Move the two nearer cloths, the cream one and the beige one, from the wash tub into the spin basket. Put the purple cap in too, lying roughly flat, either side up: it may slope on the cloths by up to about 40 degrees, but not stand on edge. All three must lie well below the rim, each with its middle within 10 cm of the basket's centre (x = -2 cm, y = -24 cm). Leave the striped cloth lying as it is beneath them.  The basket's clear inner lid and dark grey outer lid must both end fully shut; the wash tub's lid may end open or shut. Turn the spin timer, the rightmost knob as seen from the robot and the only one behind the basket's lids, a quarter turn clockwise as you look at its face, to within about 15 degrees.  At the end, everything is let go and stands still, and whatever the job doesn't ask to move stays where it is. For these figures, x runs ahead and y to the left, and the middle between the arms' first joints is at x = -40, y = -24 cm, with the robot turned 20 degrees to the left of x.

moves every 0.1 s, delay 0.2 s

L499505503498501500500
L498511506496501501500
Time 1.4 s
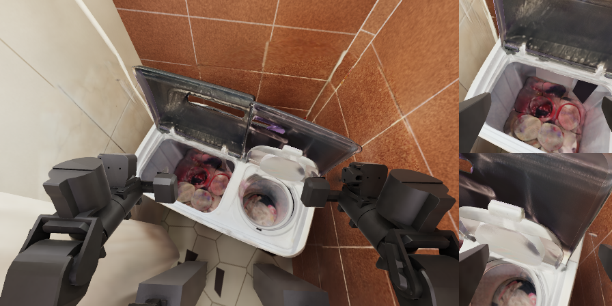C564 R563605289502565576600501496087 L450604290506563577600501492087

L497513507495501501500
L498513507495501501500
L498512507495501500500
L498512507495501500500
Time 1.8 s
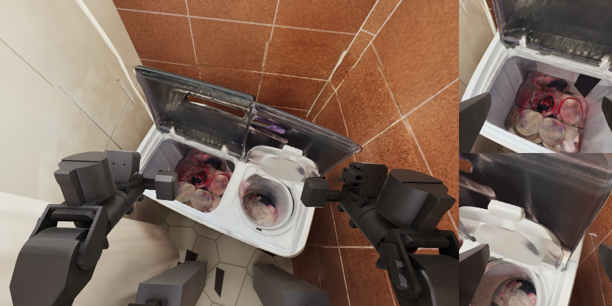C564 R563605289502565576600501496086 L449608292506568573600501491087

L498513507495502501500
L498510505496501501500
L498510505496501500500
L498510506496501500500
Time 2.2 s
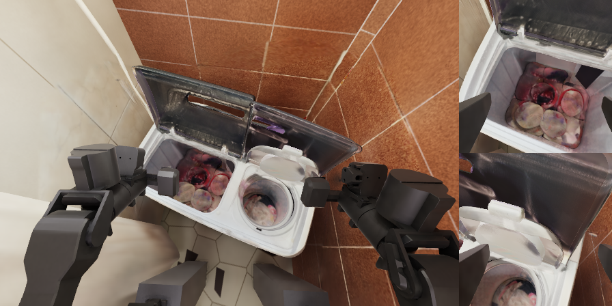C564 R563605289502565576600501496086 L448614294507573568599501488087

L498512507495501501500
L498512507495501501500
L497512507495501501500
L498513507495502501500
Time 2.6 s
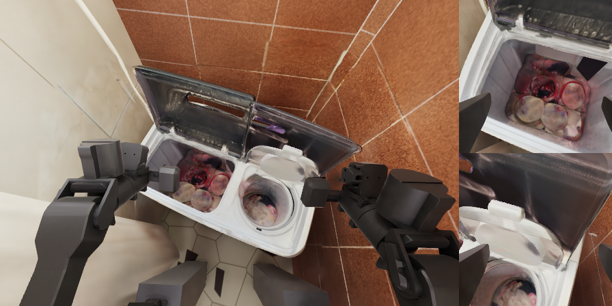C564 R563605289502565576600501496086 L447619297508578562599501487087

L498513507495502500500
L498509505497501500500
L498509505496501500500
L498511506495501501500
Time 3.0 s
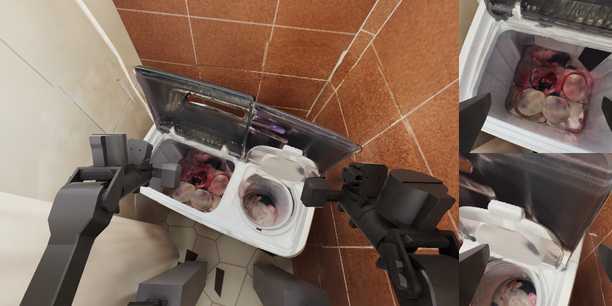C564 R563605289502565576600501496086 L446623299509581557599500485087

L497513507495501501500
L498513507495501501500
L498512507495501501500
L497512506495501501500
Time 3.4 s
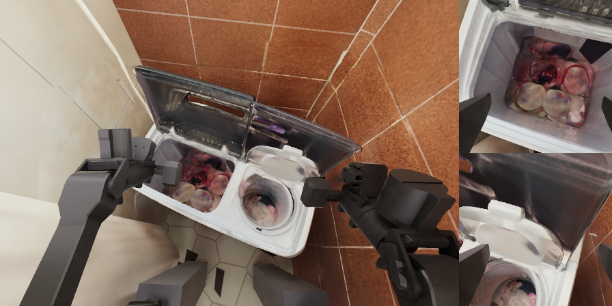C564 R563605289502565576600501496086 L446628302509585552599500483087

L498513507495502500500
L498510505497501500500
L498510505497501501500
L498511505496501501500
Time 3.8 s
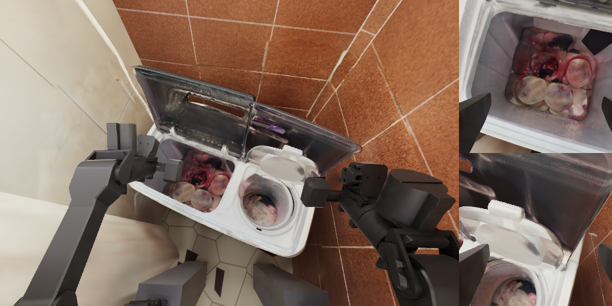C564 R563605289502565576600501496086 L445634304509589545598499481087

L498513506495502501500
L497513505495501501500
L497513505495501501500
L497514505495501501500
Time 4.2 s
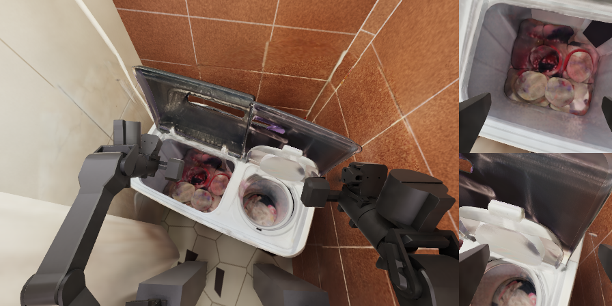C564 R563605289502565576600501496086 L444639306510592539598499478087

L498513505496502501500
L498512505496501501500
L497512504496501501500
L498513504496502501500
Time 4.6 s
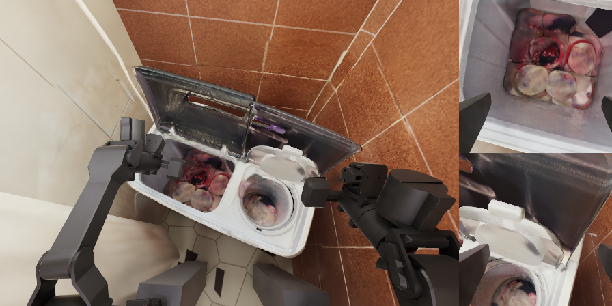C564 R563605289502565576600501496086 L444644308509594534597499477087

L498513504496502501500
L498513504496502501500
L497513504496501502500
L498514504496501502500
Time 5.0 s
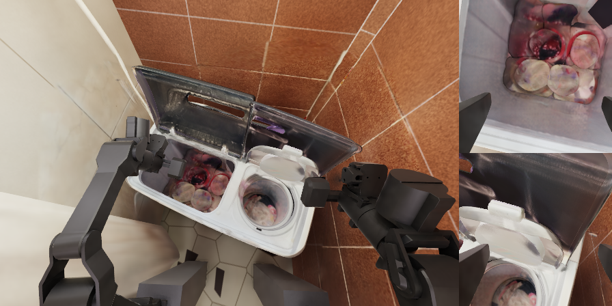C564 R563605289502565576600501496086 L443650310509596527597498474087

L498514504496501501500
L498512503496502501500
L498513502496502501500
L498513502496502501500
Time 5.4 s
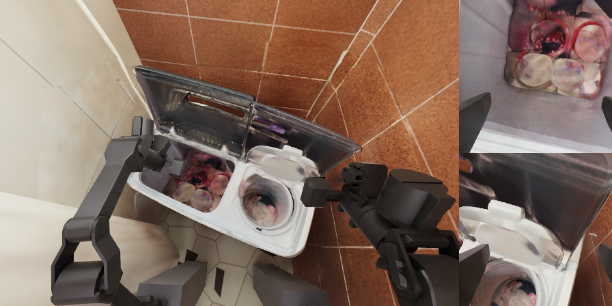C564 R563605289502565576600501496086 L442655311507597521596499472087

L498515502496501501500
L498514502497501502500
L498514502497502502500
L498514502496502501500
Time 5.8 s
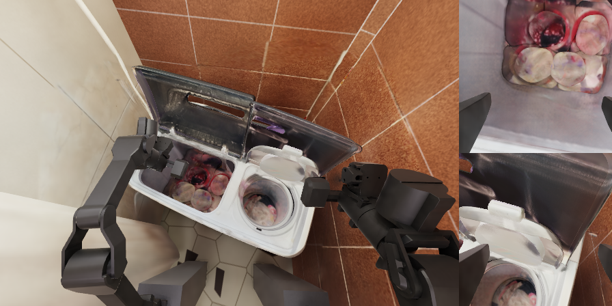C564 R563605289502565576600501496086 L442660311507598516595498470087

L498514503496502501500
L498513502496501502500
L498513502497501501500
L497513501497501501500
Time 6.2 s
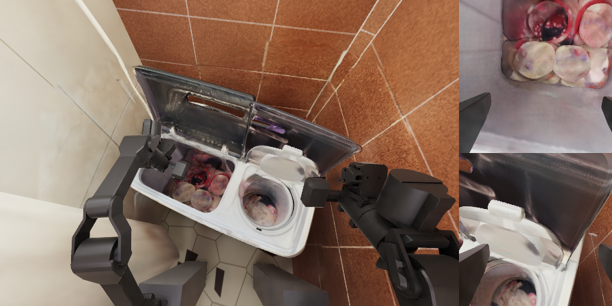C564 R563605289502565576600501496086 L441666312506599510595498468087

L498514501497502502500
L499514501497502502500
L498515501497501501500
L498515501497501501500
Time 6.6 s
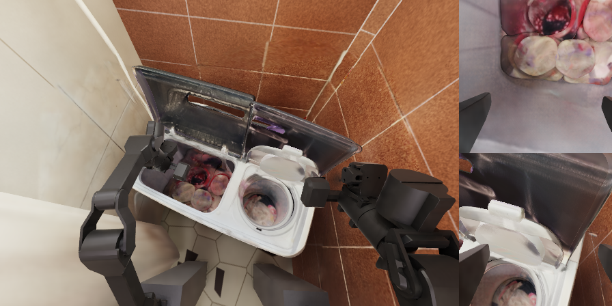C564 R563605289502565576600501496086 L440672312504600506594498466087

L498514502497502501500
L498513502498502501500
L498512501498501501500
L499514501
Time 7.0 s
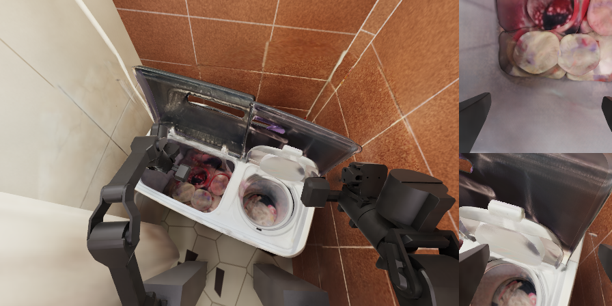C564 R563605289502565576600501496086 L440679313503600501593498463087

L499514501499500501500
L499515500498501501500
L499515500
L499515501498501501500
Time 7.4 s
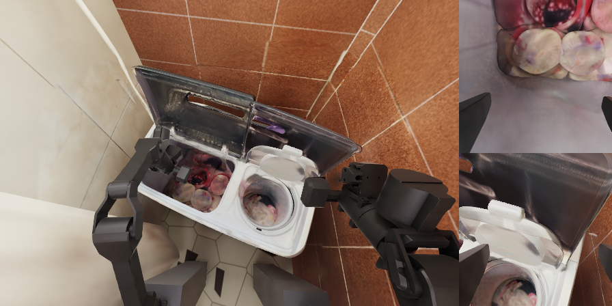C564 R563605289502565576600501496086 L440684313502600499593498463087

L499515501
L499513501
L499513501499501500500
L499514500
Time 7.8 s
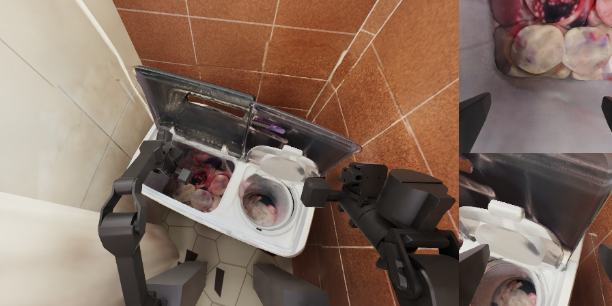C564 R563605289502565576600501496086 L439690313501600497592498462087

L499514500
L500514500
L500515500
L500515500
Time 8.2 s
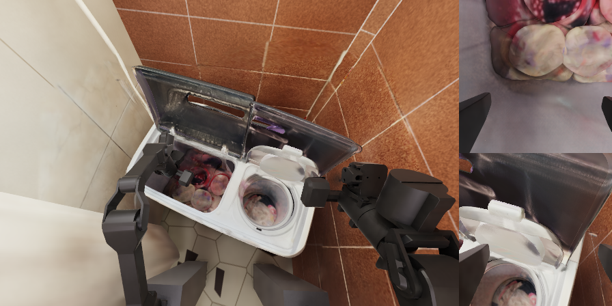C564 R563605289502565576600501496086 L439695313501600496592497460087

L499515500
L499513500
L499512500
L500513500
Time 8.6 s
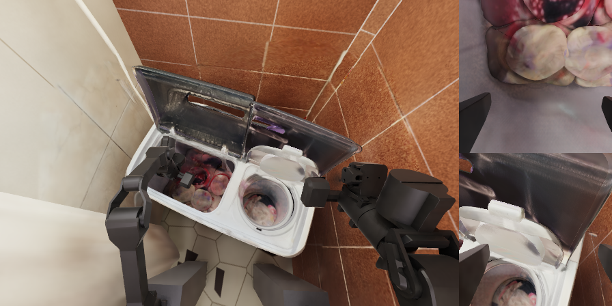C564 R563605289502565576600501496086 L439702312501600496592497461087

L500515499
L500515499
L500516499
L500515500
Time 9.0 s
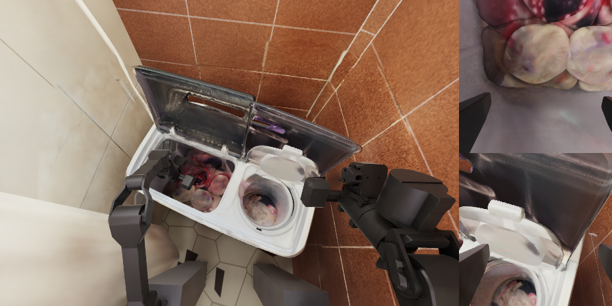C564 R563605289502565576600501496086 L439707312501600496592497461087

L500515500
L500513500
L499513500
L499514500
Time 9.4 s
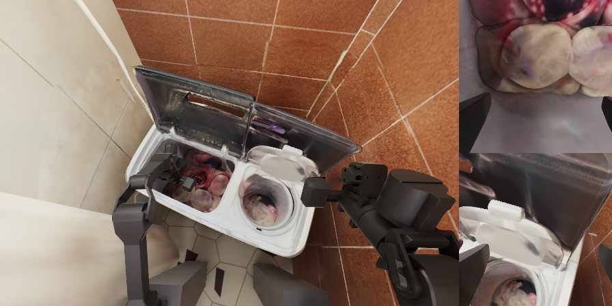C564 R563605289502565576600501496086 L439713312501600496592497461087

L499514501
L499514501
L499514500
L500515500
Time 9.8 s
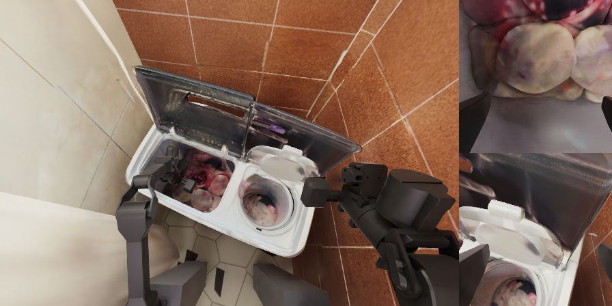C564 R563605289502565576600501496086 L439719311501600496592497461087

L500515500
L500513501
L500512501
L499510501
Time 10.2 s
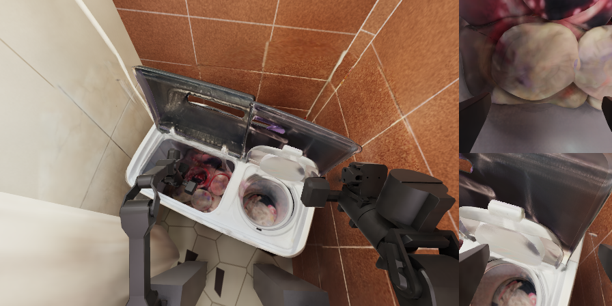C564 R563605289502565576600501496086 L439724311501600496592497461087

L500510500
L500509500
L500508501
L499507501
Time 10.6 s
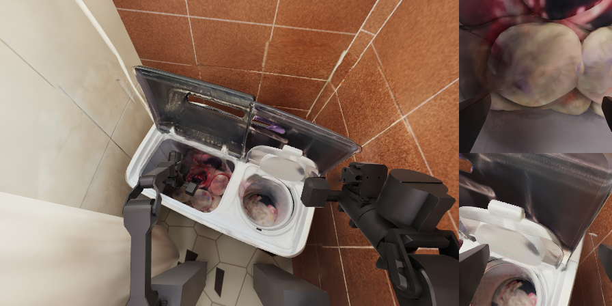C564 R563605289502565576600501496086 L439729311501600496592497461087

L499506500
L499505500
L499505501
L499505500
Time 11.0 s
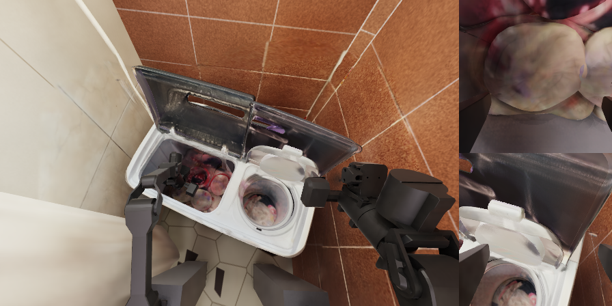C564 R563605289502565576600501496086 L439732311501600496592497461087

L500504501
L500504501
L500504501
L500504500
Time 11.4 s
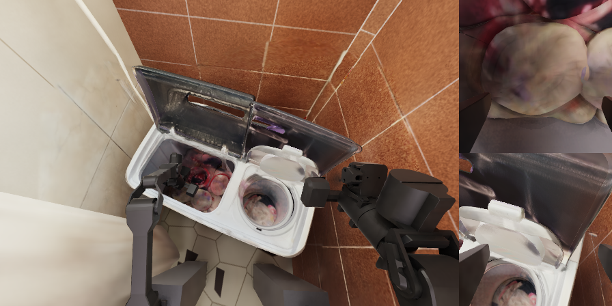C564 R563605289502565576600501496086 L439733311501600496592497461087

L499504500
L499504500
L500504501
L500505500
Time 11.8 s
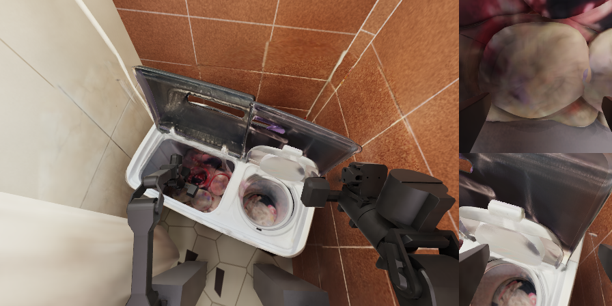C564 R563605289502565576600501496086 L439735310501600496592497461087

L500504501
L500502501
hold
hold
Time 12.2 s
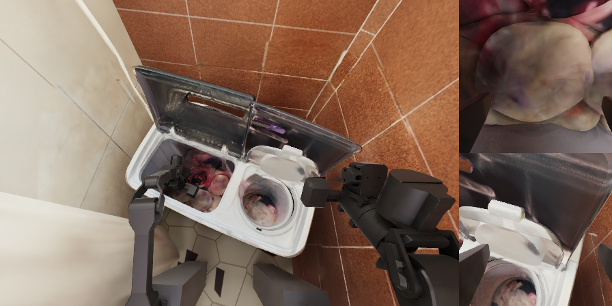C564 R563605289502565576600501496086 L439737310501600496592497461087

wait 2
L499506501500500502500
L498512501501500503500
L497515501501500504500
L497515501501500504500
L497514502501500503500
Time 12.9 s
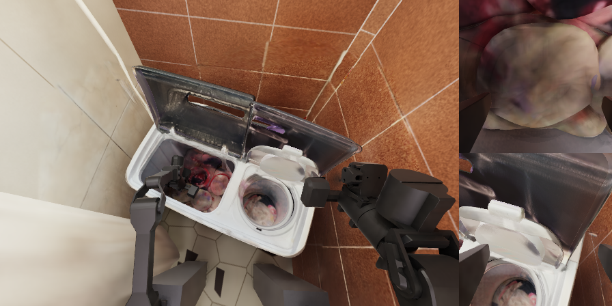C564 R563605289502565576600501496086 L438741311498600497592501460087

L498513502501500502500
L499512500
L499511501500500502500
L499510501
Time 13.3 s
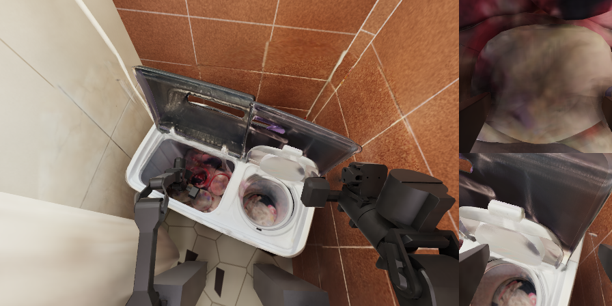C564 R563605289502565576600501496086 L438746311495600498591504460087

L499508501
L499507500
L499507500
L500508499
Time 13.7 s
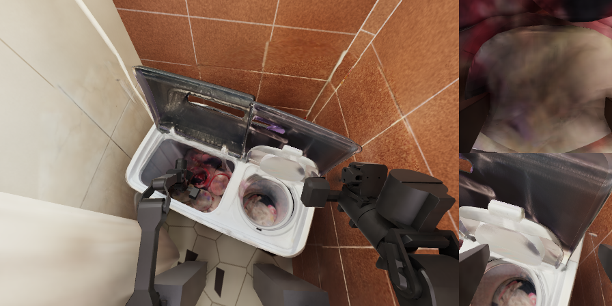C564 R563605289502565576600501496086 L437749312493600498591506460087

L500508498
L500508498
L500507497
L501506497500500500489
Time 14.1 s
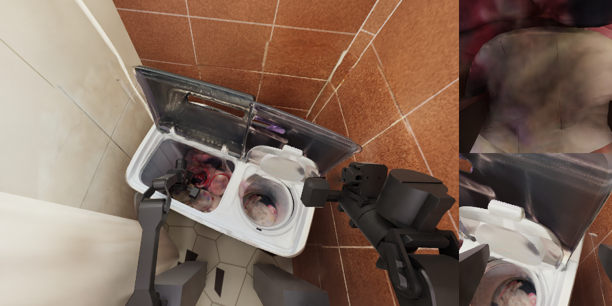C564 R563605289502565576600501496086 L437750313492600499591507460087

L501507496499500500489
L500508495499499500481
L499509495499499500490
L499508495499500500460
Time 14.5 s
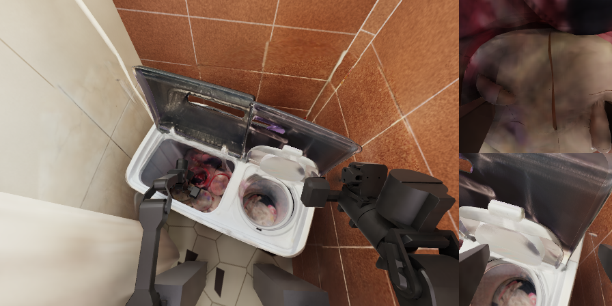C564 R563605289502565576600501496086 L438751313492600500591507459075

L499507495499500499460
L499506494498500500460
L499504493498499500460
L499504492498500500460
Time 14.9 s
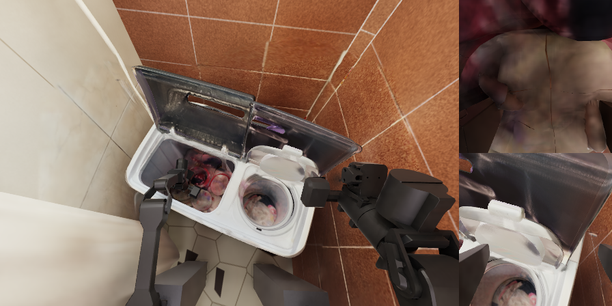C564 R563605289502565576600501496086 L438751314493600501591507460060

L498505491498500500460
L493506488497498501476
L495503489497498500483
L496503491498499501484
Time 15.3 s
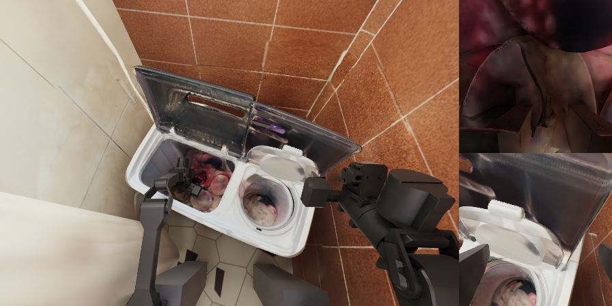C564 R563605289502565576600501496086 L439749315494600502591506459017

L497503492498500501484
L496503493
L496503493
L496503493
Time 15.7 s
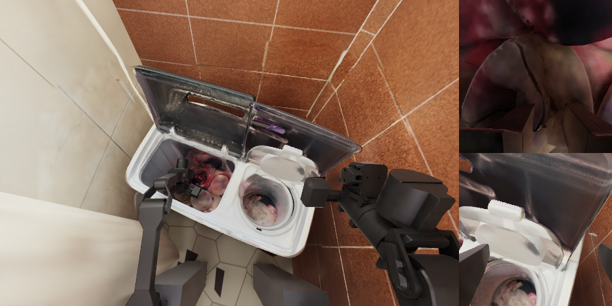C564 R563605289502565576600501496086 L439749314495600502591505459014

L496503493
L496504494
L496504495
L496504495
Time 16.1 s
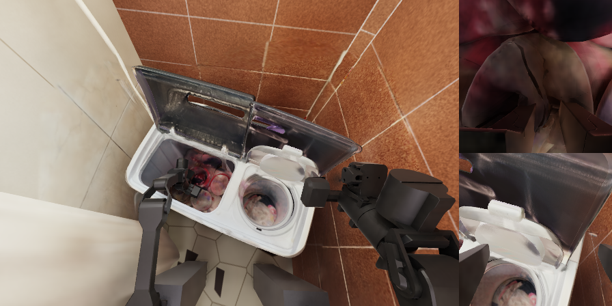C564 R563605289502565576600501496086 L439749314495600501591505459013

L496504495
L496504494
L496504494
L496504495
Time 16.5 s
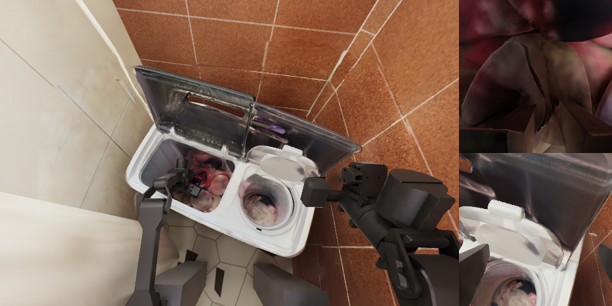C564 R563605289502565576600501496086 L439749314495600501591505459012

L496504495
L496504494
L496504494
L496504495
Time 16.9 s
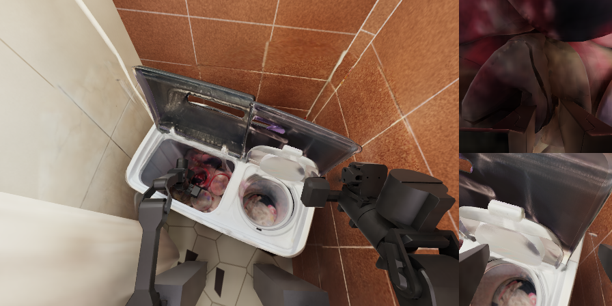C564 R563605289502565576600501496086 L439749314495600501591505460012

L496504494
L497504494
L497504494
L496504495
L496504495
L496504494
L497498494
L497492495
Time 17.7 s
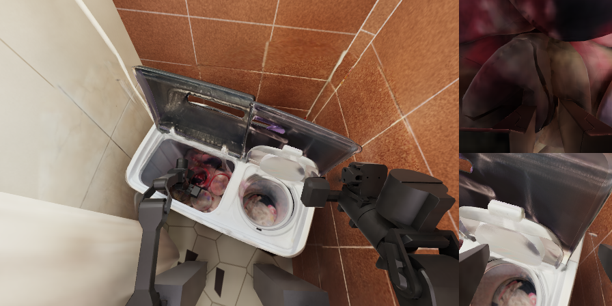C564 R563605289502565576600501496086 L439749314495600501591505460011

L496489495
L497487496
L499486499
L500485501
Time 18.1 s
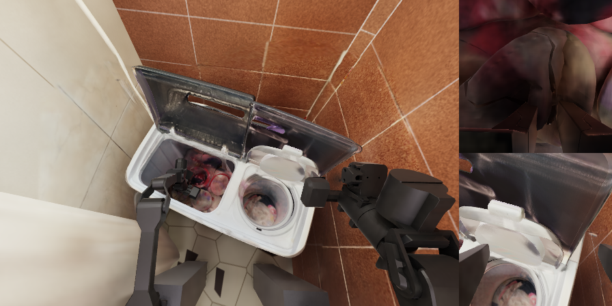C564 R563605289502565576600501496086 L437746311493600497592505460010

L500484501
L500484500
L500485500
L500485501
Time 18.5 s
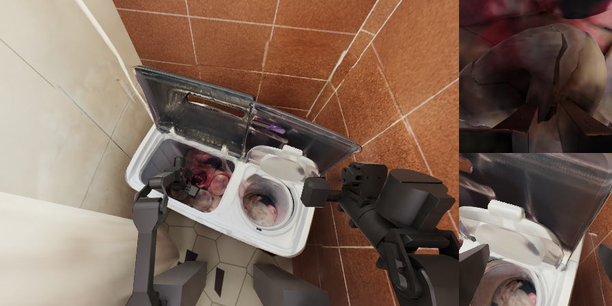C564 R563605289502565576600501496086 L438740311493600498592506460010

L500486500
L501486500
L501485501
L500484501
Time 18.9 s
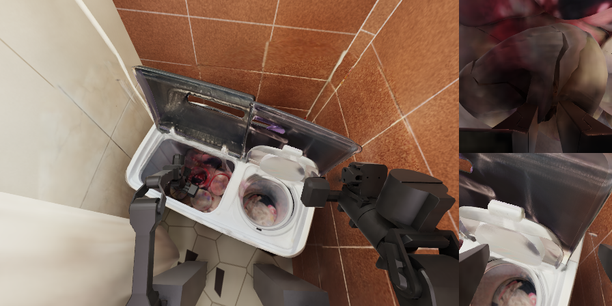C564 R563605289502565576600501496086 L438735311493600498592506460010

L500484500
L500485500
L501485500
L501484501
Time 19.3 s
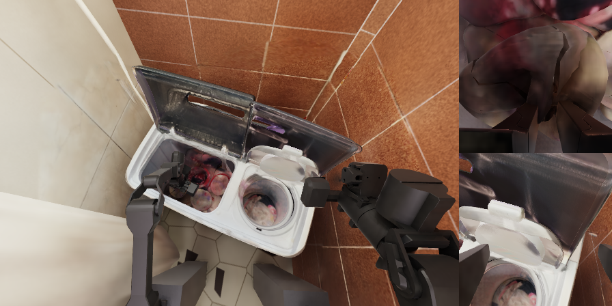C564 R563605289502565576600501496086 L438729312493600498591506460010

L500485501
L500486500
L500485500
L500485500
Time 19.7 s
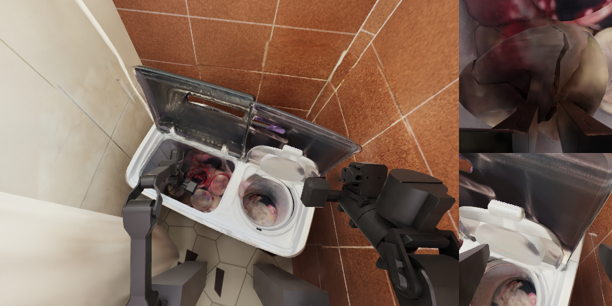C564 R563605289502565576600501496086 L438723312493600498591506460010

L501484500
L500484500
L500485500
L500485501
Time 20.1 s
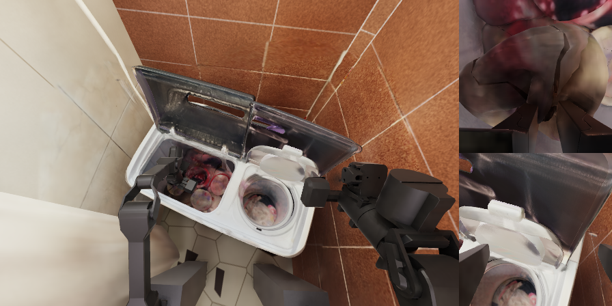C564 R563605289502565576600501496086 L438717312493600498591506460010

L501485501
L501485501
L500485501
L500484500
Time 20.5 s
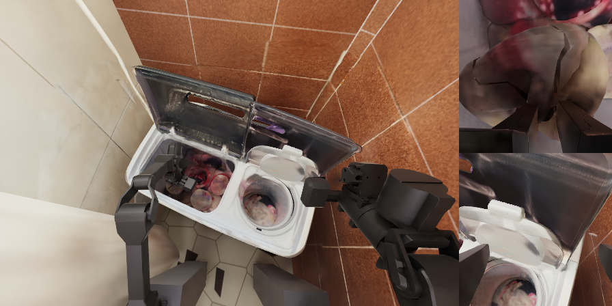C564 R563605289502565576600501496086 L439711312493600498591506460010

L501484501
L500484501
L501485500
L500484500
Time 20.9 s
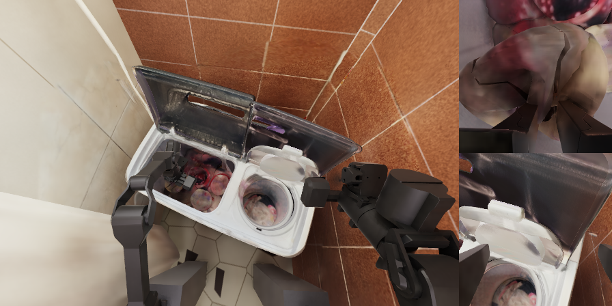C564 R563605289502565576600501496086 L439705312493600498591505460010

L500485501
L501486501
L501485501501502499490
L501484501502502499490
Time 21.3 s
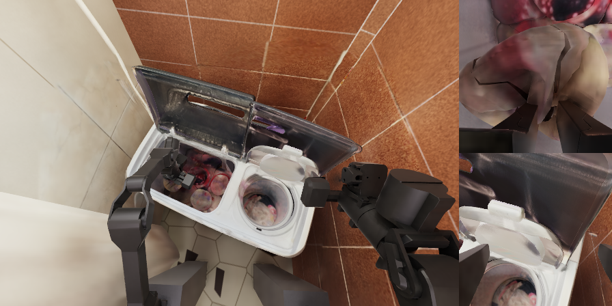C564 R563605289502565576600501496086 L439700313493600498591505460010

L501484501502502499490
L501484500501502499490
L501484500501503500490
L501484501501503500490
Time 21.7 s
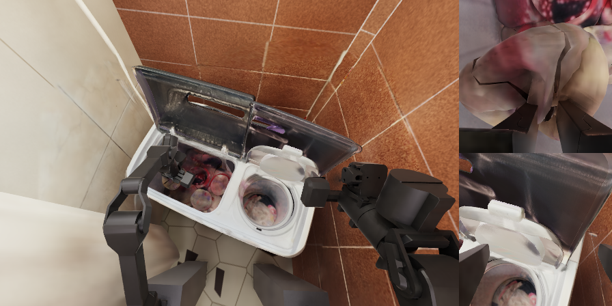C564 R563605289502565576600501496086 L439694313494600499590506458010

L501485501
L501485501502503499490
L501485501503505498490
L501484500502506498490
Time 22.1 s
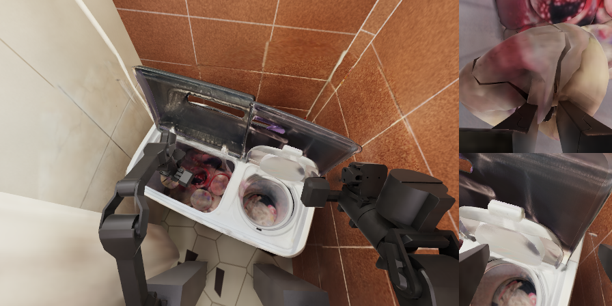C564 R563605289502565576600501496086 L440688313494600500589505455010

L501484500502505499490
L501484500502505499490
L501485501503505498490
L501486501503505498490
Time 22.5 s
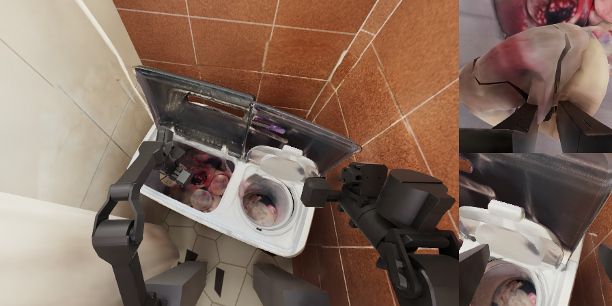C564 R563605289502565576600501496086 L440682313497600504586505449010

L502486500502505499490
L502485500502505499490
L501484500502506498490
L501484500503506498490
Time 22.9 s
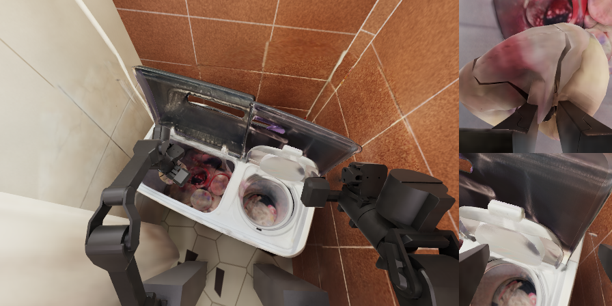C564 R563605289502565576600501496086 L440677314499600507582505443010

L501484501503506498490
L501484501503506499490
L501489500502504499490
L502488500502504499490
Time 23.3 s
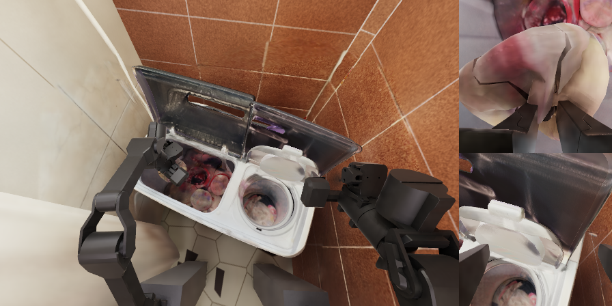C564 R563605289502565576600501496086 L441670314503599511577504436010

L502486500502505499490
L501484501503505498490
L501484501503506498490
L502484500503506498490
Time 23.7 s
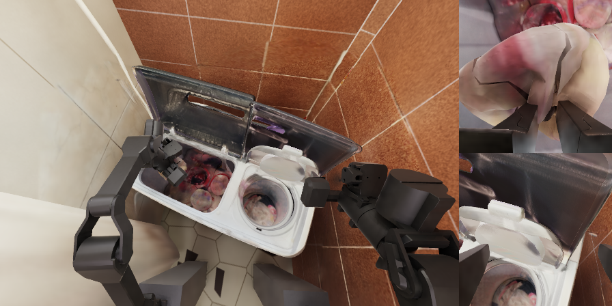C564 R563605289502565576600501496086 L442666314505599513573505432010

L502483500503506499490
L502489500502504499490
L502490500502504499490
L504488500503506499490
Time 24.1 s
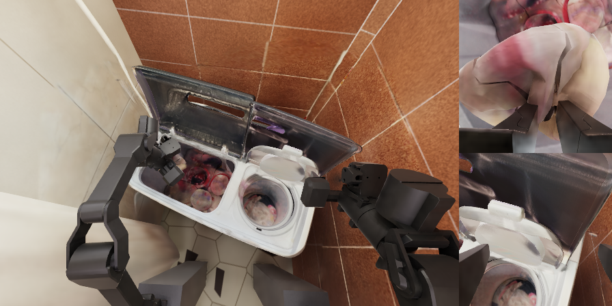C564 R563605289502565576600501496086 L442660314509598516567506426010

L505485500503507499490
L506484499503508499490
L506484499503508498490
L504491499502505499490
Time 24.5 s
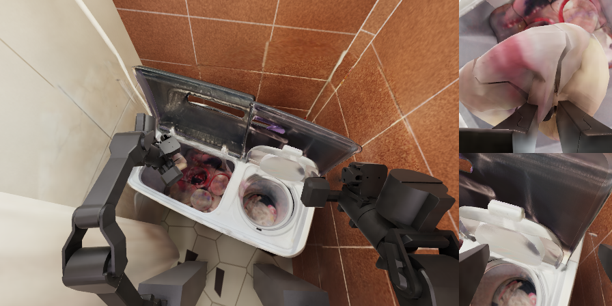C564 R563605289502565576600501496086 L444656314512598518562507422010

L506492499503505499490
L509491497503506499490
L510489497503507499490
L511489497504508500490
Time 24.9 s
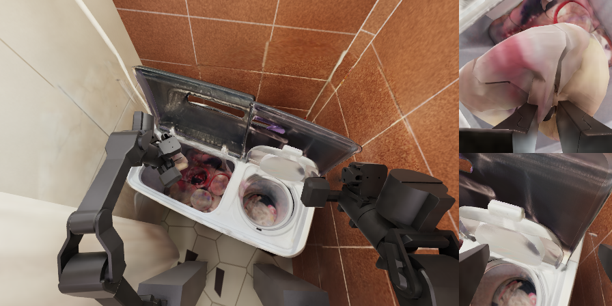C564 R563605289502565576600501496086 L446652313515597520555508417010

L509492498503507500490
L510494497503507500490
L512494497503507499490
L514495495503508500490
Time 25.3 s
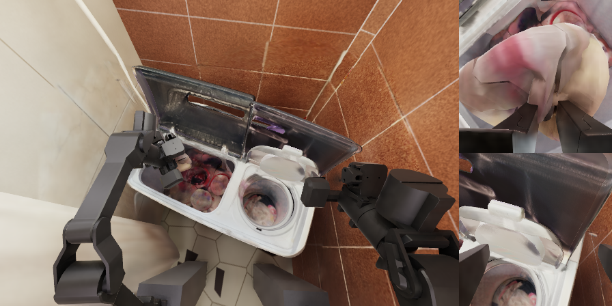C564 R563605289502565576600501496086 L450648312518596522546512412010

L514495495503508500490
L514495496503507500490
L513497496503507500490
L514498496503507500490
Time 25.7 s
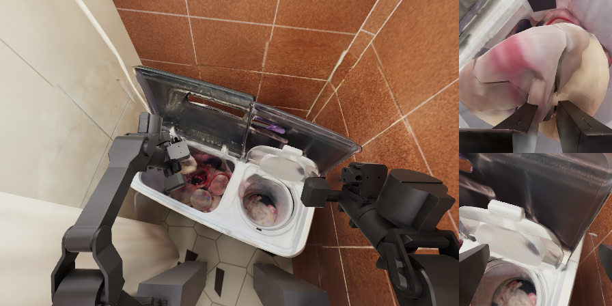C564 R563605289502565576600501496086 L456646311521595524536515408010

L514499495503507500490
L514499495503506500490
L514499496503506500490
L513498497503506501490
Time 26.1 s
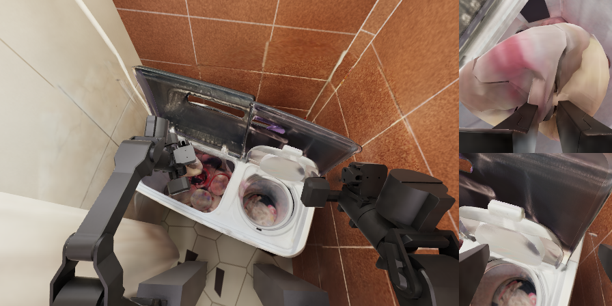C564 R563605289502565576600501496086 L462646309524594525527518406010

L513499496503506501490
L514499495503506500490
L514499495502506500490
L514499496502507500490
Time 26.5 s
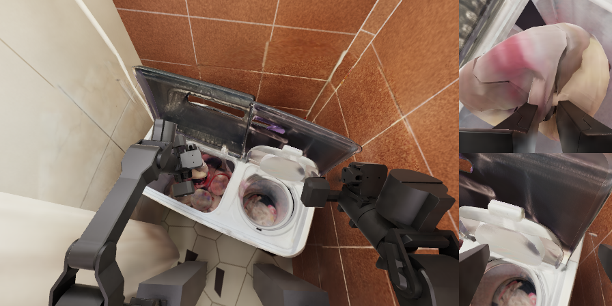C564 R563605289502565576600501496086 L467646307525593526520522404010

L514498496503507501490
L514499495503506501490
L514499496503506500490
L513500496503506500490
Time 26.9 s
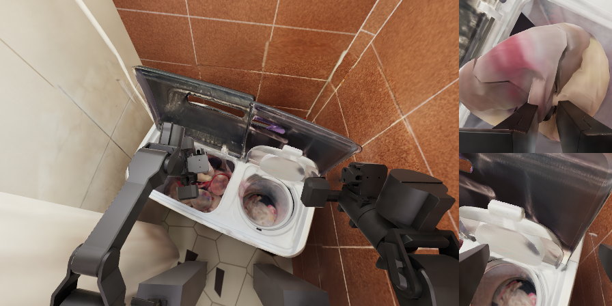C564 R563605289502565576600501496086 L472646305527593527512524404010

L514499496503506500490
L514499495503506501490
L515498495503507501490
L513499496502506500490
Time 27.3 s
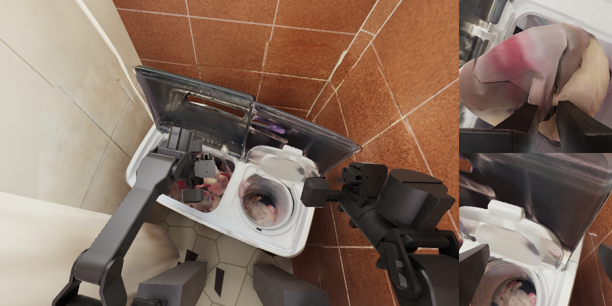C564 R563605289502565576600501496086 L478646304529592528503528404010

L513499496502506500490
L514499495503506500490
L515499495503507500490
L514499496503507500490
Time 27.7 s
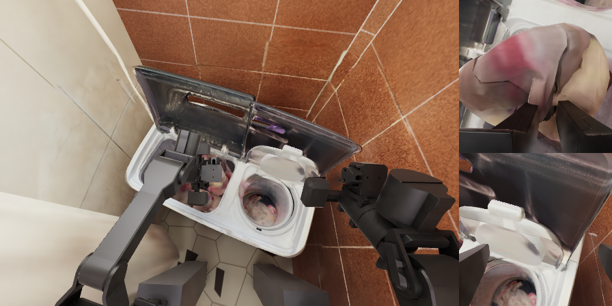C564 R563605289502565576600501496086 L484646301531591528494531405009

L513499496503506501490
L513499496503506501490
L514499495503506500490
L514499495503506500491
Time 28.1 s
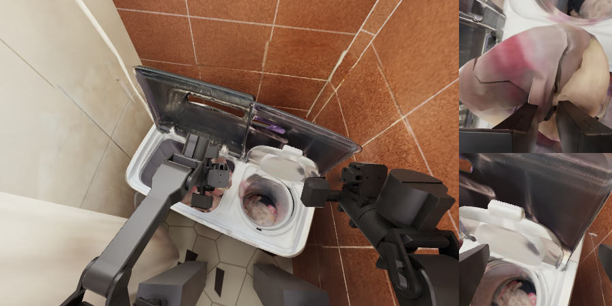C564 R563605289502565576600501496086 L489646300533590528486534407009

L514499495503506500490
L515499495502507500491
L515499496503507501491
L513499496503506501491
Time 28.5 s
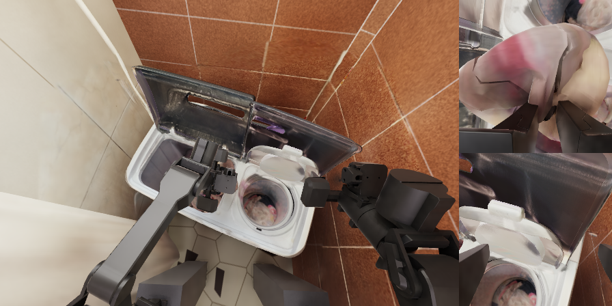C564 R563605289502565576600501496086 L495646297535589528477537410009

L513499496503506500490
L514499495502506500491
L514499496503506500491
L515499496503506500491
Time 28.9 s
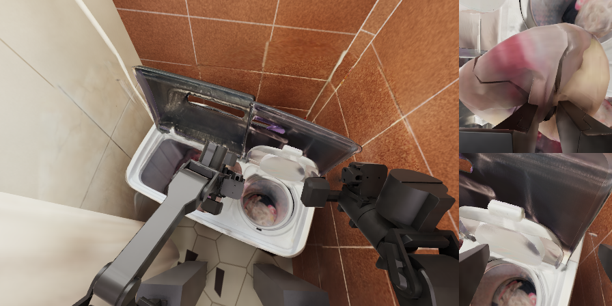C564 R563605289502565576600501496086 L500646296537589528470540413009

L514500496503506501491
L513499496503506501491
L513499496503506500491
L514500497503507500491
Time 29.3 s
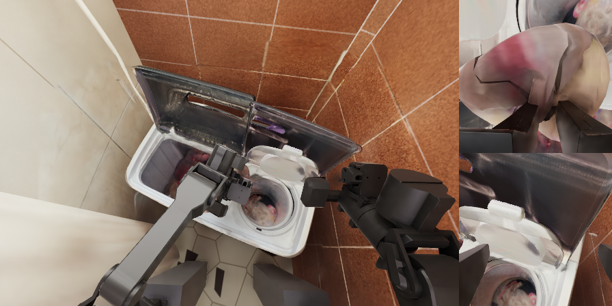C564 R563605289502565576600501496086 L506646294539588528461543418009

L514501497503507500491
L515501496503507500491
L515501495503506500491
L512501496502505500491
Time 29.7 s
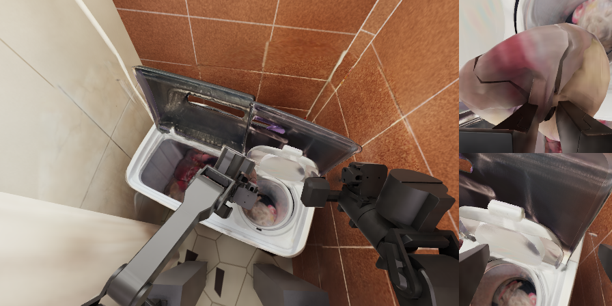C564 R563605289502565576600501496086 L511646293541587527455545423009

L511503497502506500491
L512505498503506500491
L514505498503507500491
L515505497503507500491
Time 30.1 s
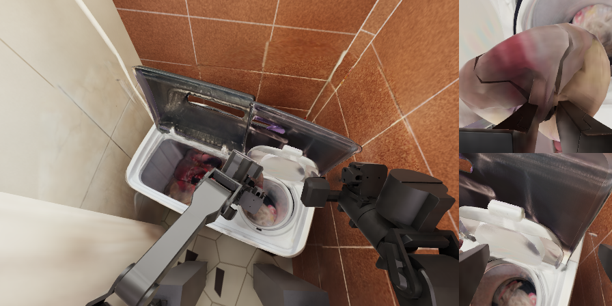C564 R563605289502565576600501496086 L517648291543586526448548430009

L514505498503506500491
L511504498503505500491
L510506499503506500491
L510508499503506499491
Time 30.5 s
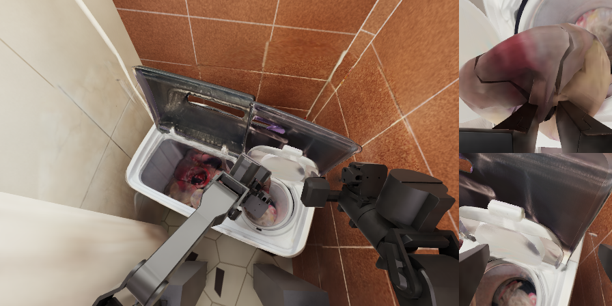C564 R563605289502565576600501496086 L522650290546585526442550436009

L511509499503506499491
L512509499503506499491
L512509499503506499491
L512509499503506500491
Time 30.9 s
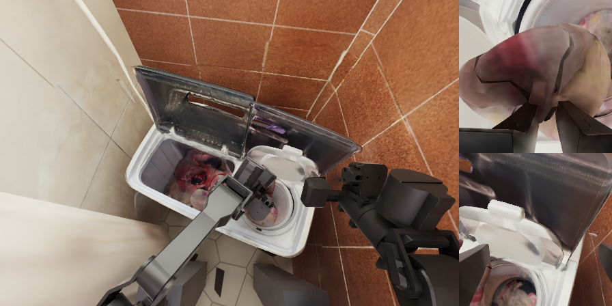C564 R563605289502565576600501496086 L526654289548584525437553443009

L511510499503506500491
L510511500503506499491
L509510501503505499491
L510510501503505499491
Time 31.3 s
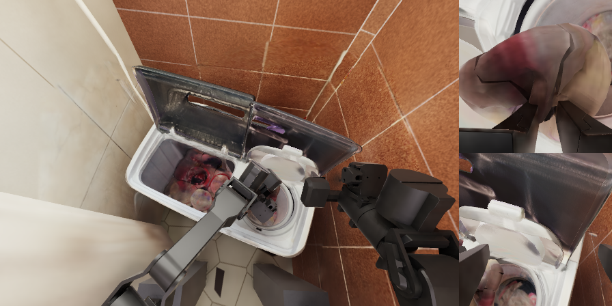C564 R563605289502565576600501496086 L530657289550583524433555450009

L510510501503505499491
L509510500503505499491
L508508500502505499491
L505505500501503499491
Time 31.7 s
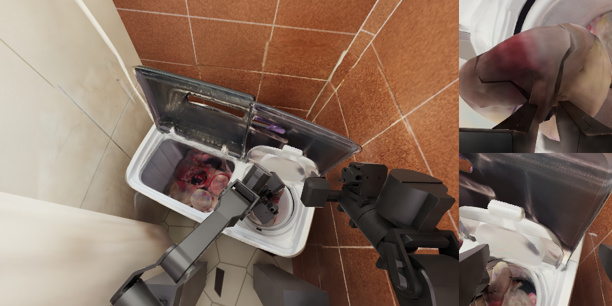C564 R563605289502565576600501496086 L534662289553581523431558456009

L504504501501502499491
L505505501502503499491
L506506500502504500491
L506506500502503500491
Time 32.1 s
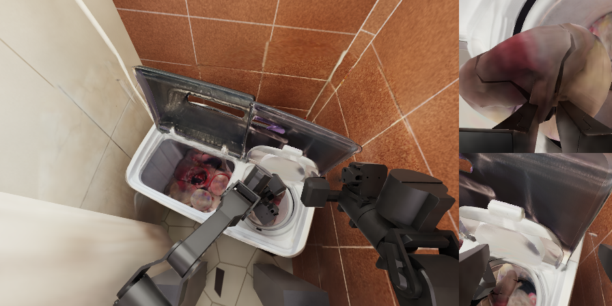C564 R563605289502565576600501496086 L536665289555580522430559461009

L505505500502502499491
L505503501501502499491
L504504500501502500491
L504503500501502500491
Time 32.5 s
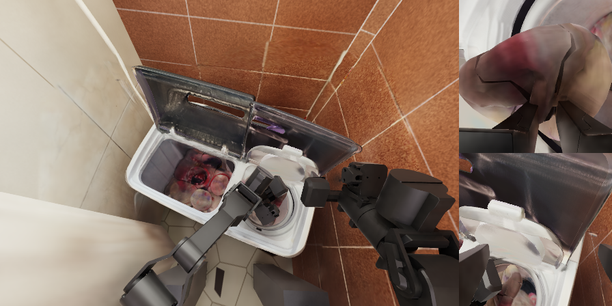C564 R563605289502565576600501496086 L538667289556580522428560465009

L503503500501502499491
L503503501501502499491
L503503501
L503502501501502500491
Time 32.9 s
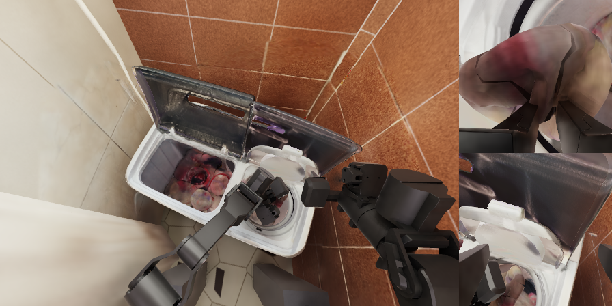C564 R563605289502565576600501496086 L539669289557579521428561467009

L504502501
L504502501502502499491
L503502500
L503502500501502500491
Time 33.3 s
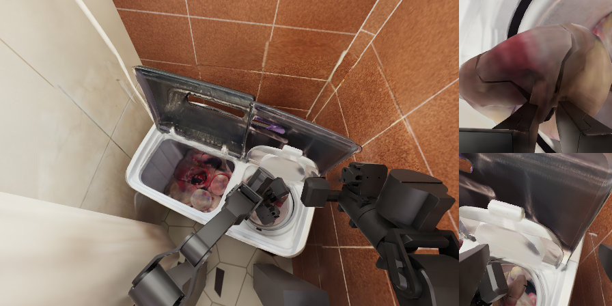C564 R563605289502565576600501496086 L540671289558579520427561470009

L503502500501502500491
L502502501
hold
hold
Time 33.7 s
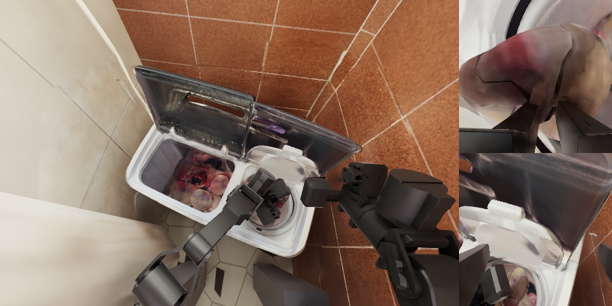C564 R563605289502565576600501496086 L541672289558579520426562472009

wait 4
L504504501
L507509503
L509512504500500499491
L509512504
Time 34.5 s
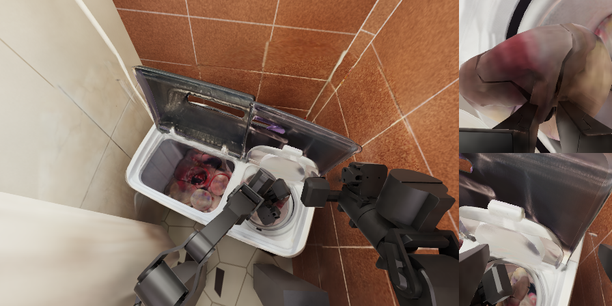C564 R563605289502565576600501496086 L543674289559579520426562473009

L508511505501500499491
L509511504
L507509504
L507509503500500499491
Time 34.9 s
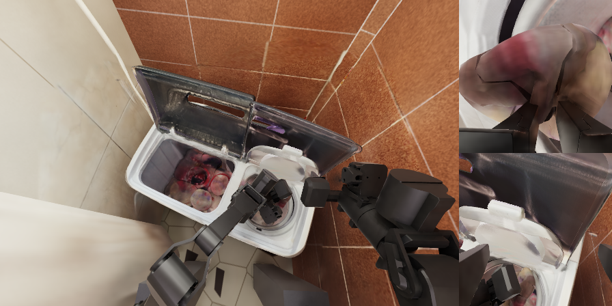C564 R563605289502565576600501496086 L545678290559578520427563473009

L508510504
L508512504
L508510506501500498491
L507511507
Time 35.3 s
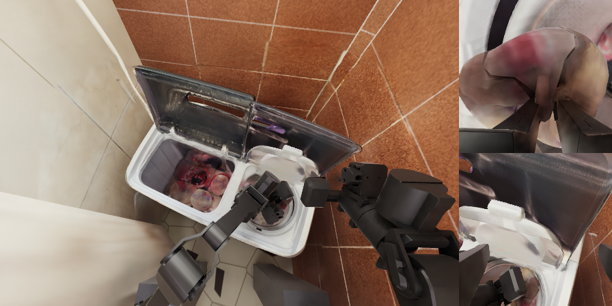C564 R563605289502565576600501496086 L549684290560578518427563473009

L507511507
L506505506
L503507505
L503509505
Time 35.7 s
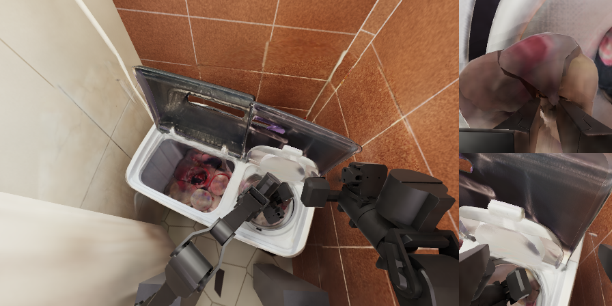C564 R563605289502565576600501496086 L551689290561578517427563473009

L503512505
L502512505
L502512505
L503508504
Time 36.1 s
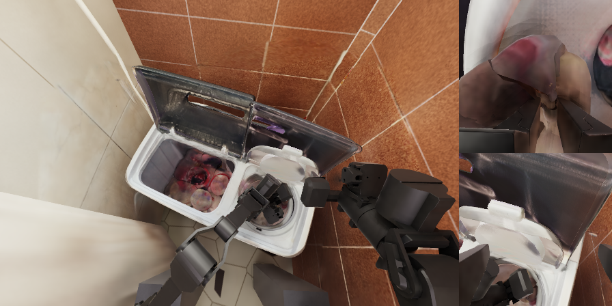C564 R563605289502565576600501496086 L551694291561577518427563473009

L501509502
L500511502
L500514502
L500514502
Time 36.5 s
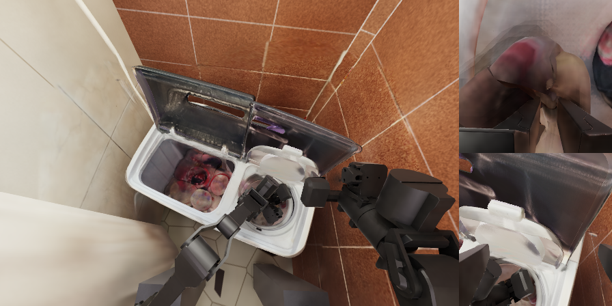C564 R563605289502565576600501496086 L552697292561577519428564473009

L500512501500499501491
L499511501
L498510502500500502491
L497511501
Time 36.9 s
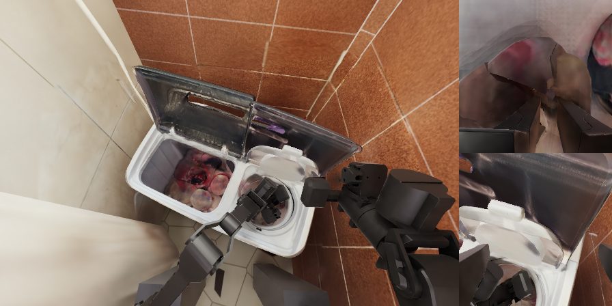C564 R563605289502565576600501496086 L551703292560577520428564473009

L498510501
L498508501
L498507501500500501491
L499506501
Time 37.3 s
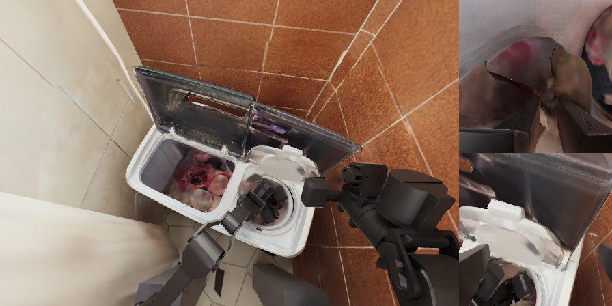C564 R563605289502565576600501496086 L550707293559578520427562473009

L499505501
L499505501500500501491
L499505500
L499505501
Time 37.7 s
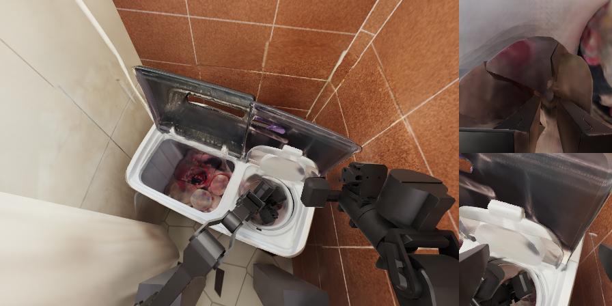C564 R563605289502565576600501496086 L550709293559579519426562473009

L499505501500499501491
L499505500
L499505501
L500504501500500501491
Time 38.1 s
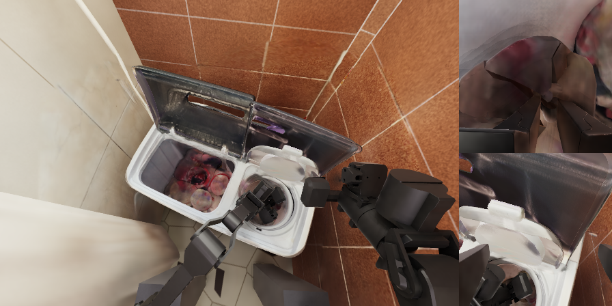C564 R563605289502565576600501496086 L549711293558579519425561472009

L499504501
L499503501
L499504501
L499505501499500501491
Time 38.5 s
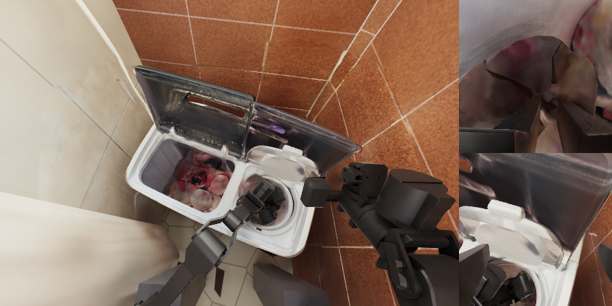C564 R563605289502565576600501496086 L549713293557580519425560472009

L499503501
hold
hold
hold
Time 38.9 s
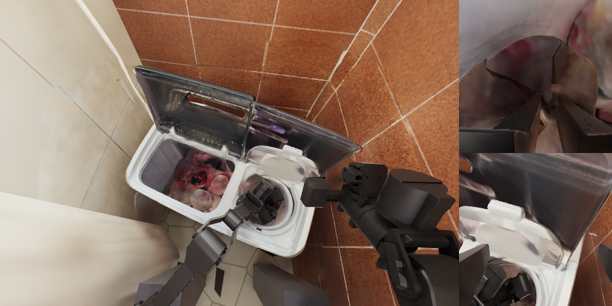C564 R563605289502565576600501496086 L548714293556581518424559471009

hold
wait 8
L500500500501500500526
L500501500500500500526
L500500500500500500522
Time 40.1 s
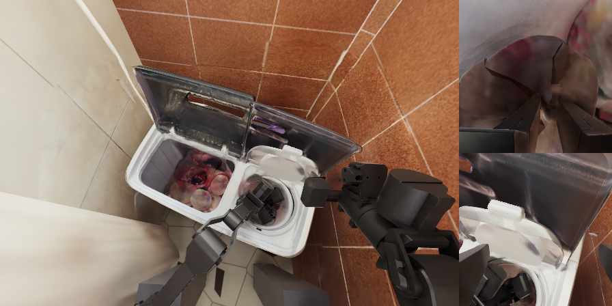C564 R563605289502565576600501496086 L548714293556581519424559471012

L501498501
hold
hold
hold
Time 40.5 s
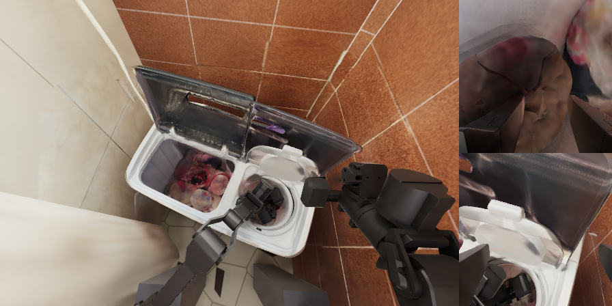C564 R563605289502565576600501496086 L548715293556581519424559471034

L501495500500500499500
L504489500501500498500
L506486499501500497500
L505487500501501497500
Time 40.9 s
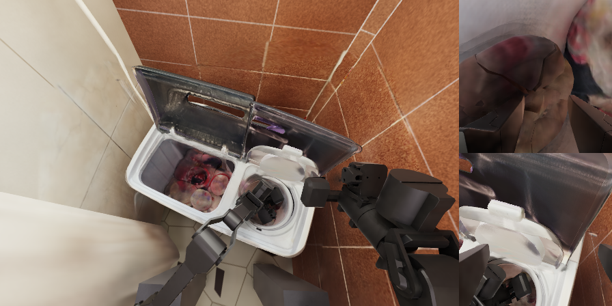C564 R563605289502565576600501496086 L548714293556581519424559471034

L505487500501500497500
L505486499501500497500
L505484500502500497500
L505487501
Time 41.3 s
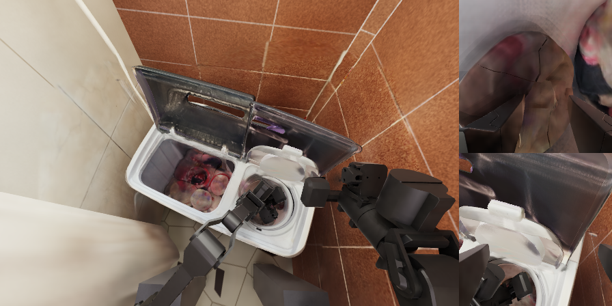C564 R563605289502565576600501496086 L550709293559579520426562472033

L504487500501501498500
L504484500
L504483500
L504482501501500498500
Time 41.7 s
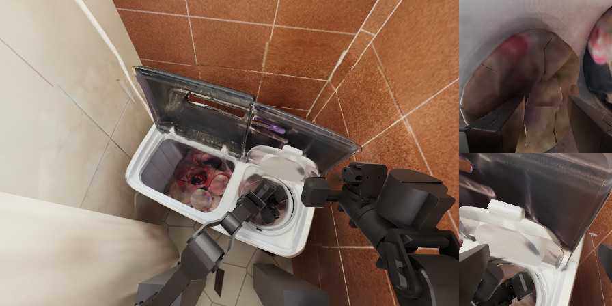C564 R563605289502565576600501496086 L550705293560577521428563473033

L504483500
L502482500
L503481501
L503481501
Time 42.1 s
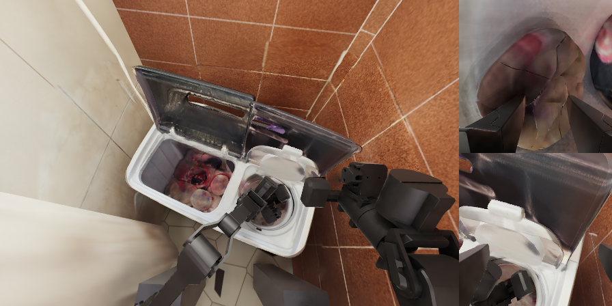C564 R563605289502565576600501496086 L551699293561577521428564473032

L503486501
L503486501
L502484500
L502481501
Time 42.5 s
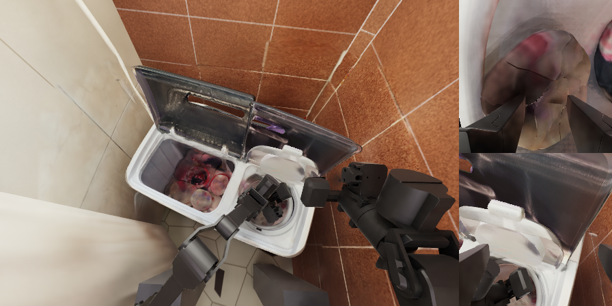C564 R563605289502565576600501496086 L551694293560577521428564473032

L502480501
L503483501
L501485499500500500500
L499483499
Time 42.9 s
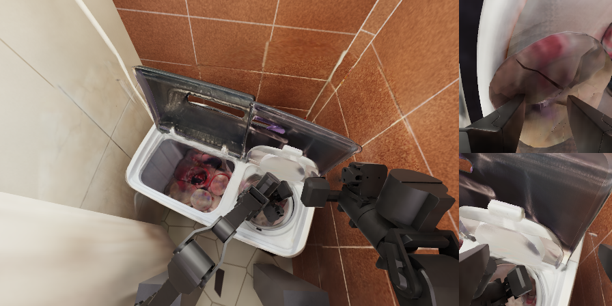C564 R563605289502565576600501496086 L551689293560577521428564473032

L496481499500500501500
L494485497
L495484498500501502500
L495485498
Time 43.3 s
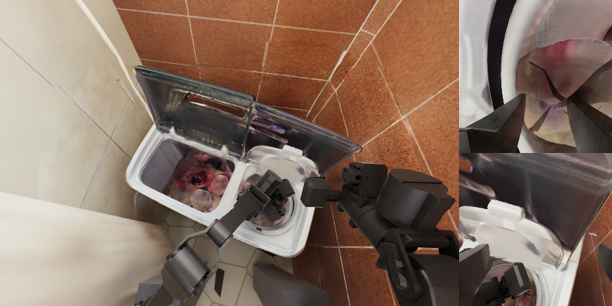C564 R563605289502565576600501496086 L550682292560578520427563472032

L493487497499500502500
L495493498
L495493498499500502500
L493493497
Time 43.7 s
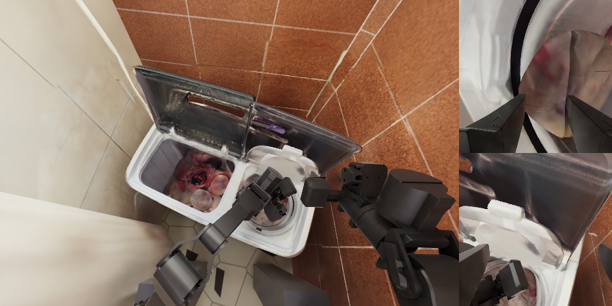C564 R563605289502565576600501496086 L548675292559578520427563474032

L491490496499500503500
L491490496498500503500
L491490496498500503500
L491490497499500503500
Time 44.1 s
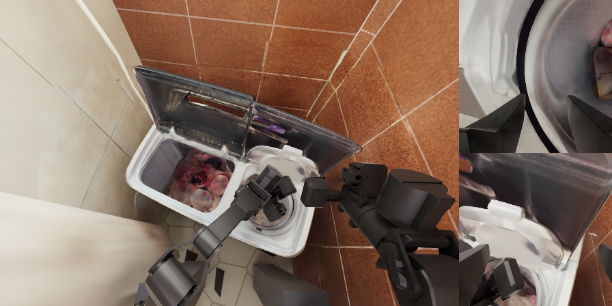C564 R563605289502565576600501496086 L546671291557579520425561473032

L492490497499500503500
L494492496
L496497497
L498501499
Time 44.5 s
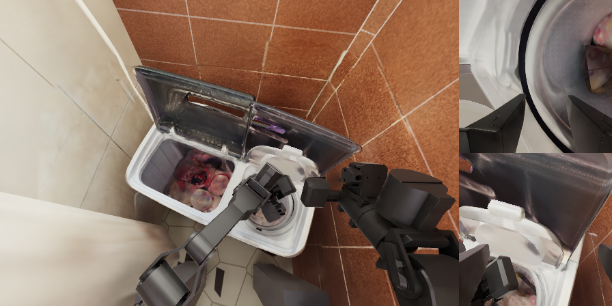C564 R563605289502565576600501496086 L543666290555582518423558472032

L499504499
L499502499
L499503499
L499503499
L499502499
hold
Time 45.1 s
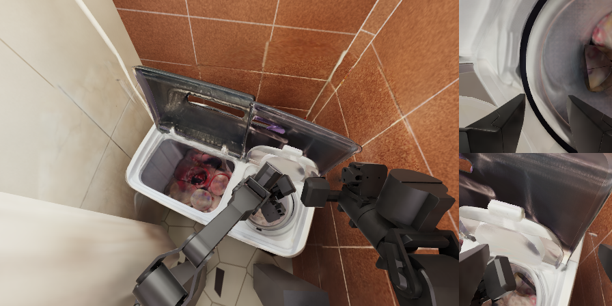C564 R563605289502565576600501496086 L543666290555582518423558472032

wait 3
L495498501498496500500
L489496503497492500500
L486496504496490500500
L487496503496491499500
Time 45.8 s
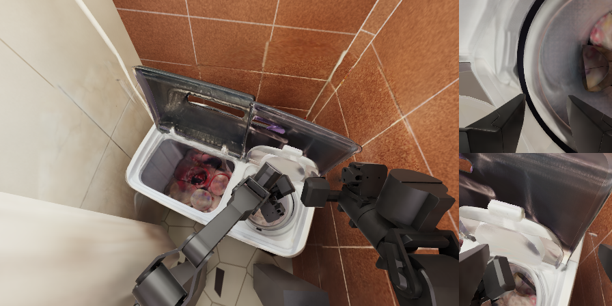C564 R563605289502565576600501496086 L541665290553582519424557468032

L487496502496491499506
L486496502496491500506
L486496504496490500500
L487496503496491499500
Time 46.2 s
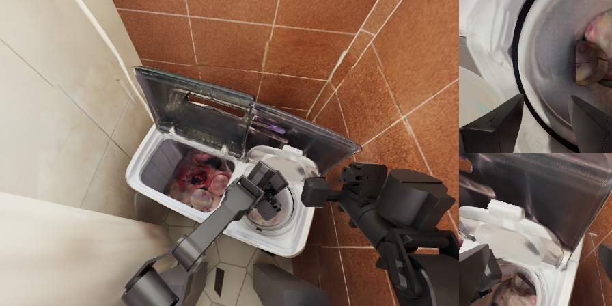C564 R563605289502565576600501496086 L536664291552583522429555457036

L487496502496491499505
L486496503496491500505
L486495503496490500500
L487496502497491500500
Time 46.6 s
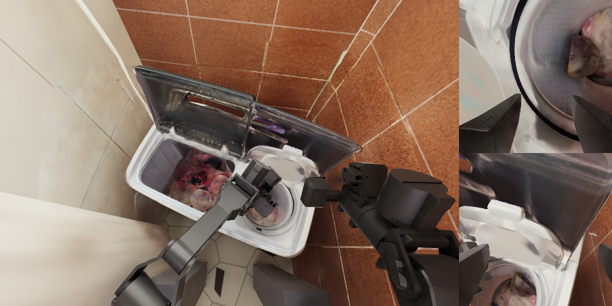C564 R563605289502565576600501496086 L530662293549584524436553444042

L487496502497491499505
L486497502496491499505
L486496503496490499500
L486496503496491500500
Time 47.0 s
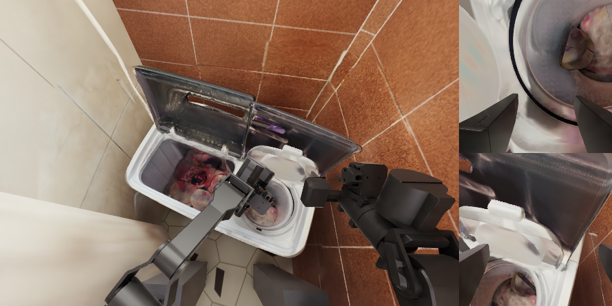C564 R563605289502565576600501496086 L526660294546585526444551435045

L486497503496491500505
L486496503496491500500
L486495503496491499500
L488495502497491499500
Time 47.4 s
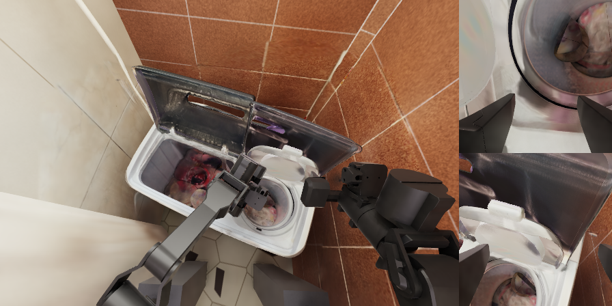C564 R563605289502565576600501496086 L520659295543586528453547426050

L487496502497491499500
L486497503496491500500
L486496502495491500500
L488495502496491499500
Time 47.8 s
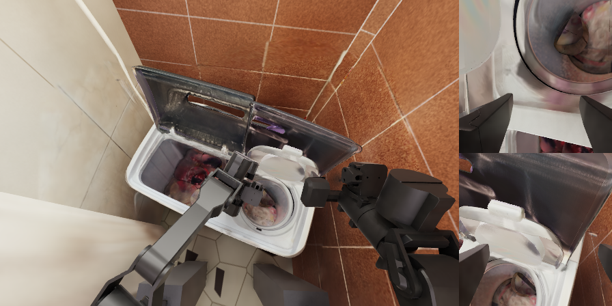C564 R563605289502565576600501496086 L514657297539587529465544417052

L487495503497491499509
L487495503497491499509
L486496503496490500505
L487496503496491500500
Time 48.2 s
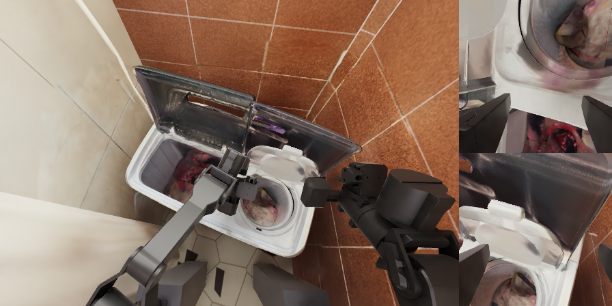C564 R563605289502565576600501496086 L509655297537588529474540412059

L487495503497491499500
L487495502496491499500
L486495502496490499500
L487495502496491499500
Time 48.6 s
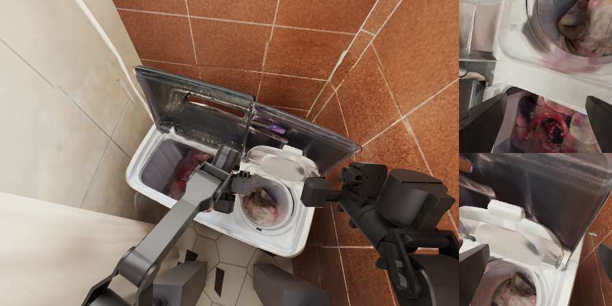C564 R563605289502565576600501496086 L503653299533590530488535407062

L487496503497491500508
L487496503496491500508
L486495503496491499505
L487495503497491499500
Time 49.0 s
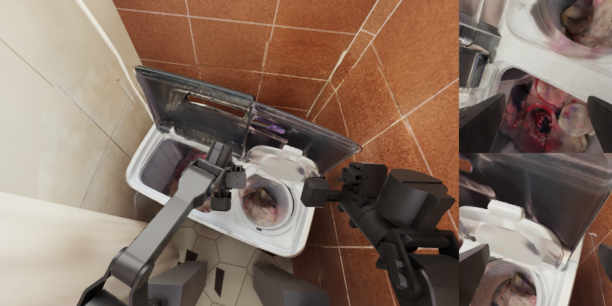C564 R563605289502565576600501496086 L499651300530591529499531405067

L487496503497491499504
L487496503496491500500
L486495503496490499500
L487497503496491500500
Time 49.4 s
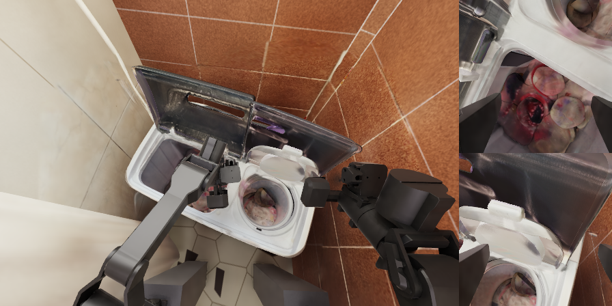C564 R563605289502565576600501496086 L493649301527592528513526404074

L488497503496491499500
L486497503496490499500
L485498502496489499500
L489499502497492500500
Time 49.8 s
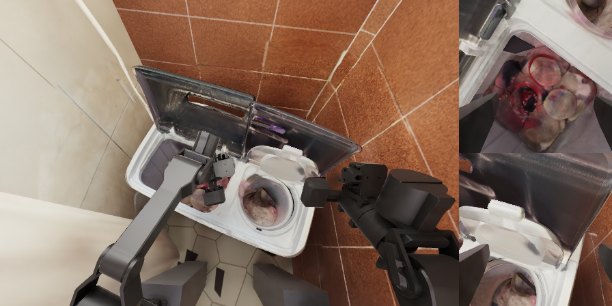C564 R563605289502565576600501496086 L487648302523593527526520406074

L489501502496492500507
L487502502495490500507
L485502503495488500500
L491501502497492500500
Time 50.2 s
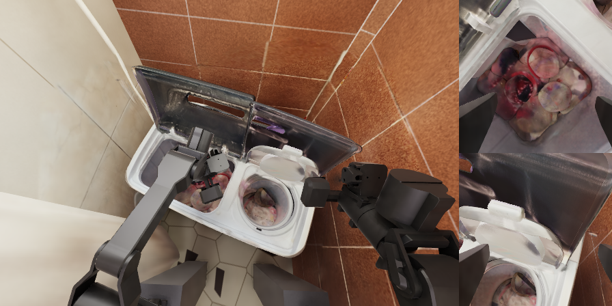C564 R563605289502565576600501496086 L483648303521595525536516408079

L491504502497493500500
L489507502496491500500
L487508502495489500500
L491504501496492501500
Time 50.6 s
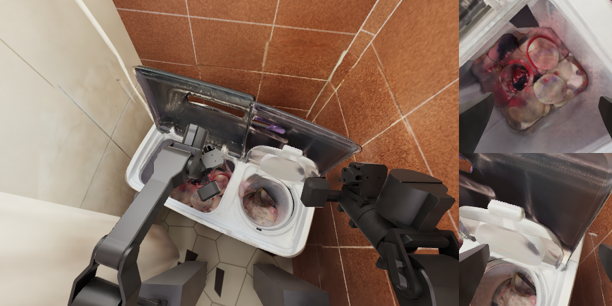C564 R563605289502565576600501496086 L478650304517596522549511414082

L492506501497493501500
L492510501496491500500
L490513501495490501500
L491511501496491501500
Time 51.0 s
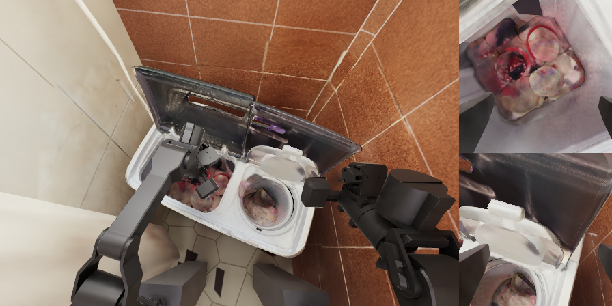C564 R563605289502565576600501496086 L475652304514597519557508419082

L493511501497493501500
L494513500496493500500
L494514500496493500500
L494514500496492501500
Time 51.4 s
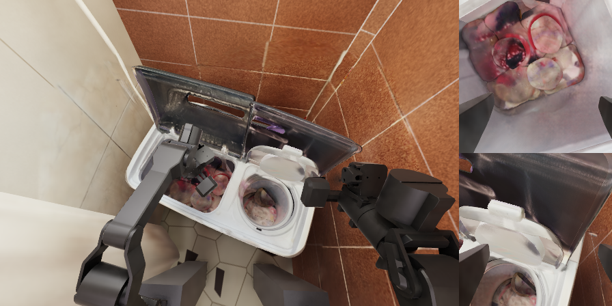C564 R563605289502565576600501496086 L471657305511598515568504427082

L494514500496493501500
L495514500497494501500
L496514500497494501500
L496514500497493501500
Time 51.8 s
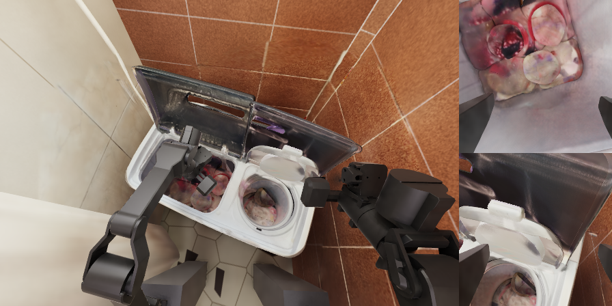C564 R563605289502565576600501496086 L469662305508599511574501433082

L496515500496493501500
L495515500497494501500
L496512500498495501500
L497512499497495501500
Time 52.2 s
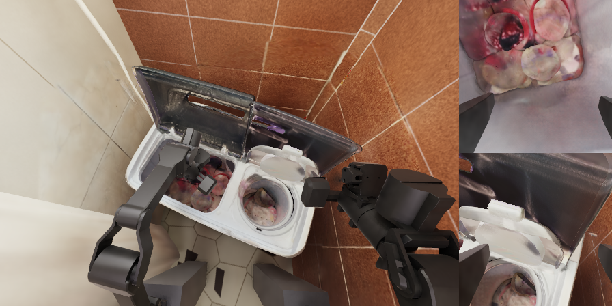C564 R563605289502565576600501496086 L467667305506600507580500439082

L497513499497495500500
L497515500497495500500
L496515500497495501500
L496515500498495501500
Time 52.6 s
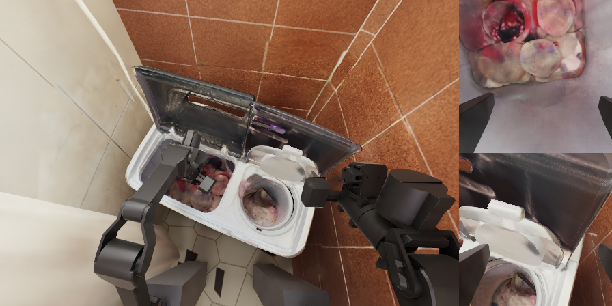C564 R563605289502565576600501496086 L466673304504600504584498446082

L497514500498495501500
L497514500497495501500
L497514500498496500500
L497515500499497500500
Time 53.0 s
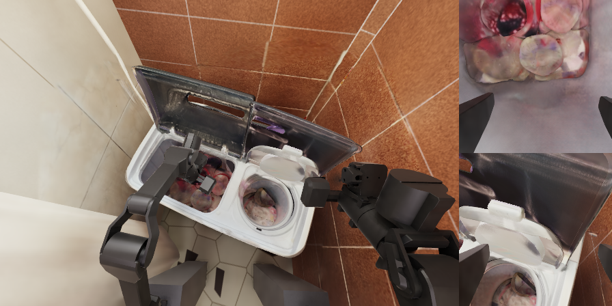C564 R563605289502565576600501496086 L465678304503600501587498451082

L498515500499497500500
L499515499498498501500
L498515500498498500500
L498515499498497500500
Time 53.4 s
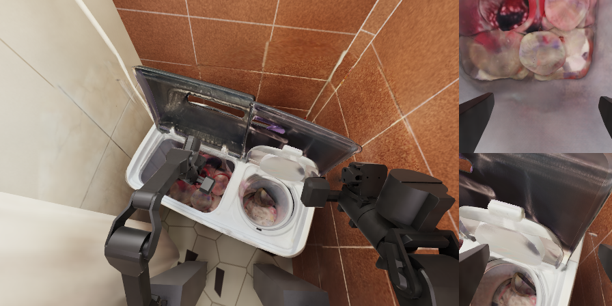C564 R563605289502565576600501496086 L463684304502600499589498455082

L498515499499497500500
L499513499499498501500
L499514499
L500514500
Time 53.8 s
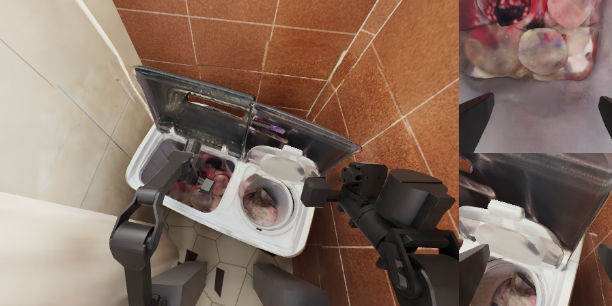C564 R563605289502565576600501496086 L463690304502600498591497459082

L499515500500499500500
L499515500
L500515499
L500515499
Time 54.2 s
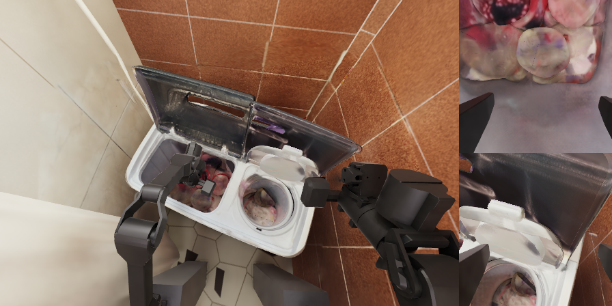C564 R563605289502565576600501496086 L463695304502600497591497459082

L500515499499499500500
L500513499
L500513500
L500515500
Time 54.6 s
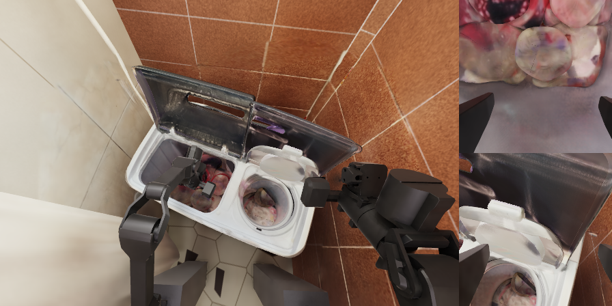C564 R563605289502565576600501496086 L462702303501600496592497460082

L499516499
L499515499
L500515499
L500516499
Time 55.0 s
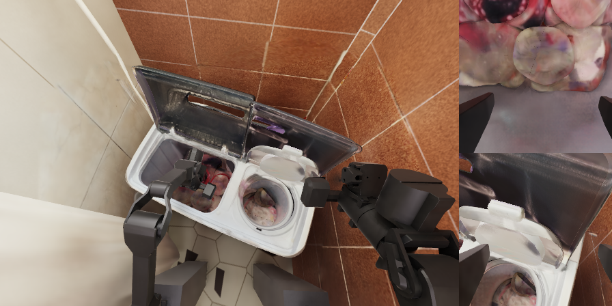C564 R563605289502565576600501496086 L462707303502600497592497460082

L500516499
L500513499
L500513499
L500514500
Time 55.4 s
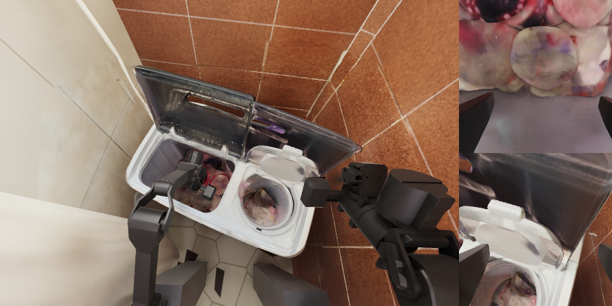C564 R563605289502565576600501496086 L462713303502600497592497460082

L500515500
L500514500
L500515500
L500515500
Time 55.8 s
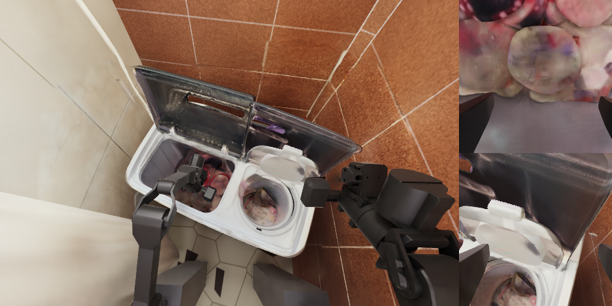C564 R563605289502565576600501496086 L462719302501600496592497460082

L500515500
L500513499
L500511500
L500511500
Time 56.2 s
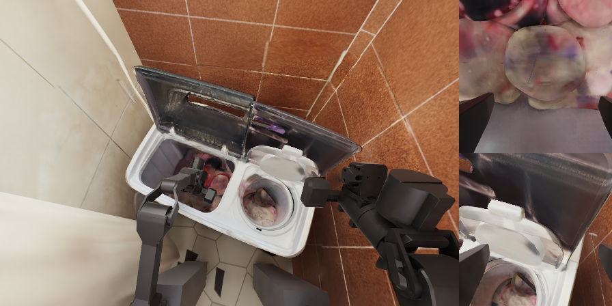C564 R563605289502565576600501496086 L462724302501600496592497460082

L500510500
L500510499
L500508500
L500507500
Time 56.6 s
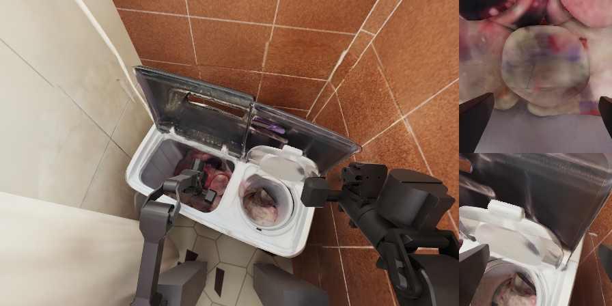C564 R563605289502565576600501496086 L462729302501600496592497460082

L500507500
L500506500
L500506500
L500505500
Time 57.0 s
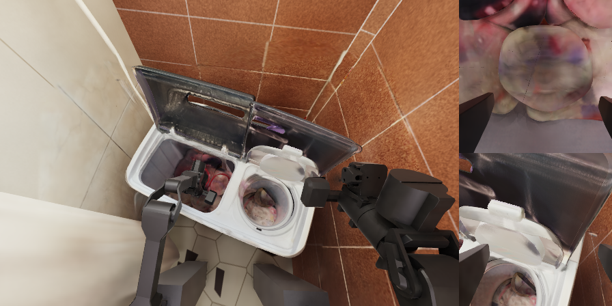C564 R563605289502565576600501496086 L462731302501600496592497460082

L500505500
L500504500
L500504501
L500504500
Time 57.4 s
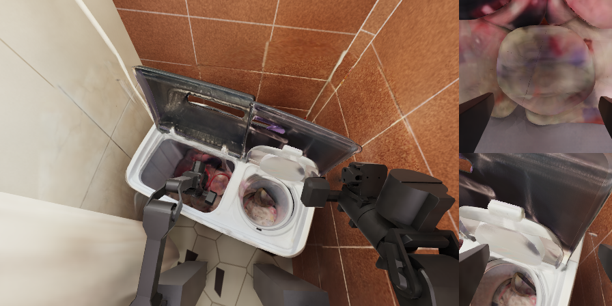C564 R563605289502565576600501496086 L462733302501600496592497460082

L500505500
L500505500
L500505500
L500505500
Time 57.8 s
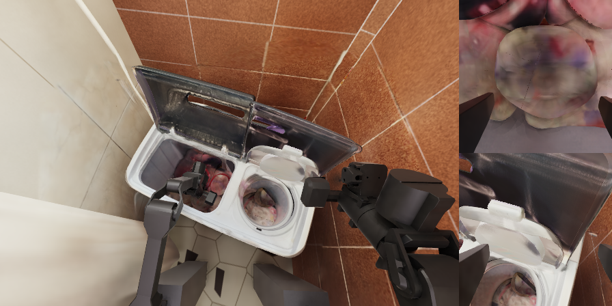C564 R563605289502565576600501496086 L462735301501600496592497460082

L499504500
L499502500
hold
hold
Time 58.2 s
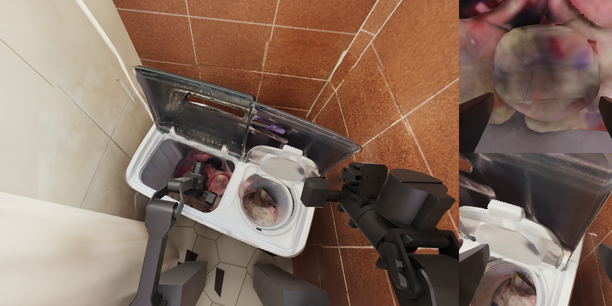C564 R563605289502565576600501496086 L462737301501600496592497460082

hold
L501506500
L502512500
L501516500
L501516501
L501514501
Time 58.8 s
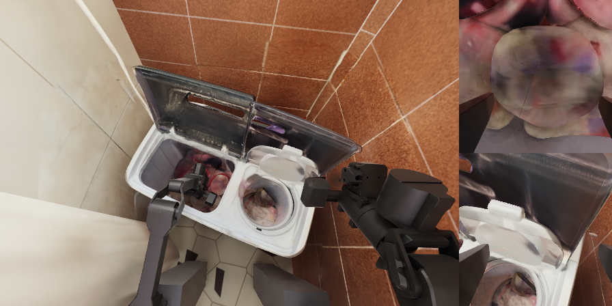C564 R563605289502565576600501496086 L462740301502600497592497460082

L500513500
L501512500
L501511500
L500510500
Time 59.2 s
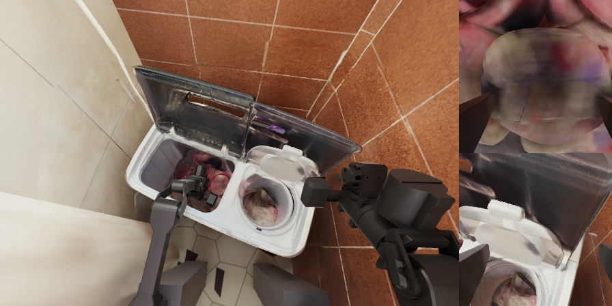C564 R563605289502565576600501496086 L462746301502600497592497460082

L500507500
L500507499
L500508499
L500508499
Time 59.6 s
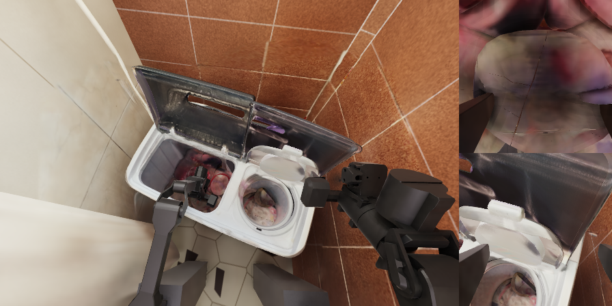C564 R563605289502565576600501496086 L462748302502600497592497460082

L499507499
L500507498
L500506497
L500505497499500500494
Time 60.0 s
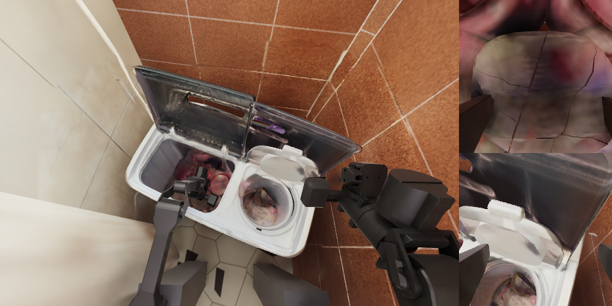C564 R563605289502565576600501496086 L463750303502600498592497460082

L499506496499500500494
L499507497499500500485
L499507496499500500486
L499506496499500500460
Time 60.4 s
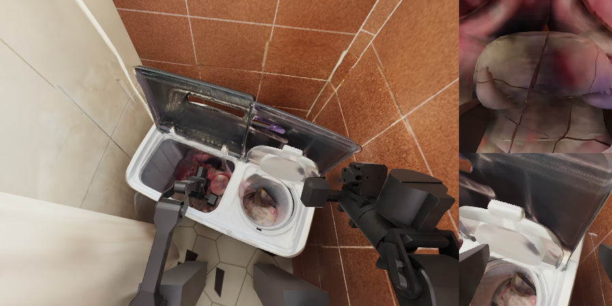C564 R563605289502565576600501496086 L462751303502600498592497460078

L500507493498500500460
L499505494498500501460
L499503494499500501460
L499502494499500500460
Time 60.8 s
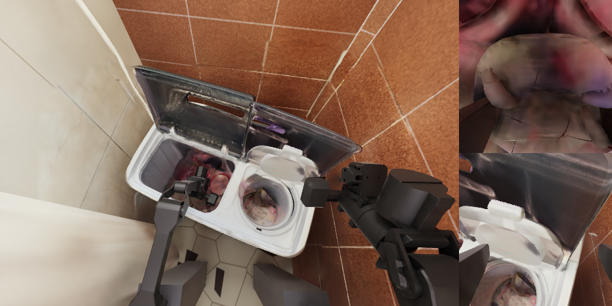C564 R563605289502565576600501496086 L463751304502600499592498460071

L499501494
L499502494
L499501494
L499501494
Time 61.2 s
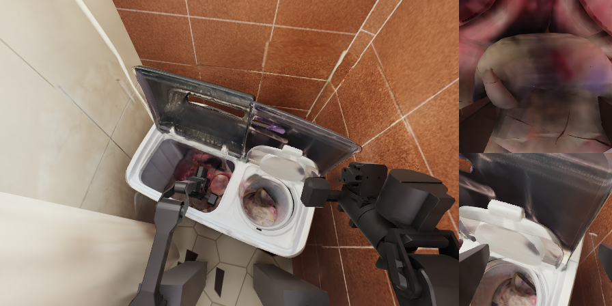C564 R563605289502565576600501496086 L463751304502600499592498460070

L499500495498500501460
L500501494498500500460
L499502493498500500467
L496502496499500501484
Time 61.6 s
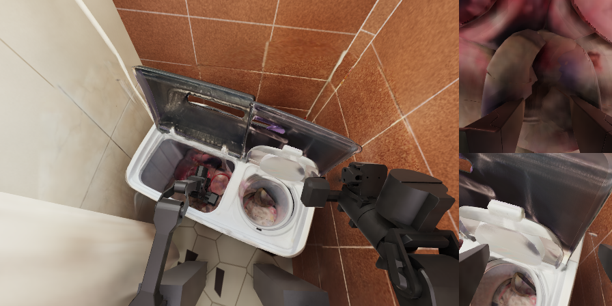C564 R563605289502565576600501496086 L464750302503600498592496460016

L496501498499500501488
L497501498499500501488
L497502498500500501488
L497502498
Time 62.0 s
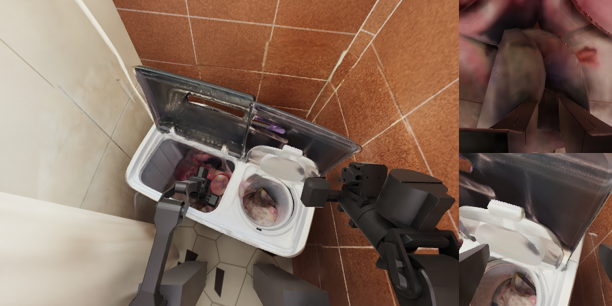C564 R563605289502565576600501496086 L464750302503600497592496460012

L497501498
L497501498
L497501498
L498501499
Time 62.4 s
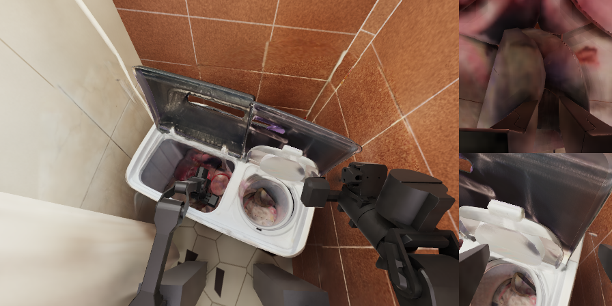C564 R563605289502565576600501496086 L464750302503600497591496460012

L498501499
L497501498
L498501498
L498501498
L498502499
L498502498
L498501499
L497501498
L498501498
L498495498
L498489499
L498486498
L498485501
L500485501
L500485501
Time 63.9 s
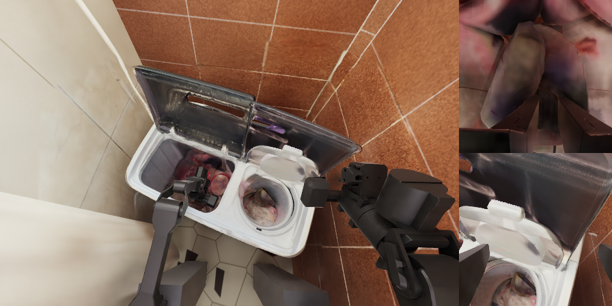C564 R563605289502565576600501496086 L463747301502600496592497460011

L501485500
L501484501500500500491
L501483501500500500492
L501483501500500499492
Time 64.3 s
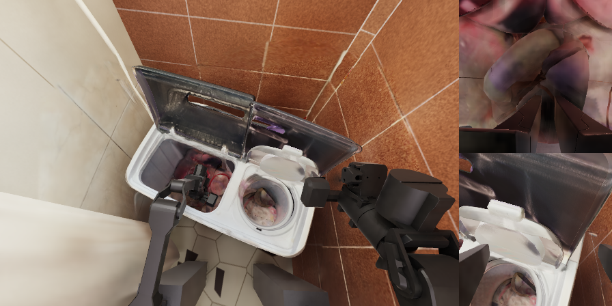C564 R563605289502565576600501496086 L462741301501600496592497460008

L501486500500500499492
L501487501
L502485501
L502484501
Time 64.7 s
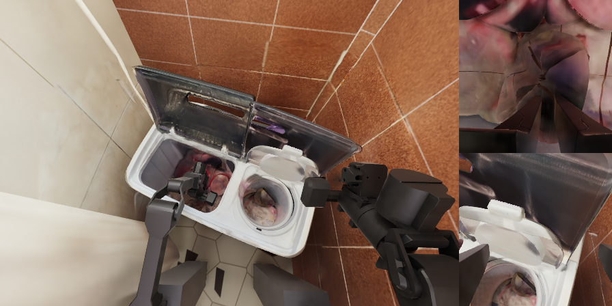C564 R563605289502565576600501496086 L462736302501600496592497460008

L502484501
L501484500
L501484501
L501484501
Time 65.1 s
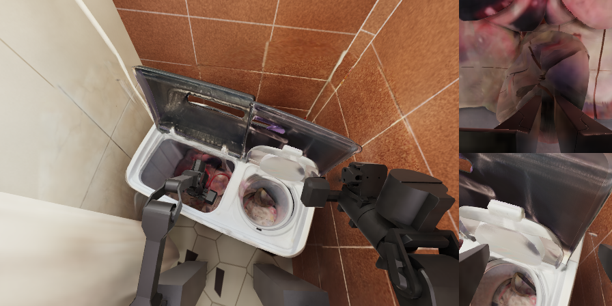C564 R563605289502565576600501496086 L462730302501600496592497460008

L501485501
L501485500
L501485500
L501484500
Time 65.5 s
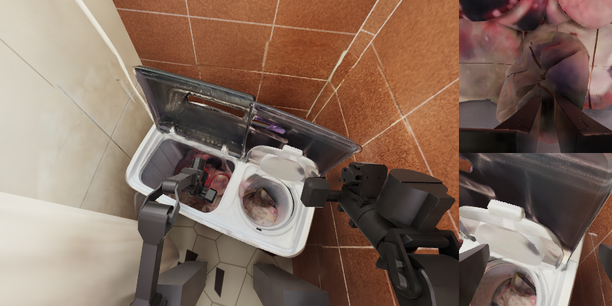C564 R563605289502565576600501496086 L462724302501600496592497460008

L501484501
L501484501
L502484501
L502484501
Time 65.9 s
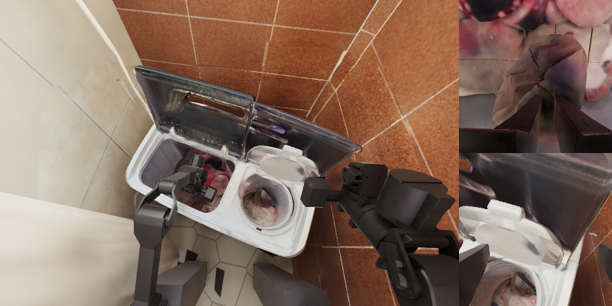C564 R563605289502565576600501496086 L462718302501600496592497460008

L501485501
L501485501
L501484501
L501484501
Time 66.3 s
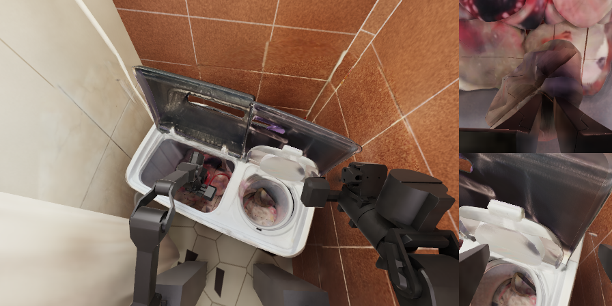C564 R563605289502565576600501496086 L462712303501600496592497460008

L501484501
L502484501
L502483501
L502483501
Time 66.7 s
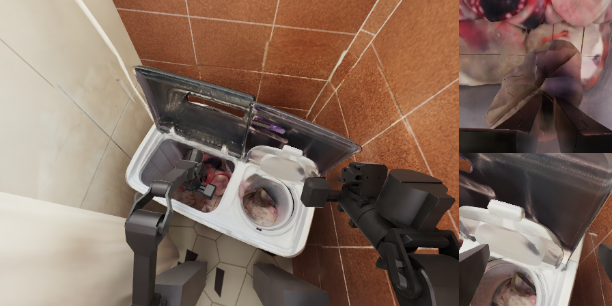C564 R563605289502565576600501496086 L462707303501600496592497460008

L502485501
L502485501501501500492
L501484501502502499492
L502484501502502499492
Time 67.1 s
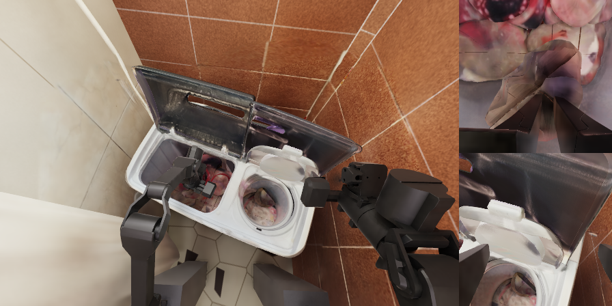C564 R563605289502565576600501496086 L462701303501600496592497460008

L502484501501503499492
L502484500
L502484501502502499492
L502483501502502499492
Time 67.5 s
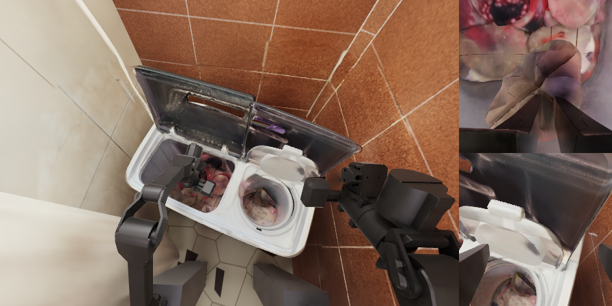C564 R563605289502565576600501496086 L463695303501600497591498458008

L501485501502503500492
L502485501502504499492
L502485500502505499492
L502484500503505499492
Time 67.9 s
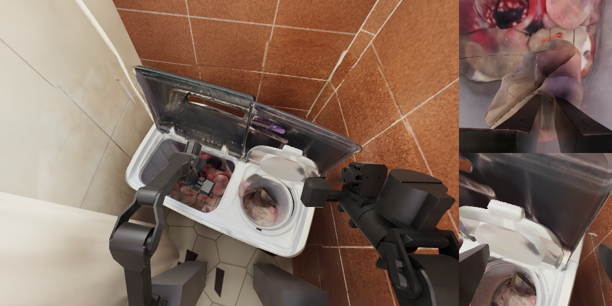C564 R563605289502565576600501496086 L463689304502600500589498454008

L502484499502505499492
L503484500502505499492
L503484501503505499492
L503484501503505499492
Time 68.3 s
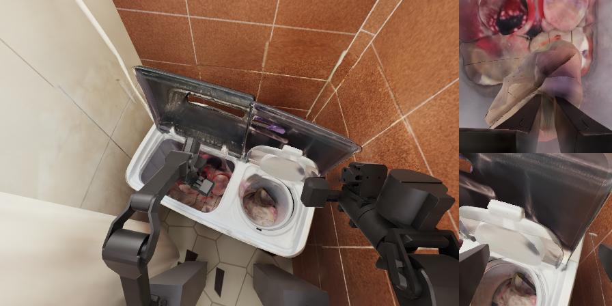C564 R563605289502565576600501496086 L463683304503600502586499449008

L503484500503505499492
L502484500503506499492
L503484500503506498492
L502484500503506499492
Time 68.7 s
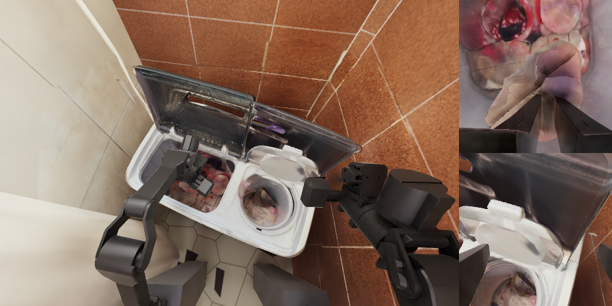C564 R563605289502565576600501496086 L464677304504600506582500443008

L503483501504506499492
L503484500503506499492
L502488500502504499492
L502488500502504499492
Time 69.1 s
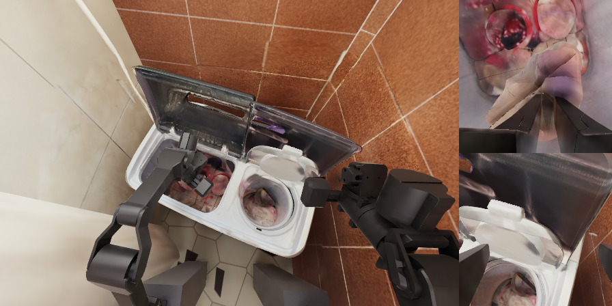C564 R563605289502565576600501496086 L465671304506599509577501436008

L503485500503505498492
L503483500504506498492
L503483501504507499492
L503484500503506499492
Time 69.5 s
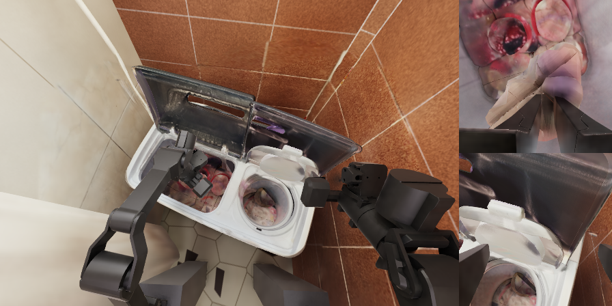C564 R563605289502565576600501496086 L465667304508599512573502432008

L504484500503506499492
L503489500502504499492
L504490500503505499492
L505487500504507499492
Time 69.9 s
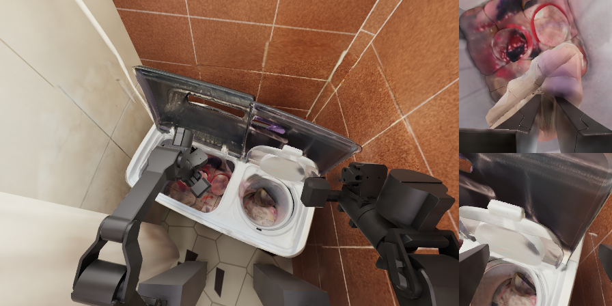C564 R563605289502565576600501496086 L466660305511598515567504426008

L506484499504508499492
L507484499504508499492
L506486499503507499492
L508488499504508499492
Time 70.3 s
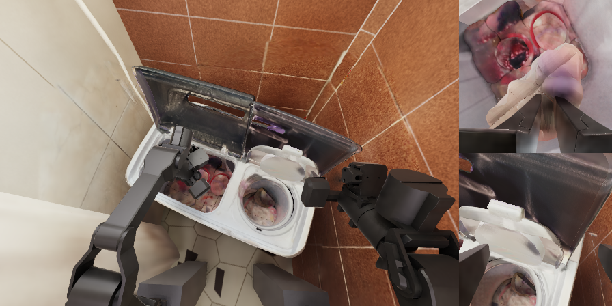C564 R563605289502565576600501496086 L467656304513598518561506421008

L510488498505509499492
L512488497505510499492
L510489498504509500492
L511491497504509500492
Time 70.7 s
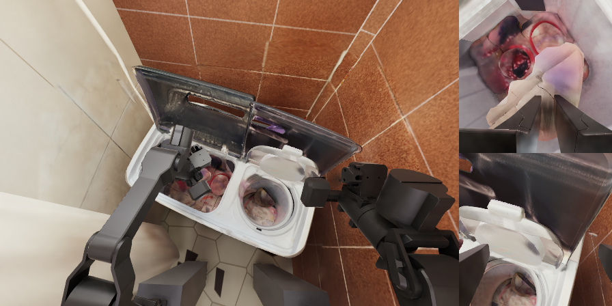C564 R563605289502565576600501496086 L470652304516596521551510415008

L513491497504510500492
L514492496504511500492
L512493497504509499492
L512495497504509500492
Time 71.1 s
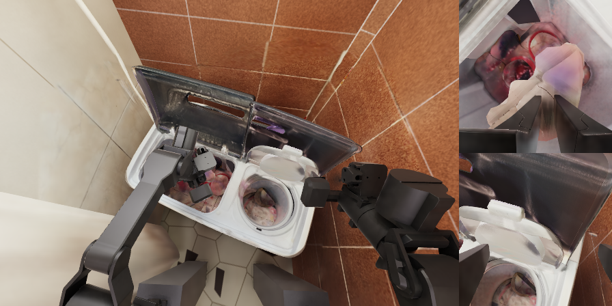C564 R563605289502565576600501496086 L475649303519595523540514409008

L514496497504510500492
L516496496504510500492
L514496496504509500492
L514497496504509500492
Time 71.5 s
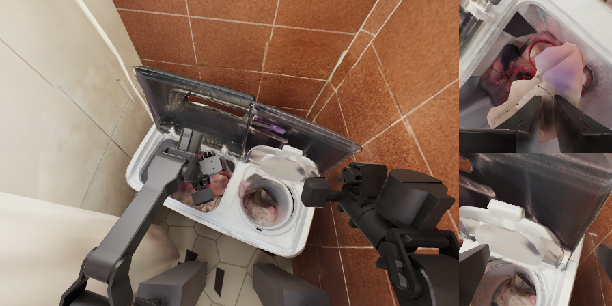C564 R563605289502565576600501496086 L480647301522594525526520405008

L515498495504509500492
L515498495504510500492
L515498496504510500492
L515498496504510500492
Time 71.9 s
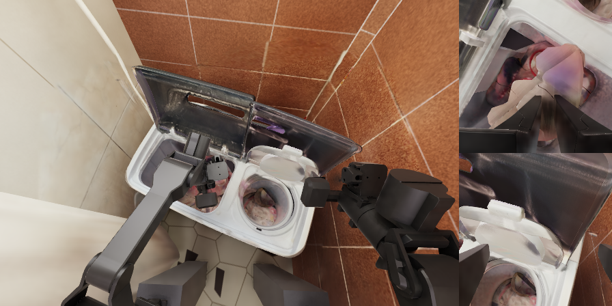C564 R563605289502565576600501496086 L485647300525593527516524404008

L515499495504509500492
L516498495504509500492
L516498495504510500492
L515498495504510500492
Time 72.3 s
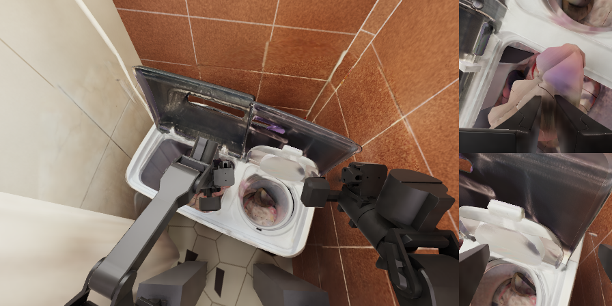C564 R563605289502565576600501496086 L491647298528592528503528404008

L516499495504510500492
L516498496504510500492
L515498496504509501492
L515498495504509500492
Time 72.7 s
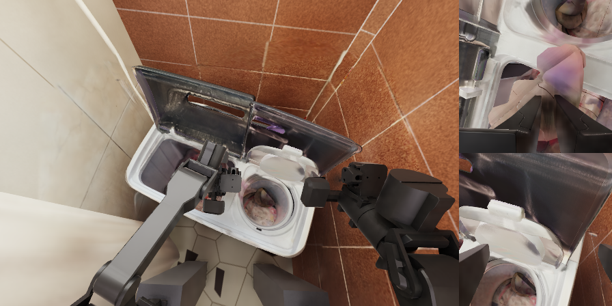C564 R563605289502565576600501496086 L496647296531591529490533406008

L515499495504510500492
L515498495504510500492
L516498495504510500492
L516499495503509500492
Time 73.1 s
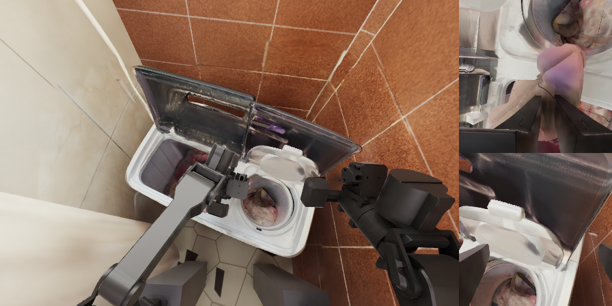C564 R563605289502565576600501496086 L503647295535589529476538411008

L516500495504510501492
L515500495504510500492
L516500495504510500492
L515500496504509500492
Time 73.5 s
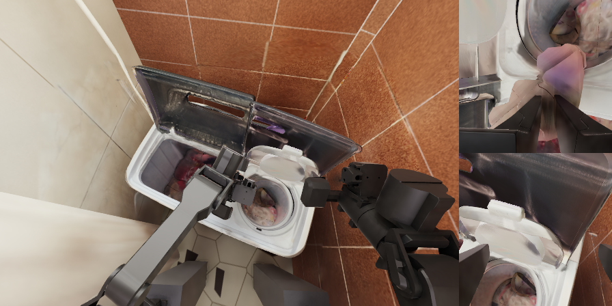C564 R563605289502565576600501496086 L509647293538588528464542417008

L515501496504509500492
L516502496504509500492
L515502497504510500492
L510501497502507500492
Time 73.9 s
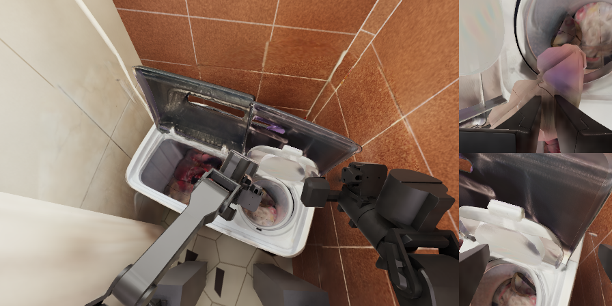C564 R563605289502565576600501496086 L514648291541587528454546424008

L510502497503506499492
L513503498503507499492
L515506497504508500492
L515505497504509500492
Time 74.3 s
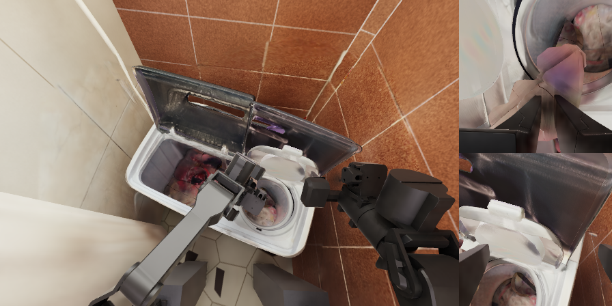C564 R563605289502565576600501496086 L518649291543586527448548429008

L512504498503507499492
L511505498503507499492
L511507499503507499492
L512508499503507499492
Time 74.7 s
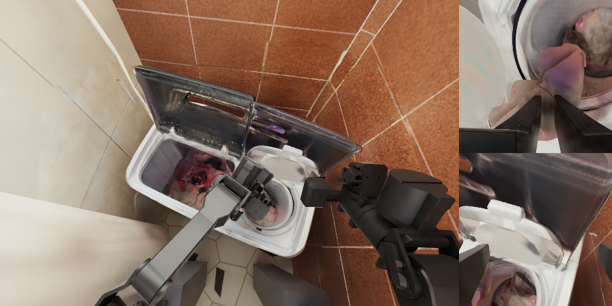C564 R563605289502565576600501496086 L523652290546585526441551438008

L513508499503507499492
L513508499503507499492
L510507498503505499492
L509507498503505499492
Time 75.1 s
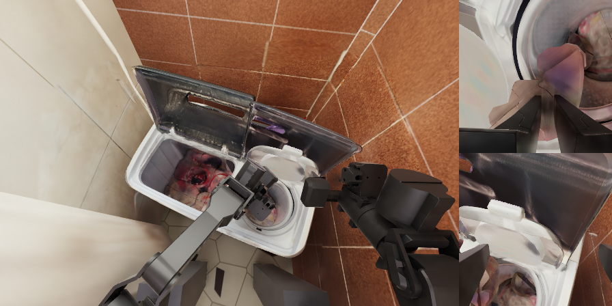C564 R563605289502565576600501496086 L527656289549584525436554445008

L509509499502505499492
L510510500502506499492
L511510500503506499492
L511509500503506499492
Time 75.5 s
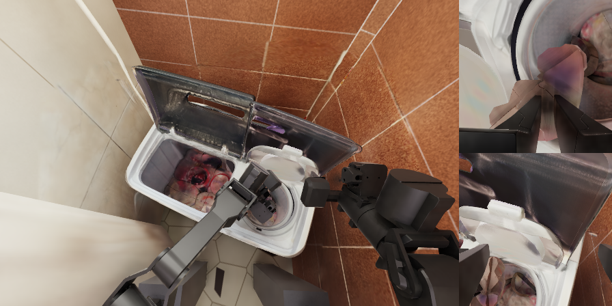C564 R563605289502565576600501496086 L531660289552582524432556452008

L510509499502505499492
L509508499502505499492
L506503499502503499492
L506503499502503499492
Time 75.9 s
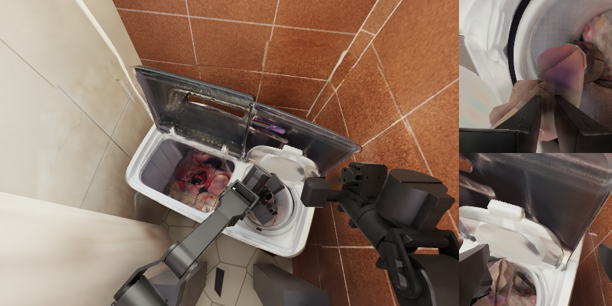C564 R563605289502565576600501496086 L534665289554581523430558459008

L506505500502503499492
L507505500502504499492
L506505499501503499492
L506503500501503499492
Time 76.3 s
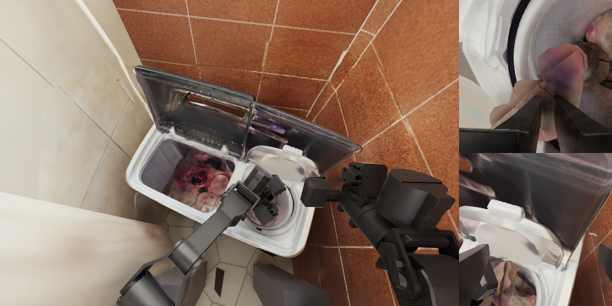C564 R563605289502565576600501496086 L536667289555580523429559462008

L506503500501503499492
L505502500502503499492
L505502499
L505502499501502499492
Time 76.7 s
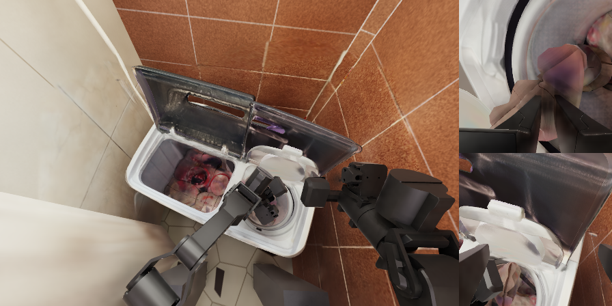C564 R563605289502565576600501496086 L538669289556580522428560466008

L504502500
L504501500501502499492
L505501500501503499492
L505501500501503499492
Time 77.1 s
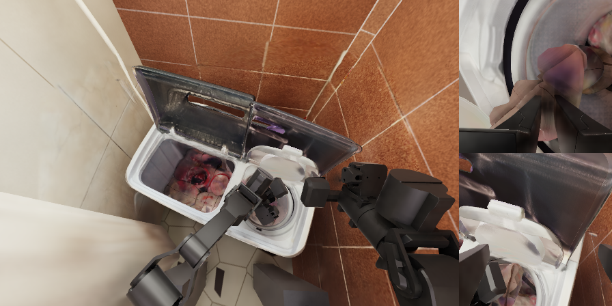C564 R563605289502565576600501496086 L539671289557580521427561468008

L504501500
L504501500501502499492
L505502499
L505501500502502499492
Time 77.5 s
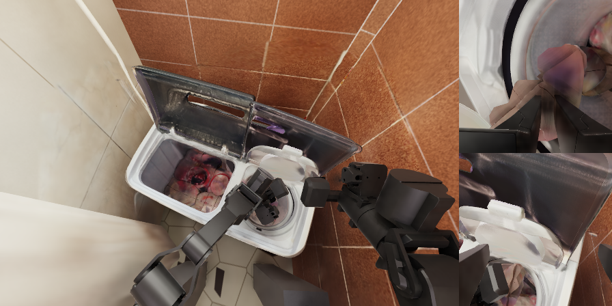C564 R563605289502565576600501496086 L540672289558579520427561470008

L504500500
L502499500
L501498499
hold
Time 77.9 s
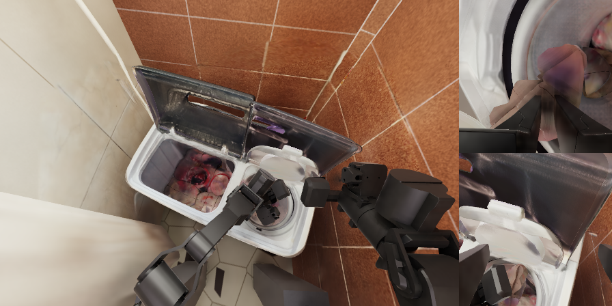C564 R563605289502565576600501496086 L541673289559578520426562473008

L501498499
hold
L502499500
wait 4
L503505501
L507509503
L509512503
L508512504500500499492
L508512504
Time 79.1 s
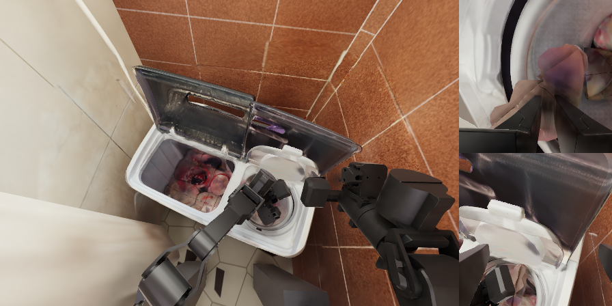C564 R563605289502565576600501496086 L544676289559578520426562473008

L508512504
L506509503500500499492
L506508504
L507511504
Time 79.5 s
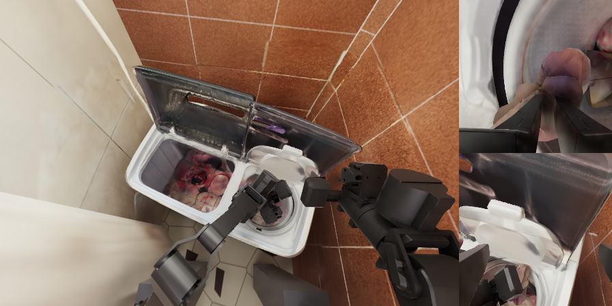C564 R563605289502565576600501496086 L547680290560578520427563474008

L507513504
L507513504501500499492
L508512504
L507513503
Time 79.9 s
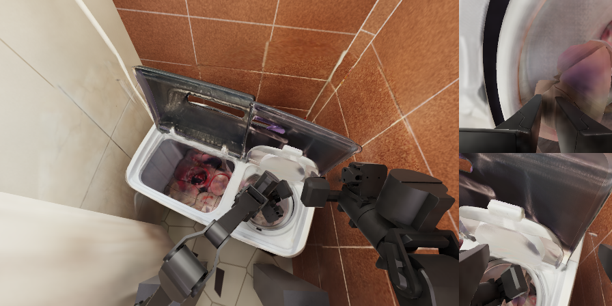C564 R563605289502565576600501496086 L549685292561577520428564474008

L504507503
L502508501
L502512501
L502516501
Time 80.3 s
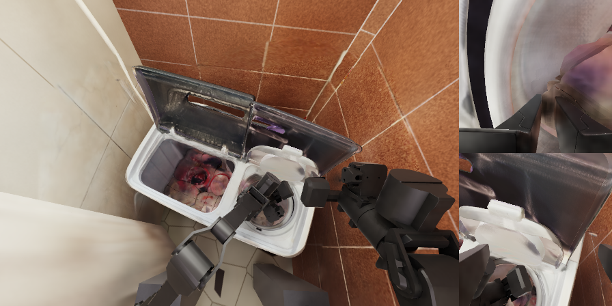C564 R563605289502565576600501496086 L551689293561576521428565475008

L501516501
L502514502
L501510501
L500510501
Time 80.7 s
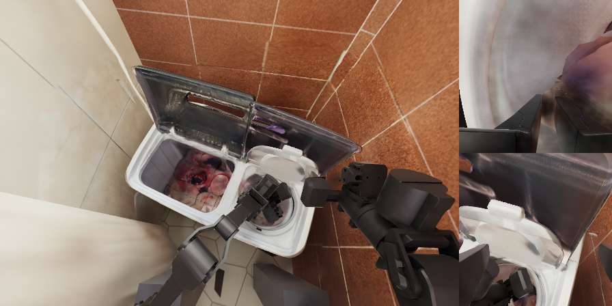C564 R563605289502565576600501496086 L551695293561576521428564474008

L499513500
L499515500
L499515501
L500513500
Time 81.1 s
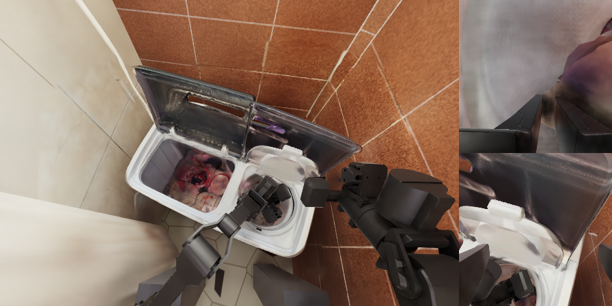C564 R563605289502565576600501496086 L551699293561576521428565475008

L498512501499499501492
L497512500499499502492
L498511500
L498509500499500502492
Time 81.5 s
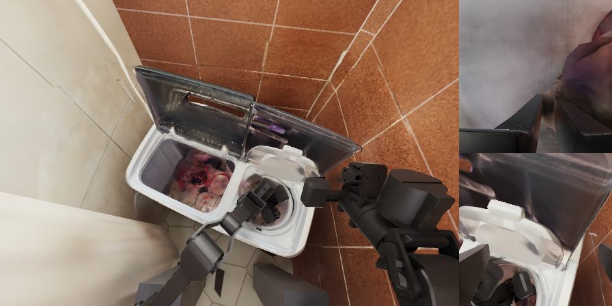C564 R563605289502565576600501496086 L551704293561577520428564474008

L498508500
L498507501
L498506501
L498506500
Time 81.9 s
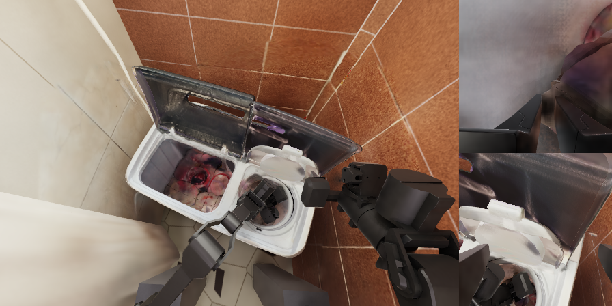C564 R563605289502565576600501496086 L550708293559578520427562473008

L498506500500500501492
L499506500
L499505500
L499505500500500501492
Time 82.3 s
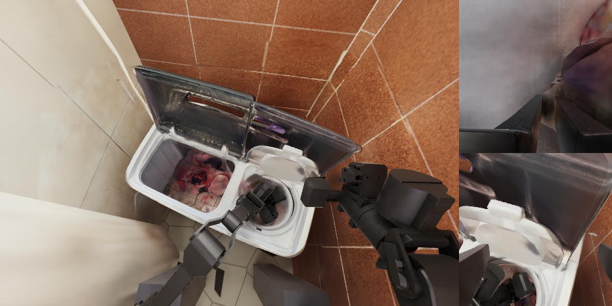C564 R563605289502565576600501496086 L550710293559579520426562473008

L498506500
L498505501500500501492
L498505501
L499505500499500501492
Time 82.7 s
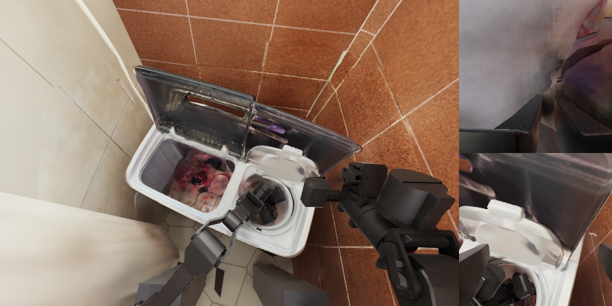C564 R563605289502565576600501496086 L549712293558579519426561473008

L498505500
L498506500
L498506501500500501492
L499504500
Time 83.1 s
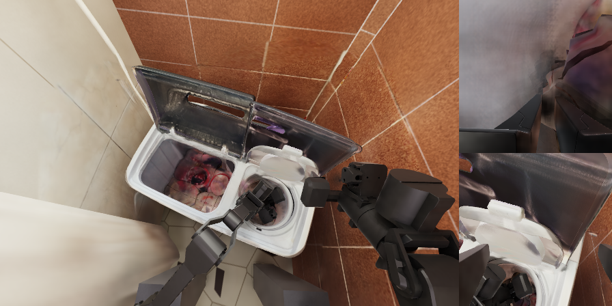C564 R563605289502565576600501496086 L549713293557580519425560472008

hold
hold
hold
hold
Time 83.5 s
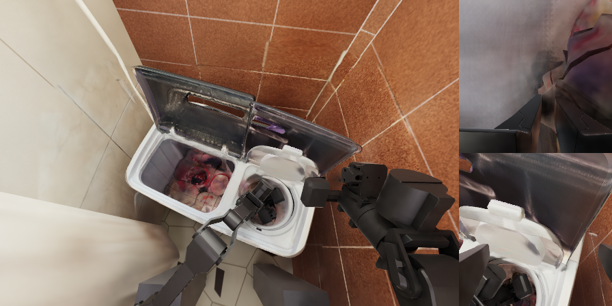C564 R563605289502565576600501496086 L549714293557580519425560473008

hold
hold
hold
hold
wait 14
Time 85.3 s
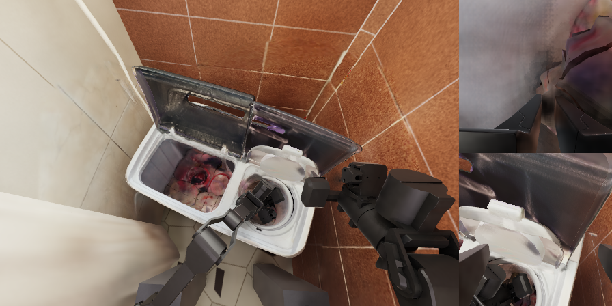C564 R563605289502565576600501496086 L549714293557580519425560473008

hold
hold
hold
hold
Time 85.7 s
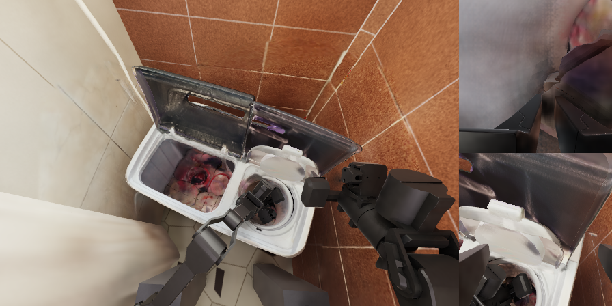C564 R563605289502565576600501496086 L548714293557580519425560473008

hold
L499500500500500501526
L500500500500500500526
L500500501500500500522
hold
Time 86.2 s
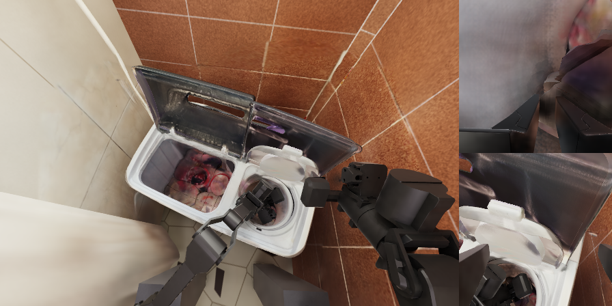C564 R563605289502565576600501496086 L548714293556580519424559472021

hold
hold
hold
hold
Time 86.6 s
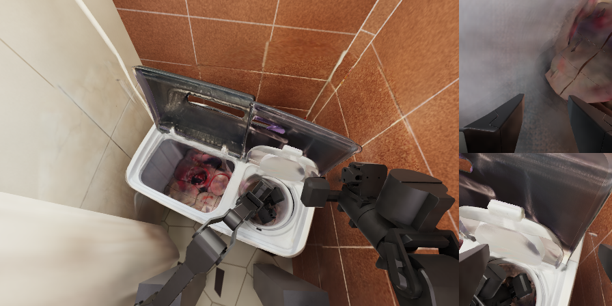C564 R563605289502565576600501496086 L548714293557580519425560473034

L502494500500500499500
L504489499501500498500
L505486499501500497500
L504489499
L503489499500500498500
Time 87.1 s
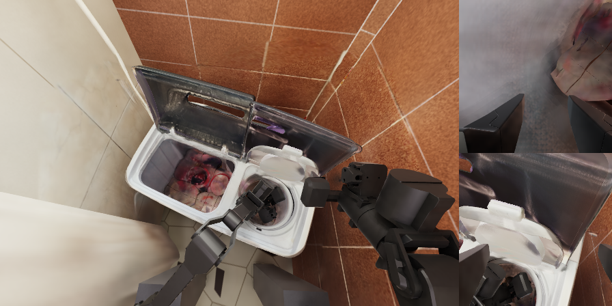C564 R563605289502565576600501496086 L550711293558579520426562474034

L504487500501500497500
L505486499501500497500
L504489499
L502489499
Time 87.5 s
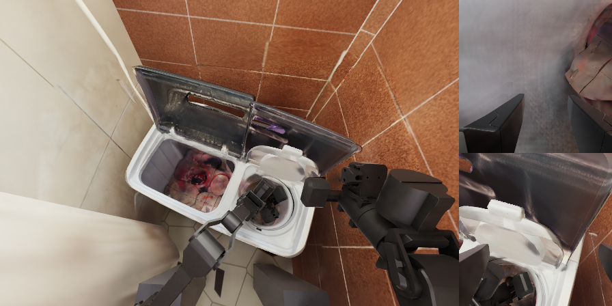C564 R563605289502565576600501496086 L551706293561577521428564474034

L501487499500500499500
L501486499
L502486500500500498500
L501486500
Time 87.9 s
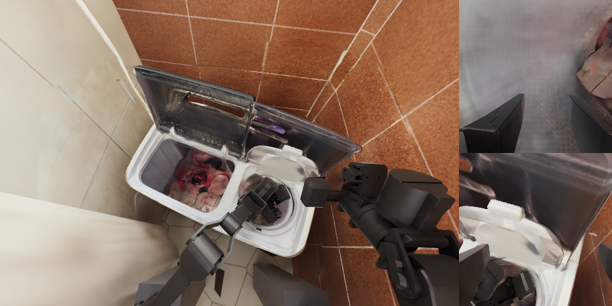C564 R563605289502565576600501496086 L552701293562575521429566475034

L500485499
L500485500
L500486500
L499491500
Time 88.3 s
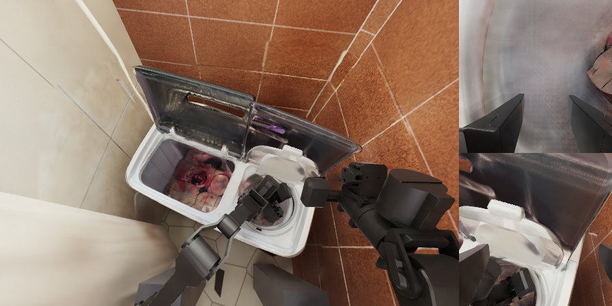C564 R563605289502565576600501496086 L553695293563575521430567475034

L500489500
L499488500
L499485500
L500485499
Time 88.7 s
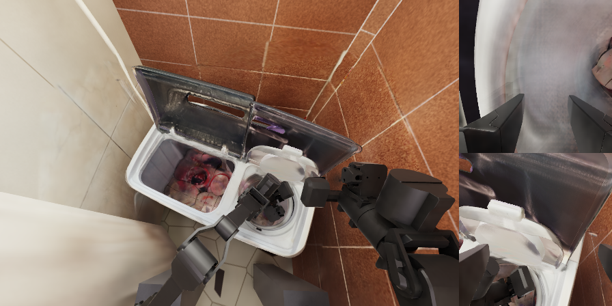C564 R563605289502565576600501496086 L553691293563575521430566475034

L500488500500500501500
L497489499
L494488498500500502500
L493488497
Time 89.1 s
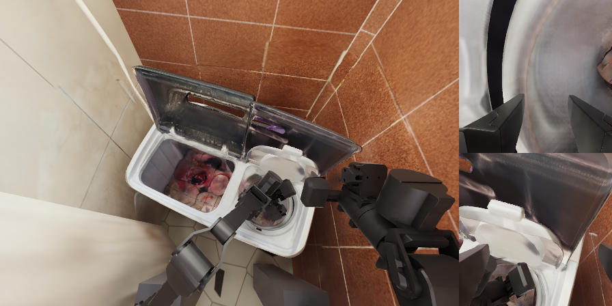C564 R563605289502565576600501496086 L553685293563575521429566474034

L493488497499500502500
L493487498499499502500
L493487498499500503500
L493487497
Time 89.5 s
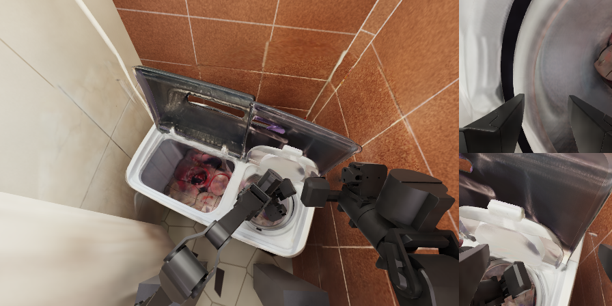C564 R563605289502565576600501496086 L550680292560577520428564473034

L496492498
L495492499499499501500
L493490498499499502500
L492487497499500503500
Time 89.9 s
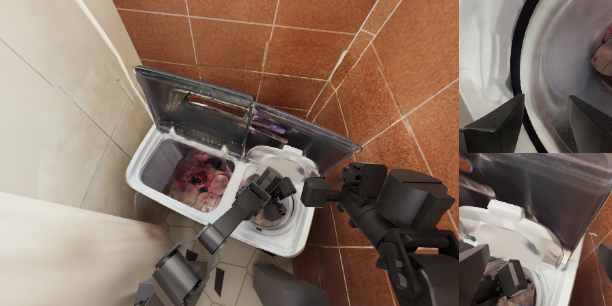C564 R563605289502565576600501496086 L548676292559579520426562473034

L492487497
L492487497499500502500
L492488497499500503500
L492488497499500503500
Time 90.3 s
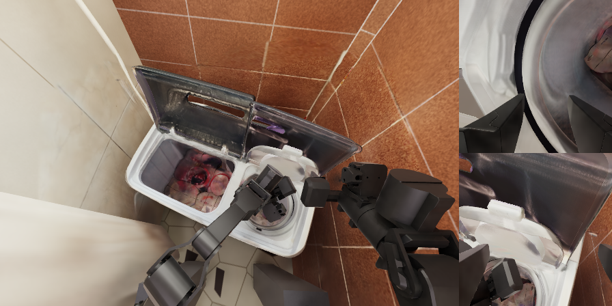C564 R563605289502565576600501496086 L545671291557580519425560472034

L494489498
L497494499
hold
hold
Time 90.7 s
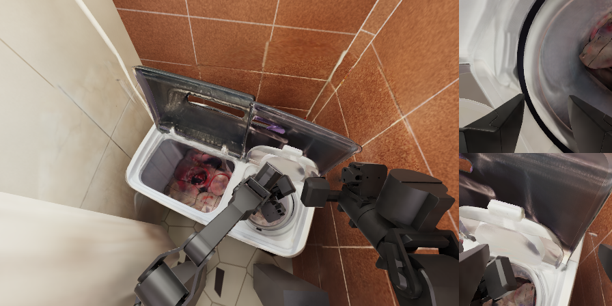C564 R563605289502565576600501496086 L543666290554582518423557472034

hold
R501499499500501502500 L498495499500498500500
R501498497500503504500 L496489499501497499500
R501496497501503504500 L494485500502497498500
R502496497501503504500 L494487499502496497500
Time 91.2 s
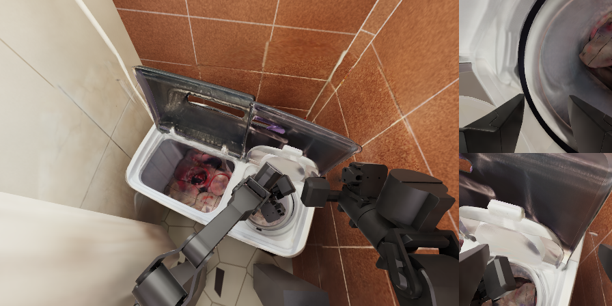C564 R563605288502565576600503494086 L542664290554582520424558471034

R502496497501503504500 L494487499501496497500
R502496496500503505500 L494487499501496498500
R501496496500504505500 L494485500502496498500
R501497497501503503500 L495490500501497498500
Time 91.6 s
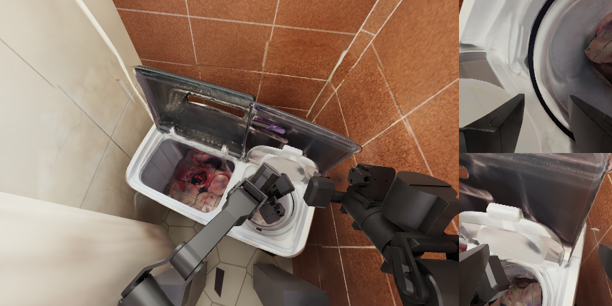C564 R564604287502565576599509490086 L540658289556579524427561469034

R501497498501502503492 L496490499501497498511
R502497497500502504492 L495488499501497498511
R502496497500503504500 L494486499501496498506
R501496497501504505500 L495485499502497497500
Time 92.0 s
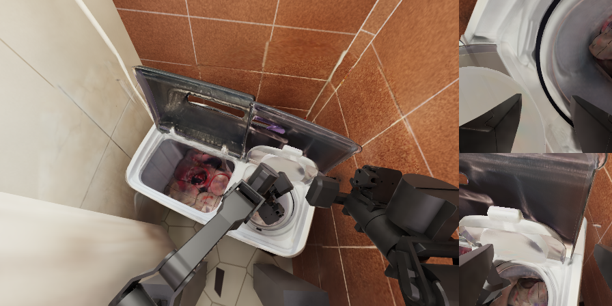C564 R564603286502565576598513486078 L538654289557578528430563467042

R502497497501504505500 L494487499502497497500
R502497496501503504500 L494486500501496498500
R502497496500503504500 L494486500501496498500
R501497497500502503500 L496489500501497498500
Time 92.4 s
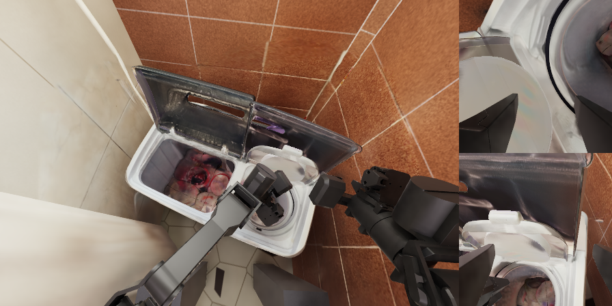C564 R565602285502565576596519481078 L536649289558575532434566466044

R501497497501502504500 L495490499501497498508
R501497497501503504500 L495488499502496498508
R502497497500504504500 L494485499502496497505
R502496497500504504500 L494485500502496497500
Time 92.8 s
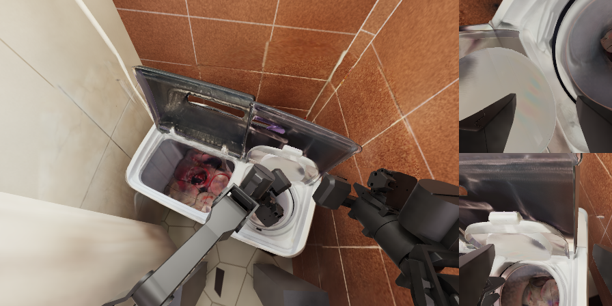C564 R566601283501564576594525477078 L534643288559572537438569463053

R502495497501503504500 L494486500501496498500
R502496496501503505500 L495486500501496498500
R502496496501503505500 L494486500502496498500
R501497497501502503500 L496489499501498498500
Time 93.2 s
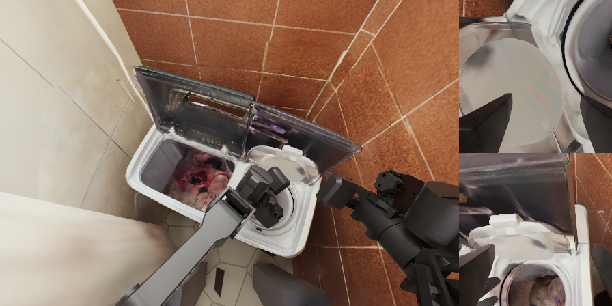C564 R567600282501564576591530473078 L532638288559570541442572462053

R501497498500503503493 L496490500501498498505
R501497497500503504493 L496487501502497498505
R502496497501503505500 L496485501502496498500
R502497497501503504500 L496485501501496498500
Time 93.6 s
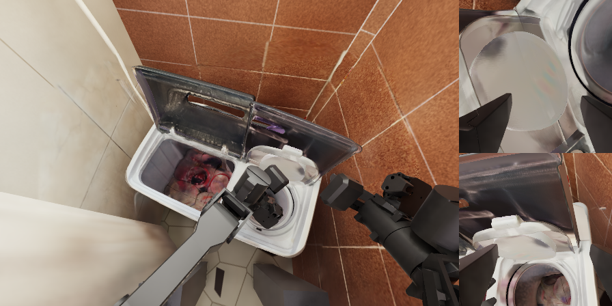C564 R567599281501564576589535470071 L530633288559567544445574461055

R501496497501503504500 L496485500501496498500
R501496496500504505500 L496485501502496498500
R502496496500503505500 L496485501502496498500
R502497497501502503500 L497488501501497498500
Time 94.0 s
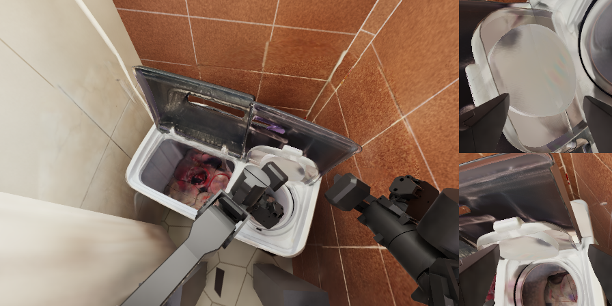C564 R568598280501564577584541465070 L529627289558564550449576460057

R501497498501502503500 L497489502501497498500
R501497498500503504500 L498487503502497498500
R502496497501504505500 L499484503502497498500
R502497496501504504500 L498485503501496498500
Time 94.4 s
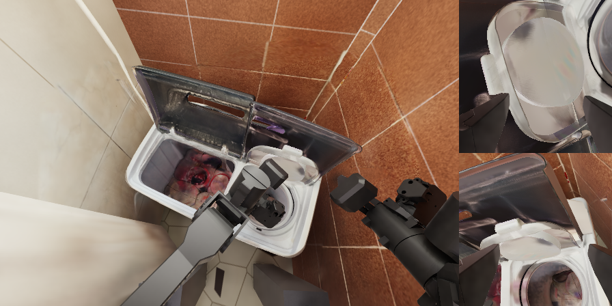C564 R569597279501564577581544462070 L528623289558562553453578459057

R502497496500503504500 L498485503501496498500
R501497497500503505500 L498484503502496498500
R502496497501503505500 L499484503502496499500
R501497498501502503500 L499488502501497499500
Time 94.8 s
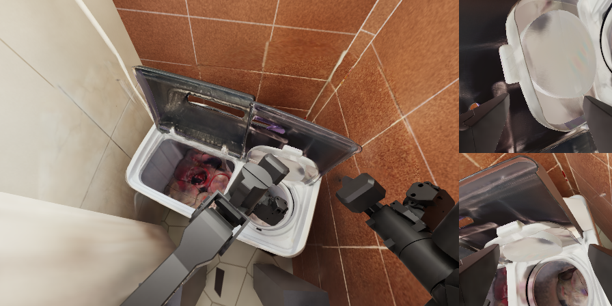C564 R570596278501564577576549458070 L527617291556560557457580459057

R501497497500503503493 L500489503501497499505
R501497497500503504493 L500488504501497499505
R502496496501503504500 L500485505501497498500
R502496496501503504500 L500485505502497499500
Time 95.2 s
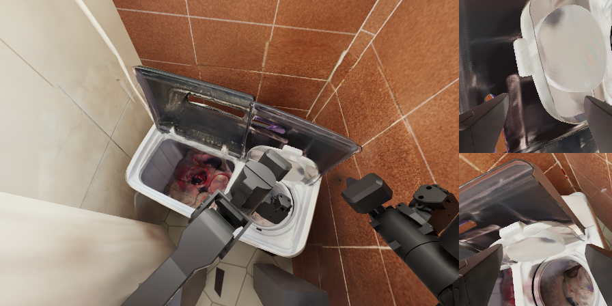C564 R570595277500564577572553455063 L527612292555558561459582459060

R502496497501503504500 L500485505502496499500
R502496497500503505500 L500486505502496499500
R502496496501504504500 L500486505501496499500
R500497497501503503500 L500490504
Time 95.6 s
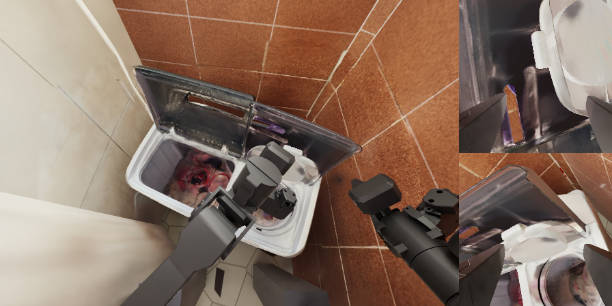C564 R571594275500563577566558452062 L527605294552555565463583459062

R500498498500502504500 L500489503501497499500
R501497497500502504500 L501488504501497499500
R502497497500503504500 L501486505501497498500
R502498497500504504500 L500485505502496498500
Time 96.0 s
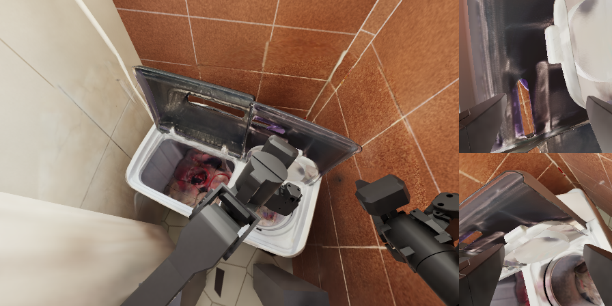C564 R572593274500563578561562450062 L528600295550554568465584459062

R501496497501503505500 L500486506502496499500
R501496496501503505500 L500485505502496499500
R502496496501503504500 L501485505501497499500
R501497497500503503500 L500490504
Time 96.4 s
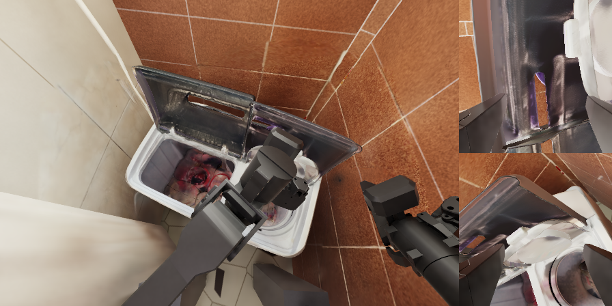C564 R572592273500563578555565447062 L528595297548551571468586460062

R501496497501503504493 L502492507501497499500
R502495496501504505493 L505493509501497499500
R503496496501504506500 L506493511501497499500
R502496495501504506500 L506492511501497499500
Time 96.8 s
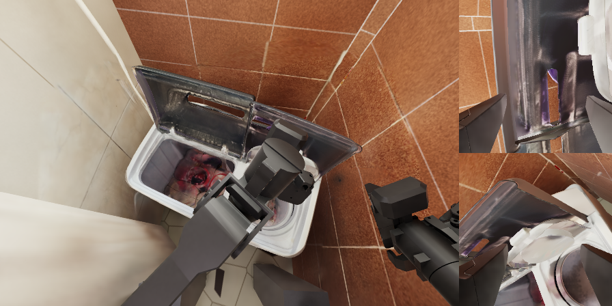C564 R573591272501563578547568445053 L529591300546549574471587460062

R502495495501505506500 L506492512501497499500
R501496496500504505500 L504494509
R502496496500504505500 L505500509
R503495495501504506500 L507505510
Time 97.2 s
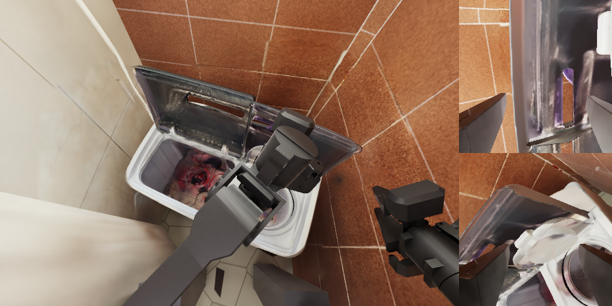C564 R574590270501562578539572442054 L531588304544548576473588460062

R503495495501505507500 L508505511
R502495495501505508500 L508505512
R501496496500504506500 L506502509
R502496496500504505494 L506503508
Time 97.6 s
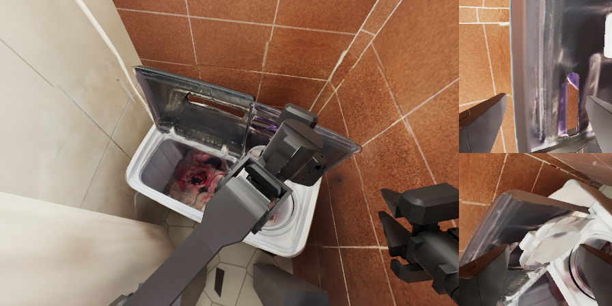C564 R575588268500562578529575441054 L534590308543548576473588460062

R502495496501504505494 L506504508
R503496496501504505500 L507504508
R502496496501504505500 L506505508
R501496496501504505500 L505503507
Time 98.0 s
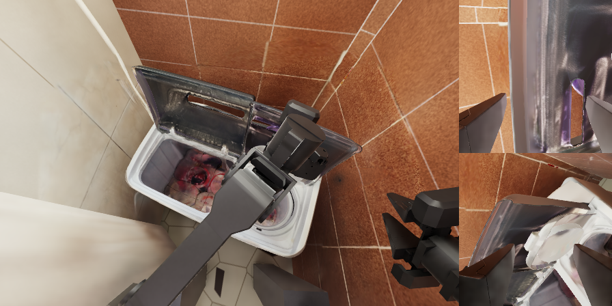C564 R576587266500562579518577439050 L537592312543548576474588459062

R501496496500503505500 L504503507
R501497497500502503500 L504502505
R501498498501502503500 L503503504
R501498498501502503500 L503502505
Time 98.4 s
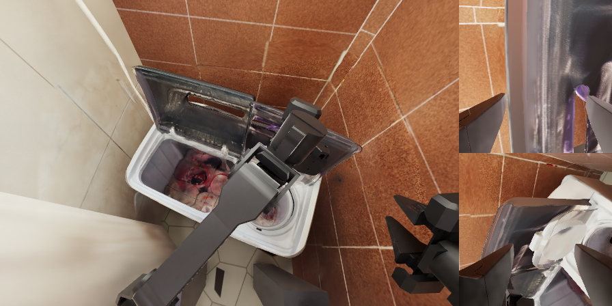C564 R577586265500562579510578439048 L538593314543548576474588459062

R501498498500502503500 L503502505
R501497498500502502500 L503501504
R501497498500502502500 L503501503
R501498498501502502500 L503502503
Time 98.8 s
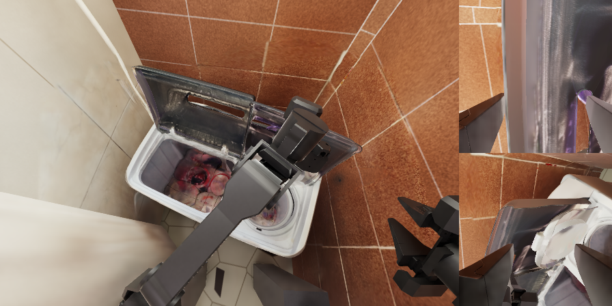C564 R578585264500561579506579439048 L540594316543548576474588459062

R501498498501502502500 L503503504
R500499499500501502500 L503502504
R500497498500501502500 L502502504
R501498498500502503500 L502501503
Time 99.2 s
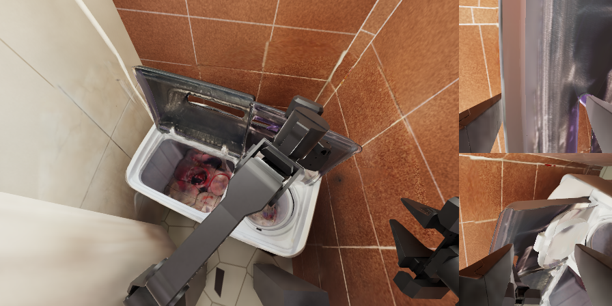C564 R578585264501561579502579439048 L541595317543548576474588459062

R501498498501502503500 L502502503
R501498499501502502500 L503502504
R501499499500502502500 L503502504
R500498499 L502501503
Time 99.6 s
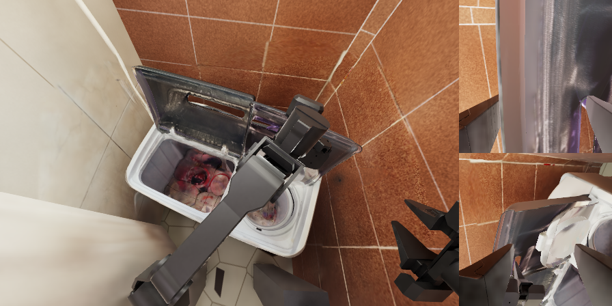C564 R578584263501561579498579439048 L542596319543548576474588459062

hold
hold
hold
hold
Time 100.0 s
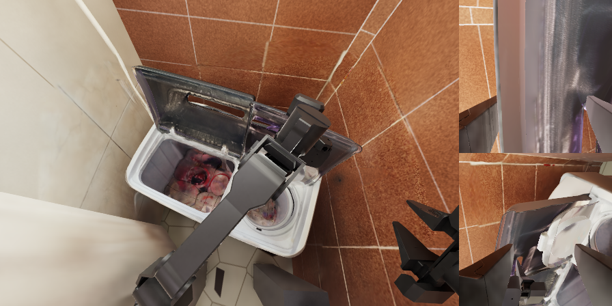C564 R579584263501561579496579439048 L542596319543548576474588459062

L498501494501500500487
L495501489501500499487
L494499486502501499500
L495504486500501500505
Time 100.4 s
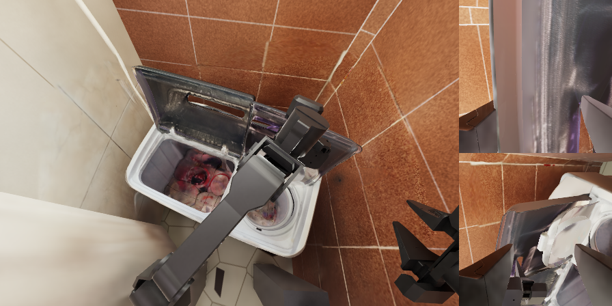C564 R579584263501561579496579439048 L542596318544547576474588460049

L495501486
L494501487501501500500
L494501487
L496501490
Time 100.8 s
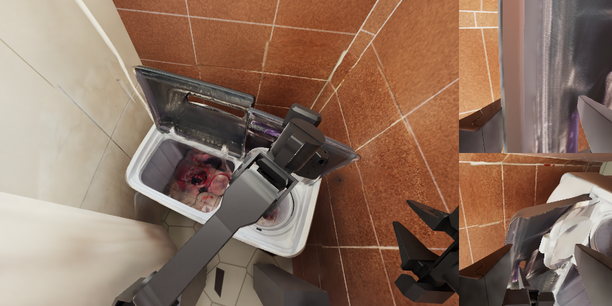C564 R579584263501561579496579439048 L539596311545546576474589462049

L496502490500501499500
L495502488
L494503487501502499500
L494504487
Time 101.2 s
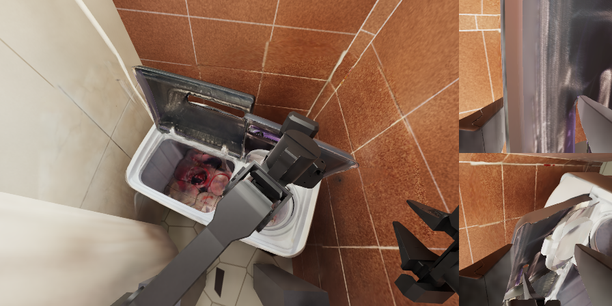C564 R579584263501561579496579439048 L537596307546545576474589463049

L494504487501501499500
L494503487
L494504487501501500500
L495503491
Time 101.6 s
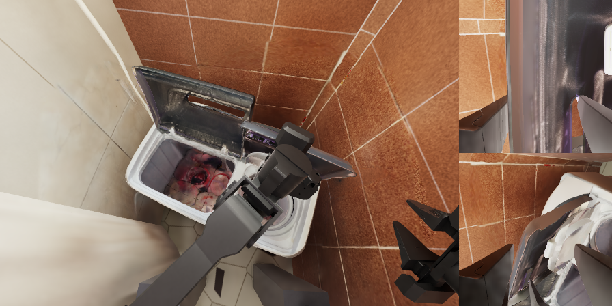C564 R579584263501561579496579439048 L535597302549543576475590465049

L496503490501501500500
L495504489502501499500
L494505488502501498500
L494505487502502498500
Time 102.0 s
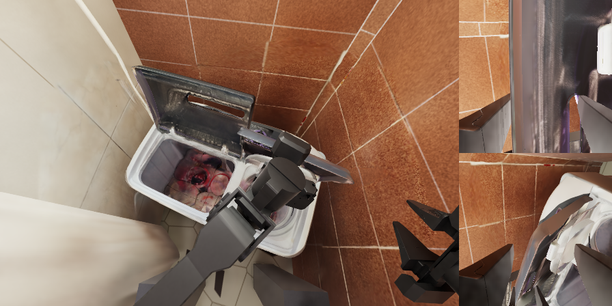C564 R579584263501561579496579439048 L533598297550542576475591467049

L494505487
L495506487502501499500
L495504487502501499500
L496504491
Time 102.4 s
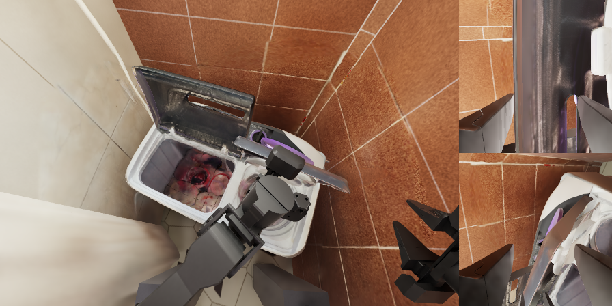C564 R579584263501561579496579439048 L531600292552539576476592469049

L496504492501501499495
L495505490502502498495
L495507488502502499500
L495509488502501499500
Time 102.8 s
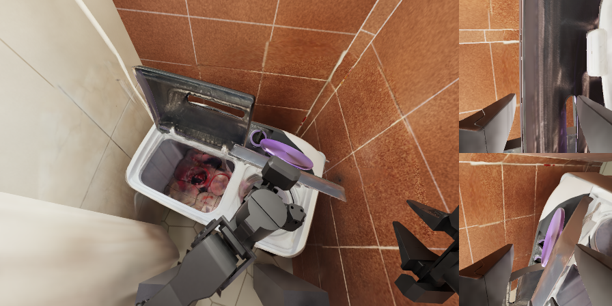C564 R579584263501561579496579439048 L529602288555536576477593472041

L495509488502501499500
L495509489502501499500
L495508488501502499500
L496505492
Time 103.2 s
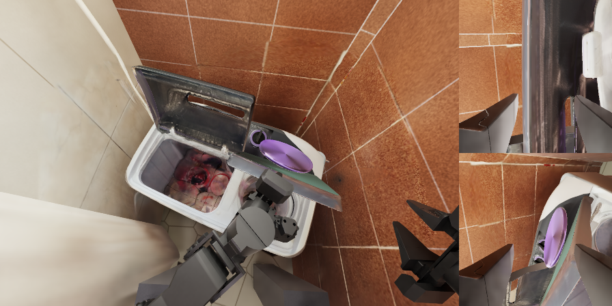C564 R579584263501561579496579439048 L527605283557533575478594475043

L497507492
L496508492501501499500
L495510490
L496511490
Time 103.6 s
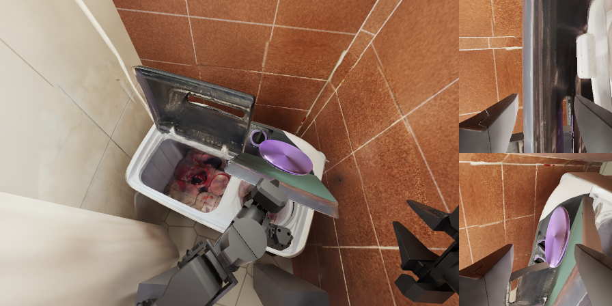C564 R579584263501561579496579439048 L526607280558532575478595476043

L495511490500501500500
L495511490
L495512490500502500500
L497508493
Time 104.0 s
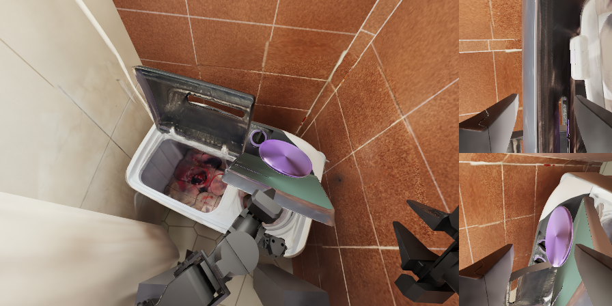C564 R579584263501561579496579439048 L524611275560531574479595478043

L497509494
L497511493500501501500
L496513492
L496514492499501501500
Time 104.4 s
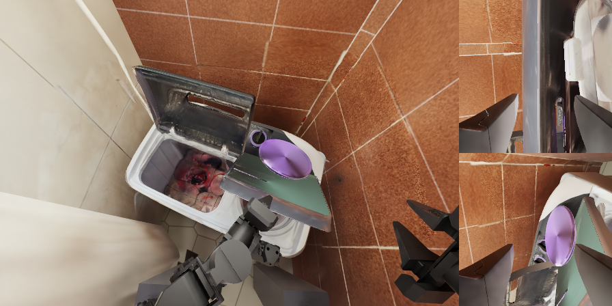C564 R579584263501561579496579439048 L523614272561530573479595478043

L496514491498501501500
L496514491498502501500
L496514492
L496515493499501501500
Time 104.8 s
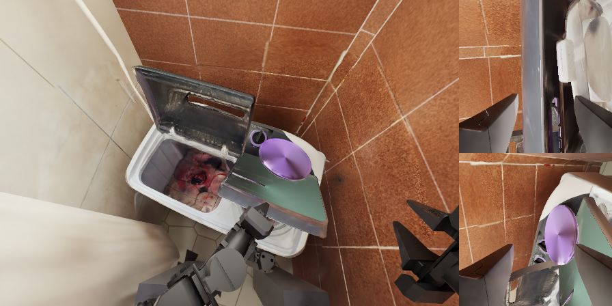C564 R579584263501561579496579439048 L521618269562531572478595478043

L497516493
L497515494499501501500
L497517494
L497513494499501501500
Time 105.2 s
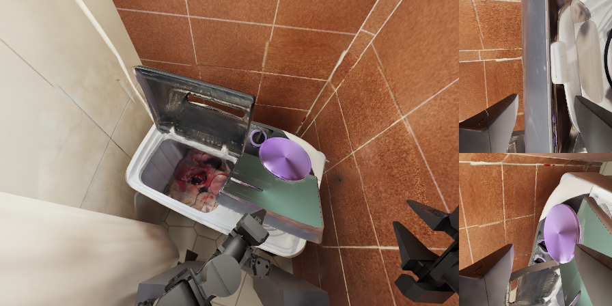C564 R579584263501561579496579439048 L520624265563534570475594477044

L497512494
L497511494499501501500
L497513494
L498512494499501500500
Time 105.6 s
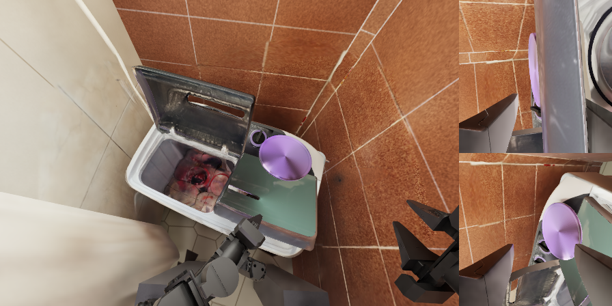C564 R579584263501561579496579439048 L519630263564535569474593476044

L498509496
L499508497500501500500
L498512497499501501500
L498514496
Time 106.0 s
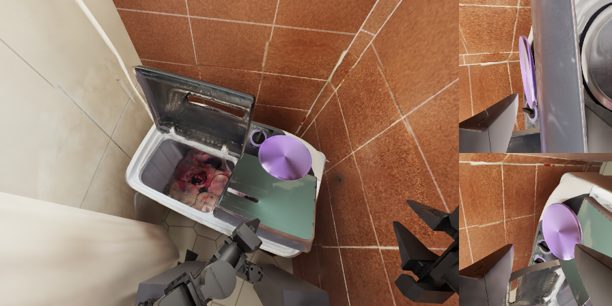C564 R579584263501561579496579439048 L518634261564536568473593476044

L499508498
L499508499499500501496
L499511498
L499513497499501501500
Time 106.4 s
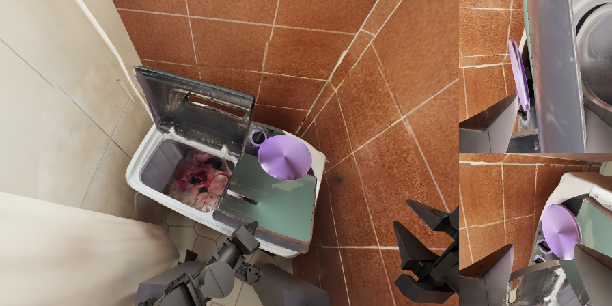C564 R579584263501561579496579439048 L517638260564538566472593475043

L499514497499501501500
L499514497498501502500
L499513497
L499513497
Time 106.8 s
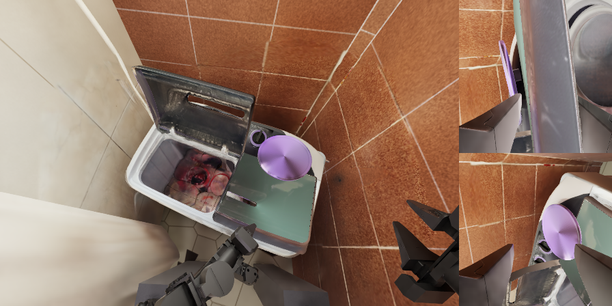C564 R579584263501561579496579439048 L517643259564540565470592473039

L499512498499501501500
L499511498
L499509499499500501500
L499508500
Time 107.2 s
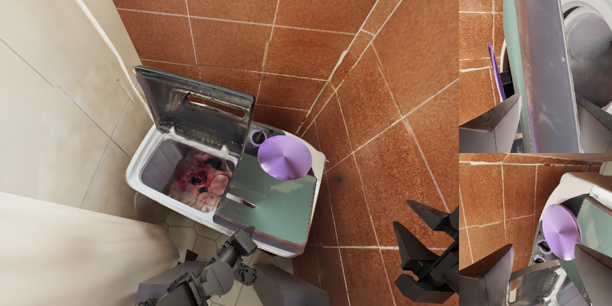C564 R579584263501561579496579439048 L516648258564542564468591472039

L500508500499500501500
L500507500
L500507500
L499506500499500500500
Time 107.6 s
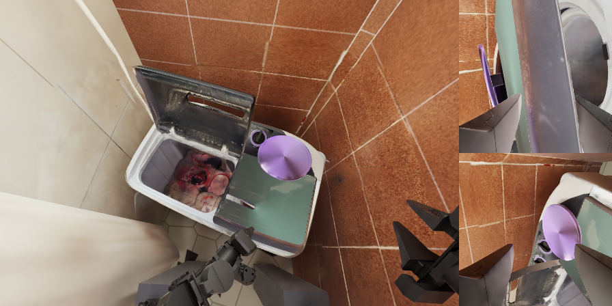C564 R579584263501561579496579439048 L516651257564544563466590471039

L500505500
L500503500
L499504500
L500504500499500501500
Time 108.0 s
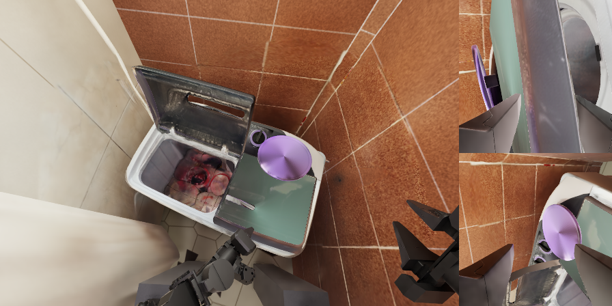C564 R579584263501561579496579439048 L516654257564545562466589471040

L500505500
L500505500
L500504500
L500504500
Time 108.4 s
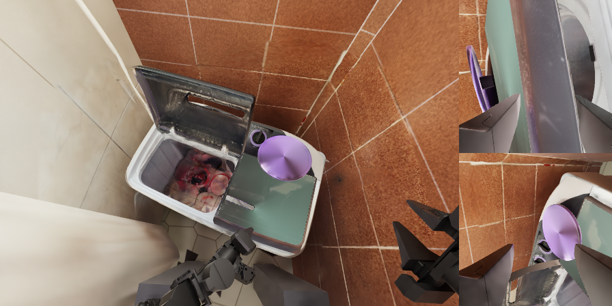C564 R579584263501561579496579439048 L516655257564546562465589470040

L499505500500500501500
L500505500
L500504500
L500503500
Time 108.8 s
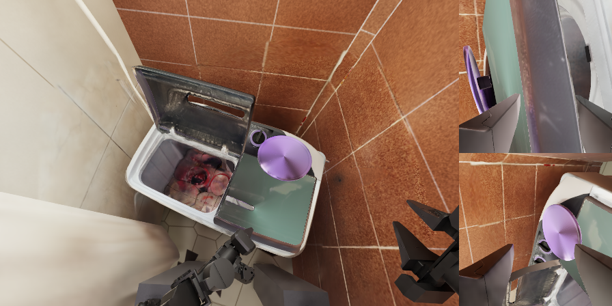C564 R579584263501561579496579439048 L516657257564546562465589470041

hold
hold
hold
hold
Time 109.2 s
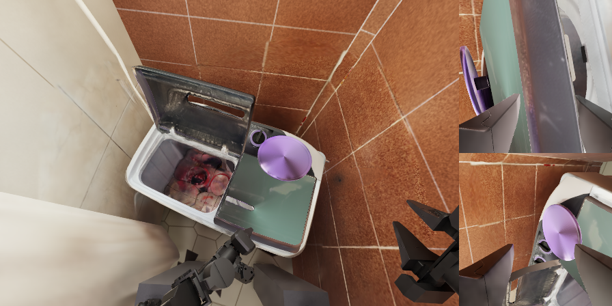C564 R579584263501561579496579439048 L516658257564546562465589470041

R497504502500499500500
R494508505
R494512508499498500500
R494512507
R493512507499498500500
R492511507
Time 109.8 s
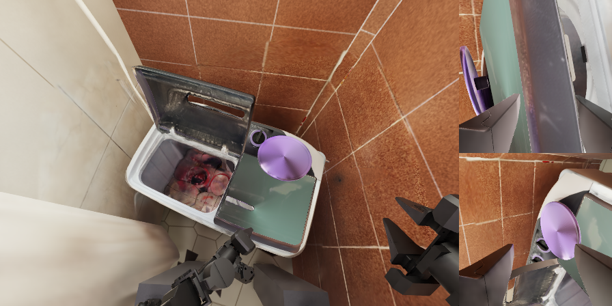C564 R576588265499562579498579438048 L516658257564546562465589470041

R493511508499499500500
R494510507
R494511507499499500500
R494511507499498500500
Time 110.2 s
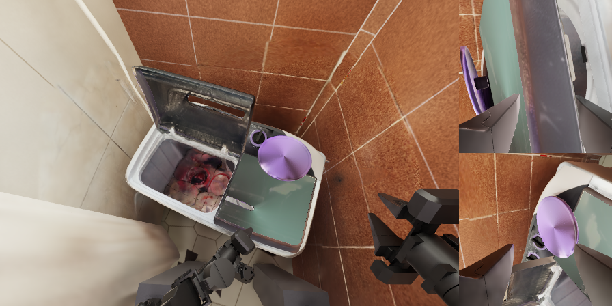C564 R573591268498563578499578437048 L516658257564546562465589470041

R493511507
R494512507499498500500
R493511508
R493511508499498500500
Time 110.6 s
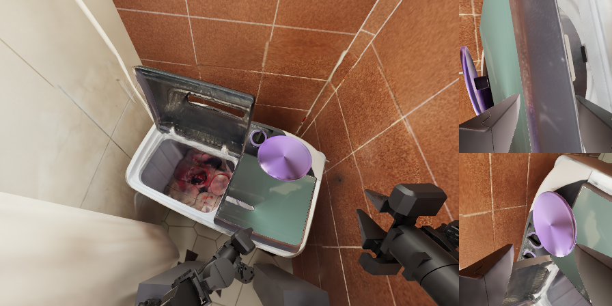C564 R571596270496563577500577436048 L516658257564546562465589470041

R492511508
R494511507
R494511507499499500500
R494512507
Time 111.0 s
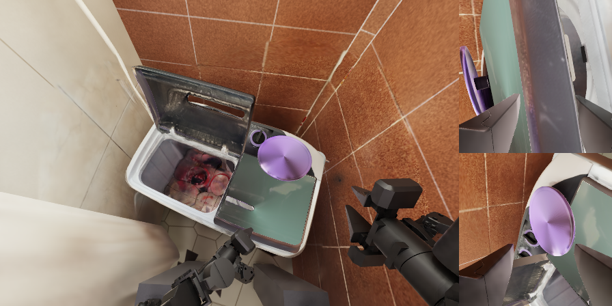C564 R568600273494564576502577436048 L516658257564546562465589470041

R493512507499498500500
R493512507
R494512507499498500500
R493511508
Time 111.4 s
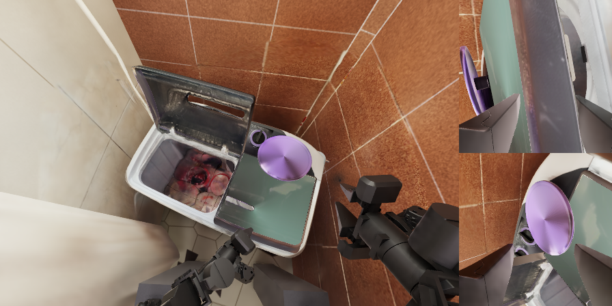C564 R565605276493565576503576435048 L516658257564546562465589470041

R494511508499499500500
R493511507499498500500
R497507504
R497506504
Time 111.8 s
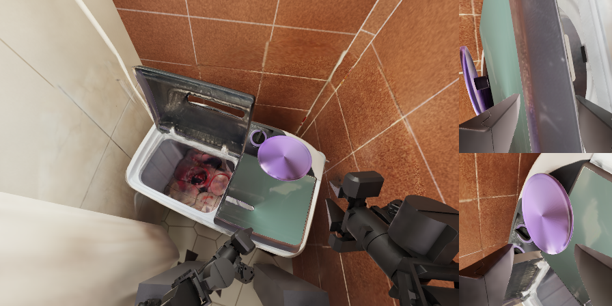C564 R562609279491566575505575434048 L516658257564546562465589470041

R496507505499499500500
R495508505
R495507504
R496507504500499500500
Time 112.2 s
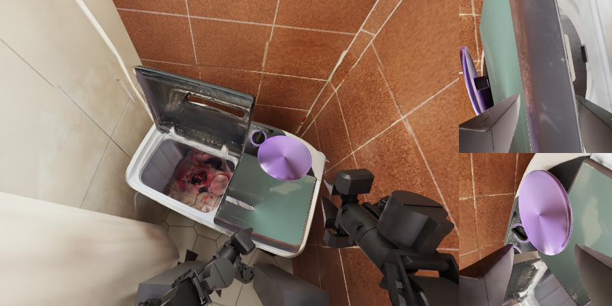C564 R561612281491567574506574433048 L516658257564546562465589470041

R497507504
R497506504
R497505503499499500500
R497505503
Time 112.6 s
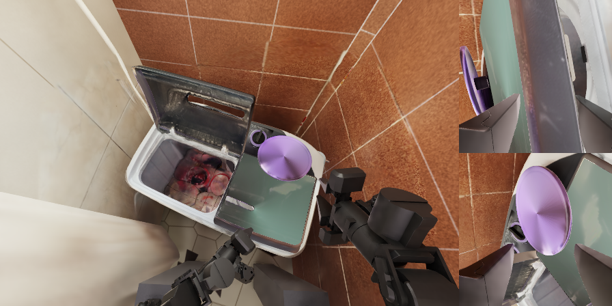C564 R559615282490567574507574433048 L516658257564546562465589470041

R498505502
R498504502
R498504502
R498504503
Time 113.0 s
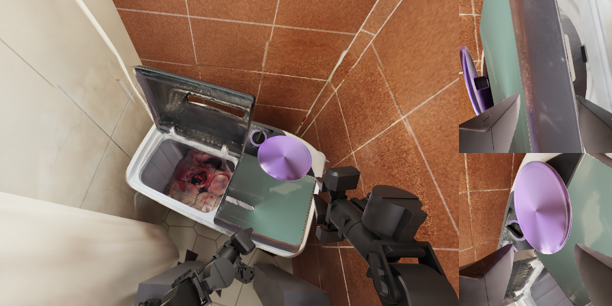C564 R558616283489568573507574433048 L516658257564546562465589470041

R498504503500499500500
R498504502
R497504502
R498504502499499500500
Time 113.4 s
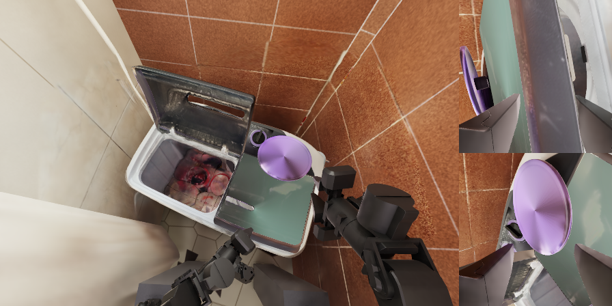C564 R557618284489567573507574433048 L516658257564546562465589470041

R498504502
R498504502
R499503501
hold
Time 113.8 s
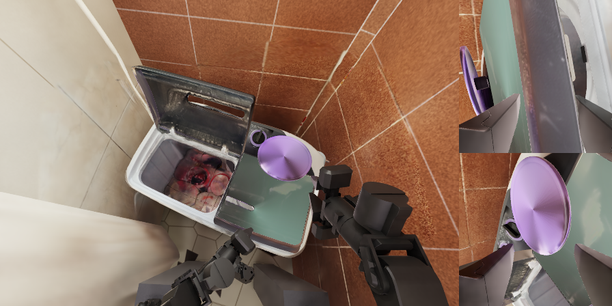C564 R556619285488568572508573432048 L516658257564546562465589470041

hold
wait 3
R500505502501500500495
R499511504502500500495
R499514505503500500500
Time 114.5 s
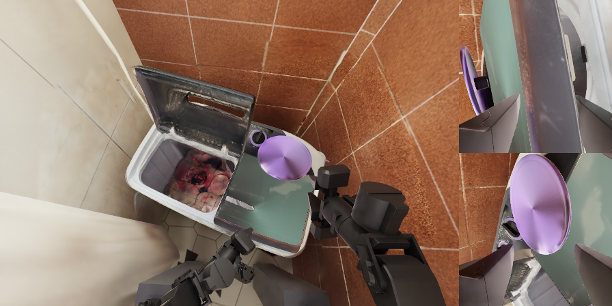C564 R556620285488568572508573433045 L516658257564546562465589470041

R499514504503500500500
R499513505503500501500
R499513505503500501500
R499513505503500500500
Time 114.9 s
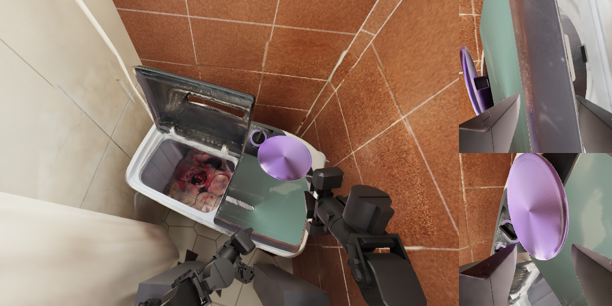C564 R556625287488565575508576435043 L516658257564546562465589470041

R498512504503500500500
R499513504
R499512506502500501500
R499513507503500501500
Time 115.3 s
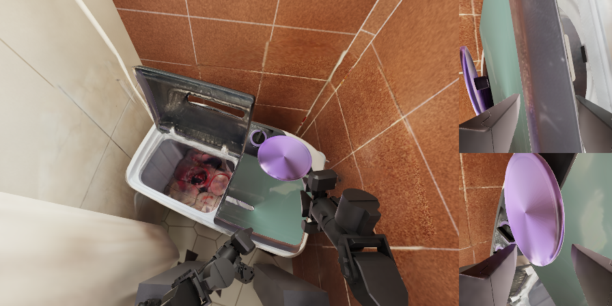C564 R555631289488562577508578438043 L516658257564546562465589470041

R499514506
R499513506503500500500
R498512506
R499512505502500500500
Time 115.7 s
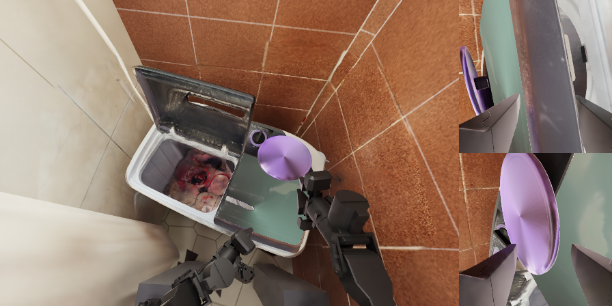C564 R555636291487560579507580441043 L516658257564546562465589470041

R499507503
R499505505
R499505507
R499506508
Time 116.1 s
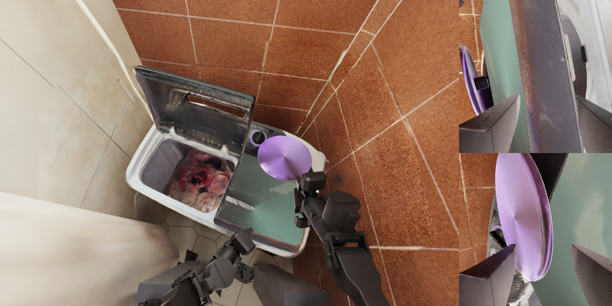C564 R554640293487558580507581442043 L516658257564546562465589470041

R499505507
R500504507
R500503506
R499503505
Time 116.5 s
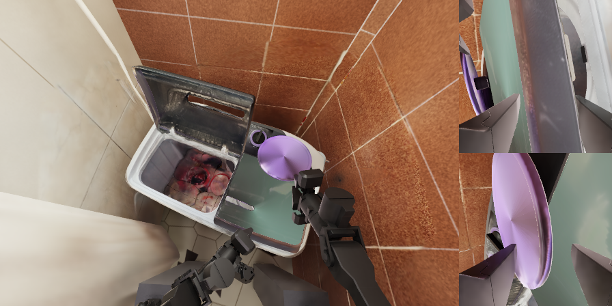C564 R554642296487558580507581442043 L516658257564546562465589470041

R499502505
R499502505
R499502504
R500502504
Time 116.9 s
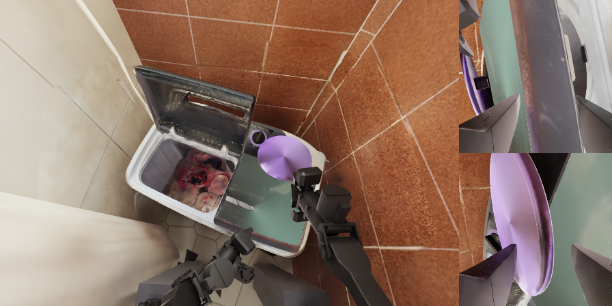C564 R554644297487558580507581442043 L516658257564546562465589470041

R499501504
R499501505
R500502505
R500502504
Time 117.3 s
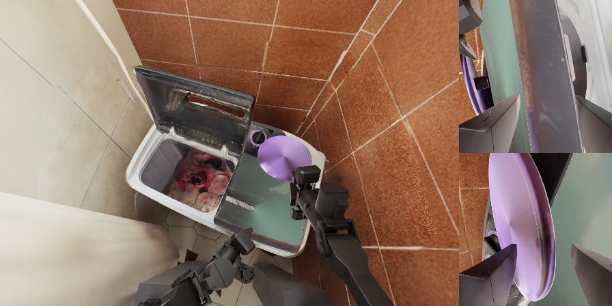C564 R554644299487558580507581442043 L516658257564546562465589470041

R499502504
R499502504
R499501505
R500501503
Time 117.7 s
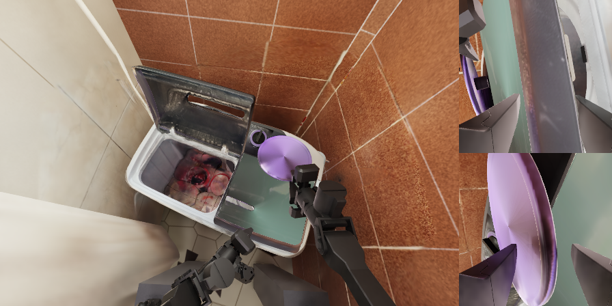C564 R553646300487558580507581442043 L516658257564546562465589470041

R500500501501500500460
R500500501501500500460
R500500500500500500473
R500500500500500500491
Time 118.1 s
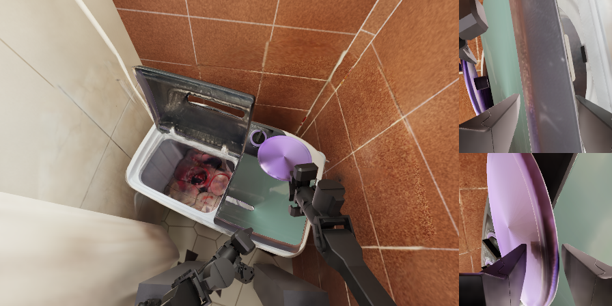C564 R553646301487557581507582443010 L516658257564546562465589470041

R500501500499500500491
R500501499500500500491
hold
hold
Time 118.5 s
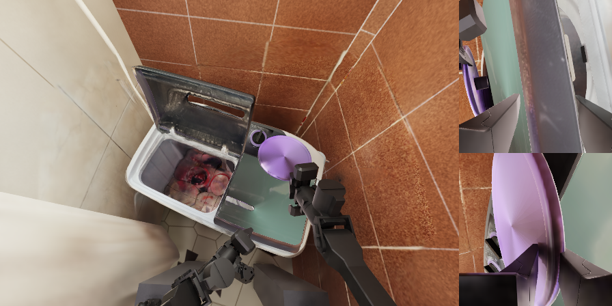C564 R553645301487557581507582443010 L516658257564546562465589470041

hold
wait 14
R500494500
R500488499
R500484498
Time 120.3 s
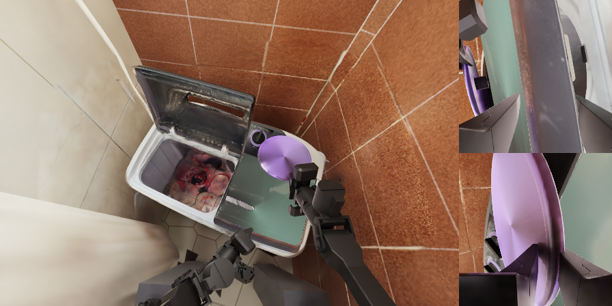C564 R553645301487557581507582443009 L516658257564546562465589470041

R500484498
R500486499
R500486499
R501484498
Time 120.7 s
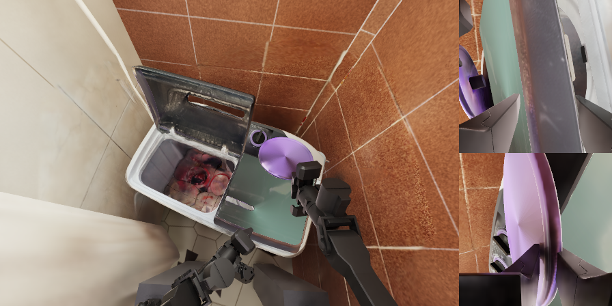C564 R553640300487557581507582443007 L516658257564546562465589470041

R502483498
R501484498
R501483498
R501488499
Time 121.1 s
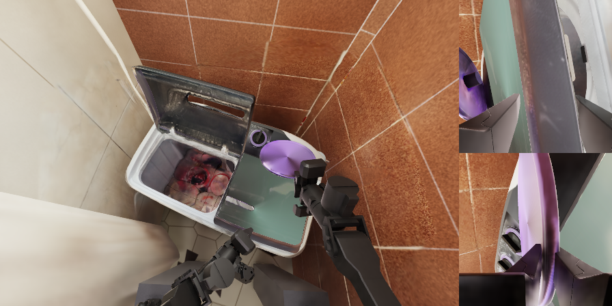C564 R554634300487558581507582443004 L516658257564546562465589470041

R502488498502501500497
R503487496
R503484495502501500497
R504483495502501500498
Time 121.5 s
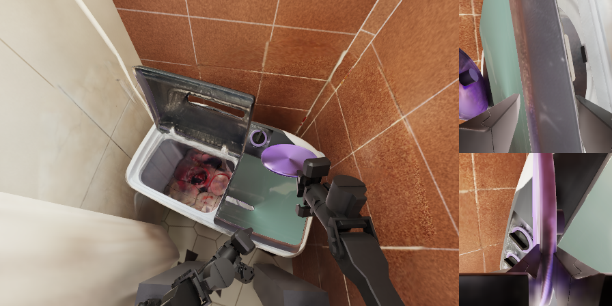C564 R554631299488557581506582443003 L516658257564546562465589470041

R504483495503502500498
R504483495503502500498
R503486496
R503486495502501500498
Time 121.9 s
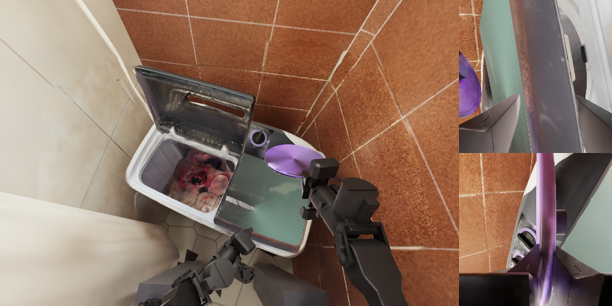C564 R556625297490556582505583444003 L516658257564546562465589470041

R505485494503502500498
R506484494503502500498
R506484494503502500498
R505485493503502500498
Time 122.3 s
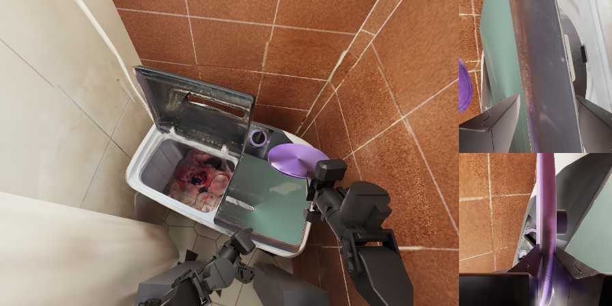C564 R558621294491554584504584446003 L516658257564546562465589470041

R505485493504502500498
R506485493504502500498
R505487494503501500498
R504487494502501500498
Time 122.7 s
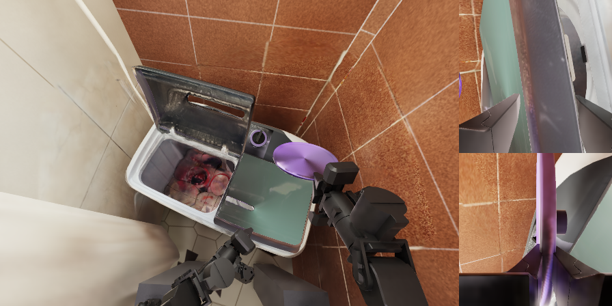C564 R560615291494551586503586449003 L516658257564546562465589470041

R504486494503502500498
R505485493503502500498
R506485493503502500498
R506484493503502500498
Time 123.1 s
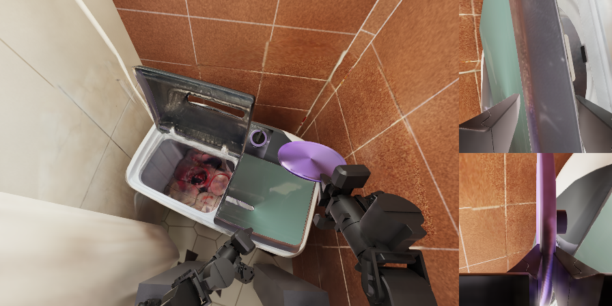C564 R562612289496549587502587451003 L516658257564546562465589470041

R505484493504502500498
R505484493504502500498
R504486494503502500498
R504487494
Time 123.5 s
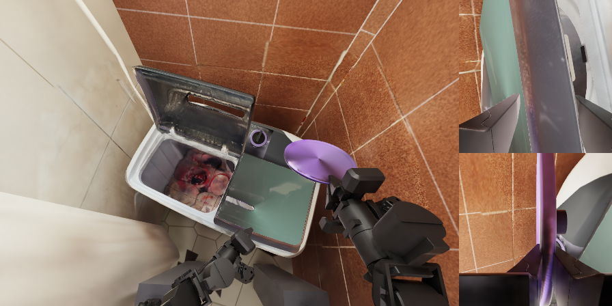C564 R564606286499546589500589454003 L516658257564546562465589470041

R505486494503502500498
R506483493504502500498
R505483493504502500498
R505484493503502500498
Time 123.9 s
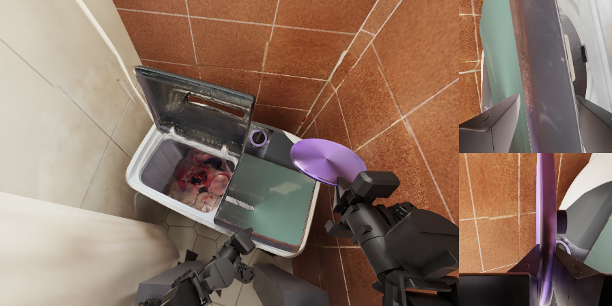C564 R567602284501544590499590456003 L516658257564546562465589470041

R504485493503502500498
R504485493503502500498
R504486494503502500498
R504486495503501500498
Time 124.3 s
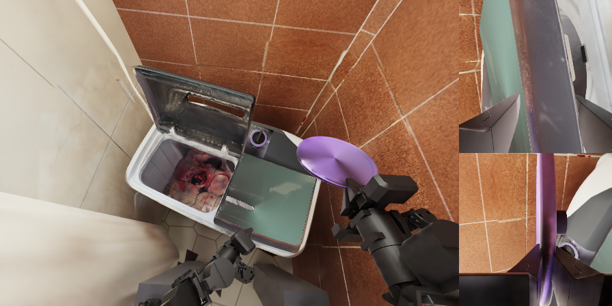C564 R568597282503541591498591459003 L516658257564546562465589470041

R504485495503502500498
R505483494503502500498
R504483494503501499498
R505483493503502499498
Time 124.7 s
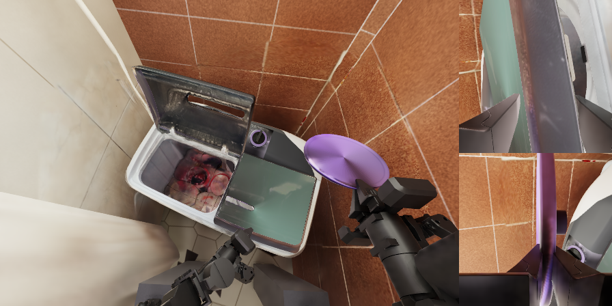C564 R570592279506539592496592461003 L516658257564546562465589470041

R503484494503502500498
R504483493504502500498
R503486495503502500498
R502486495503502499498
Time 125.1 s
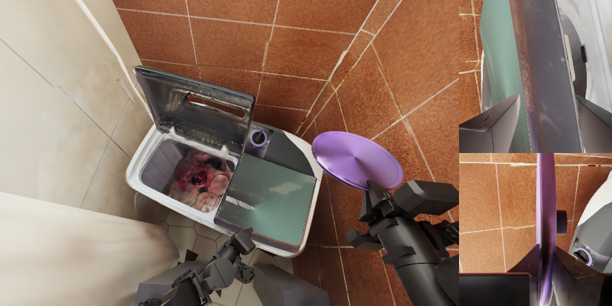C564 R572587277509536593495593465003 L516658257564546562465589470041

R502484494503501499498
R504483494503502500498
R504482494504502500498
R503483495504502500498
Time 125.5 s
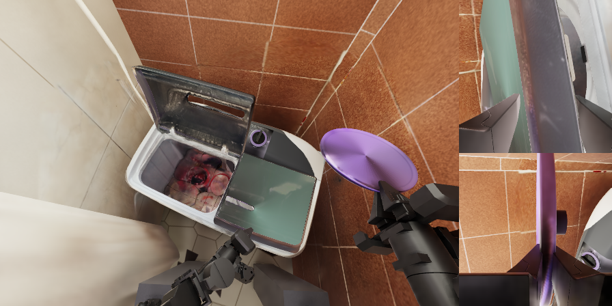C564 R573582276512534593495594467003 L516658257564546562465589470041

R504483494503502499498
R503483494503502499498
R503486495503501499498
R503487495503501500498
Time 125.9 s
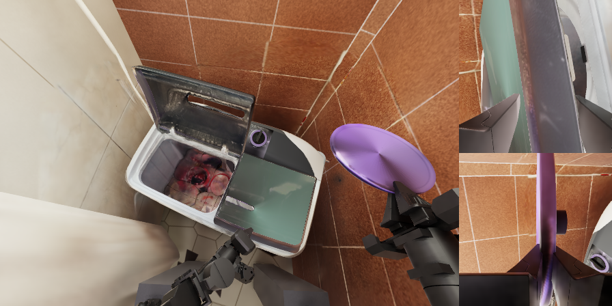C564 R575577274514530594494595470003 L516658257564546562465589470041

R503484495503502500498
R503483494503502499498
R503484494503502499498
R504484494503502499498
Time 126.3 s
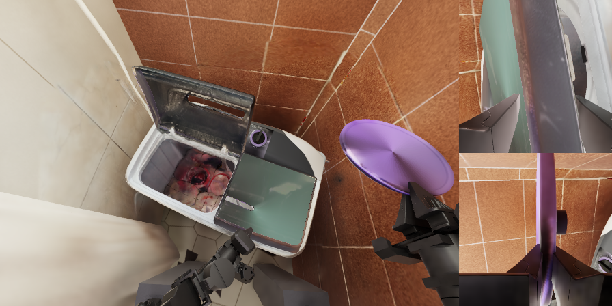C564 R576572272516527595494596473003 L516658257564546562465589470041

R503483495503502500498
R504484495503502500498
R502486495
R501492497
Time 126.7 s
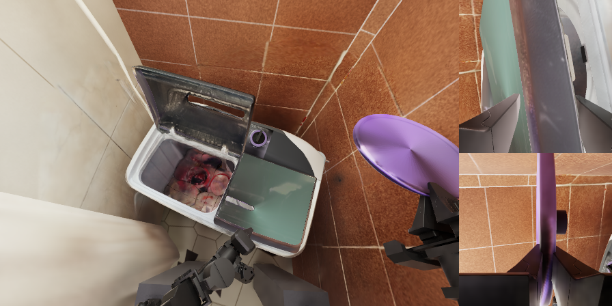C564 R578565270520524595494597477003 L516658257564546562465589470041

R500495499
R500498500
R500498500
R499498499
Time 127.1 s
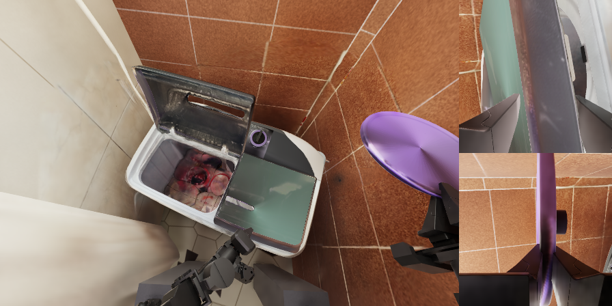C564 R579564269520523595494597478003 L516658257564546562465589470041

R499498499
R500497499
hold
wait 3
L500494500
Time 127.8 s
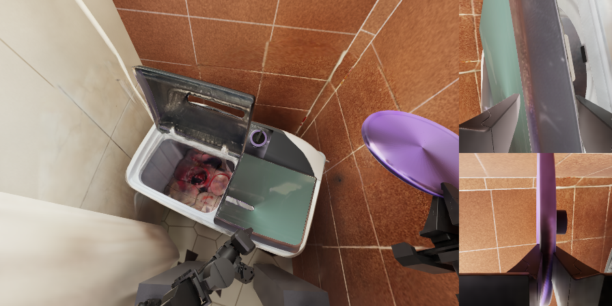C564 R579563269520523595494597478003 L516658257564546562465589470041

L500488501
L500484501501500498500
L500484501
L501489501
L501488501502499498500
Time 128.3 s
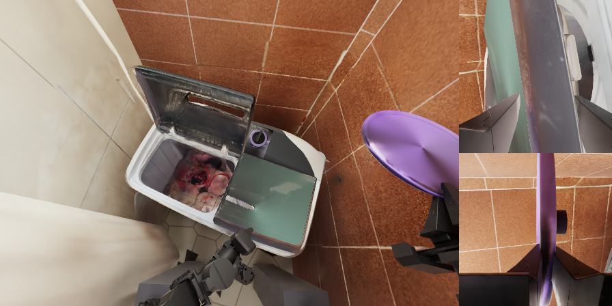C564 R579563269520523595494597478003 L516655257564546562465589470041

L501486501502499498500
L501483502502499498500
L502482502
L501488502
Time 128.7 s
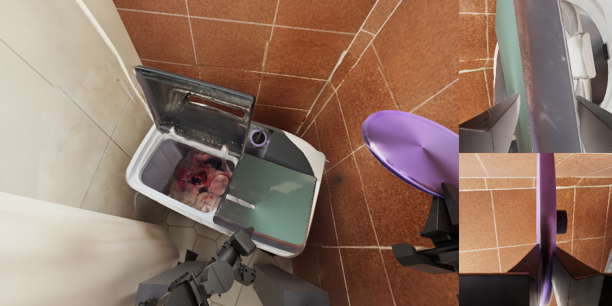C564 R579563269520523595494597478003 L516649257564544563467590471041

L501489503502499498500
L501487503502499498500
L502483504502499498500
L502483504
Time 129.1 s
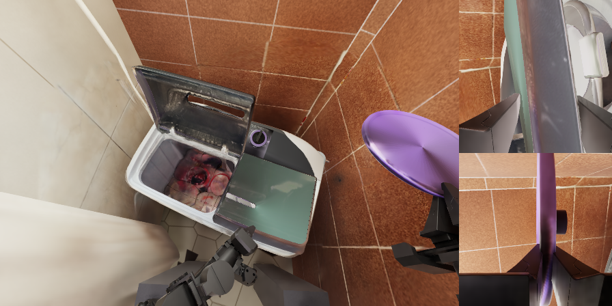C564 R579563269520523595494597478003 L517646258564542564468591472041

L501489502501500499500
L501489502502500498500
L501487503
L502483504502499498500
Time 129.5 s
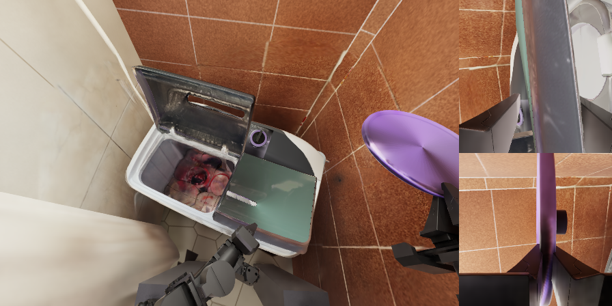C564 R579563269520523595494597478003 L517640259565540565470592474041

L502483504502498498500
L501489503
L502488504
L503487504501500499500
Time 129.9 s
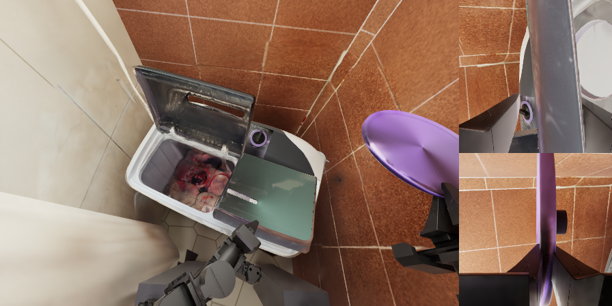C564 R579563269520523595494597478003 L518635261564537567472593475041

L503484506
L502484506502499498500
L502484506
L502485506501499499500
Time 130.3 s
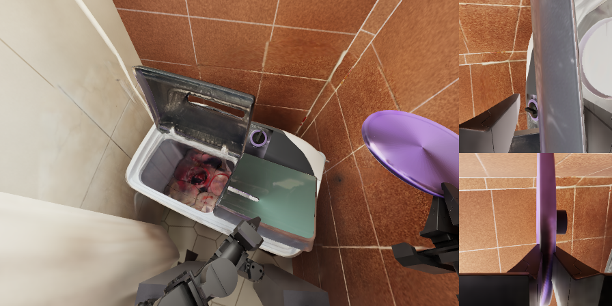C564 R579563269520523595494597478003 L519631263564536568473593476041

L503486505
L503488505501498499500
L503488507
L503487508
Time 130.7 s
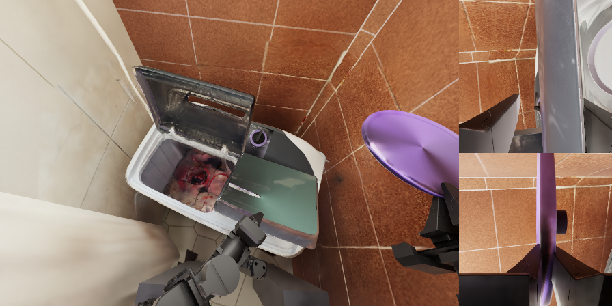C564 R579563269520523595494597478003 L519625265563534569475594477041

L503486508501499499500
L503486508
L503486508501498499500
L504487508
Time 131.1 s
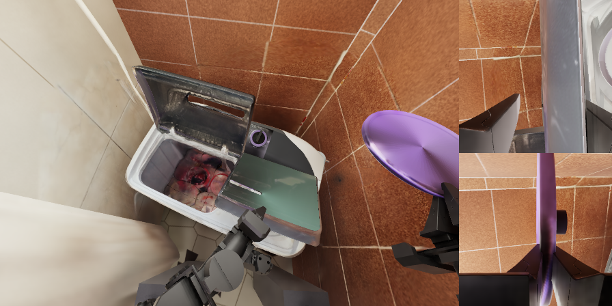C564 R579563269520523595494597478003 L521620268562533571476594477041

L503491505
L503491506501499499500
L503490508
L503487510
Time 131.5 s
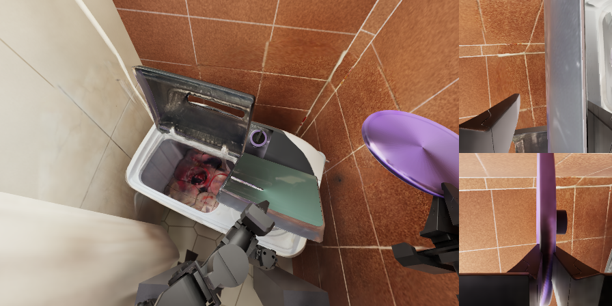C564 R579563269520523595494597478003 L522617270561532572477595477041

L504486509501499499500
L504488509501498499500
L504489509
L503487510500498500500
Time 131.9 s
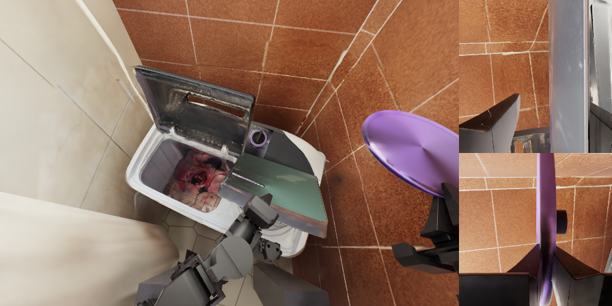C564 R579563269520523595494597478003 L523612274560531573478595478041

L503490507
L503492507500499500504
L504492510
L505491511499499501500
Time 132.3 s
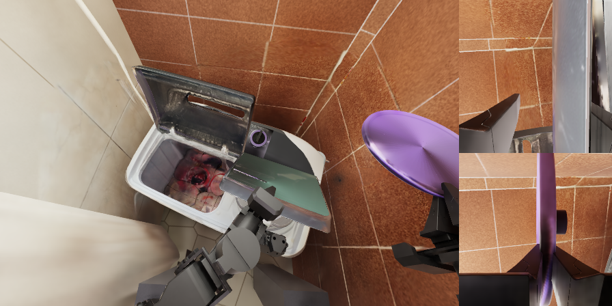C564 R579563269520523595494597478003 L525609277559531575478595477041

L505490512498498501500
L505491511
L505491511499499501500
L504491511499498501500
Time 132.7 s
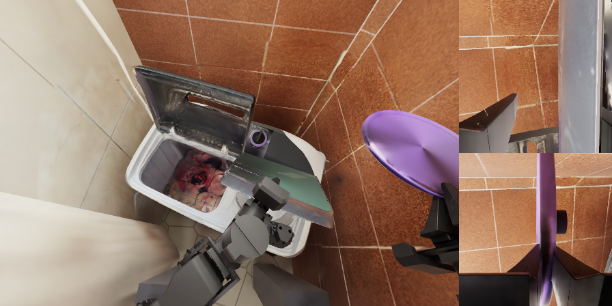C564 R579563269520523595494597478003 L527605282557533575477594475044

L503493508
L504495508499499501500
L504494511498499501500
L505493513498499501500
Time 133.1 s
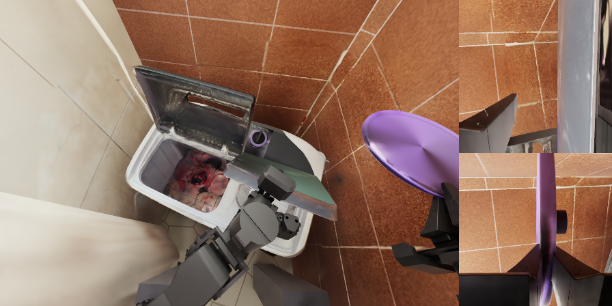C564 R579563269520523595494597478003 L529603286555535576477594474044

L505494513498499501500
L505493513498498501500
L505494513
L505495513498499501500
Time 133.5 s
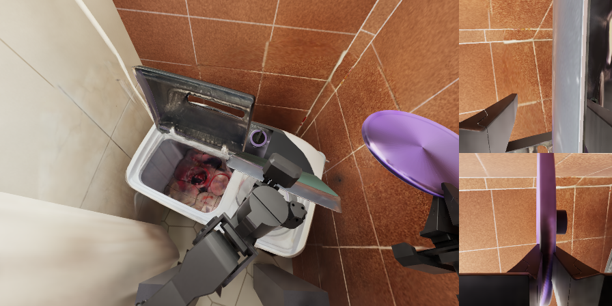C564 R579563269520523595494597478003 L531601291553538576476592471044

L503496509
L504496509499499501500
L505497511499498501500
L505496513498498501500
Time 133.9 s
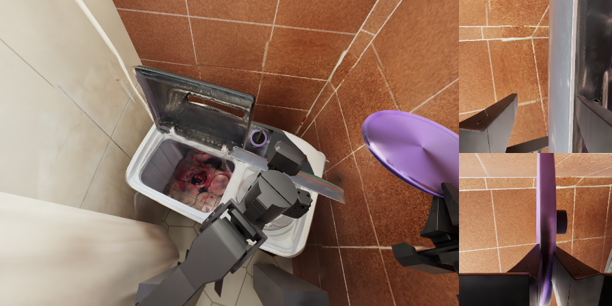C564 R579563269520523595494597478003 L532599295551540576475591468044

L505495514
L505496514499499501500
L505496514499499501500
L505496513498499501500
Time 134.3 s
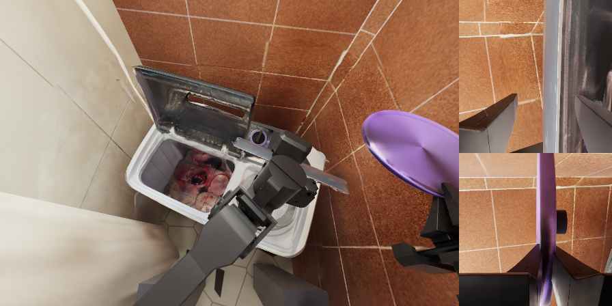C564 R579563269520523595494597478003 L534598300549543576474590466044

L504498509
L504498509500499500500
L505498512500498500500
L506499514
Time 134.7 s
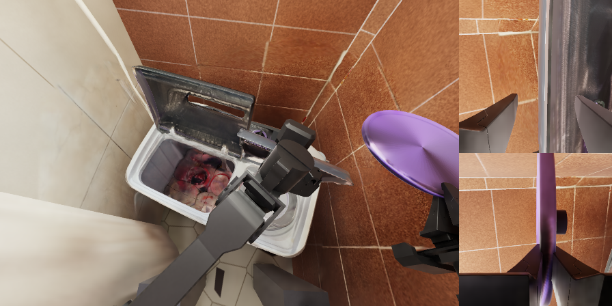C564 R579563269520523595494597478003 L536597305548545576474589464044

L505498514499499500500
L505499514498499501500
L505498513
L505499512499499500505
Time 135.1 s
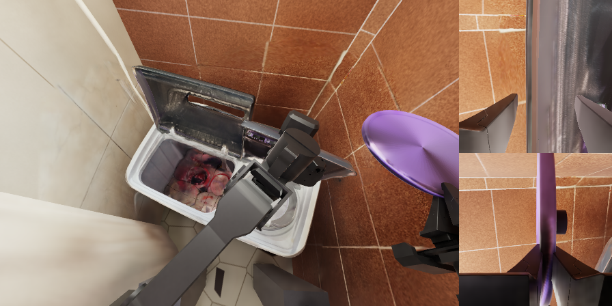C564 R579563269520523595494597478003 L539596310546545576474589463044

L505499511500499500505
L505499510
L504501510499499500500
L503500508
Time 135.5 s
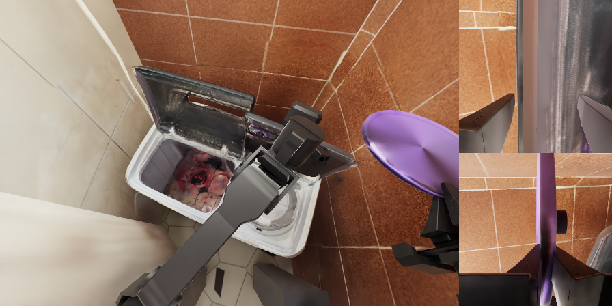C564 R579563269520523595494597478003 L541596315545546576474588461049

L503500508
L503499507
L502500505
L502499504502499499500
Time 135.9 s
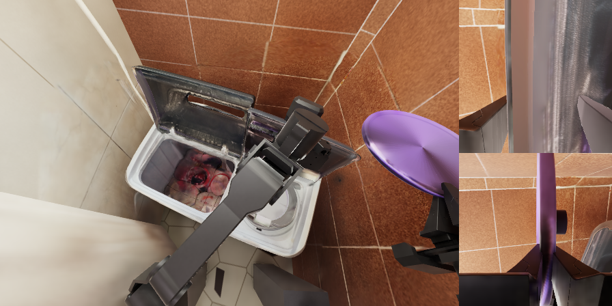C564 R579563269520523595494597478003 L542596319544547577474588461049

L501499505504499498500
L502500505504500498500
L502499505504500498500
L502499504504500498500
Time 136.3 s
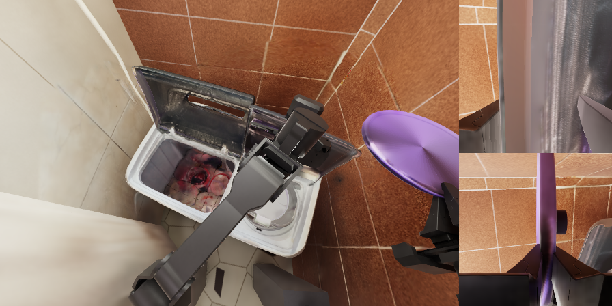C564 R579563269520523595494597478003 L543596320544544578476590463049

L501498504503500498500
L501500503
L499497499501500499510
L498496496501500500510
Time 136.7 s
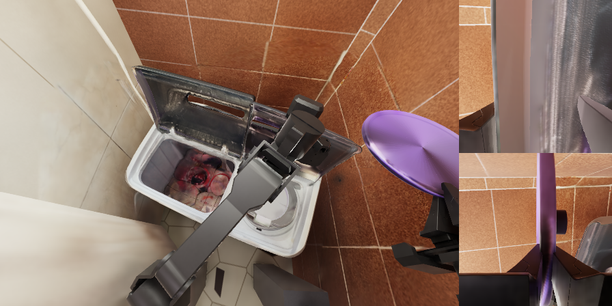C564 R579563269520523595494597478003 L543596322545539580478592467049

L498495495501500500516
L498494494500500500509
L498498497500500500506
hold
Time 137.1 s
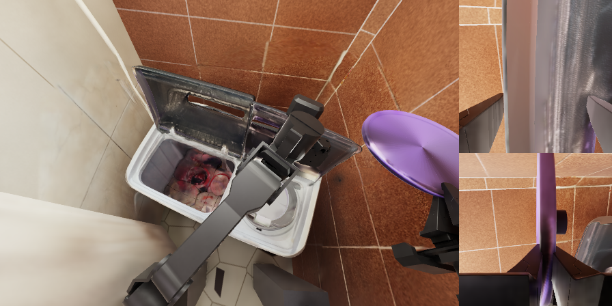C564 R579563269520523595494597478003 L543595321545538580478592468067

hold
hold
hold
hold
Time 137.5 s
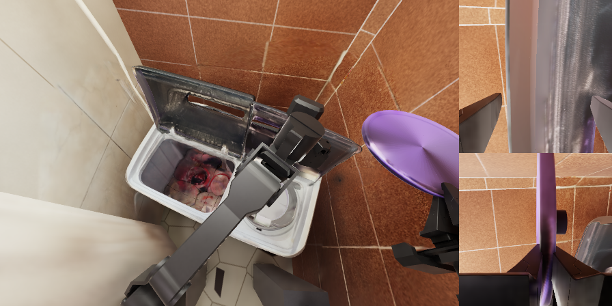C564 R579563269520523595494597478003 L543594320545538580478592468069

hold
L497496496
L495493492
L494490490
L493490491
L495494494
L494495493
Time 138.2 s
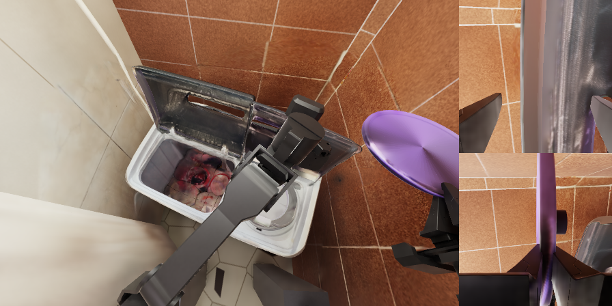C564 R579563269520523595494597478003 L541591317546538580478592468069

L493496491
L492494489
L493493488
L492494489
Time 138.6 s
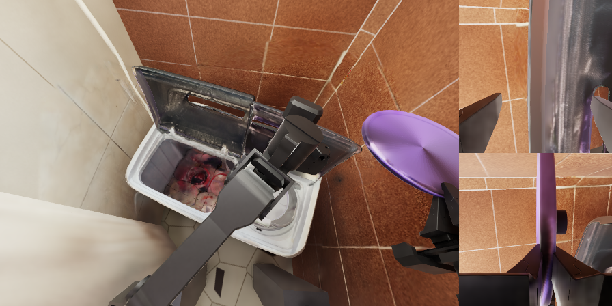C564 R579563269520523595494597478003 L538589314546538580478592468069

L493494490
L494497490
L493499489499499499500
L493501487
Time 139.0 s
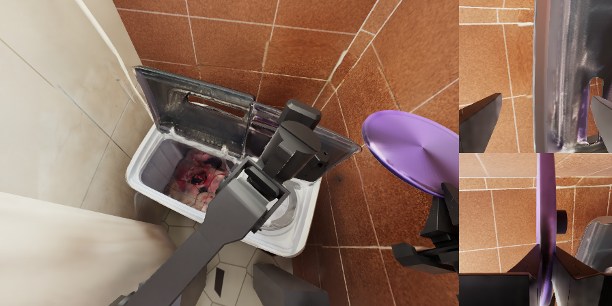C564 R579563269520523595494597478003 L535586309546538580478592469069

L492500487498499499500
L493500487
L492500487
L493500487499499499500
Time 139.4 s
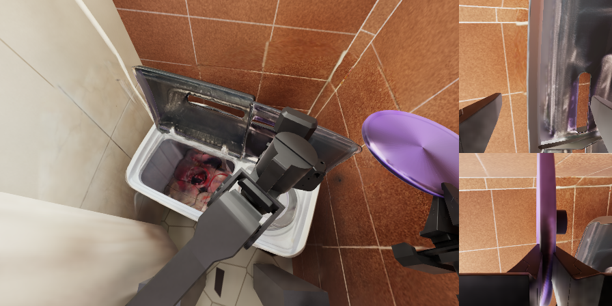C564 R579563269520523595494597478003 L532586304545539580479592467069

L494499489
L496503490497499498505
L497508490495498498505
L497510489494497497500
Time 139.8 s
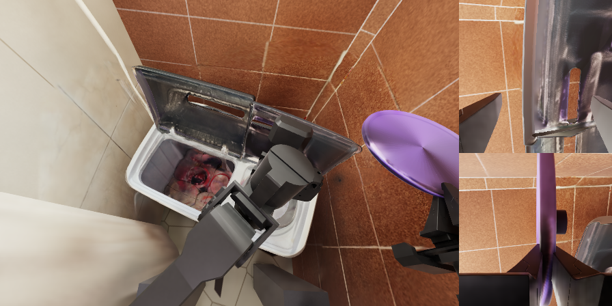C564 R579563269520523595494597478003 L530586299545540580481592465070

L498510489494497497500
L497509489494497497500
L497508490495498498500
L498510491494498498500
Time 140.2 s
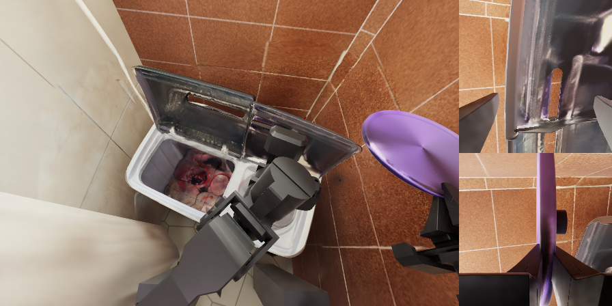C564 R579563269520523595494597478003 L528590294543545578486589456074

L499511491494497497500
L499511491494496496500
L500512491493496496500
L500512491493497497500
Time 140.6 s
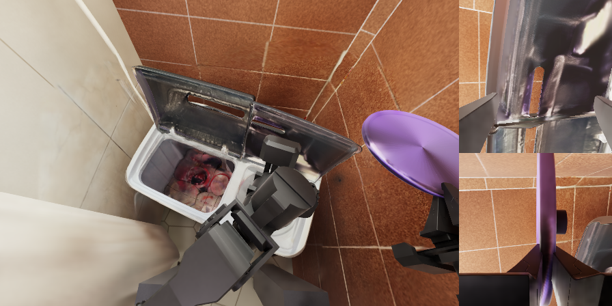C564 R579563269520523595494597478003 L528594291541550576491585449074

L499512491493497497500
L499512491494497497500
L499512491494497496500
L499511491493497496500
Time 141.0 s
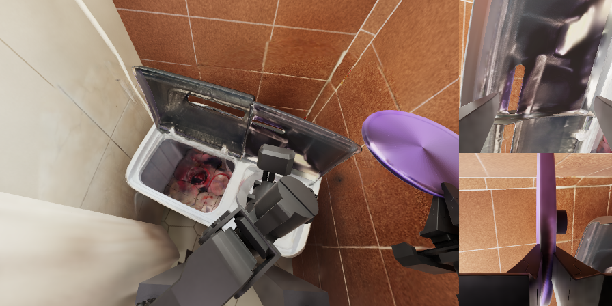C564 R579563269520523595494597478003 L527598287540555573497581442074

L499512491493497497500
L499512491493497497500
L499512491494497497500
L500512490493497496500
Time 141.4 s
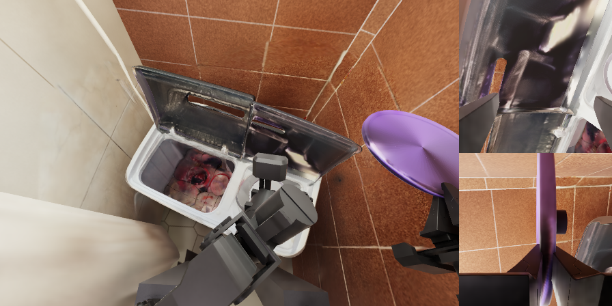C564 R579563269520523595494597478003 L527604283539560570504575434074

L500512491493496496500
L500512491494497497500
L499512491494496497500
L499512492494496497500
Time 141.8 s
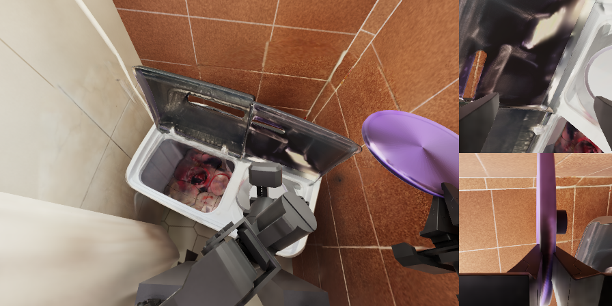C564 R579563269520523595494597478003 L526608280538564566511568428074

L500512492493495496500
L500513492493496497500
L500511492494496497500
L500511493495496497500
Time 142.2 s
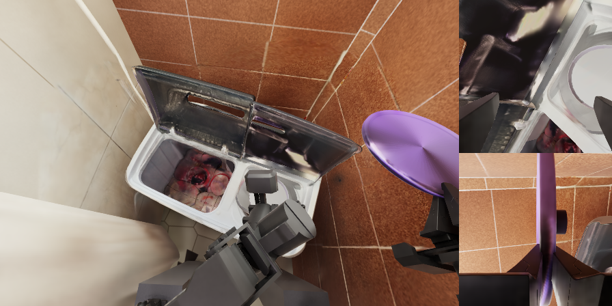C564 R579563269520523595494597478003 L526613276537568563518561423074

L500512493494495497500
L500513493494494496500
L500514493494494496500
L500511495495495498500
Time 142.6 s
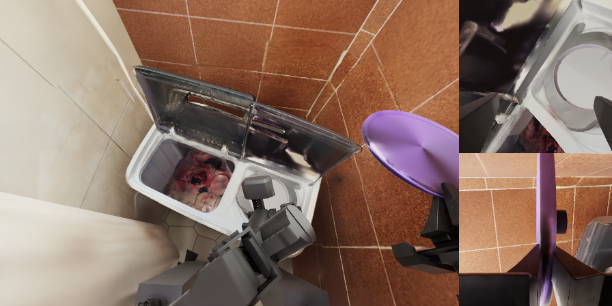C564 R579563269520523595494597478003 L526618273536572560526554420074

L500510495495495498500
L500511494495494497500
L500513494494493496500
L501513494494493496500
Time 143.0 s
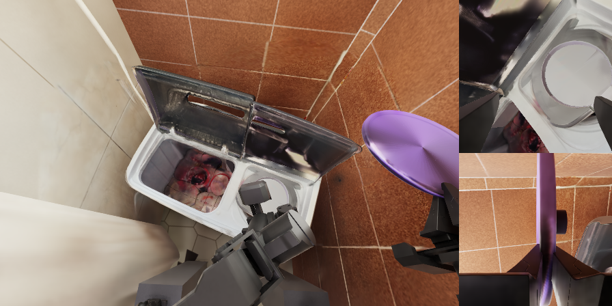C564 R579563269520523595494597478003 L525622271534574558533548419074

L500509497496496498500
L500510496496495498500
L501512495495494498500
L501514495494492497500
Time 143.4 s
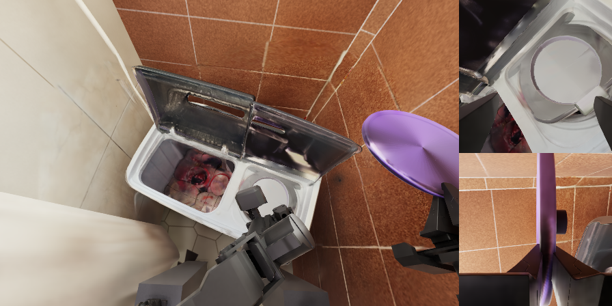C564 R579563269520523595494597478003 L525626269532577556542541419074

L501513495495492497500
L500514495495492497500
L501514496494491497500
L501515496494491497500
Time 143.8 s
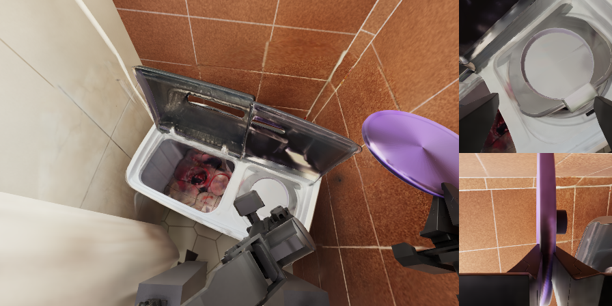C564 R579563269520523595494597478003 L525632266529580553553533422074

L501513497495492498500
L500513496495493498500
L501513496495492497500
L501515496495491497500
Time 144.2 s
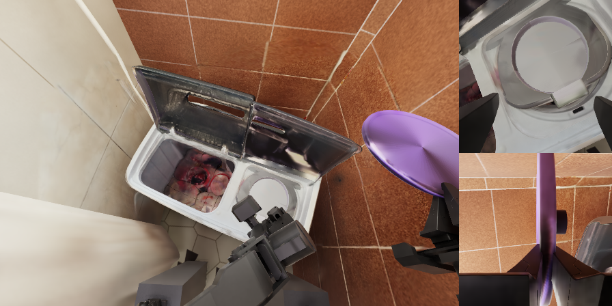C564 R579563269520523595494597478003 L525637265525583550562526426074

L501512497495492498500
L501512496495492498500
L501513497495491497500
L501514496495491497500
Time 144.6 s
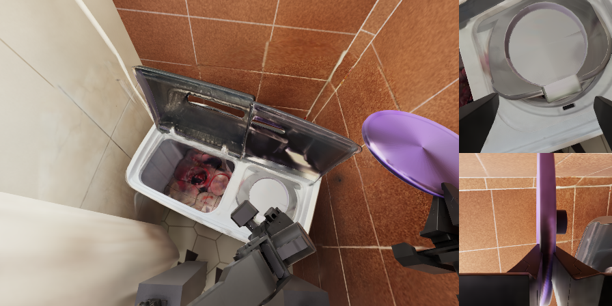C564 R579563269520523595494597478003 L526642264522585548570520432074

L501512497495492498500
L501511497496493498500
L501510497496494498500
L501510497496494498500
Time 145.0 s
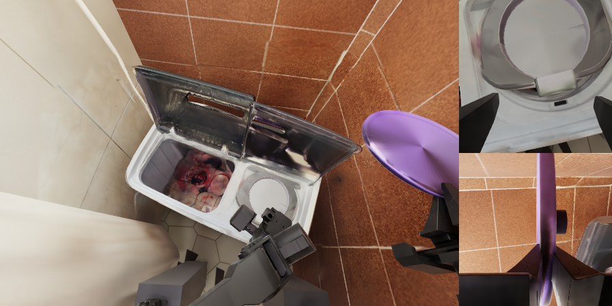C564 R579563269520523595494597478003 L526647262519587545579513441074

L501509498497495498500
L501508498497495499500
L500507498497496499500
L500505499498497499500
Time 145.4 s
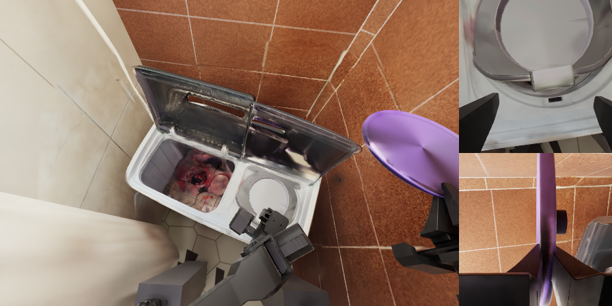C564 R579563269520523595494597478003 L526651261518589543584509446074

L500504499498497499500
L501505499498496499500
L501505499498497499500
L500505499498497499500
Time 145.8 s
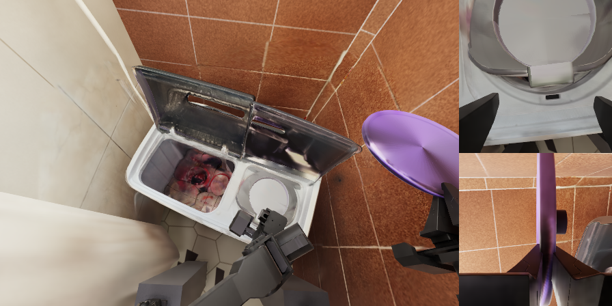C564 R579563269520523595494597478003 L526652260517590541586507450074

L501504499499497499500
L501505499499497499500
L501505499498497499500
L500504499498497499500
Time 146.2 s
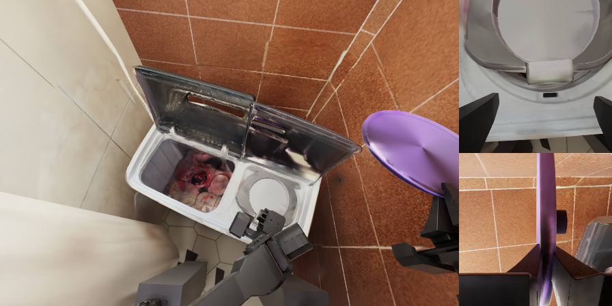C564 R579563269520523595494597478003 L526654260516590540588505453074

L500505498498497499500
L500505499498497499500
L500506499498497500500
L501503499
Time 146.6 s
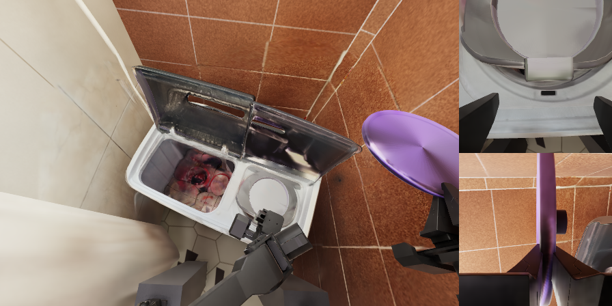C564 R579563269520523595494597478003 L526656259516591538591502458074

L501501499
hold
hold
hold
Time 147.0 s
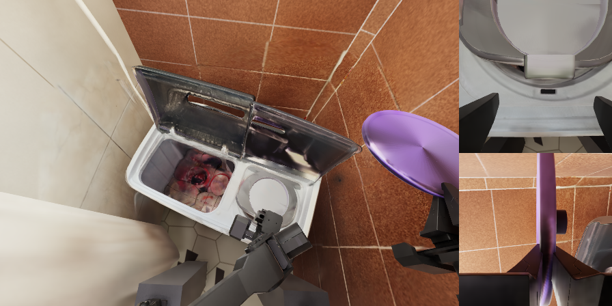C564 R579563269520523595494597478003 L526657259515591537591502459074

L502505502
L503511505
L503515505
L503514505
L502507503
L502507503
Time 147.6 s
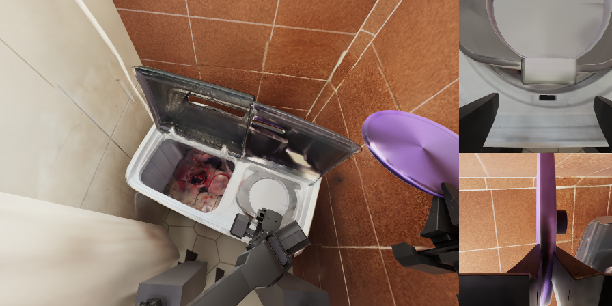C564 R579563269520523595494597478003 L527661261515591538592502460074

L502508503
L502510504
L502509503
L502508503
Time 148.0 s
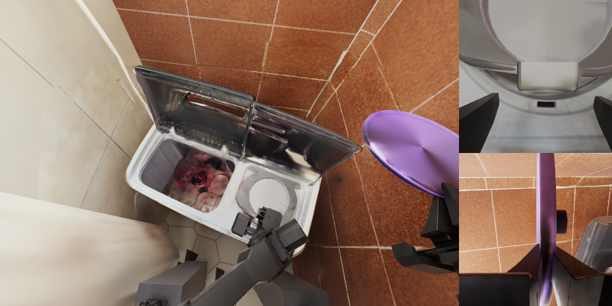C564 R579563269520523595494597478003 L528664262515591538591502460074

L502507503
L501506502
L501505501
L501505502
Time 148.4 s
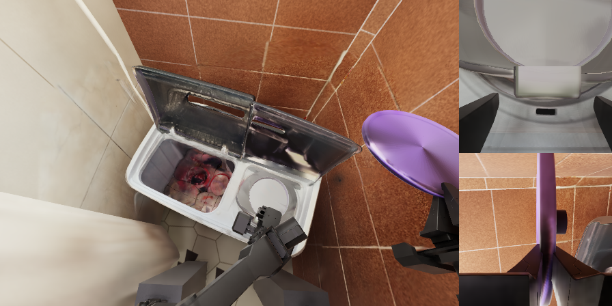C564 R579563269520523595494597478003 L528668263515591538591502460074

L501505502
L501504502
L501504502
L501505502
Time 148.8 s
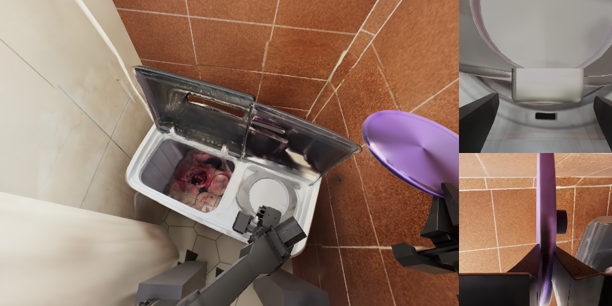C564 R579563269520523595494597478003 L529669264515591538591502460074

L501505501
L501505501
L501504502
L501505502
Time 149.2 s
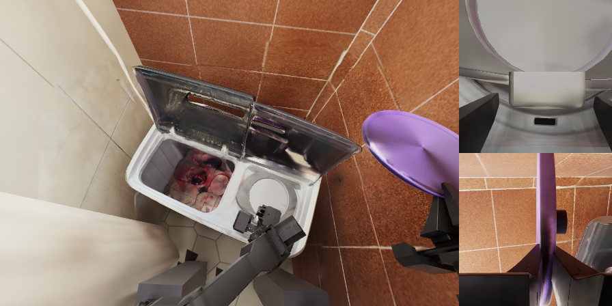C564 R579563269520523595494597478003 L529671264515591538591502460074

L501504502
L501504502
L501503501
L501502500500500499495
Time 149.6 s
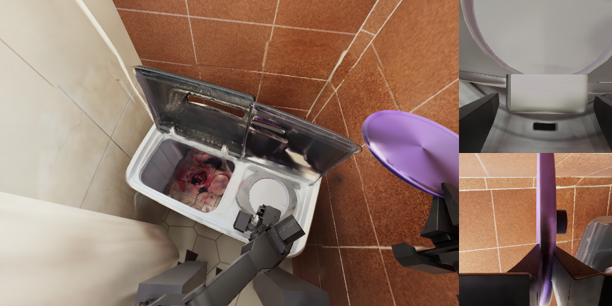C564 R579563269520523595494597478003 L529673265515592537591502460074

L500501500500500500495
L500500500500500500492
L500500500500500500492
L500501500500500500492
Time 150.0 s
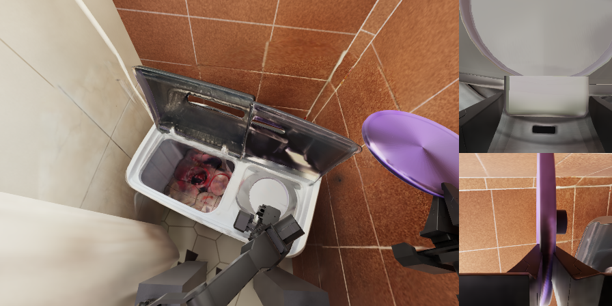C564 R579563269520523595494597478003 L530673265515592537591501459068

L500500500500500500492
L500500500500500500495
L500500500500500500495
L500500500500500500492
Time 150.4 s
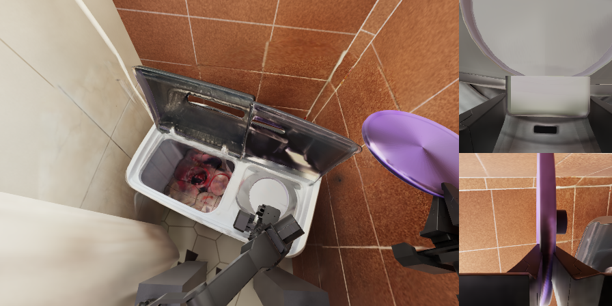C564 R579563269520523595494597478003 L529673265515592537591502460059

L500500500500500500495
L500500500500500500495
L500500500500500500495
L500494501501500499506
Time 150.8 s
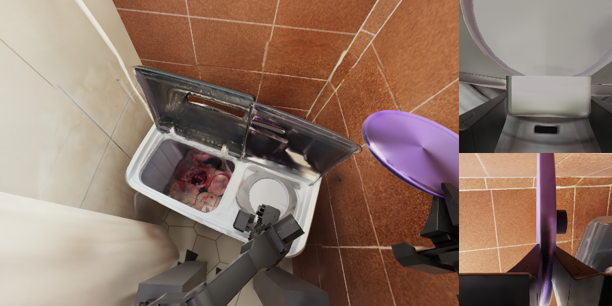C564 R579563269520523595494597478003 L529673265515592537591502460058

L501488502
L501484502503500498500
L502482502503500498500
L502483503503500498500
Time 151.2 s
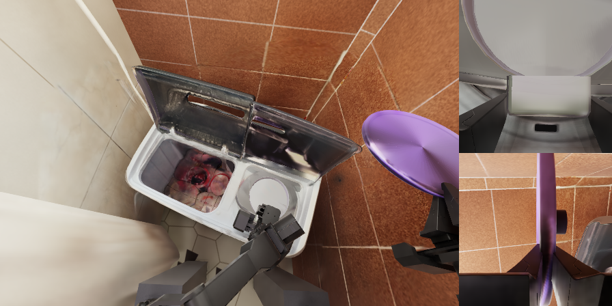C564 R579563269520523595494597478003 L529671265515591538591501460058

L502483503503501498500
L502485502503501498500
L502485503503500499500
L503485505503500498500
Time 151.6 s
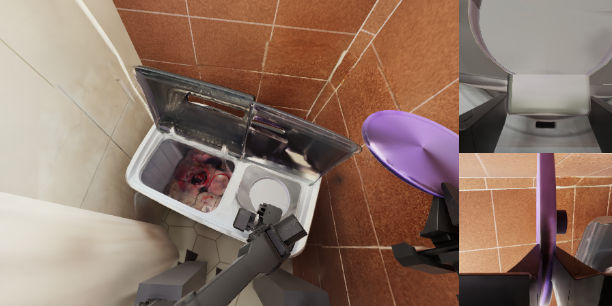C564 R579563269520523595494597478003 L529665266518589541591501459058

L504483505503500498500
L504483506503500498500
L504482506504500497500
L504482506504500497500
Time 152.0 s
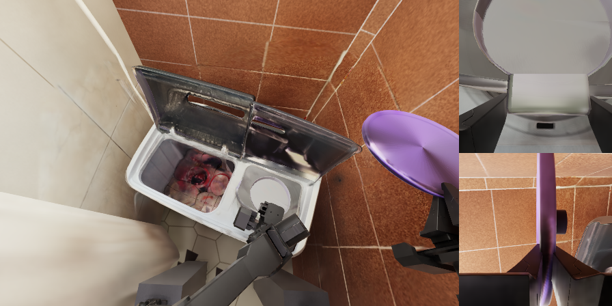C564 R579563269520523595494597478003 L530661267518588543591501459058

L504485505503500498500
L504485506503501498500
L505484508503501497500
L505483509503500497500
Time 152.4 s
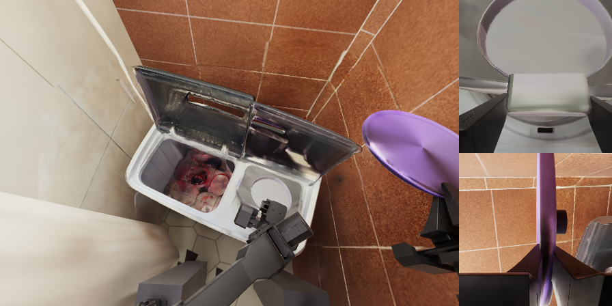C564 R579563269520523595494597478003 L531655269520586546591502458058

L505483509504500497500
L506484509504500497500
L506483509503500497500
L505486508503500498500
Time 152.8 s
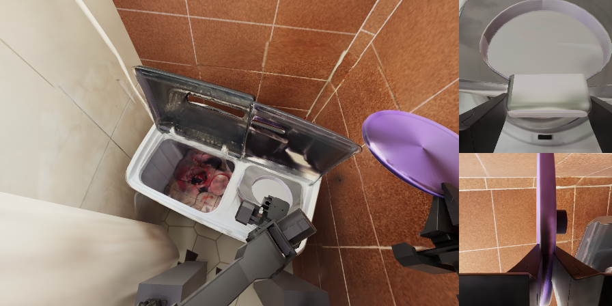C564 R579563269520523595494597478003 L531650271522584549590501457059

L506487508503500497500
L505488509503500497500
L506488510503501497500
L506488510503501498500
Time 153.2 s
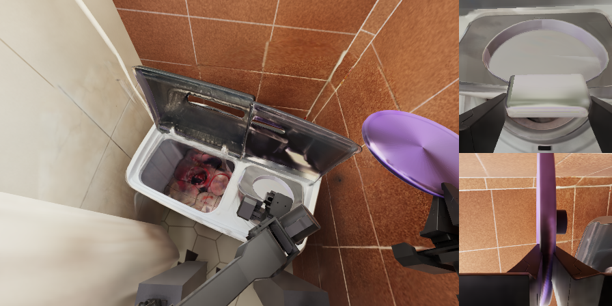C564 R579563269520523595494597478003 L533645274524582552590501457059

L506488510503500498500
L506488509502500498500
L505491508502501498500
L506492509502501498500
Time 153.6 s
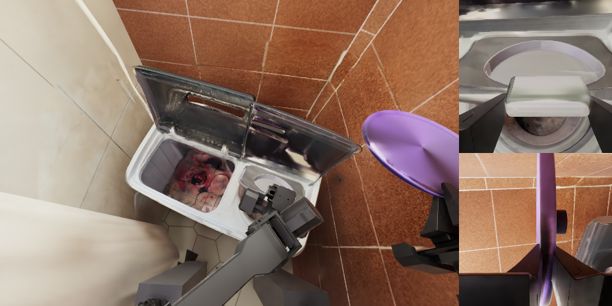C564 R579563269520523595494597478003 L535639279527578557591500458059

L506492509503501499500
L507491510503501498500
L507492510503501498500
L507493510503501499500
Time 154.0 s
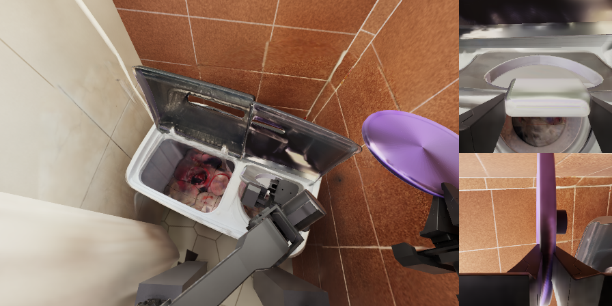C564 R579563269520523595494597478003 L536636283529575560591499458059

L506493510503501499500
L506494508
L506495508502501499500
L507495510503501498500
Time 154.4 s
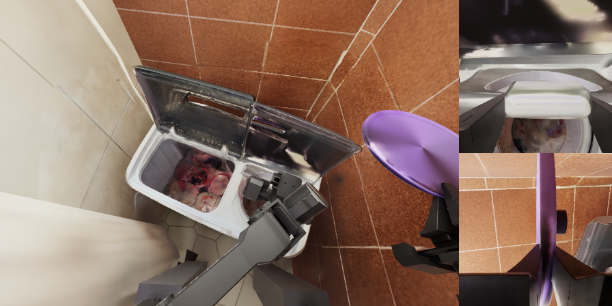C564 R579563269520523595494597478003 L538632288530572563591499458059

L507495511503501498500
L508495511503502499500
L508496511503502499500
L508495511503501499500
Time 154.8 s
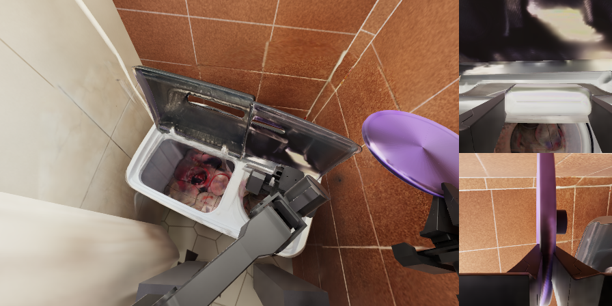C564 R579563269520523595494597478003 L540630292532569565591498458059

L507497509502501499500
L507498509502501499500
L507498510503501499500
L509497511503502498500
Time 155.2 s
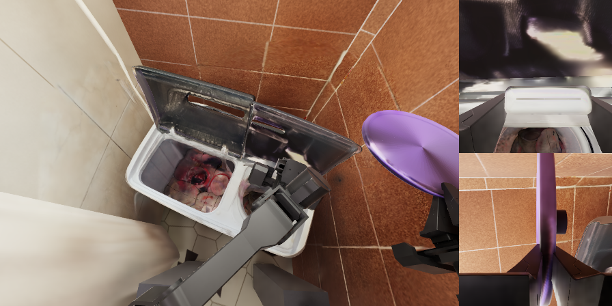C564 R579563269520523595494597478003 L542628297533565568590499457059

L509498511503502498500
L508498511503501499500
L507499507
L507501506501501499500
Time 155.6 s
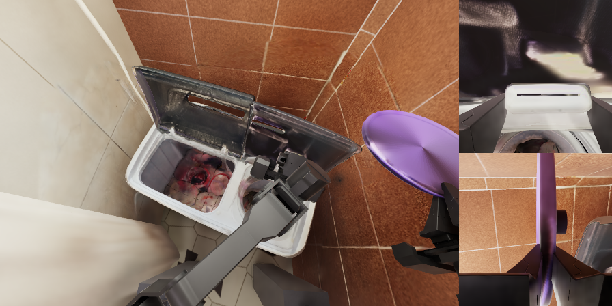C564 R579563269520523595494597478003 L544627303535561571590499457059

L507501507502502499500
L508501508
L508502507501501499500
L506502506
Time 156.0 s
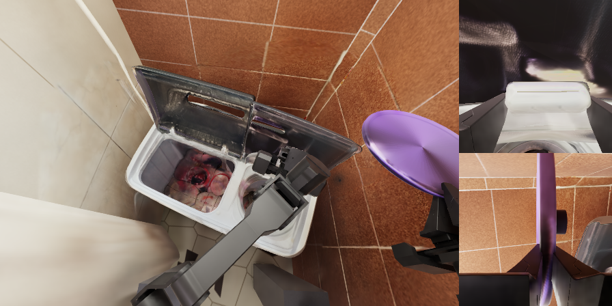C564 R579563269520523595494597478003 L546626307536558573590499456059

L506502505501502500500
L506502503
L505502503501501500500
L505502502
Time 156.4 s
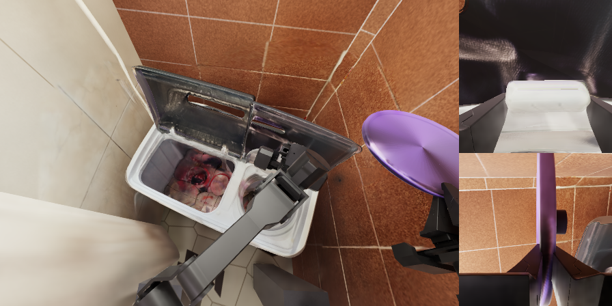C564 R579563269520523595494597478003 L547626310537556574590498456059

L505502503501501499500
L506502502
L505503502
L505502501500502500500
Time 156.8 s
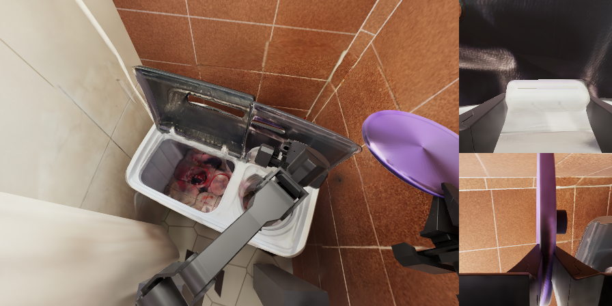C564 R579563269520523595494597478003 L548626312537555575590498456059

L505502501
L504503502501501500500
L505502502
L505503502
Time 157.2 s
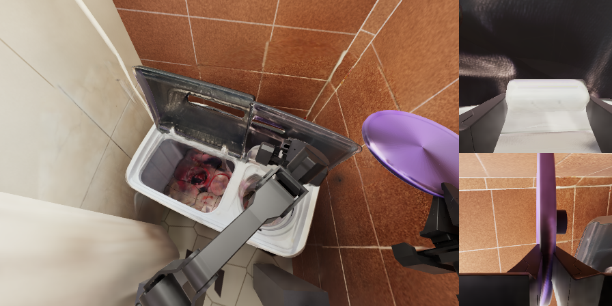C564 R579563269520523595494597478003 L548626313538554575590498456059

L505502503501501500500
L506502504
L507503505
L507502505
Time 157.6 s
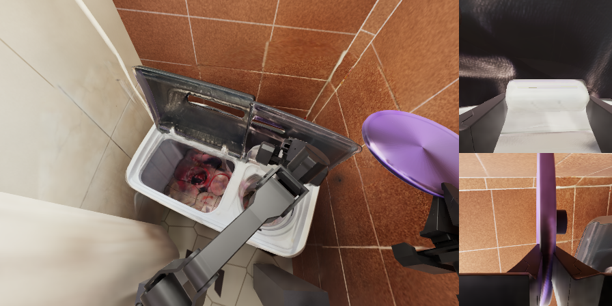C564 R579563269520523595494597478003 L548626313538554575590499456059

L506502505501501500523
L506503505501501500523
L507502504501501499514
L500504502
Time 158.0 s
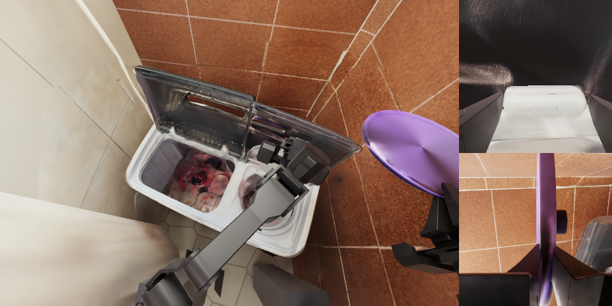C564 R579563269520523595494597478003 L551625314540552576589499454085

L500504501
L500505502
L500505502
L500505502
L500505502
L500504502
L500504502
L500505501
L500504502
L500505502
L500504501
L500504501
L500504502
L500505501
L500505501
L500505502
L500505502
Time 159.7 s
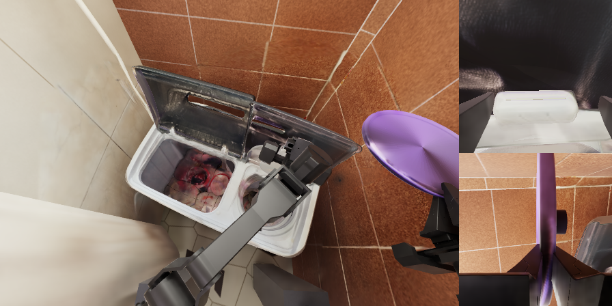C564 R579563269520523595494597478003 L551625314539552576589499455082

L500504502
L501504501
L500505502
L499498500
L498494498
L499489497
L499488497
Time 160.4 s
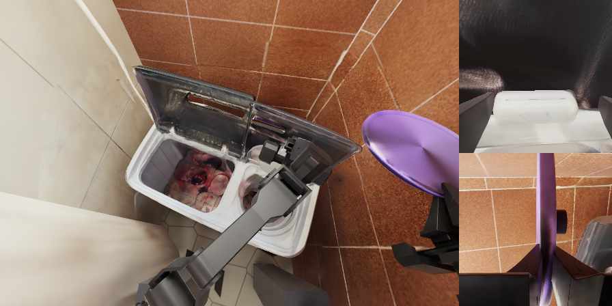C564 R579563269520523595494597478003 L551625314539553575589499454082

L497489493
L495491489
L494494487
L494494487
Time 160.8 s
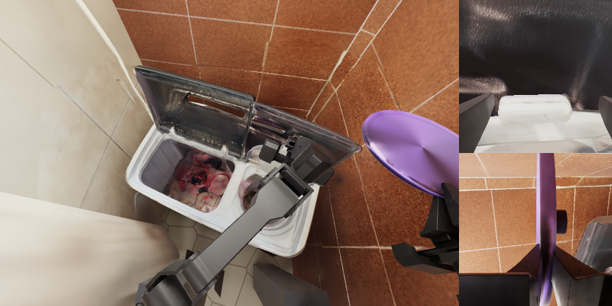C564 R579563269520523595494597478003 L550621312540553575589498454082

L493494488
L494494488
L494493488
L494494487
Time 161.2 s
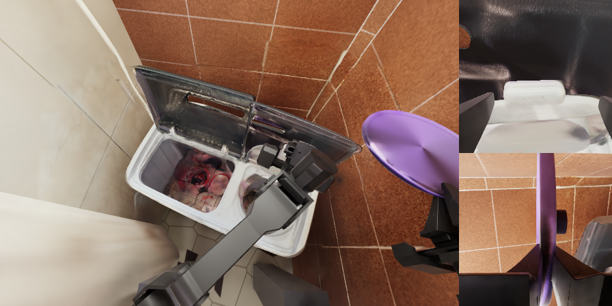C564 R579563269520523595494597478003 L548617306540553575589499454082

L492495489
L490495491500501501500
L489495491
L489495491
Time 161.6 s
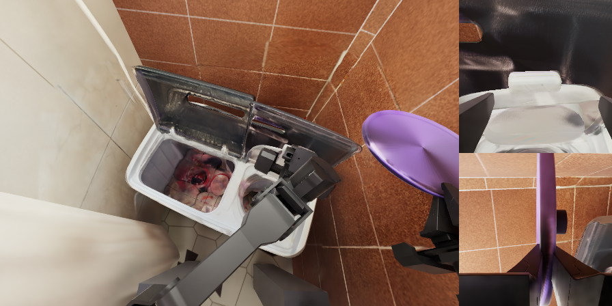C564 R579563269520523595494597478003 L545615302540553575589499453082

L489496490501501501500
L488495490
L488496491
L489496491500500501500
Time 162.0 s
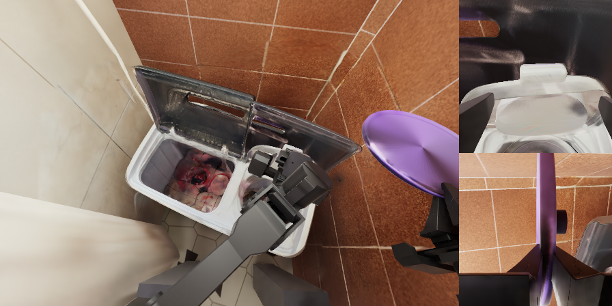C564 R579563269520523595494597478003 L540613298541552575588500452082

L488496492502502503500
L487496494504504505500
L486497495504505506500
L486496495504504506500
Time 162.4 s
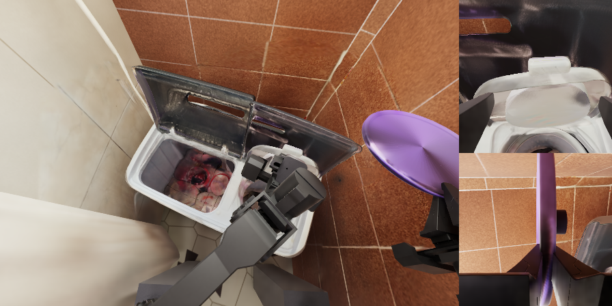C564 R579563269520523595494597478003 L536611295541552575587503451082

L487497494504504506500
L487497495505505507500
L485498497506506509500
L485497498506507509500
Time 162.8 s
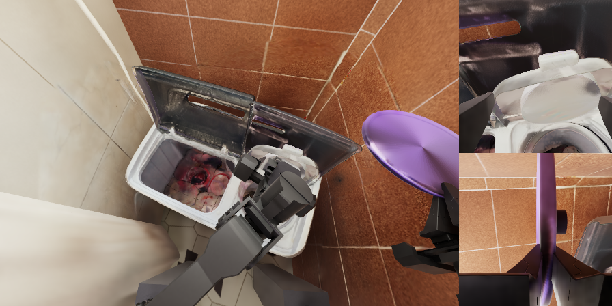C564 R579563269520523595494597478003 L531609293541551575583513446082

L489497498504505506500
L490499498504504507494
L488499497505506508494
L485497497507507509500
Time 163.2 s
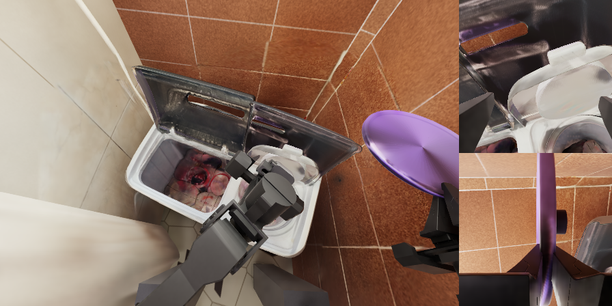C564 R579563269520523595494597478003 L526608293543550575576525440080

L490499499505504506500
L491498498504505506500
L488498497505506508500
L485497498506507510500
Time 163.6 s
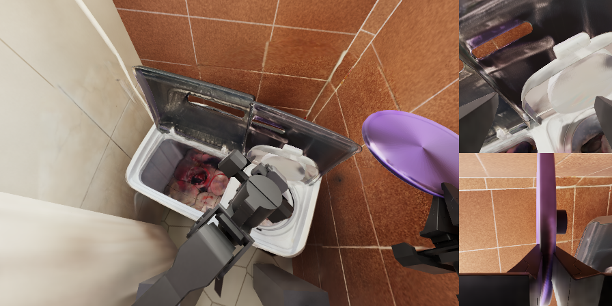C564 R579563269520523595494597478003 L521607292544549576568537437075

L491498498504504507500
L491498498504504506500
L488499497505506508500
L485498498507508509500
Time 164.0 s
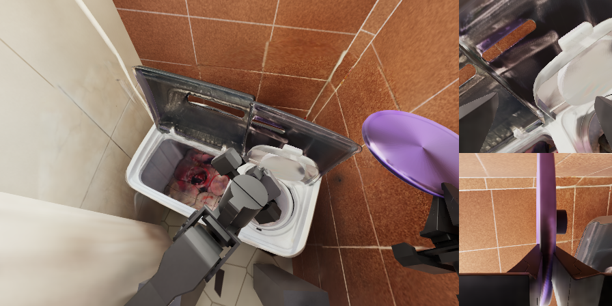C564 R579563269520523595494597478003 L517606291544549575559547435075

L491499498505505506500
L491499498504504506494
L489498497505506508494
L485498497506507510500
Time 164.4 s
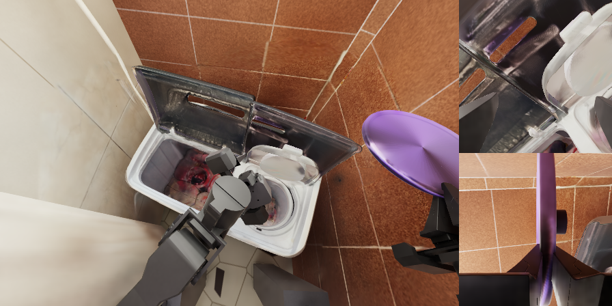C564 R579563269520523595494597478003 L512605291546547575549557434074

L491499498504505506500
L491498498504504506500
L489498498504505507500
L488498498505506508500
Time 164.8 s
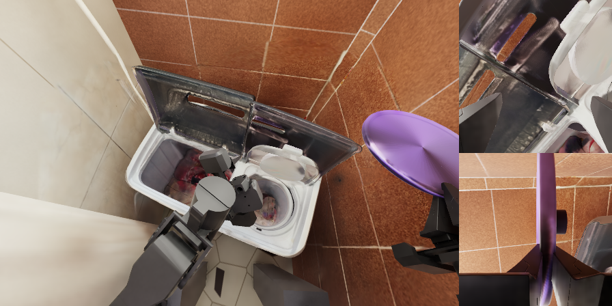C564 R579563269520523595494597478003 L508604290547547574537566435069

L490499498505505507500
L491499498504504506500
L491499498504504505500
L492499498503504505500
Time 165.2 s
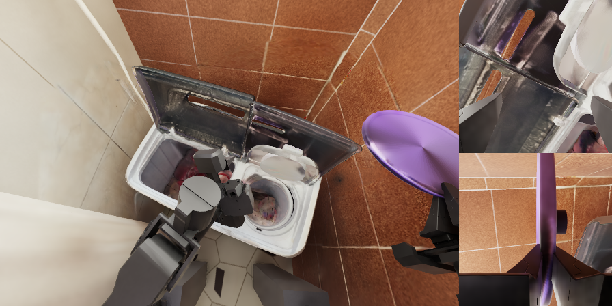C564 R579563269520523595494597478003 L504603289548547574527573436069

L493500498503504505500
L494499499503503504500
L494499499503503504500
L495499499502502503500
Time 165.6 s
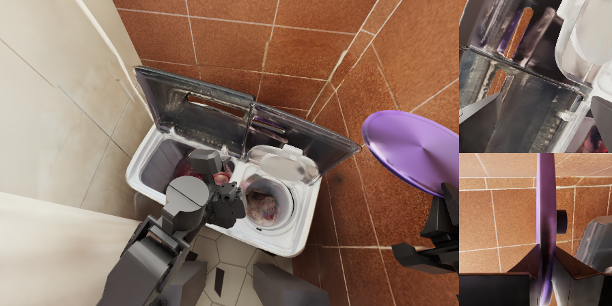C564 R579563269520523595494597478003 L500603289549547573517577439069

L496499499502502503494
L496500498501502503494
L496499498502503503500
L495499499502503503500
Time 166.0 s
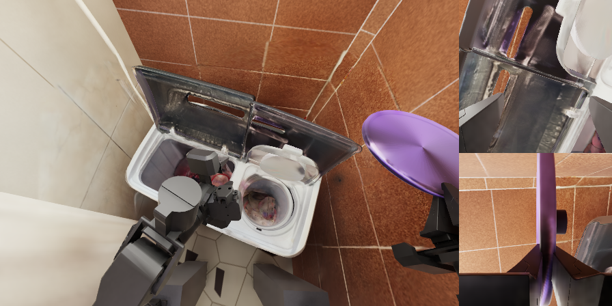C564 R579563269520523595494597478003 L499602288550547573513579441060

L495499499502502503500
L495499499502502503500
L495500499502502503500
L496500499502502503500
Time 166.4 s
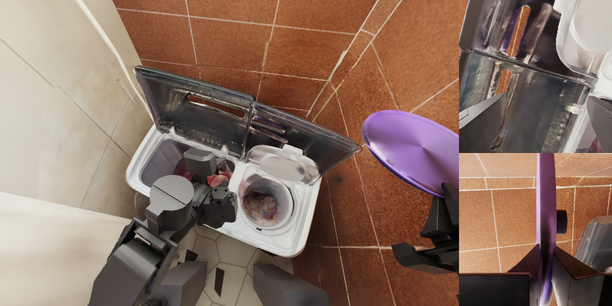C564 R579563269520523595494597478003 L497602288550547573508581442063

L496500499502502503500
L495500499501502503500
L497500499
hold
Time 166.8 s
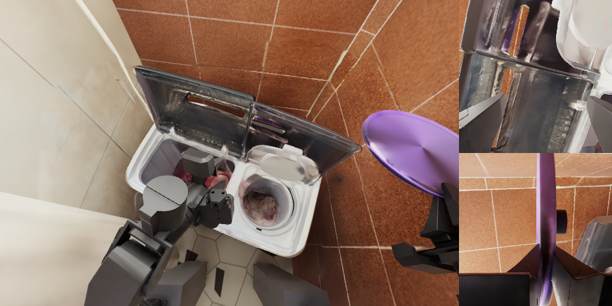C564 R579563269520523595494597478003 L495601288551546573504583444063

hold
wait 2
R494500497498499500498
R489500494496496500498
R487500493495495500498
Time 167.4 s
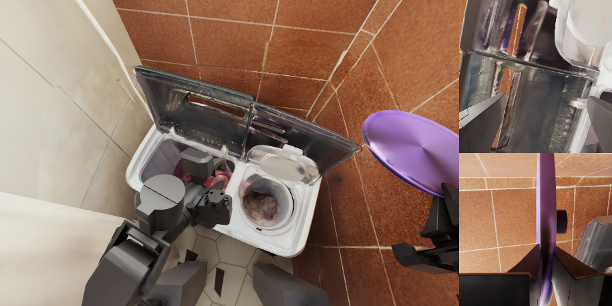C564 R578563269520523595494597478003 L495601288551547572502583444063

R487500493495495501498
R486500493494495501498
R490500494495497500498
R489501495495496500498
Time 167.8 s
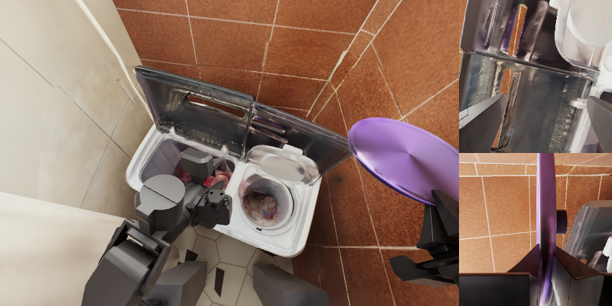C564 R572563266512530595495595470003 L495601288551547572502583444063

R488503495494495501498
R487503494494495501498
R486503494494495500498
R486503494493495500498
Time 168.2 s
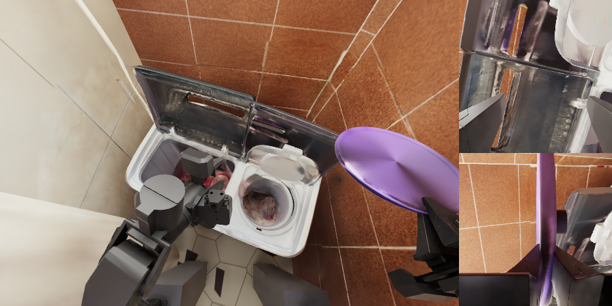C564 R568563263507536593496593464003 L495601288551547572502583444063

R492502496496497500498
R493505498495498500498
R491508499494497500498
R488510497493496500498
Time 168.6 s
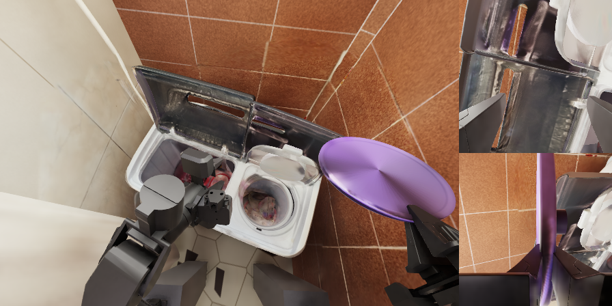C564 R563564261502543590499590457003 L495601288551547572502583444063

R489510497493496500498
R489509498493496500498
R491510499493497500498
R492513501493497500498
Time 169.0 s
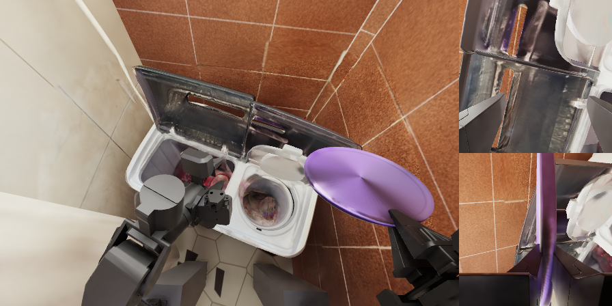C564 R558568260497552585502585448003 L495601288551547572502583444063

R493514502493498500498
R493514502493498499498
R492514502493497499498
R493513502494498499498
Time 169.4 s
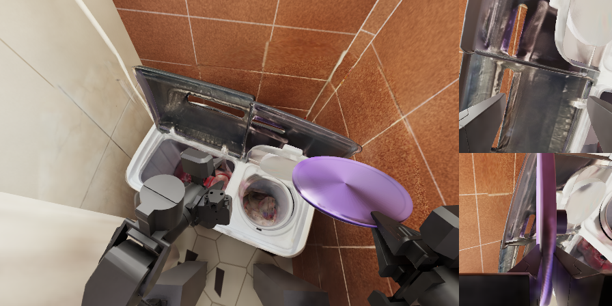C564 R555572260494559581504581441003 L495601288551547572502583444063

R493513502494498500498
R493514502494497500498
R494515502494498499498
R493515502494498499498
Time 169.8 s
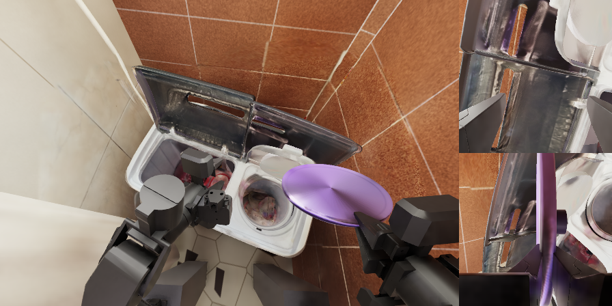C564 R552578261492566575507575434003 L495601288551547572502583444063

R493515502494498499498
R494514503494498500498
R495511502495498500498
R496511502495499500498
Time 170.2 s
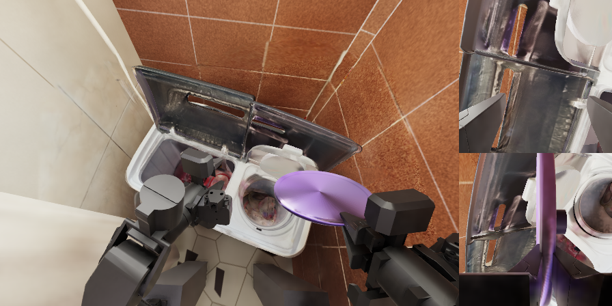C564 R550583261491571570510570430003 L495601288551547572502583444063

R495513503495499499498
R495516505495498499498
R495515504495498499498
R495514504496499500498
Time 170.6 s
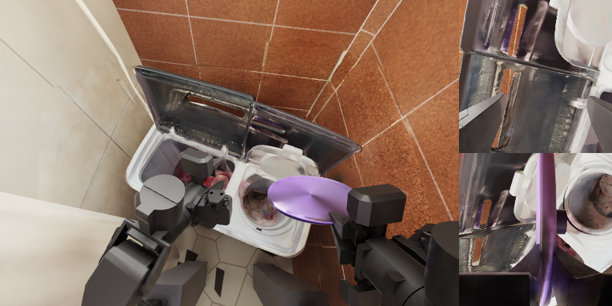C564 R548587262490576565511565425003 L495601288551547572502583444063

R495514504496498499498
R496515504495498499498
R495513504495498499498
R496514505496499500498
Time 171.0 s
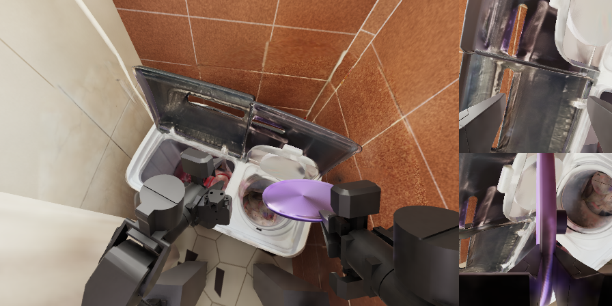C564 R546594264489580559514560421003 L495601288551547572502583444063

R497514505
R497515506497499499498
R496513506497499499498
R497514506497499499498
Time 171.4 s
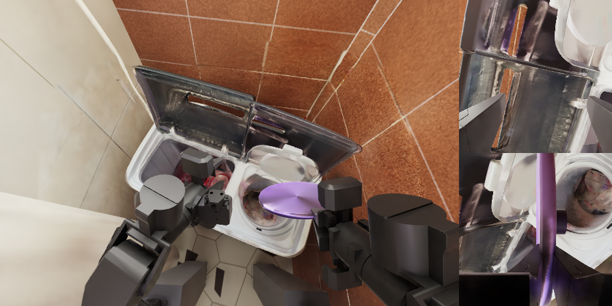C564 R545599266489582556515557419003 L495601288551547572502583444063

R498515505497499500498
R497515505497499500498
R497514505
R498514506498499499498
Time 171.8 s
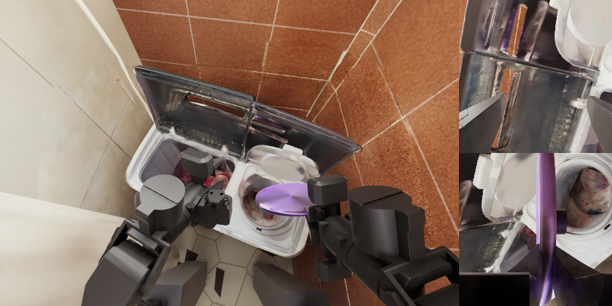C564 R543604267488584553516554417003 L495601288551547572502583444063

R498513506497499499498
R498514505497499499498
R497515506
R497514506498499499498
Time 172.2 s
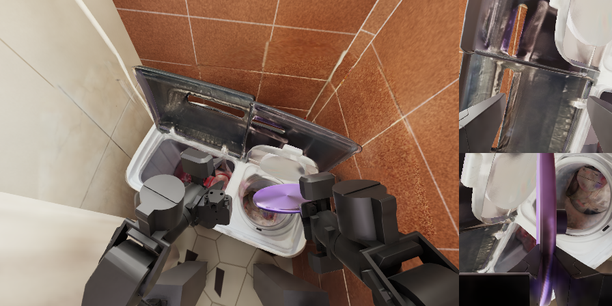C564 R543610269488586550517551416003 L495601288551547572502583444063

R498514506497499499498
R498514506497499499498
R498514505
R498514505498499500498
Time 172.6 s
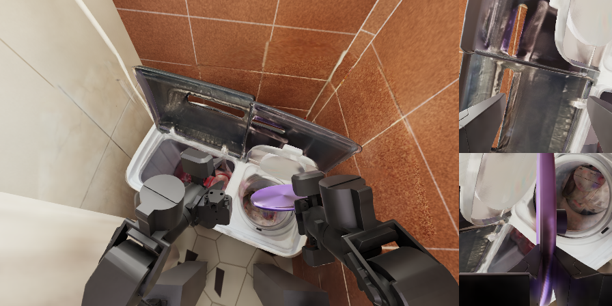C564 R542615271489587547519549415003 L495601288551547572502583444063

R498514505
R498515505498499500498
R498515505498500499498
R498515505497500499498
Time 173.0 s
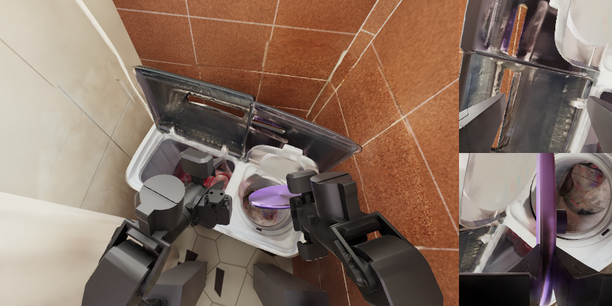C564 R541620273488588545519547414003 L495601288551547572502583444063

R499515505
R499514505498499500498
R499511504
R499512503
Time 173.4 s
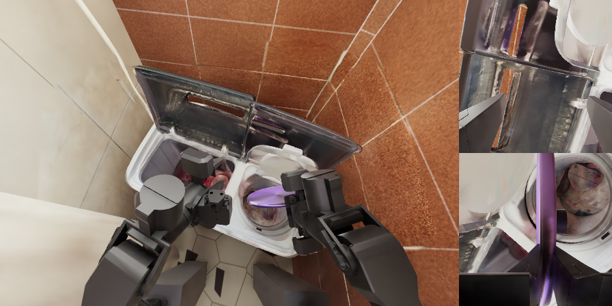C564 R540626275489590543520544413003 L495601288551547572502583444063

R500513504499500499498
R500515504
R500515504
R499516504498500500498
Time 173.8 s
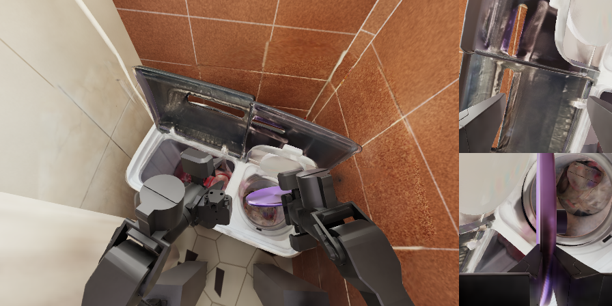C564 R540631277489590541521543412003 L495601288551547572502583444063

R500516504
R500514504
R500514503
R500514503
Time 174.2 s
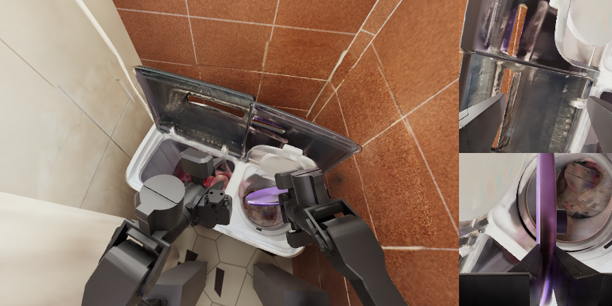C564 R540636278489591540520541411003 L495601288551547572502583444063

R500516503499499499498
R500516503
R500516503
R500515503
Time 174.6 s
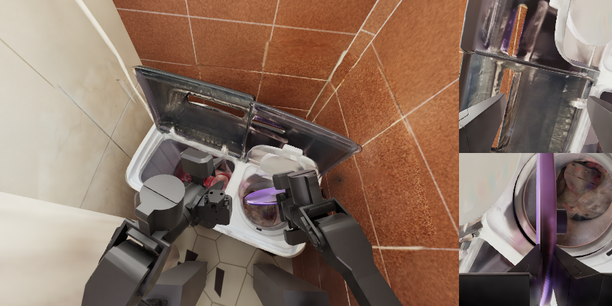C564 R540642279489591540521541411003 L495601288551547572502583444063

R500512503499500500498
R500512503
R501514502
R501516502498500499498
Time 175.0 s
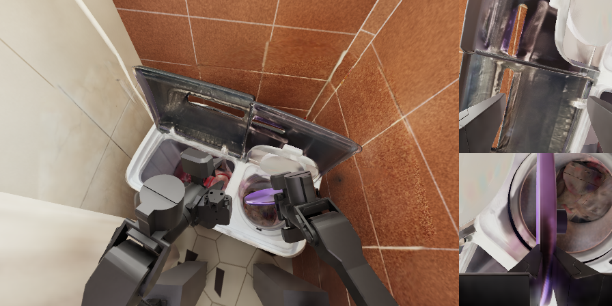C564 R540648280489591539521540411003 L495601288551547572502583444063

R500516502
R500516503
R500513502
R500512501
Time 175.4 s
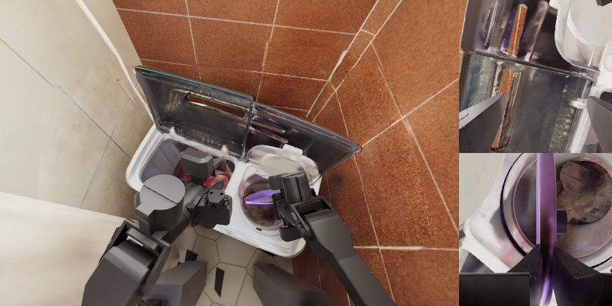C564 R540653281489592537521539410003 L495601288551547572502583444063

R500514500499500500498
R500516500
R500512501
R500512500499500500498
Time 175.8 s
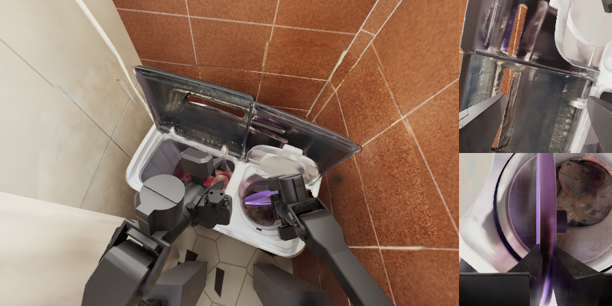C564 R540659282490592537521538410003 L495601288551547572502583444063

R500514500498500500498
R500516500
R500512500
R500512500499500499498
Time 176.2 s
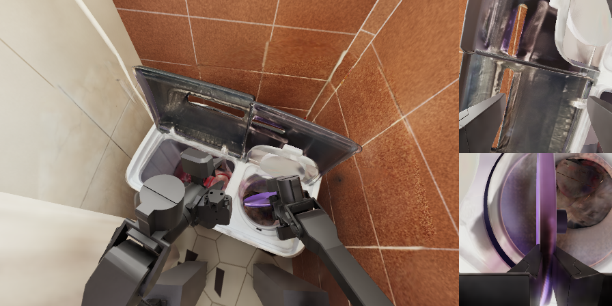C564 R540663282490593536521537410003 L495601288551547572502583444063

R500513500
R500516500498500499498
R500511500
R501511500
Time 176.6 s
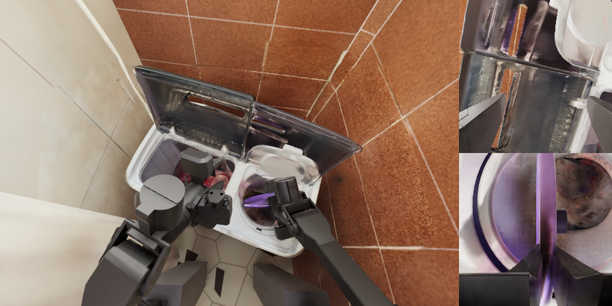C564 R539669282490593534522536409003 L495601288551547572502583444063

R501513501499500500498
R500515500
R500512500498500500498
R500511500497500499498
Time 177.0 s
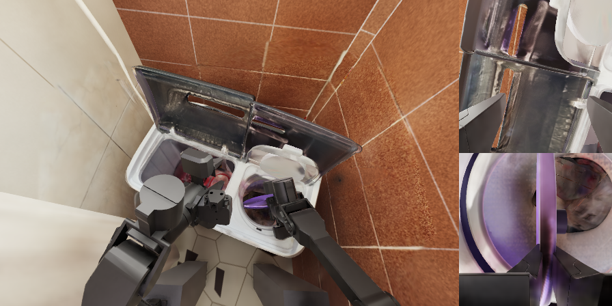C564 R540673282490594533522535409003 L495601288551547572502583444063

R500510501
R500509501
R500508501498500499498
R500508501
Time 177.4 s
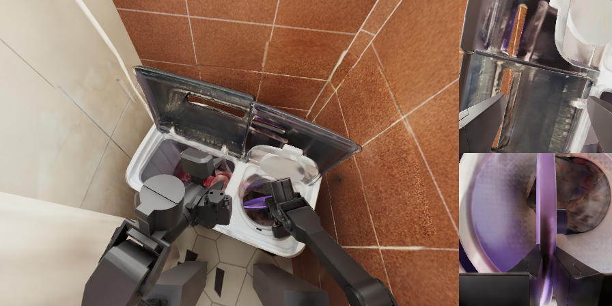C564 R540677282491595531522532408003 L495601288551547572502583444063

R500507501
R500506500498500500498
R500505500
R500504500
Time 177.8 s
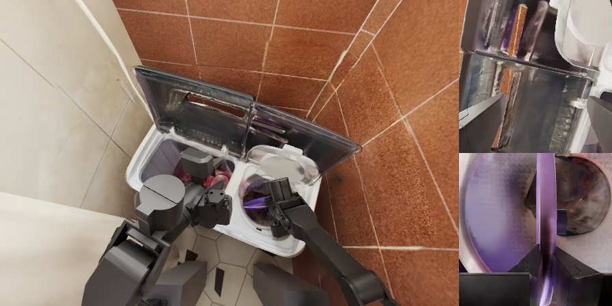C564 R540680282491595529522531407003 L495601288551547572502583444063

R500505500
R500506500498500499498
R500506500
R500505501
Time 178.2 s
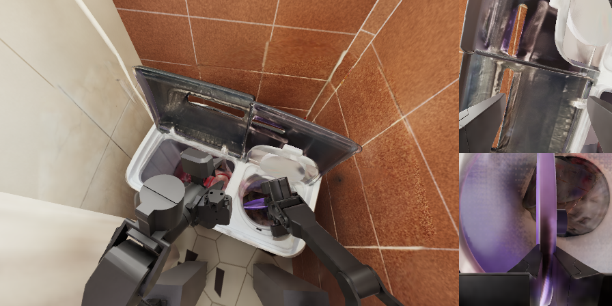C564 R540682283492596528522529407003 L495601288551547572502583444063

R499505501
R500505500499500500498
R500505500498500500498
R500505500
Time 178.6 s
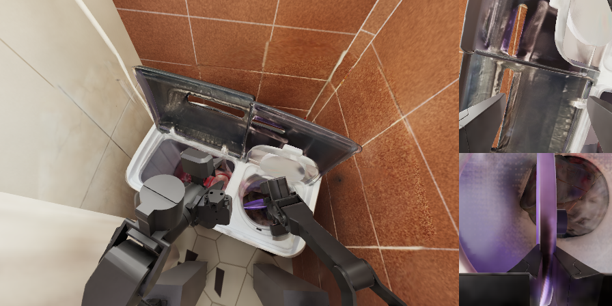C564 R539684283492596527522528407003 L495601288551547572502583444063

R500504500499499499498
R500503500
hold
hold
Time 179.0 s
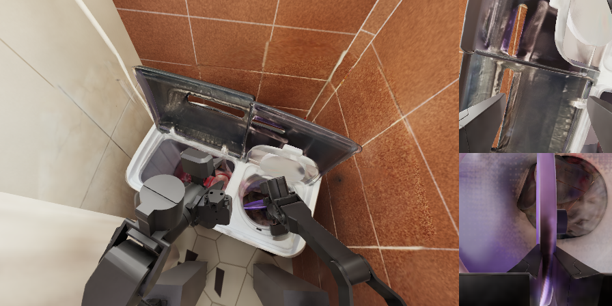C564 R539685283492596525522526406003 L495601288551547572502583444063

hold
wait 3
R500500499500500500538
R501500500500501500538
R501500500499501500530
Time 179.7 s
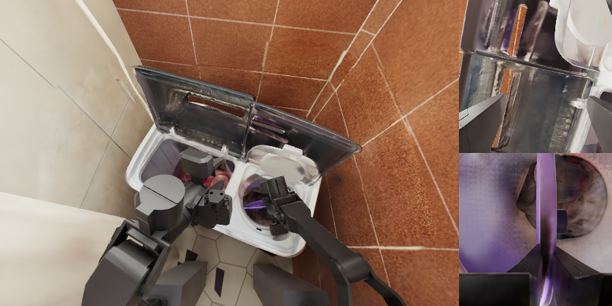C564 R539685283492597525523526406006 L495601288551547572502583444063

R500500500500500500508
hold
hold
hold
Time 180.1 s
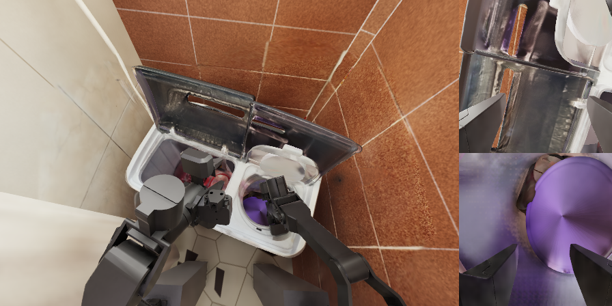C564 R539685283493597525523526406040 L495601288551547572502583444063

hold
R500494499
R500488499
R500484499
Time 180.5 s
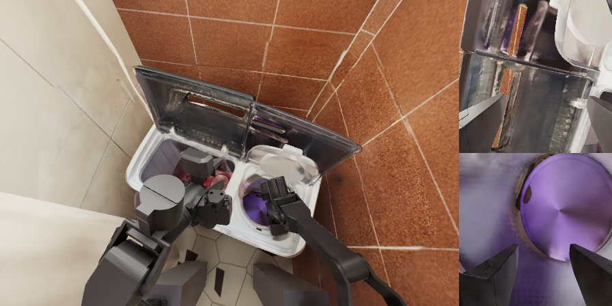C564 R539685283493597525523526406040 L495601288551547572502583444063

R500485499
R500485499
R500484499
R500488499
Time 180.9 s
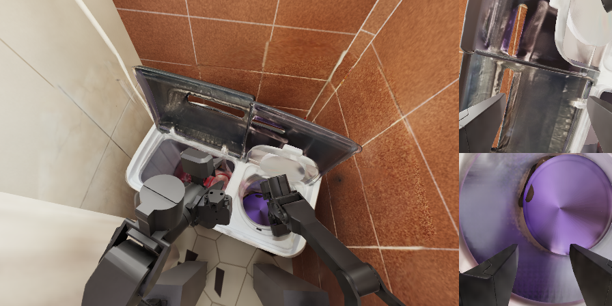C564 R540679282493597525523526406040 L495601288551547572502583444063

R500488499
R500486499
R500484499
R501485499
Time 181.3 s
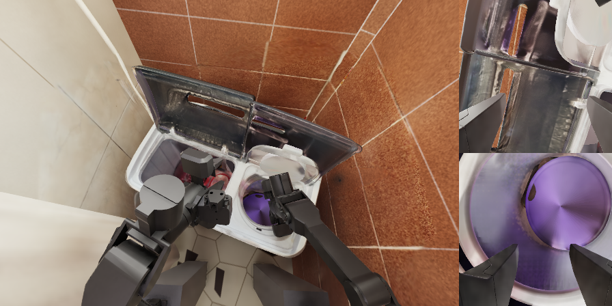C564 R540673282493597525523526406040 L495601288551547572502583444063

R500485499
R500484499
R500487499
R501487499
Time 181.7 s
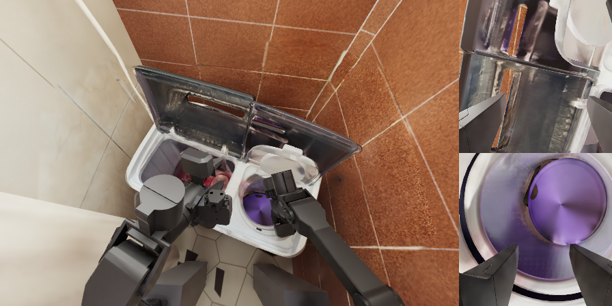C564 R540667282493597525523526406040 L495601288551547572502583444063

R502487498501500500500
R502485498502499500500
R502485497
R502485497502499500500
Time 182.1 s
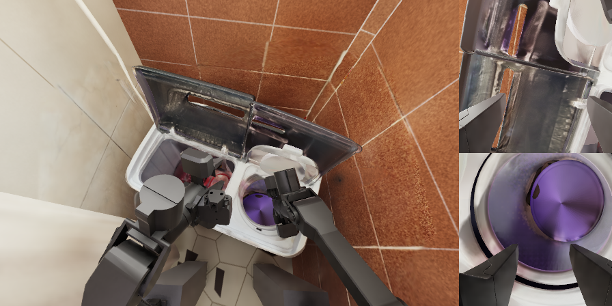C564 R540663281493596526523527406040 L495601288551547572502583444063

R502485498
R502485498502500499500
R501490498
R502490498502499500500
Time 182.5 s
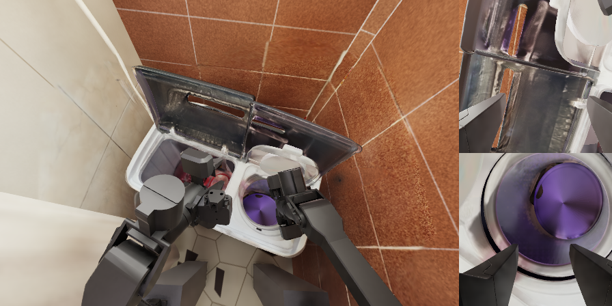C564 R541656280493596528524529407040 L495601288551547572502583444063

R504488497502499500500
R505486497503499499500
R505486497503499499500
R504486497503499499500
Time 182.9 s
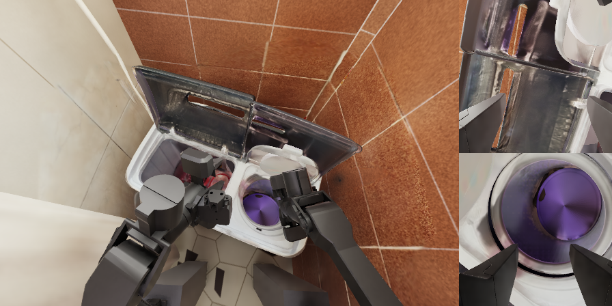C564 R543652279493595531524531408040 L495601288551547572502583444063

R505486496503499499500
R505486497503499499500
R504488497
R504488497503499499500
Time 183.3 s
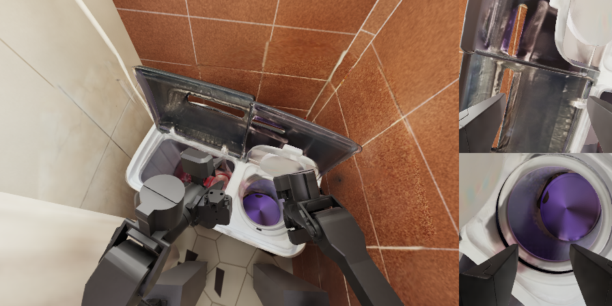C564 R544647278494594534526534410040 L495601288551547572502583444063

R505487496504499499500
R505486496504499499500
R505487496503499499500
R506487496503499499500
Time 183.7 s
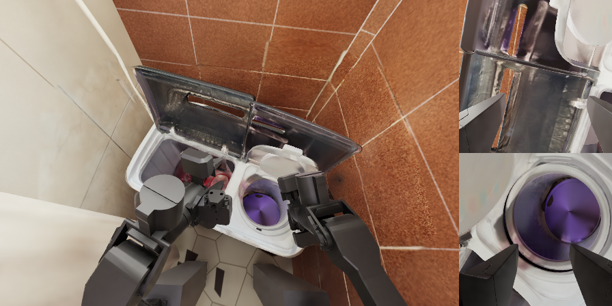C564 R546641277495592538528538412040 L495601288551547572502583444063

R506486496504499499500
R505486496503499499500
R505486497503499499500
R505487496503499499500
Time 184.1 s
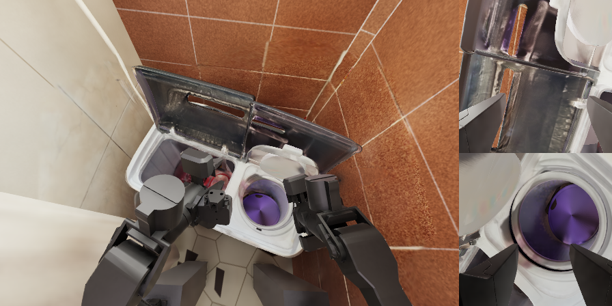C564 R548636276495590542529542414040 L495601288551547572502583444063

R505487496504498499500
R506486496504499499500
R506486496504499499500
R505487496503499499500
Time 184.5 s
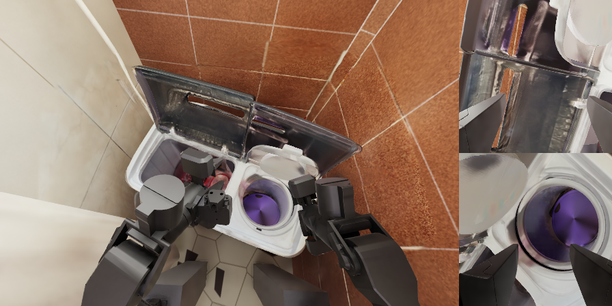C564 R550631274495589546531545416040 L495601288551547572502583444063

R505487496503498499500
R506486496503499499500
R505487496503499499500
R505487497503498499500
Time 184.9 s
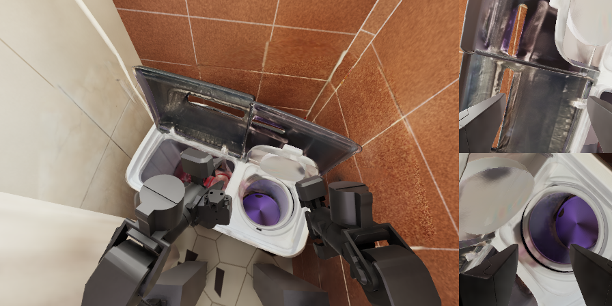C564 R553625273496586550533549419040 L495601288551547572502583444063

R505488497503498499500
R506487496503498498500
R506486496504498498500
R506487496503498498500
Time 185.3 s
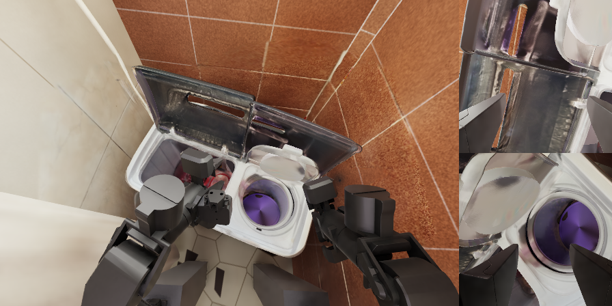C564 R555620272496584554536551422040 L495601288551547572502583444063

R507487496503499499500
R506486496503498499500
R506487497503498498500
R506487497503498497500
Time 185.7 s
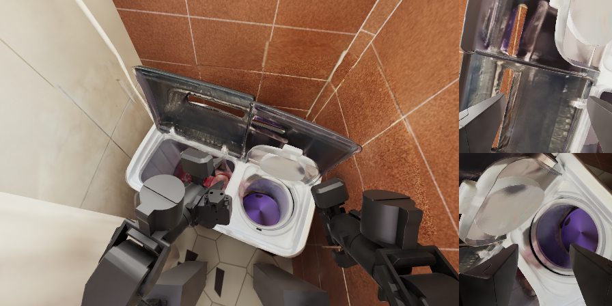C564 R558615271497582557538553425040 L495601288551547572502583444063

R507487496503498497500
R507488496503498497500
R507487496503497498500
R507487497502497498500
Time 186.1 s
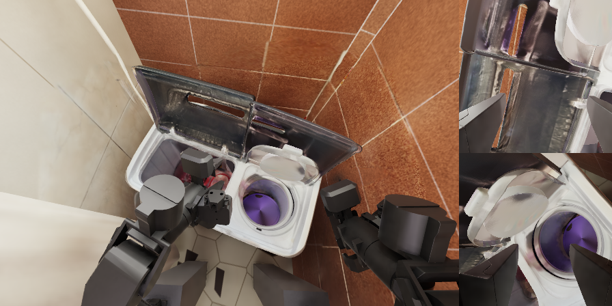C564 R560610269498580560542555428040 L495601288551547572502583444063

R507487496502498497500
R507487496503498497500
R507488497503498497500
R507488497503497497500
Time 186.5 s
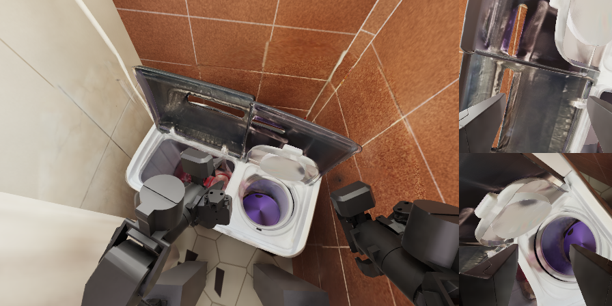C564 R564604268499578563546556431040 L495601288551547572502583444063

R507488497502497497500
R508488496502497497500
R508487496502497496500
R508488497502497496500
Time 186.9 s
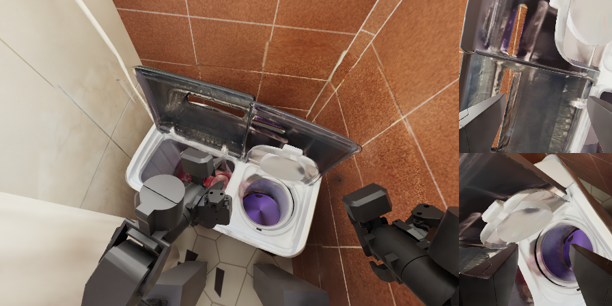C564 R567600267499576565550557435040 L495601288551547572502583444063

R508488497502497496500
R508488497503497497500
R507489497502497497500
R507489497502497496500
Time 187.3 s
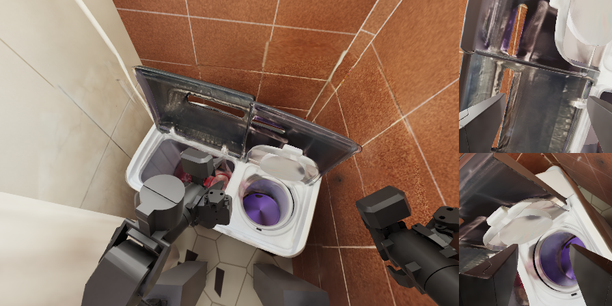C564 R570595265500573568556556439040 L495601288551547572502583444063

R507488497502497496500
R508488497502497496500
R508488497502497496500
R508489497502497497500
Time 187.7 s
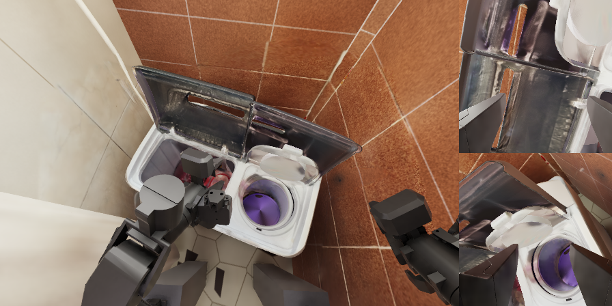C564 R574590264501571570561555443040 L495601288551547572502583444063

R508488497502497497500
R508488497502497496500
R508489497502497496500
R504493498502498498500
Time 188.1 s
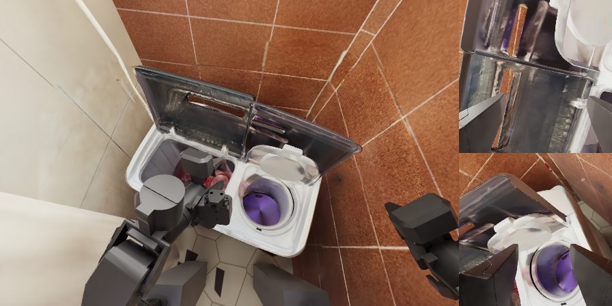C564 R577585263502569572566554447040 L495601288551547572502583444063

R501498500
hold
hold
hold
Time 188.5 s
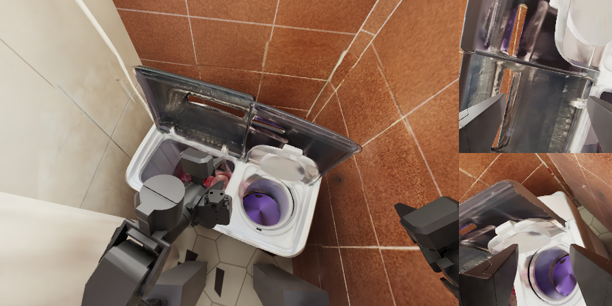C564 R578583263501568573568553449040 L495601288551547572502583444063

hold
L505498501501501501500
L510495503502501502500
L513493505502501503500
L512493506502500503500
L512493505502501503500
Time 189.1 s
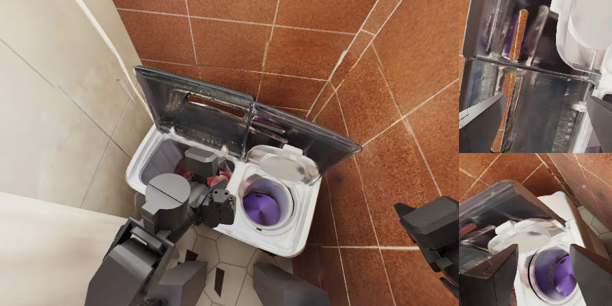C564 R578583263501568573568553449040 L498600289551547572500584446063

L513494505502501503500
L513493505502500503500
L511494504502500503500
L510494504502501503500
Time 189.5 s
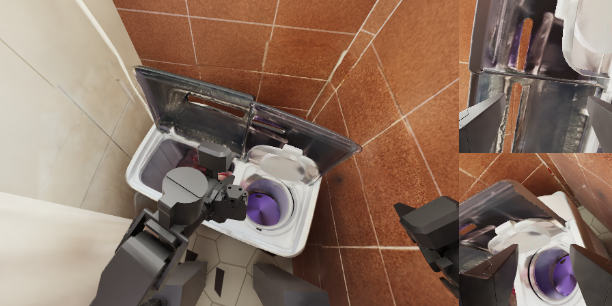C564 R578583263501568573568553449040 L503597291549547573495585448063

L511495505501501503500
L513494505501501503500
L513493505502500503500
L513493505502500502500
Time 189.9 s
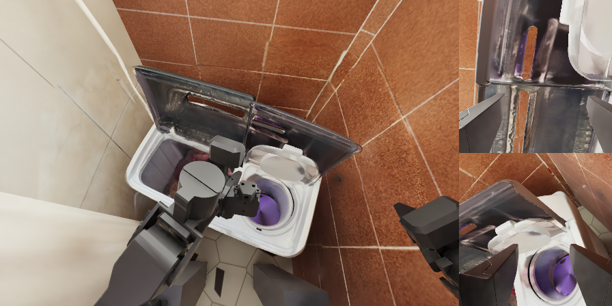C564 R578583263501568573568553449040 L508595292548548573491586450063

L512494505502501503500
L513494505502501503500
L510494505502500503500
L510494505502500502500
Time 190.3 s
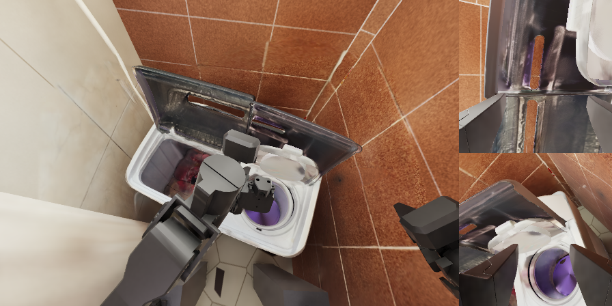C564 R578583263501568573568553449040 L512593294547548574487587452063

L512495505502501503500
L513493505502501503500
L514494504502501503500
L513494505
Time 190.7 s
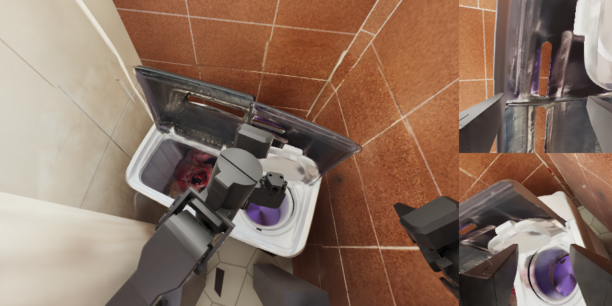C564 R578583263501568573568553449040 L517591296546547575483588455063

L513494506501500503500
L512493506502500503500
L509495504502501502500
L510498505501501502500
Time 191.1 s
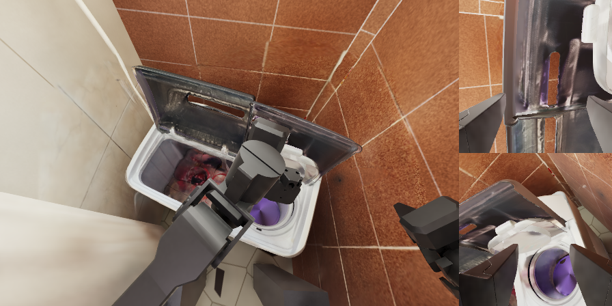C564 R578583263501568573568553449040 L522589298545548576480588457063

L511500508
L513500509501500502500
L512499510
L512499509501500502500
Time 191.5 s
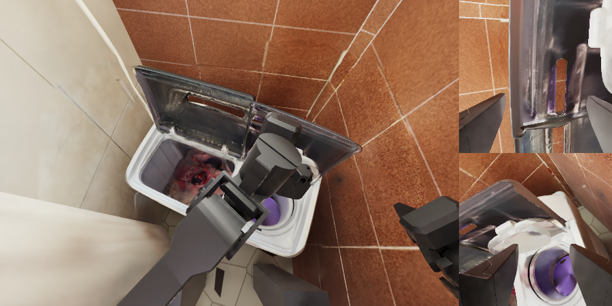C564 R578583263501568573568553449040 L526588301544548576477588458063

L511500508
L510502509501501501500
L509504511
L509505511
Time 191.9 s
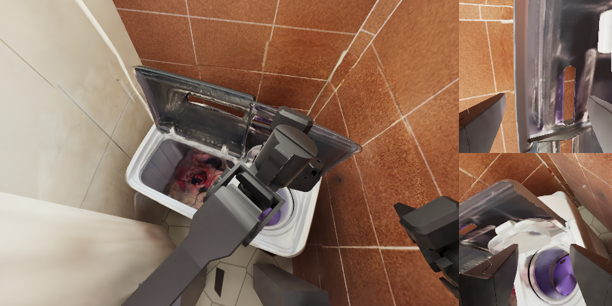C564 R578583263501568573568553449040 L531588304543548576475588459063

L510504511
L508504509
L507503509
L507505509
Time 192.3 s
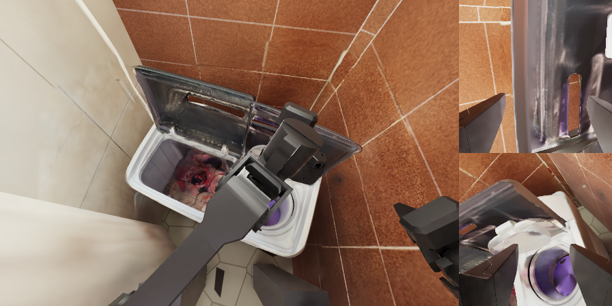C564 R578583263501568573568553449040 L534590309543548577474588460063

L507505509
L506504507
L506503507
L506503506
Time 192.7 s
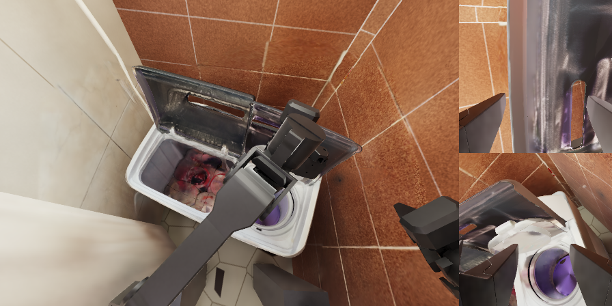C564 R578583263501568573568553449040 L537592312543548577474588460063

L504503505
L503502504
L504502505
L504503505
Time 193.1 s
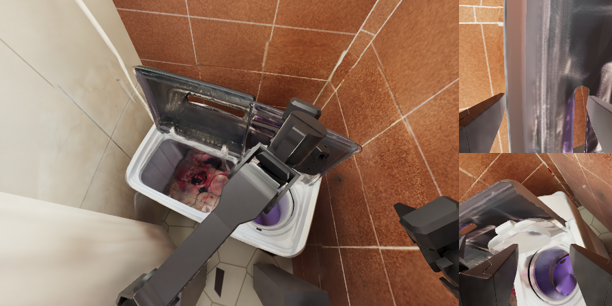C564 R578583263501568573568553449040 L538594314543548576475588459063

L504502504
L503502504
L503501504
L503502503
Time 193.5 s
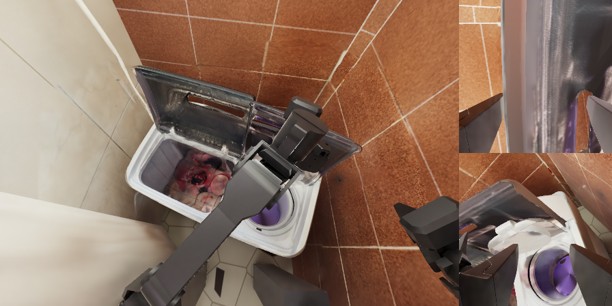C564 R578583263501568573568553449040 L540594316543548577475588460063

L503502503
L503501504
L503502504
L503502503
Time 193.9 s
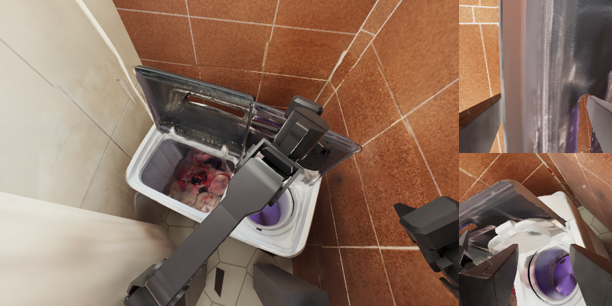C564 R578583263501568573568553449040 L541595317543548577475588460063

L503502504
L503502504
L503502503
hold
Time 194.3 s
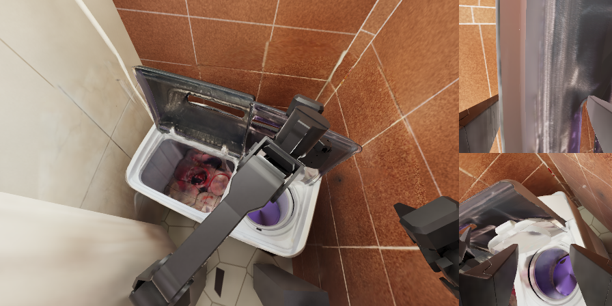C564 R578583263501568573568553449040 L542596319543548577475588460063

hold
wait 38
L497500495501500500486
L495500489501501500486
L494500486
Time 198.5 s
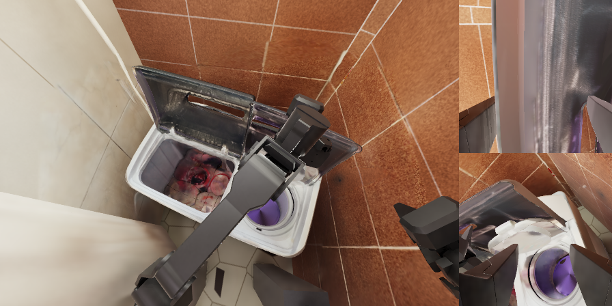C564 R578583263501568573568553449040 L542596319543548576475588460059

L494504486500501500505
L494502486
L494501486501501500500
L494501486
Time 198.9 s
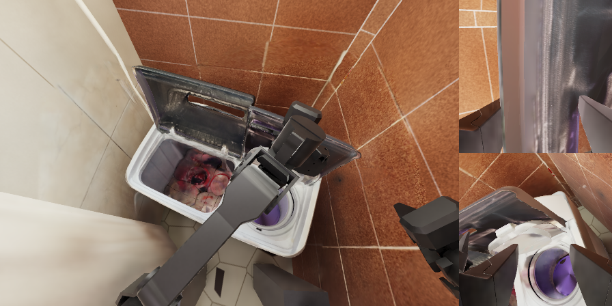C564 R578583263501568573568553449040 L540596313545546577475589462049

L496502490
L496503490501501500500
L495503488
L495504487501502499500
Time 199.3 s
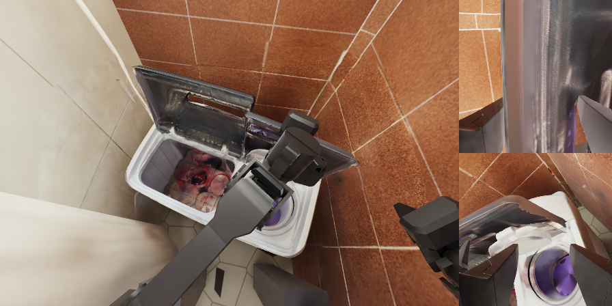C564 R578583263501568573568553449040 L538596309546545576474589462049

L494503486
L495504486
L494504487500501500500
L494504486501502500500
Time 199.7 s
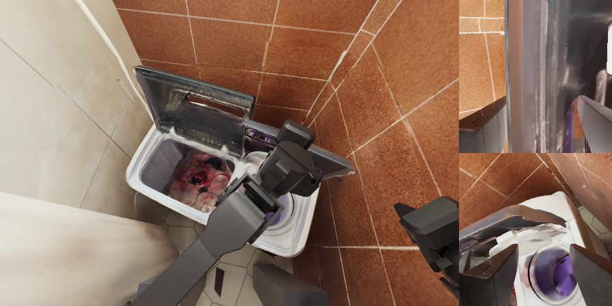C564 R578583263501568573568553449040 L536597304548544576475590464049

L496503490
L496504490501501499500
L496504489501501499500
L495506487502501499500
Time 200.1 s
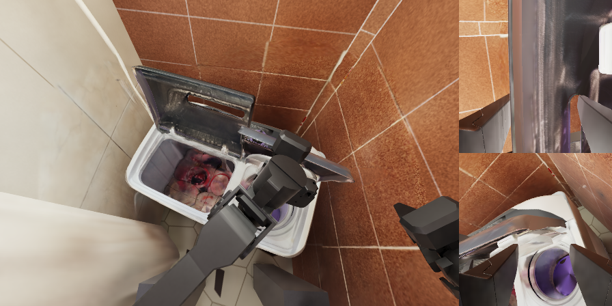C564 R578583263501568573568553449040 L533598298549542576475591466049

L495506487502501499500
L494505487502502499500
L494506487501502499500
L495506487501502499500
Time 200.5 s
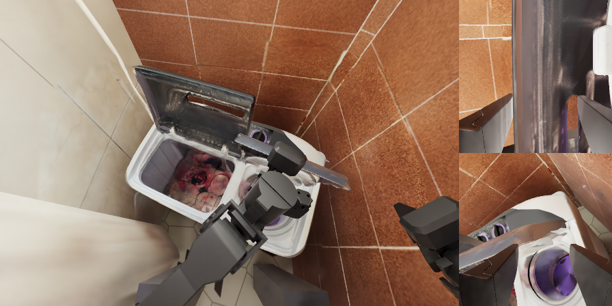C564 R578583263501568573568553449040 L531600293552539576476592469049

L497504490
L496505491501501499495
L496506489502501499495
L495508488502501498500
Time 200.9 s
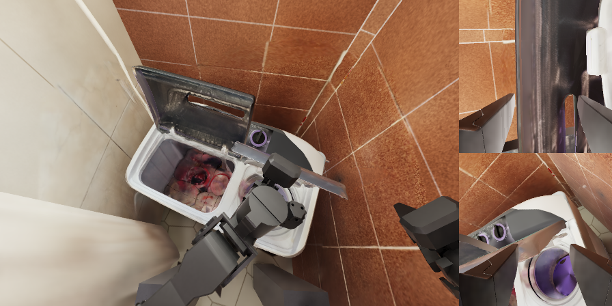C564 R578583263501568573568553449040 L530601289554538576476593471047

L495509488502501499500
L495509488502501499500
L495508488502502499500
L495508488
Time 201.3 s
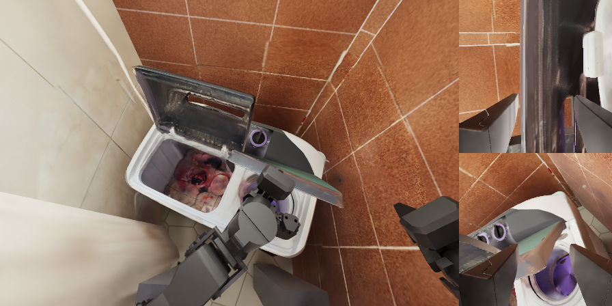C564 R578583263501568573568553449040 L528604285556534576478594474043

L497506492501501499500
L497507492
L496509491500501500500
L495510489500502500500
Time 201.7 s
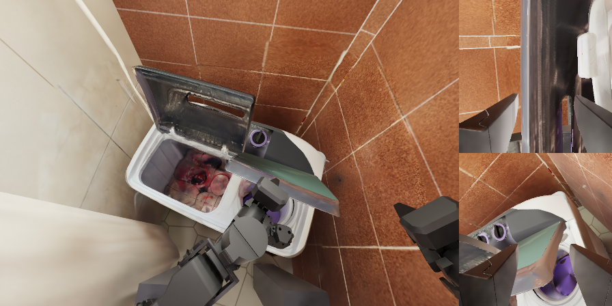C564 R578583263501568573568553449040 L526606281558532575479595476043

L496511489
L496512490500502500500
L496511490
L496511490501502500500
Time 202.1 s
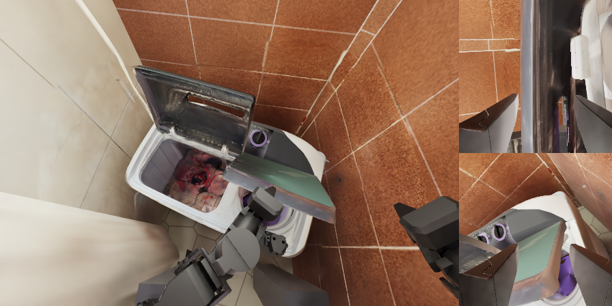C564 R578583263501568573568553449040 L525610276559531574479595477043

L497509493
L497509494
L497511492499501501500
L496514492
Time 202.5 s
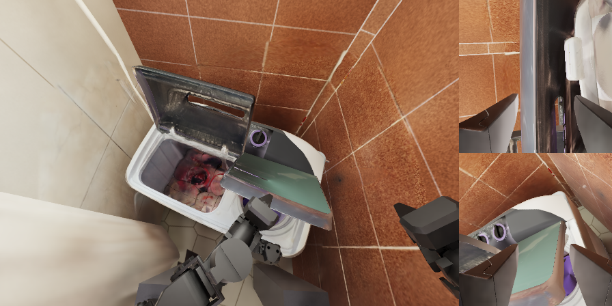C564 R578583263501568573568553449040 L523613273561530573479595479043

L497514491499501501500
L496514491499502501500
L496514491
L496515492498501501500
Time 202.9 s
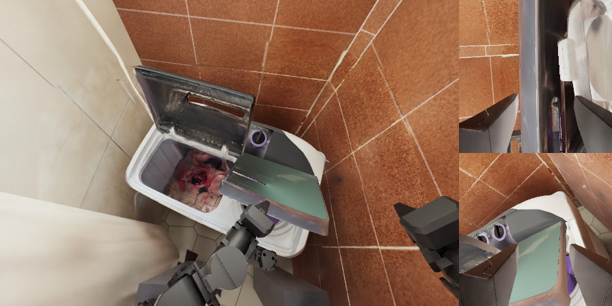C564 R578583263501568573568553449040 L522617269562530572478595479043

L496515493
L497516493499501502500
L497516493499501502500
L497517493498502502500
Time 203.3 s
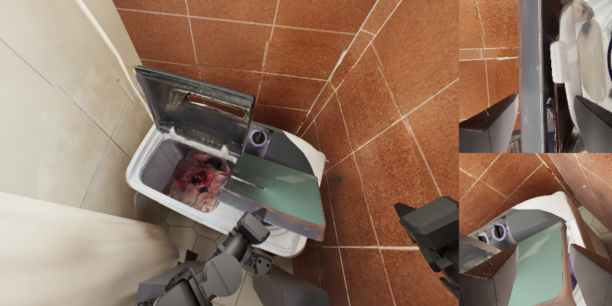C564 R578583263501568573568553449040 L520621266563531571478595478043

L497518494
L497518494
L497518495499501502500
L497518494498501502500
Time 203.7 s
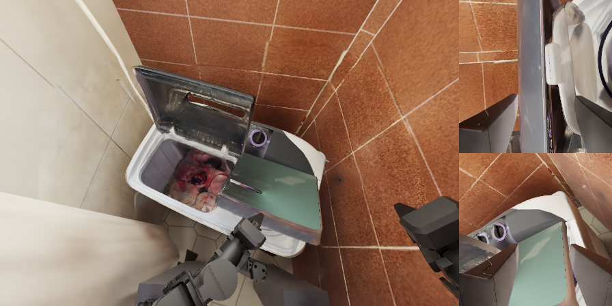C564 R578583263501568573568553449040 L519625263565531570477595479044

L497519495498501502500
L498514497
L498514497498501502500
L497517497498500503500
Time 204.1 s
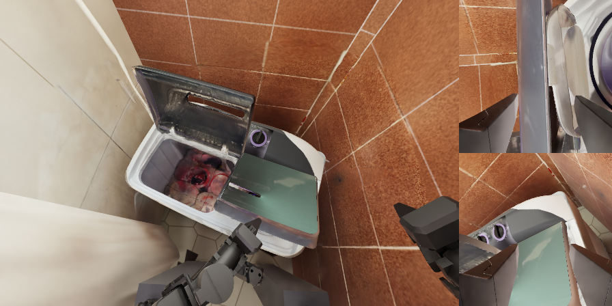C564 R578583263501568573568553449040 L518629261566531568477595479044

L497521496498500503500
L498516498498500503500
L498516499498501503495
L498519499497501503495
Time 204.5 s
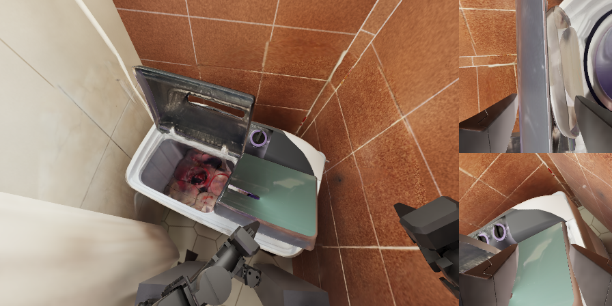C564 R578583263501568573568553449040 L518632260566532568476595479044

L499521498497500503500
L500522500497500503500
L500521502498500503500
L501520503498500503500
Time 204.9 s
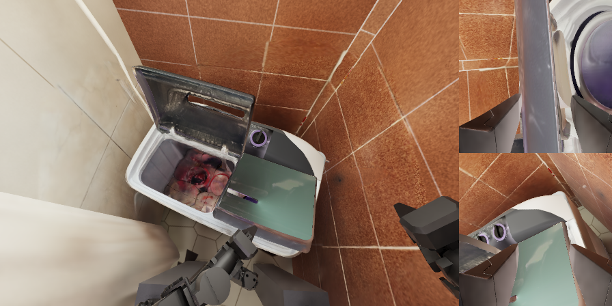C564 R578583263501568573568553449040 L517638257567536565473593476038

L502519505498500502500
L500500500500500500500
L500500500500500500500
L502499498
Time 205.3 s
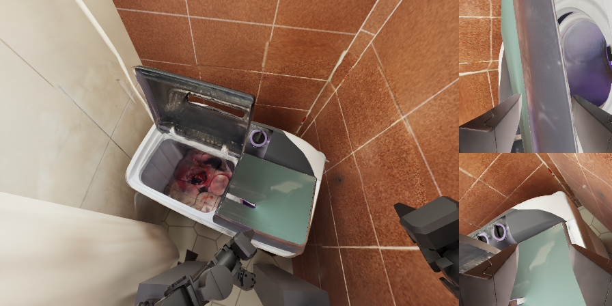C564 R578583263501568573568553449040 L516645256566541563469591473039

L500504502
hold
hold
hold
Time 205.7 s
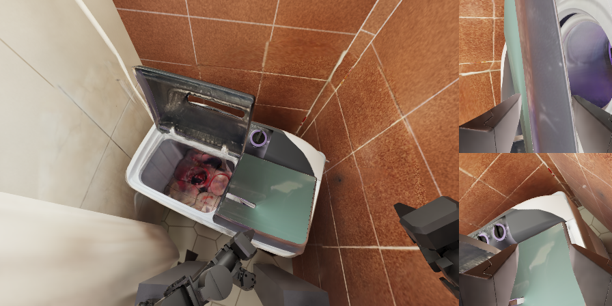C564 R578583263501568573568553449040 L516646255565543562467590472039

hold
hold
hold
hold
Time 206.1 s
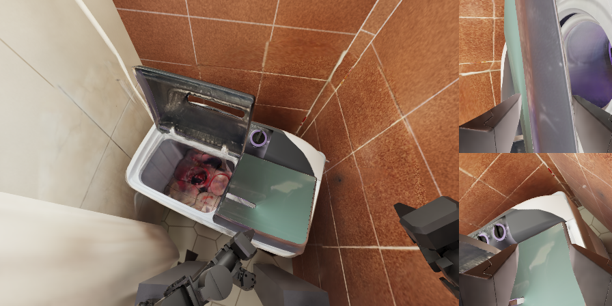C564 R578583263501568573568553449040 L516646255565543562467590472039

hold
hold
hold
hold
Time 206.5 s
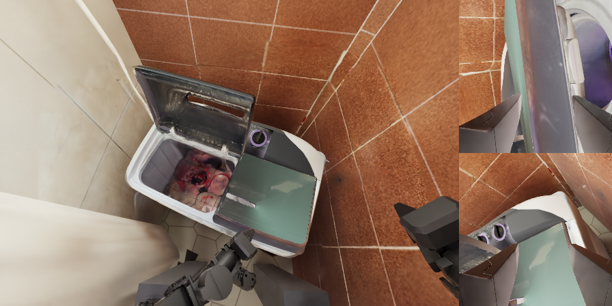C564 R578583263501568573568553449040 L516646255565543562467590472039

hold
hold
hold
hold
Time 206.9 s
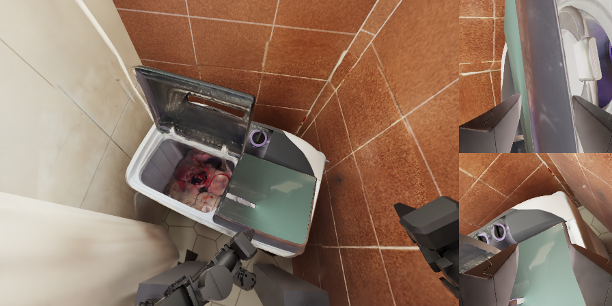C564 R578583263501568573568553449040 L516646255565543562467590472039

hold
L500504503500499500500
L501507506499498500500
L501511506
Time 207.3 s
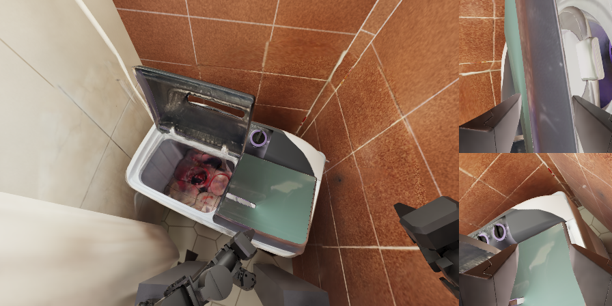C564 R578583263501568573568553449040 L516646255565543563467590473039

L501513503498499501500
L500510501
L500509500
L500511499499500501500
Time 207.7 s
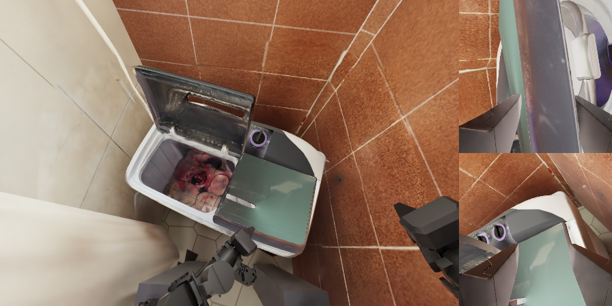C564 R578583263501568573568553449040 L516650257564544563467590471039

L499512499
L500510499498501501500
L499510499
L500509499499500502500
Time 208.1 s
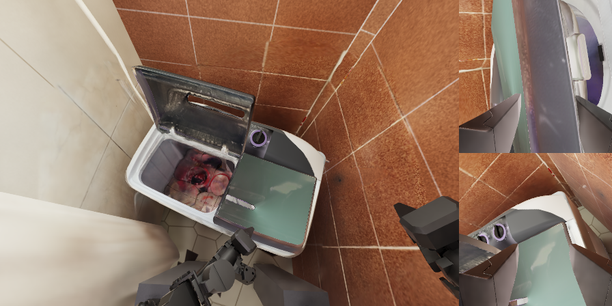C564 R578583263501568573568553449040 L516653257564545563467589470039

L500509500
L500506500
L499506500
L500505500
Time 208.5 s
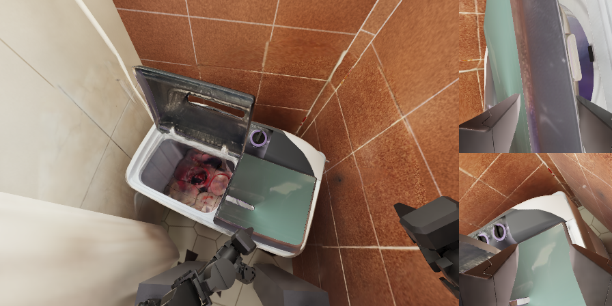C564 R578583263501568573568553449040 L516656257563546562465589469040

L500506500
L500506500
L500506500
L499506500
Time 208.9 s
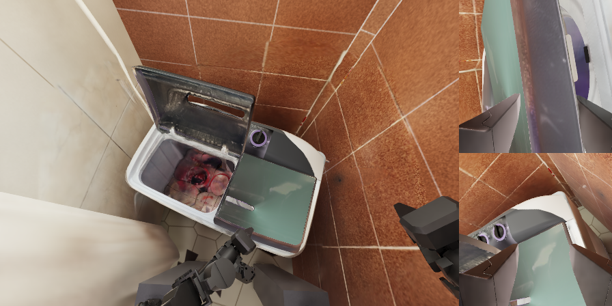C564 R578583263501568573568553449040 L516658257563546562466589469040

L499506500
L500506500
L500507500
L500506500
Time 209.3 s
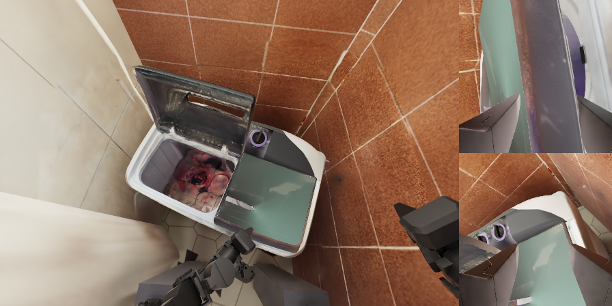C564 R578583263501568573568553449040 L516659257563546562466589469041

L499506500
L499506500
L500504500
L500503500
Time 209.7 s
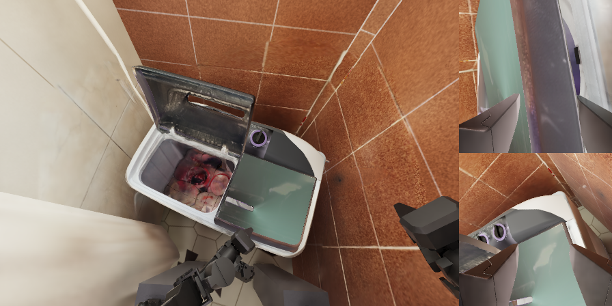C564 R578583263501568573568553449040 L516661257564546562466589469041

hold
L499502500
hold
hold
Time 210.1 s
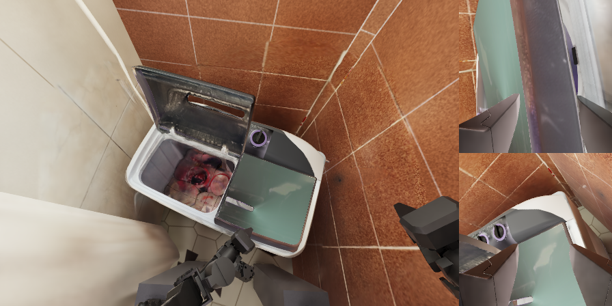C564 R578583263501568573568553449040 L516662257564546562466589469041

L496500496
L492500492
L490501491
L489499492
L492490494
L492488494
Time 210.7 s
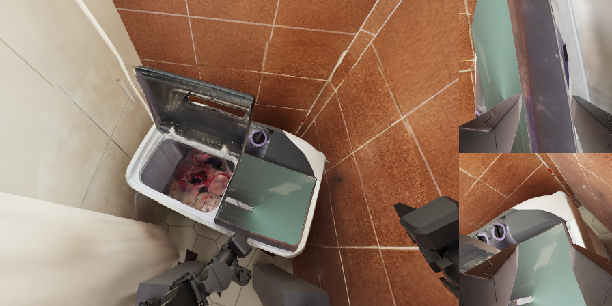C564 R578583263501568573568553449040 L513662254563547562465588469038

L491490494
L493493496
L495491498
L496488498
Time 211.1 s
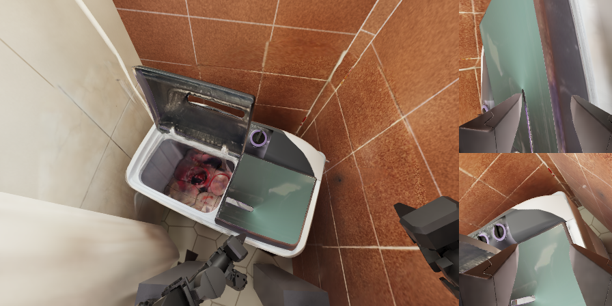C564 R578583263501568573568553449040 L510657253563547562465588469038

L496486499
L496486498
L496486498
L496485499
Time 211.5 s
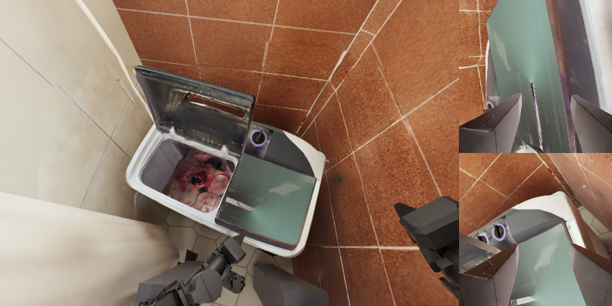C564 R578583263501568573568553449040 L509652252563546563465589469038

L496487498
L497493499
L499498499
hold
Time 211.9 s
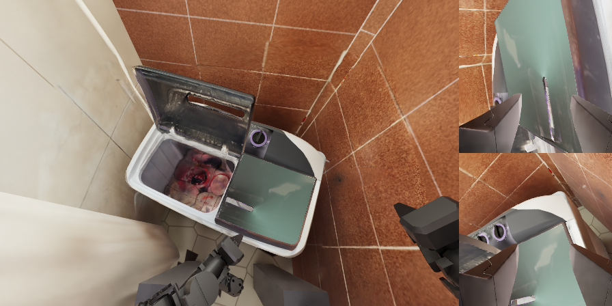C564 R578583263501568573568553449040 L507647252563547563465588469038

hold
hold
L496496503499499500500
L493493507499497500500
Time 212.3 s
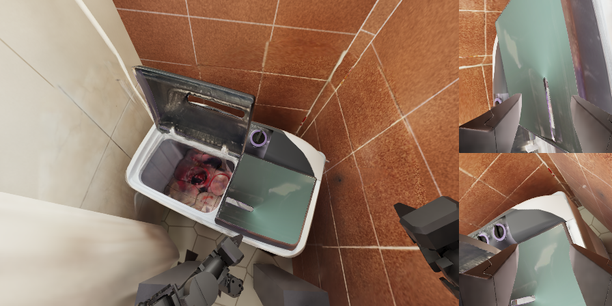C564 R578583263501568573568553449040 L507647252563547562465589469038

L492491508500497500500
L492490508501497500500
L492490508501497499500
L492491507500497500500
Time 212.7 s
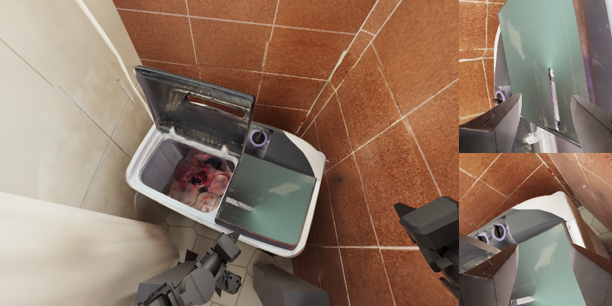C564 R578583263501568573568553449040 L505644254561547564467588467038

L492491507500497500500
L491491507500497500500
L491491508500497500508
L492490508500497499508
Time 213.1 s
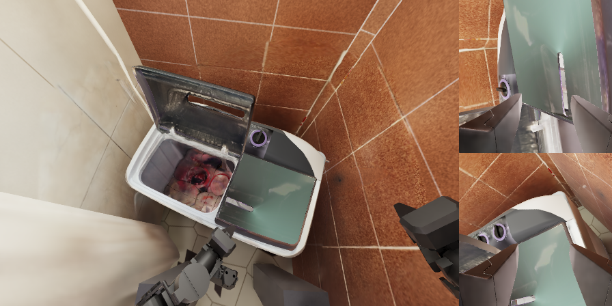C564 R578583263501568573568553449040 L501640258557546568469589466038

L492490508501496499505
L492490508501496500500
L492491507500497500500
L491491508500497500500
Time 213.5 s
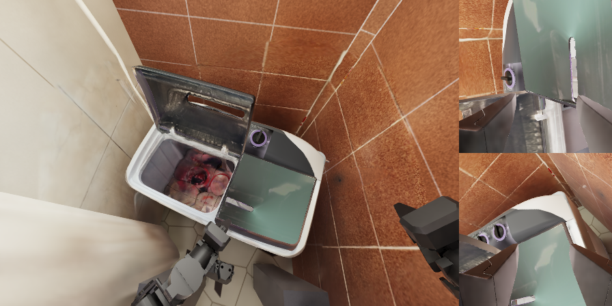C564 R578583263501568573568553449040 L498636261554545571471589465047

L491491508500497500500
L492491507500497500500
L492490507501497500504
L492490508501497500500
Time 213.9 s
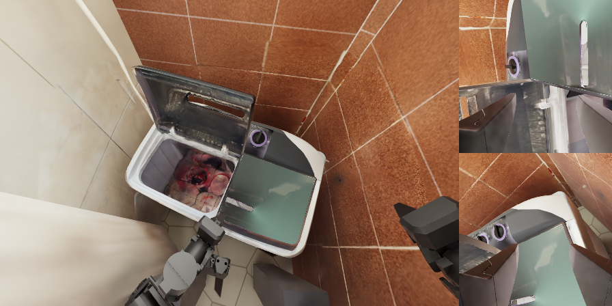C564 R578583263501568573568553449040 L494633264551545573472589464047

L492490508500497500500
L492490508500497500500
L492492508500497500500
L491492508500496500500
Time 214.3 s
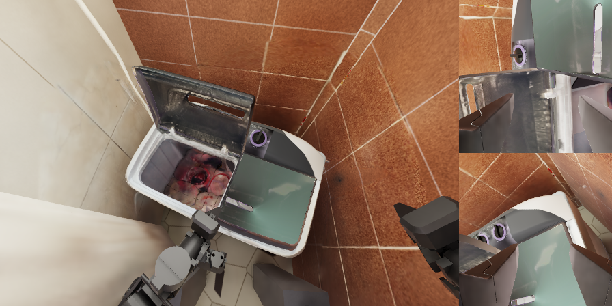C564 R578583263501568573568553449040 L491628268548545576474589463050

L491491508500496500500
L492491507500497500500
L492492507500497500506
L492492507500497500506
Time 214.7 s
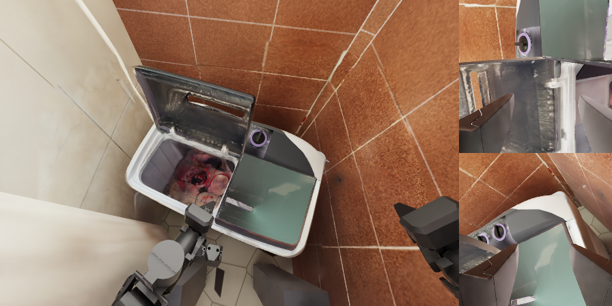C564 R578583263501568573568553449040 L487625271544544578477590462050

L492490508501497499500
L492491508500497500500
L492491508500497500500
L492491508500496500500
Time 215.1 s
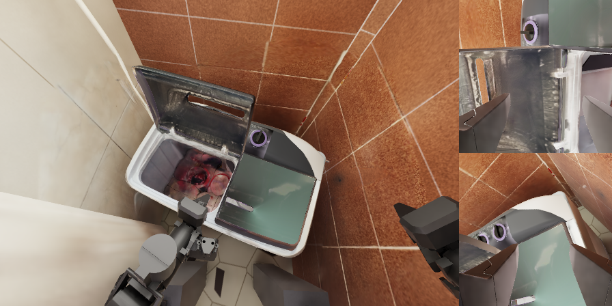C564 R578583263501568573568553449040 L484622274541544580479590462056

L492491508500497500500
L492491508500497500500
L491492509501497500500
L493492508501497500500
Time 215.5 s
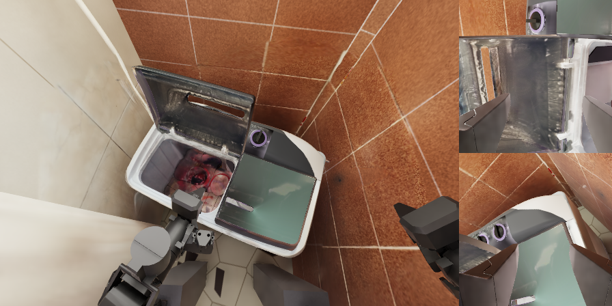C564 R578583263501568573568553449040 L481618277537544582480590461056

L492492509500497500500
L492491509500497500500
L492491509500497500500
L493492509500497500500
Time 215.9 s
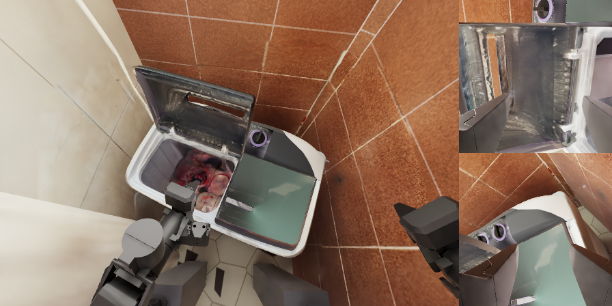C564 R578583263501568573568553449040 L477614281533543584483590460056

L492492509
L492492508500498500500
L493492509500498500506
L494493511500498500506
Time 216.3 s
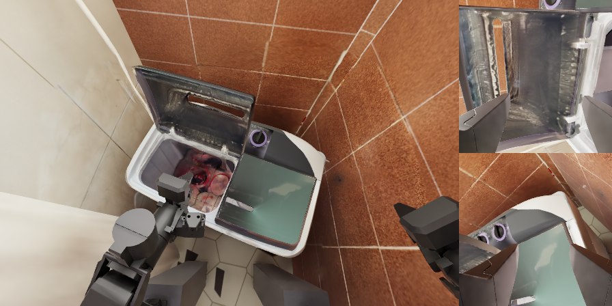C564 R578583263501568573568553449040 L474611284530543585484590460056

L493493512500498500500
L494493511500498500500
L494493511500498500500
L494494511500498500500
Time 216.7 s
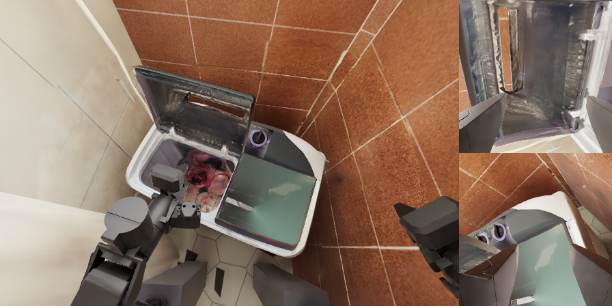C564 R578583263501568573568553449040 L472608288528543586486590460062

L493494511500498500500
L493493511
L495494511500499500500
L495494512
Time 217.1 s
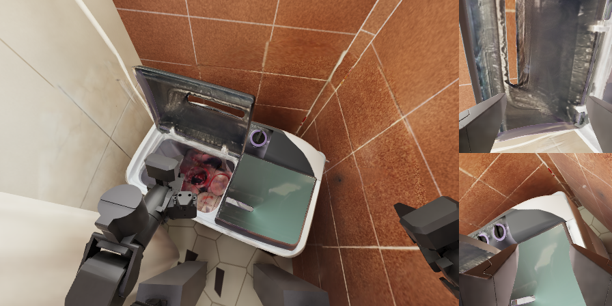C564 R578583263501568573568553449040 L469605293525543587487590459062

L495495513500499500500
L495495513
L495495513500499500500
L495495513
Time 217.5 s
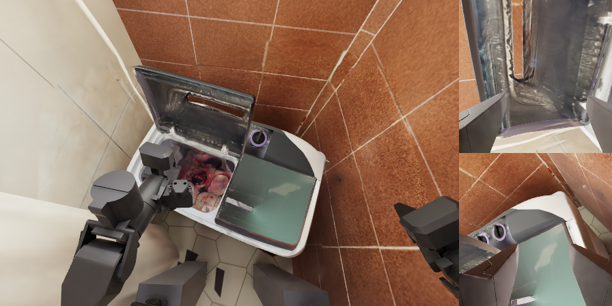C564 R578583263501568573568553449040 L467603298524543587488590459062

L495495513500499500500
L496496512
L496496512
L496496513
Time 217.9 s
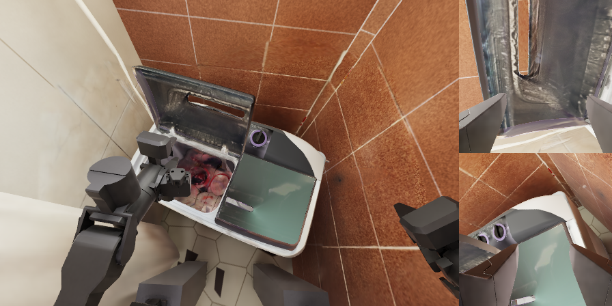C564 R578583263501568573568553449040 L465601303523543587488590459062

L496496514
L496497514
L496497514
L497496514500499500500
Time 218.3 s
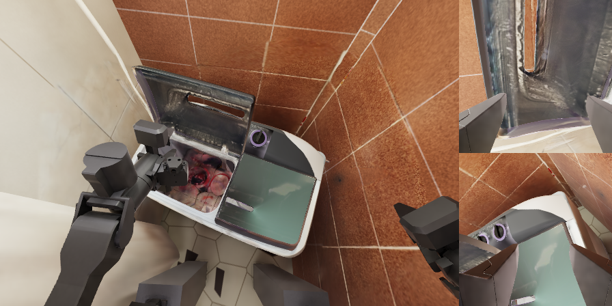C564 R578583263501568573568553449040 L463600308523543587488590459062

L496496513
L496496513
L497497513
L497497513
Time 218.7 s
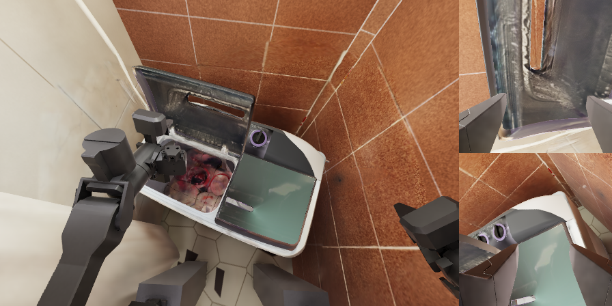C564 R578583263501568573568553449040 L461598315522543588489590459062

L497497514
L496496514
L496497514
L497497514
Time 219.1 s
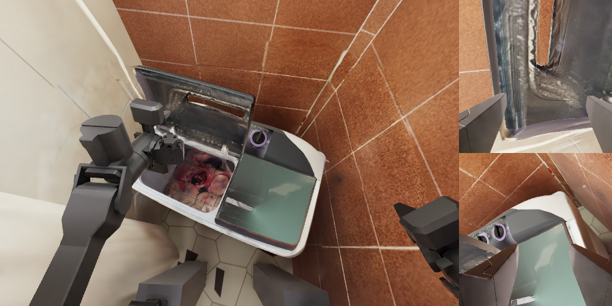C564 R578583263501568573568553449040 L460597320522543588489590459062

L497497514
L496497513
L497497513
L497497514
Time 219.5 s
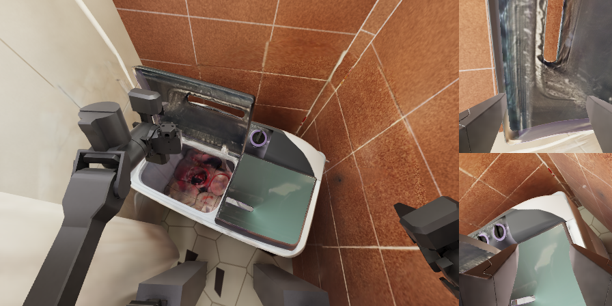C564 R578583263501568573568553449040 L458595325522543588489590459062

L496497514
L496497514
L497497513
L496496513
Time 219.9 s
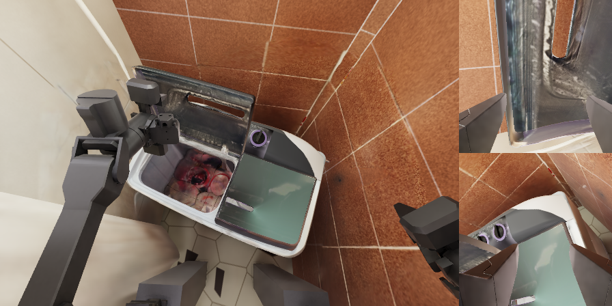C564 R578583263501568573568553449040 L456594331522543588489590458062

L497497514
L496498514
L498498514
L498498514
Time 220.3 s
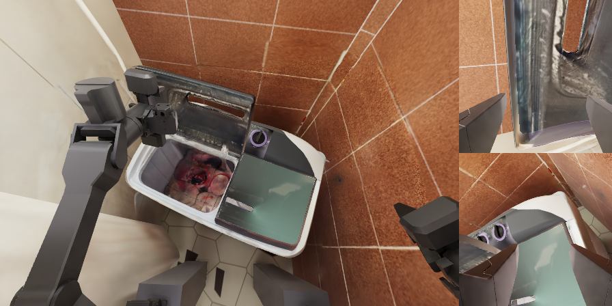C564 R578583263501568573568553449040 L455593336522543588489590458062

L498499514
L498499515
L499500515
L499499515
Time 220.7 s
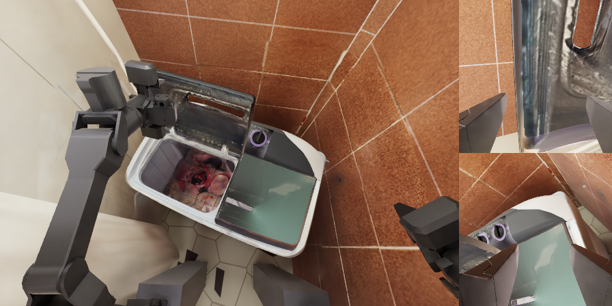C564 R578583263501568573568553449040 L454592343522543587489590458062

L498500512
L500502511
L502504512
L503505512
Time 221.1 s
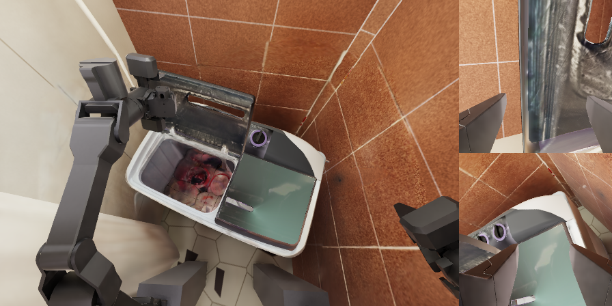C564 R578583263501568573568553449040 L453593348522543587489590458062

L503505510
L502504509
L501504509
L502503507
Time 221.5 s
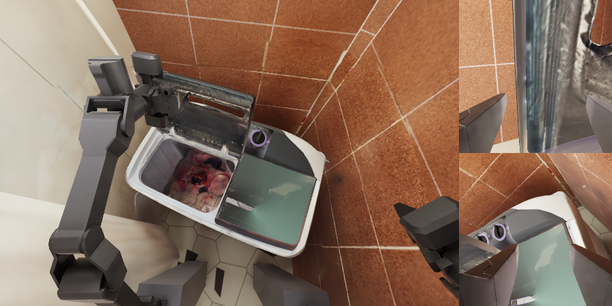C564 R578583263501568573568553449040 L454595352523543587489590458062

L502503506
L501503506
L501503505
L502503505
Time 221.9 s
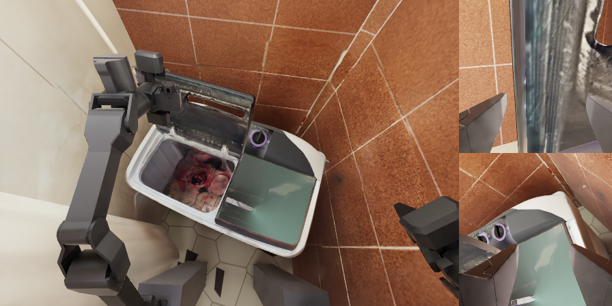C564 R578583263501568573568553449040 L454596355523543587489590458062

L501503504
L501502504
L502502504
L501502505
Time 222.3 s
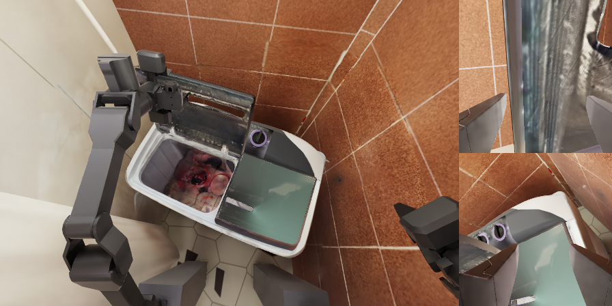C564 R578583263501568573568553449040 L455597357523543587489590458062

L502502504
L501503504
L501503504
L501502504
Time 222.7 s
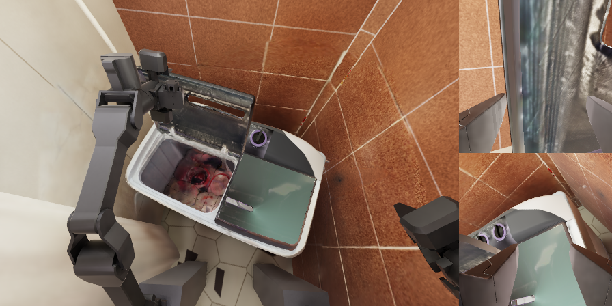C564 R578583263501568573568553449040 L455598358523543587489590458062

L502503505
L501502504
L500502503
hold
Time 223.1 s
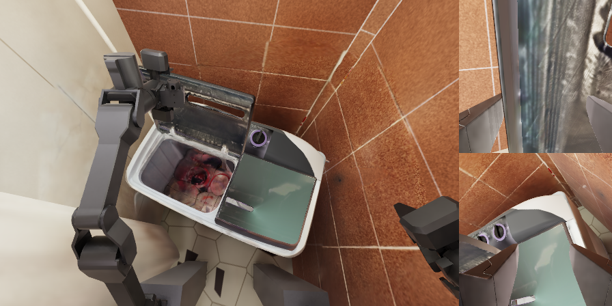C564 R578583263501568573568553449040 L455599360523543587489590458062

hold
hold
hold
hold
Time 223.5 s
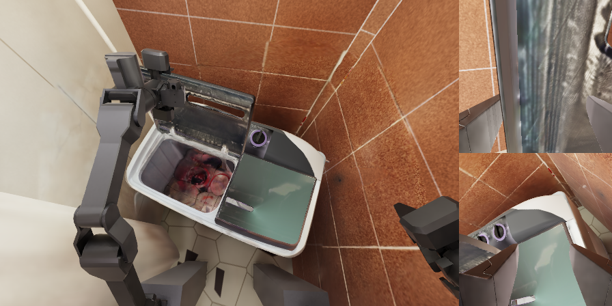C564 R578583263501568573568553449040 L456599360523543587489590458062

hold
L498500494500499500500
L495500488
L494499486500498500500
L494498486
L494500487
L495501486500499500500
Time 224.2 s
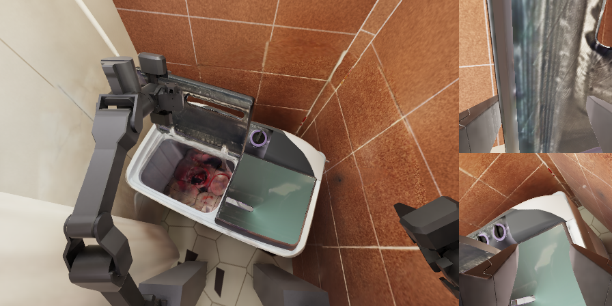C564 R578583263501568573568553449040 L454598355521543588490590458062

L494500486
L495501489500498500500
L496501489
L494502488
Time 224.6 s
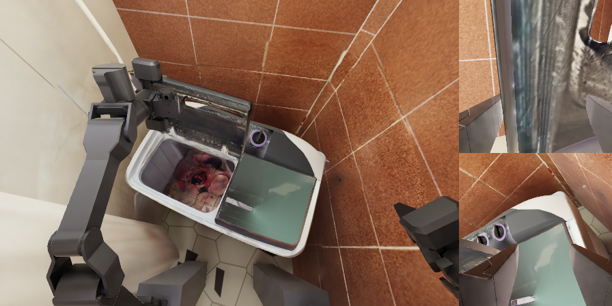C564 R578583263501568573568553449040 L452598350520543588490590458062

L495502486500499500500
L494503486
L495503486500498500500
L495503486
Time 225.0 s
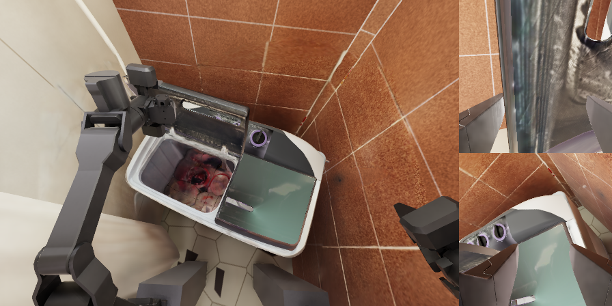C564 R578583263501568573568553449040 L450598345518543589491590458062

L494503487500498500500
L496503489
L495504489
L495505488501499499500
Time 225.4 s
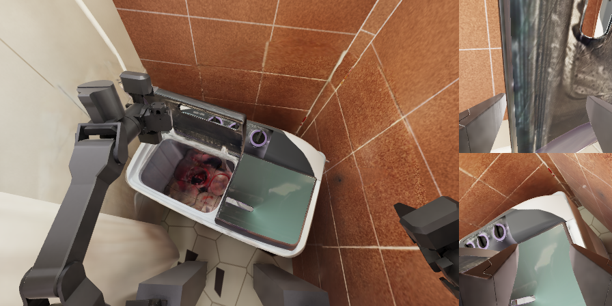C564 R578583263501568573568553449040 L448598340516542589492591459062

L494506487502498499500
L494506487
L494506487501498500500
L494506487501498500500
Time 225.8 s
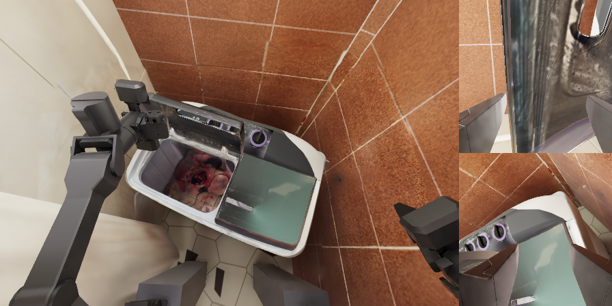C564 R578583263501568573568553449040 L446599335515540591493592461062

L494506487502498500500
L495505489
L496507490501499500500
L495507489501498500500
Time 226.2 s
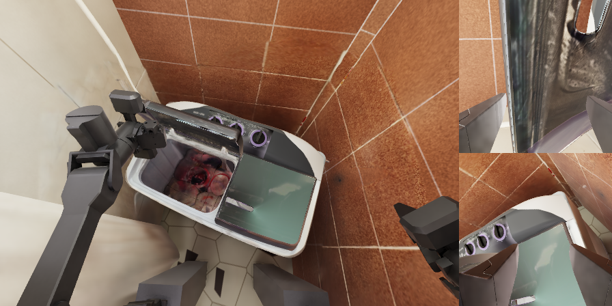C564 R578583263501568573568553449040 L443600329513537592494593463062

L494509488502498500500
L495508487502498499500
L495509487501498499500
L494509488501498500500
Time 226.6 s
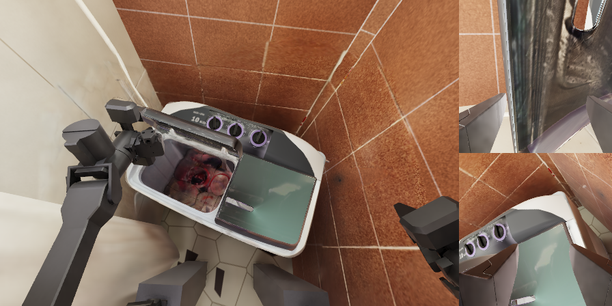C564 R578583263501568573568553449040 L442602325511534593495594466062

L494509488502498500500
L496508490
L496508490501499500500
L495510490501498500500
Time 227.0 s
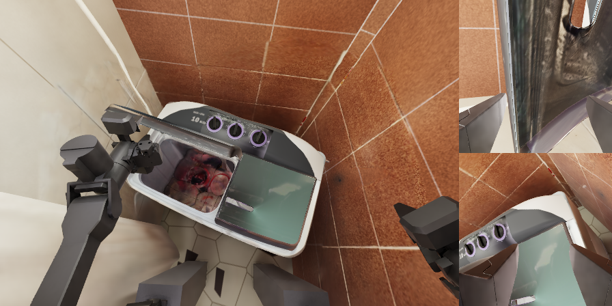C564 R578583263501568573568553449040 L440604320508531595496595469062

L495511489
L495511488500498500500
L494512488500498500500
L495512489501498500500
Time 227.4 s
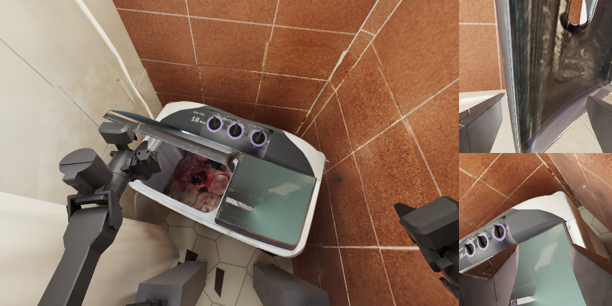C564 R578583263501568573568553449040 L438607315506529596497596471062

L496510491
L496511491499498499500
L496513491
L495515490498498500500
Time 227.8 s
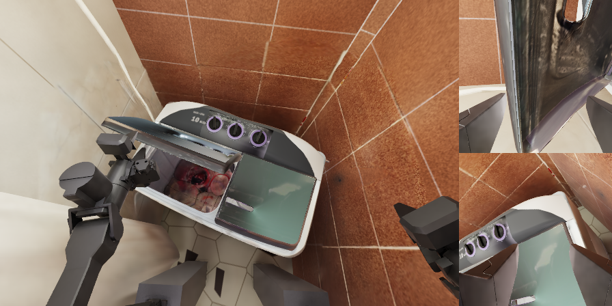C564 R578583263501568573568553449040 L436610311504527596498596473062

L495515490497498500500
L496515490497498500500
L495516490497498500500
L495517490497498500500
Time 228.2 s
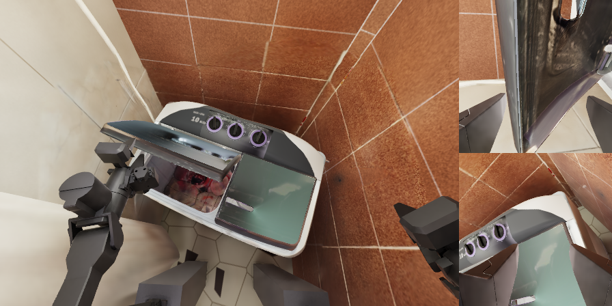C564 R578583263501568573568553449040 L435612308502527596499596473063

L495517490498498500500
L496518490497498499500
L496516492497498499500
L495516492497498500500
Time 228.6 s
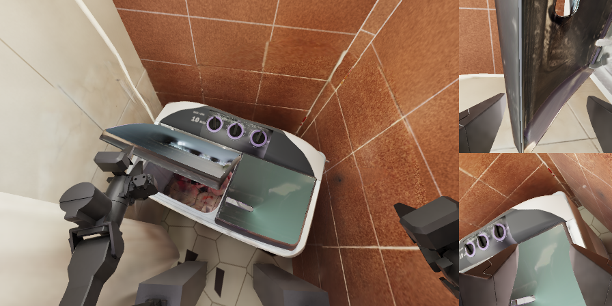C564 R578583263501568573568553449040 L433616303500527596499596473063

L496519492497498500500
L496520491497498500500
L497517493497498500500
L497518493496498500500
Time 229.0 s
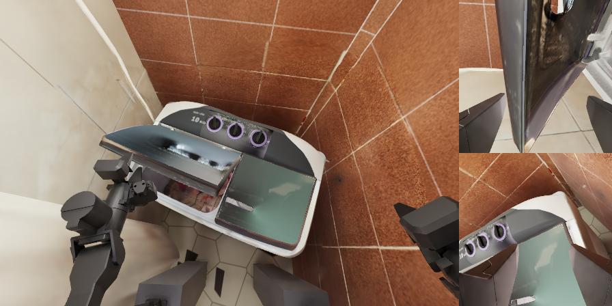C564 R578583263501568573568553449040 L432619300497528596500596472063

L496518493497498499500
L496519492497498499500
L497517494497499499500
L497518494496499500500
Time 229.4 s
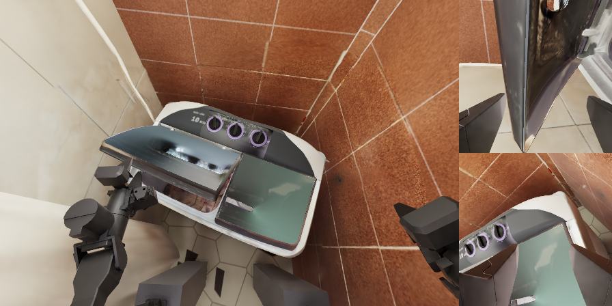C564 R578583263501568573568553449040 L431622297496527596500596473063

L497521493496498500500
L496523492495498499500
L498519494496498499500
L498520495495499499500
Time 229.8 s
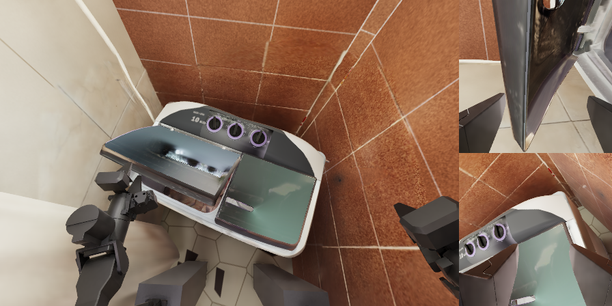C564 R578583263501568573568553449040 L430624295495527596500596473064

L497524494494498499500
L497524495494498499500
L497526495494498499500
L497528497494498499500
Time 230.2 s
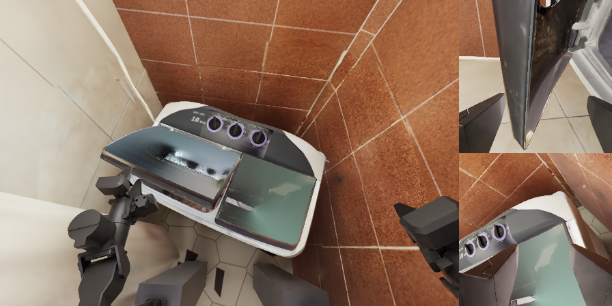C564 R578583263501568573568553449040 L429627293493528596500596472064

L498526499494499499500
L498527501494499499500
L498529502494499499500
L499527505494499499500
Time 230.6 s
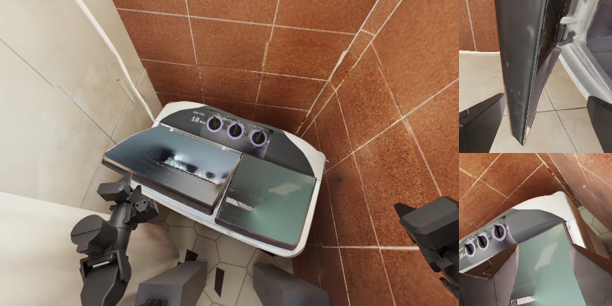C564 R578583263501568573568553449040 L428631290491531595502595469064

L499527507494499499495
L498529508494499499495
L499527510495500499500
L500528512496500499500
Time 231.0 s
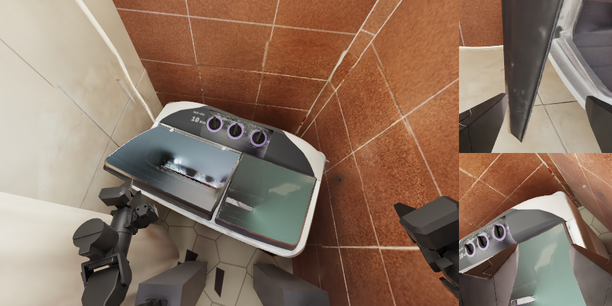C564 R578583263501568573568553449040 L427636286489536593503593464059

L500528514496499499500
L500500500500500500500
L500500500500500500500
L497475502506499500500
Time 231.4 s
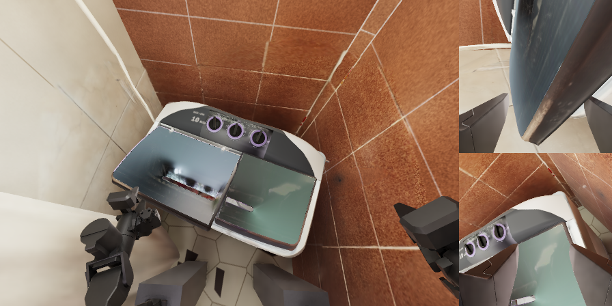C564 R578583263501568573568553449040 L428649284489549587506587452060

L498481504505499501500
L500494502
hold
hold
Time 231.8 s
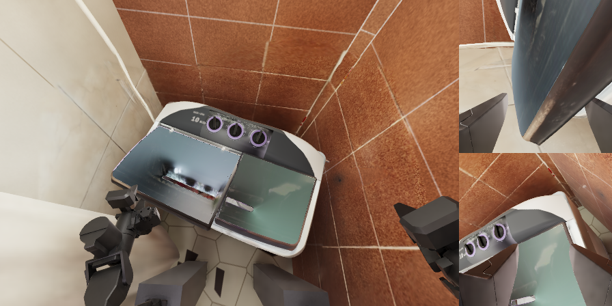C564 R578583263501568573568553449040 L427644284489546588506589454060

hold
L500502504501500500495
L500504508501500501495
L500505509
L500503510502501501500
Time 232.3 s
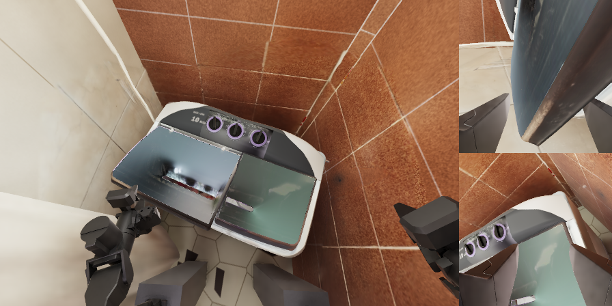C564 R578583263501568573568553449040 L427646285489546588506589454054

L500506507
L499509505500500501500
L499512501498499500500
L500512499497499500500
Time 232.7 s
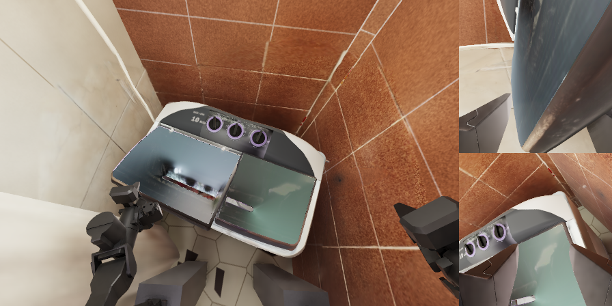C564 R578583263501568573568553449040 L427647288489544589505590456054

L500507499
L499507499
L499509499498500500500
L500509498
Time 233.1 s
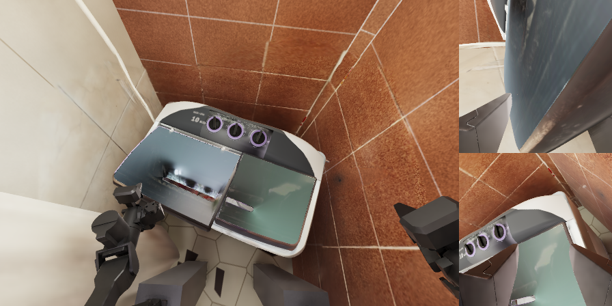C564 R578583263501568573568553449040 L427651288488547587505588453054

L500508499498500499500
L500508499
L500507499
L500506499499499500500
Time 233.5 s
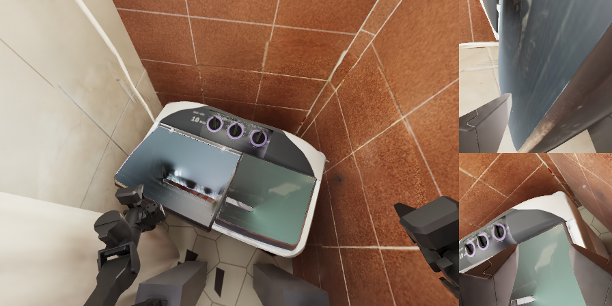C564 R578583263501568573568553449040 L426655288488549586506587451054

L500506499
L500506500
L499505500
L500504500
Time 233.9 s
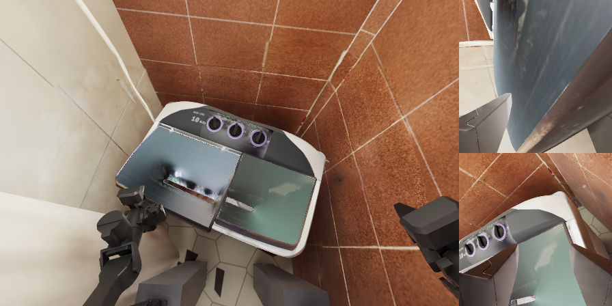C564 R578583263501568573568553449040 L426657287487550586506587450054

L500504500
L500504500
L500504500
L500504499499500500500
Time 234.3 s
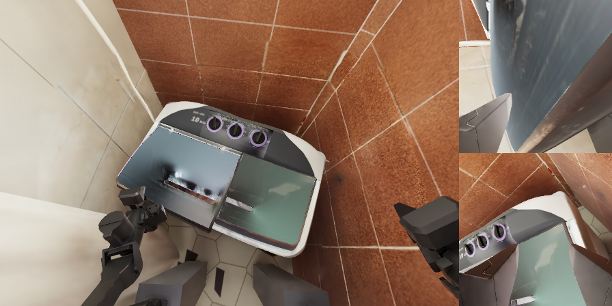C564 R578583263501568573568553449040 L426659287487550586506587450054

L500505499
L500504500
L500504500
L500504500
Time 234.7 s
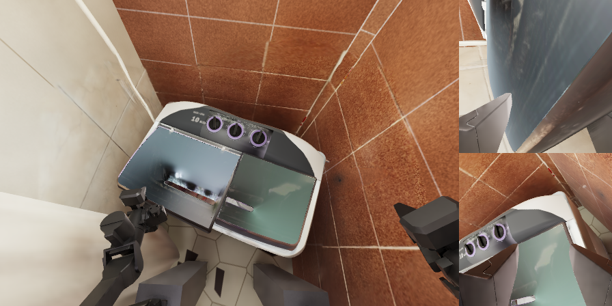C564 R578583263501568573568553449040 L426660287488551585506586450054

L500503500
hold
hold
hold
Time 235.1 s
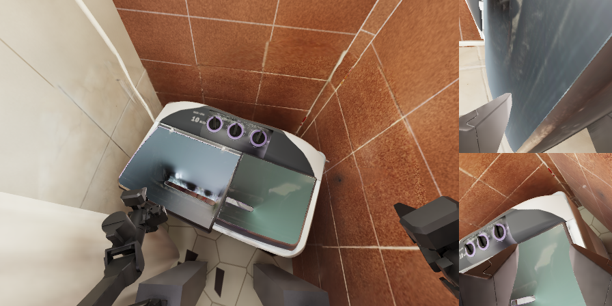C564 R578583263501568573568553449040 L426662287488551585506586450054

R497503504499499499500 L500501498
R494505508499498498500 L500502497
R492507510498497498500 L500503496
R492508510498497498500 L501503496
R492508511499497497500 L501503496
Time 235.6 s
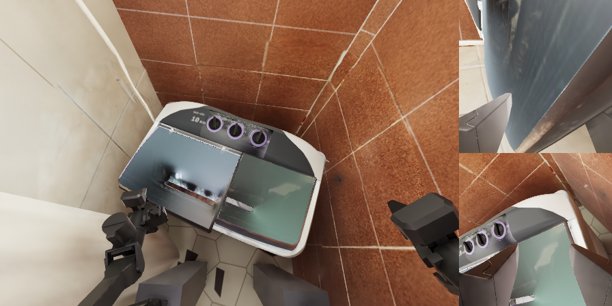C564 R576585265501569572570551450040 L426662286487551585506586450054

R493509511499497497500 L501502497
R493508511498497498500 L500503497
R495506508498498498500 L500502497
R494506508499498498500 L500502496
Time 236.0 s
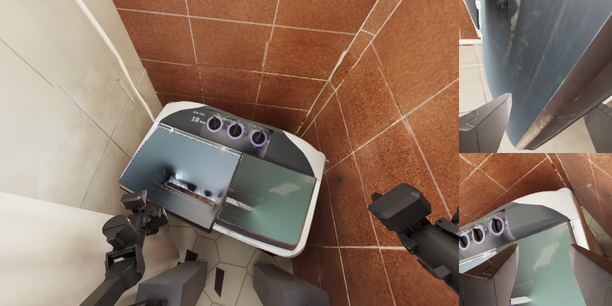C564 R573588269500570571574548453040 L426663285487551585507586450054

R493506509499498498500 L501502495
R492508510498497498500 L501501495
R493508510498497497500 L501501495
R493508511499497497500 L501501495
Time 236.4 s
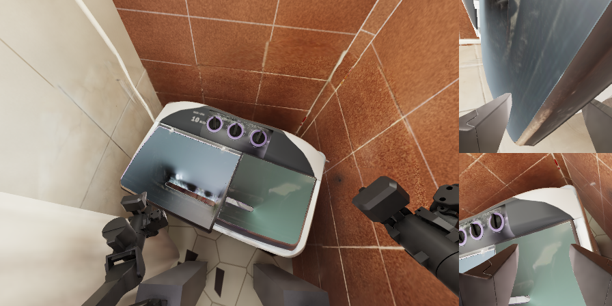C564 R570590272499571570577545455040 L426664283487551585507586450054

R492508511499497498500 L501501496
R492508510498497498500 L501501495
R494506508498498498500 L500501496
R494506508499498498500 L500498497
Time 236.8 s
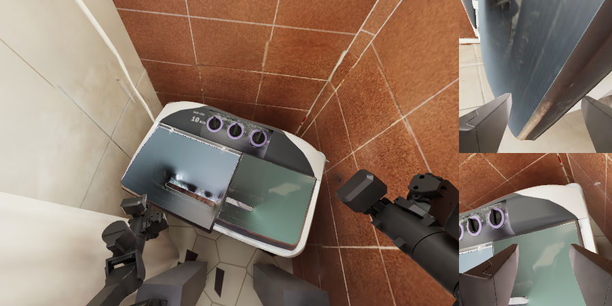C564 R566594277498573568581541458040 L427664281487551585507586450054

R494507509499498498500 L500496496
R492508511499497497500 L500496495
R492508511499497497500 L500496495
R492508511498497498500 L501495495
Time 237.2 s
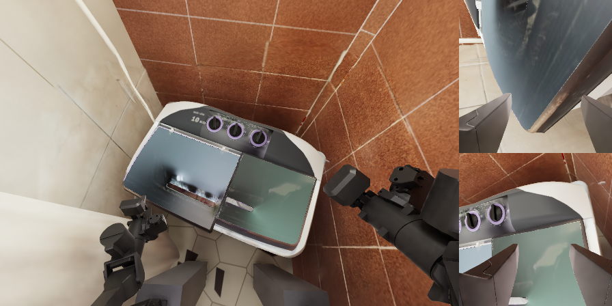C564 R564596280498574567583539460040 L427663280487550586507587450054

R493508510498497498500 L501496495
R493508510498497497500 L501496495
R494506508499498498500 L500497496
R494507509499498498500 L500495497
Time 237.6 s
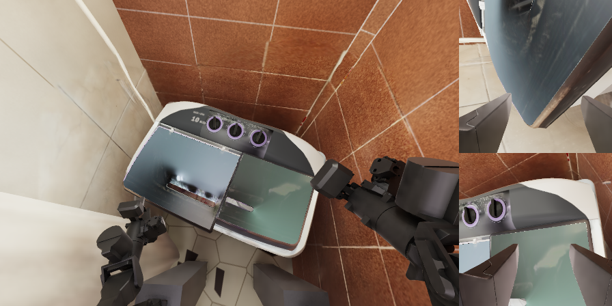C564 R560599284498575566586534463040 L427660278487550586507587450054

R494507510499498498500 L499493498
R492508511498497497500 L499491499
R492508510498497497500 L500491499
R492507510499497497500 L499491499
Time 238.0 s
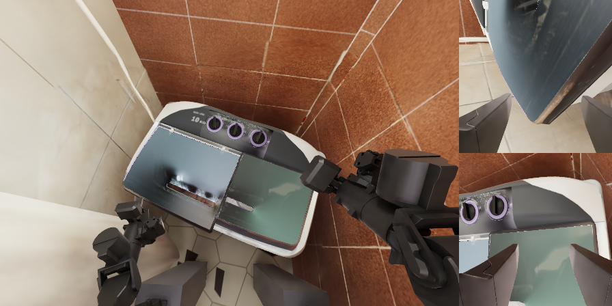C564 R557602288498577564589531466040 L426658277487550585507586450054

R493508511499497498500 L500491498
R493508511499497498500 L500491498
R494507508498497498500 L500493499
R494506508499498498500 L499493499
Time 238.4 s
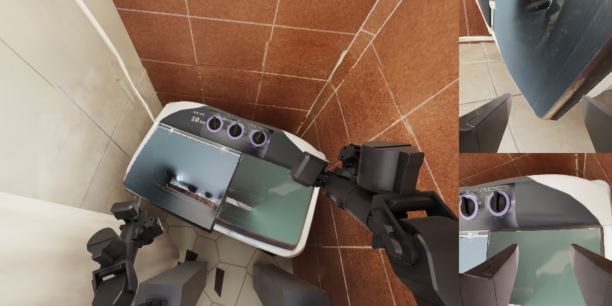C564 R554605291498578563591528469040 L426654277487550586507586450054

R493506509499498498500 L499491499
R492508510498497497500 L499491499
R492508511498497497500 L500491499
R493507511499497498500 L500491498
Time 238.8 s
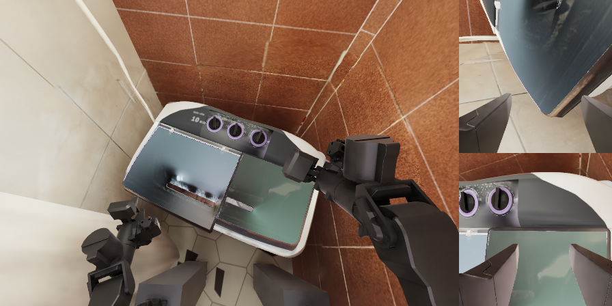C564 R551608295497579561593525472040 L426651277487550586507586450054

R493507511499498498500 L499491498
R492507510499498498500 L499491498
R494506508499498498500 L500492499
R495506508 L501497500
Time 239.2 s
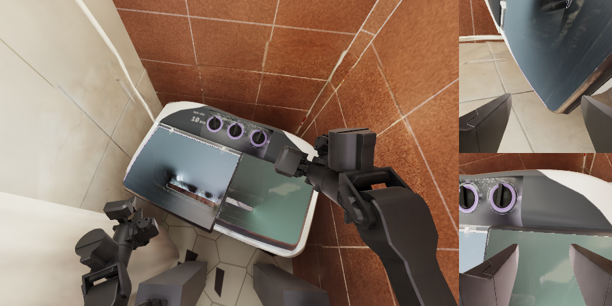C564 R548611299498580559595521475040 L425647276487550586507586450054

R494507510499499499500
R493507511499499499500
R493508511498499499500
R493508511
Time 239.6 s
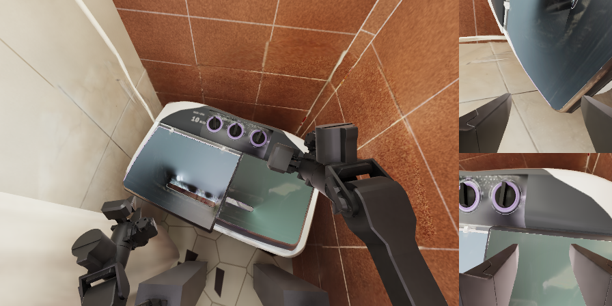C564 R545614303498581558596519477040 L426646276488550586507587450054

R493508511499500499500
R493508511499499498500
R495506509
R496506509499500500500
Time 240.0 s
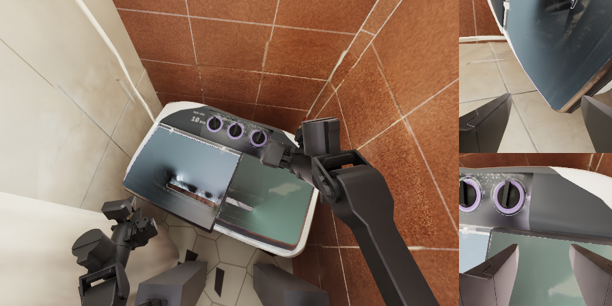C564 R542617307498582557596517478040 L426646276488550586507587450054

R495507511499501500500
R494508512498502500500
R494508512
R494508511499502501500
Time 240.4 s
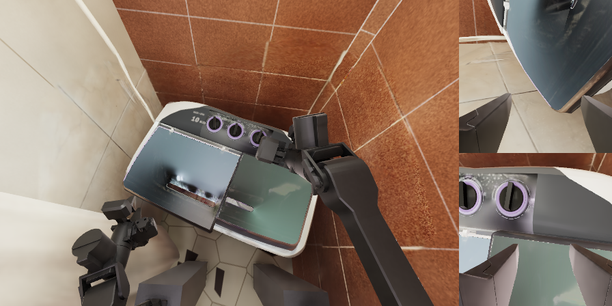C564 R540620311499583556596516477040 L426646276488550586507587450054

R494509511
R494508512499502500500
R496506509
R496506509499502500500
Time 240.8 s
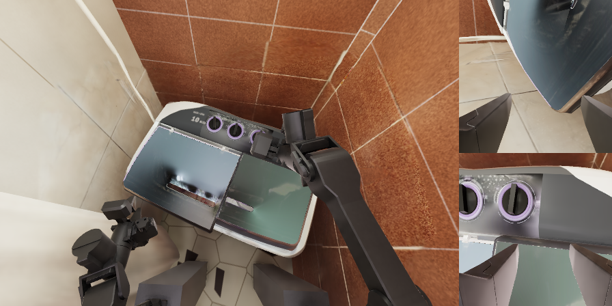C564 R537623315500584555595516475040 L426646276488550586507587450054

R496507510499502501500
R494508512498503501500
R495509511498503501500
R494509511499503501500
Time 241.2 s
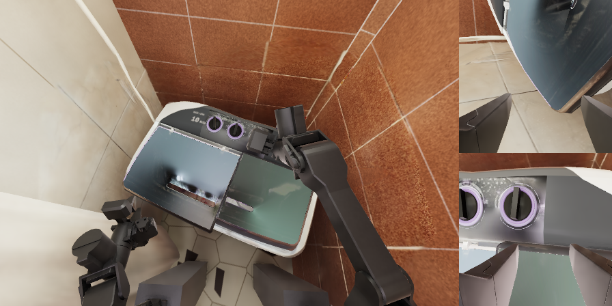C564 R536626319501585553595517472040 L426646276488550586507587450054

R494508511499502501500
R495507512499502501500
R496506510499502501500
R497507508499502501500
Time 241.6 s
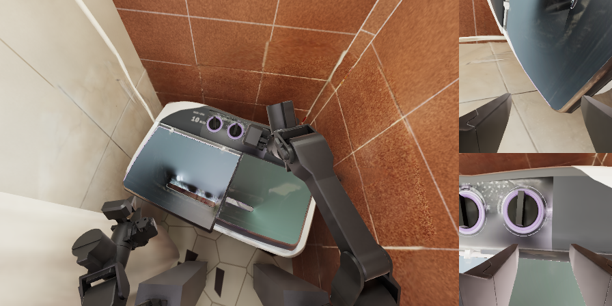C564 R533629323502585552593517469040 L426646276488550586507587450054

R496506507499502501500
R497506507
R497505507499502500500
R497504506
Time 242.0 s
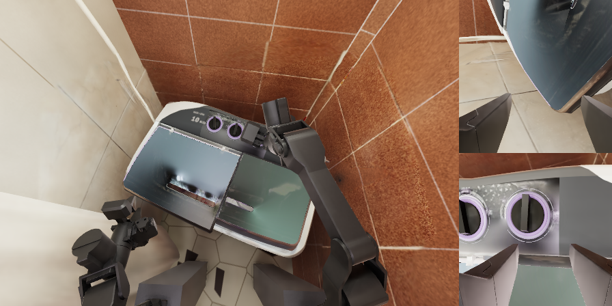C564 R532631326502586551593518467040 L426646276488550586507587450054

R497504505500502501500
R497504505
R498503505
R499503505499501500500
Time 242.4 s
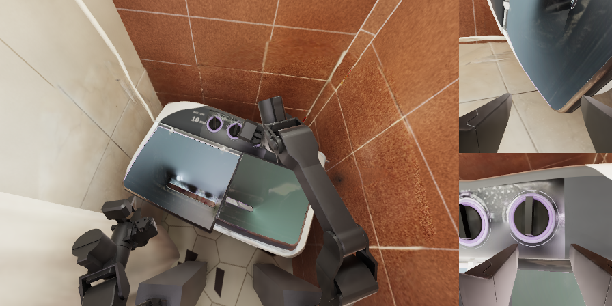C564 R531633328502586550592518464040 L426646276488550586507587450054

R498503504
R498503503
R499503503500501501500
R499502504
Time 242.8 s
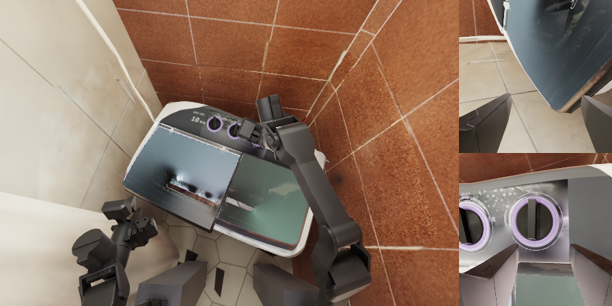C564 R530634330503587550591518463040 L426646276488550586507587450054

R498503504
R498502504500501500500
R499503504
R499503504499502500500
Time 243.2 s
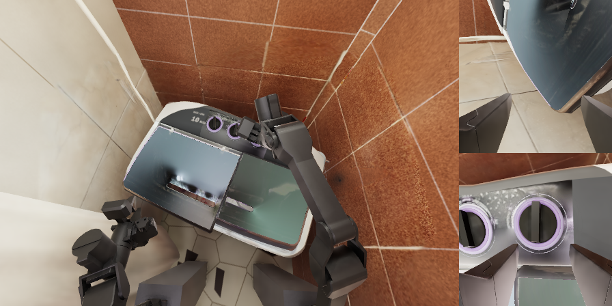C564 R529635331502587550591519462040 L426646276488550586507587450054

R498503503
R499503503
R499502501
hold
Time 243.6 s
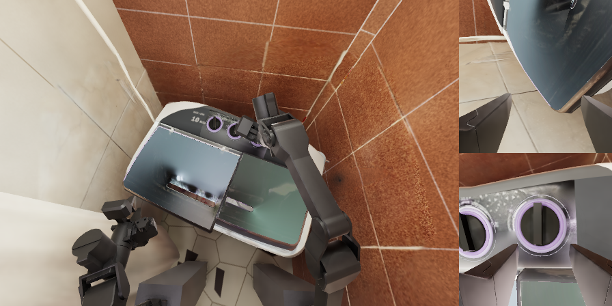C564 R529636332503587549590519461040 L426646276488550586507587450054

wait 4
R500504504
R500508506
R500510507
R501509506
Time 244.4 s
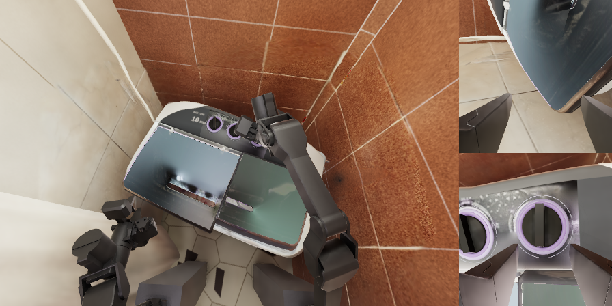C564 R528637333503587549590519461040 L426646276488550586507587450054

R500508506500500500494
R500507505500500501494
R500506505
R501506504
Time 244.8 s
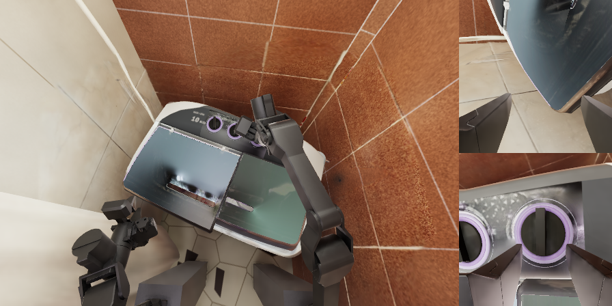C564 R528641336503587549590519460034 L426646276488550586507587450054

R500506504
R500506503
R500504503
R500504503
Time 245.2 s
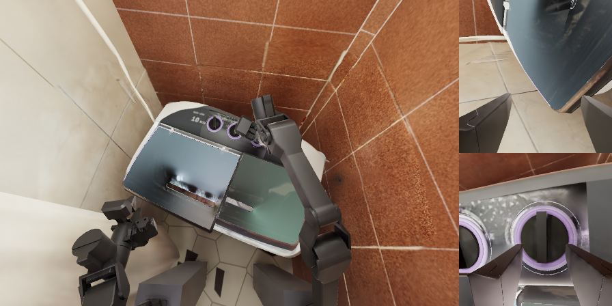C564 R528643337503587549590519460034 L426646276488550586507587450054

R500504503
R500503503
R500503503
R500504503
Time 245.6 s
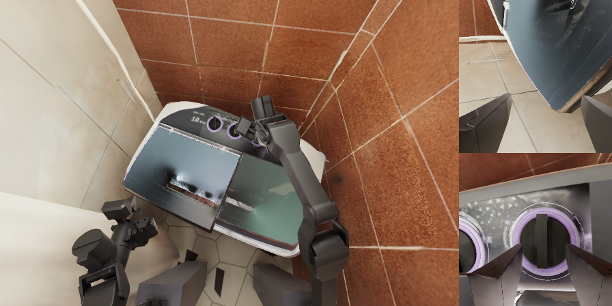C564 R529645339503587549590519460034 L426646276488550586507587450054

R500505503
R500504503
R500504502
R500504503
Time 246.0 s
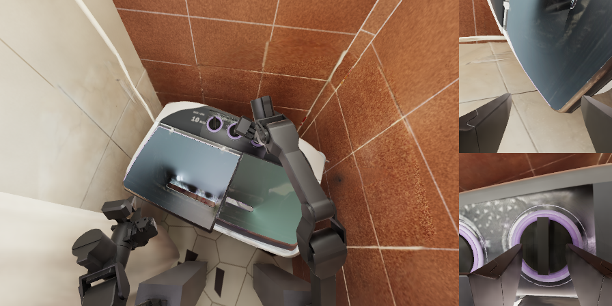C564 R529646340503587549590519460034 L426646276488550586507587450054

R500504503
R500502501500500500472
R501502500500500499472
R499502500500500499487
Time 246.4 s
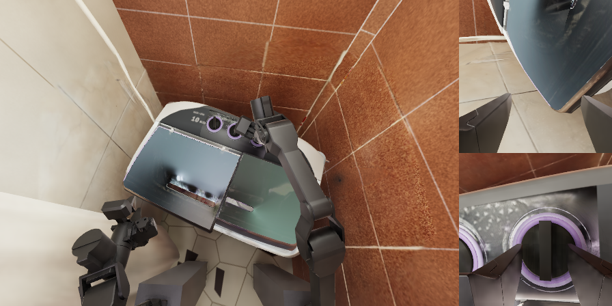C564 R529647341503587549590520460020 L426646276488550586507587450054

hold
hold
hold
hold
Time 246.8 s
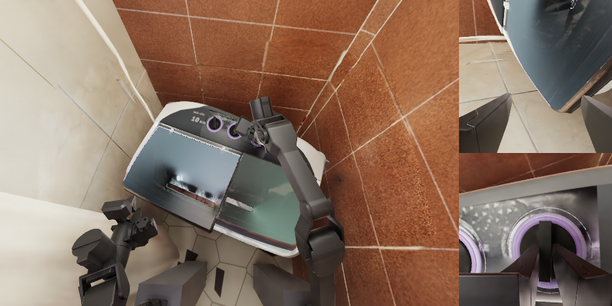C564 R529647341503587549590519460008 L426646276488550586507587450054

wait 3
R501501500500507505500
R501500500500513509500
R500500500500517511500
R500500500500517511500
R501500500500517511500
R499500500501516511500
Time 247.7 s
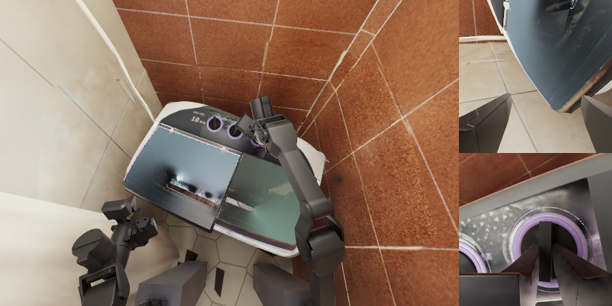C564 R529647340503587549579528445008 L426646276488550586507587450054

R500501500501516511500
R500501499500516511500
R499500499500517511500
R499499500501517511500
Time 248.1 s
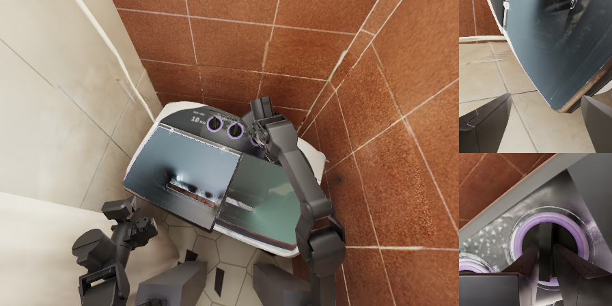C564 R529648340503587549557539427008 L426646276488550586507587450054

R500501500500517511500
R500500500500516511500
R500500500500516511500
R499500500501517511500
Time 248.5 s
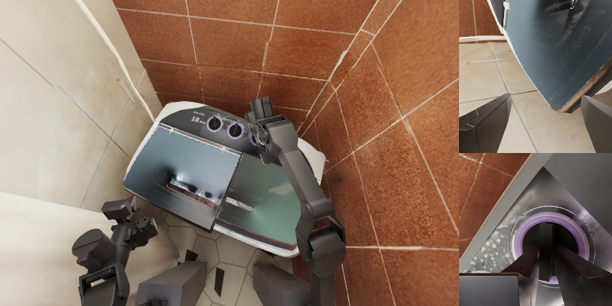C564 R530648340503587549535545418008 L426646276488550586507587450054

R499500500501517511500
R499501500501517511500
R499500500500516511500
R499500501500516511500
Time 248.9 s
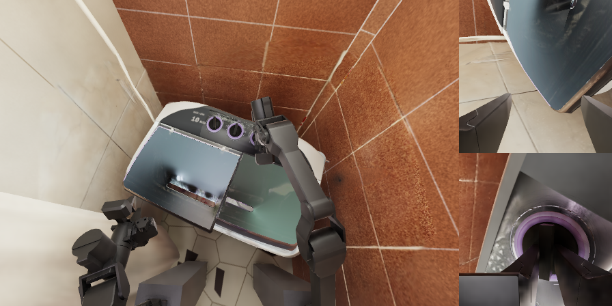C564 R530648340503587549504549413008 L426646276488550586507587450054

R499500501501516511500
R499500501501517511500
R499501501501517511500
R499500501501517511500
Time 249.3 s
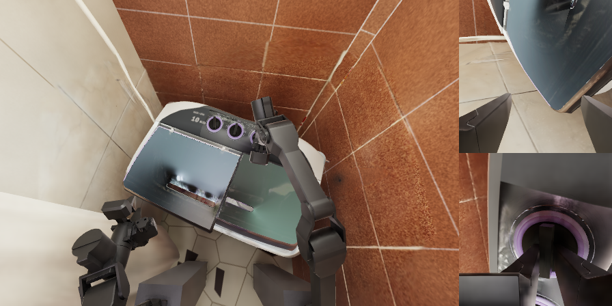C564 R530648339502587549477548415008 L426646276488550586507586450054

R498501501501509507500
R499500502501503502500
hold
hold
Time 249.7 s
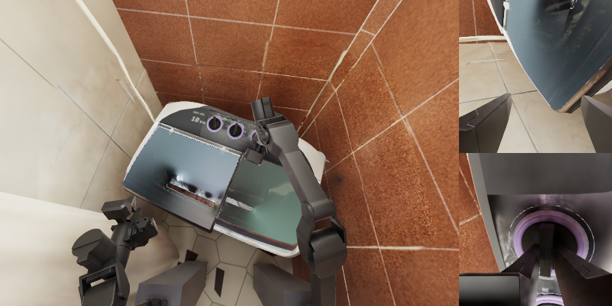C564 R530648339502587549460546421008 L426646276488550586507586450054

R498501501
R498501501
R498501501
hold
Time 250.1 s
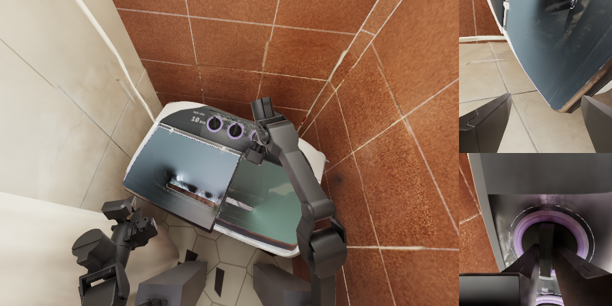C564 R530648339503587549460546421008 L426646276488550586507586450054

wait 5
R499499501500500501510
R499498501500500501510
R499494498501500500511
R500490493
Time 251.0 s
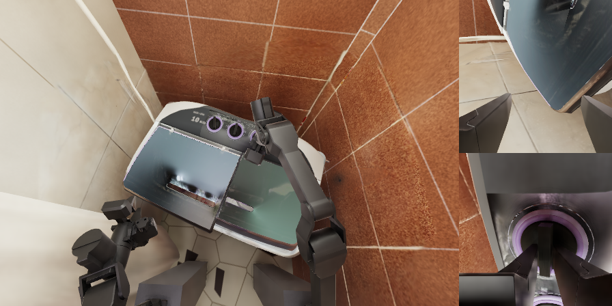C564 R529648340502587550460546421019 L426646276488550586507586450054

R500487491
R499485492
R499491495
R500490495500500500505
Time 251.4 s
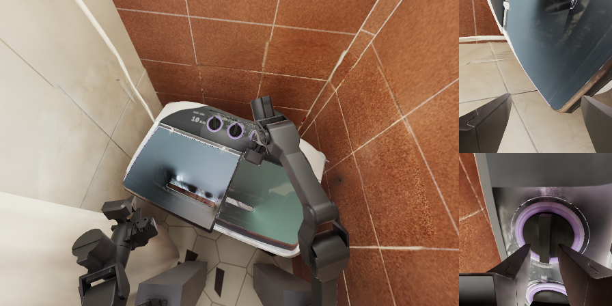C564 R529644337502587550460546421021 L426646276488550586507586450054

R500488493500500500505
R499485491
R499486491
R500491494
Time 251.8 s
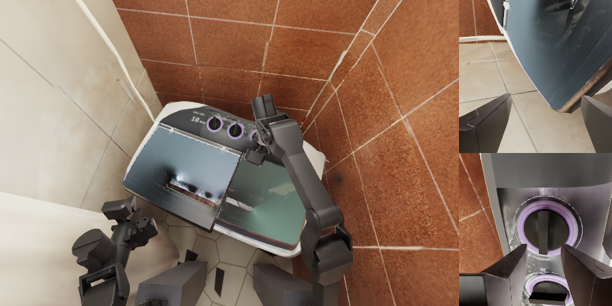C564 R529640335502587550460546421026 L426646276488550586507586450054

R500491495
R499489493
R500486491
R500486491
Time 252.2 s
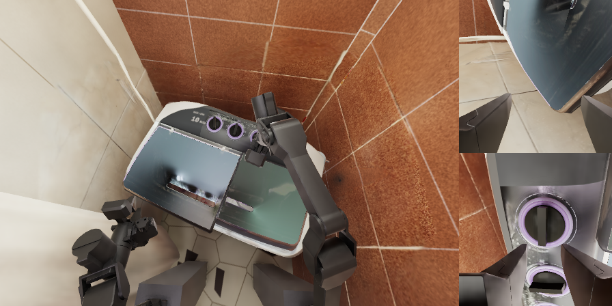C564 R529636332502587550460546421026 L426646276488550586507586450054

R500490495
R500495498
hold
hold
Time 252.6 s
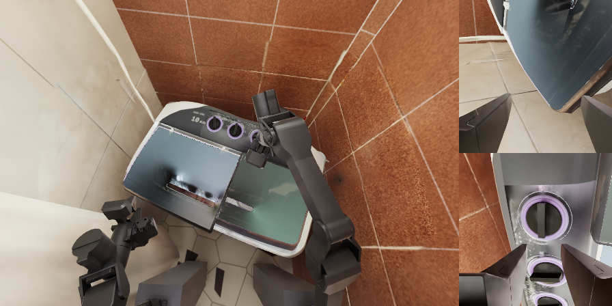C564 R529632330502587550460546421026 L426646276488550586507586450054

hold
hold
hold
hold
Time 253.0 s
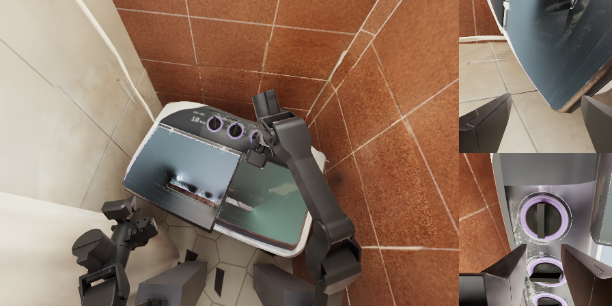C564 R529632330502587550460546421026 L426646276488550586507586450054

hold
hold
hold
hold
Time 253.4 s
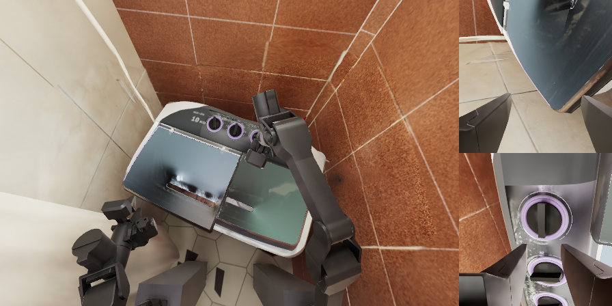C564 R529632330502587550460546421026 L426646276488550586507586450054

hold
hold
hold
hold
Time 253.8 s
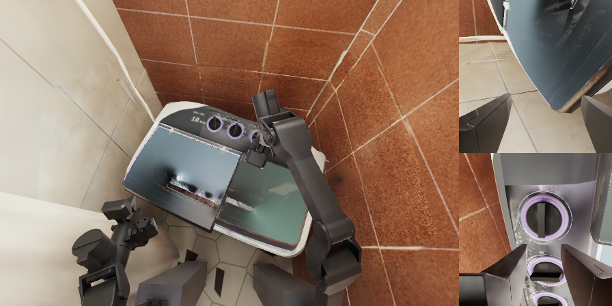C564 R528632330502587550460546421026 L426646276488550586507586450054

done
